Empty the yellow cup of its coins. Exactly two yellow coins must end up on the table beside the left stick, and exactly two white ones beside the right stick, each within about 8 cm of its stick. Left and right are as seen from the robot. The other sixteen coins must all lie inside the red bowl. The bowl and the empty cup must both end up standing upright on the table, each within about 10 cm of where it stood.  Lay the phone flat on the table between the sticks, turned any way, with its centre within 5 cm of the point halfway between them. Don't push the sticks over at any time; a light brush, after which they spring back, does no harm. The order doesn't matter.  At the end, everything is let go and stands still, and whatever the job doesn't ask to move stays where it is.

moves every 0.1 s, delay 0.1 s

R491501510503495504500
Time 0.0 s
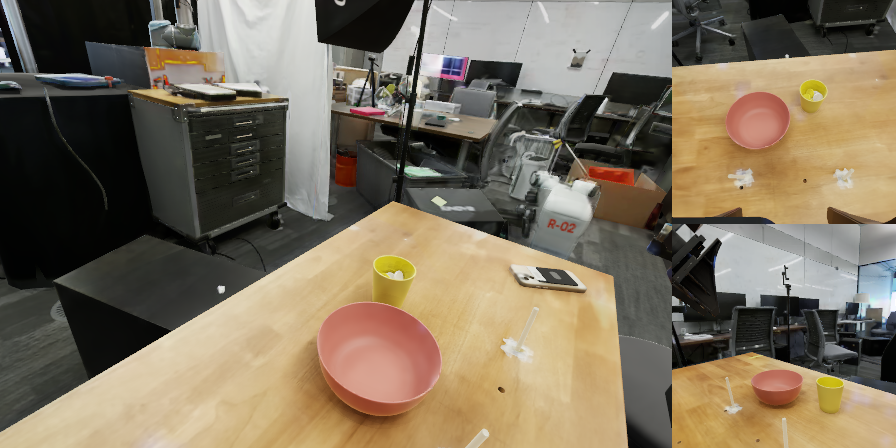C527 R575530310443565550566500575073

R482502520507490508500
R477511530508488509500
R478524534507487507500
R477532534506487505500
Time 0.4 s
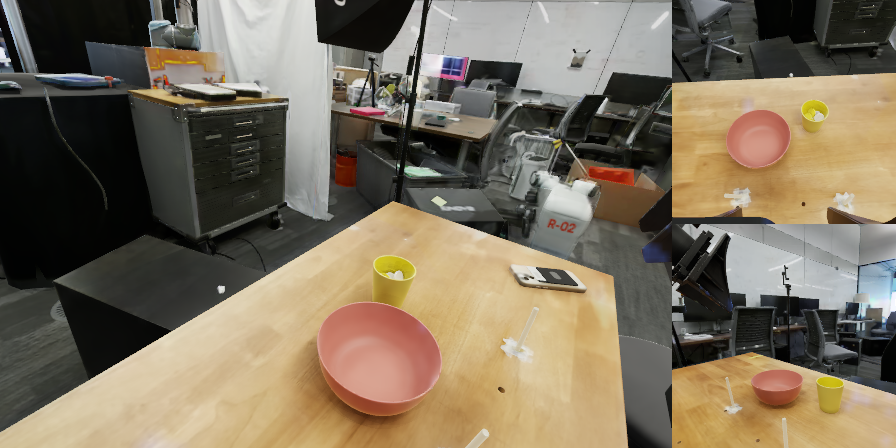C527 R571529317434555551561500579073

R478536533505487505500
R479535533505488505500
R480534533505489505500
R485526524504491504500
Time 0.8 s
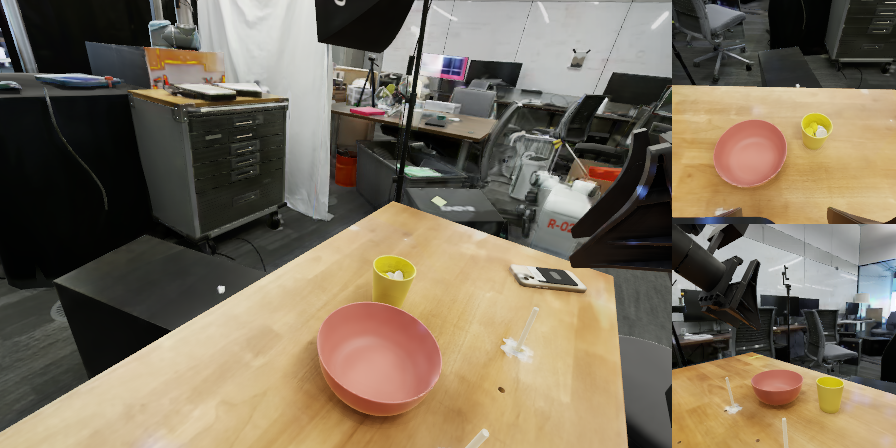C527 R566540330427549547554499584073

R486528522503492503500
R486530524502492503500
R486537529502492503500
R490536522500493501500
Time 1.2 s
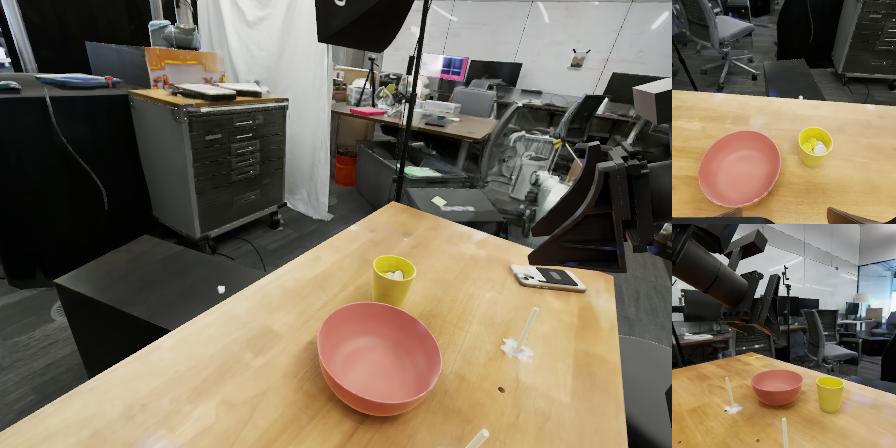C527 R562545337423545545550498587073

R490534521500493501500
R488532522501493502500
R486536527502493503500
R489529523501494502500
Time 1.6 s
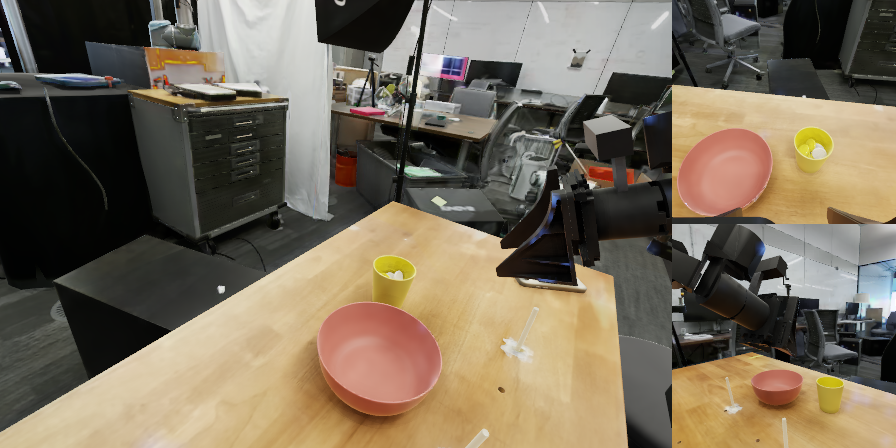C527 R559558345421545541545499589073

R489526524502494503500
R486522526503494504500
R484526532504493504500
R489526523502494502500
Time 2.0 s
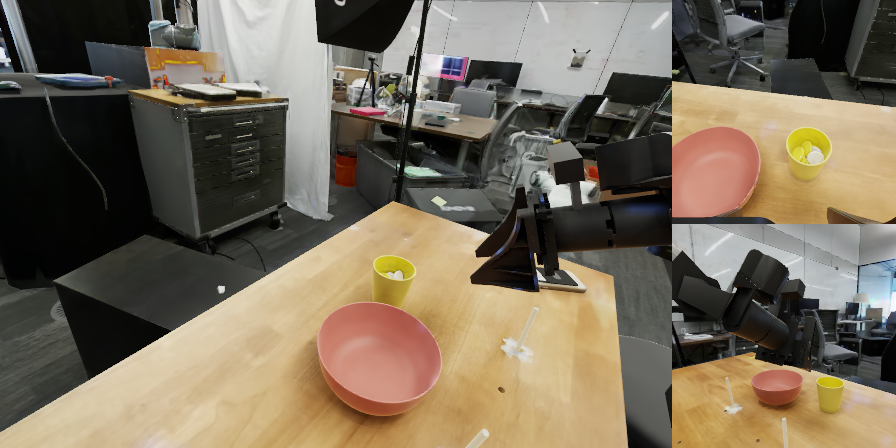C527 R556564354418541539542498591073

R490530521501494502500
R489530520501494503500
R487529524502493503500
R491528518501494502500
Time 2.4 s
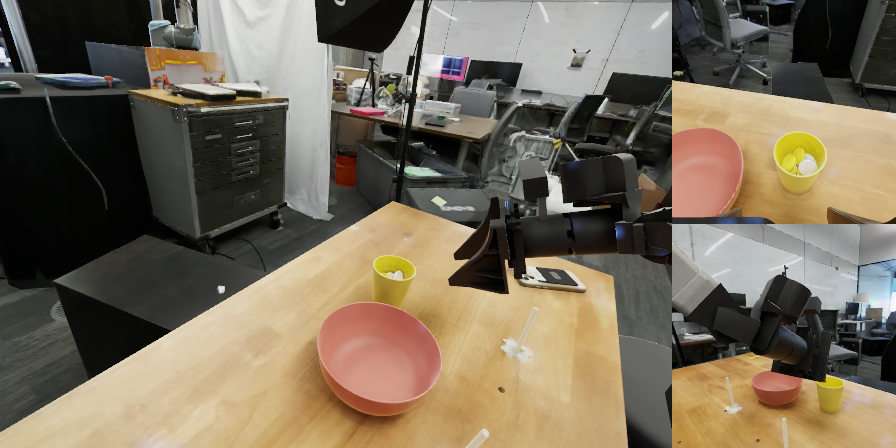C527 R552571360415539536538498592073

R493525514500494502500
R493522510500495502500
R493521510500495502500
R495522507500496501500
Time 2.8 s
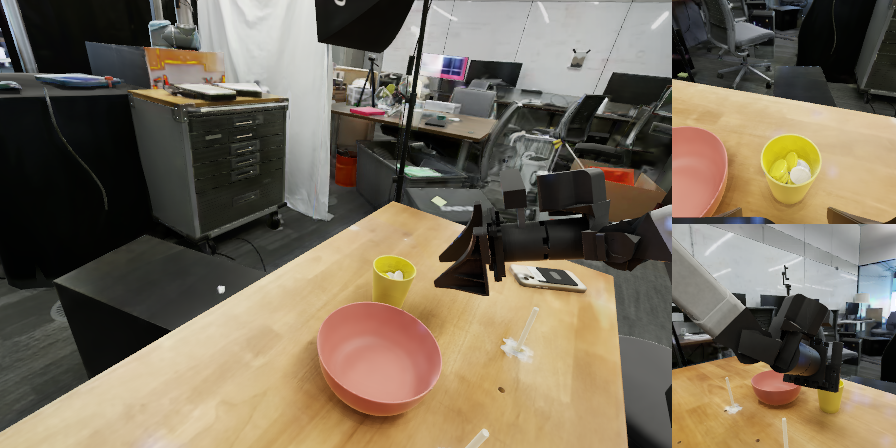C527 R550575364413536534535497594073

R497522506499496501500
R499521504499497500500
R500520504498497500500
R500521503498497500500
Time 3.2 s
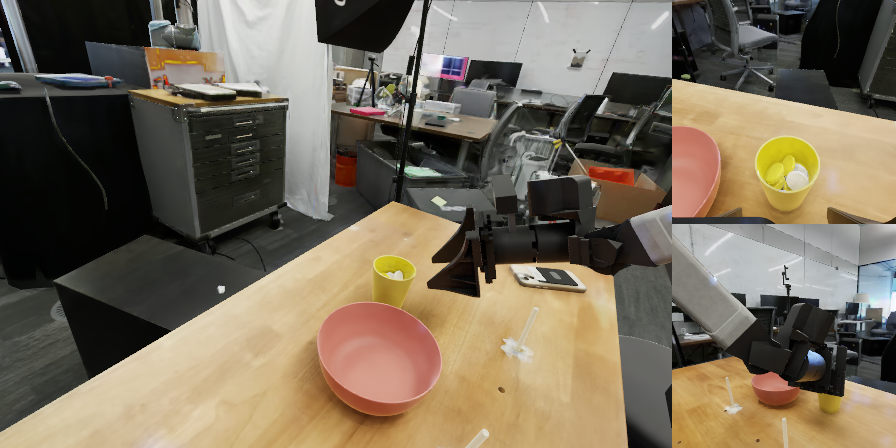C527 R549577366412535532533497594073

R500522503498497500500
R501522501498498499500
R502520500498498499500
R502517499498498499500
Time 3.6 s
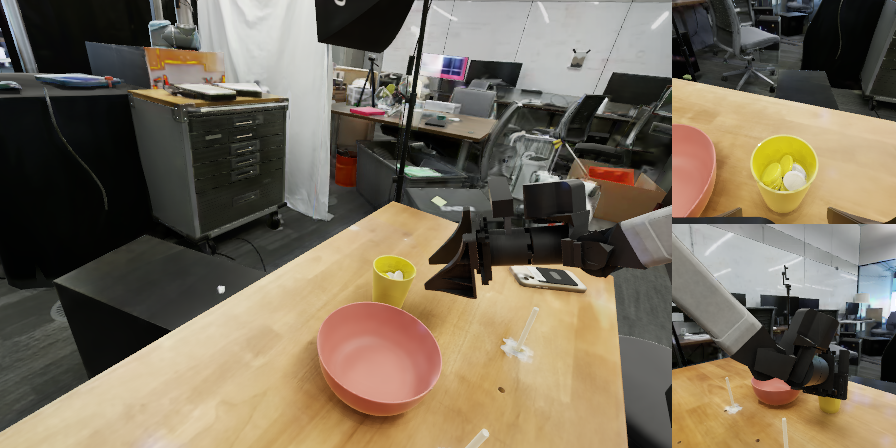C527 R548579367411534531532497595073

R502516499
R502516499
R502516499497499499500
R502515498497499499500
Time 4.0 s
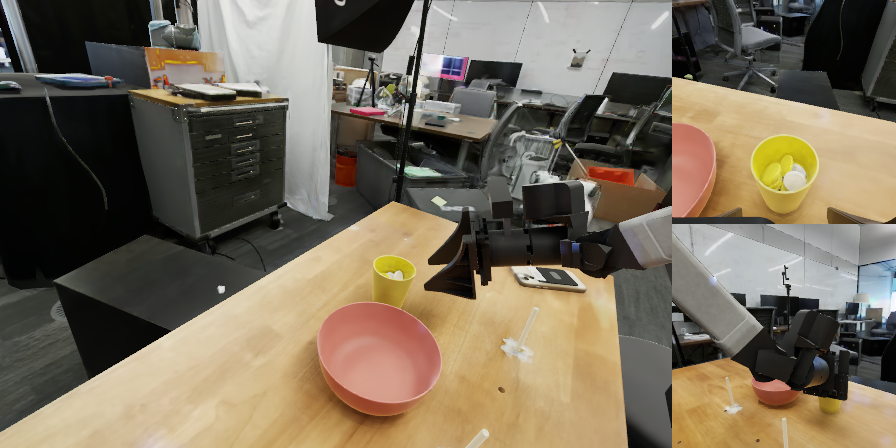C527 R548580367411534530531497595073

R502510498
R500504499
hold
hold
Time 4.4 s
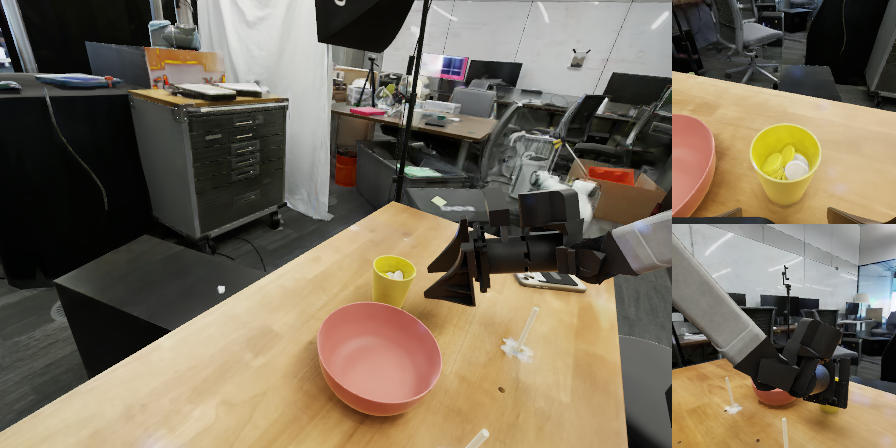C527 R549583367411535529530499595073

hold
R494508503500501500500
R488516506500502500500
R482524508
R481527508499503499500
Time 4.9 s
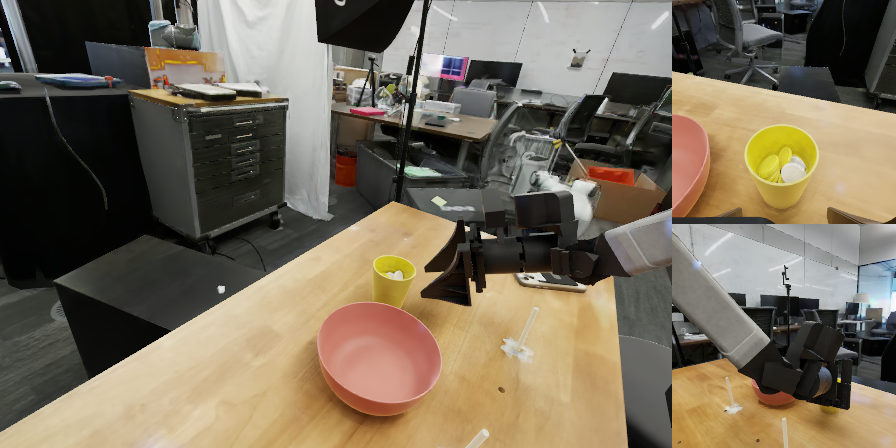C527 R547586370411535530531498595073

R484518504499503500500
R483511504
R483505506500503501500
R486502508
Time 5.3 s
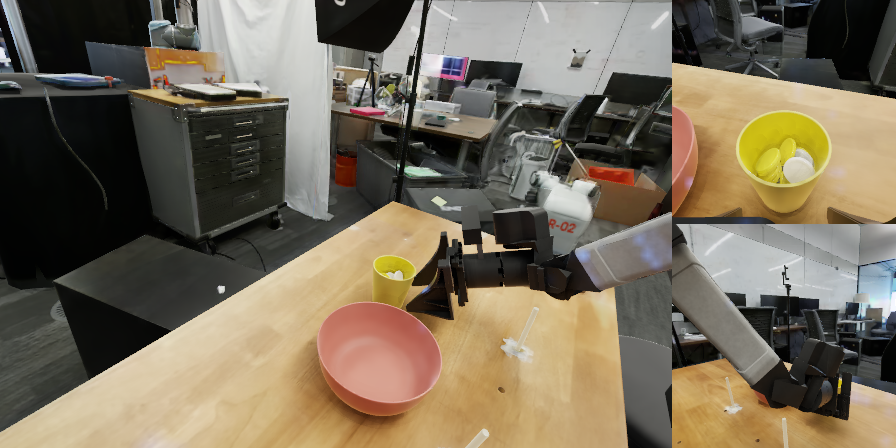C527 R542593370411536529531499595073

R487504506
R488506503
R488507503
R489508502
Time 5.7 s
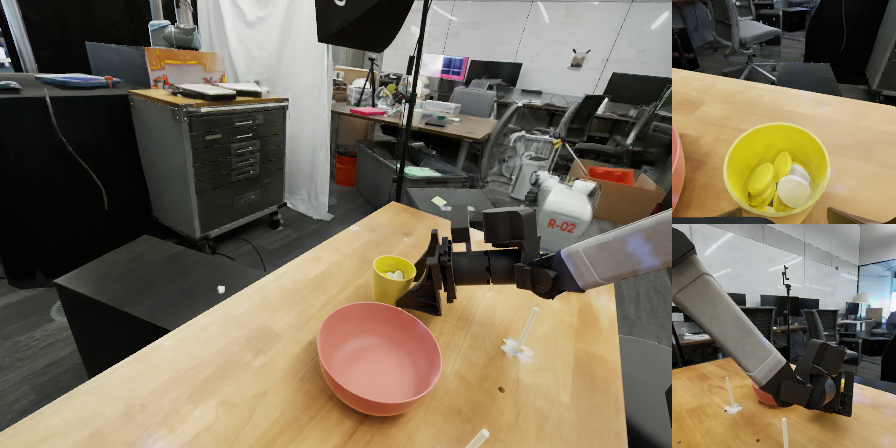C527 R539594372411535530531498595073

R489507501
R489506501
R490506501499501499500
R491506500
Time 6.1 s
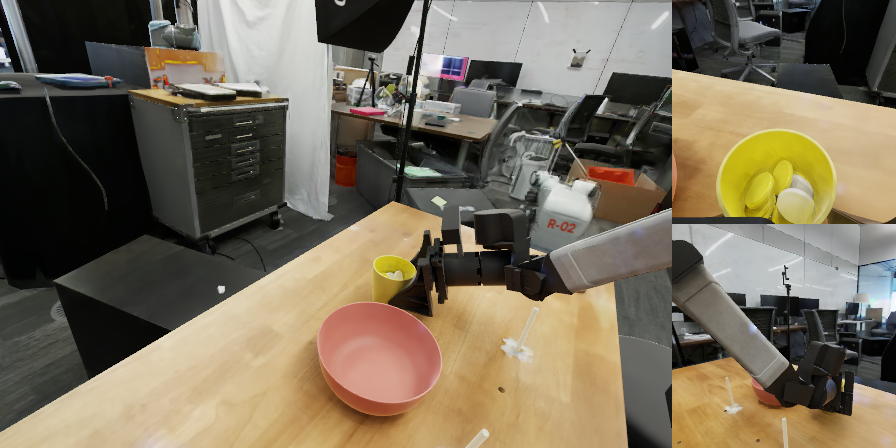C527 R535594373411534530531498595073

R495506500
R498507498498502498500
R499507497497502498500
R499507497497502498500
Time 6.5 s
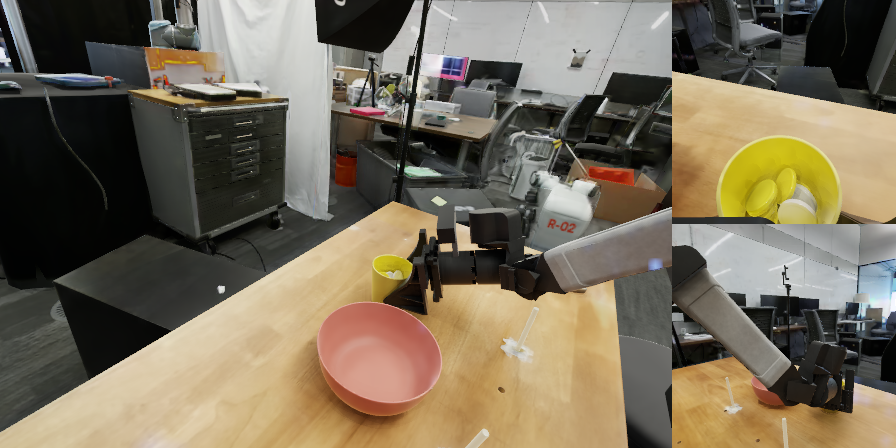C527 R534594374411534530531497595073

R499507497497502498500
R499507497497502498500
R500506497498502499500
R500505498
R500504499
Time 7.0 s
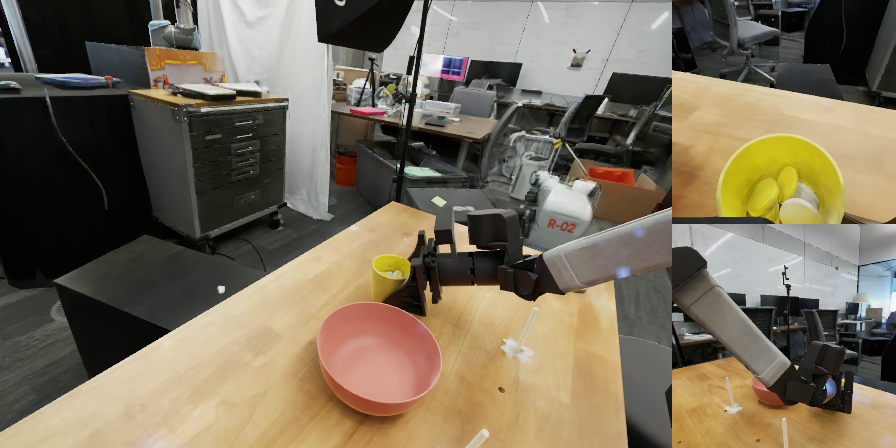C527 R534595373412535531532498595073

R501503499
R501502499
hold
hold
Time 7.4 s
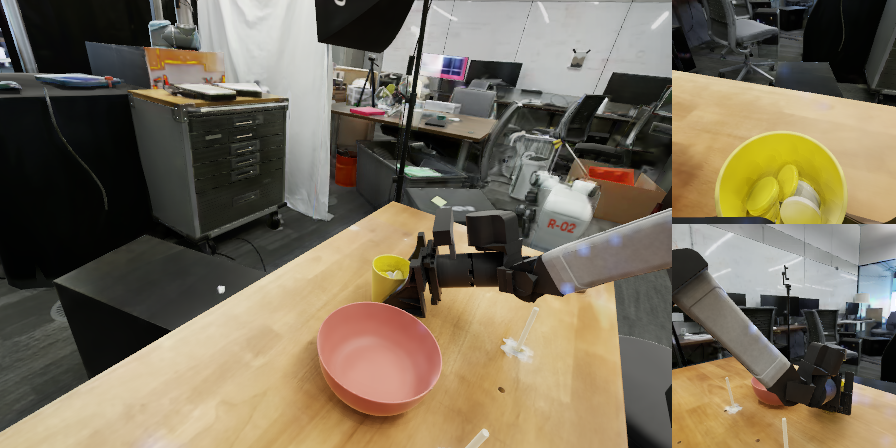C527 R534596373412535531533499594073

hold
R501500499500499500483
R501500499500499500483
R501500499500499500493
R501500499500500500494
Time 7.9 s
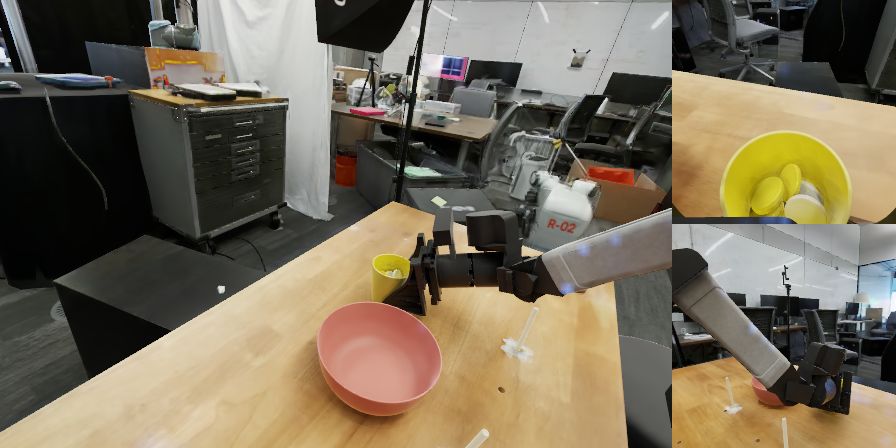C527 R534596373412535531533499594063

R500500499500499500494
R500500499500499500494
R501493498499500499504
R501485497
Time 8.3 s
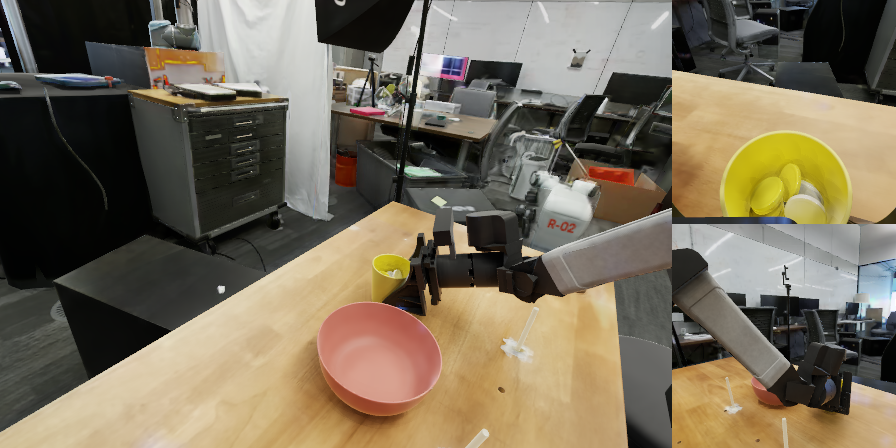C527 R534596373412535531533499594063

R501480498
R501475499499500500500
R500476499
R500476500
R499476501
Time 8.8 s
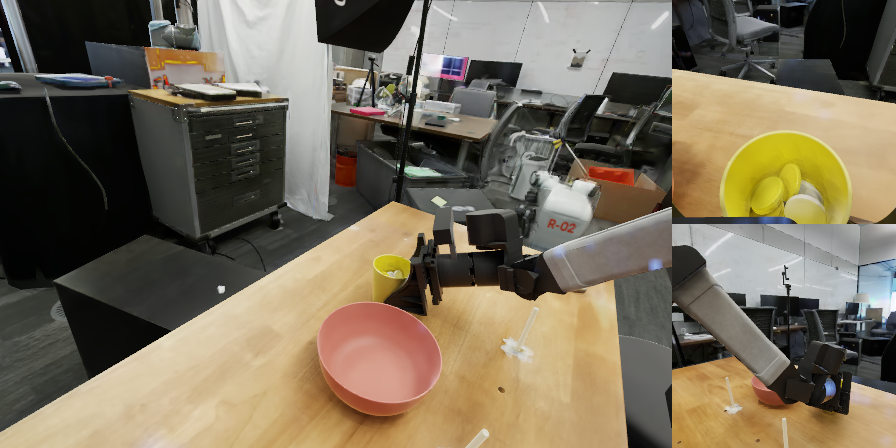C527 R535596373412537530533500594063

R499476501
R498476501
R499476501
R498477502
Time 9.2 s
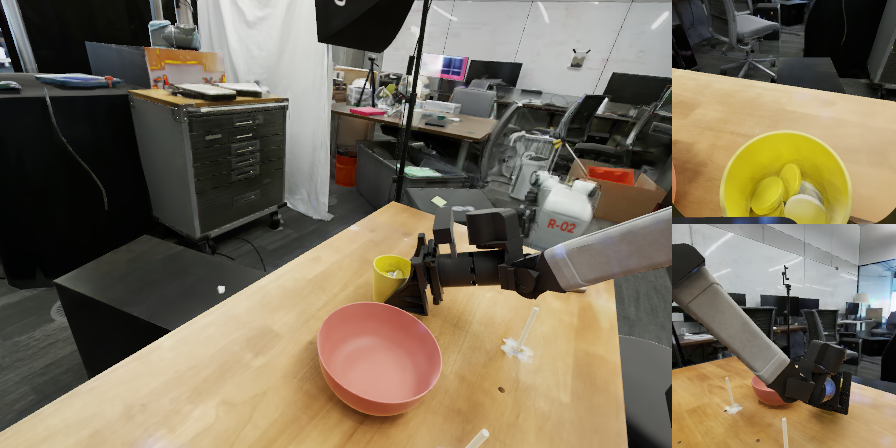C527 R535595372413539530533501594063

R497478504504499502500
R496482504504499503500
R497488504503499502500
R497494503
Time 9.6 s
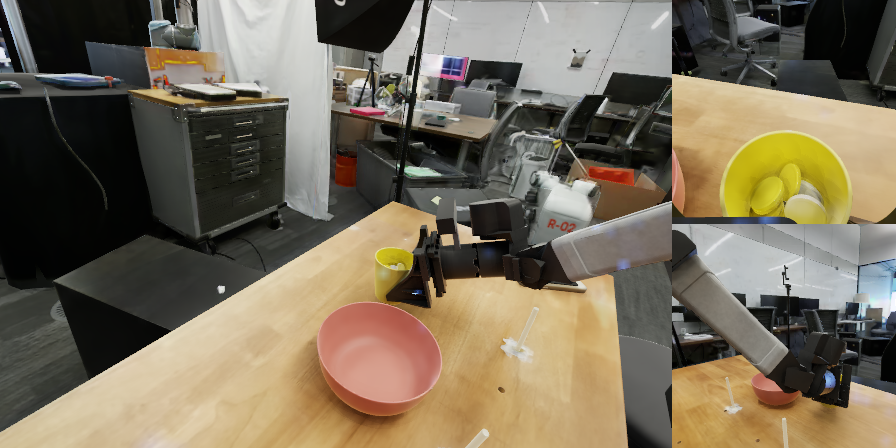C527 R535591372412537530532501595063

R498497503
R498497503
R498497503
R498497503
R498497502
R499498502
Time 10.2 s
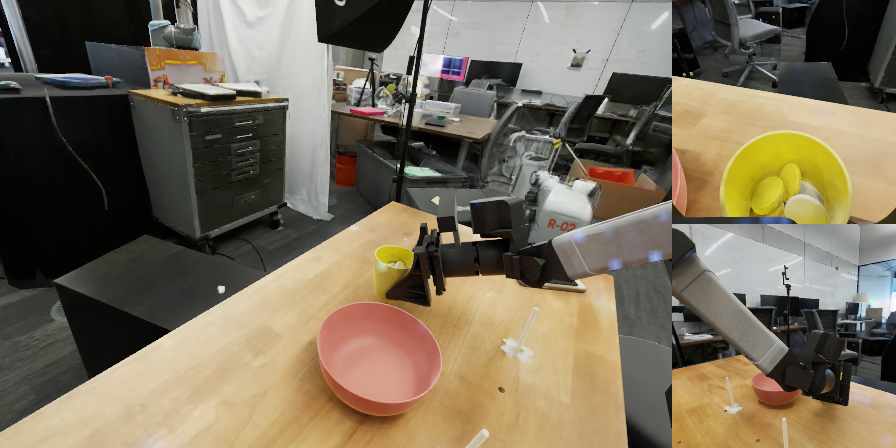C527 R534590372412537530532500595063

hold
hold
R502497502506501496500
R505495502511502491500
R508487500516503486500
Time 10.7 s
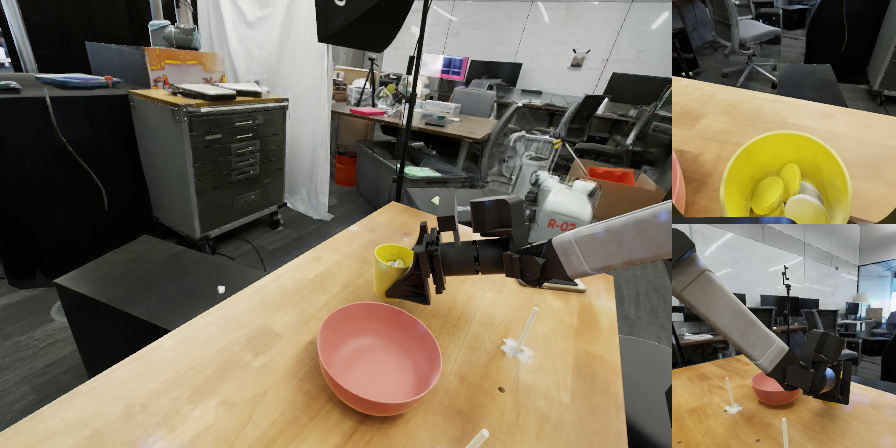C527 R535590373412537531532496595063

R509480495519503482500
R509477490520503480500
R511480489520504479500
R514489489519505478500
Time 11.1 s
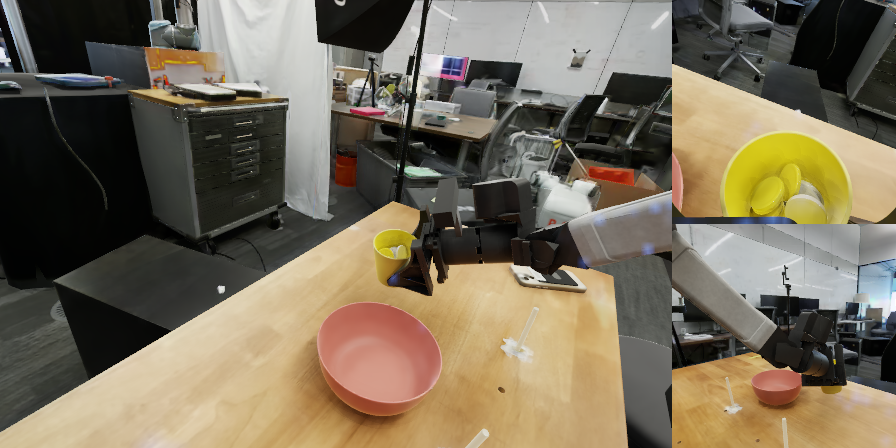C527 R533578372417539540530470591063

R518498489518506476500
R520503489518506475500
R521504488518506475500
R521502488519506476500
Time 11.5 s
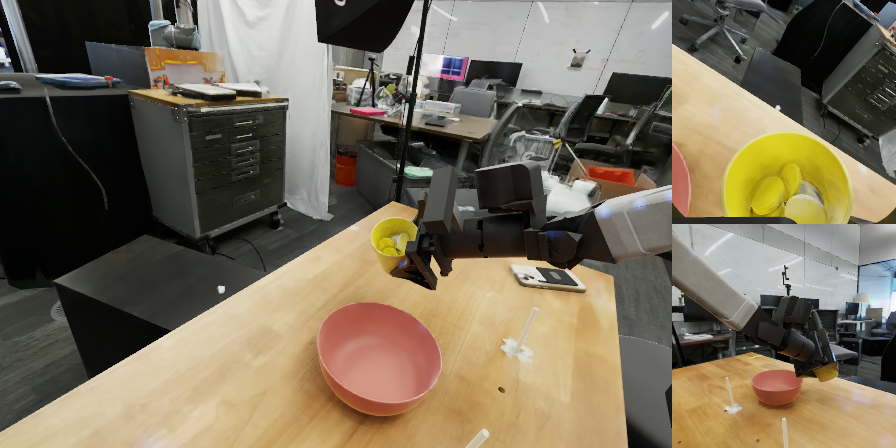C527 R534573368425544550524447581063

R520498489519506477500
R520498489520506477500
R519498489520506477500
R518501489518505475500
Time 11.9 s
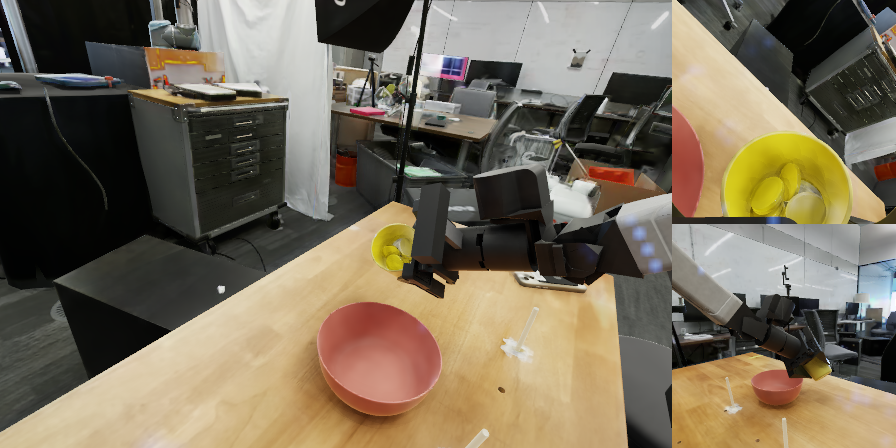C527 R536571364435547560513429569063

R516503491517504474500
R515503494516503473500
R516505494514503471500
R516508494512503470500
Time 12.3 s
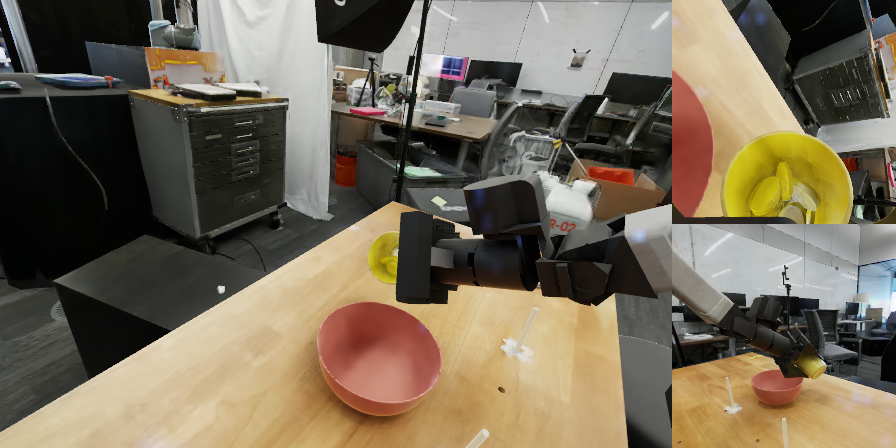C527 R536570361444548568496417556063

R514509495512503470500
R510508496510503472500
R509511496509502474500
R508517496506502474500
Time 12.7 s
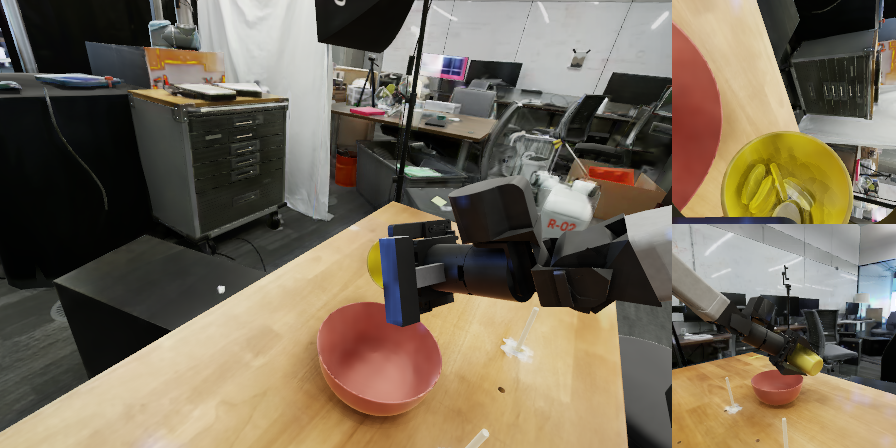C527 R535565359453548574479413544063

R509526495504501474500
R509531495503501473500
R509532494502500473500
R508531494502500473500
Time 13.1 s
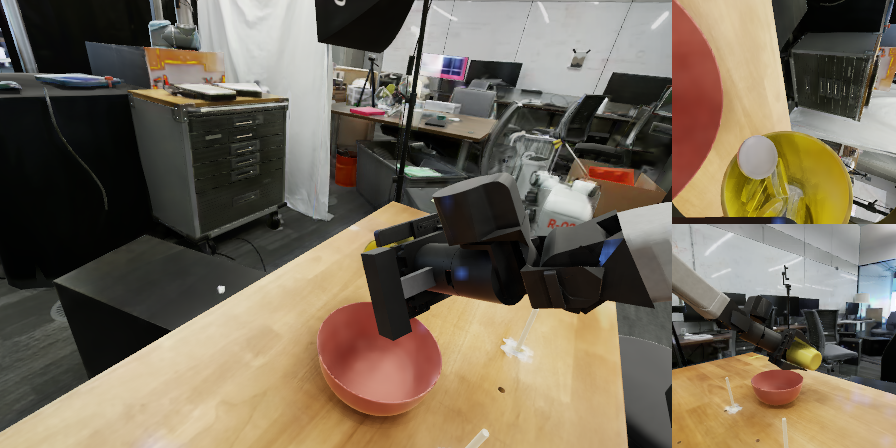C527 R534565358459550576464414537063

R507528495503500474500
R506526495503499475500
R506525494503499475500
R506523494502498475500
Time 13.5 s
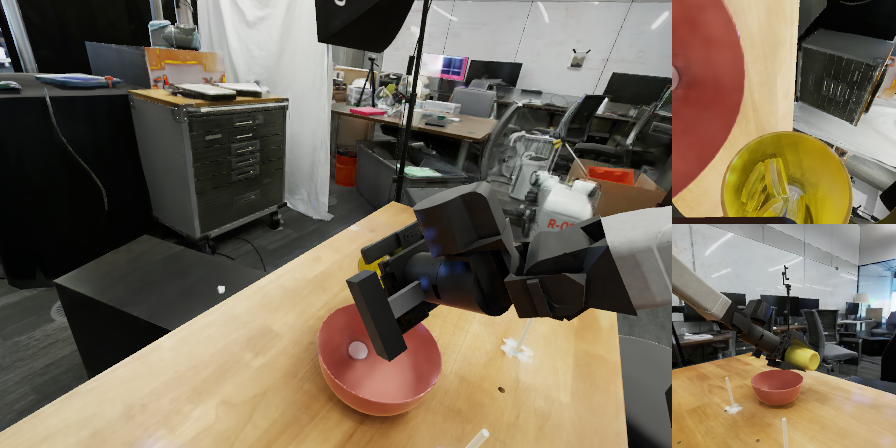C527 R532565357465552578450419531063

R506521494502498475500
R506520495502497475500
R505519495502497475500
R505520495502497475500
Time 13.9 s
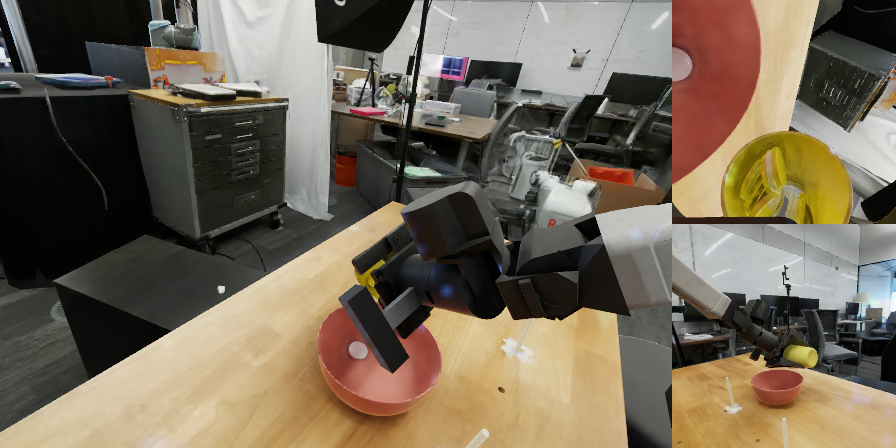C527 R530563356468553578438426525063

R505520495502497475500
R505521494501496474500
R505521494501496474500
R504521495501497475500
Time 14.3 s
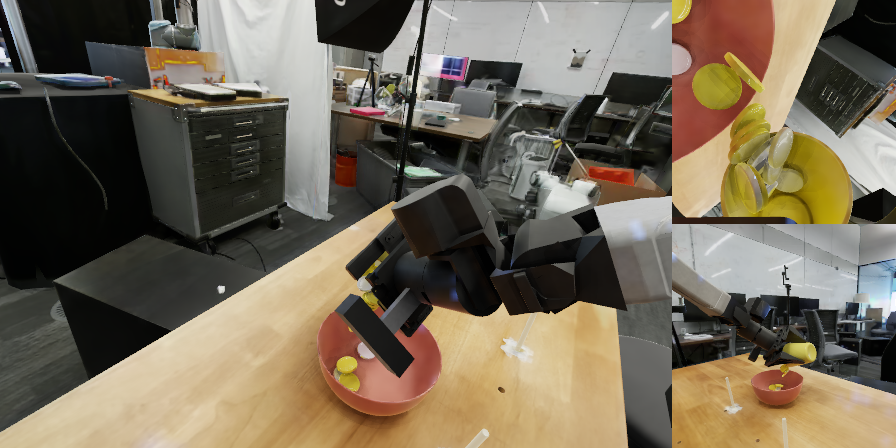C527 R528560355471554579427435518063

R504522495501497476500
R505525495500498479500
R506528495499499482500
R508531496498501485500
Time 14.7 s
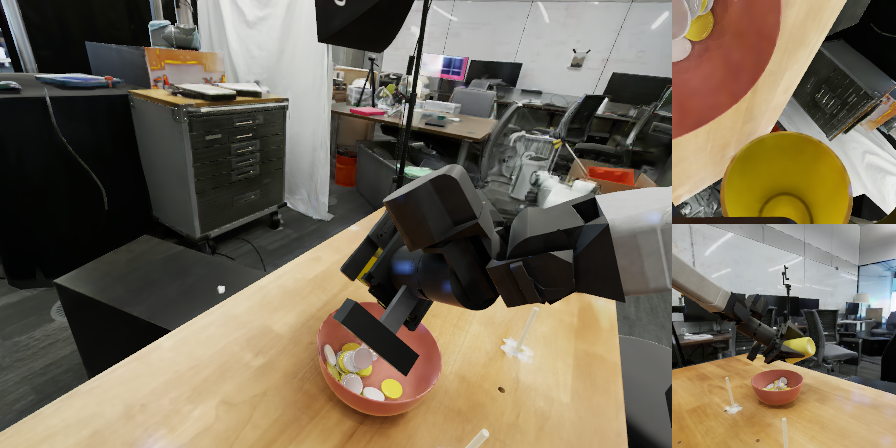C527 R526557354473554580420441512063

R509531497498502487500
R509531497497502488500
R509531497497502488500
R509531497497502489500
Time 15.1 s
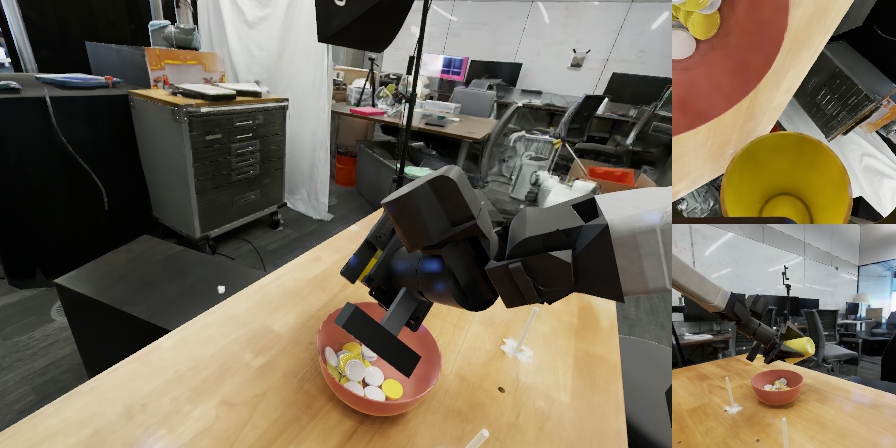C527 R527558354474554580418444512063

R508528497497502490500
R506520497498501493500
R504508498499501496500
hold
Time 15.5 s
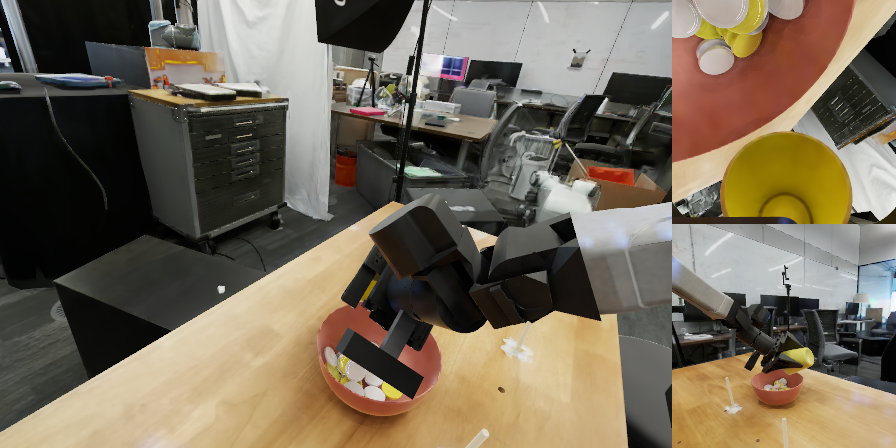C527 R528566353481559578413452515063

R501497501
R500497501
R499497501
R499497501
R499497501
R499497501
R499497501
R499497501
R499497500
R500499502499502508500
R501500503497504515500
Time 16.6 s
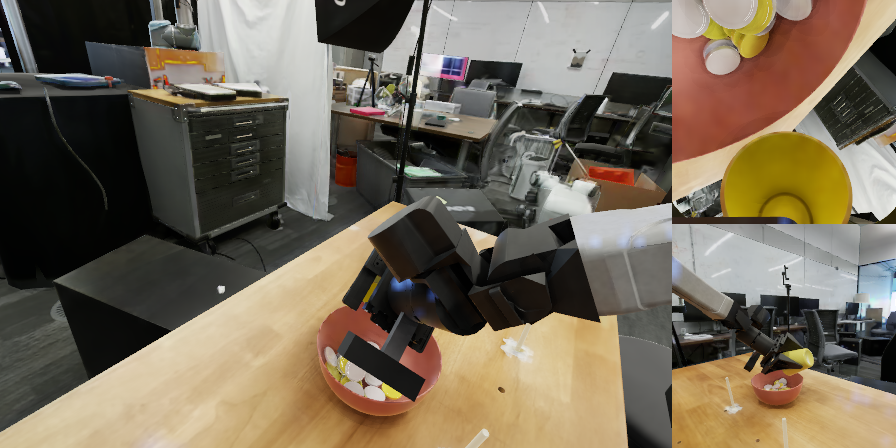C527 R529566353481559579413452515063

R503503504496507522500
R505506503494509526500
R509507505493510528500
R510503506492510529500
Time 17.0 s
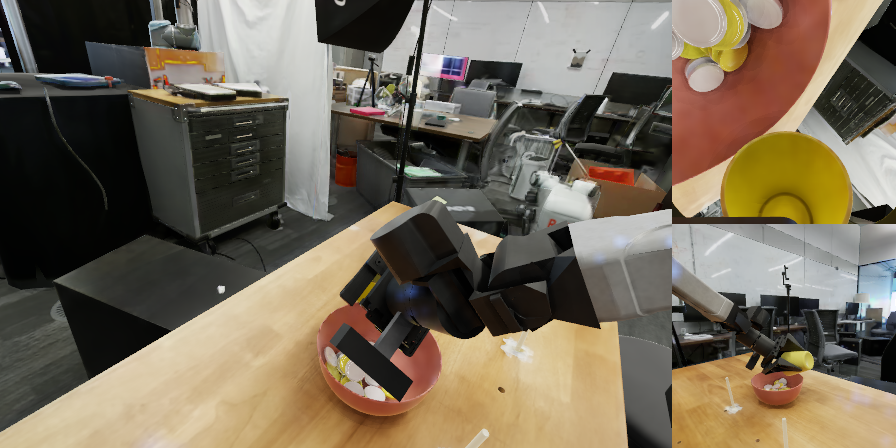C527 R530569353477558578425439524063

R509499506492509530500
R506493505491507531500
R503488505491506532500
R500485505491504533500
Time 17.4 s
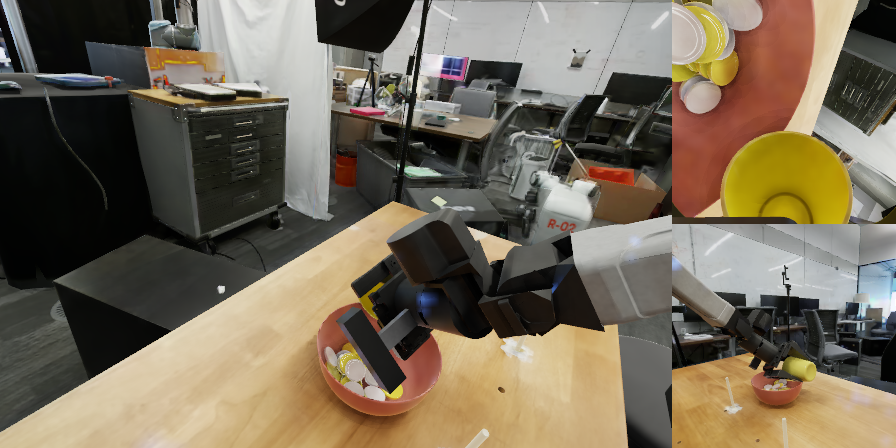C527 R533574355471560575443426537063

R499484505490503533500
R499485504489503532500
R499486504489502531500
R499486504489502531500
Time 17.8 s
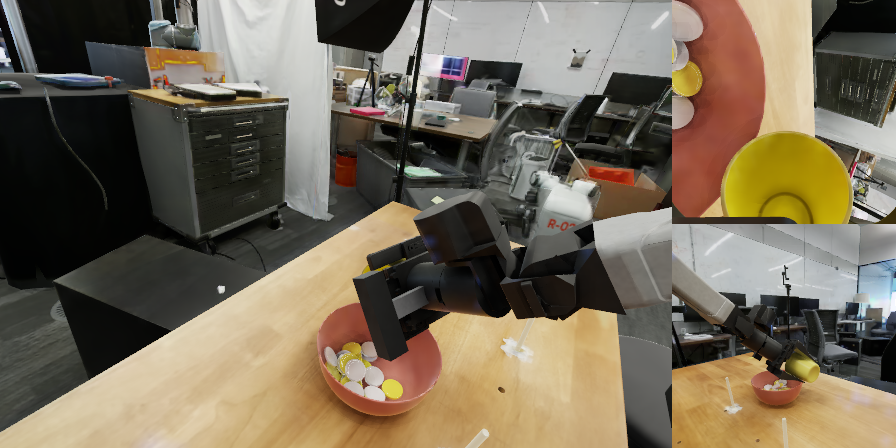C527 R535573358458558570469418549063

R499487503489502531500
R499487502488501531500
R498488502487501530500
R497489502486501530500
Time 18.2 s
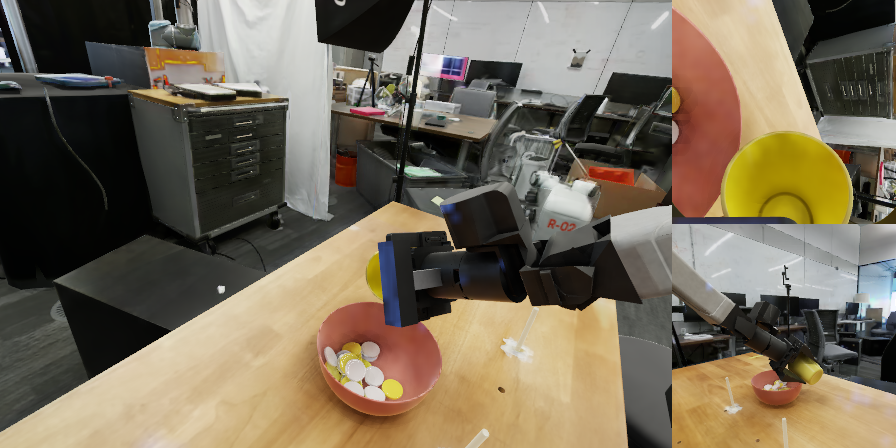C527 R537574359449555566489420559063

R496491503485500529500
R495493502484499528500
R494496502482498526500
R493498502480498524500
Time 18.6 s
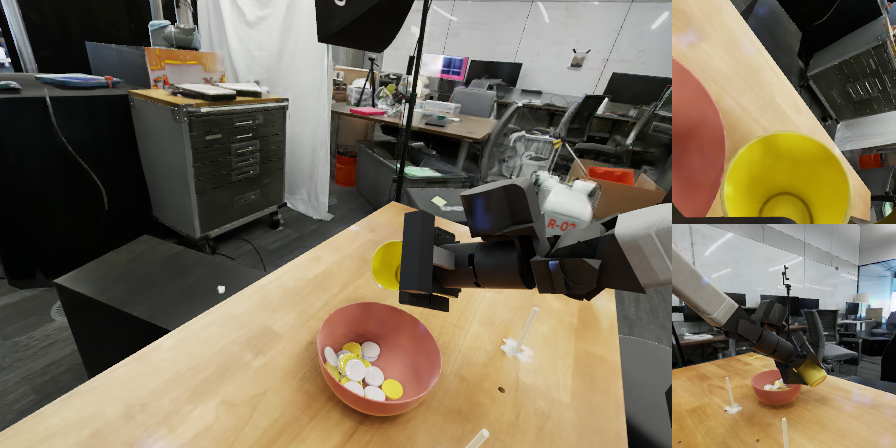C527 R537576362437552559511432572063

R491502502479497523500
R489504504478497522500
R487507505478496522500
R488515504477496521500
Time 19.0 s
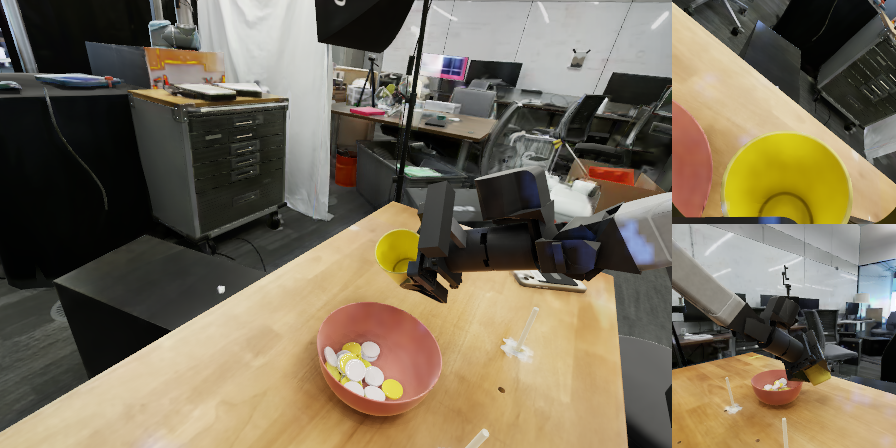C527 R536574366428548551523447582063

R490521502476495520500
R490521502475495519500
R490517504476495520500
R489512505478496520500
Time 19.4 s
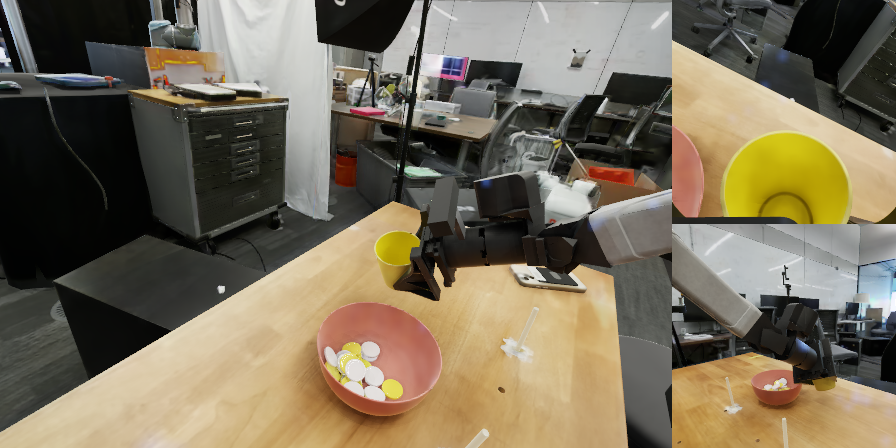C527 R535581369420545540530472591063

R491513506481496519500
R491517506483496518500
R493521504487496514500
R495523501491497510500
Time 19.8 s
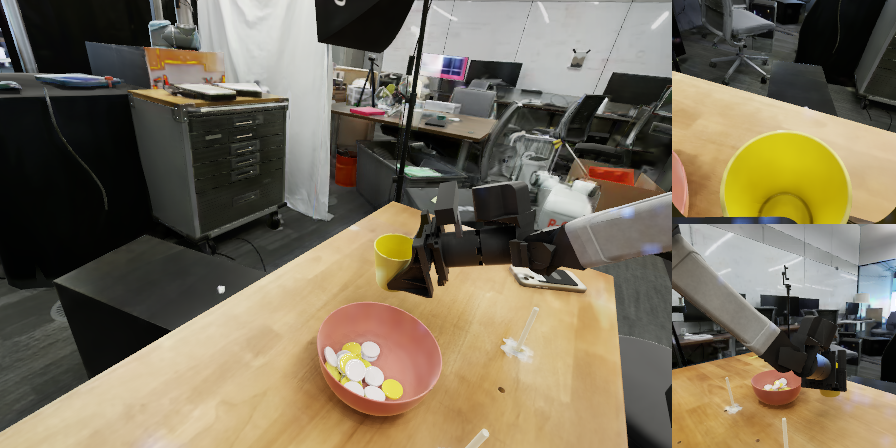C527 R534586373414538533533492594063

R496519499494497507500
R495511499497497505500
R496507501499498504500
R498505503501498503500
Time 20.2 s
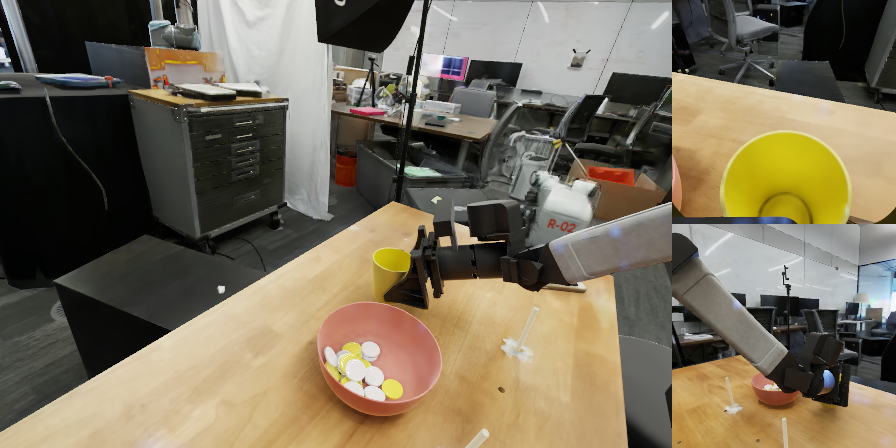C527 R534592372412537531533498595063

R499507503
R500509502501499501500
R501512501
R502513500
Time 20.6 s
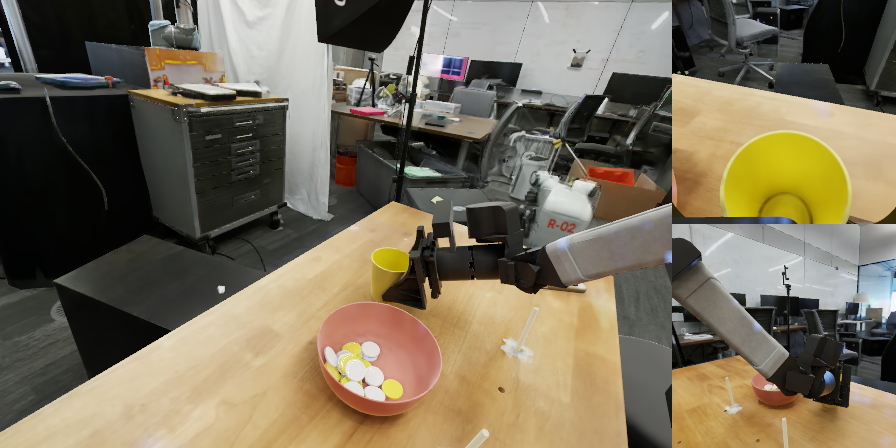C527 R533593373412536531533498594063

R501514500
R502513500
R502511500
R502509499
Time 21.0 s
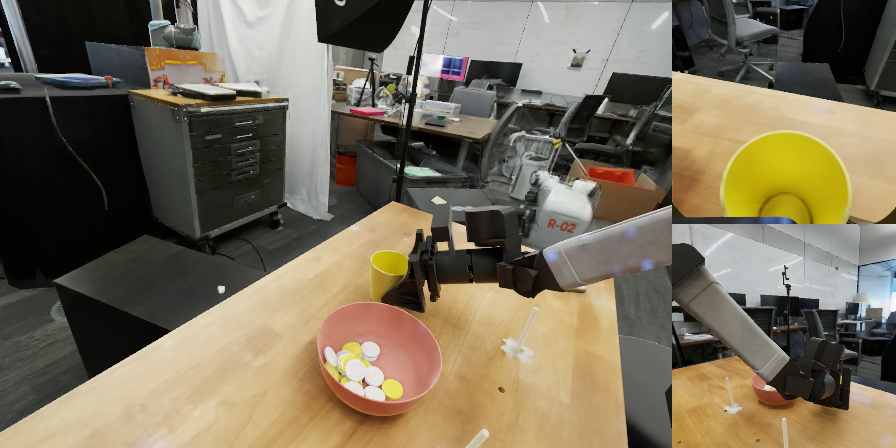C527 R533594373412536531533497594063

R502508500
R502508500499499501514
R502508499499499500511
R502508499499499500509
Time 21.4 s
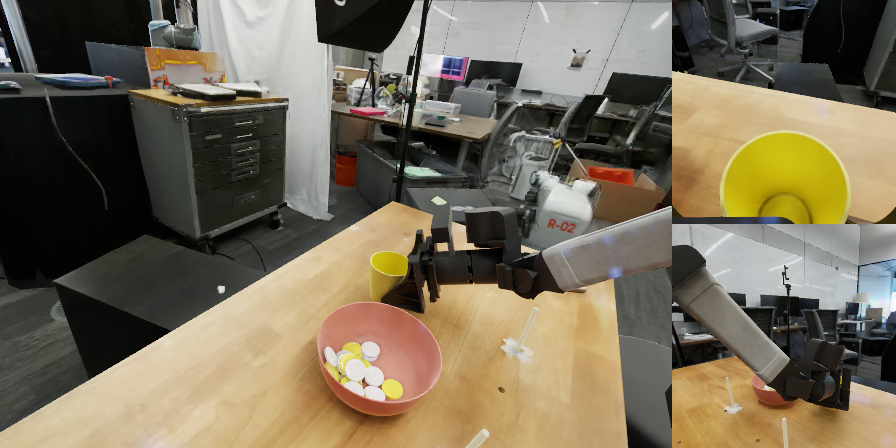C527 R533595373412536532533497594076

R502506498
R501504498
R500503498
R500502498
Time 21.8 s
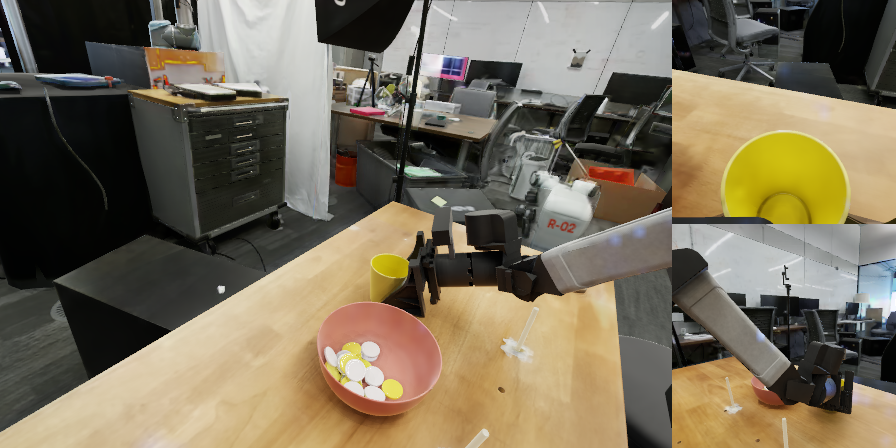C527 R534596373412535531532498595074

R500502498
R500502499
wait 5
R509496495500499500500
R518491490500497501500
R531487486499498500500
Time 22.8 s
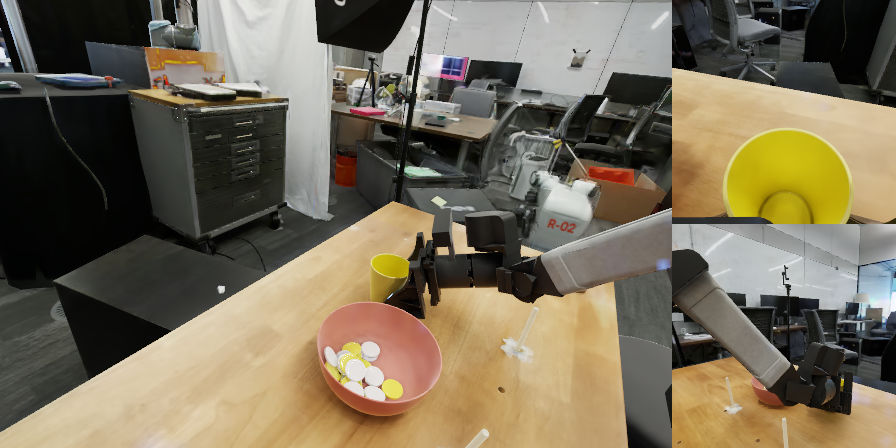C527 R535599371412537529531499595074

R538473488500500499500
R536468491
R533458483498505494500
R530448474496508490500
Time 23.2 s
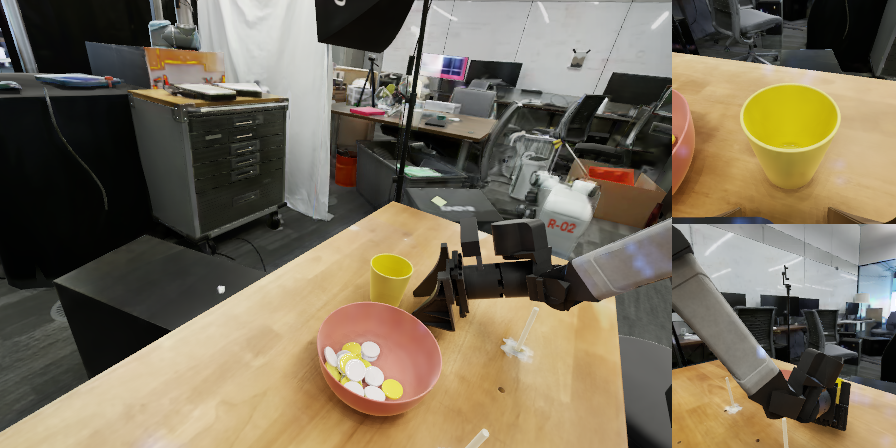C527 R550596366414542529534503594074

R523440463493511486500
R515435460493513484500
R502443452492515482500
R497458443490516480500
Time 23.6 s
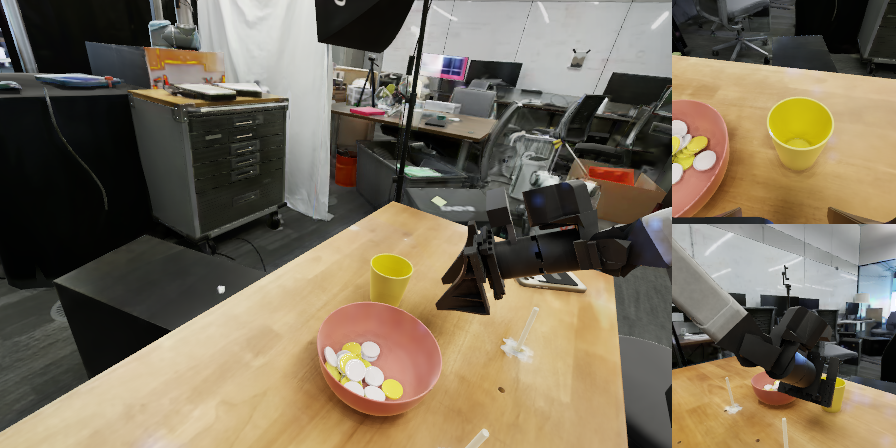C527 R552577357422552535541501591074

R495479443489515481500
R495490449490514483500
R496490460492515486500
R501486477496513491500
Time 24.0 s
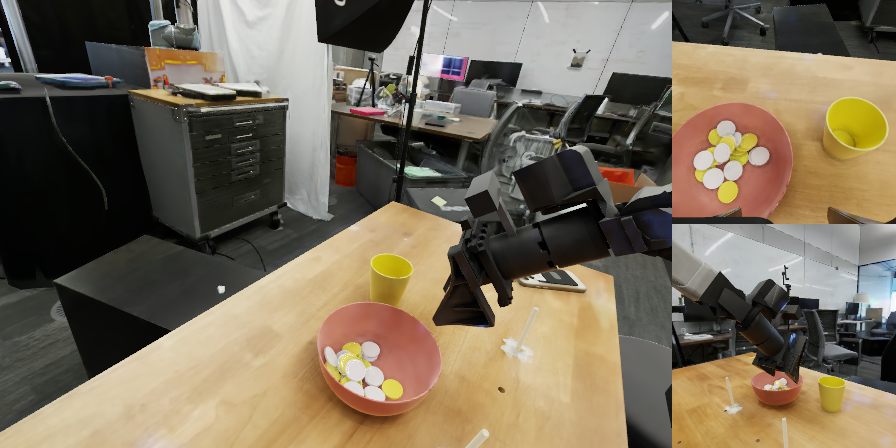C527 R545576338435568533547502588074

R496480482498511494500
R490477482500510496500
R485476480500508496500
R485479480500506498500
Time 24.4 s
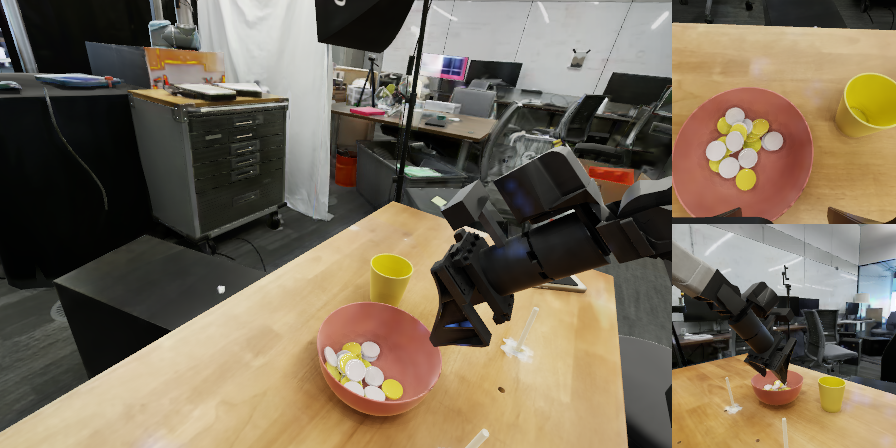C527 R542574332443574536553500585074

R488487485500505498471
R493495491499506497471
R495498495500506497484
R494500496500505497506
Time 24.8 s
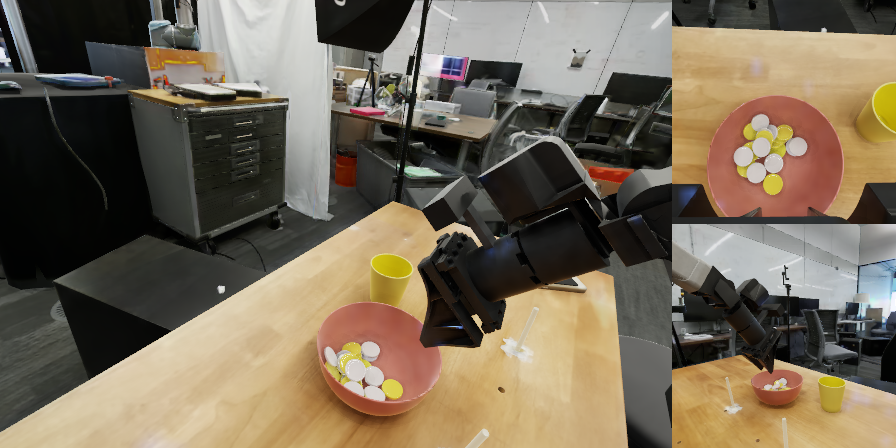C527 R536573327444574536555500584046

R495502494499503497500
R495500494499502498500
R495500496
R496499498500501499500
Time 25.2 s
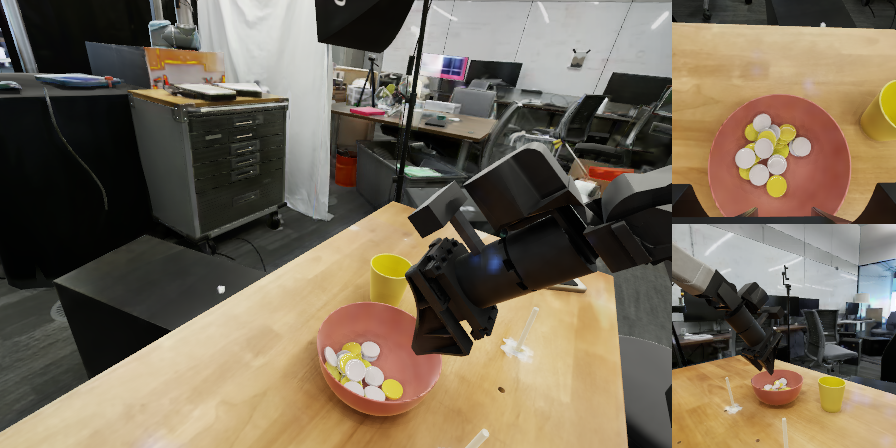C527 R535575325445576536555500584046

R495501499
R495500499
R496498499
R496494500
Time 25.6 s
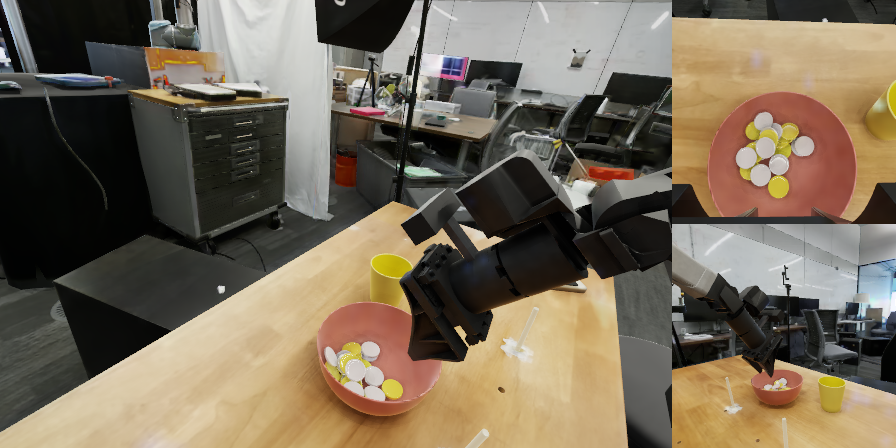C527 R534577325446577535554500584046

R497492500
R497492501
R498493500
R498493500
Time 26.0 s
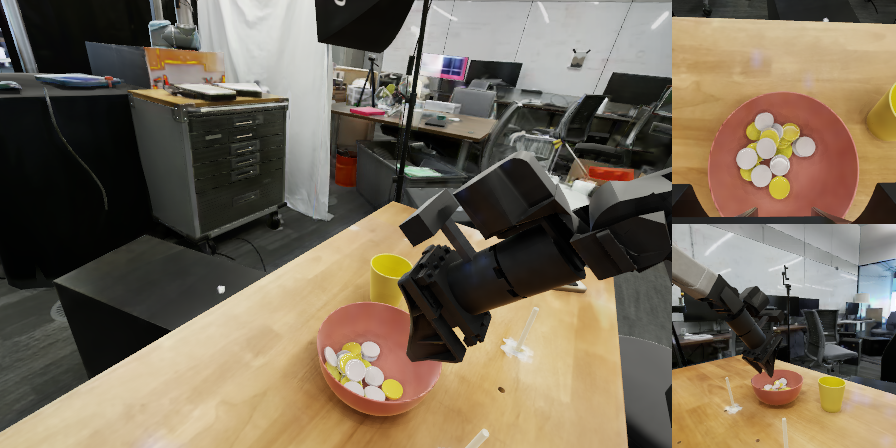C527 R534576325446577535554500584046

R499494500
R500496499
R501497500
R501497500
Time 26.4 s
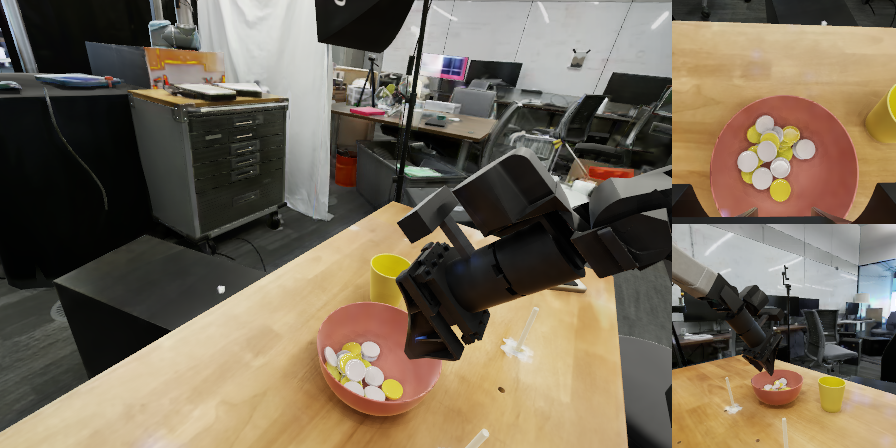C527 R533576325447577536555499583046

R500497500
R500497500
R500497500
R500497500
R500497500
R500497500
R500497500
R500498500
R498500502498506501492
R496503503496512501492
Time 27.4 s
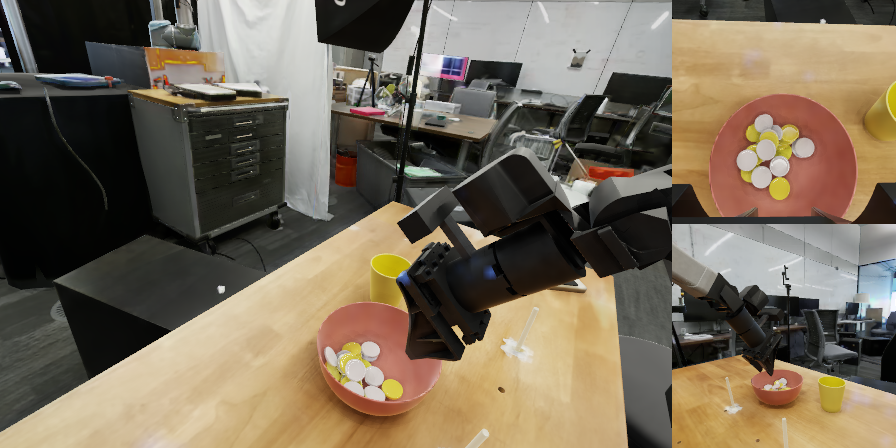C527 R533575325447577537557500582037

R492506504495517501500
R488512504494519500500
R488522503492520498500
R491530502490520496500
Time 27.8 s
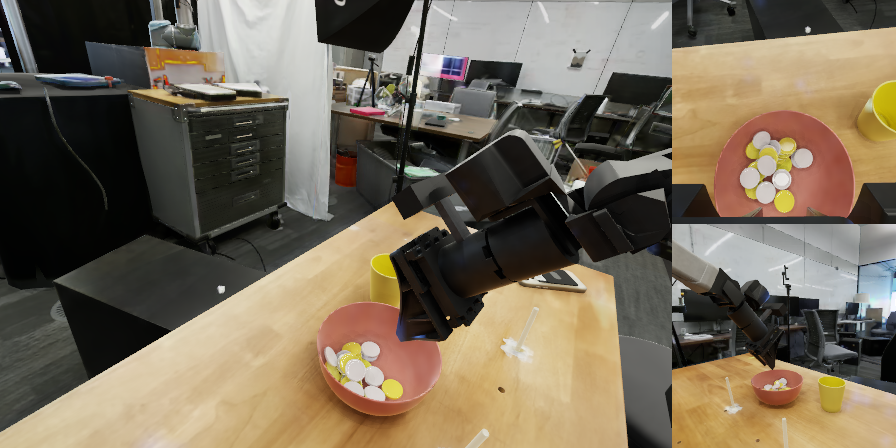C527 R528572327449575543568505573038

R495532501489521495500
R495529501490521495500
R495527501491521496500
R494526501491520496500
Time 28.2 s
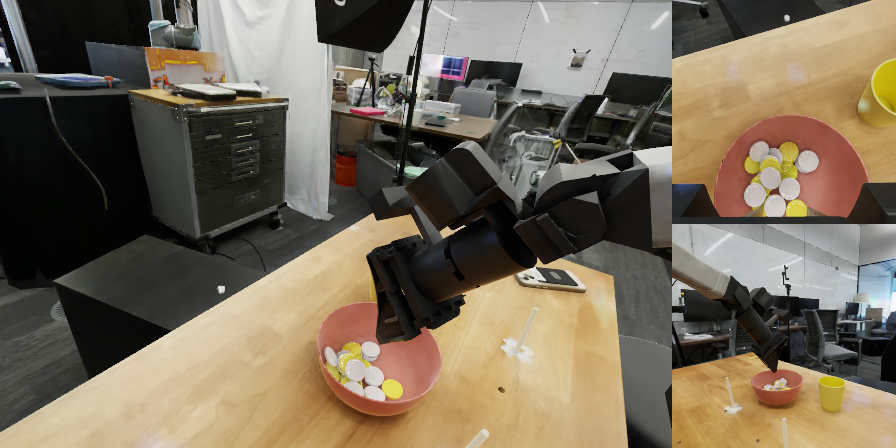C527 R524576328458579545581509558038

R494527500491520496500
R495528500491520496500
R496530499490520495500
R497530499490520495500
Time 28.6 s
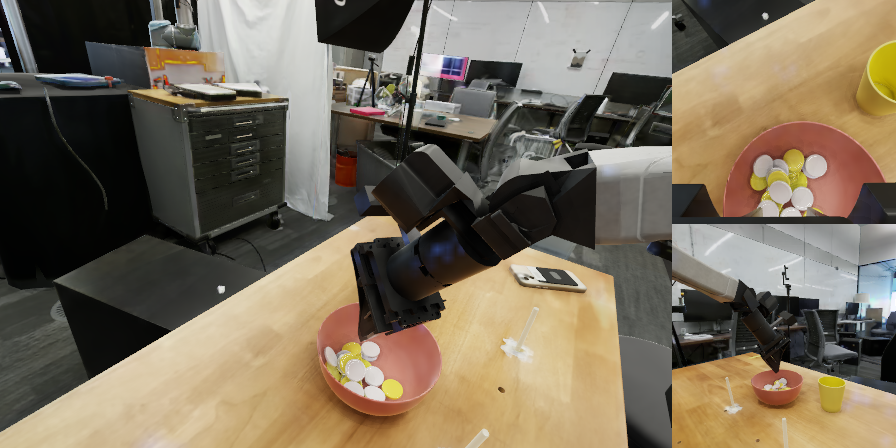C527 R520578330466581547590513542038

R500528498492515495500
R503527497493512495500
R503525497494510495500
R499523499495509496500
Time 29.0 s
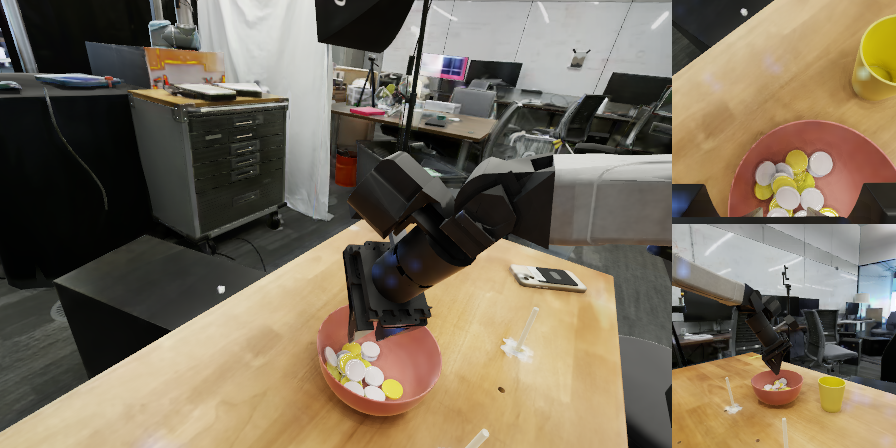C527 R517581330472584547595515529038

R499523499496507496500
R500523499497505496500
R500522499497503496500
R498521500498503497500
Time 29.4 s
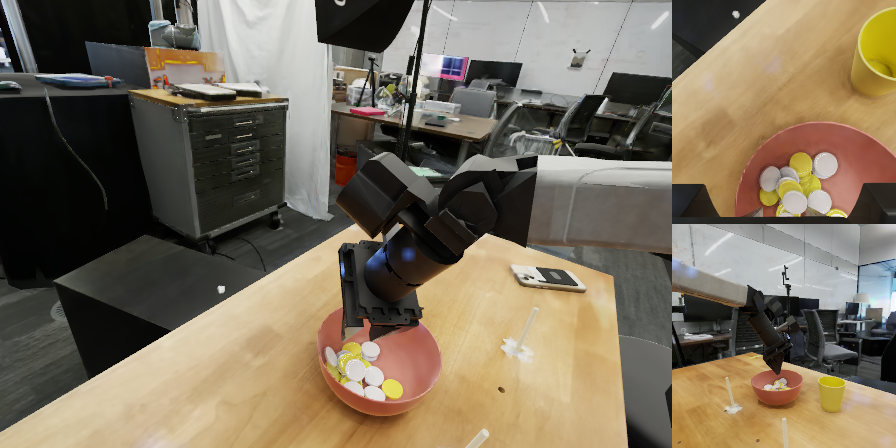C527 R515581331474584547596516523038

R499520500498502497500
R501521499498501496500
R503521498498501496500
R503522498498501496500
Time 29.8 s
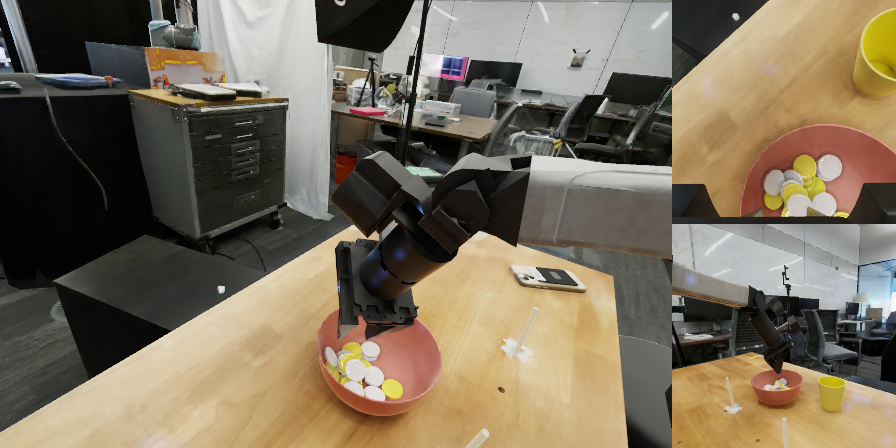C527 R514581331474584547596517522038

R504522498498500496500
R504522498498500496500
R504520498498500496500
R503516498499500497500
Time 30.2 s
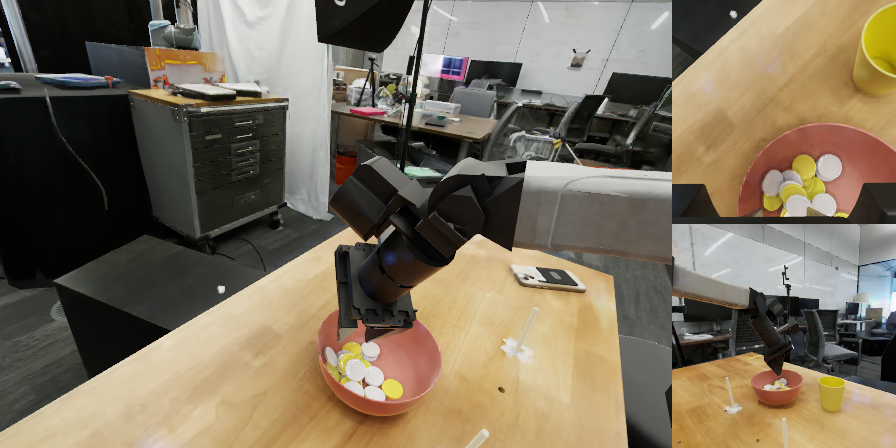C527 R515585331476585546596515522038

R502509499
R501502499
R499498501
R499497501
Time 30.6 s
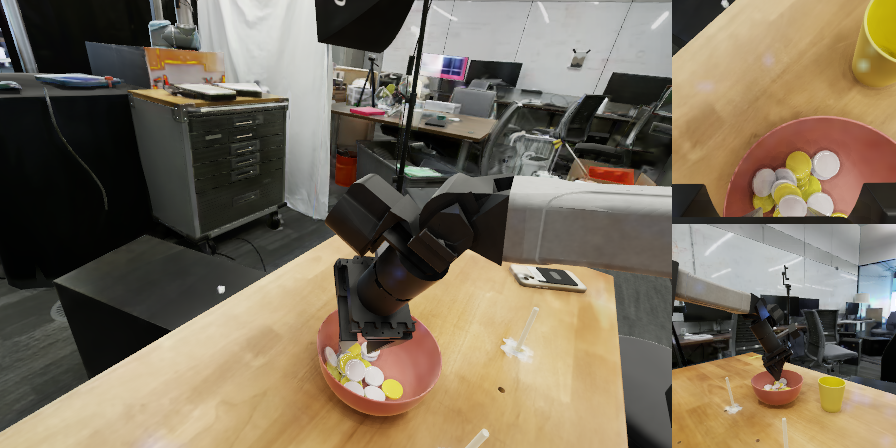C527 R516587330478586546597513522038

R499497501
R499497501
R498497501
R498495502
R497494502
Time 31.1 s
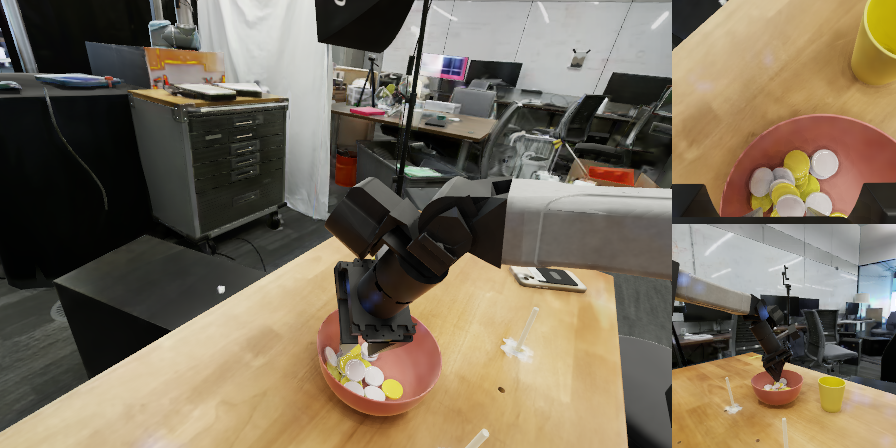C527 R516588330478586546597513522038

R498494502
R499495501
R499495501
R500502500500500499500
R501508499499500498500
R501509499
R502514498498500497500
R503518497498500496500
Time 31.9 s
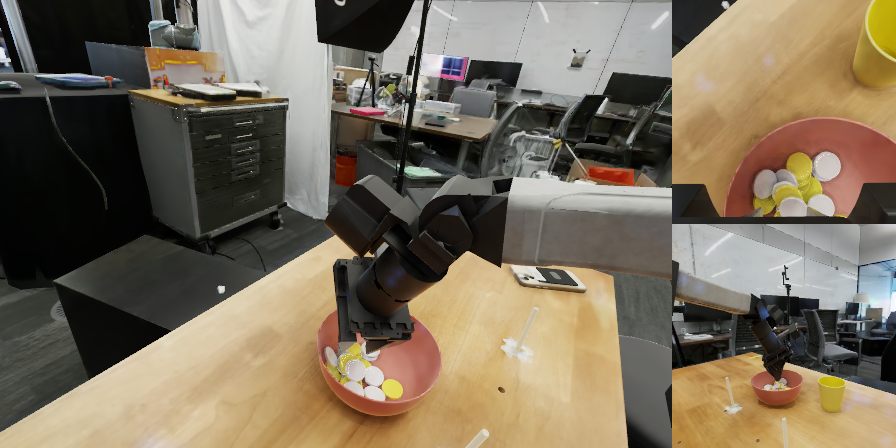C527 R515587331478586546597514522038

R503520497498500496500
R505522496497500495500
R505523496497500495500
R505521496497500496500
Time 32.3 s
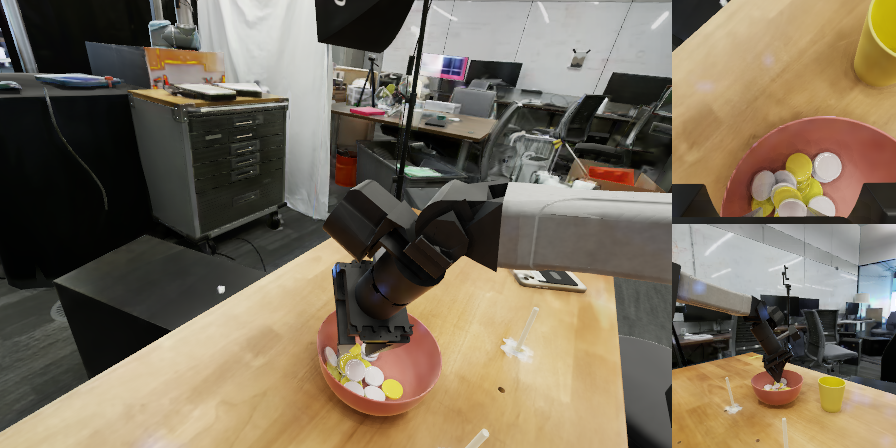C527 R515589331478586546597513522038

R505520496497500496500
R505519496497500496500
R505519496497500496500
R505519496497500496500
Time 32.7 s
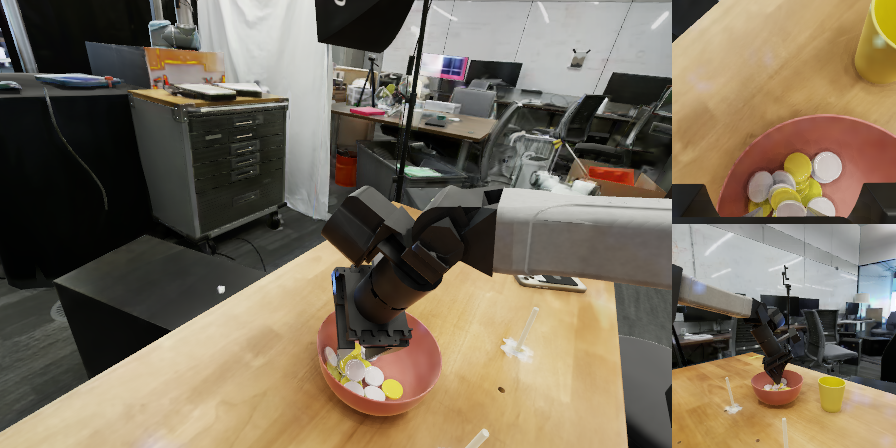C527 R516590331479587545597512521038

R505518496498500496500
R504516496498500496500
R504513497498500497500
R503509497
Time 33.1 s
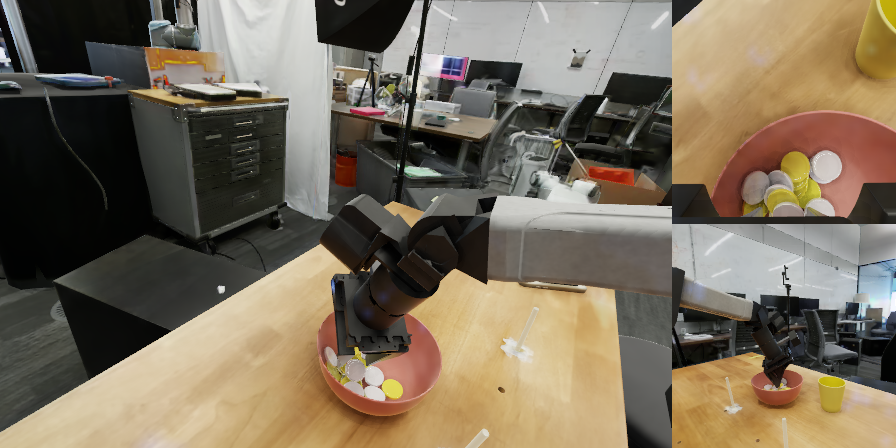C527 R516595330481588544597510521038

R502502499
R500497500
R499497500
R499497500
R499497500
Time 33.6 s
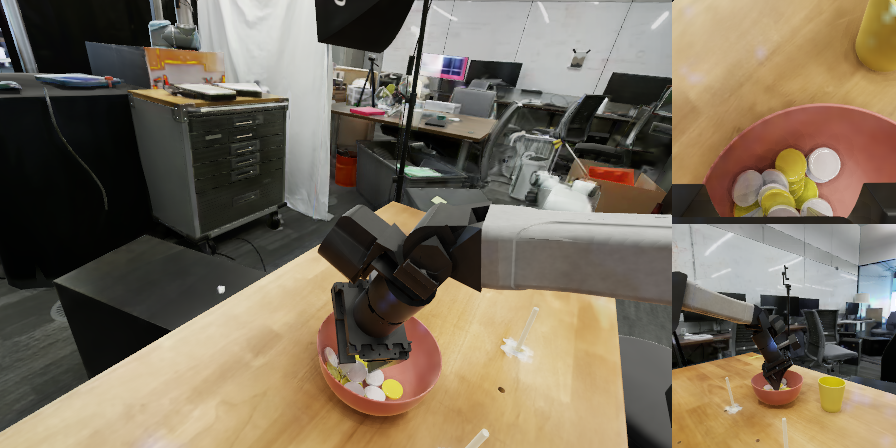C527 R517596330483588543597509521038

R499497500
R499497500
R499497500
R499497500
R499498500
R499497500500500501484
R499498500500500501484
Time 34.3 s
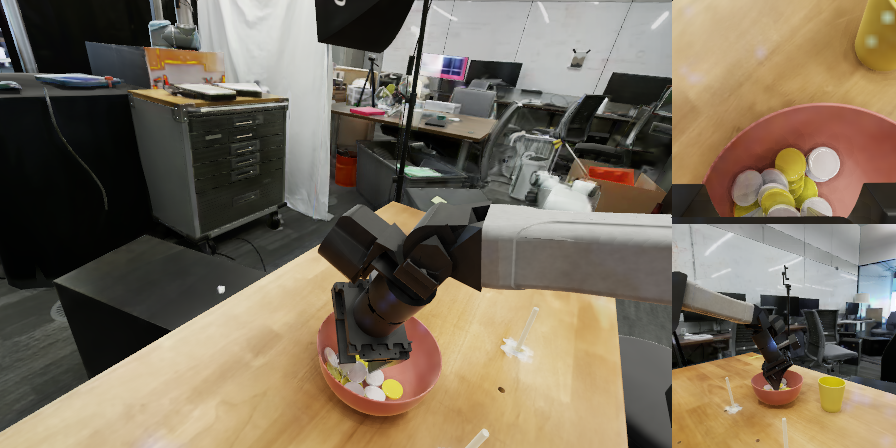C527 R517596330483588543597509521028

R499498500500500500494
R499498500
R499498500
hold
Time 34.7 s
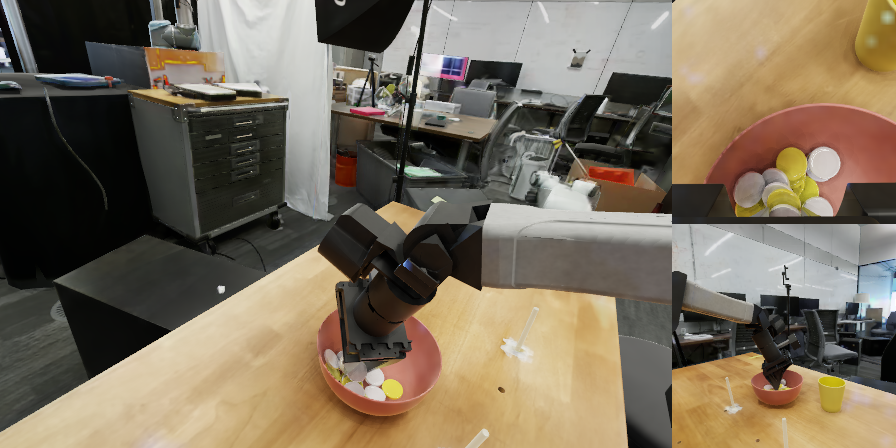C527 R517595330482588544597509521026

R499490501501500502506
R497480502502500504500
R492465504504498507500
R487449506506496510500
R492441506509490511500
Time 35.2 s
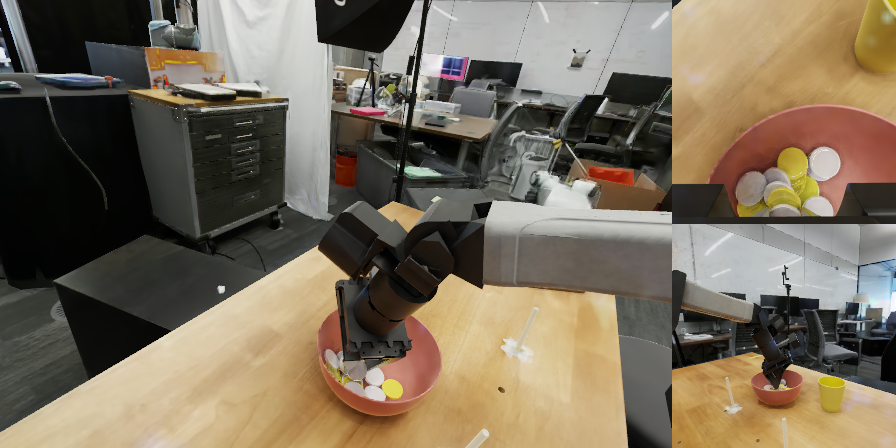C527 R516592330481588544597510521026

R498439506511484511500
R512451502512478507500
R518463500512475504500
R512477502510480503500
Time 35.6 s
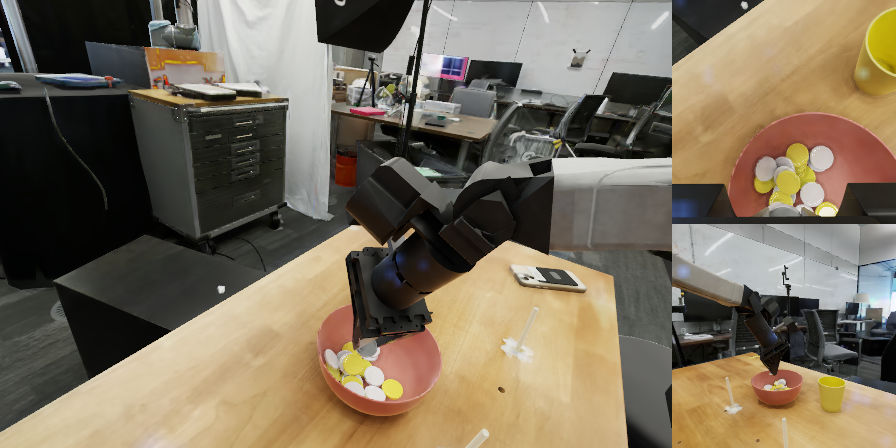C527 R521579327468583545590512541026

R513483505509482502500
R512485505508484502500
R518486502507485501500
R512483503506489502500
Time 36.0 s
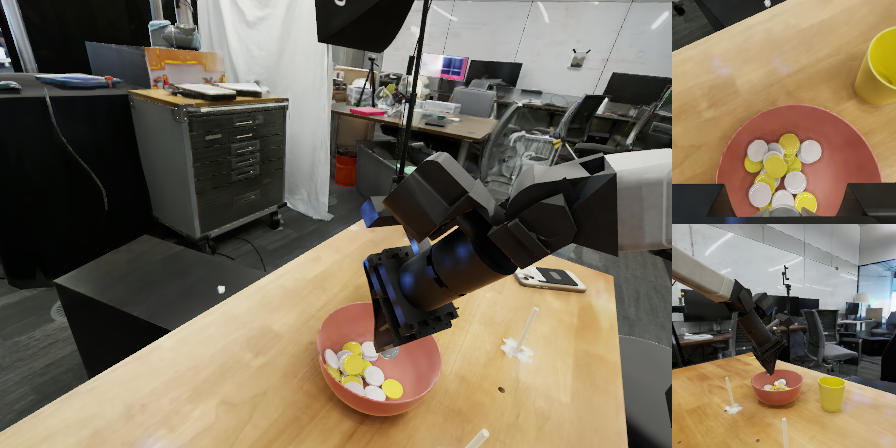C527 R527579326465583544584508553026

R508481504506491503500
R506482504506492503500
R508485502505493502500
R510487503504494502500
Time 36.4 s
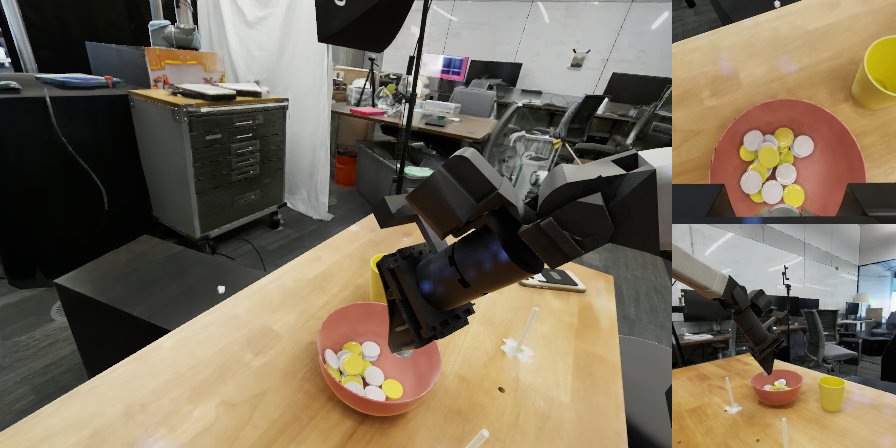C527 R529577325461581543580506559026

R508488504503495502500
R509488504503496502500
R509488503503497502500
R509489502502498502500
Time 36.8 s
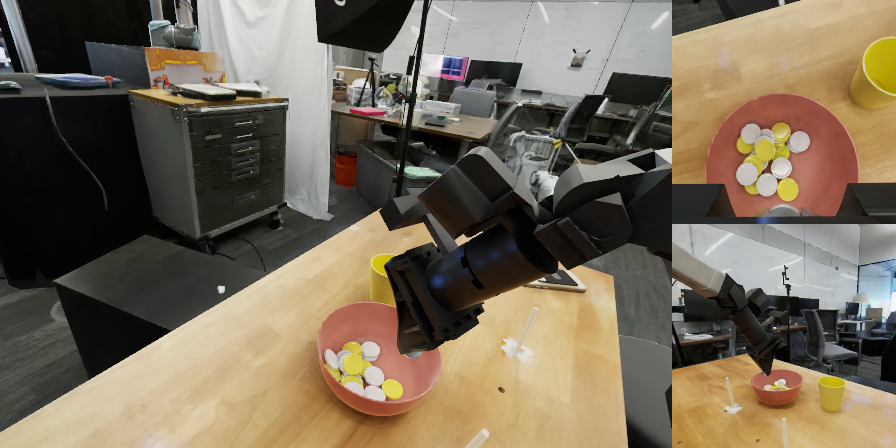C527 R532577325461582543578505562026

R506489503502498502500
R503489504502499503500
R502490505502499503500
R502490504502499503500
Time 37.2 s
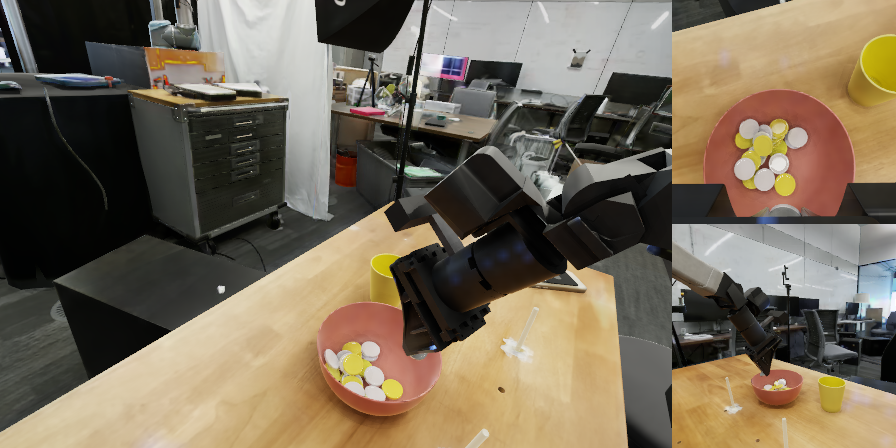C527 R532576324460582542578505563026

R502489504503499502500
R503489505503499502500
R502490505502500502500
R501493504
R500498502
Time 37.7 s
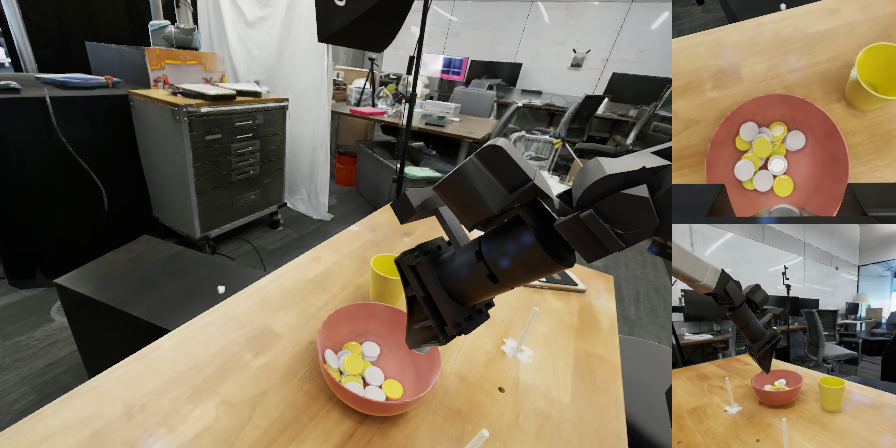C527 R533573326459580544577506563026

R500502499
R500503498
R500503498
R500502498
R500502498
R500502498
R500502498
R500502499
R501502499
R511498501502501500500
R522495501503503501500
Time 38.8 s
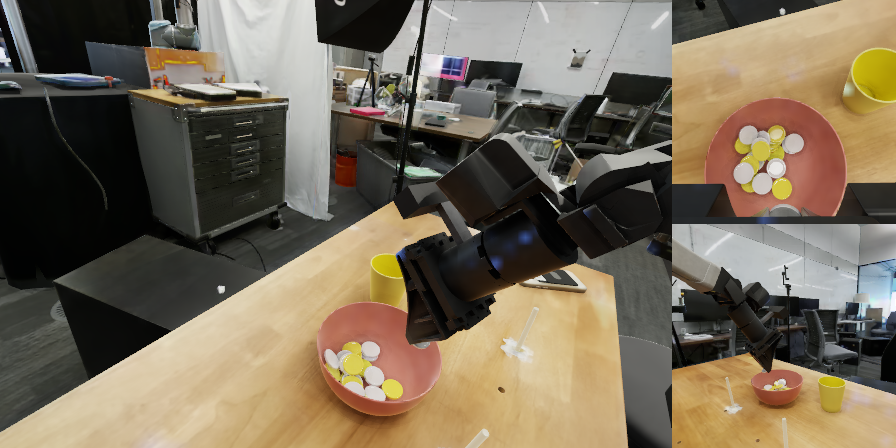C527 R533574326458580544577506563026

R534491500504504501500
R538483504506505503500
R537478510508505504500
R537481512508505504500
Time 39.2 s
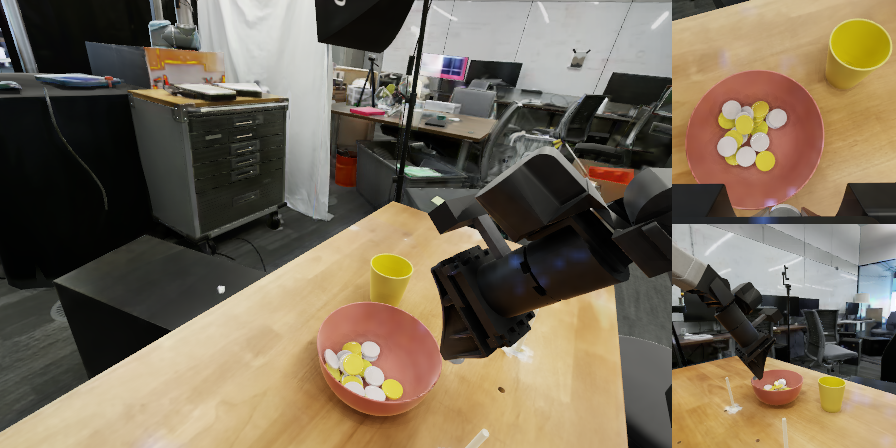C527 R547573322461580545579504561026

R538486512507504504500
R540492510506504503500
R541496512506504502500
R538497514507503503500
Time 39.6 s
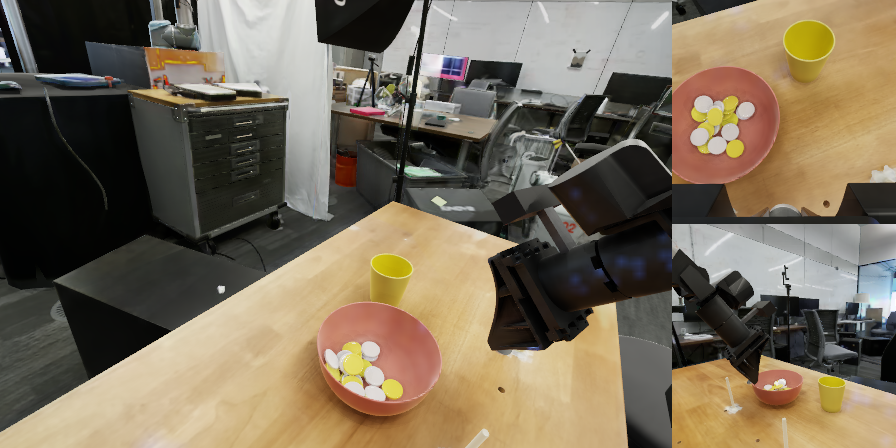C527 R562571324463578550583503556026

R536497516507503503500
R534501520507502503500
R532504524507502503500
R531508527508502503500
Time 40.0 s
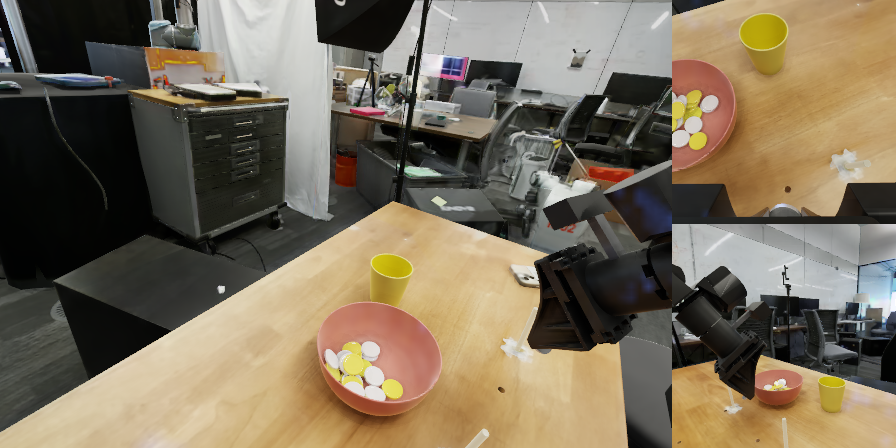C527 R575573328465575555585502552026

R528512528507501503500
R525513529507501503500
R523513531508501503500
R513510524507500503500
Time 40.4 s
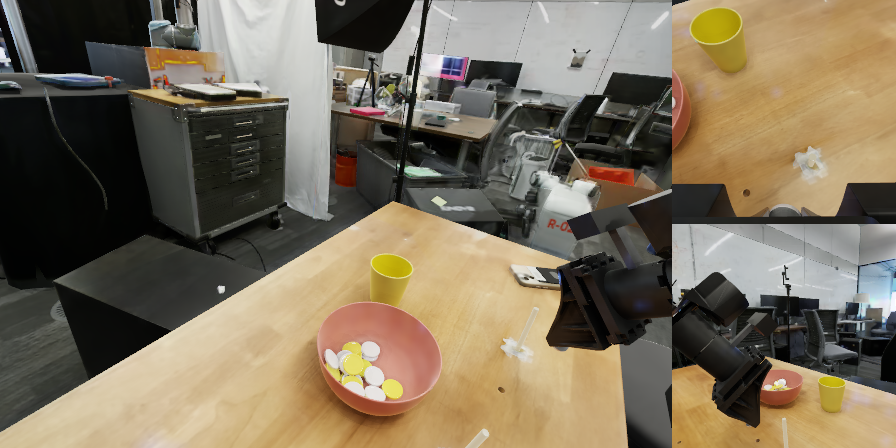C527 R587578336466572560588501548026

R515518522505500501500
R517524521503501500500
R521528521502502500500
R522530519501503499500
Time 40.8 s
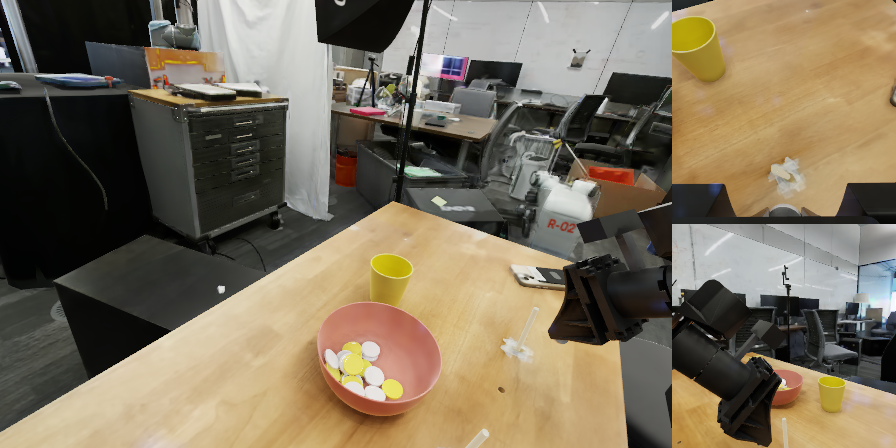C527 R593584342467570564589500546026

R517526515501502499500
R510522512501501500500
R506515509
R504515506501501500500
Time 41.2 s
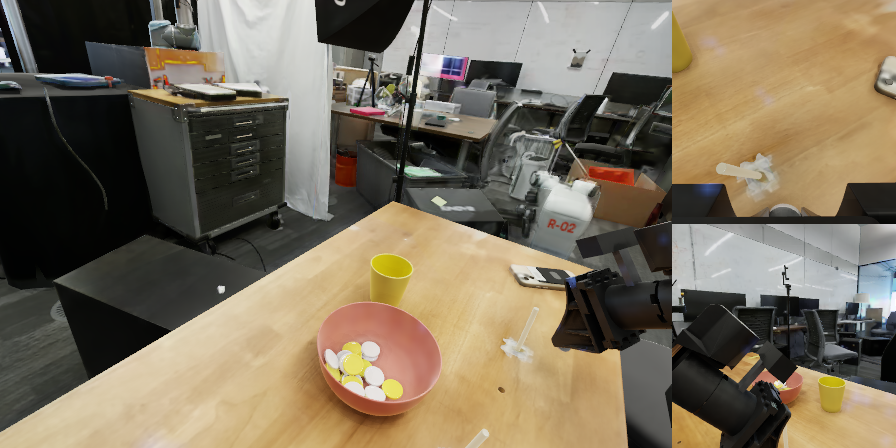C527 R598590345469570564590500543026

R502515504500502500500
R503518502
R503517501
R504516500
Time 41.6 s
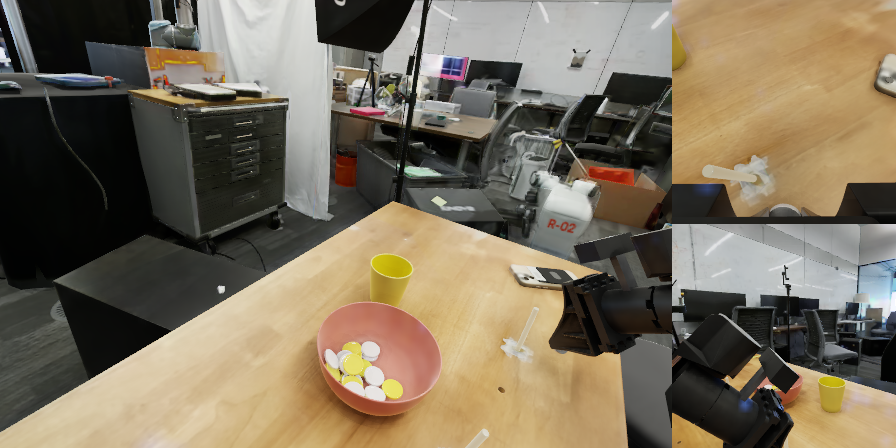C527 R598592345469570565590500543026

R504515501499502499500
R504516500498502498500
R504516500498502498500
R504514500498502498500
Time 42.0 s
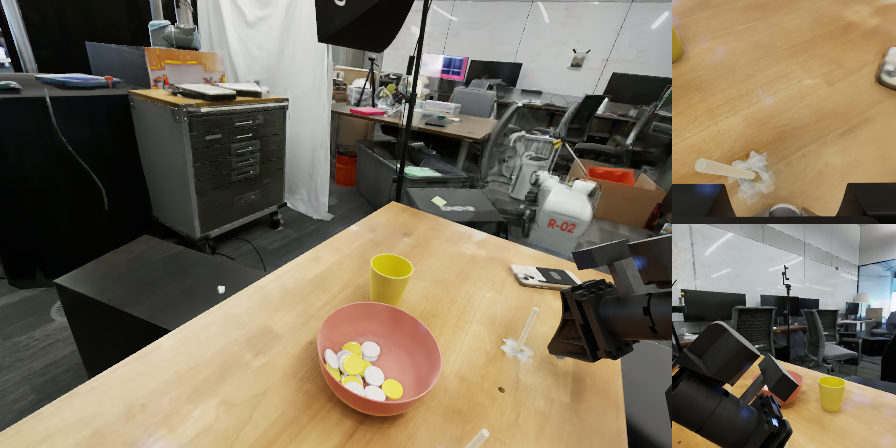C527 R598595345470570564590500543026

R503511500
R503509501499502499519
R503509501499502499519
R503509500499502499512
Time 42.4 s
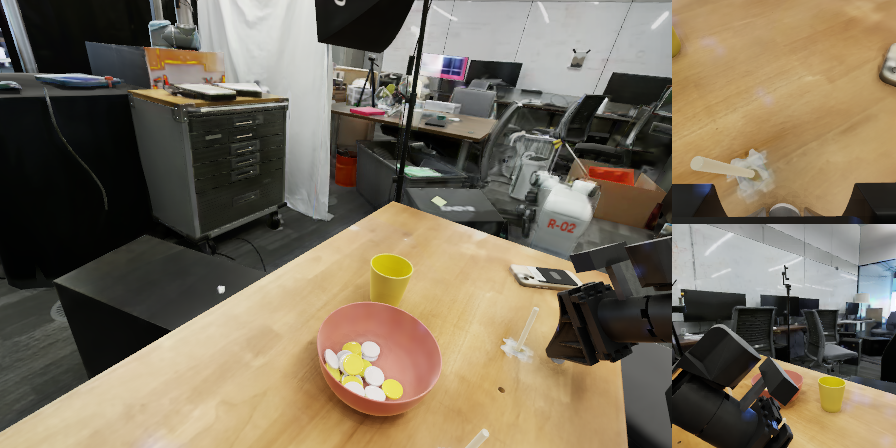C527 R598595345470570564590500543047

R503510500
R503509499
R502505500
hold
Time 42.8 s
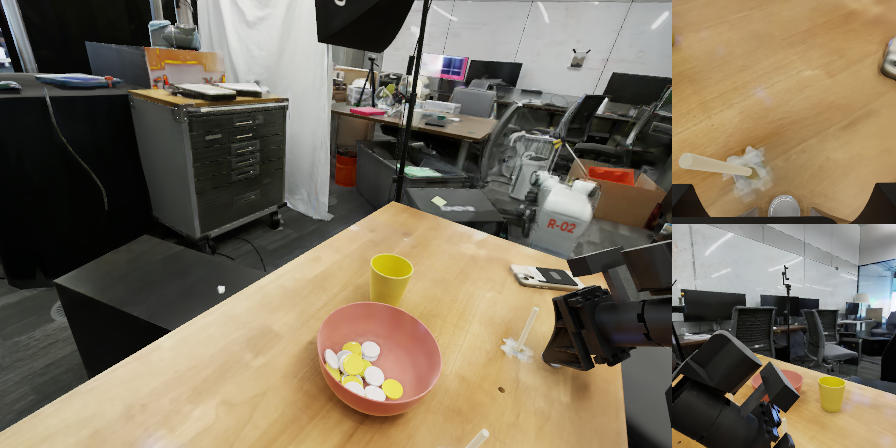C527 R599598344471572564591499542045

R500499502
hold
hold
hold
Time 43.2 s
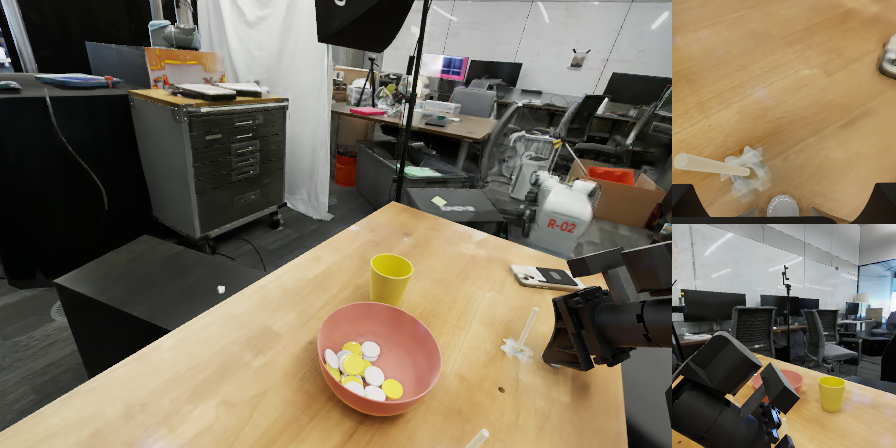C527 R599598345472571564591499541045

R500490494498493497500
R499481489497486495500
R494464486499478493500
R486445489503473494500
R478439493507470496491
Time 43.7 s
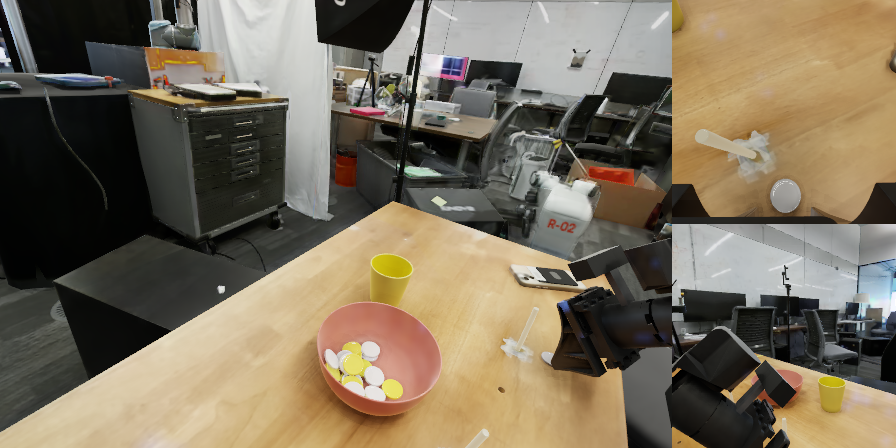C527 R599592341468575558585495553045

R474443491508469495491
R471457483506468494500
R471466477504468493500
R471471476504469493500
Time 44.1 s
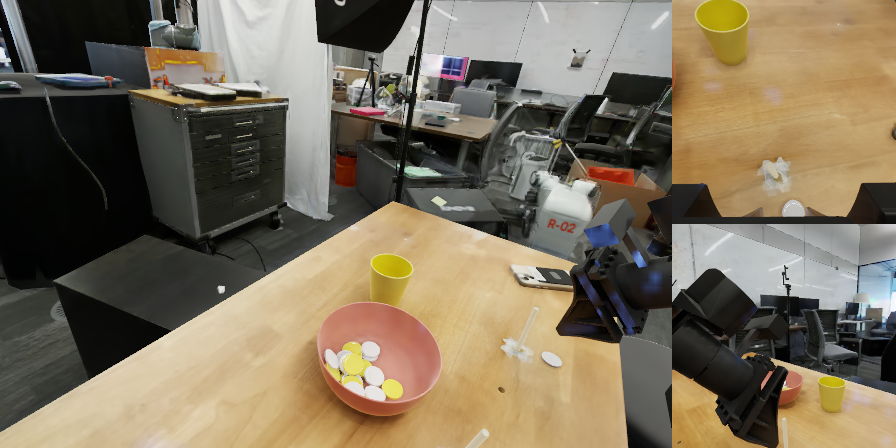C527 R591578341455571554567486573037

R470470478505470493500
R466471481507470494500
R463472482507469495500
R461476484507469495500
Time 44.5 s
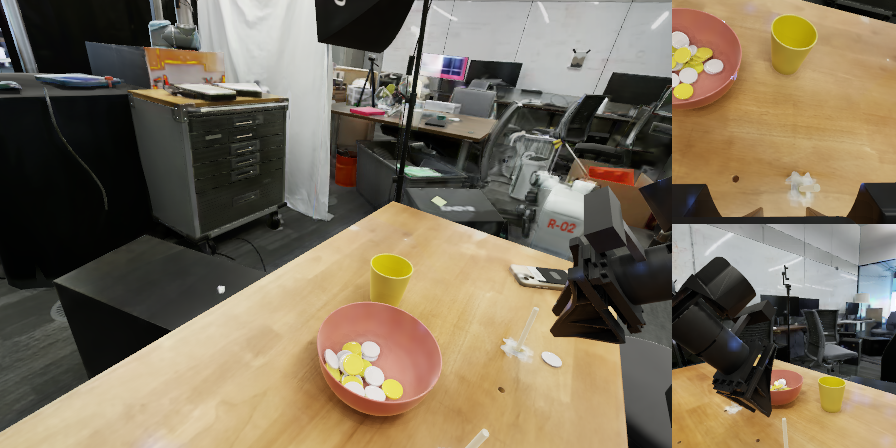C527 R581572336446572544543479588037

R460480486507470494500
R458487488506470494500
R457495487505470493500
R457501487504469492500
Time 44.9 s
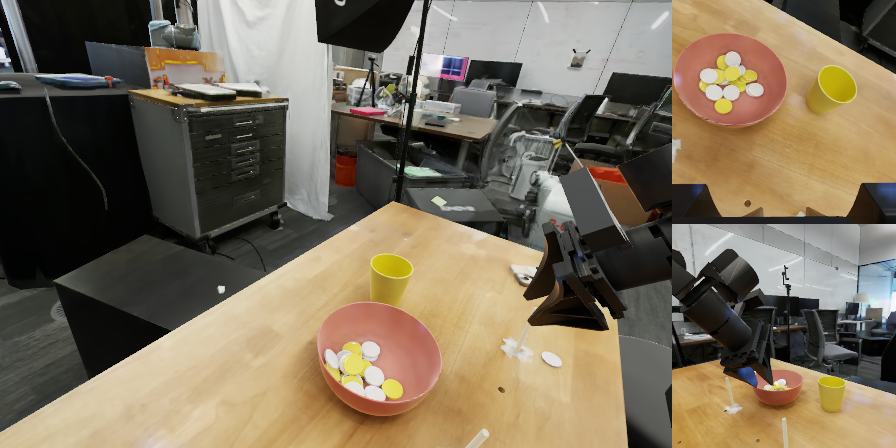C527 R568567334438571533516470594037

R457501488504469492500
R455501489504469492500
R455501490505470492500
R470501490503477494500
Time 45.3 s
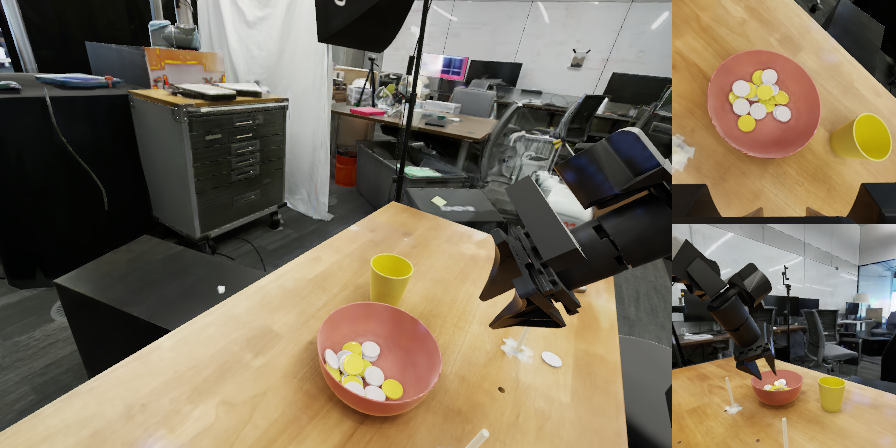C527 R553568333437575519487465593037

R471503490502477494500
R469504490502476493500
R473503493502480495500
R469504491502479495500
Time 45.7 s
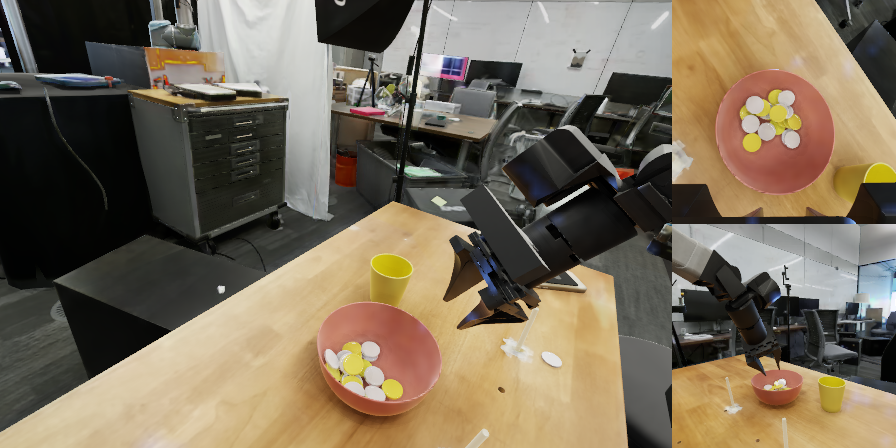C527 R542570333438577510468462587037

R467506486501476493500
R471504490501480495500
R470506490501479494500
R471508489500478493500
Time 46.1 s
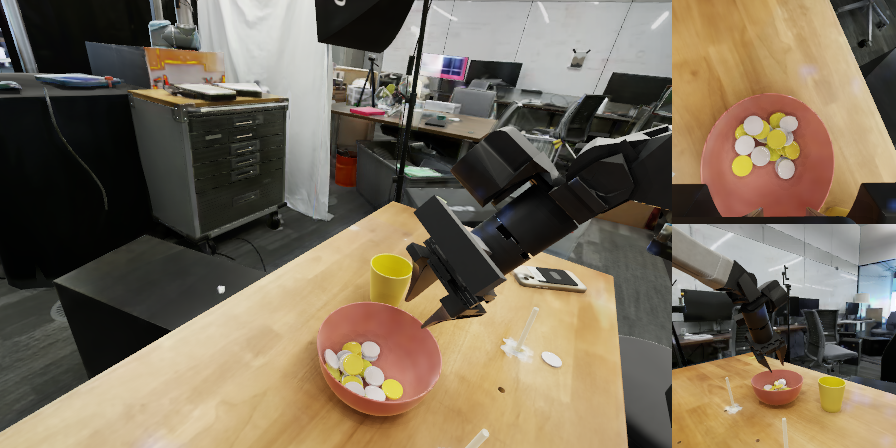C527 R531572333441581501449462577037

R473506492500481494500
R474511491501483493500
R479515489500486491500
R481514492501488492500
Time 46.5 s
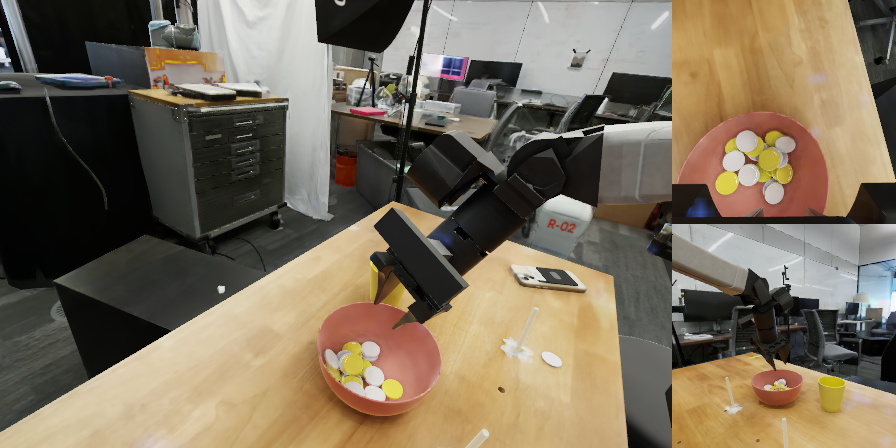C527 R522574334444583495438462569037

R488518492500493491500
R497519491499497491500
R499518493499500492500
R500516494500501493500
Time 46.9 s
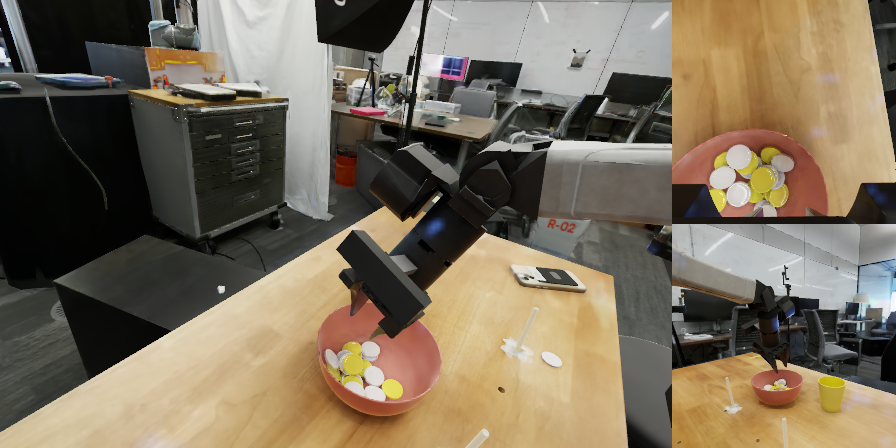C527 R517581333450586494433466566037

R499512494500501494500
R498507495500500495500
R497505495500500497500
R496505495
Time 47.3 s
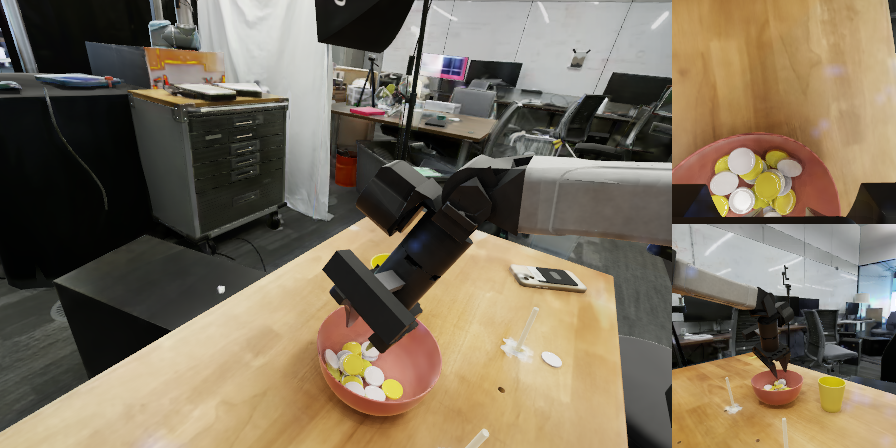C527 R516584333452588495433467566037

R497506494
R495508494
R496506494
R497503495
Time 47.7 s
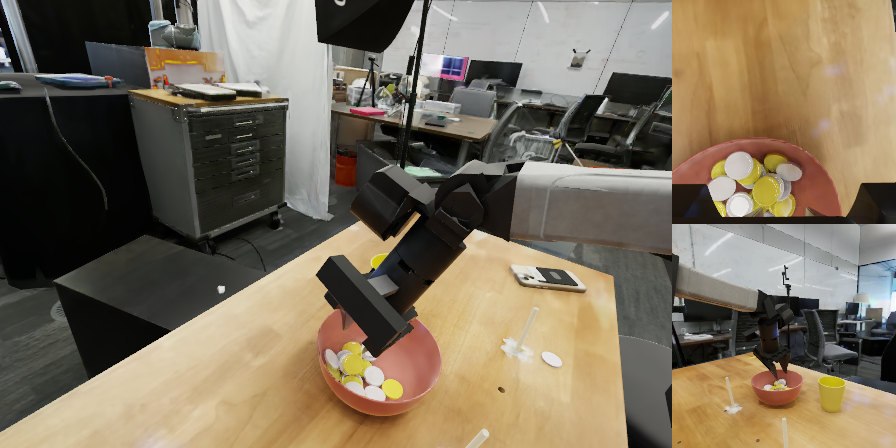C527 R515586333453588495433468566037

R498500495
R499499495
R500499495
R499499495
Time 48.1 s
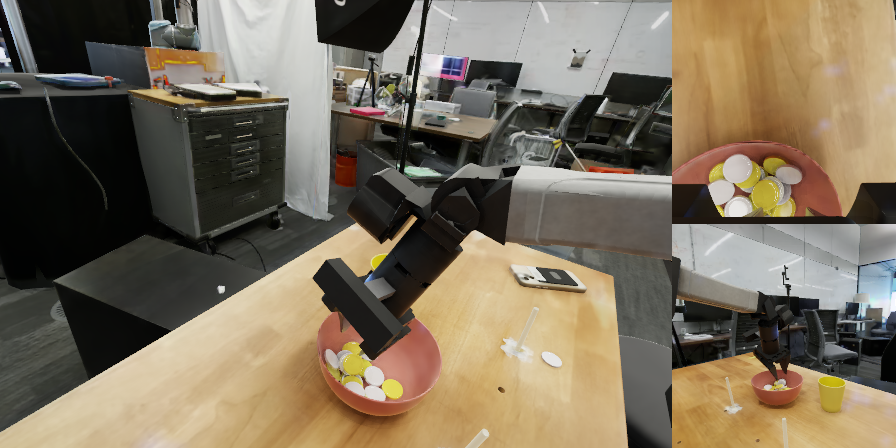C527 R515586333453588495433468566037

R499500495
R500500496
R502502497
R502502499
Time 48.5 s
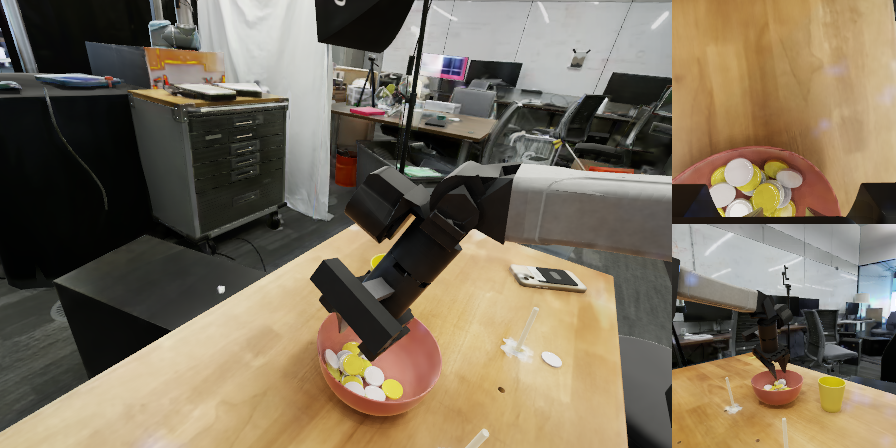C527 R514585331453588494432468566037

R502502501
R501501501
hold
hold
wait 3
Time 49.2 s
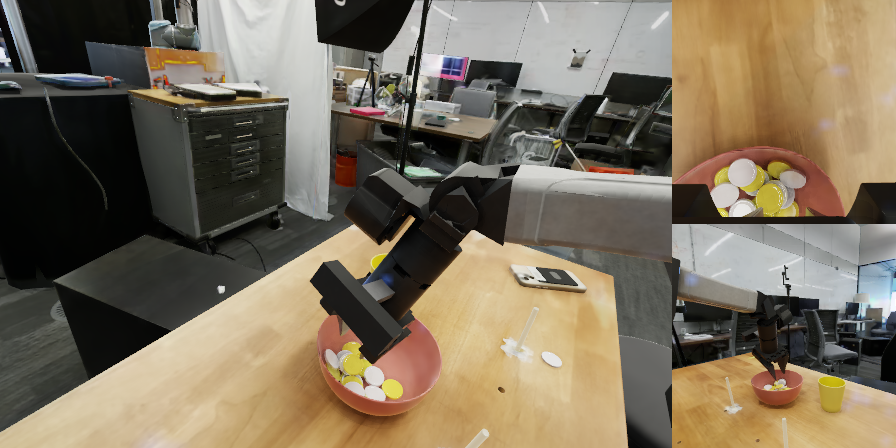C527 R515586331454589494432469566037

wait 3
R500505499499499499500
R501511498499499498500
R501512497498499497500
R503514496498500497500
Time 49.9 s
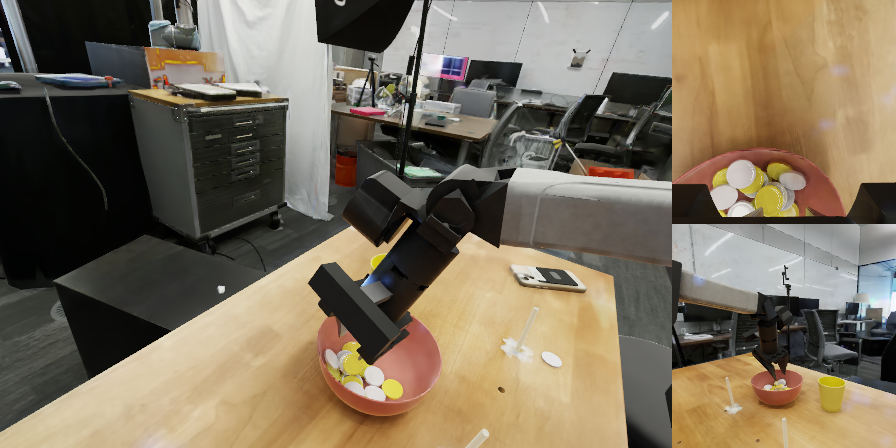C527 R515588331455589493431470566037

R503512497498500497500
R503510497
R503511497
R504512497499500498500
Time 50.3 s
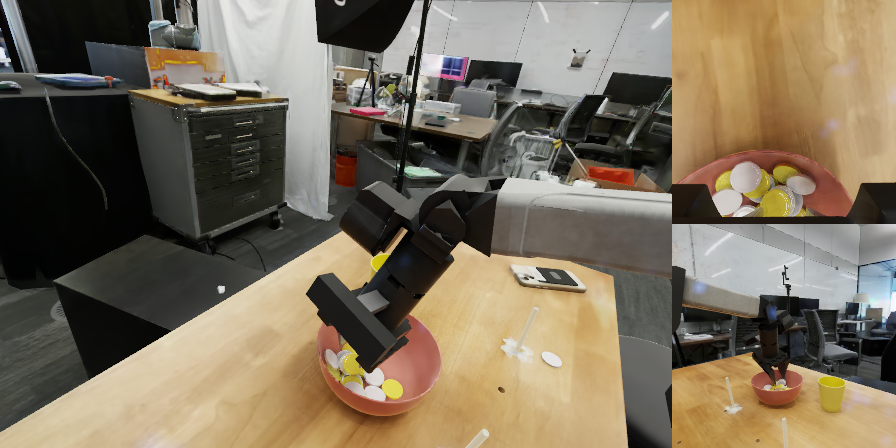C527 R515590331456590492431472567037

R503511498
R502510498499500498500
R501509499
R500508499
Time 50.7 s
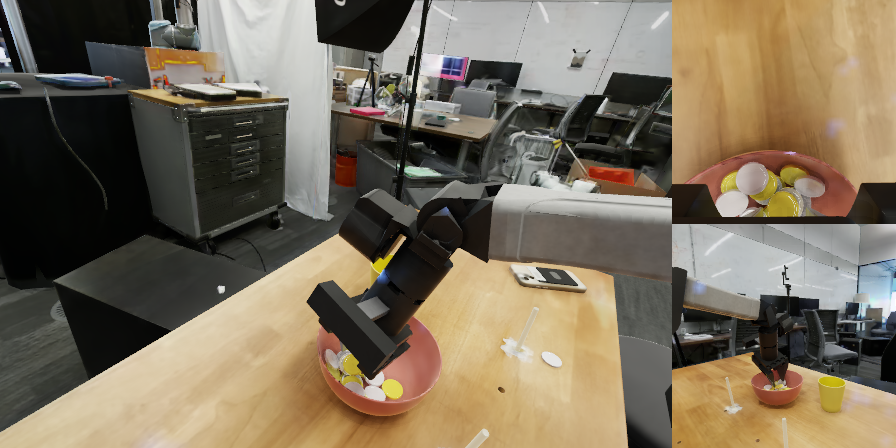C527 R516593330459591491430475567037

R500505499
hold
hold
hold
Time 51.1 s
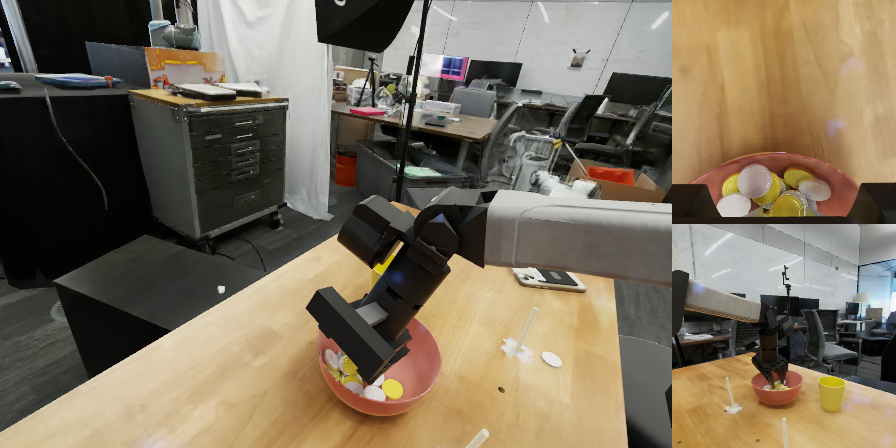C527 R516594330459591491430475567037

R499502500
R500503500
R500503500
R500503499
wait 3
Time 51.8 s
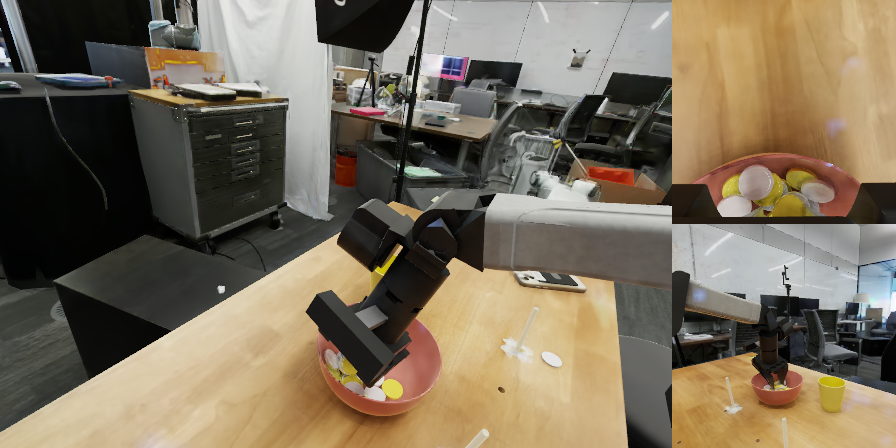C527 R516596330459591491430475567037

R499497500
R500497500
R500497500
R500497500
R500497500
R500497500
R500497500
R500497500
R500497500500500500485
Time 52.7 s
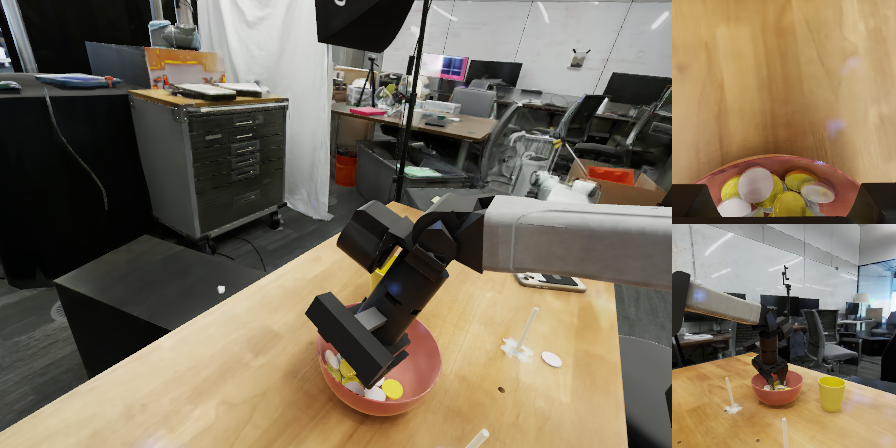C527 R516596330459591491430475567032

R500497500500500500485
R500497500
R500497500
R500497500
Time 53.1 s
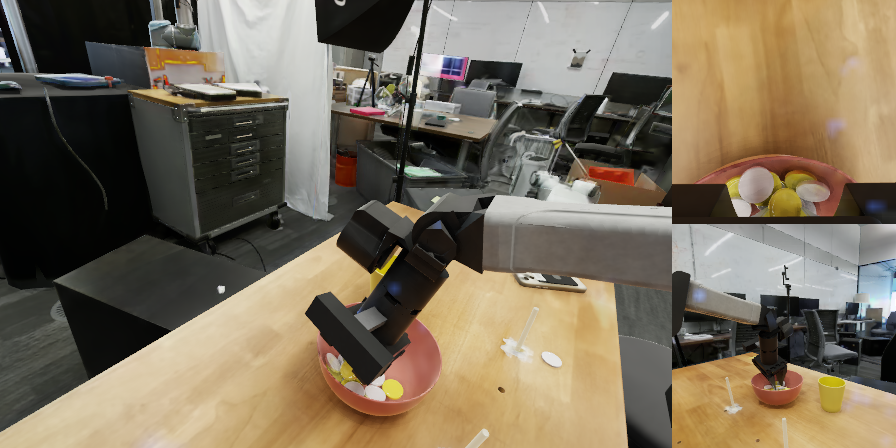C527 R516596330459591491430475567025

R500497500
R499487501501500501507
R496477502502500503500
R492463505504500507500
R488451508506501510500
R490446508505507512500
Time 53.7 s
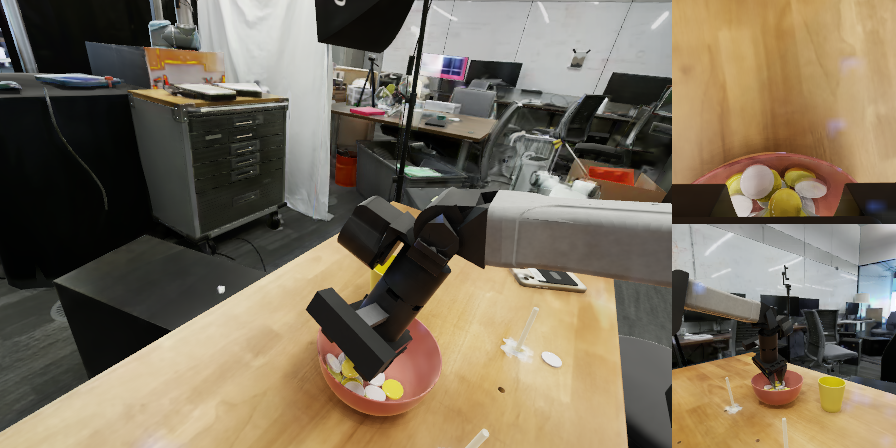C527 R516592330458590492431474567025

R494447508503512514500
R502462505499518512500
R507477503495523511500
R510488501493525510500
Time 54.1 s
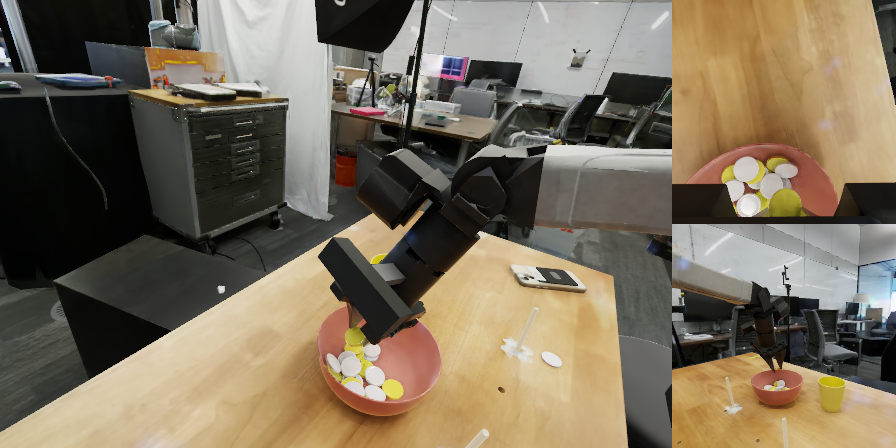C527 R517578329449586498443468576025

R512493500492526509500
R512490503493526509500
R511485506494527511500
R512482506495527511500
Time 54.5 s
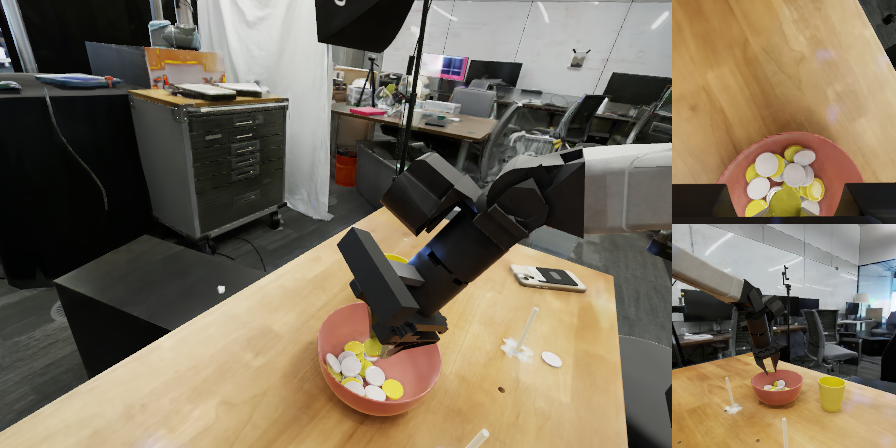C527 R523580325447585502464476590025

R512481506495526511500
R506484507497519509500
R504487507498517508500
R505491506498515507500
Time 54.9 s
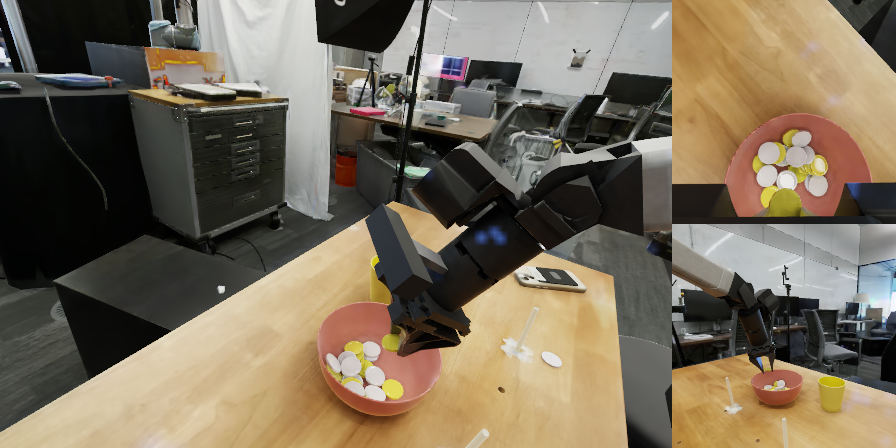C527 R528576325444582510487479597025

R509494504497514506500
R506493505498511505500
R505492507500509505500
R504491506500508505500
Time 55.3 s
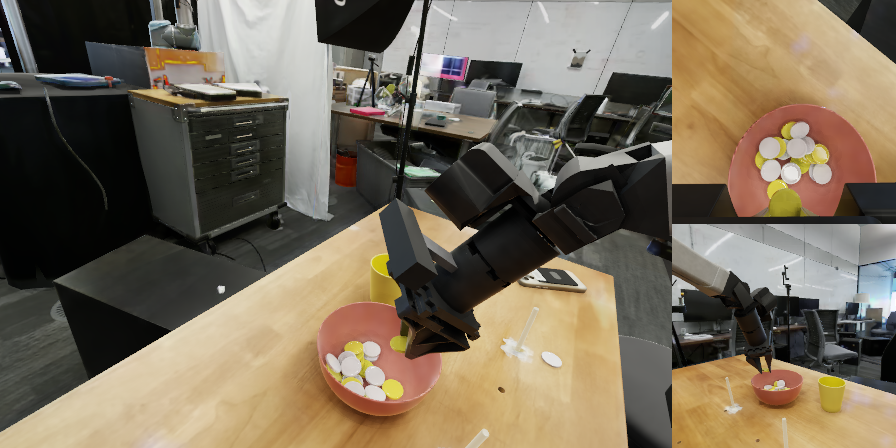C527 R530576324444582512497483598025

R507492504500508505500
R506492504500507504500
R505493505501506504500
R502494506501504504500
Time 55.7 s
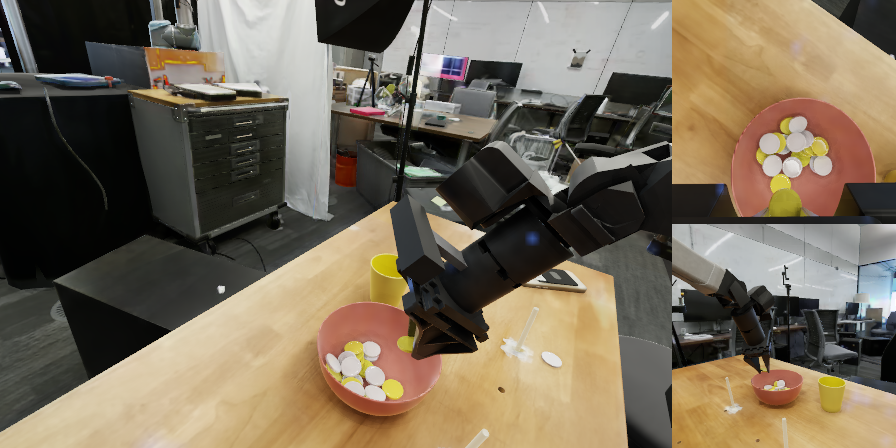C527 R532575323444581514502484599025

R502495506501503503500
R501495507502502503500
R500495507502501503500
R500495507502501503500
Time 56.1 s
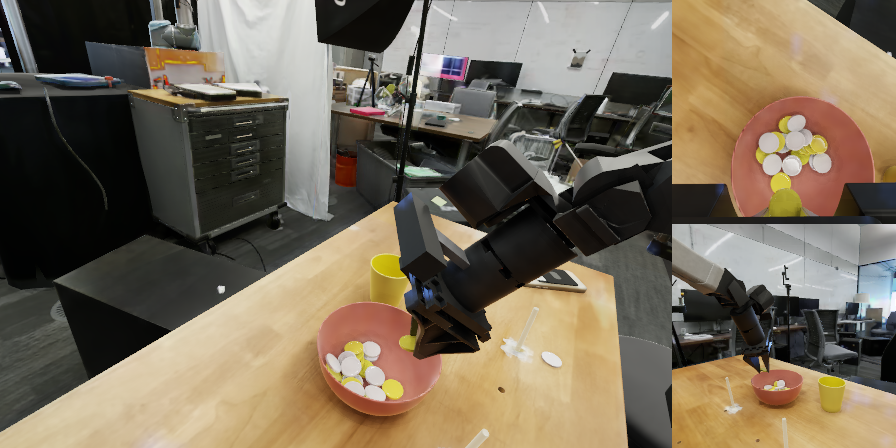C527 R533575323443581514503485599025

R500495506502501503500
R500495505502501502500
R499496503
R499497502
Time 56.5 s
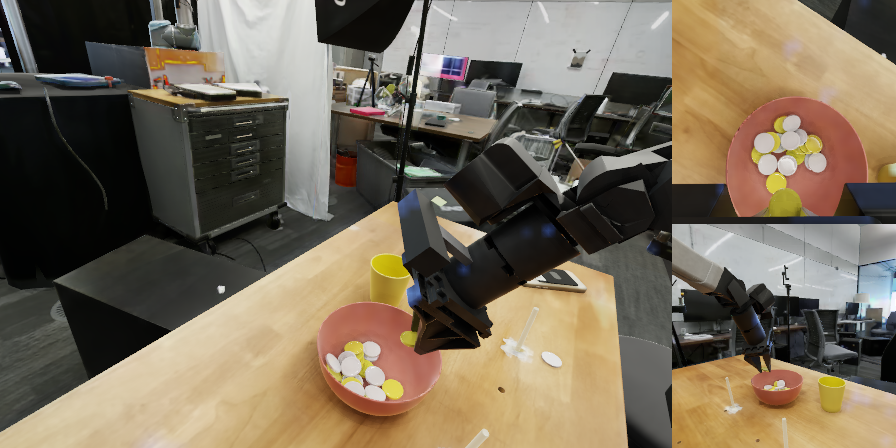C527 R533574325442580516505483599025

R499499500
R500501500
hold
R505496492499504502500
R510491484497507505500
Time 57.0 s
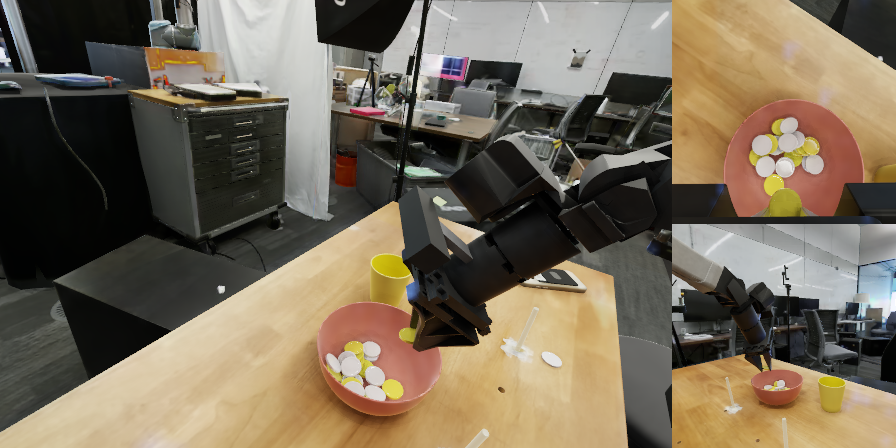C527 R533574325442579517506483598025

R517488474496510507500
R518484470496512508500
R516484470497512508500
R514488467496512509500
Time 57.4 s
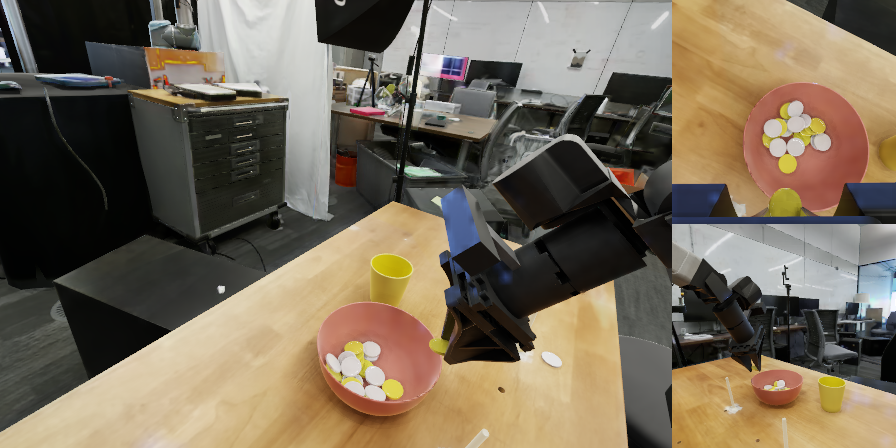C527 R542570316440577521517487598025

R514493465496512509500
R515497465495512508500
R511504464496511508500
R506509464496511509500
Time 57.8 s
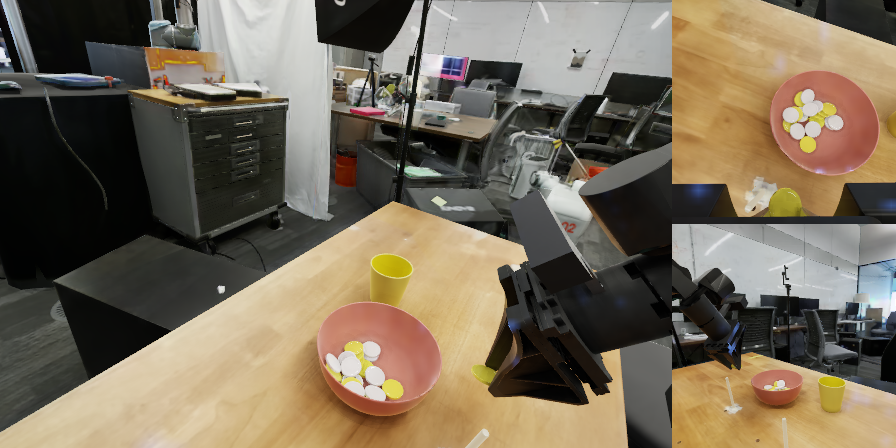C527 R548568304436573525528493596025

R504512467497510509500
R501522474497508507500
R498528481498506507500
R496532486499505506500
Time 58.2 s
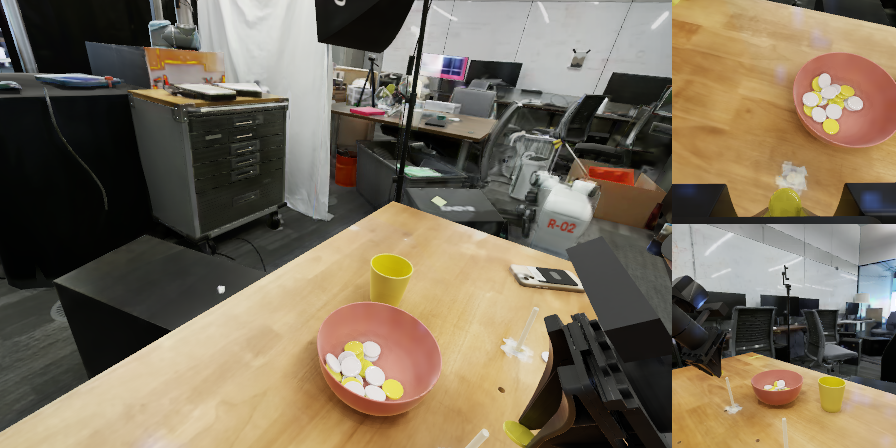C527 R552576293433569527536497593025

R497537489499503504500
R495538492499502502500
R495537495
R498535496
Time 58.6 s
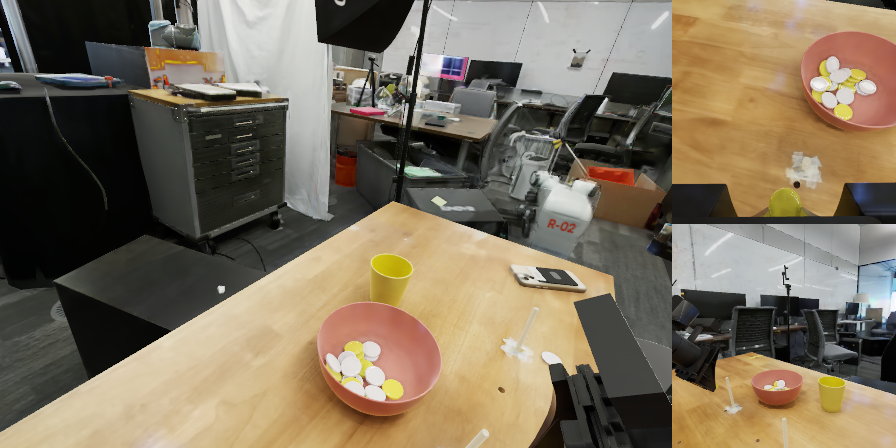C527 R552584290433568528538499593025

R499531496499500499500
R499527497
R498520497
R499519496499499498500
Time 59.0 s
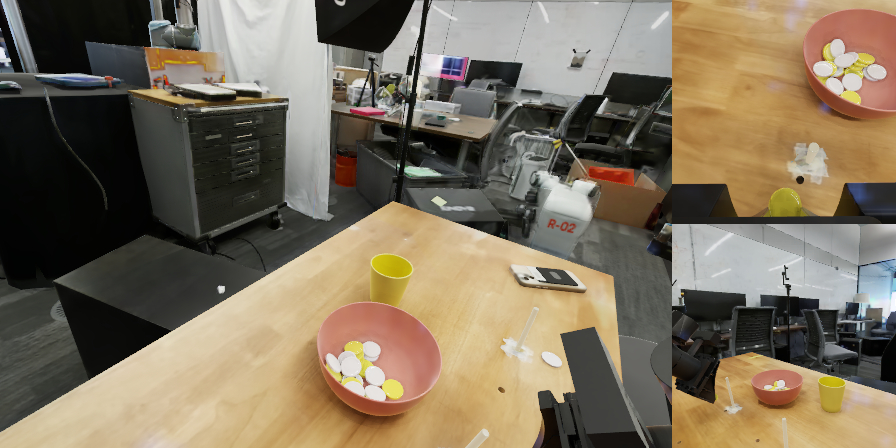C527 R553591290432568529538499592025

R500519496498499497500
R501522496498499496500
R503522495498499495500
R504521495498499495500
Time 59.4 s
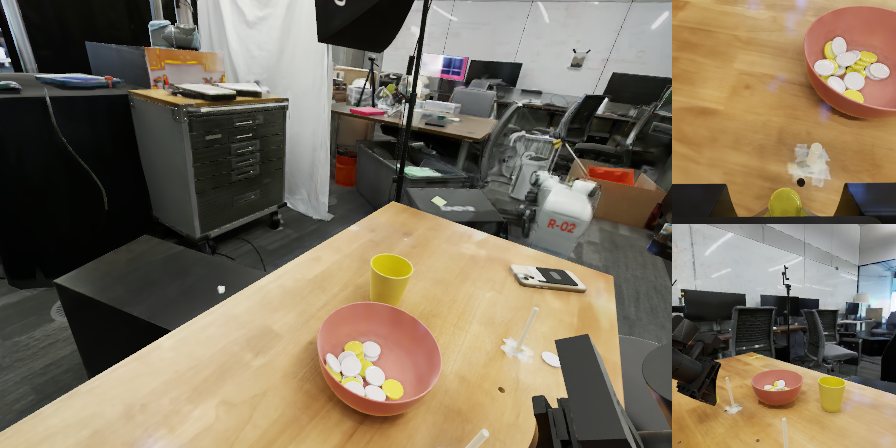C527 R552593290432568529538499592025

R505521494498499495500
R506522494498499495500
R506522494497499495500
R505520494498499495500
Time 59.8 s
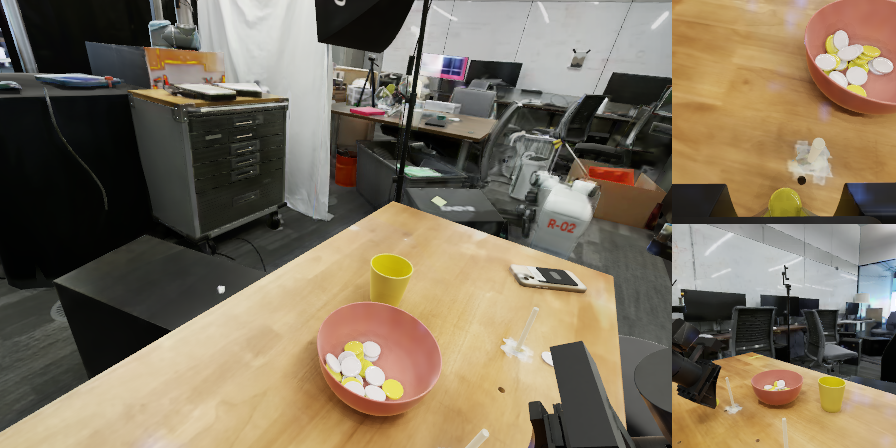C527 R553595290433569528538499592025

R504516495498499496500
R503515495498499496520
R504514495498499496520
R504515495498499496512
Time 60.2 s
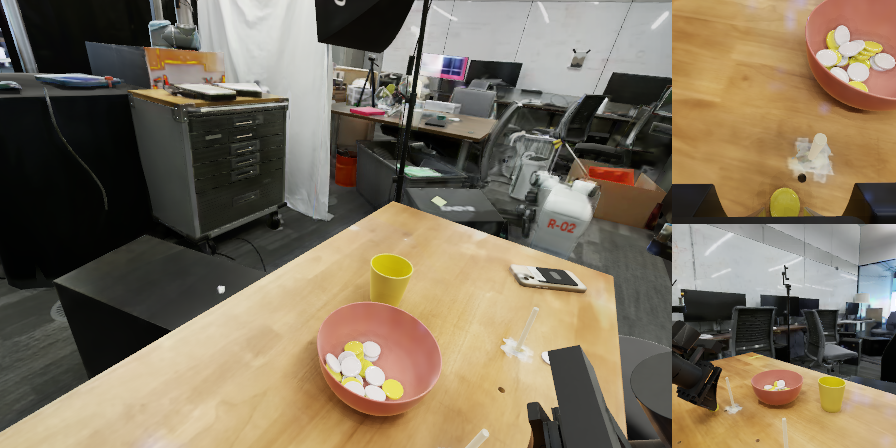C527 R553596290433569528538499592047

R504513495498499497500
R502508496
R501502498
R499499499
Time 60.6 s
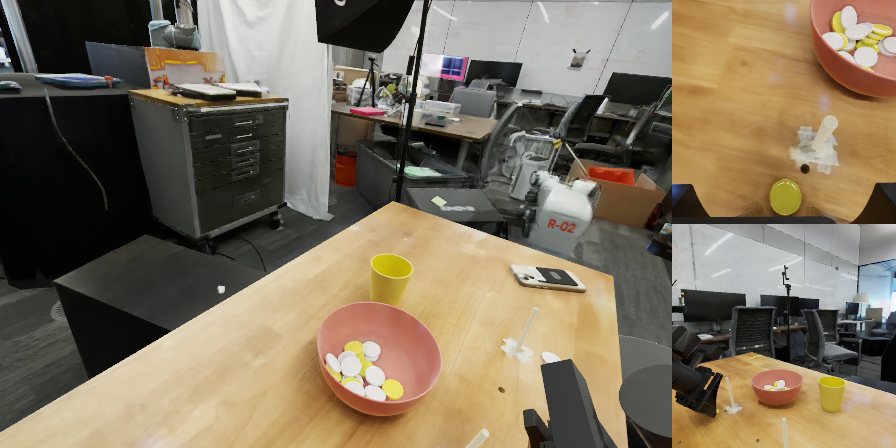C527 R554599289436572527538499593045

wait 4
R505492496499495497500
R510484492498491494500
R507461495499483495491
R500439501501478498491
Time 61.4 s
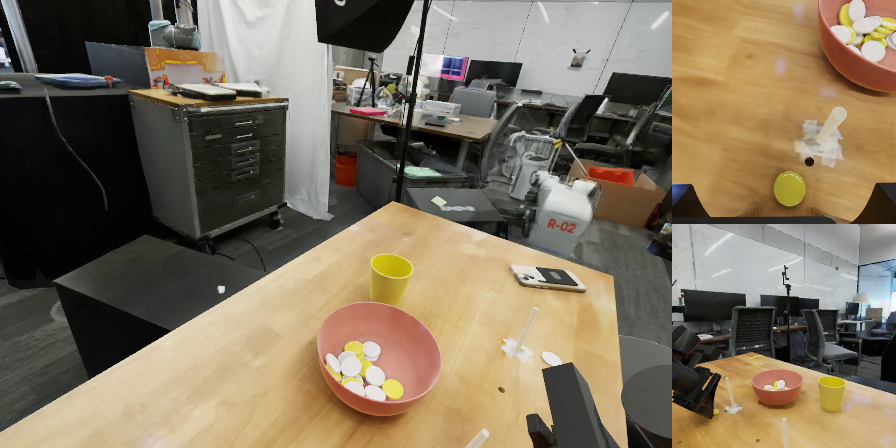C527 R556597286437575521532500595038

R487427516503474503500
R483429524504472504500
R484448527504469502500
R487464526504468500500
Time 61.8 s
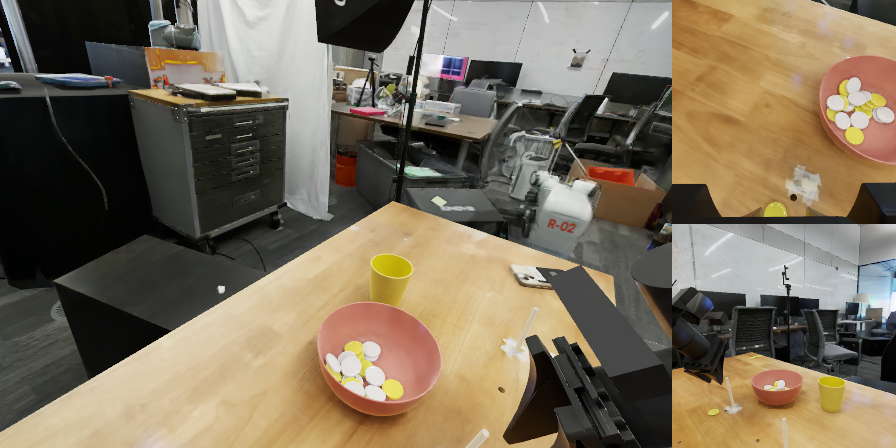C527 R547572296427567511511495599037

R485484524503467499500
R484498521502468497500
R489504512500474497500
R486504511500475498500
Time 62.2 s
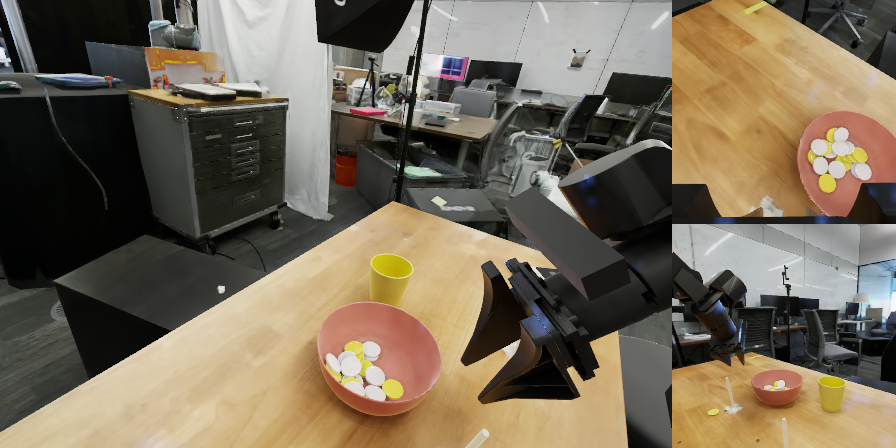C527 R540568307425566494484491598037

R482503514501475500500
R484501515501479501500
R483505517501479501500
R483508517500478499500
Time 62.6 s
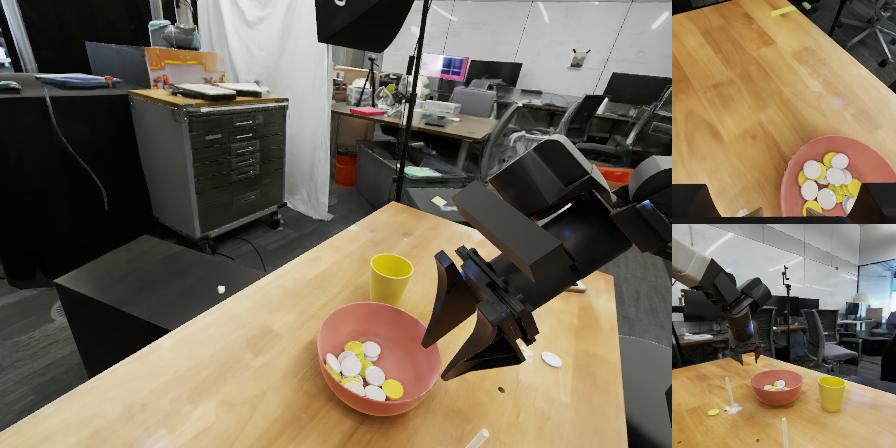C527 R533569313427566480465489593037

R483508514500481499500
R484510515500482499500
R486512514499483499500
R486509515499485499500
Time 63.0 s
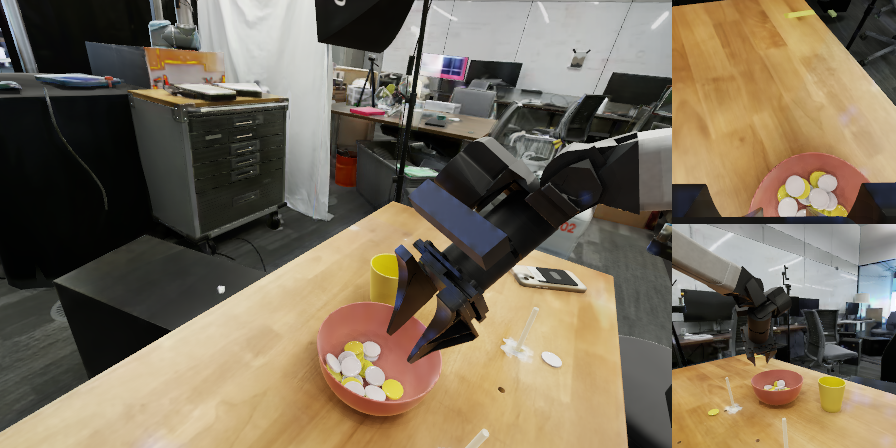C527 R522572321431566468448485584037

R488517512500490496500
R493522505499493493500
R495521501499496493500
R498522498499498492500
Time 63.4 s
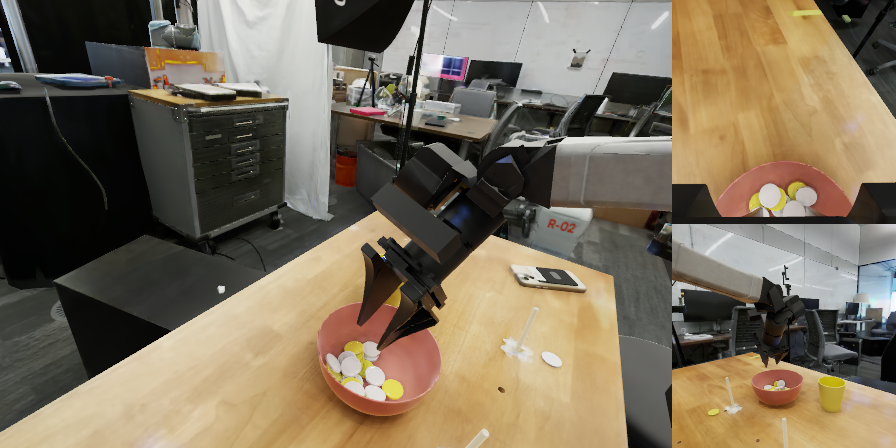C527 R517577326435567465442486581037

R500521493499500491500
R499519493499500492500
R498517495500501493500
R500515498500502493500
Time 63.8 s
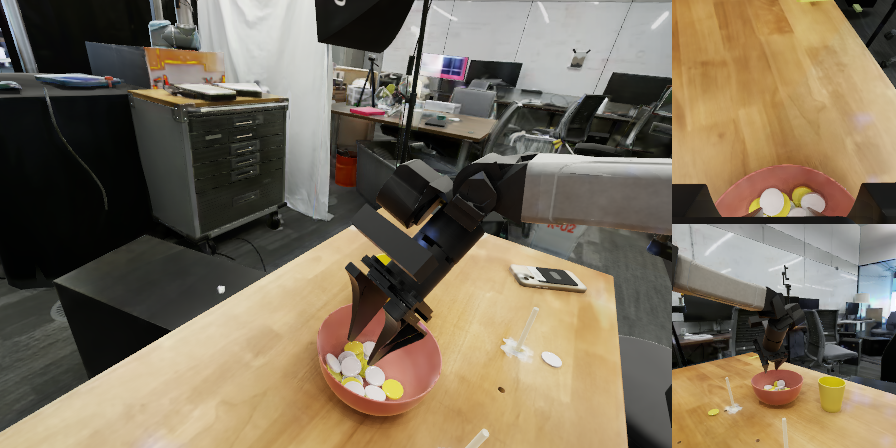C527 R515581323438570464441489580037

R502512500500502494500
R501510501500501495500
R500510500500501496500
R499510499500500496500
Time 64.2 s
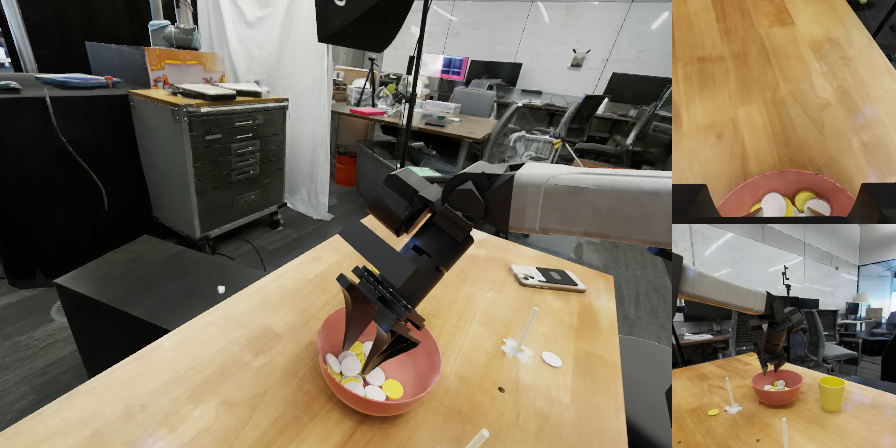C527 R514584323440571464441490580037

R500511497499500496500
R500509498499500497500
R503507499499501497500
R504505500500501497500
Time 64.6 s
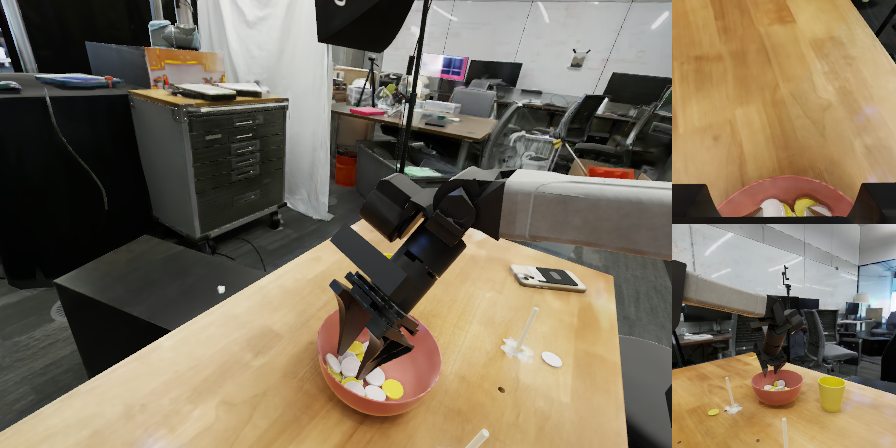C527 R513585322441572464441491580037

R504504501500501497500
R504504501
R504504501
R504504500
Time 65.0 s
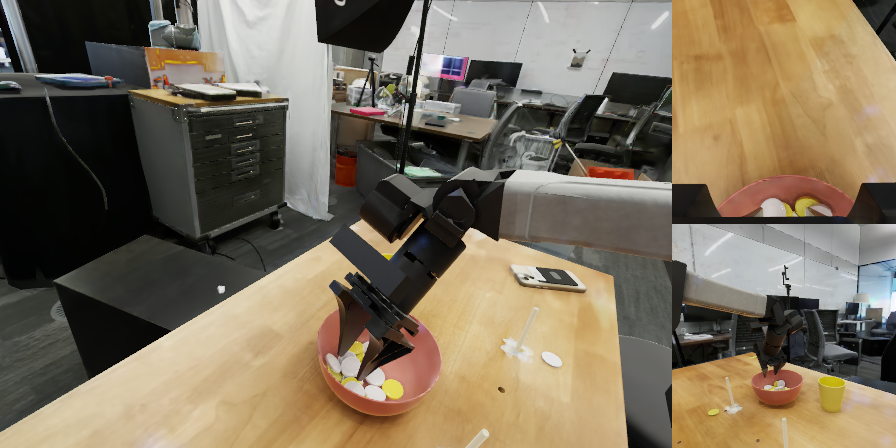C527 R514586322441573464441492580037

R502503500
R502503500
R501502500
hold
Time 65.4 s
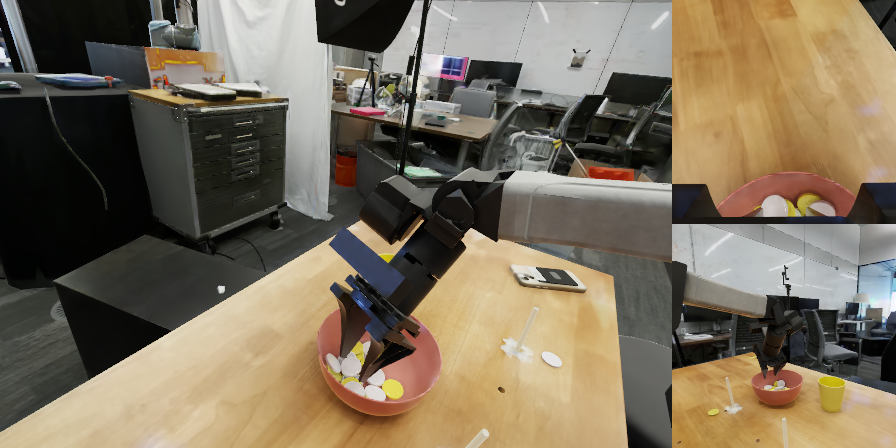C527 R514587322442574464441493580037

hold
hold
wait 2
R499506499499500499500
R499512497
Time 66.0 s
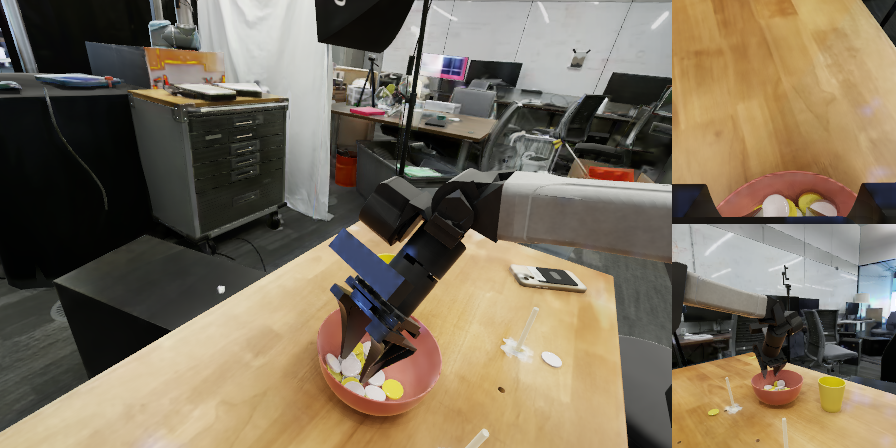C527 R514587322442574464441493580037

R500512496498500498500
R502514495498500497500
R502515496498500497500
R502514497
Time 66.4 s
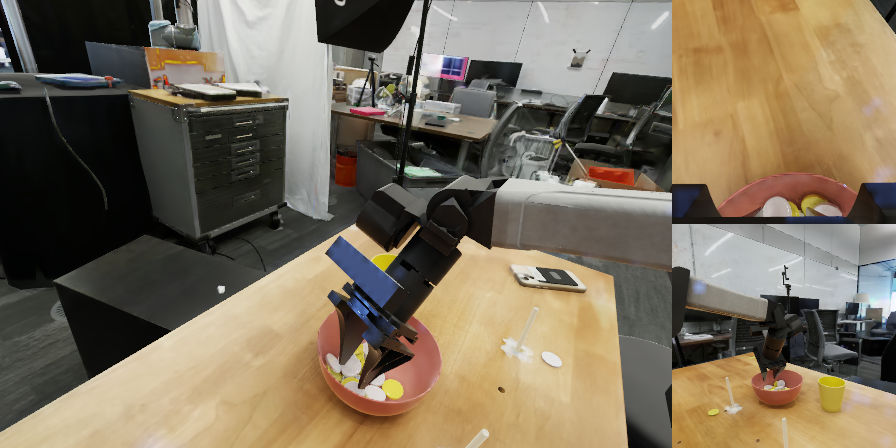C527 R514590322444574463441495581037

R502511498498500498500
R502510498
R501508498
R502508498
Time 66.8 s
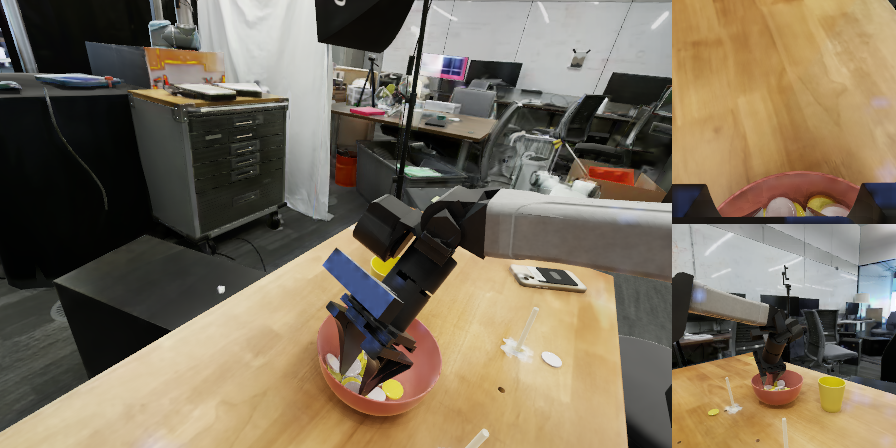C527 R515593321445575462441497581037

R502510497498500498500
R502509498
R501506498
R501503498
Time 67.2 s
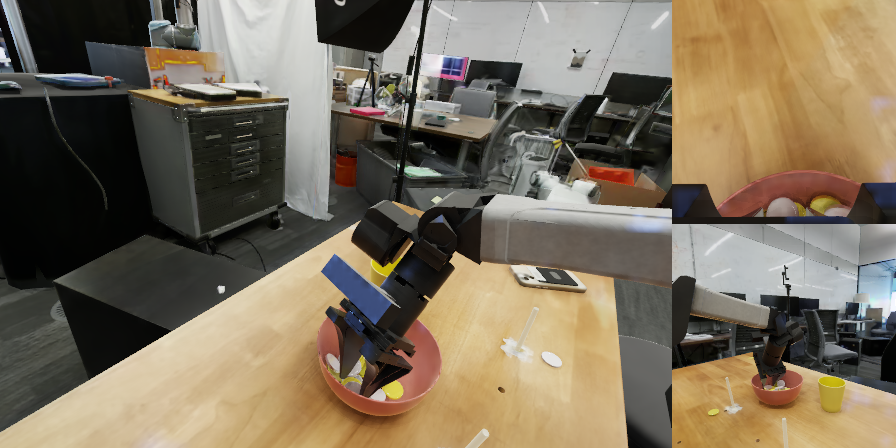C527 R515595321446575462441499581037

hold
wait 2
R500499499500500501485
R500499499500500501485
R500499499500500500495
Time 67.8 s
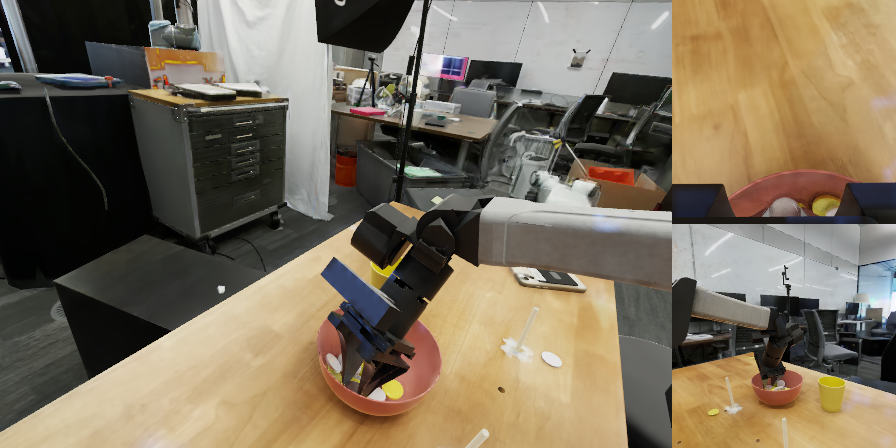C527 R515596321446575461441499581026

hold
hold
R500498499500499500506
R498488501502499502500
R497477502503499504500
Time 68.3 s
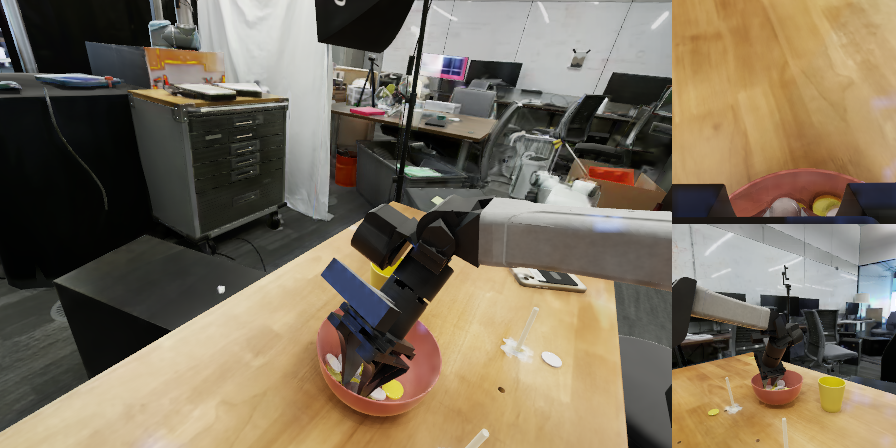C527 R515596321446575461441499581026

R493462506505500507500
R489448509507501510500
R489440514508507512500
R492438517508513512500
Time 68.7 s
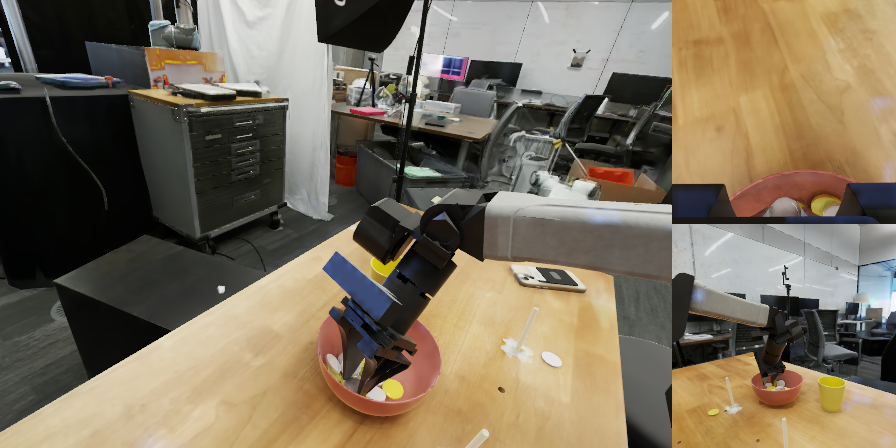C527 R515590321444574463442496581026

R501448517506520509500
R506460519504525507500
R512471518502528505500
R514476518500530503500
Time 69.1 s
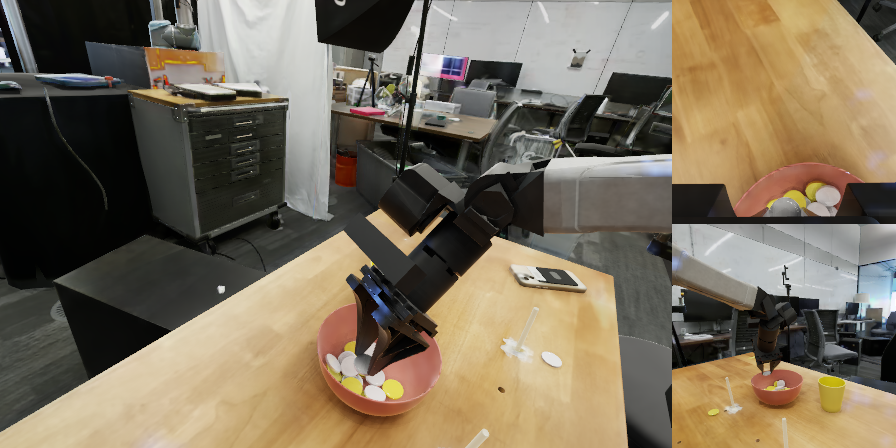C527 R519581320437574475459496591026

R515476520500531503500
R515474522501530504500
R509473521503523505500
R507473519503520505500
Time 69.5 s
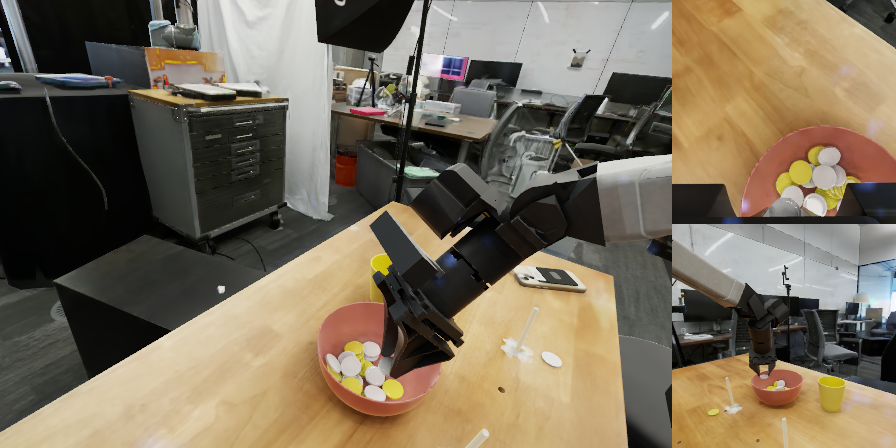C527 R527581321436576489484500599026

R505475517503517505500
R508478513502516504500
R507480513503513503500
R506480513503511503500
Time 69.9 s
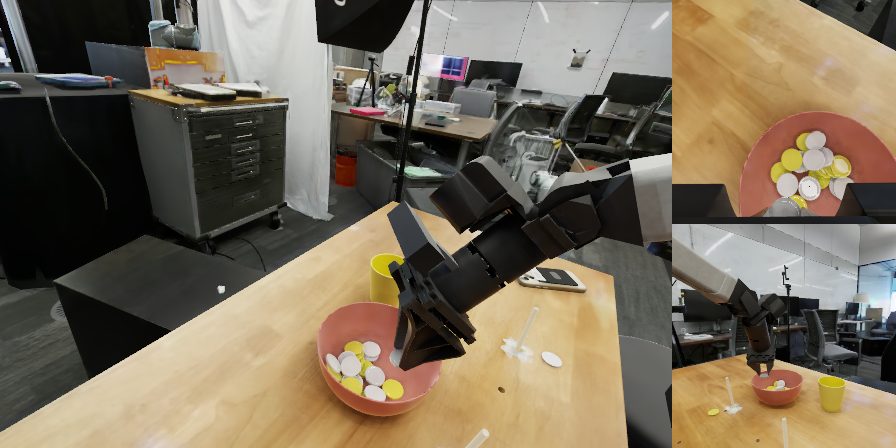C527 R529579322435576498498501600026

R506479513503510504500
R507480511503510503500
R506480511503508503500
R504480510503507504500
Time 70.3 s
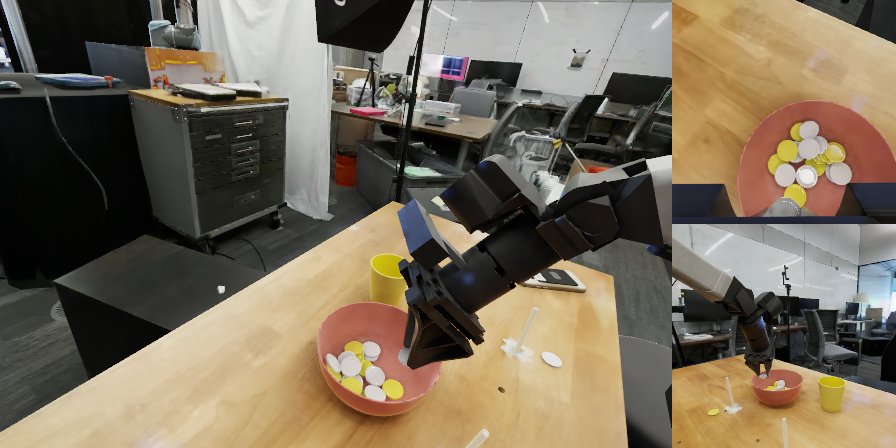C527 R532578322436577502506502600026

R504481509503505504500
R503482509503504504500
R501482510504503504500
R500482510504502504500
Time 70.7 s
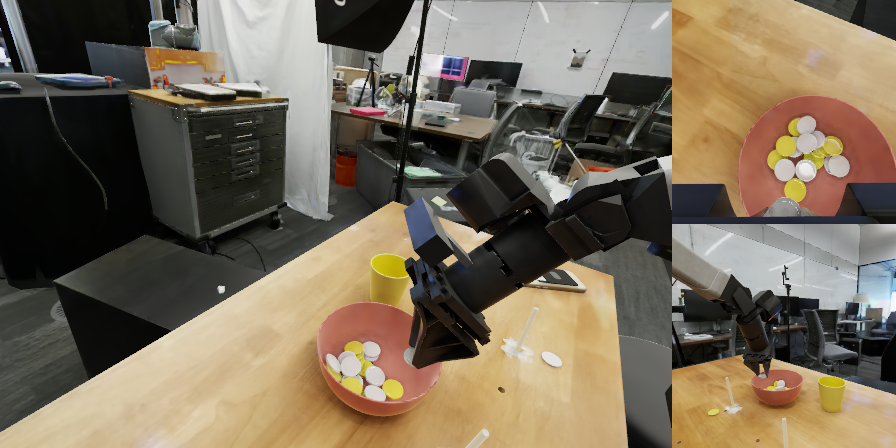C527 R533578322436577504508502600026

R500482510504502504500
R499482509504502504500
R500482509504502504500
R499484509504502504500
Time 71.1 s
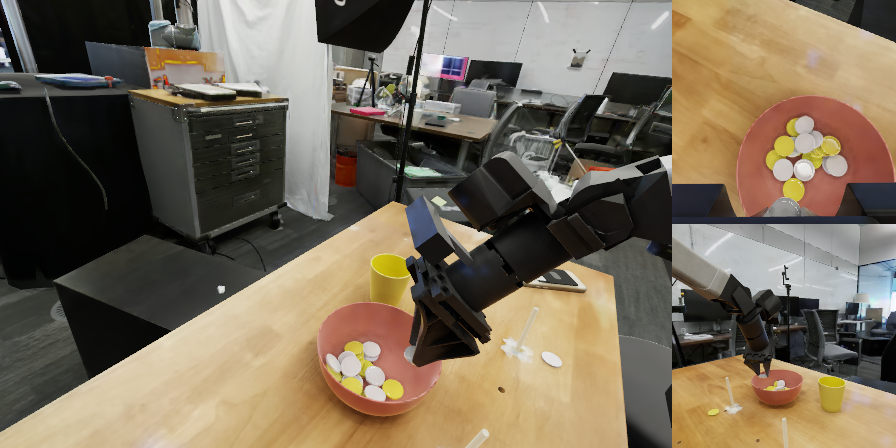C527 R533576324435575506509500600026

R499489506503501502500
R499497503
R500503500
R500504499
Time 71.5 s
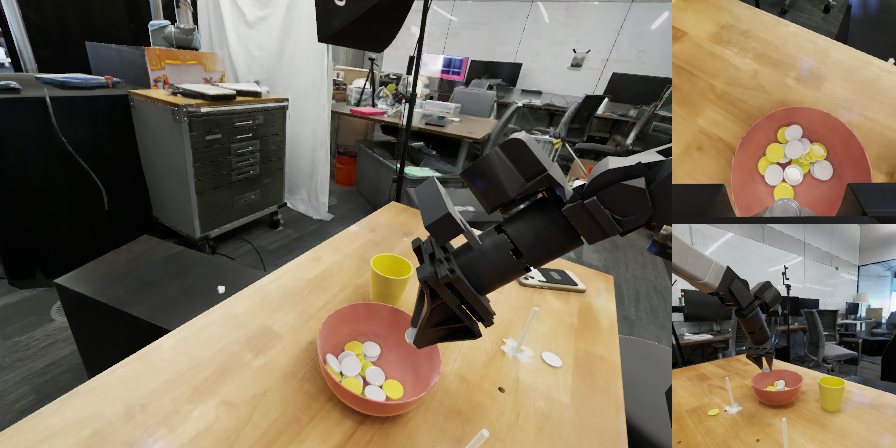C527 R533573325433574508510498599026

R500503499
R500503499
R500503499
R500503499
R500503499
R500503499
R499503499
R499503499
R499503500
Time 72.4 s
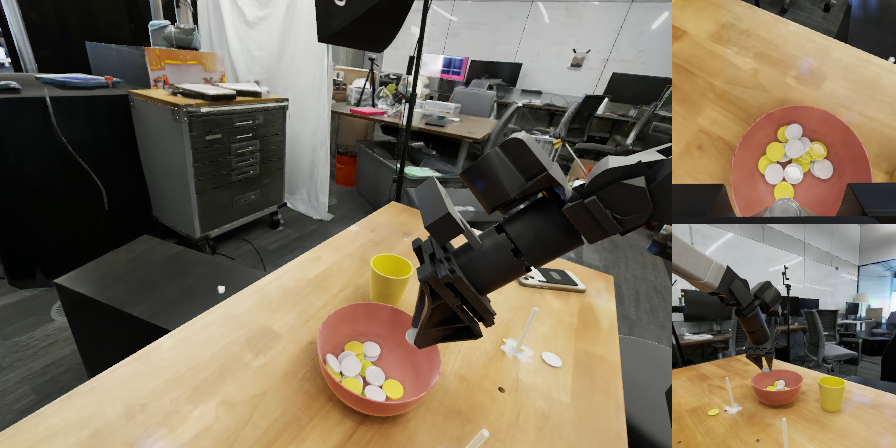C527 R533573325433574508510498599026

R500504500
R500504500
R507501503499506501500
R513497507500511502500
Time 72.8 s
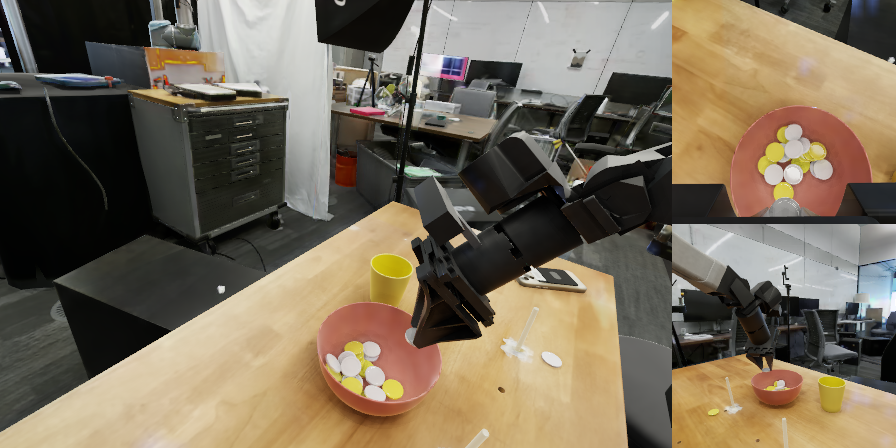C527 R533573325434574508511498599026

R525495508500518502500
R537488511501524503500
R542478515504527506500
R541472519506528508500
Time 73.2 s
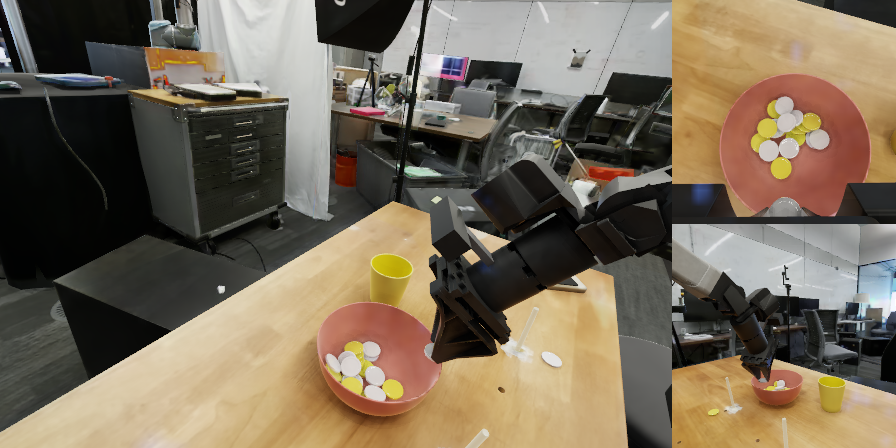C527 R544578325440578517529501596026

R526473518507521509500
R526482517506520508500
R530489515505520507500
R529493511504517506500
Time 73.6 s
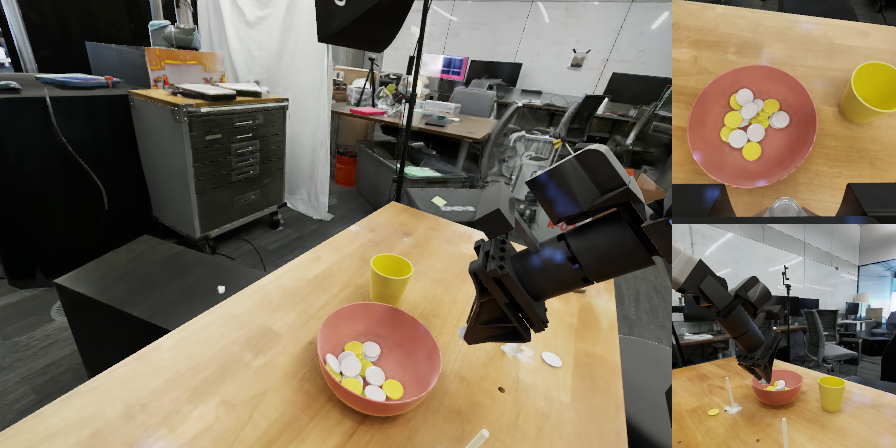C527 R554575329442575533548499588026

R532495513504517506500
R531495516506517507500
R531496515506517507500
R533501516506517507500
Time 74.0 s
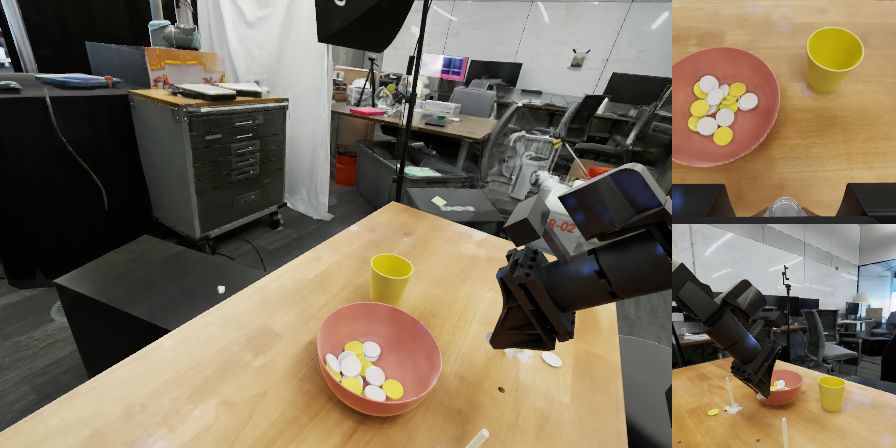C527 R565579332448575542562499578026

R532504517507516507500
R533507517507515507500
R522500513506511506500
R520500513506511506500
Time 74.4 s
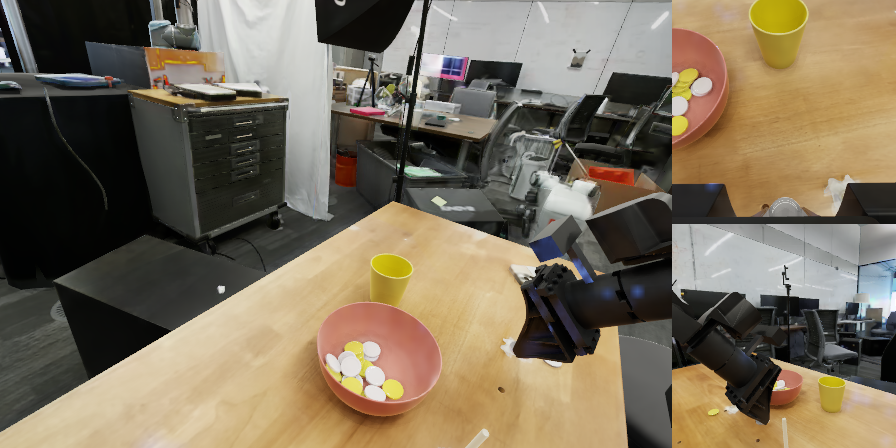C527 R578586335456574551574499567026

R521502514507512506500
R525508512506513505500
R527512509504513504500
R520511508504511504500
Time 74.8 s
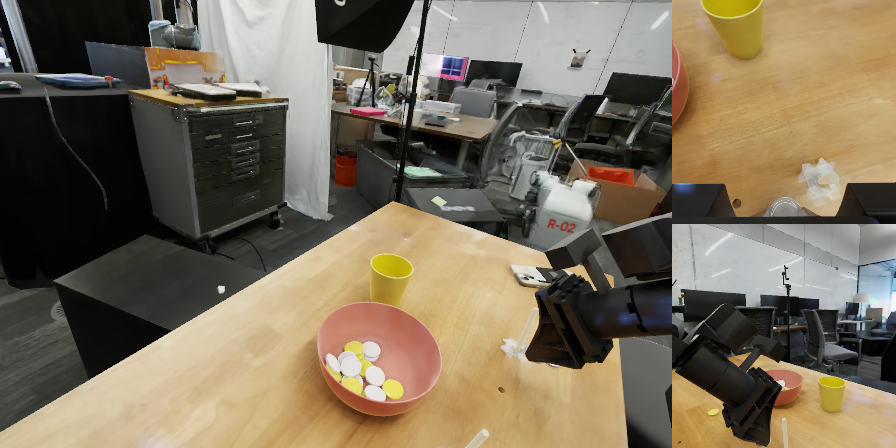C527 R585590337460572556581499559026

R514511507503509503500
R509509504502506503500
R506509502502504502500
R504509500502503502500
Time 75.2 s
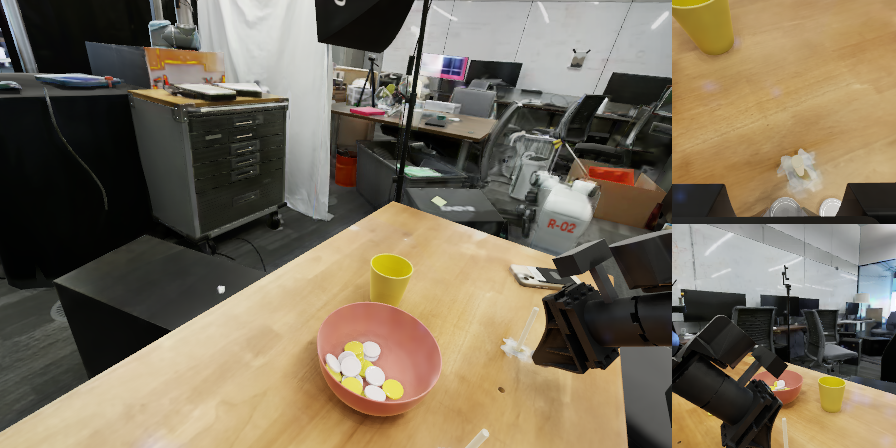C527 R588593339463571560584499554026

R503510499
R503509498
R503508497500501501500
R502507498
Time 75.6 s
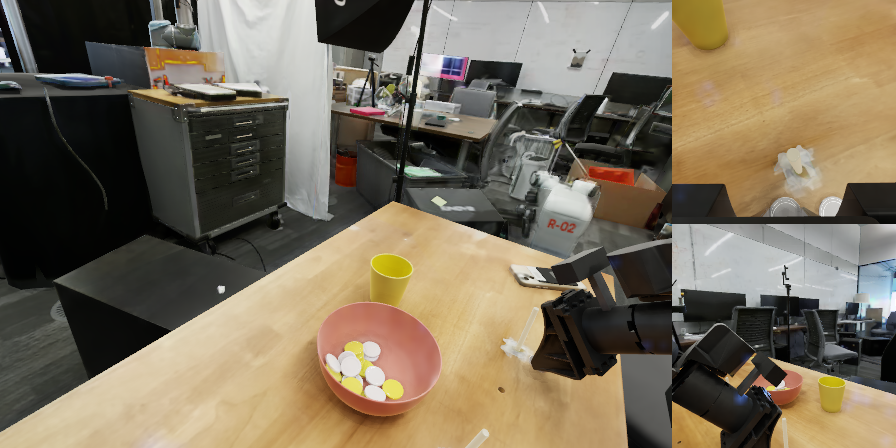C527 R588596339464571560585499553026

R503508497
R503508496500501501500
R503506496
R502504497
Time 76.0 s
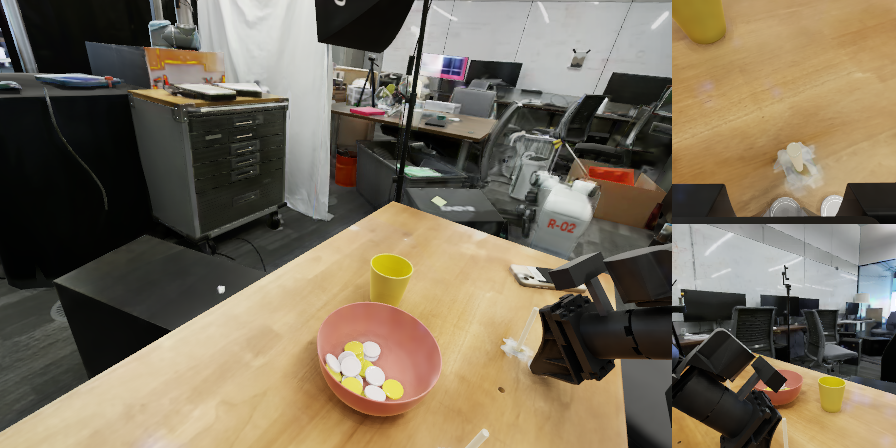C527 R589598338464572559585499553026

R502502498500501501519
R502502498500501501519
R502501498501501501512
R502501498
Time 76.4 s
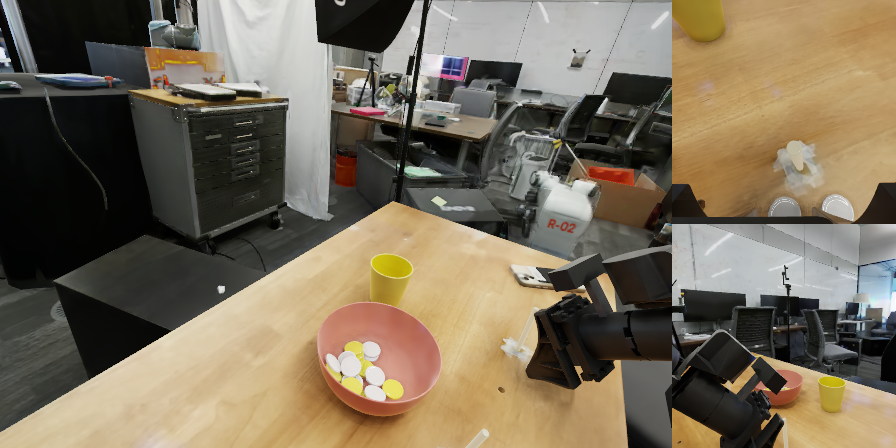C527 R589598338464572560585499553046

R502501498
R502500499
hold
R500498501
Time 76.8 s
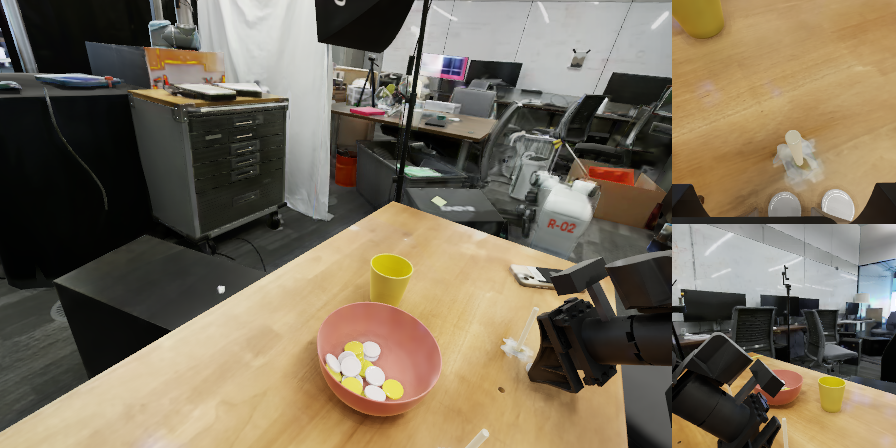C527 R589599337464572560585499552045

R500498501
hold
hold
R498496492495496498500
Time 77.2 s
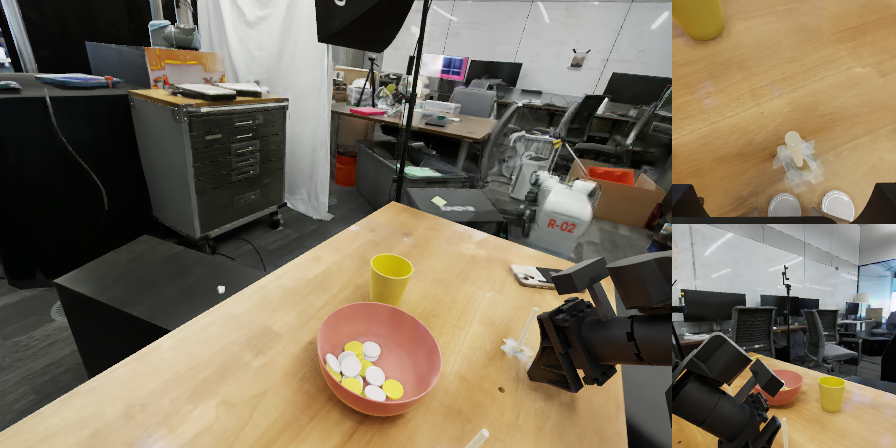C527 R589599338464571560585499552045

R495494485491493497500
R481481480488491496460
R466467478487489497460
R451455479489488498469
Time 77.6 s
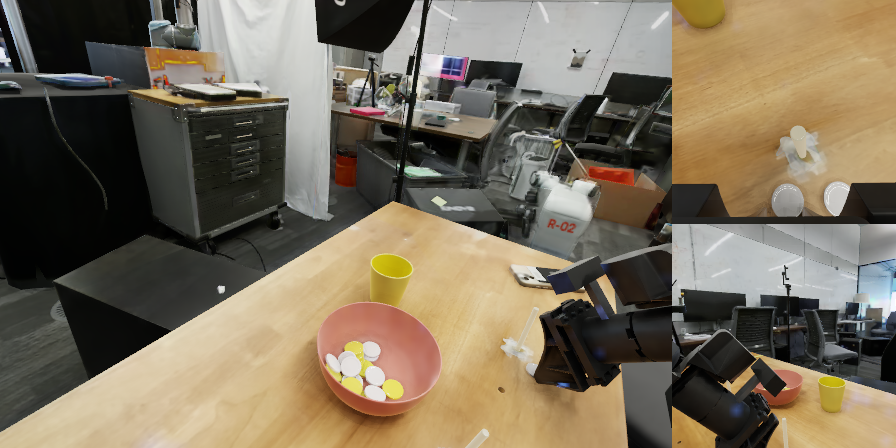C527 R587596335465577553583500555009

R444450477489487499491
R445454473488488498500
R448459470487488497500
R455472470486489496500
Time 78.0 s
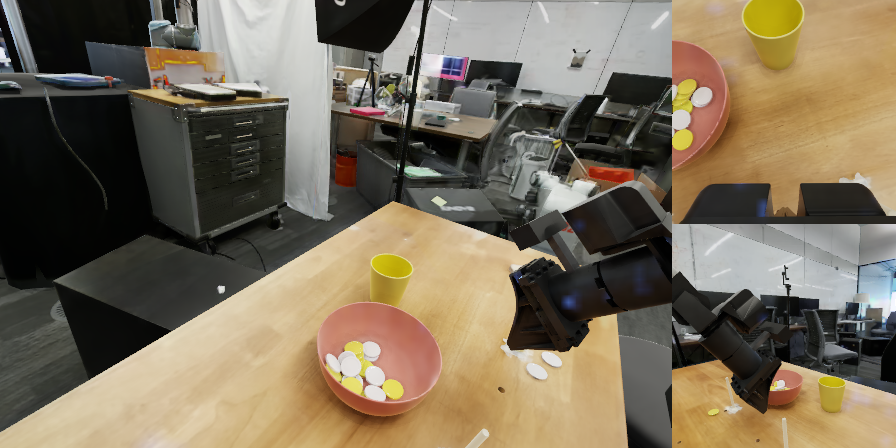C527 R565578333456578545575504566000

R462486470485489495500
R469498470484489493500
R482506473486491492500
R477505475487489494500
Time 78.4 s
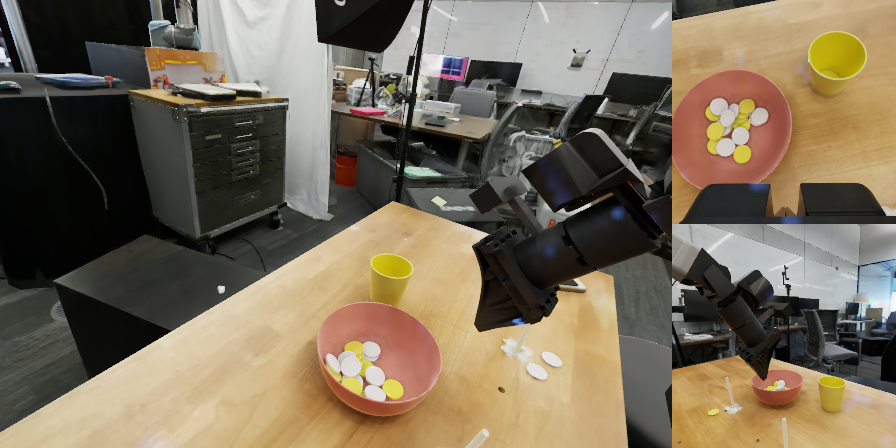C527 R551572328453582533568509573000

R471502476487487495500
R461500477487485496500
R470501479490487497500
R472507476489486495500
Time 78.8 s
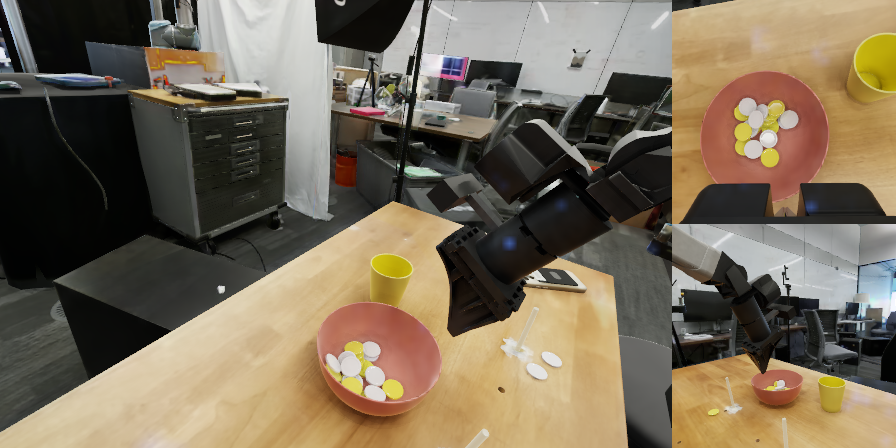C527 R540571325451584523561514578000

R472514476488486493500
R468516480487485493500
R477529482487489490500
R490540482487493486500
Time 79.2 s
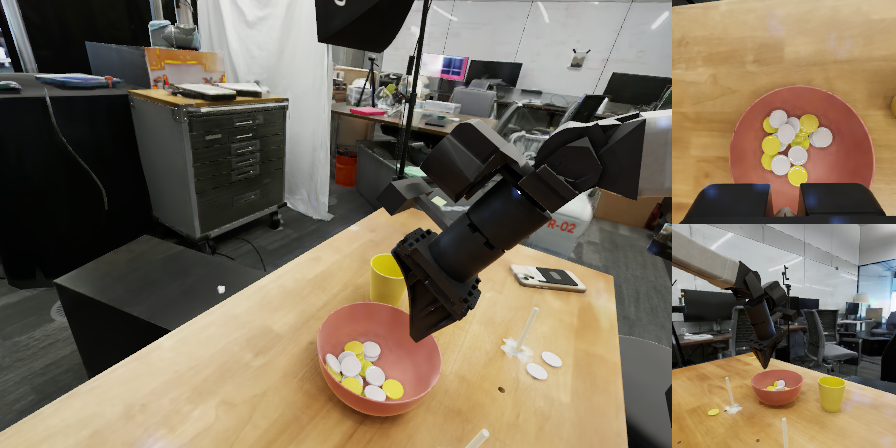C527 R529574323452587511553518583000

R500541486488496484500
R503540487490497486500
R504534488491497488500
R502527489493497491500
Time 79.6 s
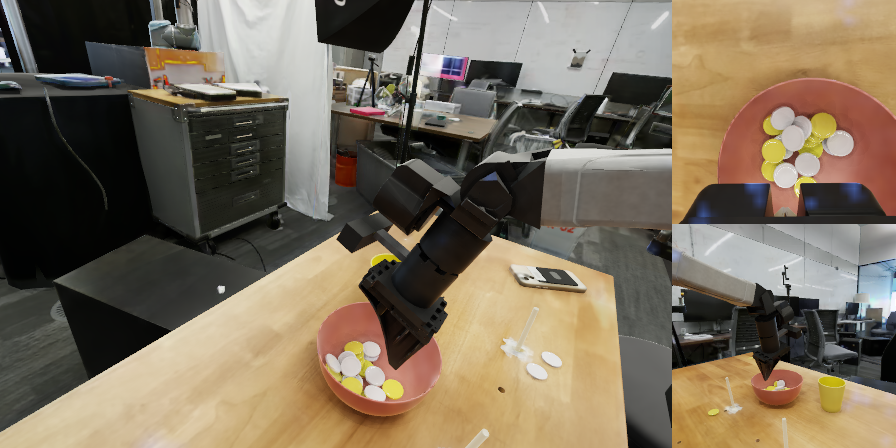C527 R528588323464593502554519582000

R500517491495497494500
R501516490496497496500
R501515490497497496500
R500515491497497497500
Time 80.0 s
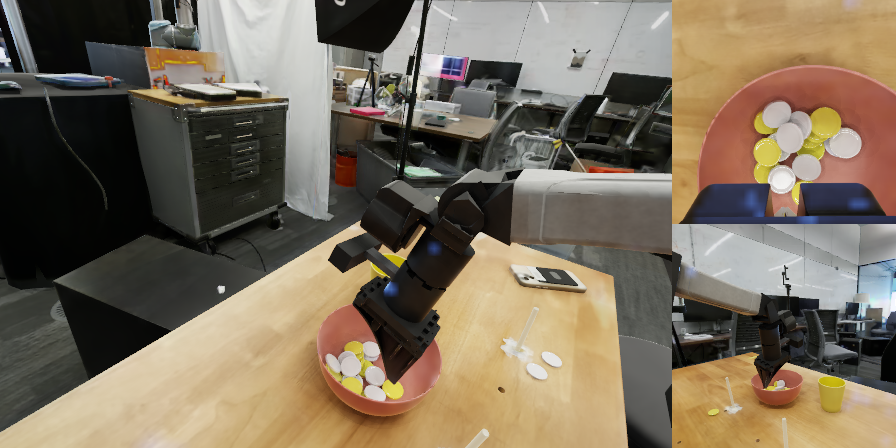C527 R528591322466594500555519581000

R500517490497498496500
R501517491497498496500
R500514491497498497500
R500513492498497497500
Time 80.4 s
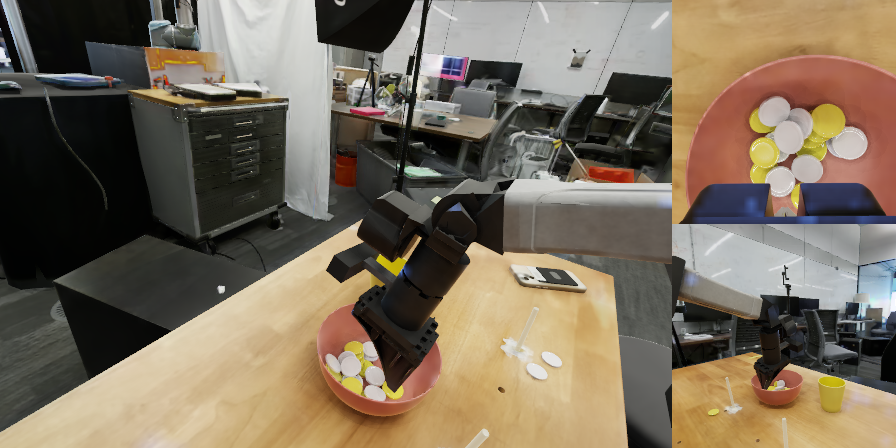C527 R528594322469595499555519581000

R500513492498497497500
R500512492498498497500
R500511492498498498500
R499508493498498498500
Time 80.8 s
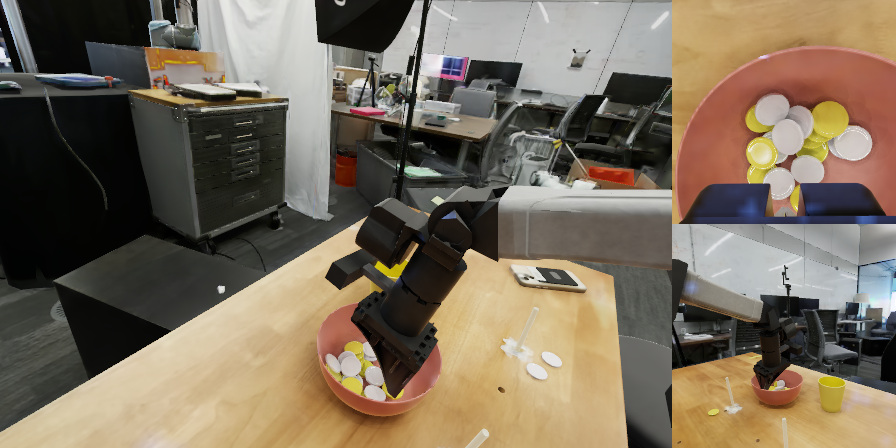C527 R529596321470595498555519581000

R499507493498498498500
R499507493498498498500
R500507493498498498500
R500505493498498499500
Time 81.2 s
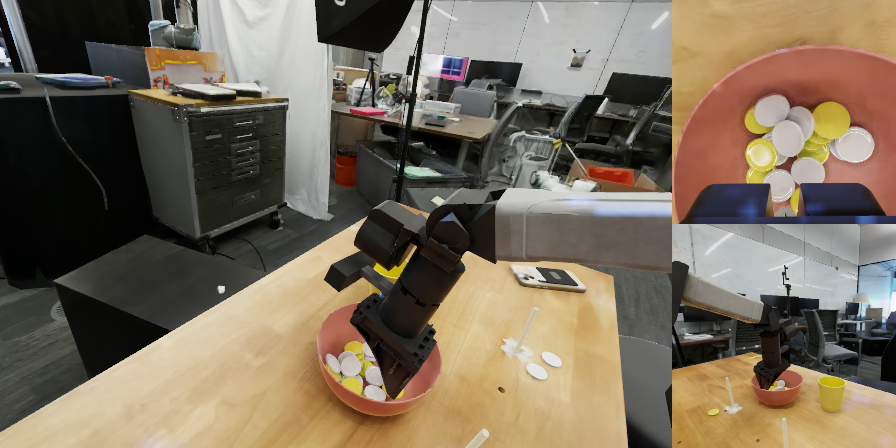C527 R528597321470595498555519581000

R501503495
R500500497
hold
hold
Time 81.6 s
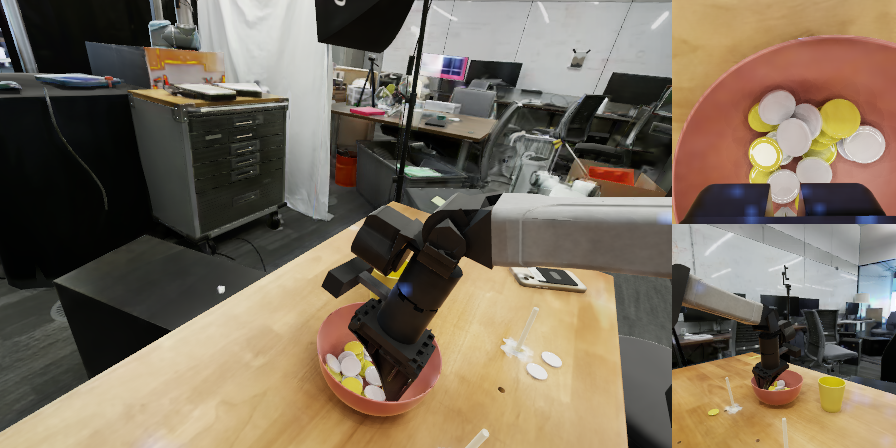C527 R529598320471596496555520581000

hold
hold
hold
R497503503501500501500
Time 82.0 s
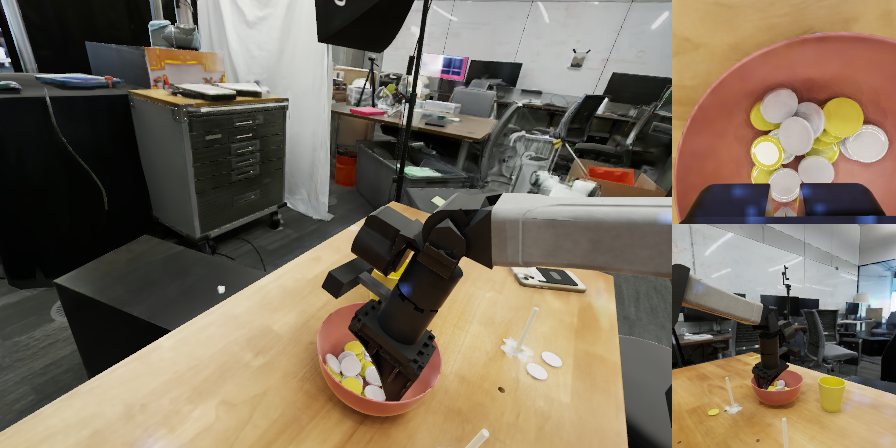C527 R528598319471596496554520582000

R494505505502500502500
R492505508503501503500
R491504510503501504500
R492504511503501504500
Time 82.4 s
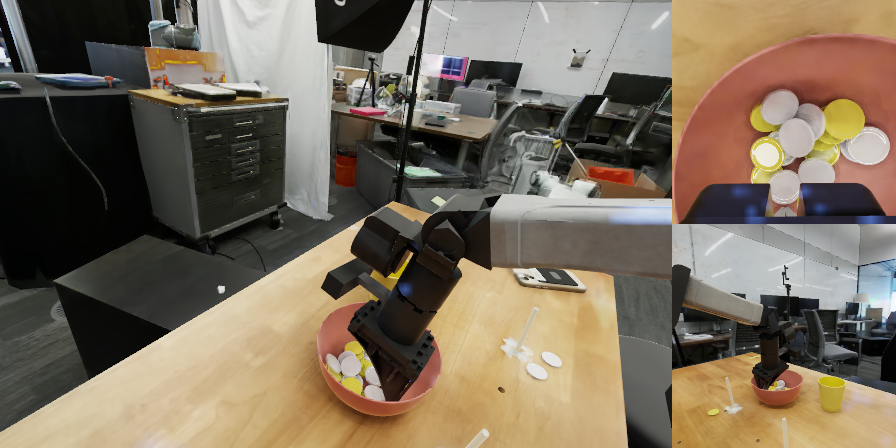C527 R528598320470595496554520582000

R493503510503501503500
R495502511503500503500
R497502513502500504500
R500501515502500504500
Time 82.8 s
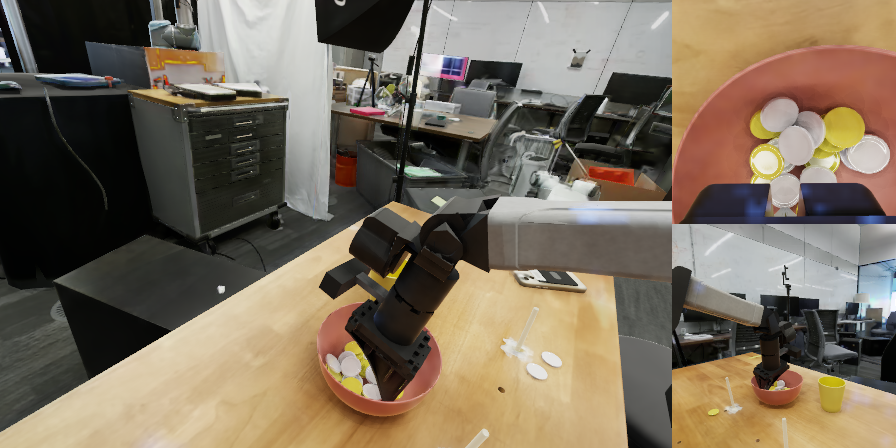C527 R527599320469595497553520582000

R502501518502500503500
R503501515502501502500
R501501511
R498500507
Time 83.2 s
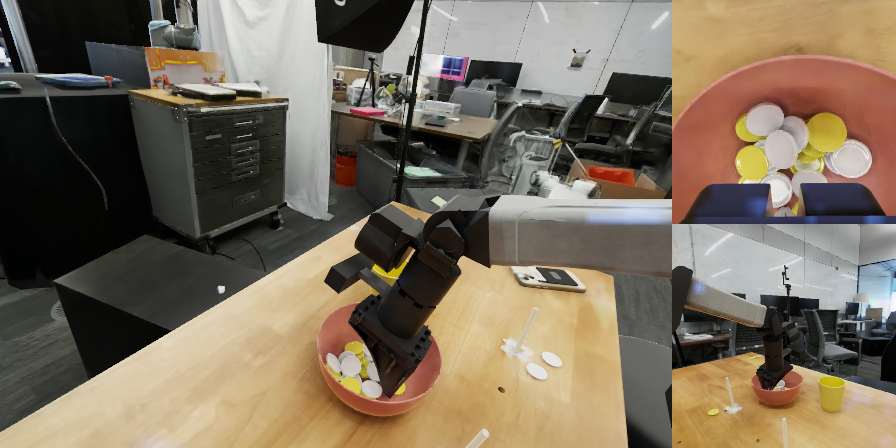C527 R528599324467595497553521582000

R497500505
R496491507504500503500
R495483510506500504500
R496479512509497503500
R497476513512495502500
R497475514514493501538
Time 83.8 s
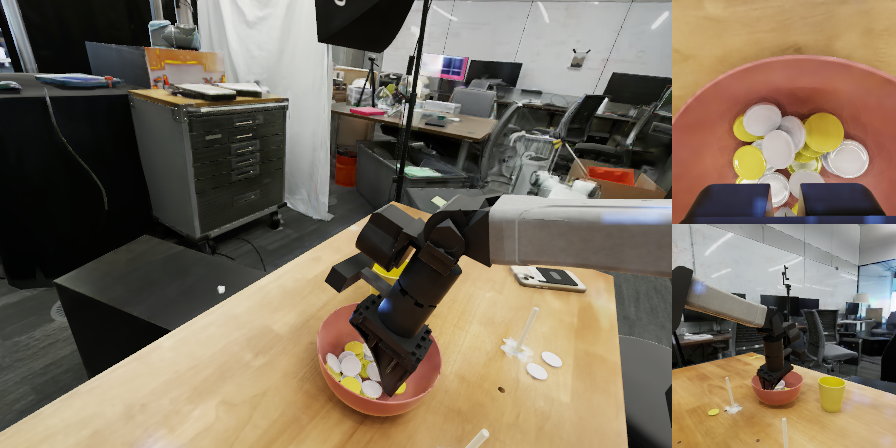C527 R528599324467595497551520584000

R498473516515493500538
R500472516516493499530
R501472516516494499509
R501472516516494499500
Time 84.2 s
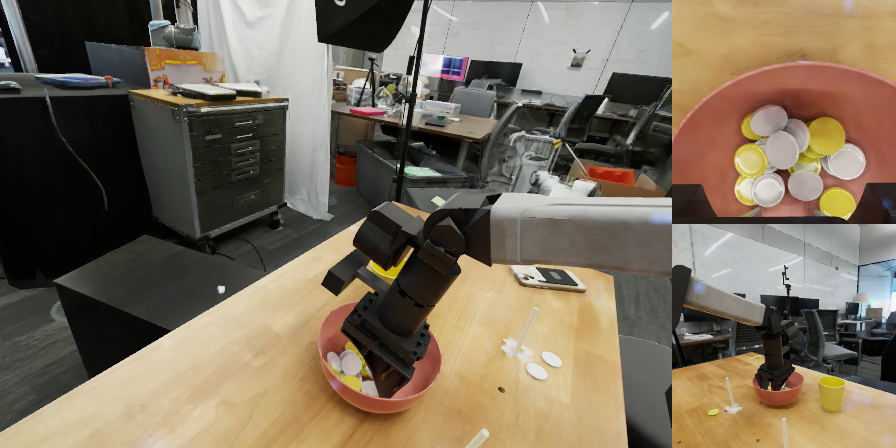C527 R529598327471596504544509589039

R500470514515494500500
R498470510512495501500
R497471507510496502500
R496473506508498503500
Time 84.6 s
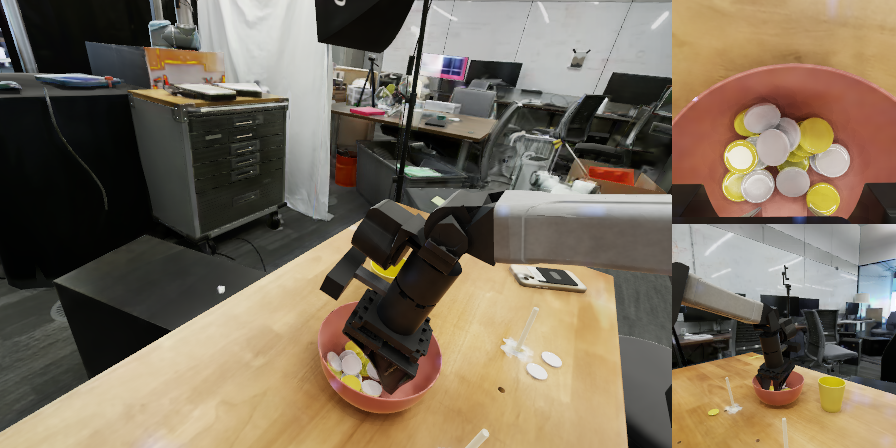C527 R530597328473596509540503592039

R497474506507499503500
R496474506506500503500
R496474506506501503500
R496474506505501504500
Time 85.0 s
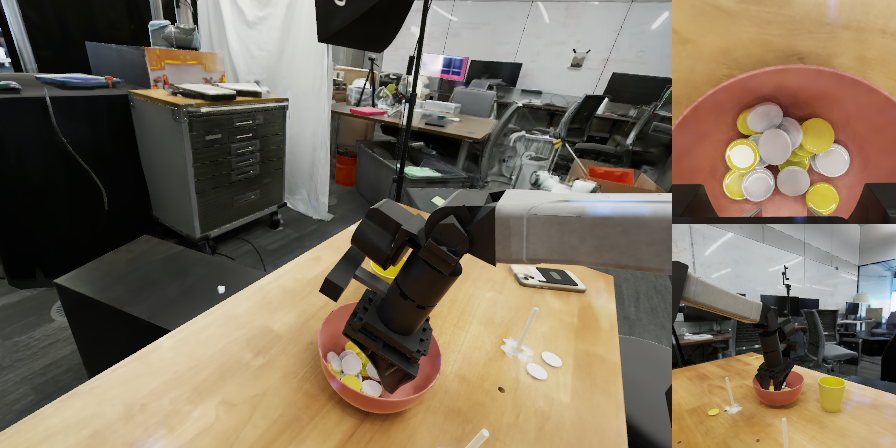C527 R530597328473596510539501592039

R496476505505500504500
R497481503503500503500
R498492502
R500503500
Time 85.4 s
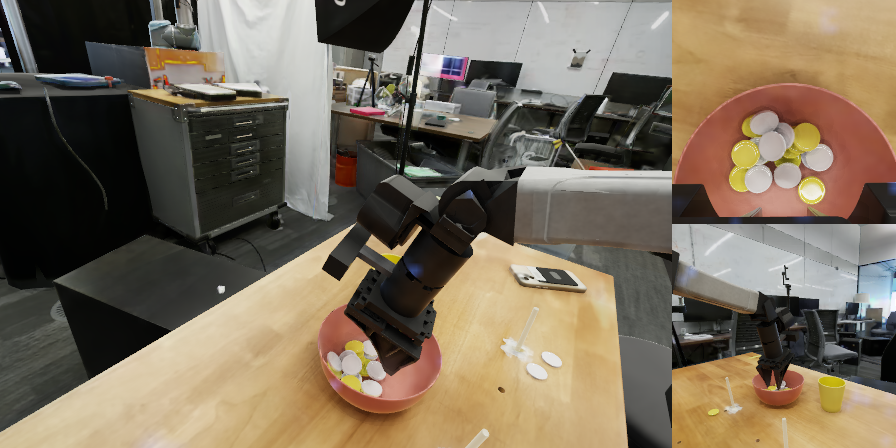C527 R529589330469594515539498592039

R501508499
R501508499
R501507499
R501507499
R501507499
R501507499
R502508498
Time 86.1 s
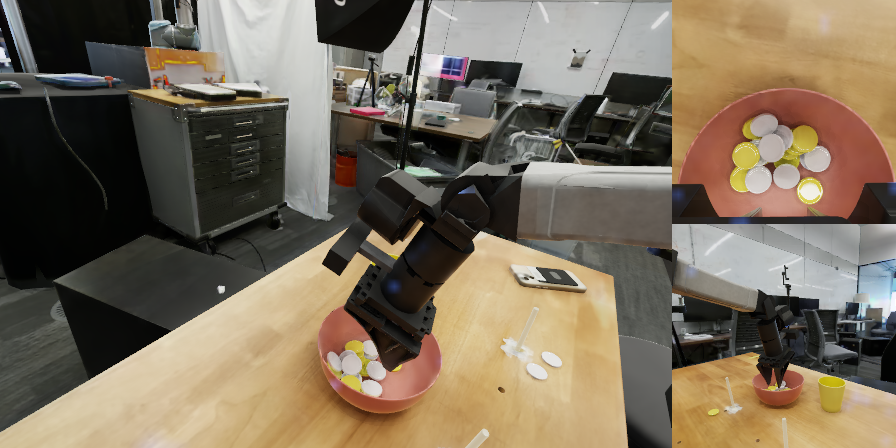C527 R528588330468594515539498592039

R502508498
R503506498
R502503498
hold
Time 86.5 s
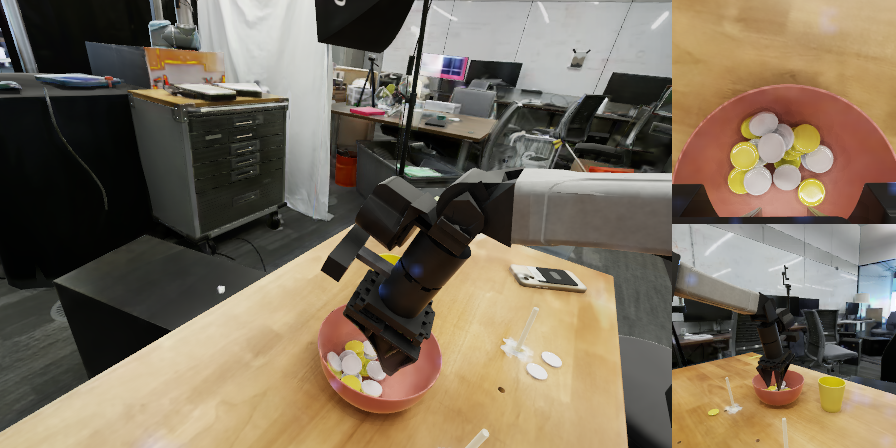C527 R529591330470594514539499592039

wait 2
R500499501501495500500
R500499503501489500500
R500500505502485500500
R500499506502483501500
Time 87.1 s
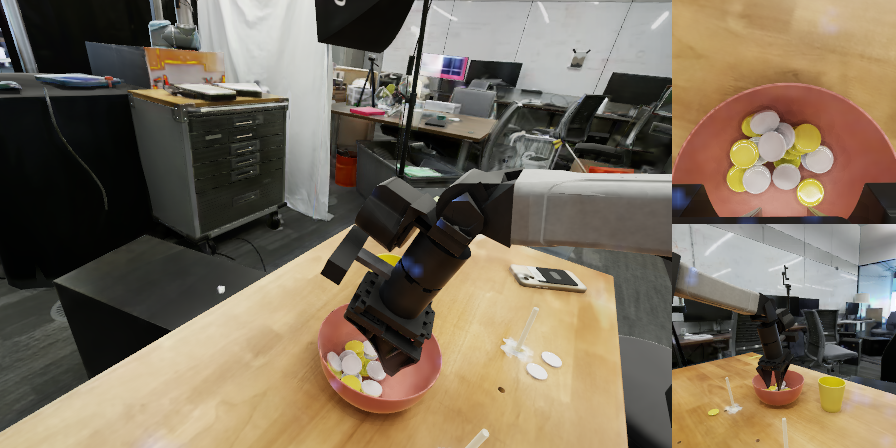C527 R529590330470594513532497595039

R499500506502483501500
R499501506501482501500
R499501507501483501500
R500501508501483501500
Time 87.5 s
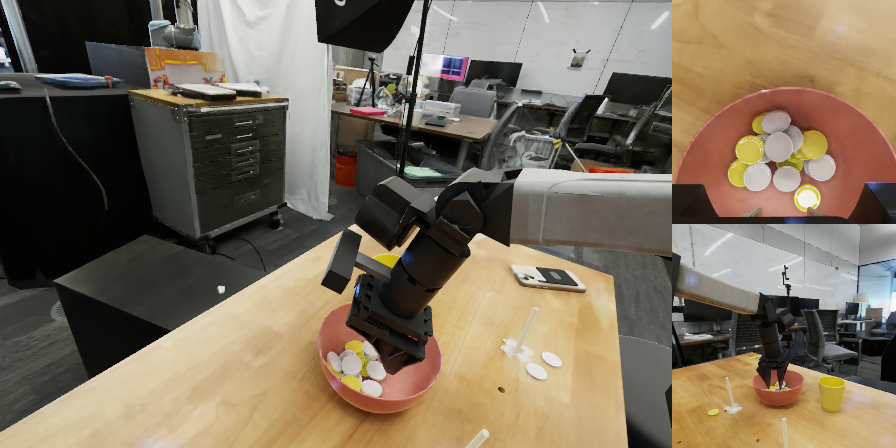C527 R528590331468594509513494599039

R502501509501483500500
R502500509501483500500
R502500509501483501500
R503501508501483500500
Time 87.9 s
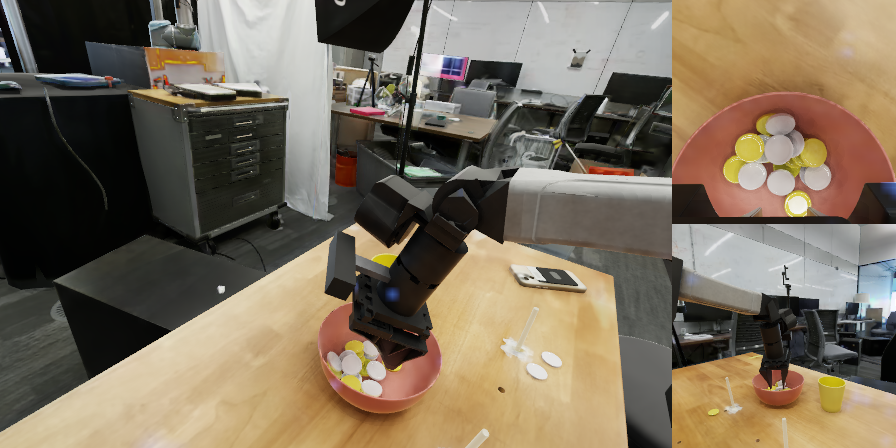C527 R528590333467594507499493600039

R503501507501483500500
R502501508501483500500
R502501508501484501500
R502501508501485501500
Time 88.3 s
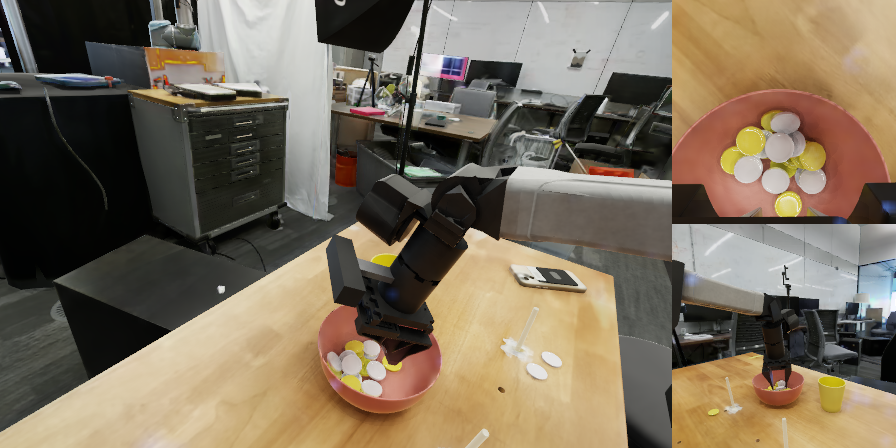C527 R528590335466594503482490598039

R502501507500490501500
R500501507500493501500
R500501505500496501500
R501501503
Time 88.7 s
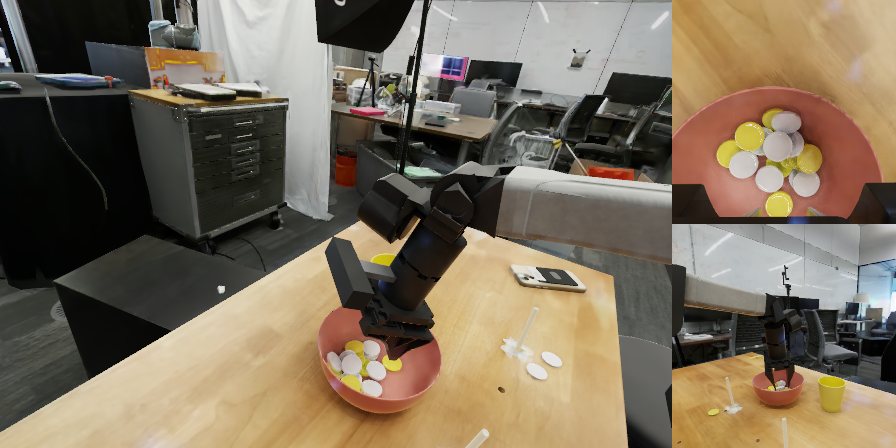C527 R528590336466594501473489596039

R502501502
R502501501
R502501502
R502501502
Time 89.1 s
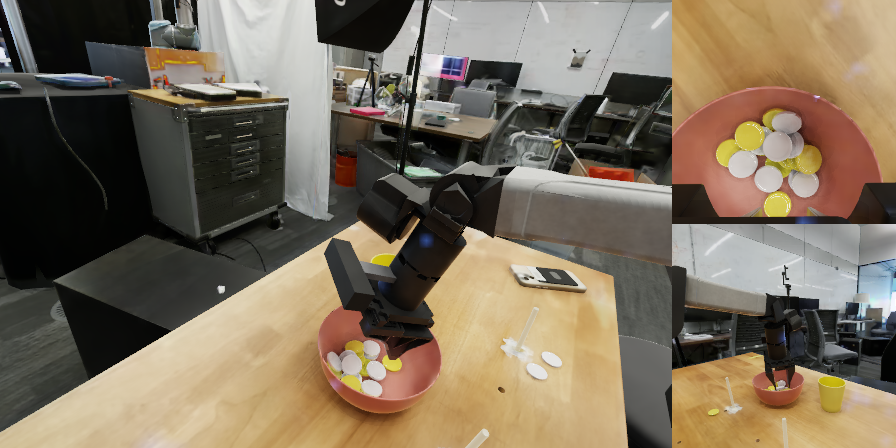C527 R528590336466594501472489595039

R502501502
R502501502
hold
hold
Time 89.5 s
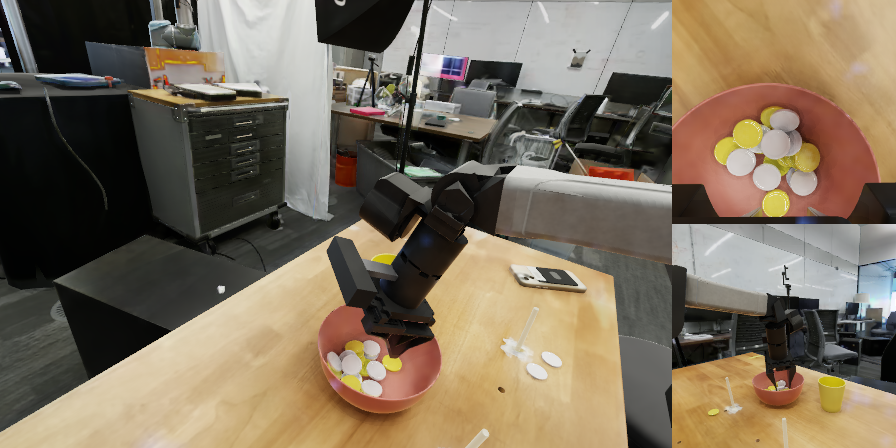C527 R529590337465594501473489596039

hold
hold
hold
hold
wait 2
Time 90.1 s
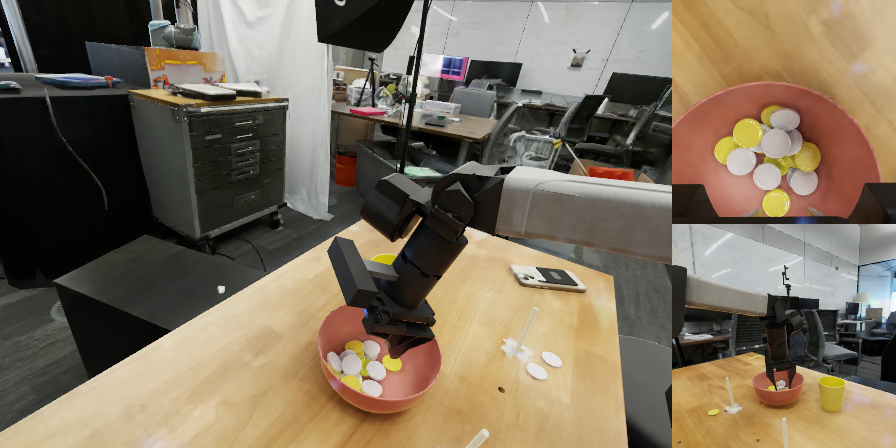C527 R529591337466594500473490596039

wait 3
R498499501
R501506501499500500500
R503511501499500499500
R503512500
R504513500498500498500
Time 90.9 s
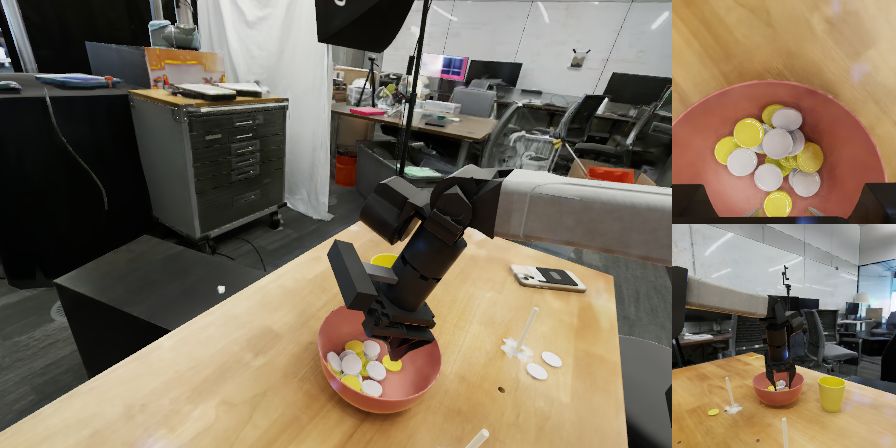C527 R530594336467594498472492596039

R502511501
R501509502499501499500
R501509502
R502510502499501499500
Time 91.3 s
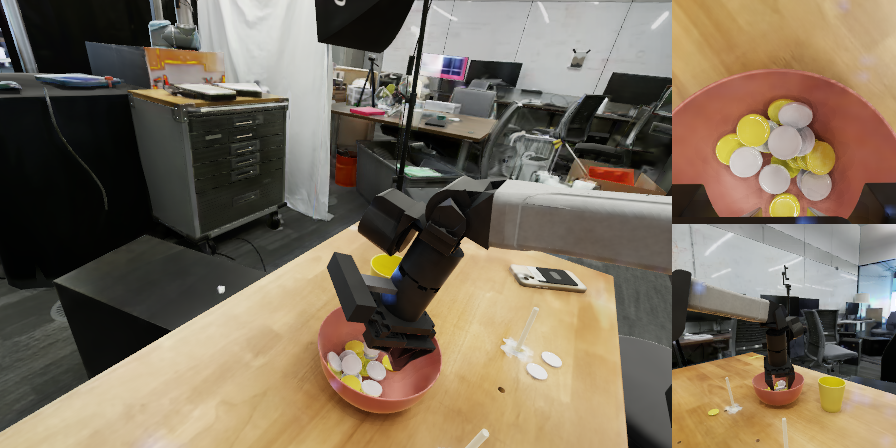C527 R530596335469595497472494596039

R501508502
R501508502
R502509502499501499500
R501508502
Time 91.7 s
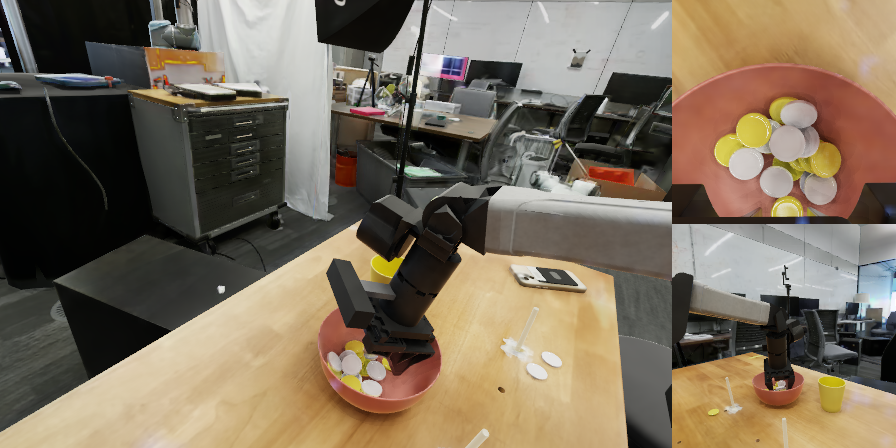C527 R531598335470595497472494596039

R501506502
R501502503
R500502503
R501502503
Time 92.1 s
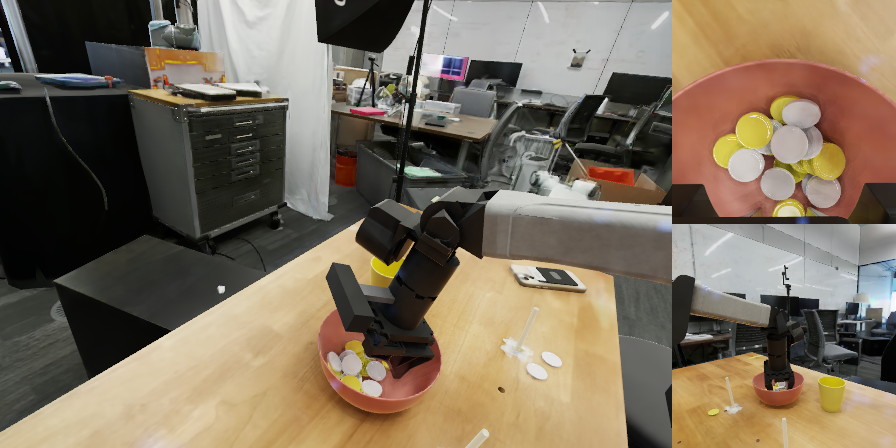C527 R531599335470595496472495596039

R500502503
R500502503
R500502502
R500502502
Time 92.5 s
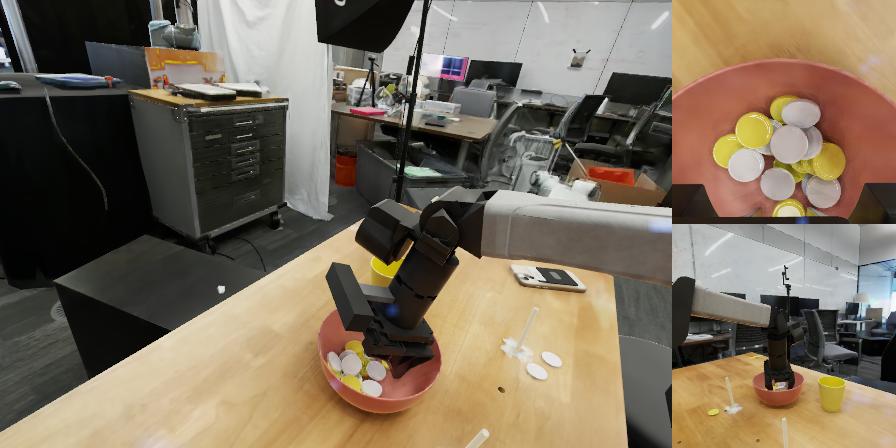C527 R531599335470595496472496596039

R500502502
R500502502
R500501502
R500502502
R501503502
R501504502
R501504501
R501504501
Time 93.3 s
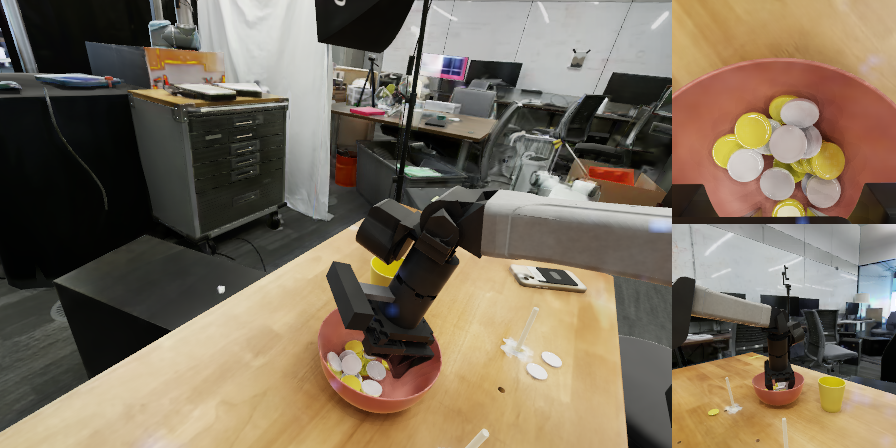C527 R531599335470595495473496596039

R501504501
R501504501
R501504501
R501504501
R501504501
R501504501
R501504501
R501504501
R501504501
R501504501
R501504501
R501504501501499499483
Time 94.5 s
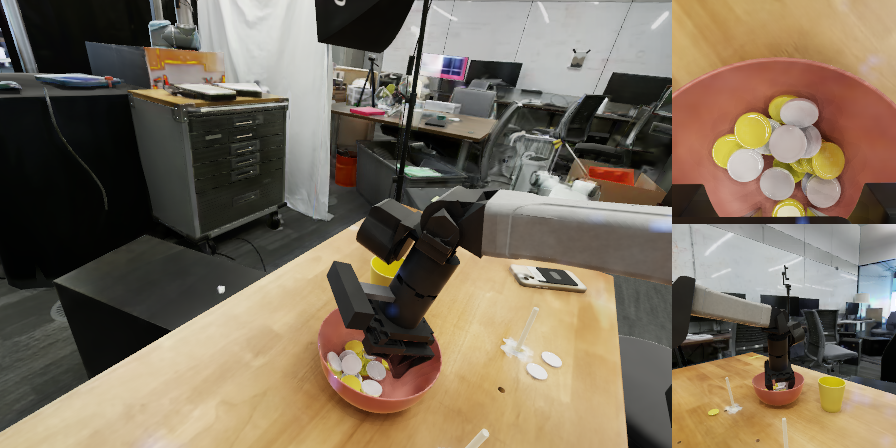C527 R531599335469595495473496596039

R501504501501499499483
R500504502501499499494
R500504502
R500503502
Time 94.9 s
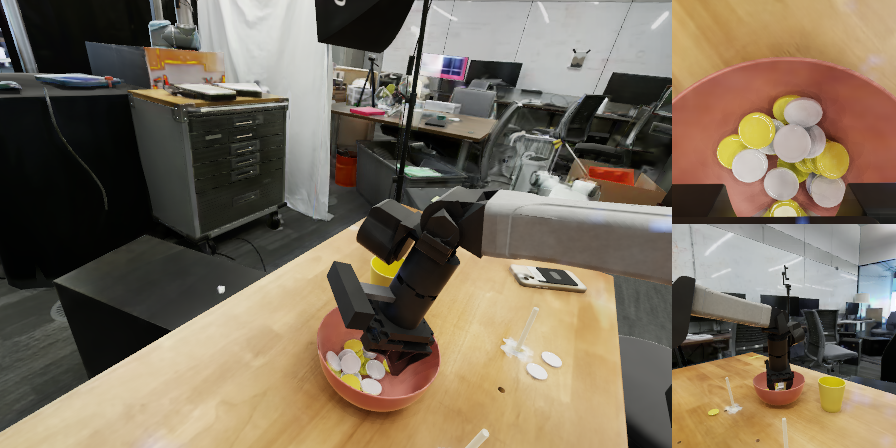C527 R531599335469595495473497596026

R501503502
R499493504503500501506
R497482505504500503500
R495470506505500505500
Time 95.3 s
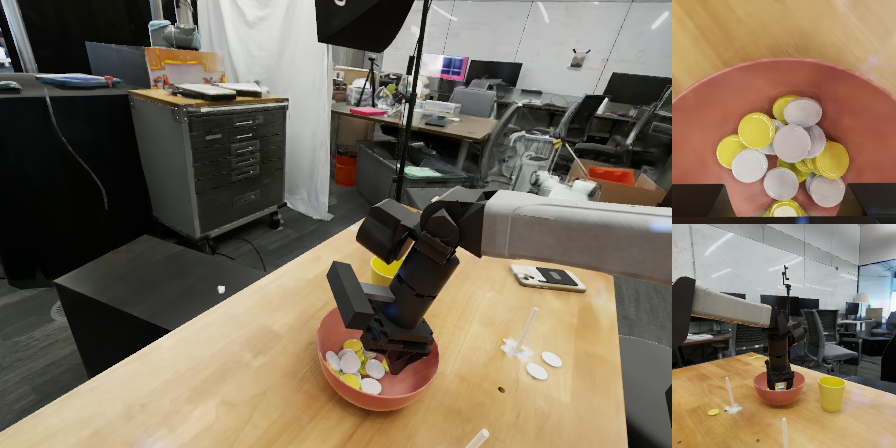C527 R531599335469595495473496596026

R493458508507500506500
R487439511509502511500
R482420512510505515500
R484422508508504515500
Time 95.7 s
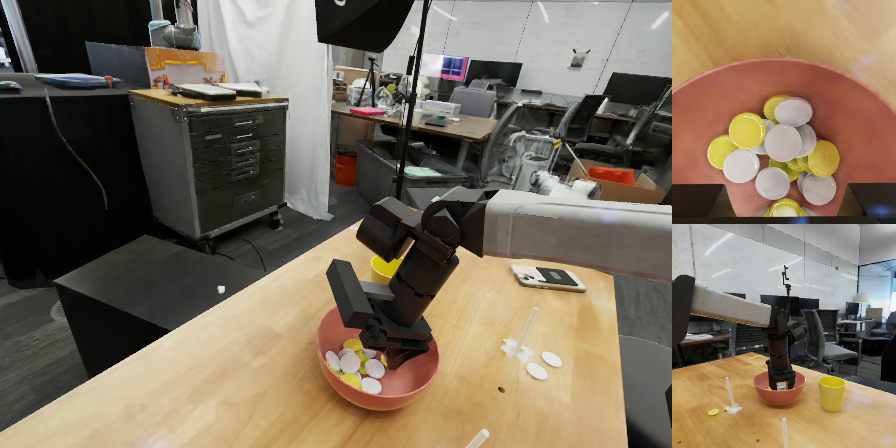C527 R529597338467594500474491596026

R487429504506504513500
R492439495503510513500
R497451486499518513500
R504456477496524513500
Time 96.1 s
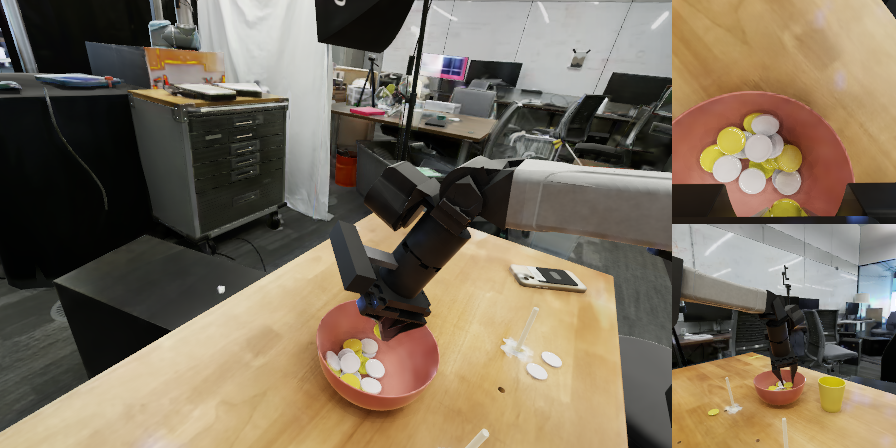C527 R528588339460591507482485597026

R500453476496526516500
R493450485499520516500
R489448486500518516500
R488451486500516515500
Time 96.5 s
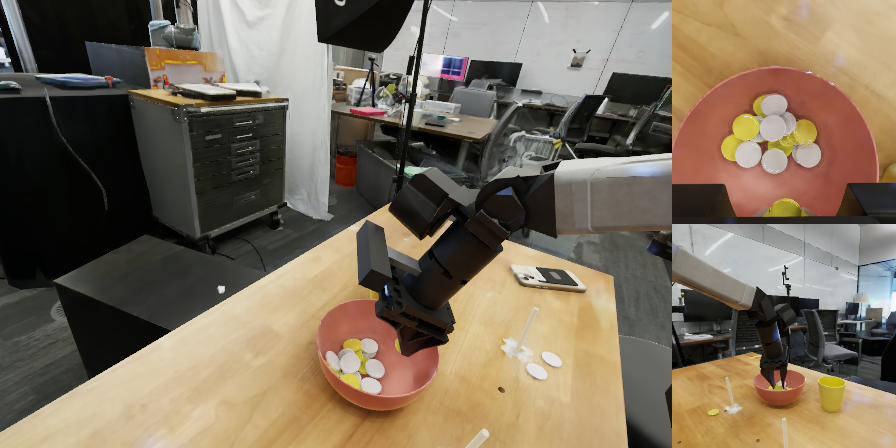C527 R532586335457589513505488599026

R495456481498515513500
R497459481497513511500
R497460483498510510500
R496461485499508509500
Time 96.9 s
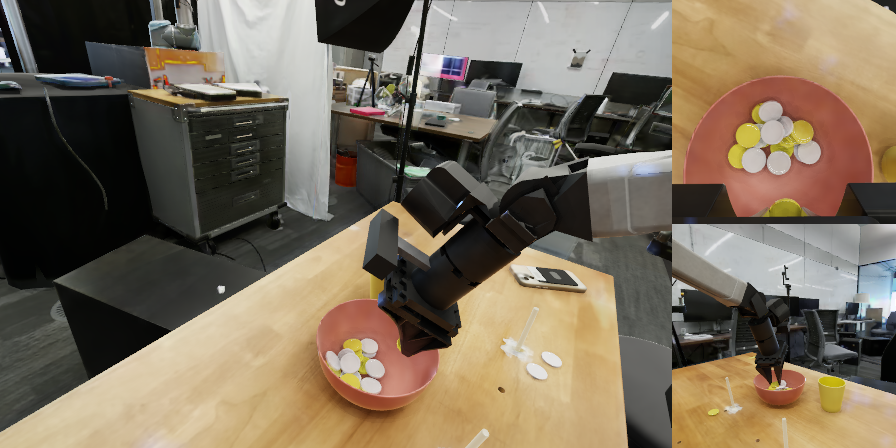C527 R533584331454587517519490598026

R497461485499506508500
R497462485499505507500
R499463484499503507500
R498464486499502506500
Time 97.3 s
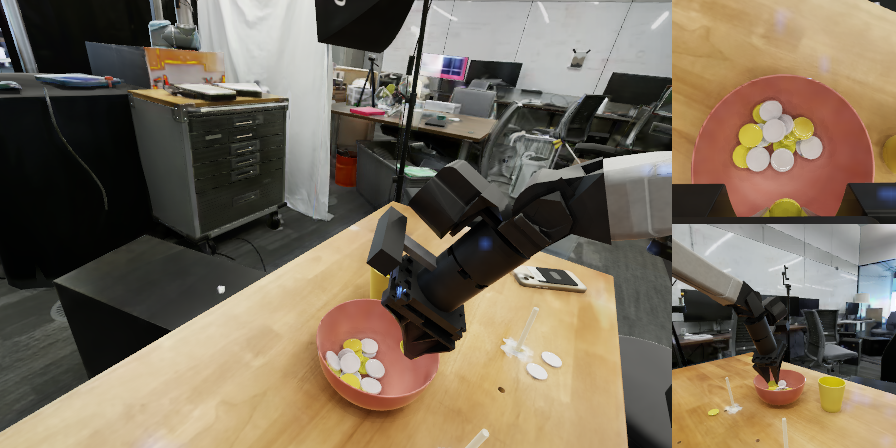C527 R534583330454587519524492597026

R497464487500501506500
R495464489500500506500
R495464489500500506500
R496465489500500506500
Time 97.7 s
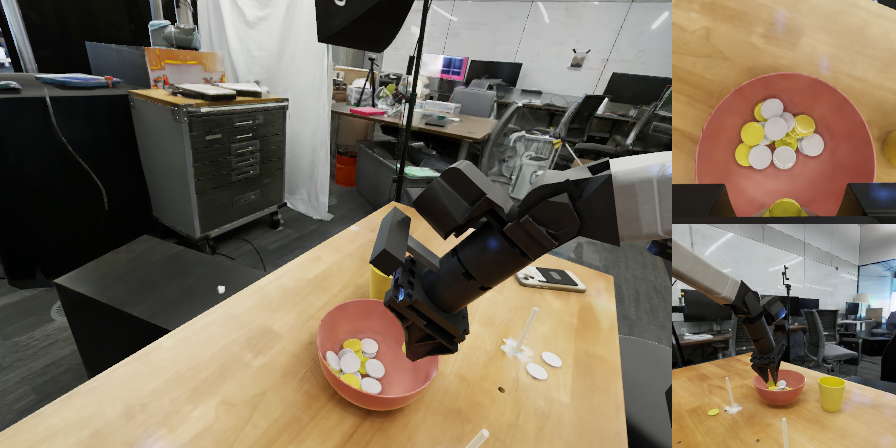C527 R534583329454587519525492596026

R496465489500500506500
R497467490500500505500
R498475492500499504500
R500487495
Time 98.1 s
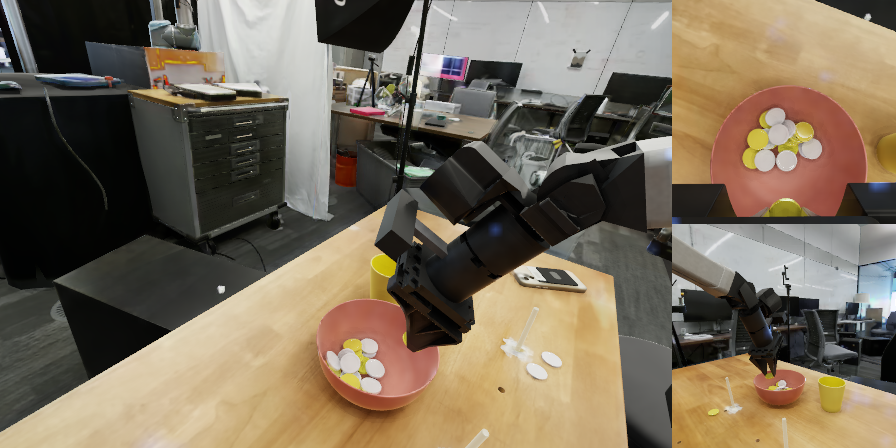C527 R532575327449583521526491596026

R502499497
R503506498497500498500
R502505499
R501504500
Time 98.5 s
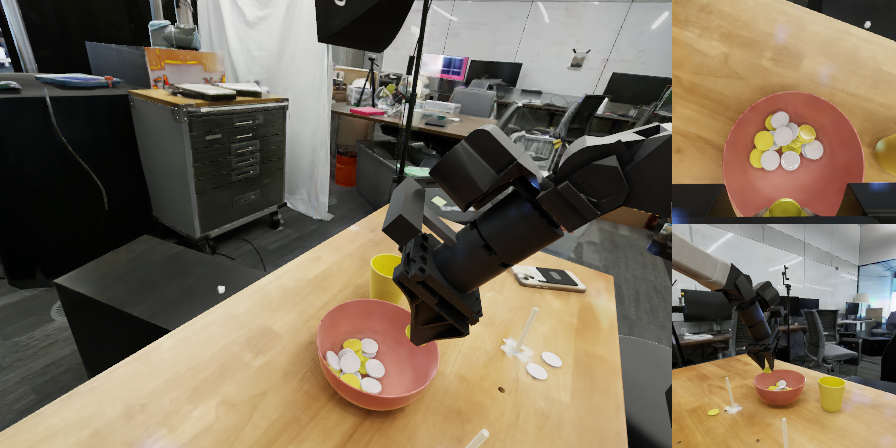C527 R533573326449584519525493596026

R499503502
R498503503
R498502503
R497502502
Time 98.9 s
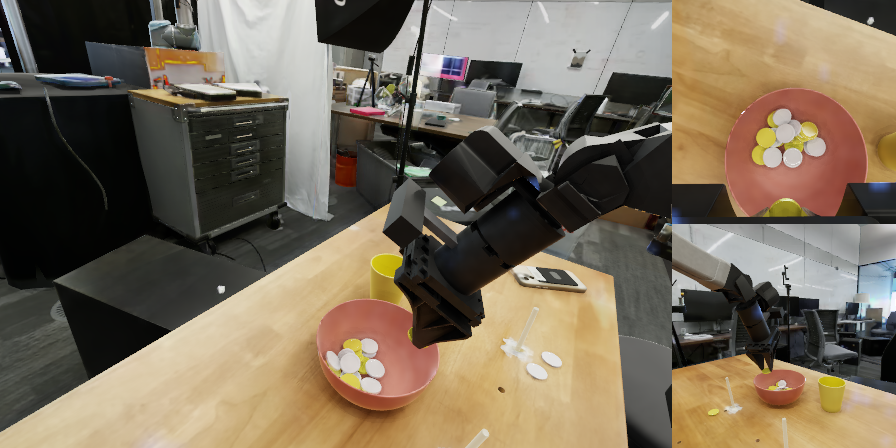C527 R533573326449584519525493597026

R498503501
R499505501
R500506500
R500505500
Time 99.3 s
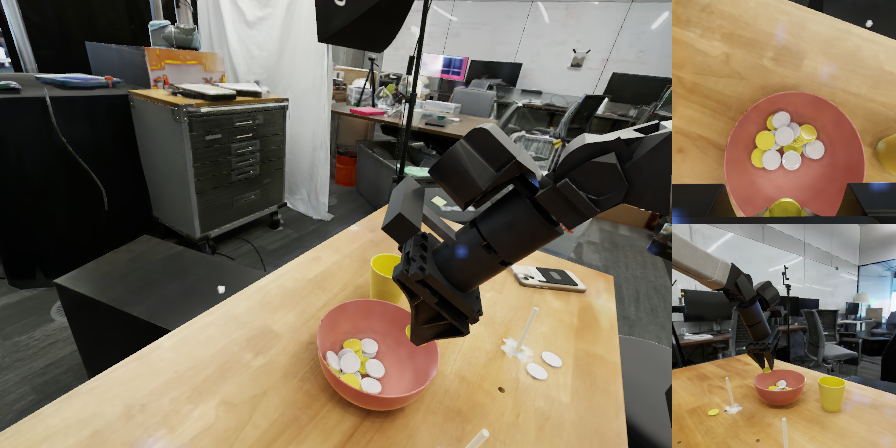C527 R533574326450584519525493597026

hold
hold
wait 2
R504493497502503504500
R508487493503506508500
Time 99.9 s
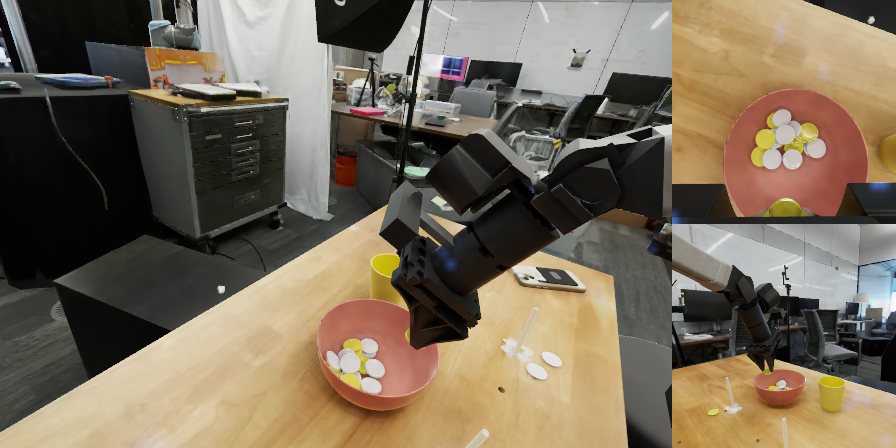C527 R533575326449584519526494596026

R520484483503509511500
R525472479505512515500
R519464484507511517500
R512471485508511518500
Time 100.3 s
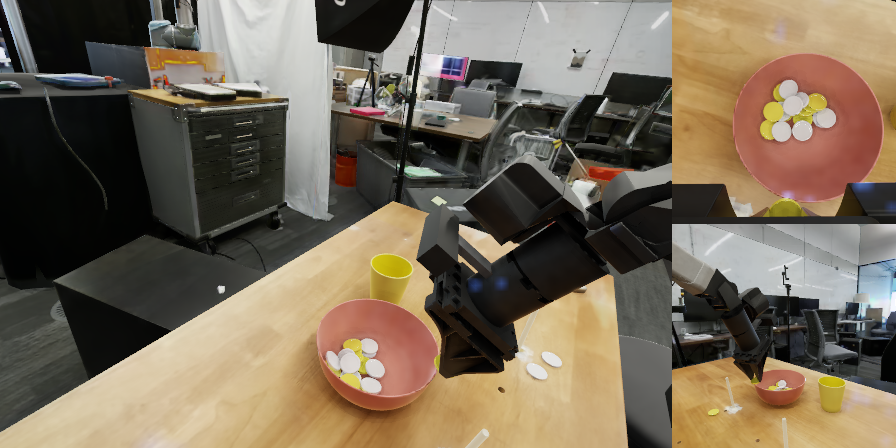C527 R544576317448582522534497594026

R510485484508510517500
R515499480506509513500
R515510480504508511500
R511512484505508511500
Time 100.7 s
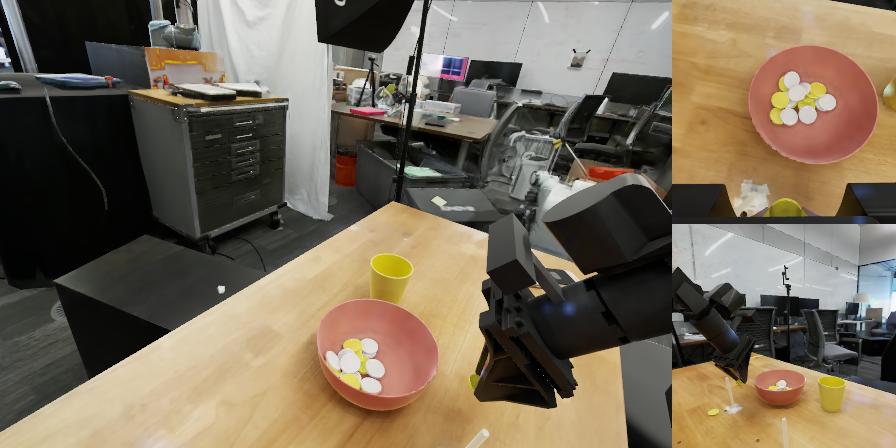C527 R550579309442577528541498591026

R507511488505507511500
R506513488505506510500
R504511490505506510500
R503506493505505509500
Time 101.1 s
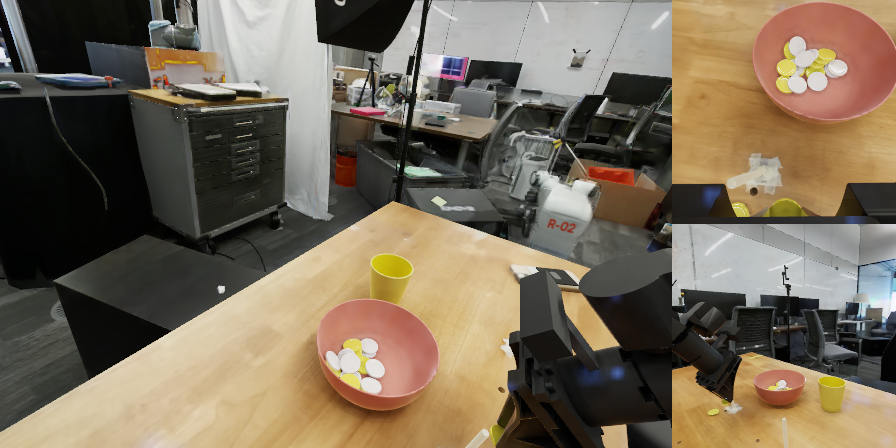C527 R556589302441575531546500589026

R501504496504504508500
R499501500504503507500
R499502500504503506500
R500505499503502503500
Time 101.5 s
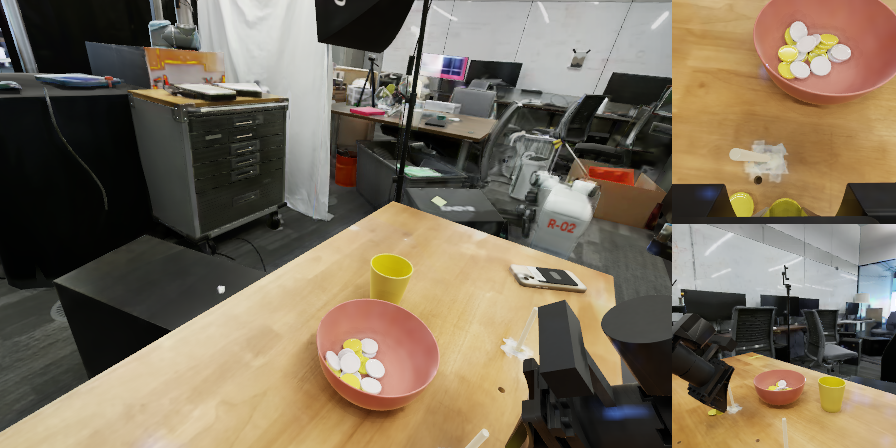C527 R557593300438571533548500588026

R501508499
R502510500
R504508500
R505508499
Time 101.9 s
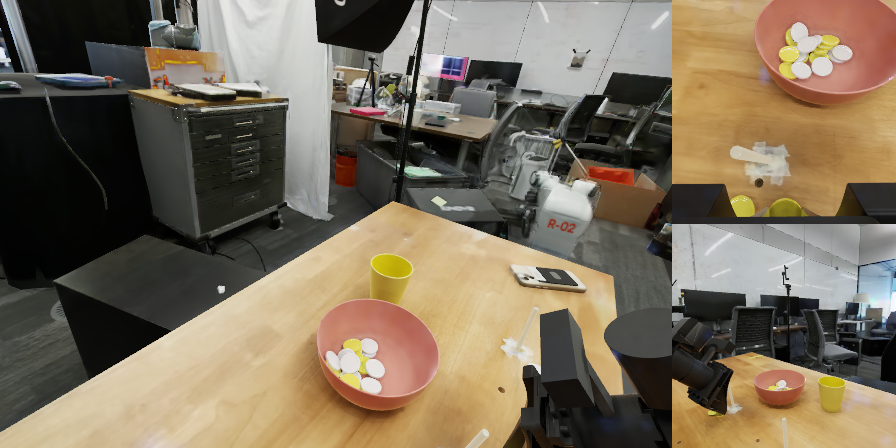C527 R557595300438571534548500588026

R505508499500501499500
R505509499
R506509499
R505506499
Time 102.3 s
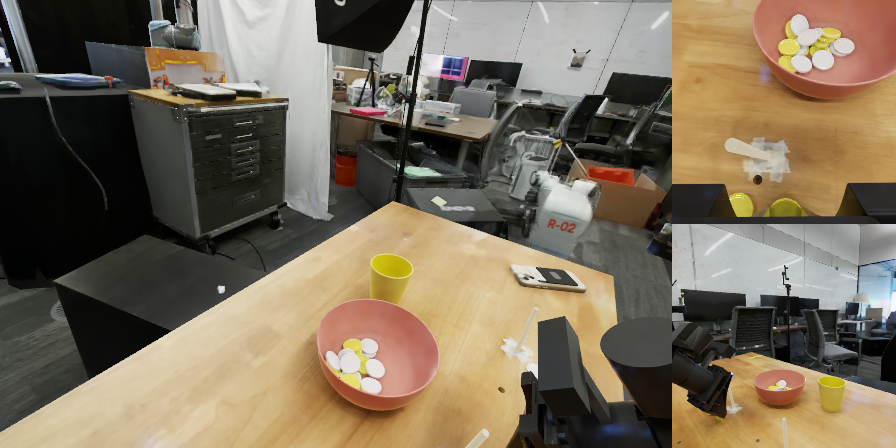C527 R557597300438571534548500588026

R504504499
R504502499501501499519
R504502500501501499519
R504502499500501499512
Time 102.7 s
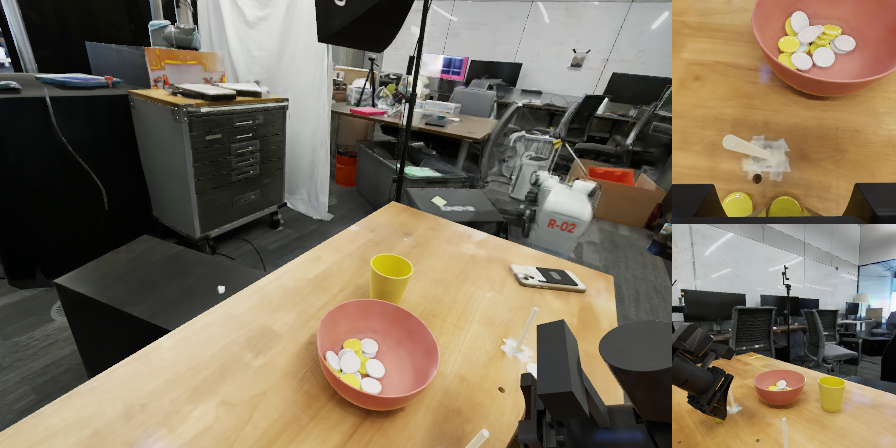C527 R557597300438571534548500588047

R504502499
R504502499
R503502499
R502500500
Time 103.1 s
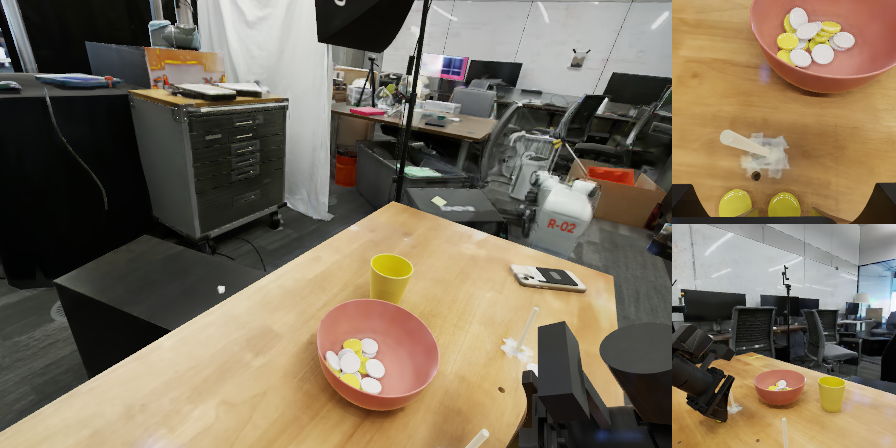C527 R558598299439572534549500587045

hold
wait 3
R505497503500505499500
R510495506499511498500
R520489515499516498493
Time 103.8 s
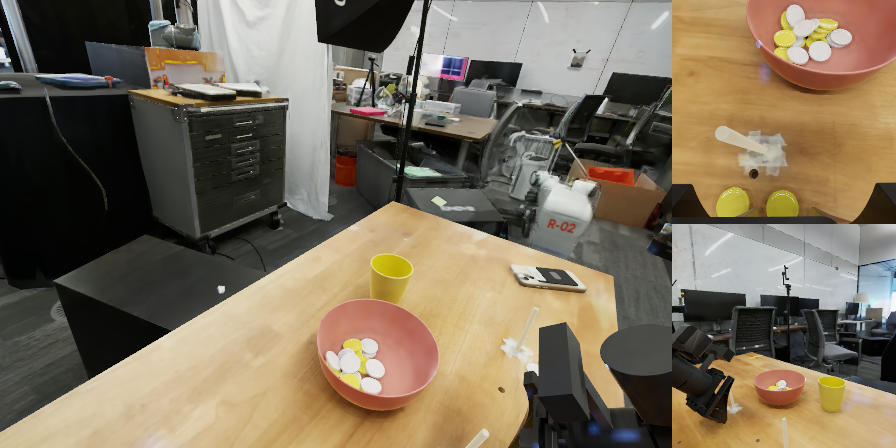C527 R559598300441572536552499586045

R528483523499518498493
R527482523499516499500
R531483527499515499500
R532486526498512498500
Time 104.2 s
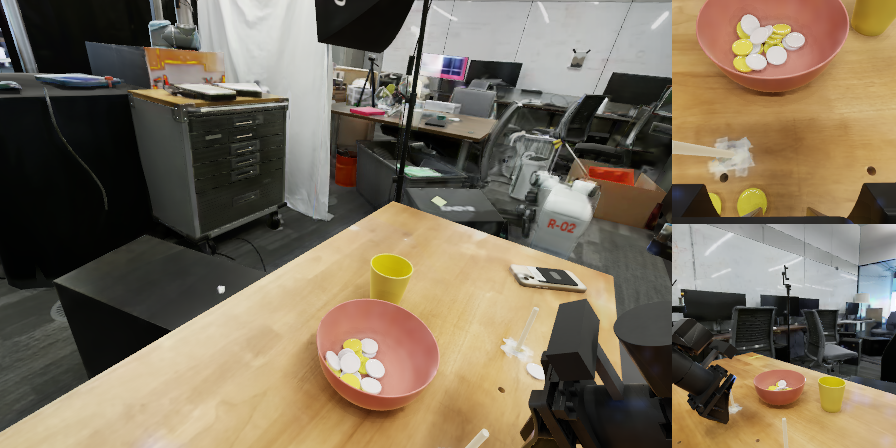C527 R567593308448572546566500575038

R534486526498511498500
R534485528498511498500
R531483528499510499500
R529482529499509499500
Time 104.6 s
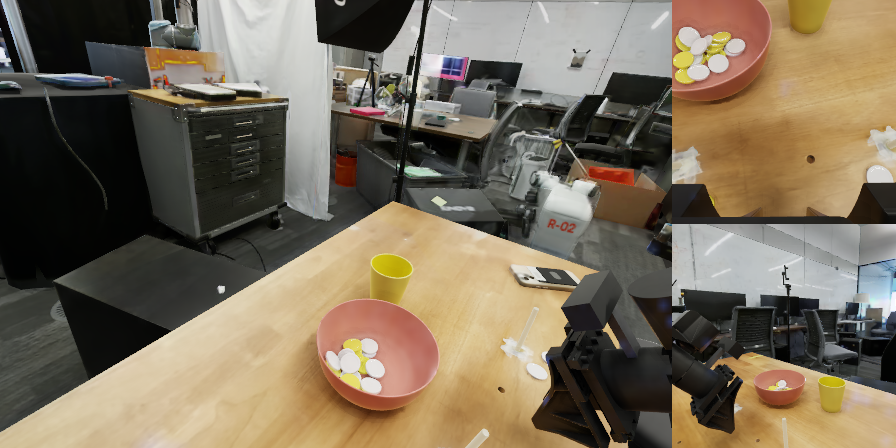C527 R578590318458574553577499563038

R518483522500505500500
R516481524501505501500
R518481526501505501500
R522479531500507501500
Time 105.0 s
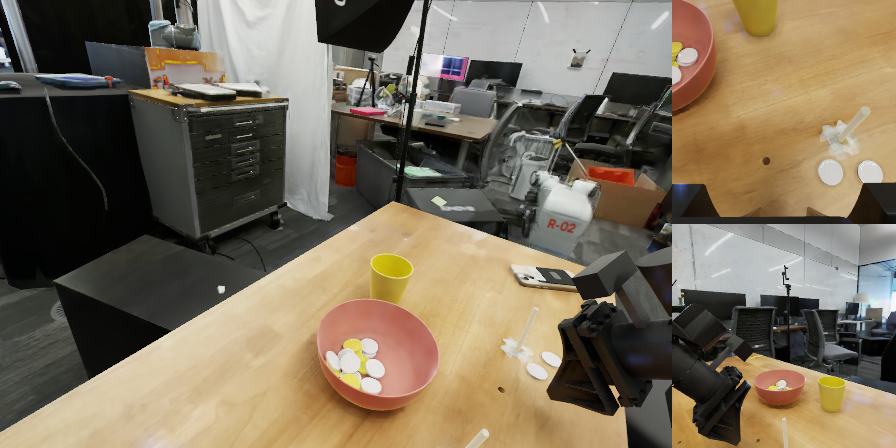C527 R586588325463574556583499556038

R518480527501506501500
R516481526501506501500
R518483527501506501500
R523484532500508501500
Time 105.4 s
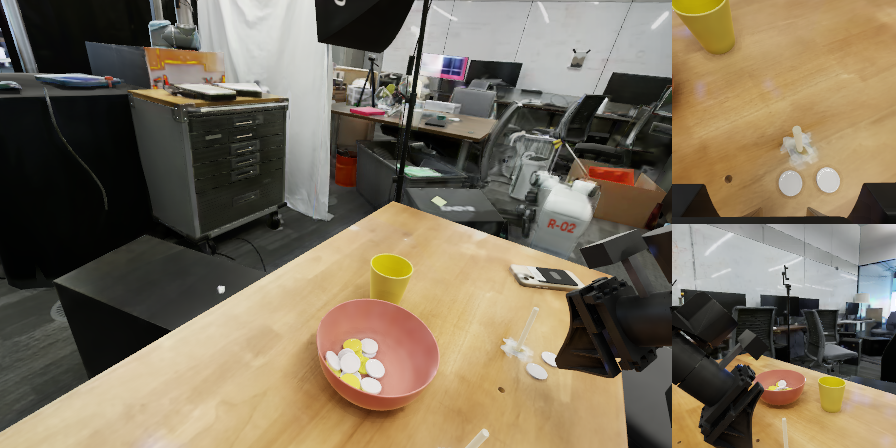C527 R592584334468573561588499547038

R520486528500507501500
R519490527500508500500
R520496526498509499500
R525498530497511499500
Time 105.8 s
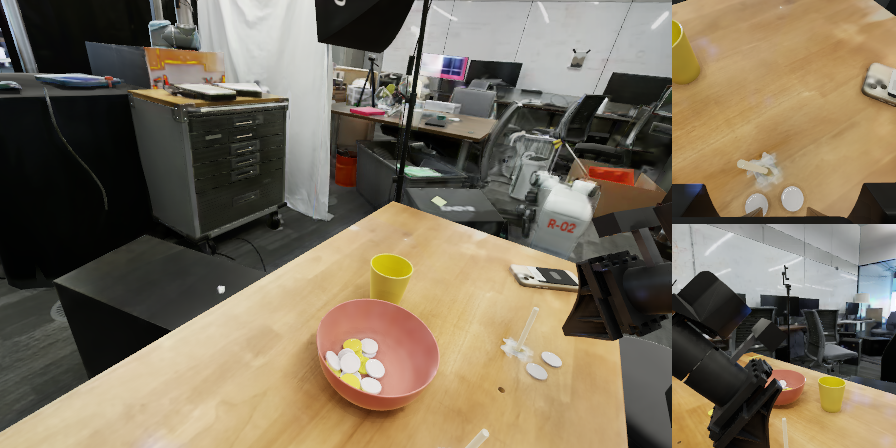C527 R598580343473571565592500539038

R522498526498510499500
R523497528498511499500
R523498530498512499500
R526499536498514500500
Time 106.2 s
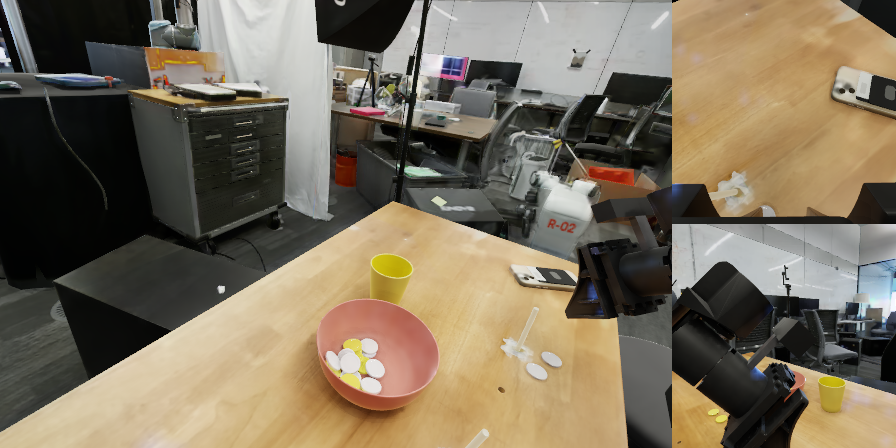C527 R605579352481572567596500528038

R522499528498512500500
R523501528498513500500
R522503529498513499500
R525505536497516500500
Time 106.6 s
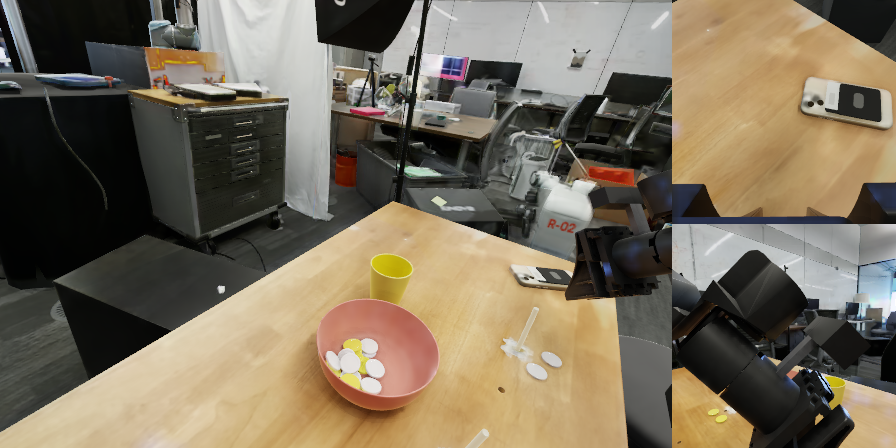C527 R611579362489572569599500515038

R521504527498512499500
R523504527498514500500
R523505528497515500500
R524507534497517500500
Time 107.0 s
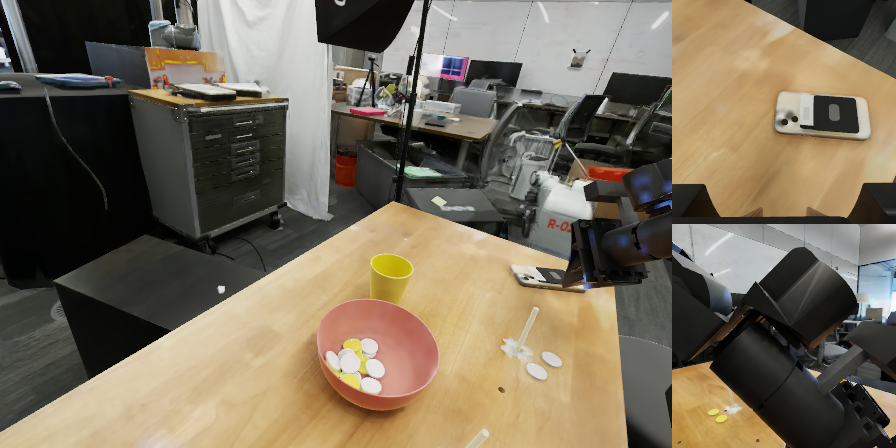C527 R617580372499572569600500502038

R520506524498513499500
R519507518498513499500
R516507514497512499500
R514507519498512500500
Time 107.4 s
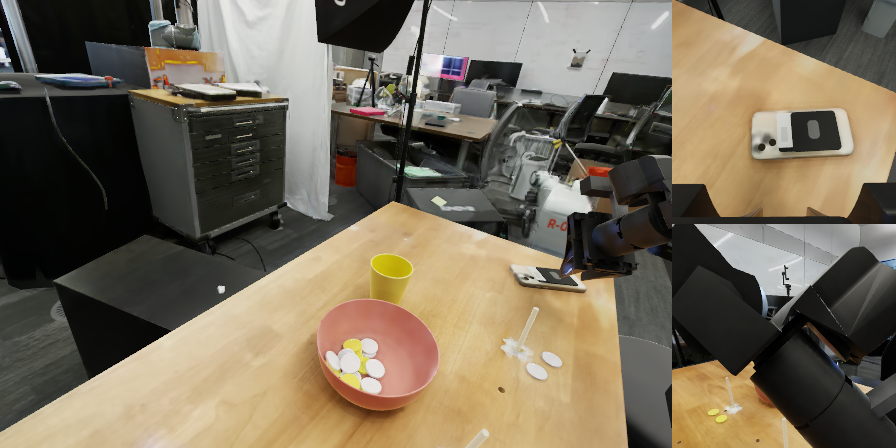C527 R622582381509572569599500487038

R515506517498511500500
R514505511498509500500
R512506509497508500500
R510506508498507500500
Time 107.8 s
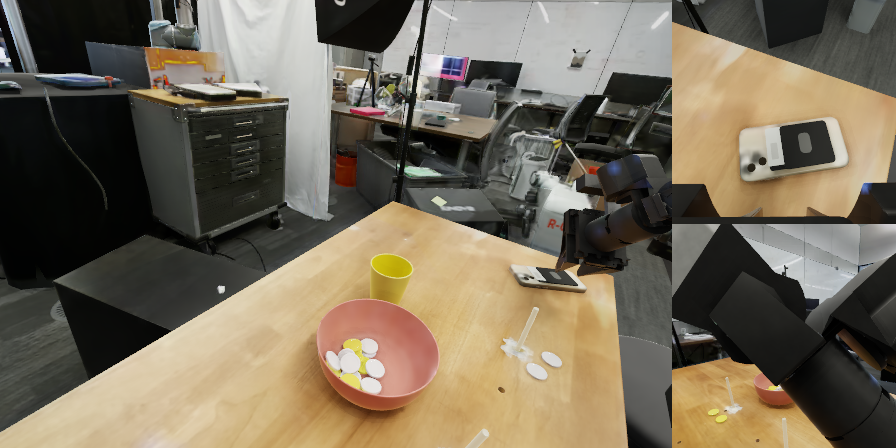C527 R624583385514572568598501479038

R508506509498507500500
R509507508498507500500
R508506507498506499500
R506505506498505499500
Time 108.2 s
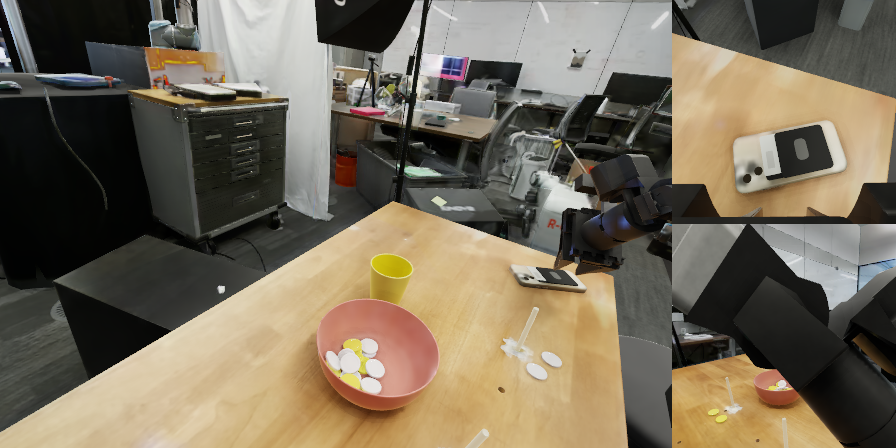C527 R625584387517571568597501475038

R504505505498504499500
R503505504498503500500
R503505502
R503505500
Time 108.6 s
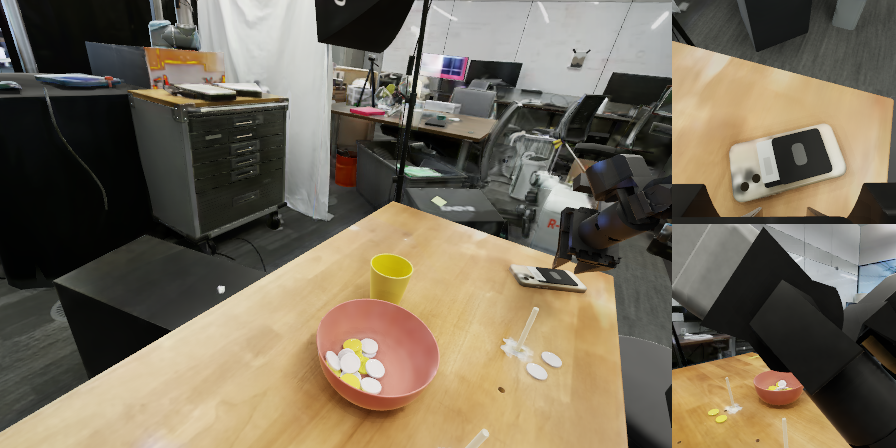C527 R625584388519571567596501472038

R503504500
R503504501
R503504501
R503503501
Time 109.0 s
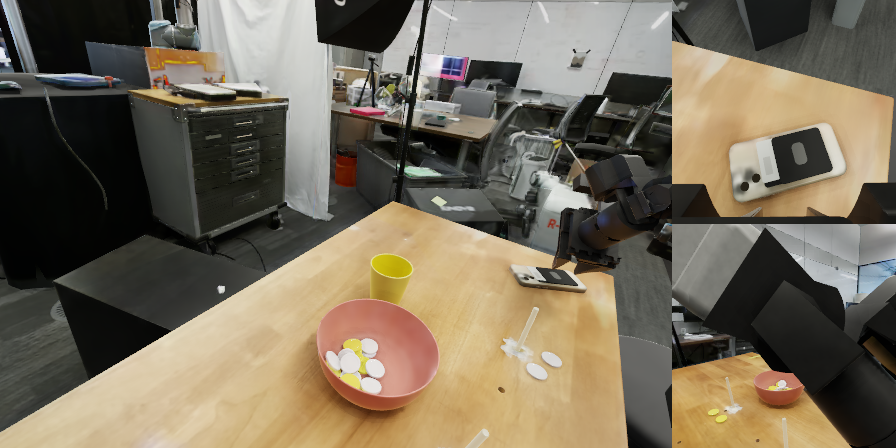C527 R625585389519572567596501472038

R503502500
R503501500
hold
hold
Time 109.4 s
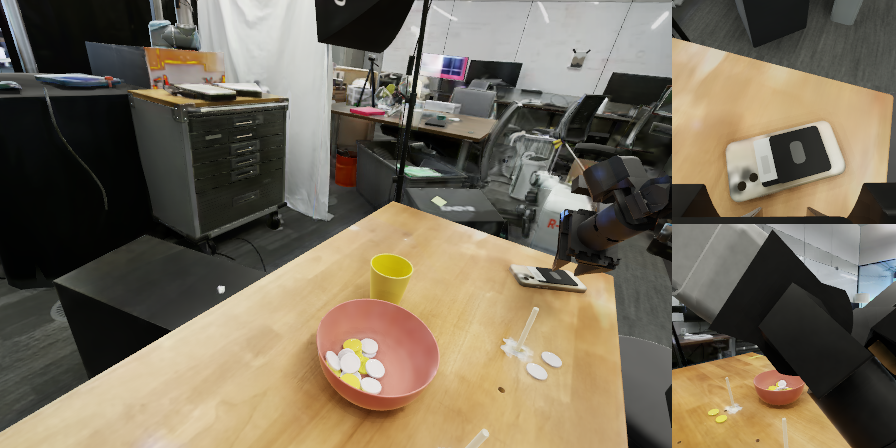C527 R626585388520573566596500471038

hold
hold
hold
R497501509501500500462
R495502519502500499462
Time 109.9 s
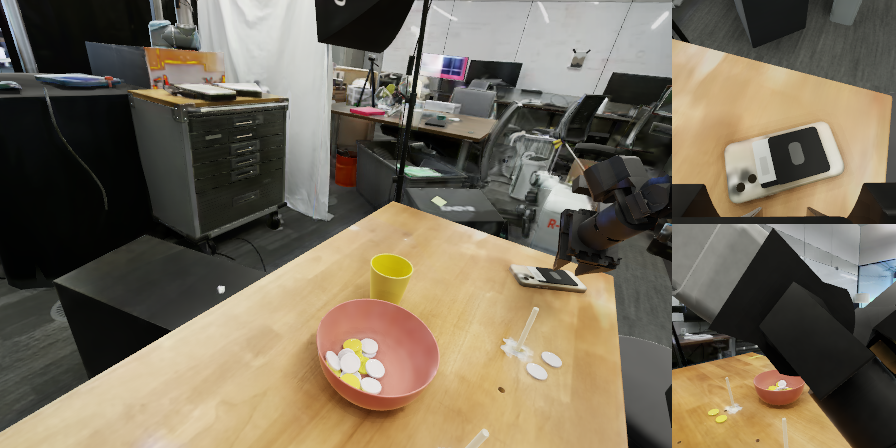C527 R626585390520572566596500471013

R492504531503500499476
R490506537503500499500
R490506532
R490506531502499499500
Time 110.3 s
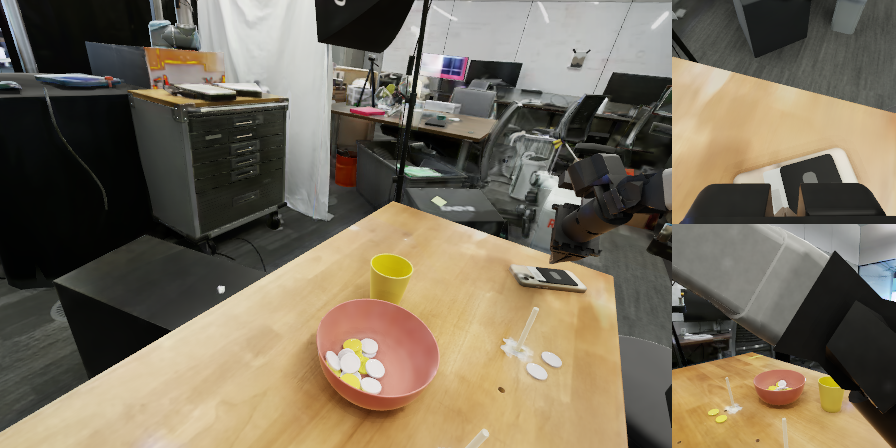C527 R624587403521569569595501470000

R489506531502499499500
R490505527
R489510524501499499500
R490514517
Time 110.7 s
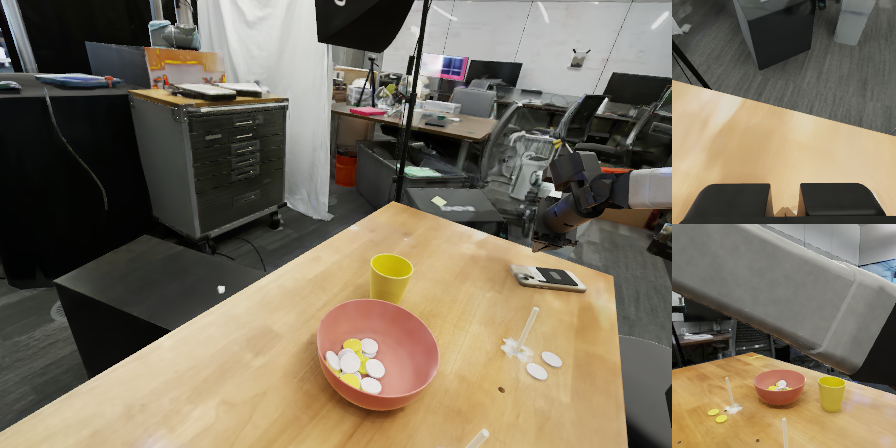C527 R623587413521566572595503469000

R490514513
R491518505497498499500
R493519498496498499500
R494518496497498499500
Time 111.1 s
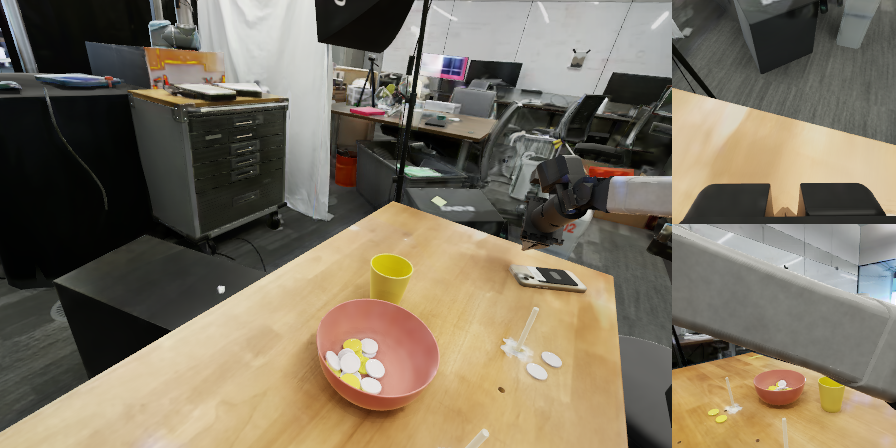C527 R622592417521566572595502469000

R494513497498498499500
R494511498
R493510498498498499500
R494511498
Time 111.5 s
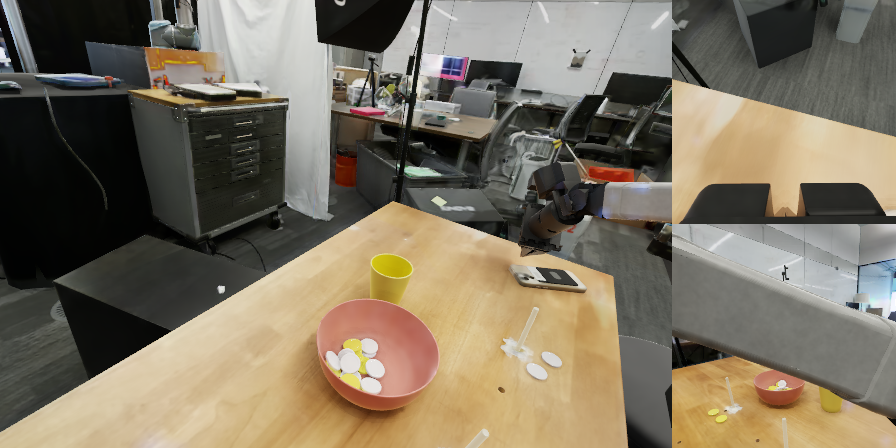C527 R622594417522567571595502469000

R494514498
R494514496497499499500
R494511497
R494508497
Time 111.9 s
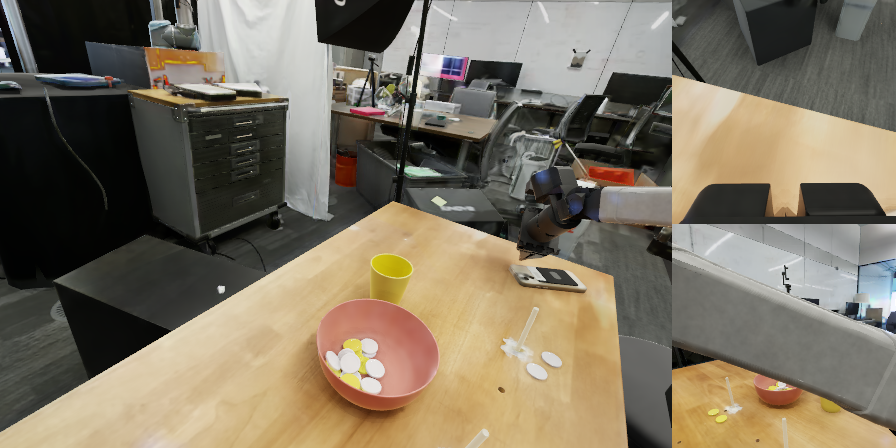C527 R622598417522568570595501469000

R494505497
R493502498
R493502498
R493502498
R494502498
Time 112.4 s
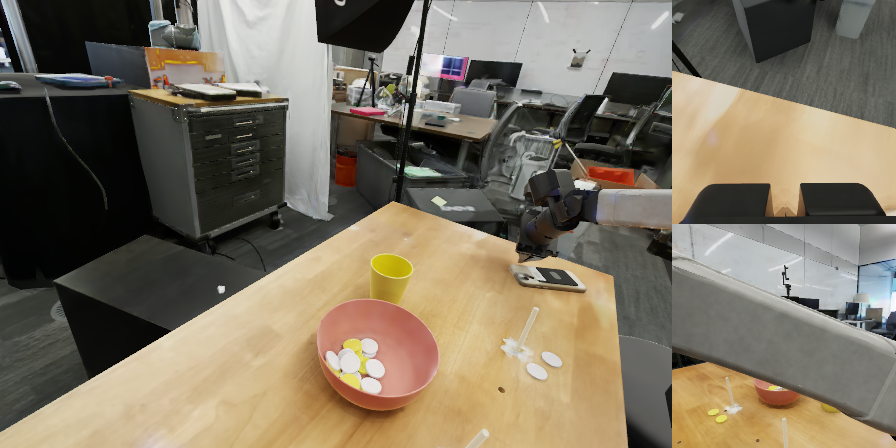C527 R621598416522569569595500470000

R497502499
R500502499
R502502499
R502502499
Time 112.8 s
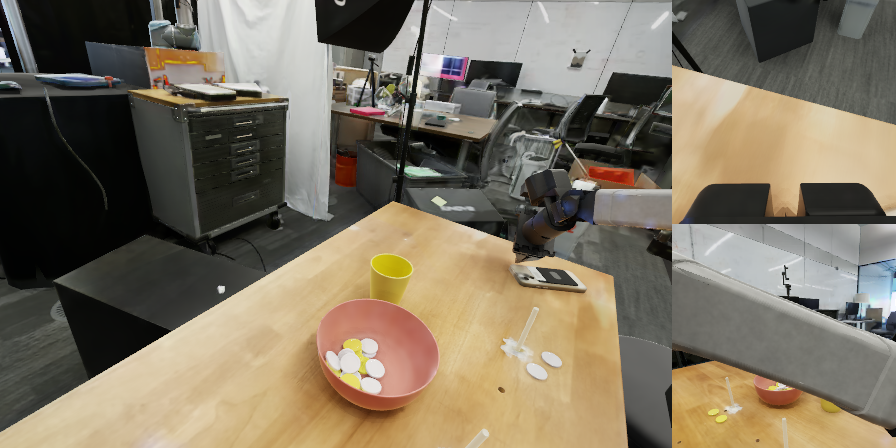C527 R620599416521569569596500470000

R502501499
R502501499
R501502499
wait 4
R496503490496499502500
R492504481493499503500
R490502475491499504500
R489500469488499505500
R488500464486498505500
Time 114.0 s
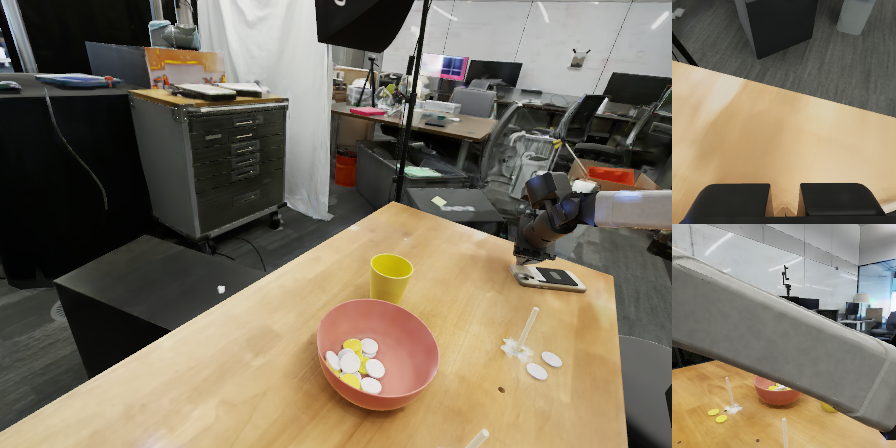C527 R620600414521571568595500469000

R488501461484498505500
R488502458483498505500
R489502457483498505500
R492503456482498505500
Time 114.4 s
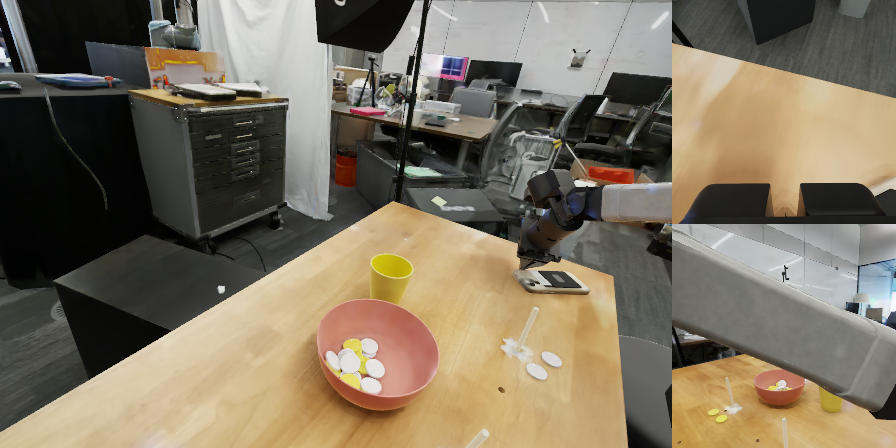C527 R618599406519577561595501469000

R494504455482498505500
R497504456482498505500
R499505455482498505500
R502505455481498504500
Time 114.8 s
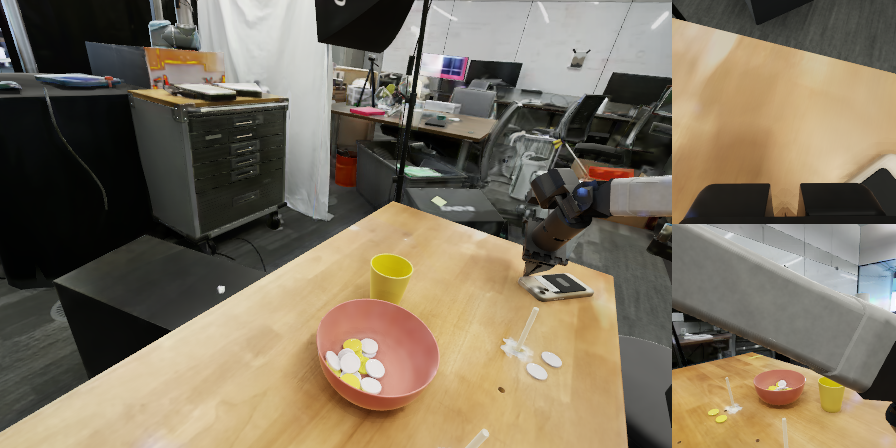C527 R617599400516582555596502470000

R504504455481499504500
R504499466485499502500
R504495476488500501500
R502486484492500501500
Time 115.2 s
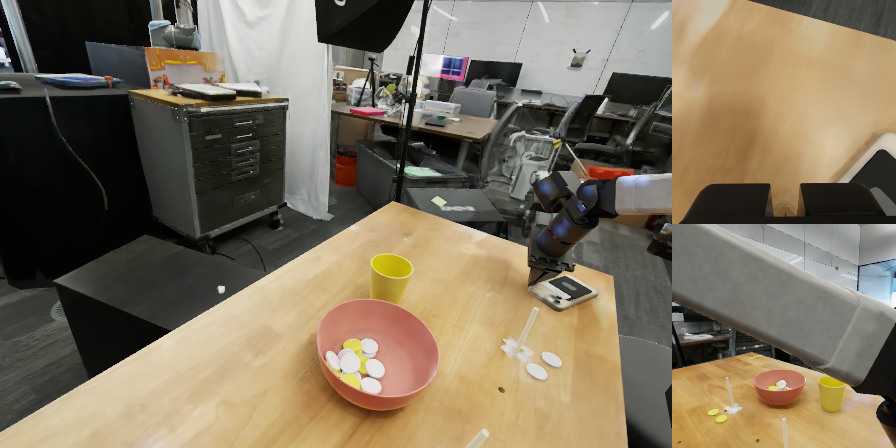C527 R617600394513588546596500472000

R500477491495501501500
R501464499501503501500
R502451506506505501500
R506448506509512496500
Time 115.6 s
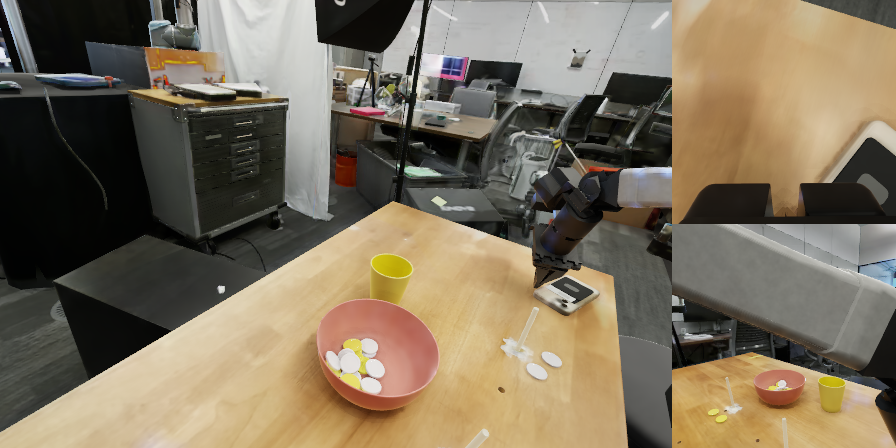C527 R617598391514590542596498471000

R510440505511518492500
R515437504513523489500
R516438504515525488500
R517447501515525487540
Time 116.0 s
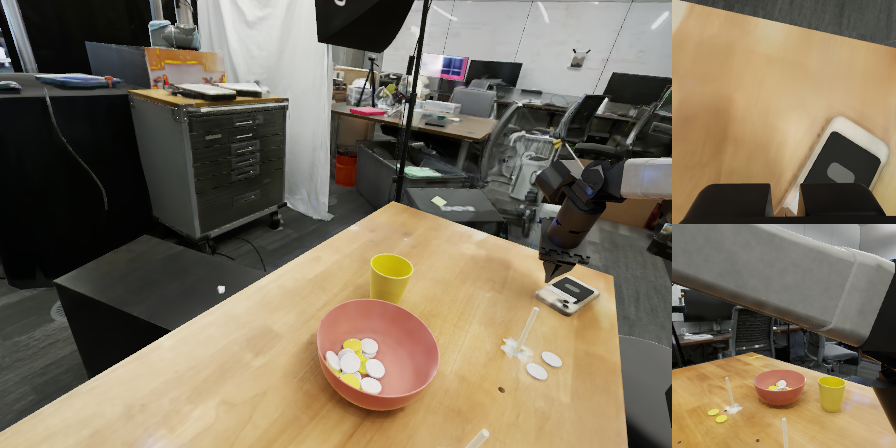C527 R622591390531586541588490454000

R519457499514525487540
R519467498513523488540
R517473499512521490540
R513477501511517492527
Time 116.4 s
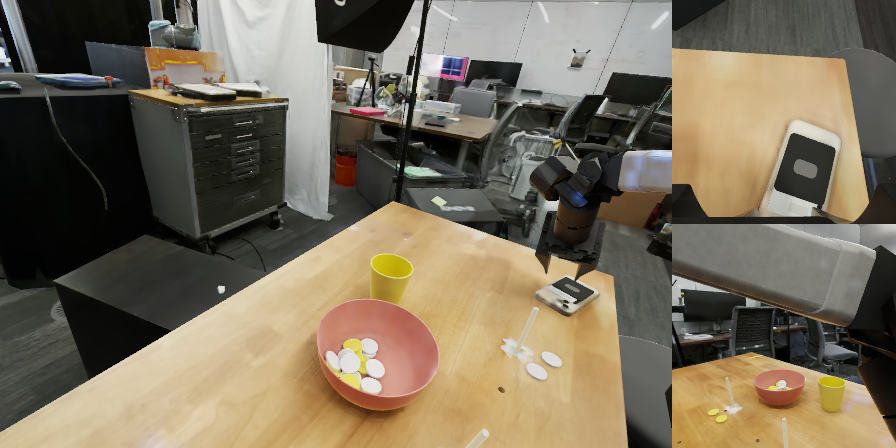C527 R627587388551577538575482436058

R507481503510513494516
R503487504508510496500
R501493504507509496500
R499497504505507497500
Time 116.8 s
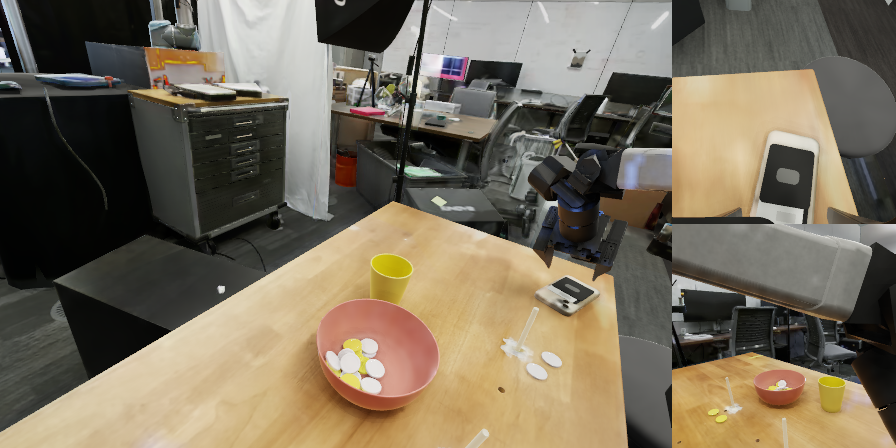C527 R629585388560571537566482427074

R498500504503505498500
R497500505503503499500
R497497505503502499500
R497494505503501500500
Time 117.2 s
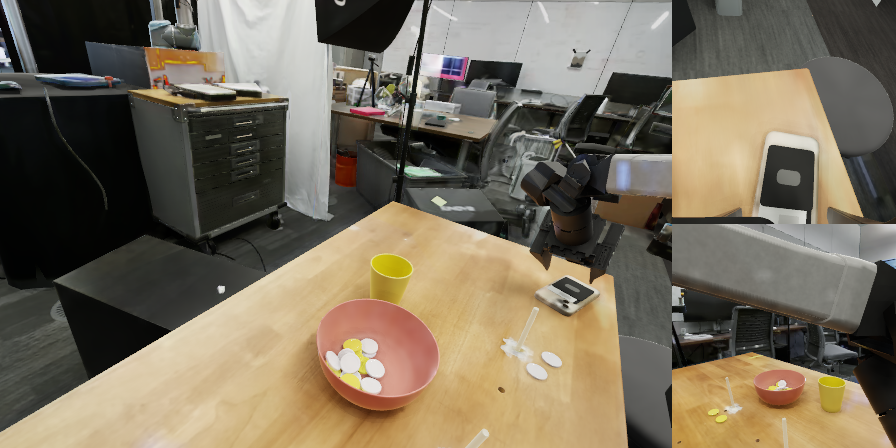C527 R629587388562570535563481425074

R497492505503501500500
R497492505504501500500
R497493505504501500500
R497493505503501500500
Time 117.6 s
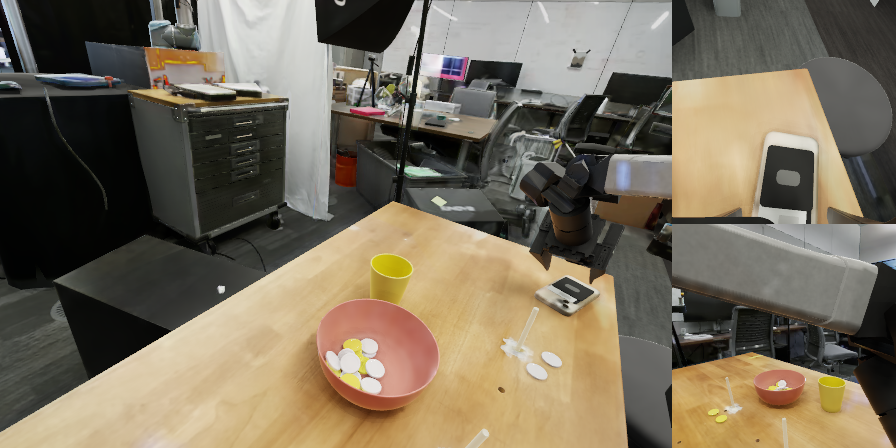C527 R629587388563570535563481424074

R497494504
R498495504
hold
hold
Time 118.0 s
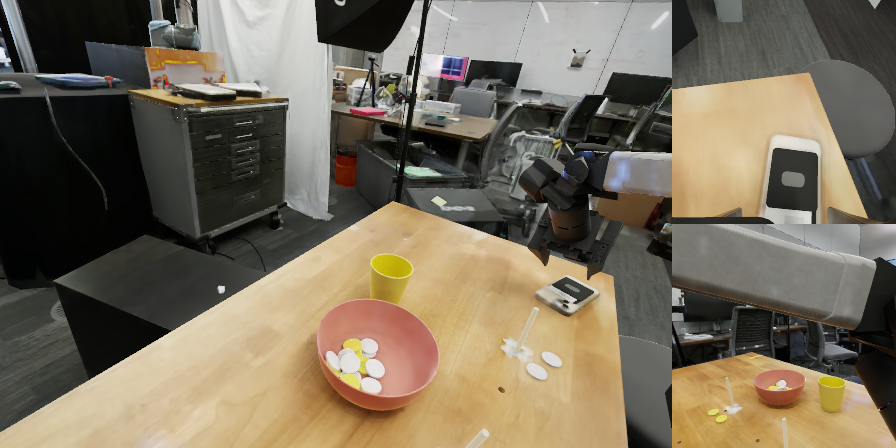C527 R628585389563569536562483424074

hold
hold
hold
hold
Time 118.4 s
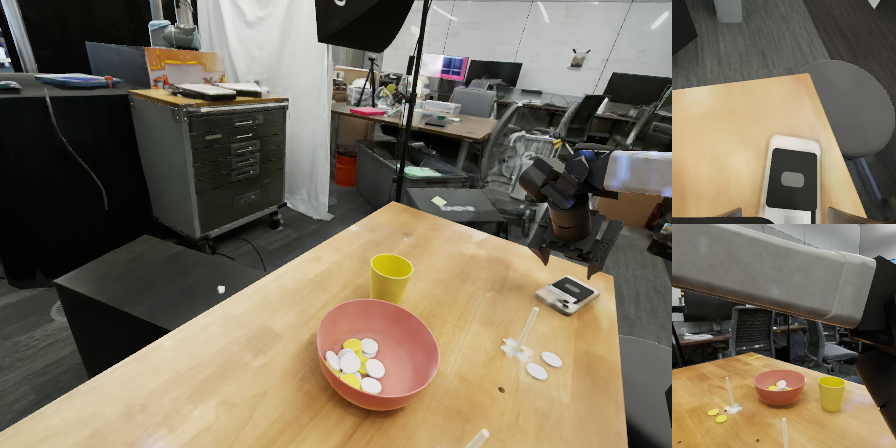C527 R628585389563569536562483424074

hold
hold
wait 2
R502499502505502496500
R504498505510503492500
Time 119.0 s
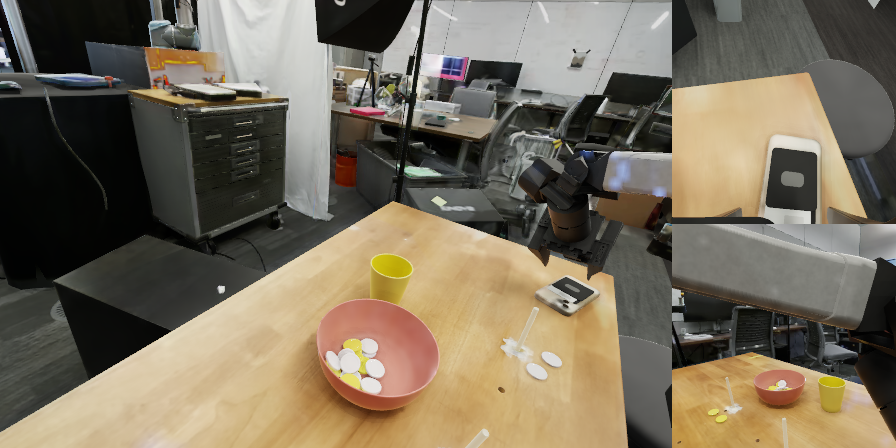C527 R628585389563568536562483423074

R505500504512505489500
R503495503514505488500
R500487507517504489500
R500486508518504489500
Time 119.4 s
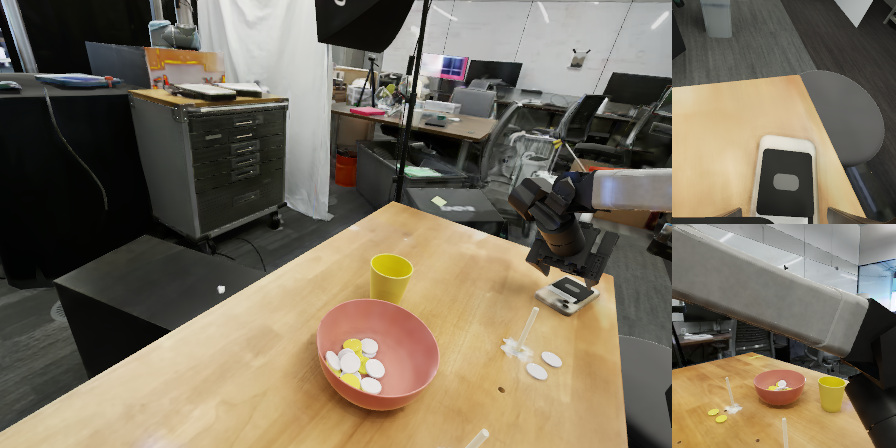C527 R630592388573558537557479421074

R503489512515502494500
R505489517514501498500
R505489517512501501500
R505492512508500501500
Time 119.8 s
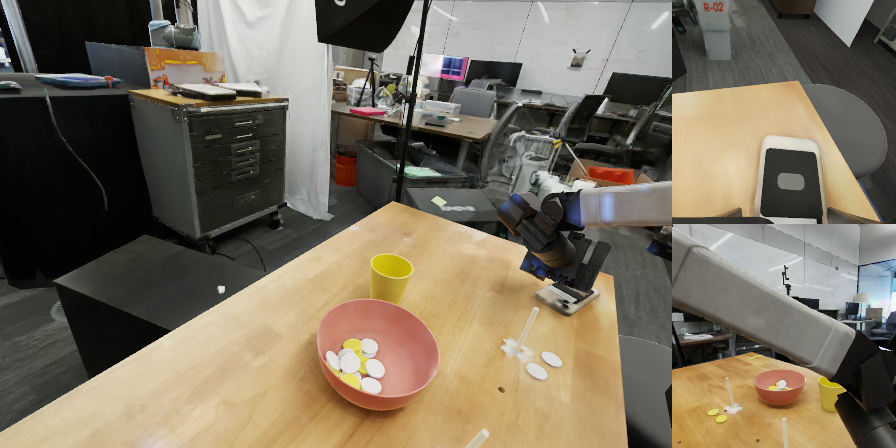C527 R629595389576550541556482419074

R506494507505500501500
R507498502502500500500
R506498500
R505498500500500500500
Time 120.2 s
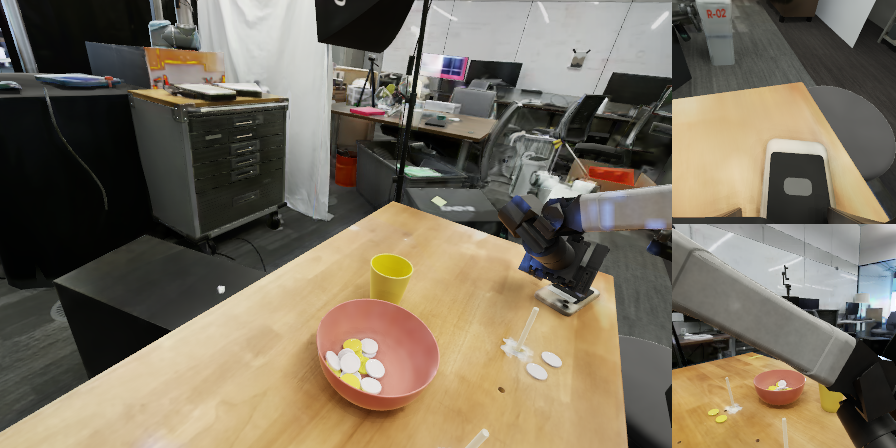C527 R630596390576550542556484418074

R505500499
R505502499499500499500
R505503498
R505503498
R505503498
R505503498
R505503498
R505503498
R505503498
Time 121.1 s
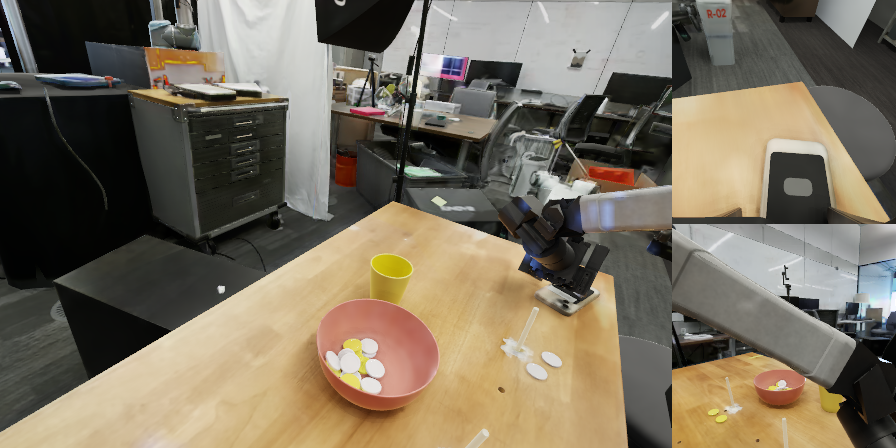C527 R630596390576549542556484418074

R504502498
R503500500
R501498501
R500498501
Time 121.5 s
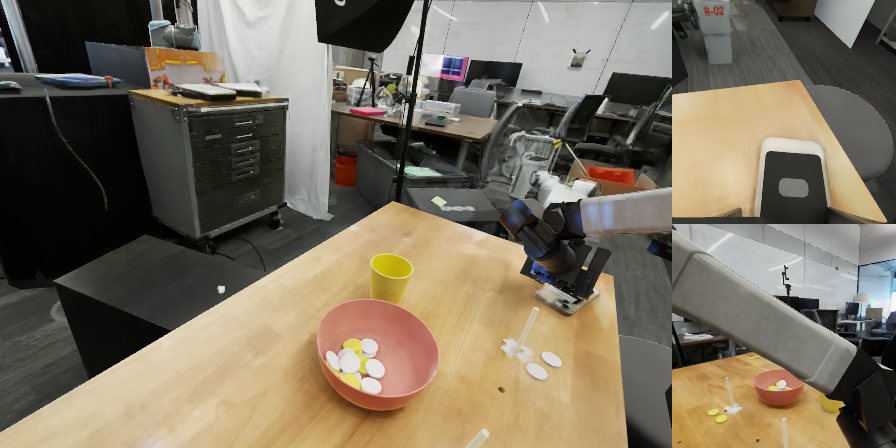C527 R632597389576549541555483419074

R499498500
R499498500
R499498500
R499498500
R499497500
R499498500
R499498500
R500497499
R501497498
R502497497500501501500
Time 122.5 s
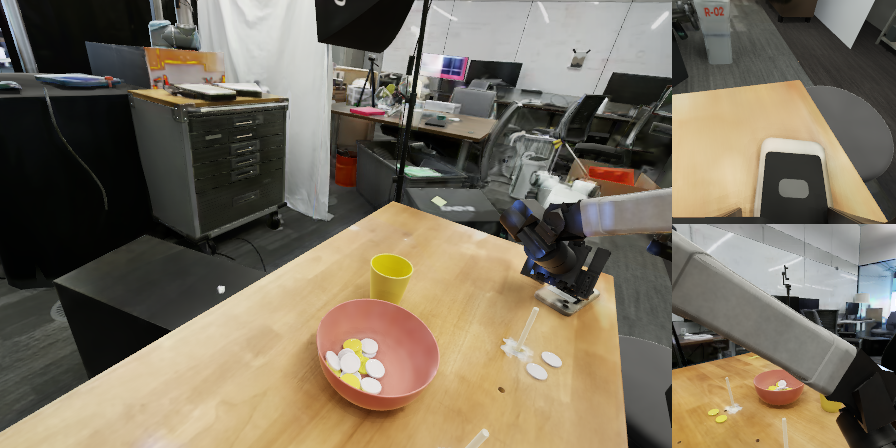C527 R632598389577549542555483418074

R503497495
R504497494
R504497493499500503500
R504497493499500504500
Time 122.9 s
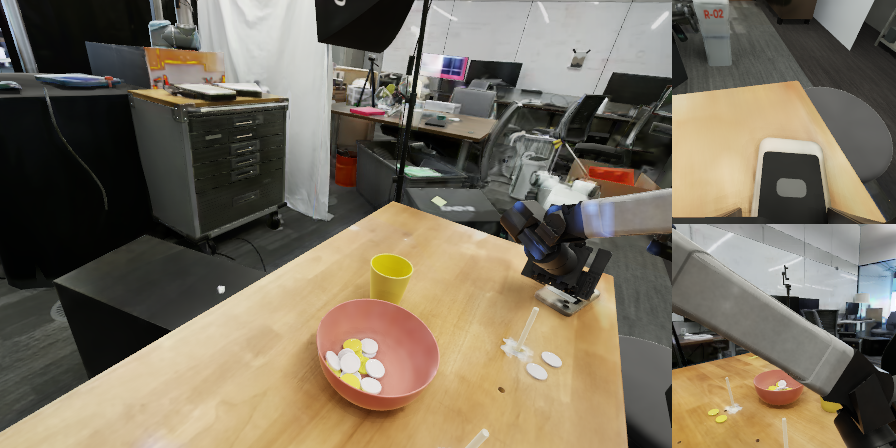C527 R632598388577548542555483418074

R504498494500500505500
R504499496502500507500
R503499497504501509500
R503499497504500510500
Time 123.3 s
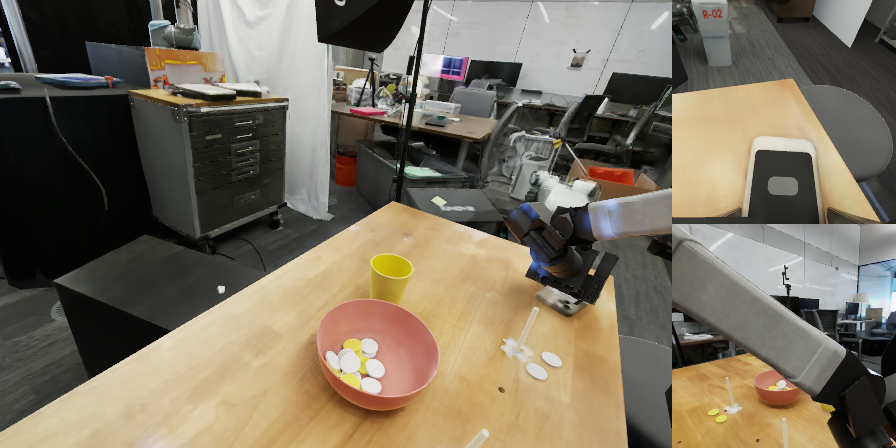C527 R633598386575550543555488417074

R503500497504500510500
R503500497504500510500
R503499498504500510500
R502499499504500509500
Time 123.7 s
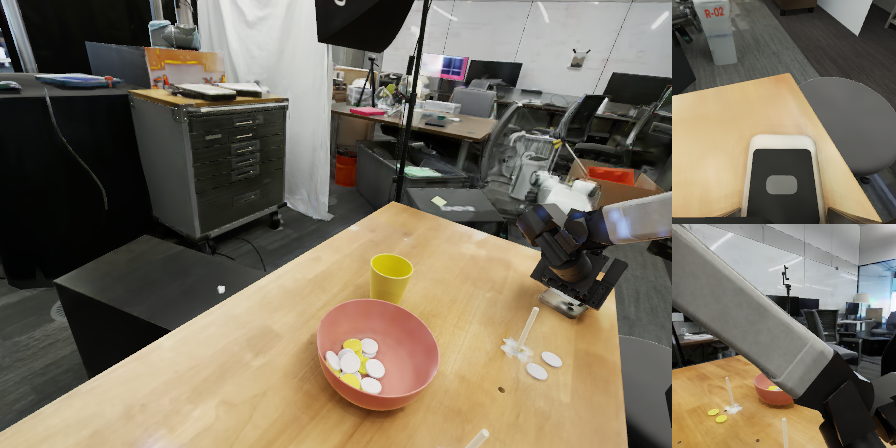C527 R634599385572553545555495417074

R502499499503500508500
R501498500502500506500
R501497500501500505500
R501497500500500504500
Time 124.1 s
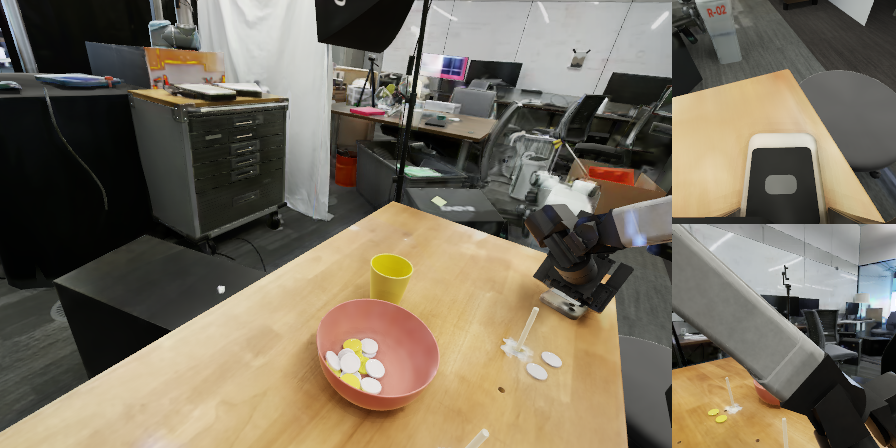C527 R634599385570554546555499417074

R501497500500500504500
R501497500500500503500
R501497500
R501497499
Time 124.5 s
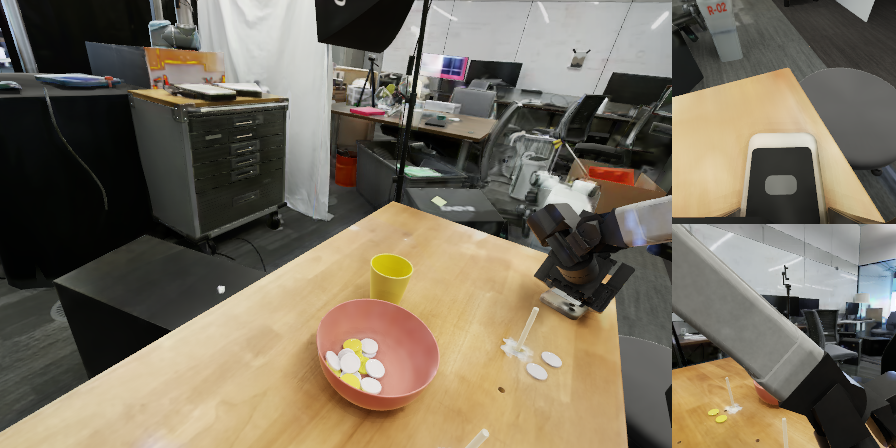C527 R635599385569556546556500417074

R500497499
R500498499
R500498500
R500498500
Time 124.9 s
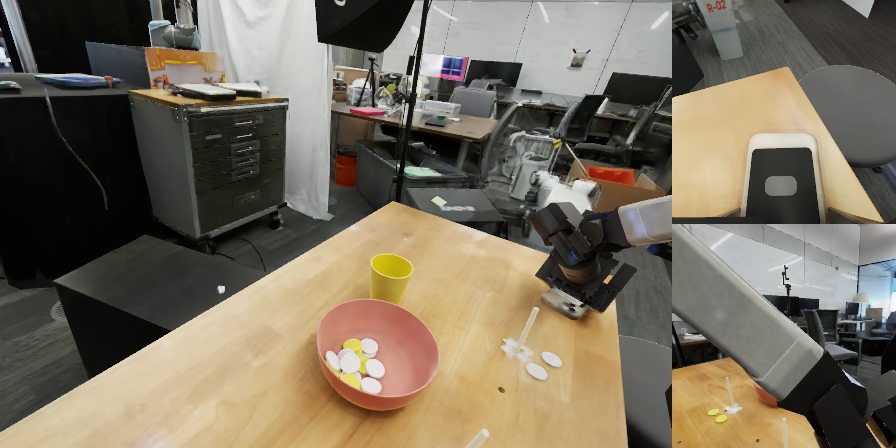C527 R635599385568557546555501417074

R500498500
R500498500
R500498500
R500498500
R500498500
R500498500
R500498501500500500481
R500498501501500500481
R499499501501500500485
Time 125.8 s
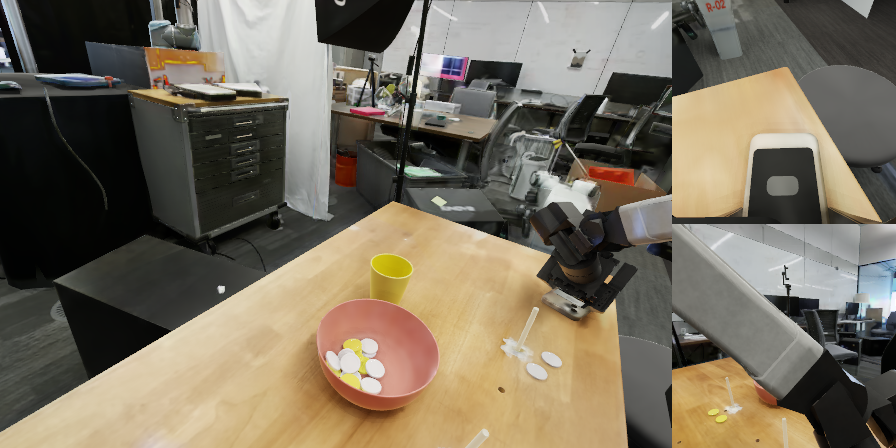C527 R635599385568557546555500417070

R500499501501500500486
R500499501501500500486
R500499501501499500486
R499490502
R499481503503500501490
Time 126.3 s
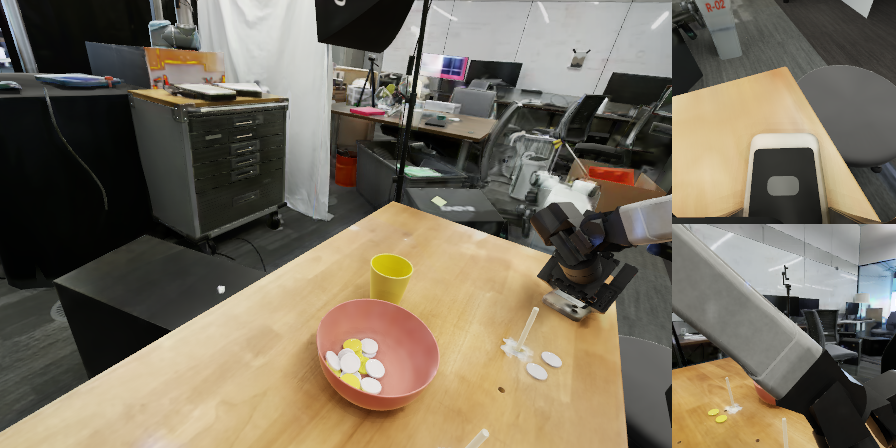C527 R635599384568557545555500417070

R495470499502500500490
R492459496501501499490
R488456496
R486456498501500499490
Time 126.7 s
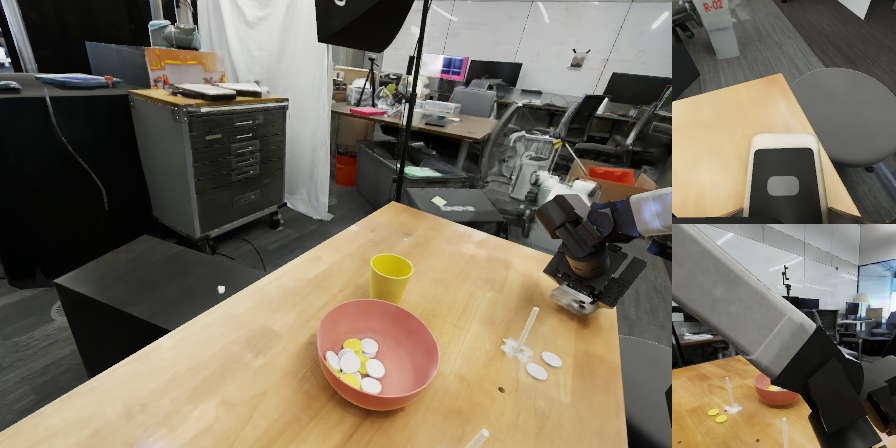C527 R635592382569558543555498416070

R486463503503500499490
R488469505504500499490
R494478506504501499490
R498484506504501499490
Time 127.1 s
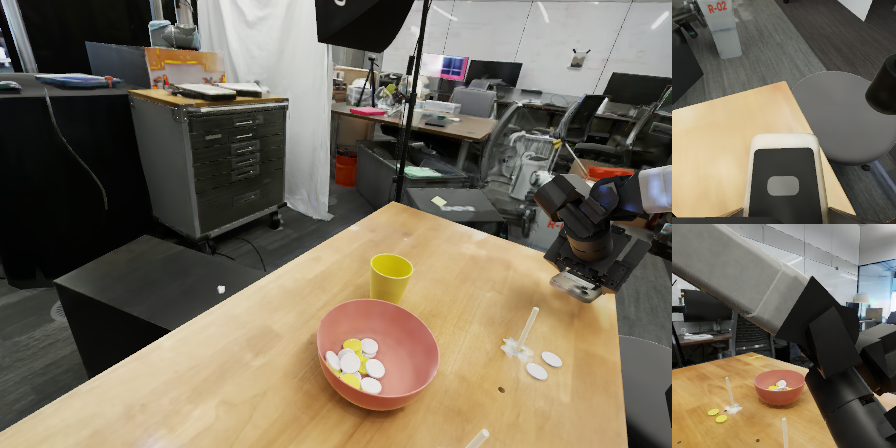C527 R631585381568558544556498417070

R499486507504501499490
R499486508505501499490
R499486509505501500490
R498485509506501500490
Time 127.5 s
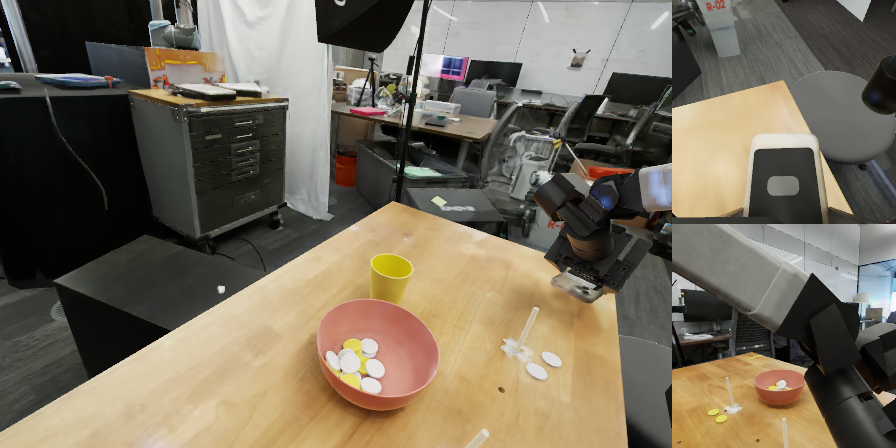C527 R631585381568559544556497417070

R498486509505501500490
R499489507504501500490
R499493504
R499498501
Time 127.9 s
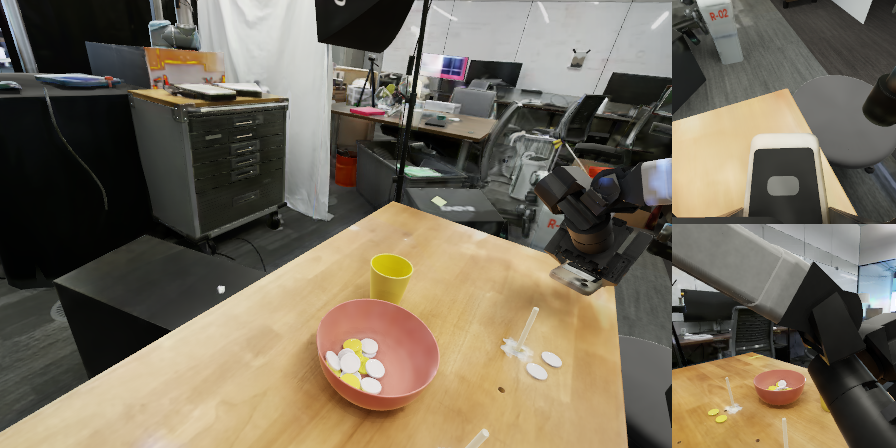C527 R631581383569557546555501416070

hold
R499502499
R499502499
R499502499
R500502499
R500502499
R500502500
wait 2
R495499502501493500490
R489496505501487500490
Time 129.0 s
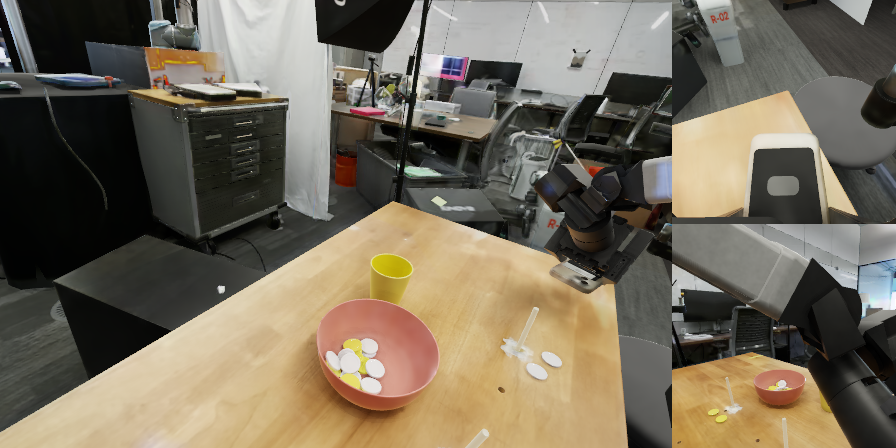C527 R631581383569556546555501417070

R484492500501479500490
R478487497502473501490
R474484492502470501490
R472483491502468501490
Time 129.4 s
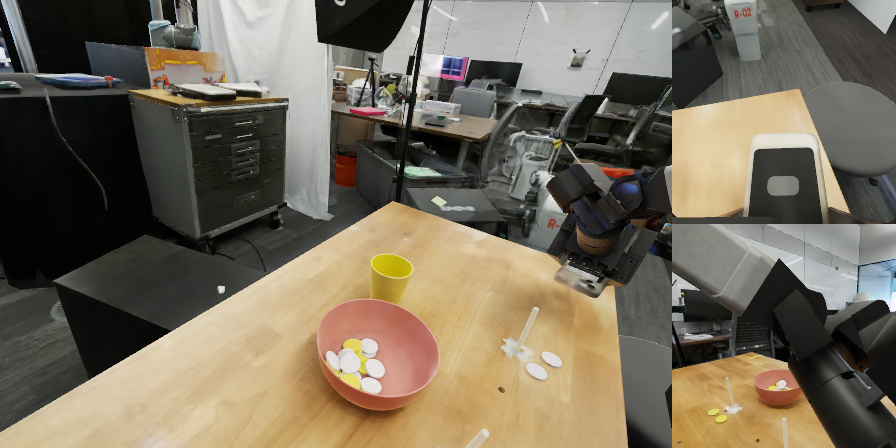C527 R628579378560556557570497429070

R469482490502468502490
R467483487501467501490
R465483482501468501490
R464483479500468501490
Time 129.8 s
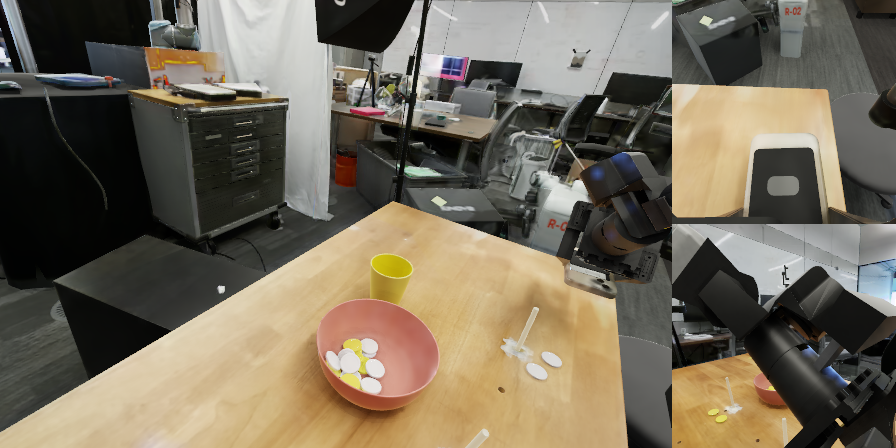C527 R621573372541557571587497452070

R471488486500476501490
R471488485500478501490
R471489482500478501490
R472492477498479501490
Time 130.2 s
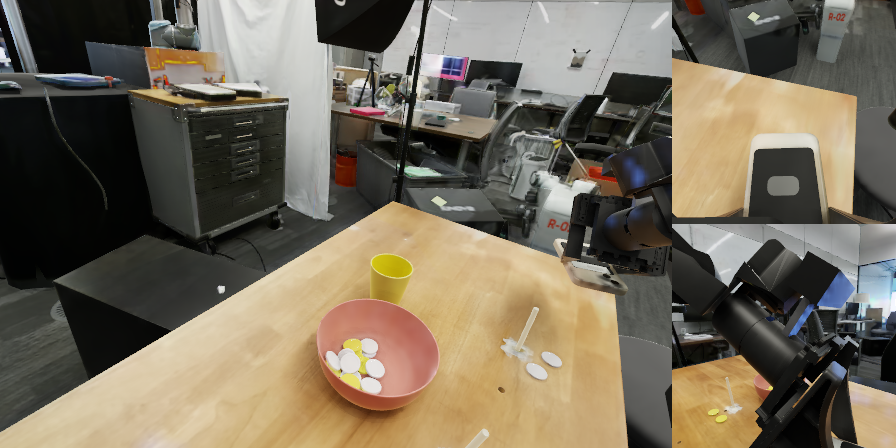C527 R613567365525557578596497471070

R469488474498479501490
R468486474498481501490
R469487469497481500490
R477496474496485499490
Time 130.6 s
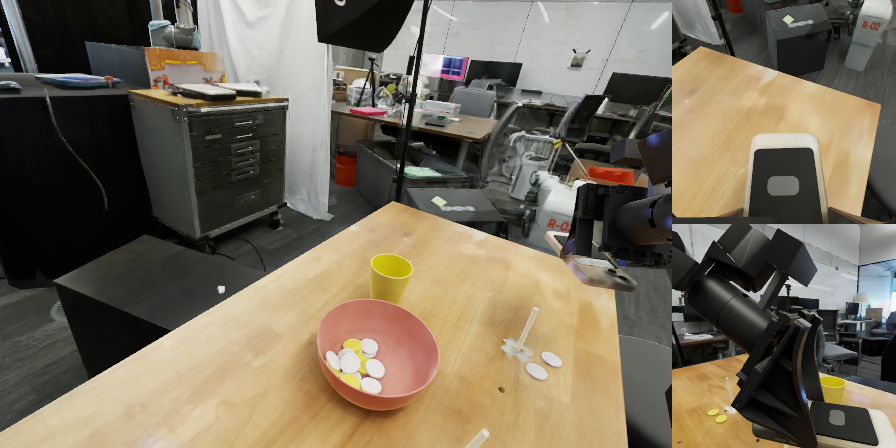C527 R603557357509556583599499490070

R473493469496484499490
R466488463495482498490
R462486461496481499490
R460485464498481500490
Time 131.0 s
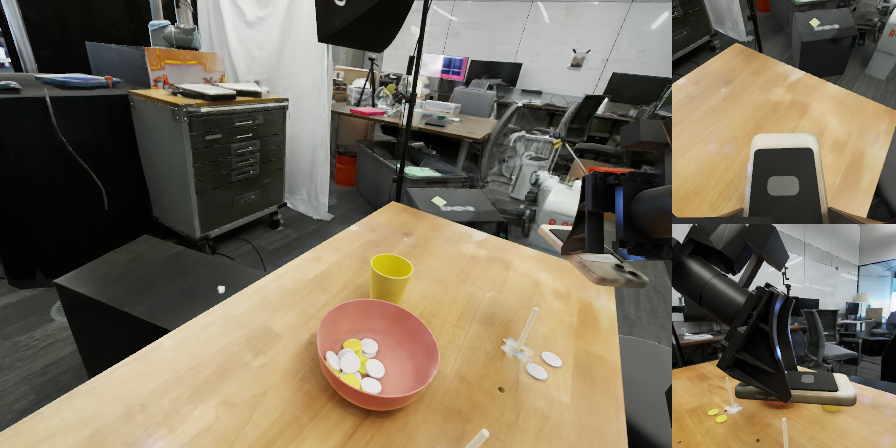C527 R594552348498557582600498503069

R463485471499484501490
R472489481499488501490
R470495482500488502490
R465499481502486503490
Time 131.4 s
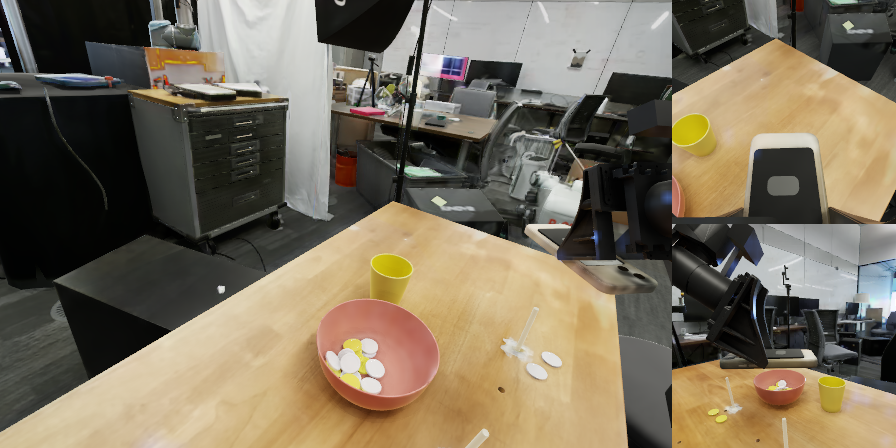C527 R585548340488556582599498516069

R458501477503484504490
R464503482503486504490
R469517487502488504490
R472528490503489505490
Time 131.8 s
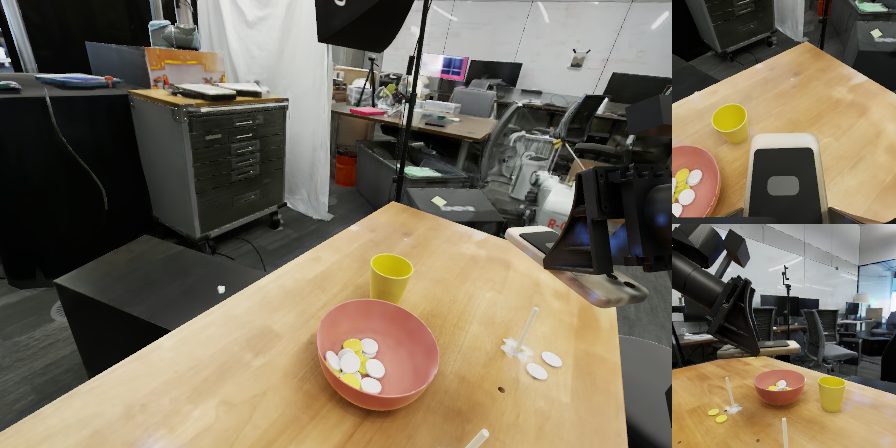C527 R574547332476554580596500529069

R471537489503489505490
R475529493502491504490
R474530496502491504490
R476535500503493505490
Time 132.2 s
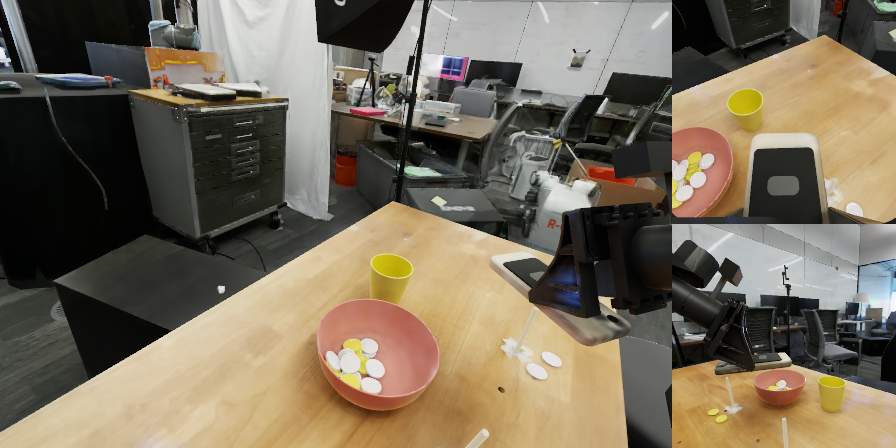C527 R570555329470553579594501535069

R478548498502493504490
R483545497500493501490
R485544497500493501490
R485540500501494503490
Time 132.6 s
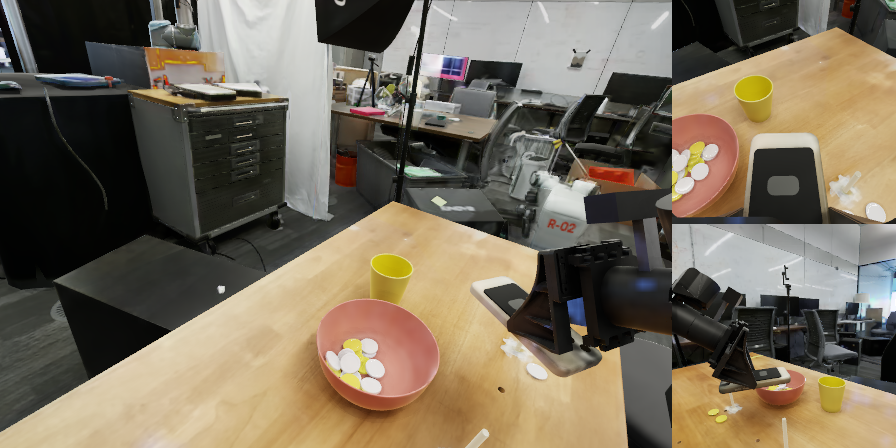C527 R568568327468553578593500538069

R485545500501494504490
R487540498500494502490
R491542496499494501490
R492538496500495501490
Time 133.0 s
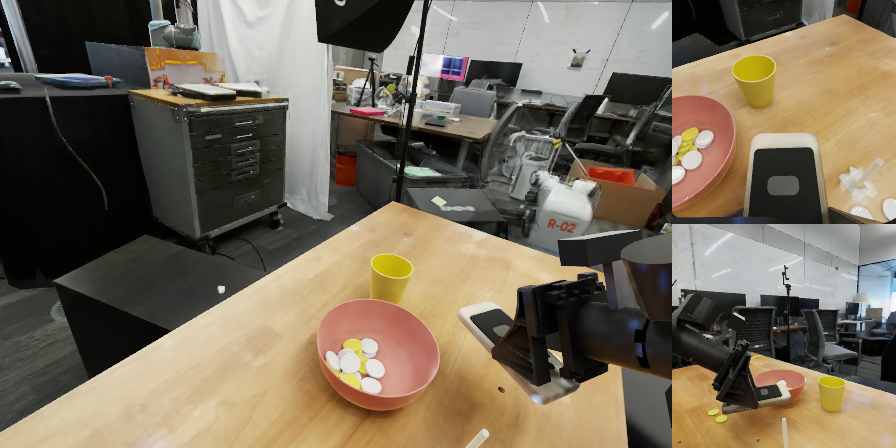C527 R567579327467554578592500539069

R492538497500495502490
R495538496499495500490
R497533496499495500490
R496527496499496500490
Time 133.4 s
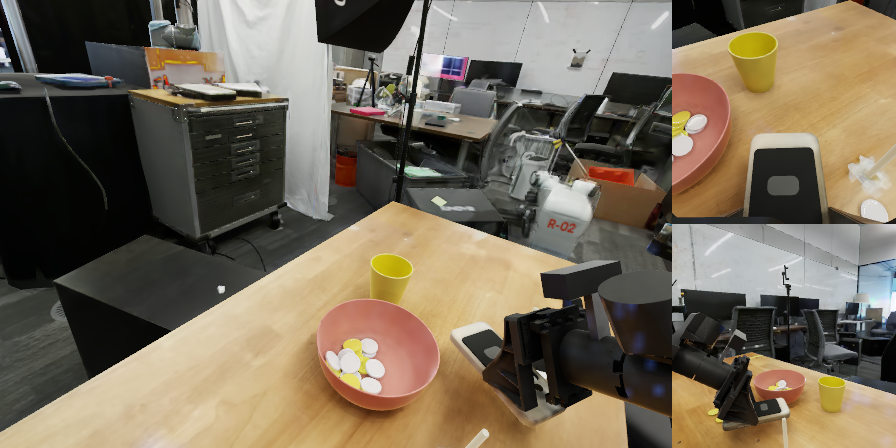C527 R567589327467555577592500540069

R496519497500496501490
R496519496499496501490
R498520496499496500490
R499523495498496500490
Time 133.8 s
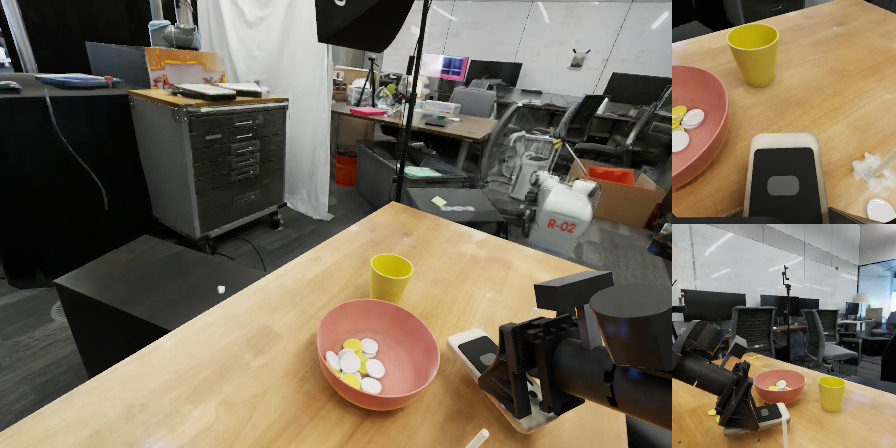C527 R566591327466554577592500540069

R500523494498496499490
R501523493498496499490
R501522493498496499490
R501521494498496499490
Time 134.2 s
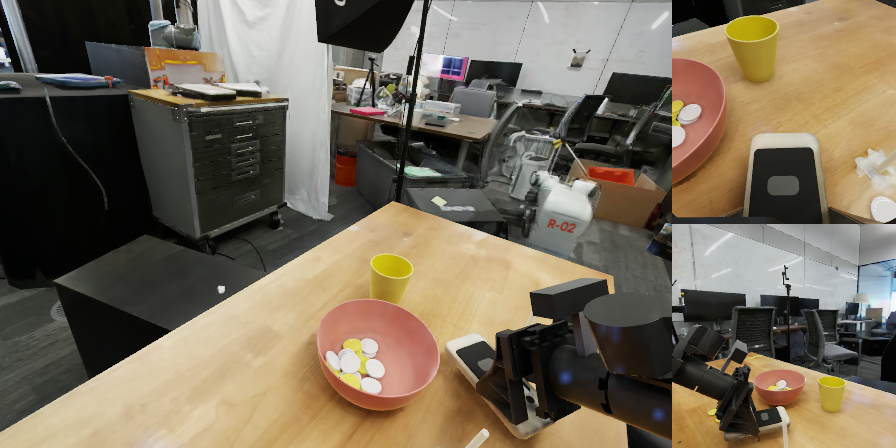C527 R566594327467555577592500540069

R501519494498496499490
R500516494498496499490
R500515494498496499490
R500515494498496499490
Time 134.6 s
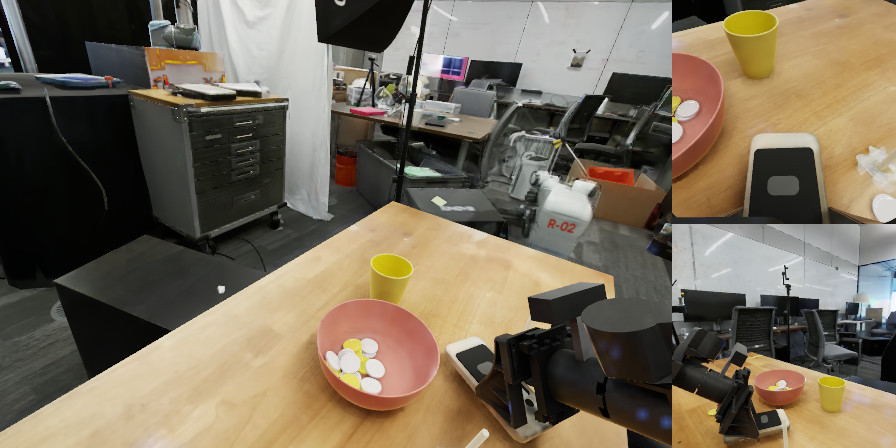C527 R566595327466555577592500540069

R500515494498496499514
R501513494498497499505
R501508496499498499505
R499503498
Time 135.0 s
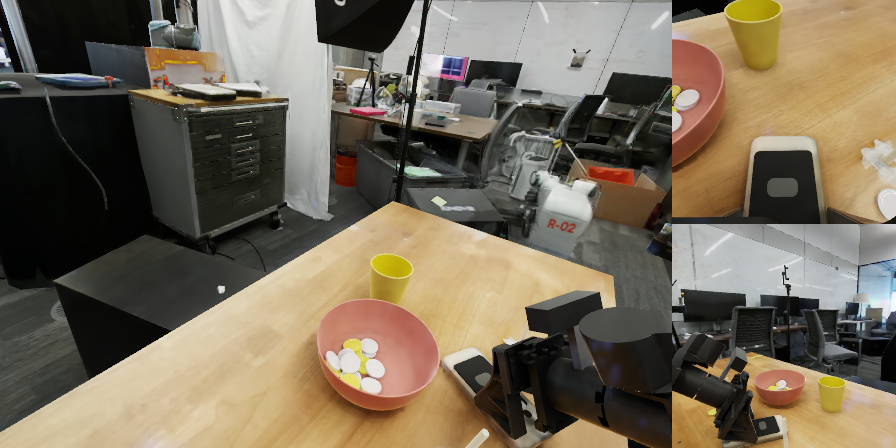C527 R566597326465555576591500542072

R500504498
R502506497
R503507496498500498500
R503506496
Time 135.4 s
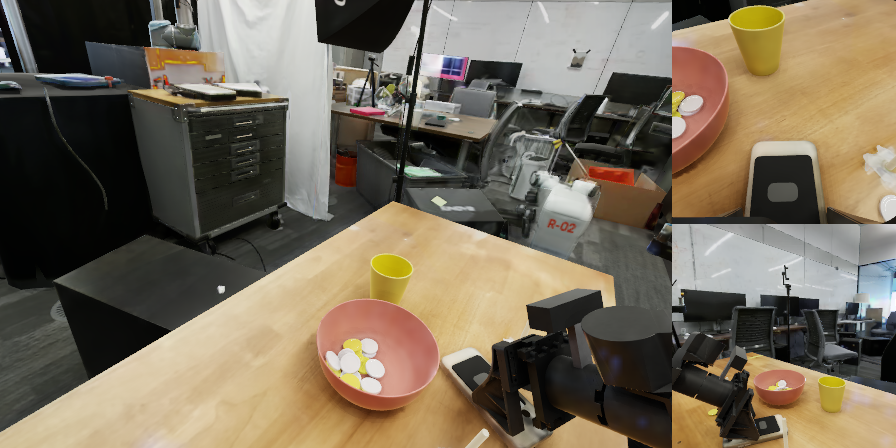C527 R566597326464554576590500543073

R503505497
R503504497
R503504497
R503504497
R503504497
R502503498
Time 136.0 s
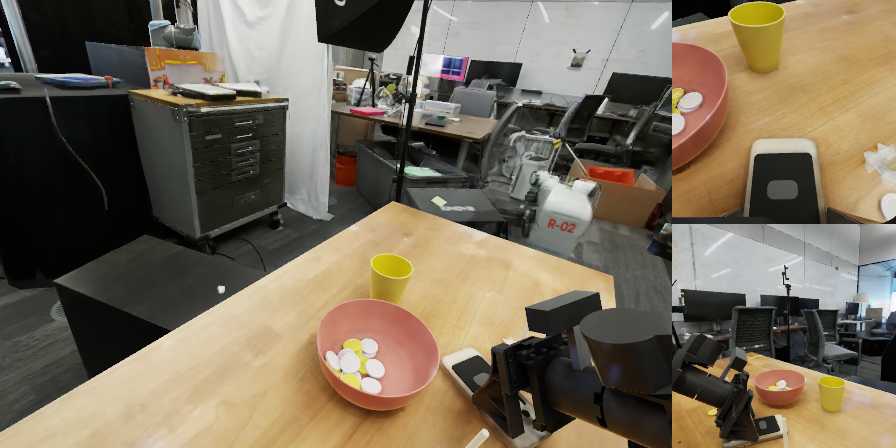C527 R566598326464555576590499543073

R502502499
hold
hold
hold
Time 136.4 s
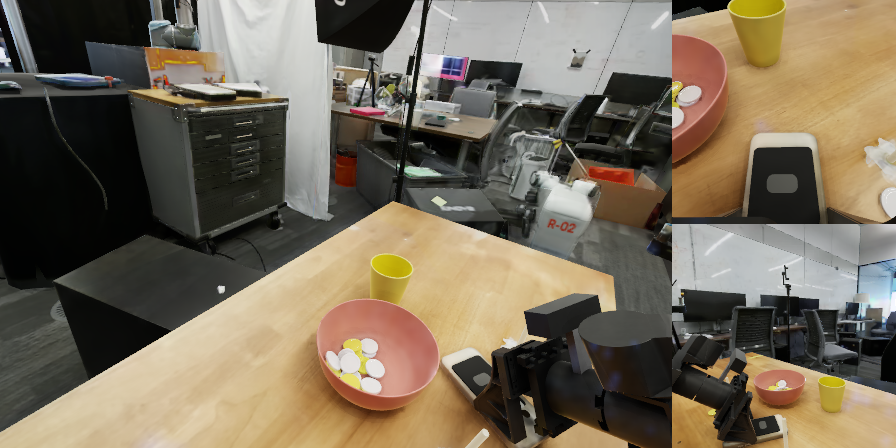C527 R566598325465556575590499543073

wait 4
R498490502501500502500
R496482503502500504500
R499476501501499502500
R501469499500499501500
R505460494497496498500
R509458490495494495500
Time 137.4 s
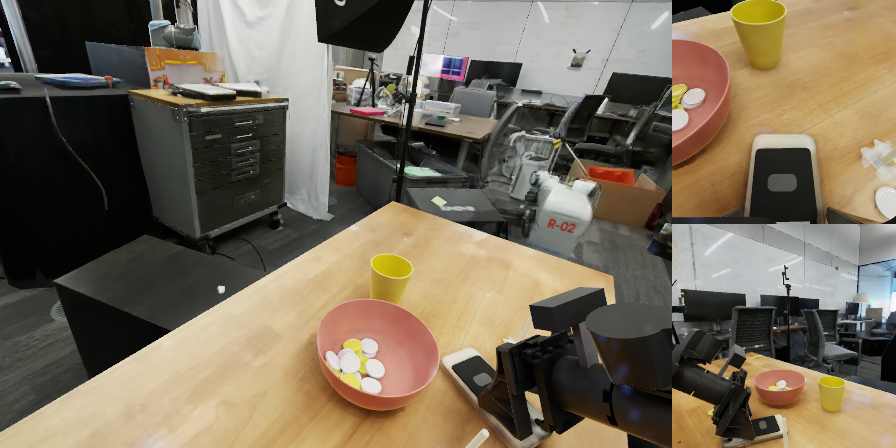C527 R568592323464558573589499545073

R513456486493492493500
R514456485492490492500
R517458482491488491500
R520460480490486491500
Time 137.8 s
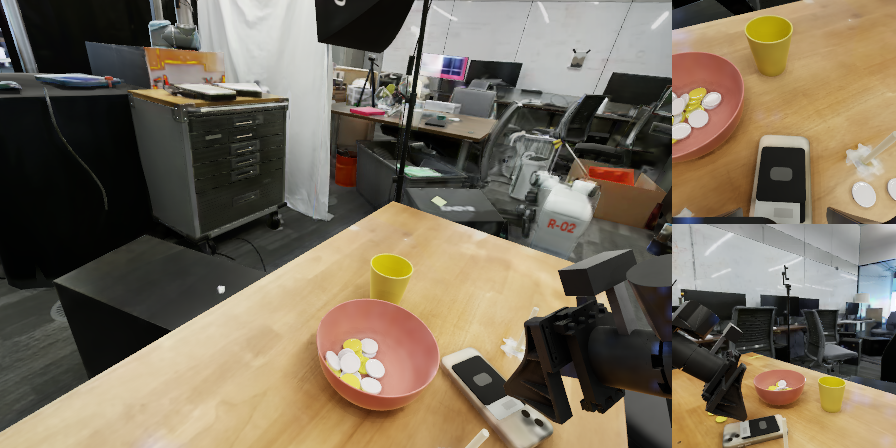C527 R571579319461565565585498552073

R522461477489484490500
R524461475488483490500
R522460476489483492500
R521460477490483493500
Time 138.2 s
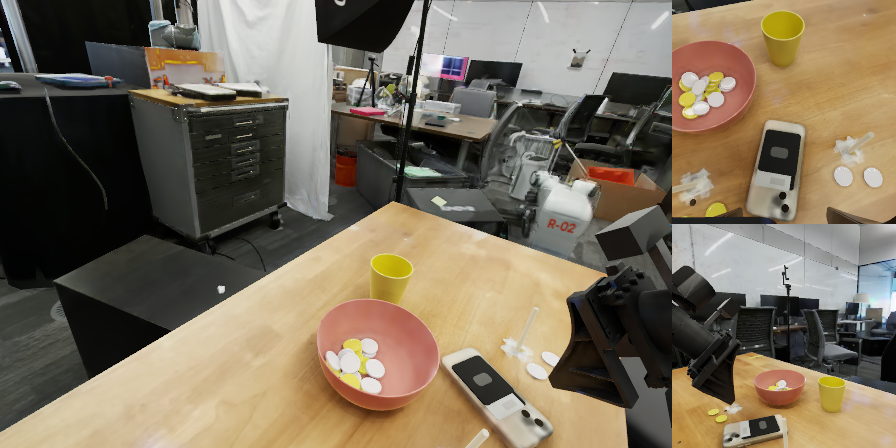C527 R577567314459574553578498563073

R518465480492485494500
R515468484495487496500
R510473490497491498500
R507475495500494500500
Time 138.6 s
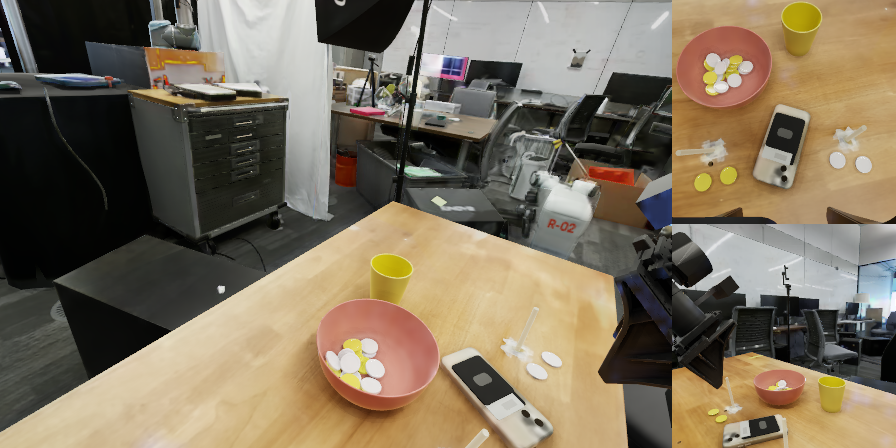C527 R581561311458580544571499570073

R503479499502496501500
R501481501503497502500
R500483502503498503500
R499482503504499503500
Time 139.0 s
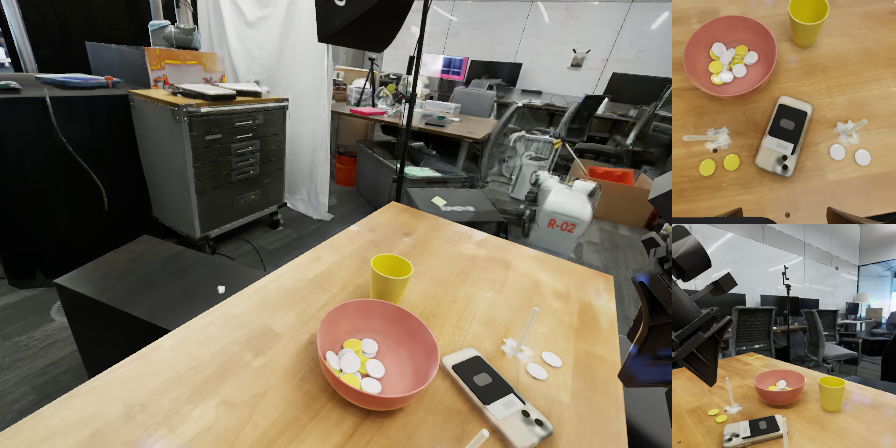C527 R582560309458581541570500572073

R498481505504499504500
R497481505505499504500
R497483505504499504500
R498489503503499502500
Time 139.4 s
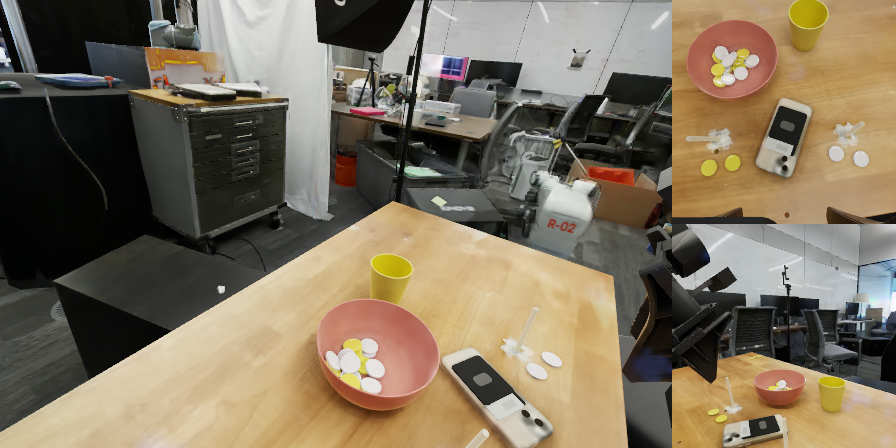C527 R581556310456579543569500572073

R499497502
hold
R501503500
R500503500
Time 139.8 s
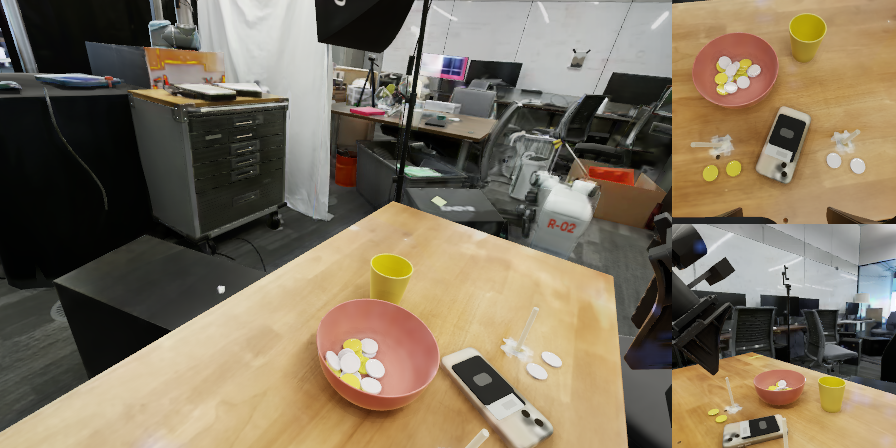C527 R581555311455578543569499573073

R500503500
R500503499
R500502499
R500502500
R500502500
R500502500
R500502499
R500502499
R500502500
R500502500
R500502500
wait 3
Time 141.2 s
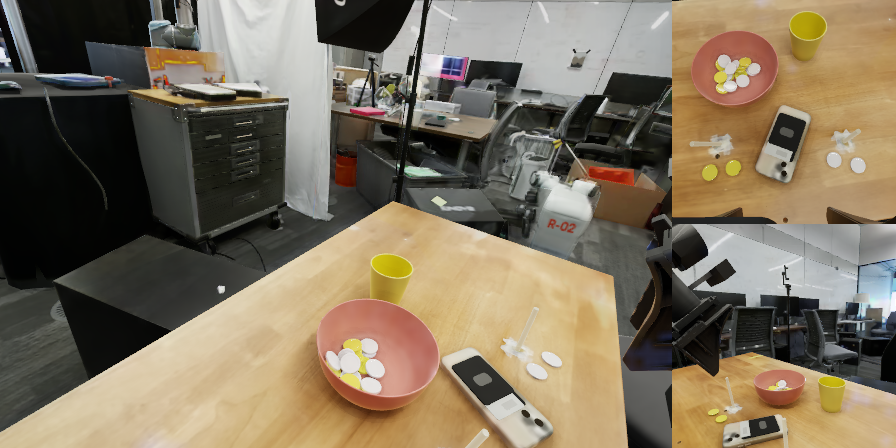C527 R581555311455578543569499573073

hold
hold
hold
hold
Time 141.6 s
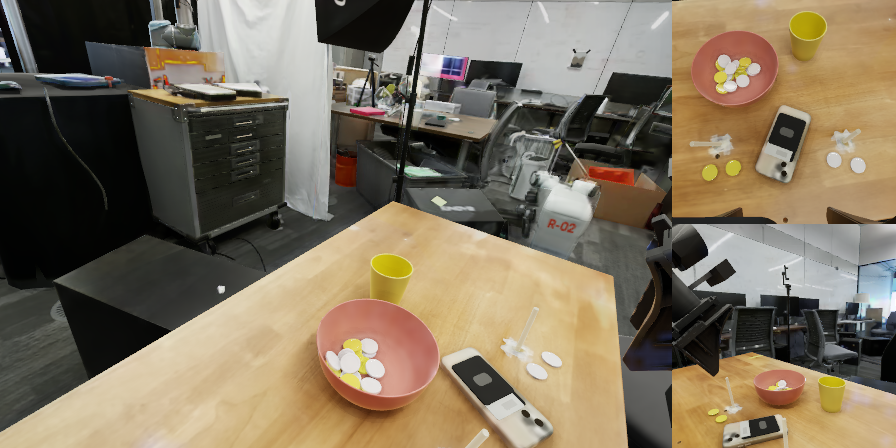C527 R581555311455578543569499573073

done
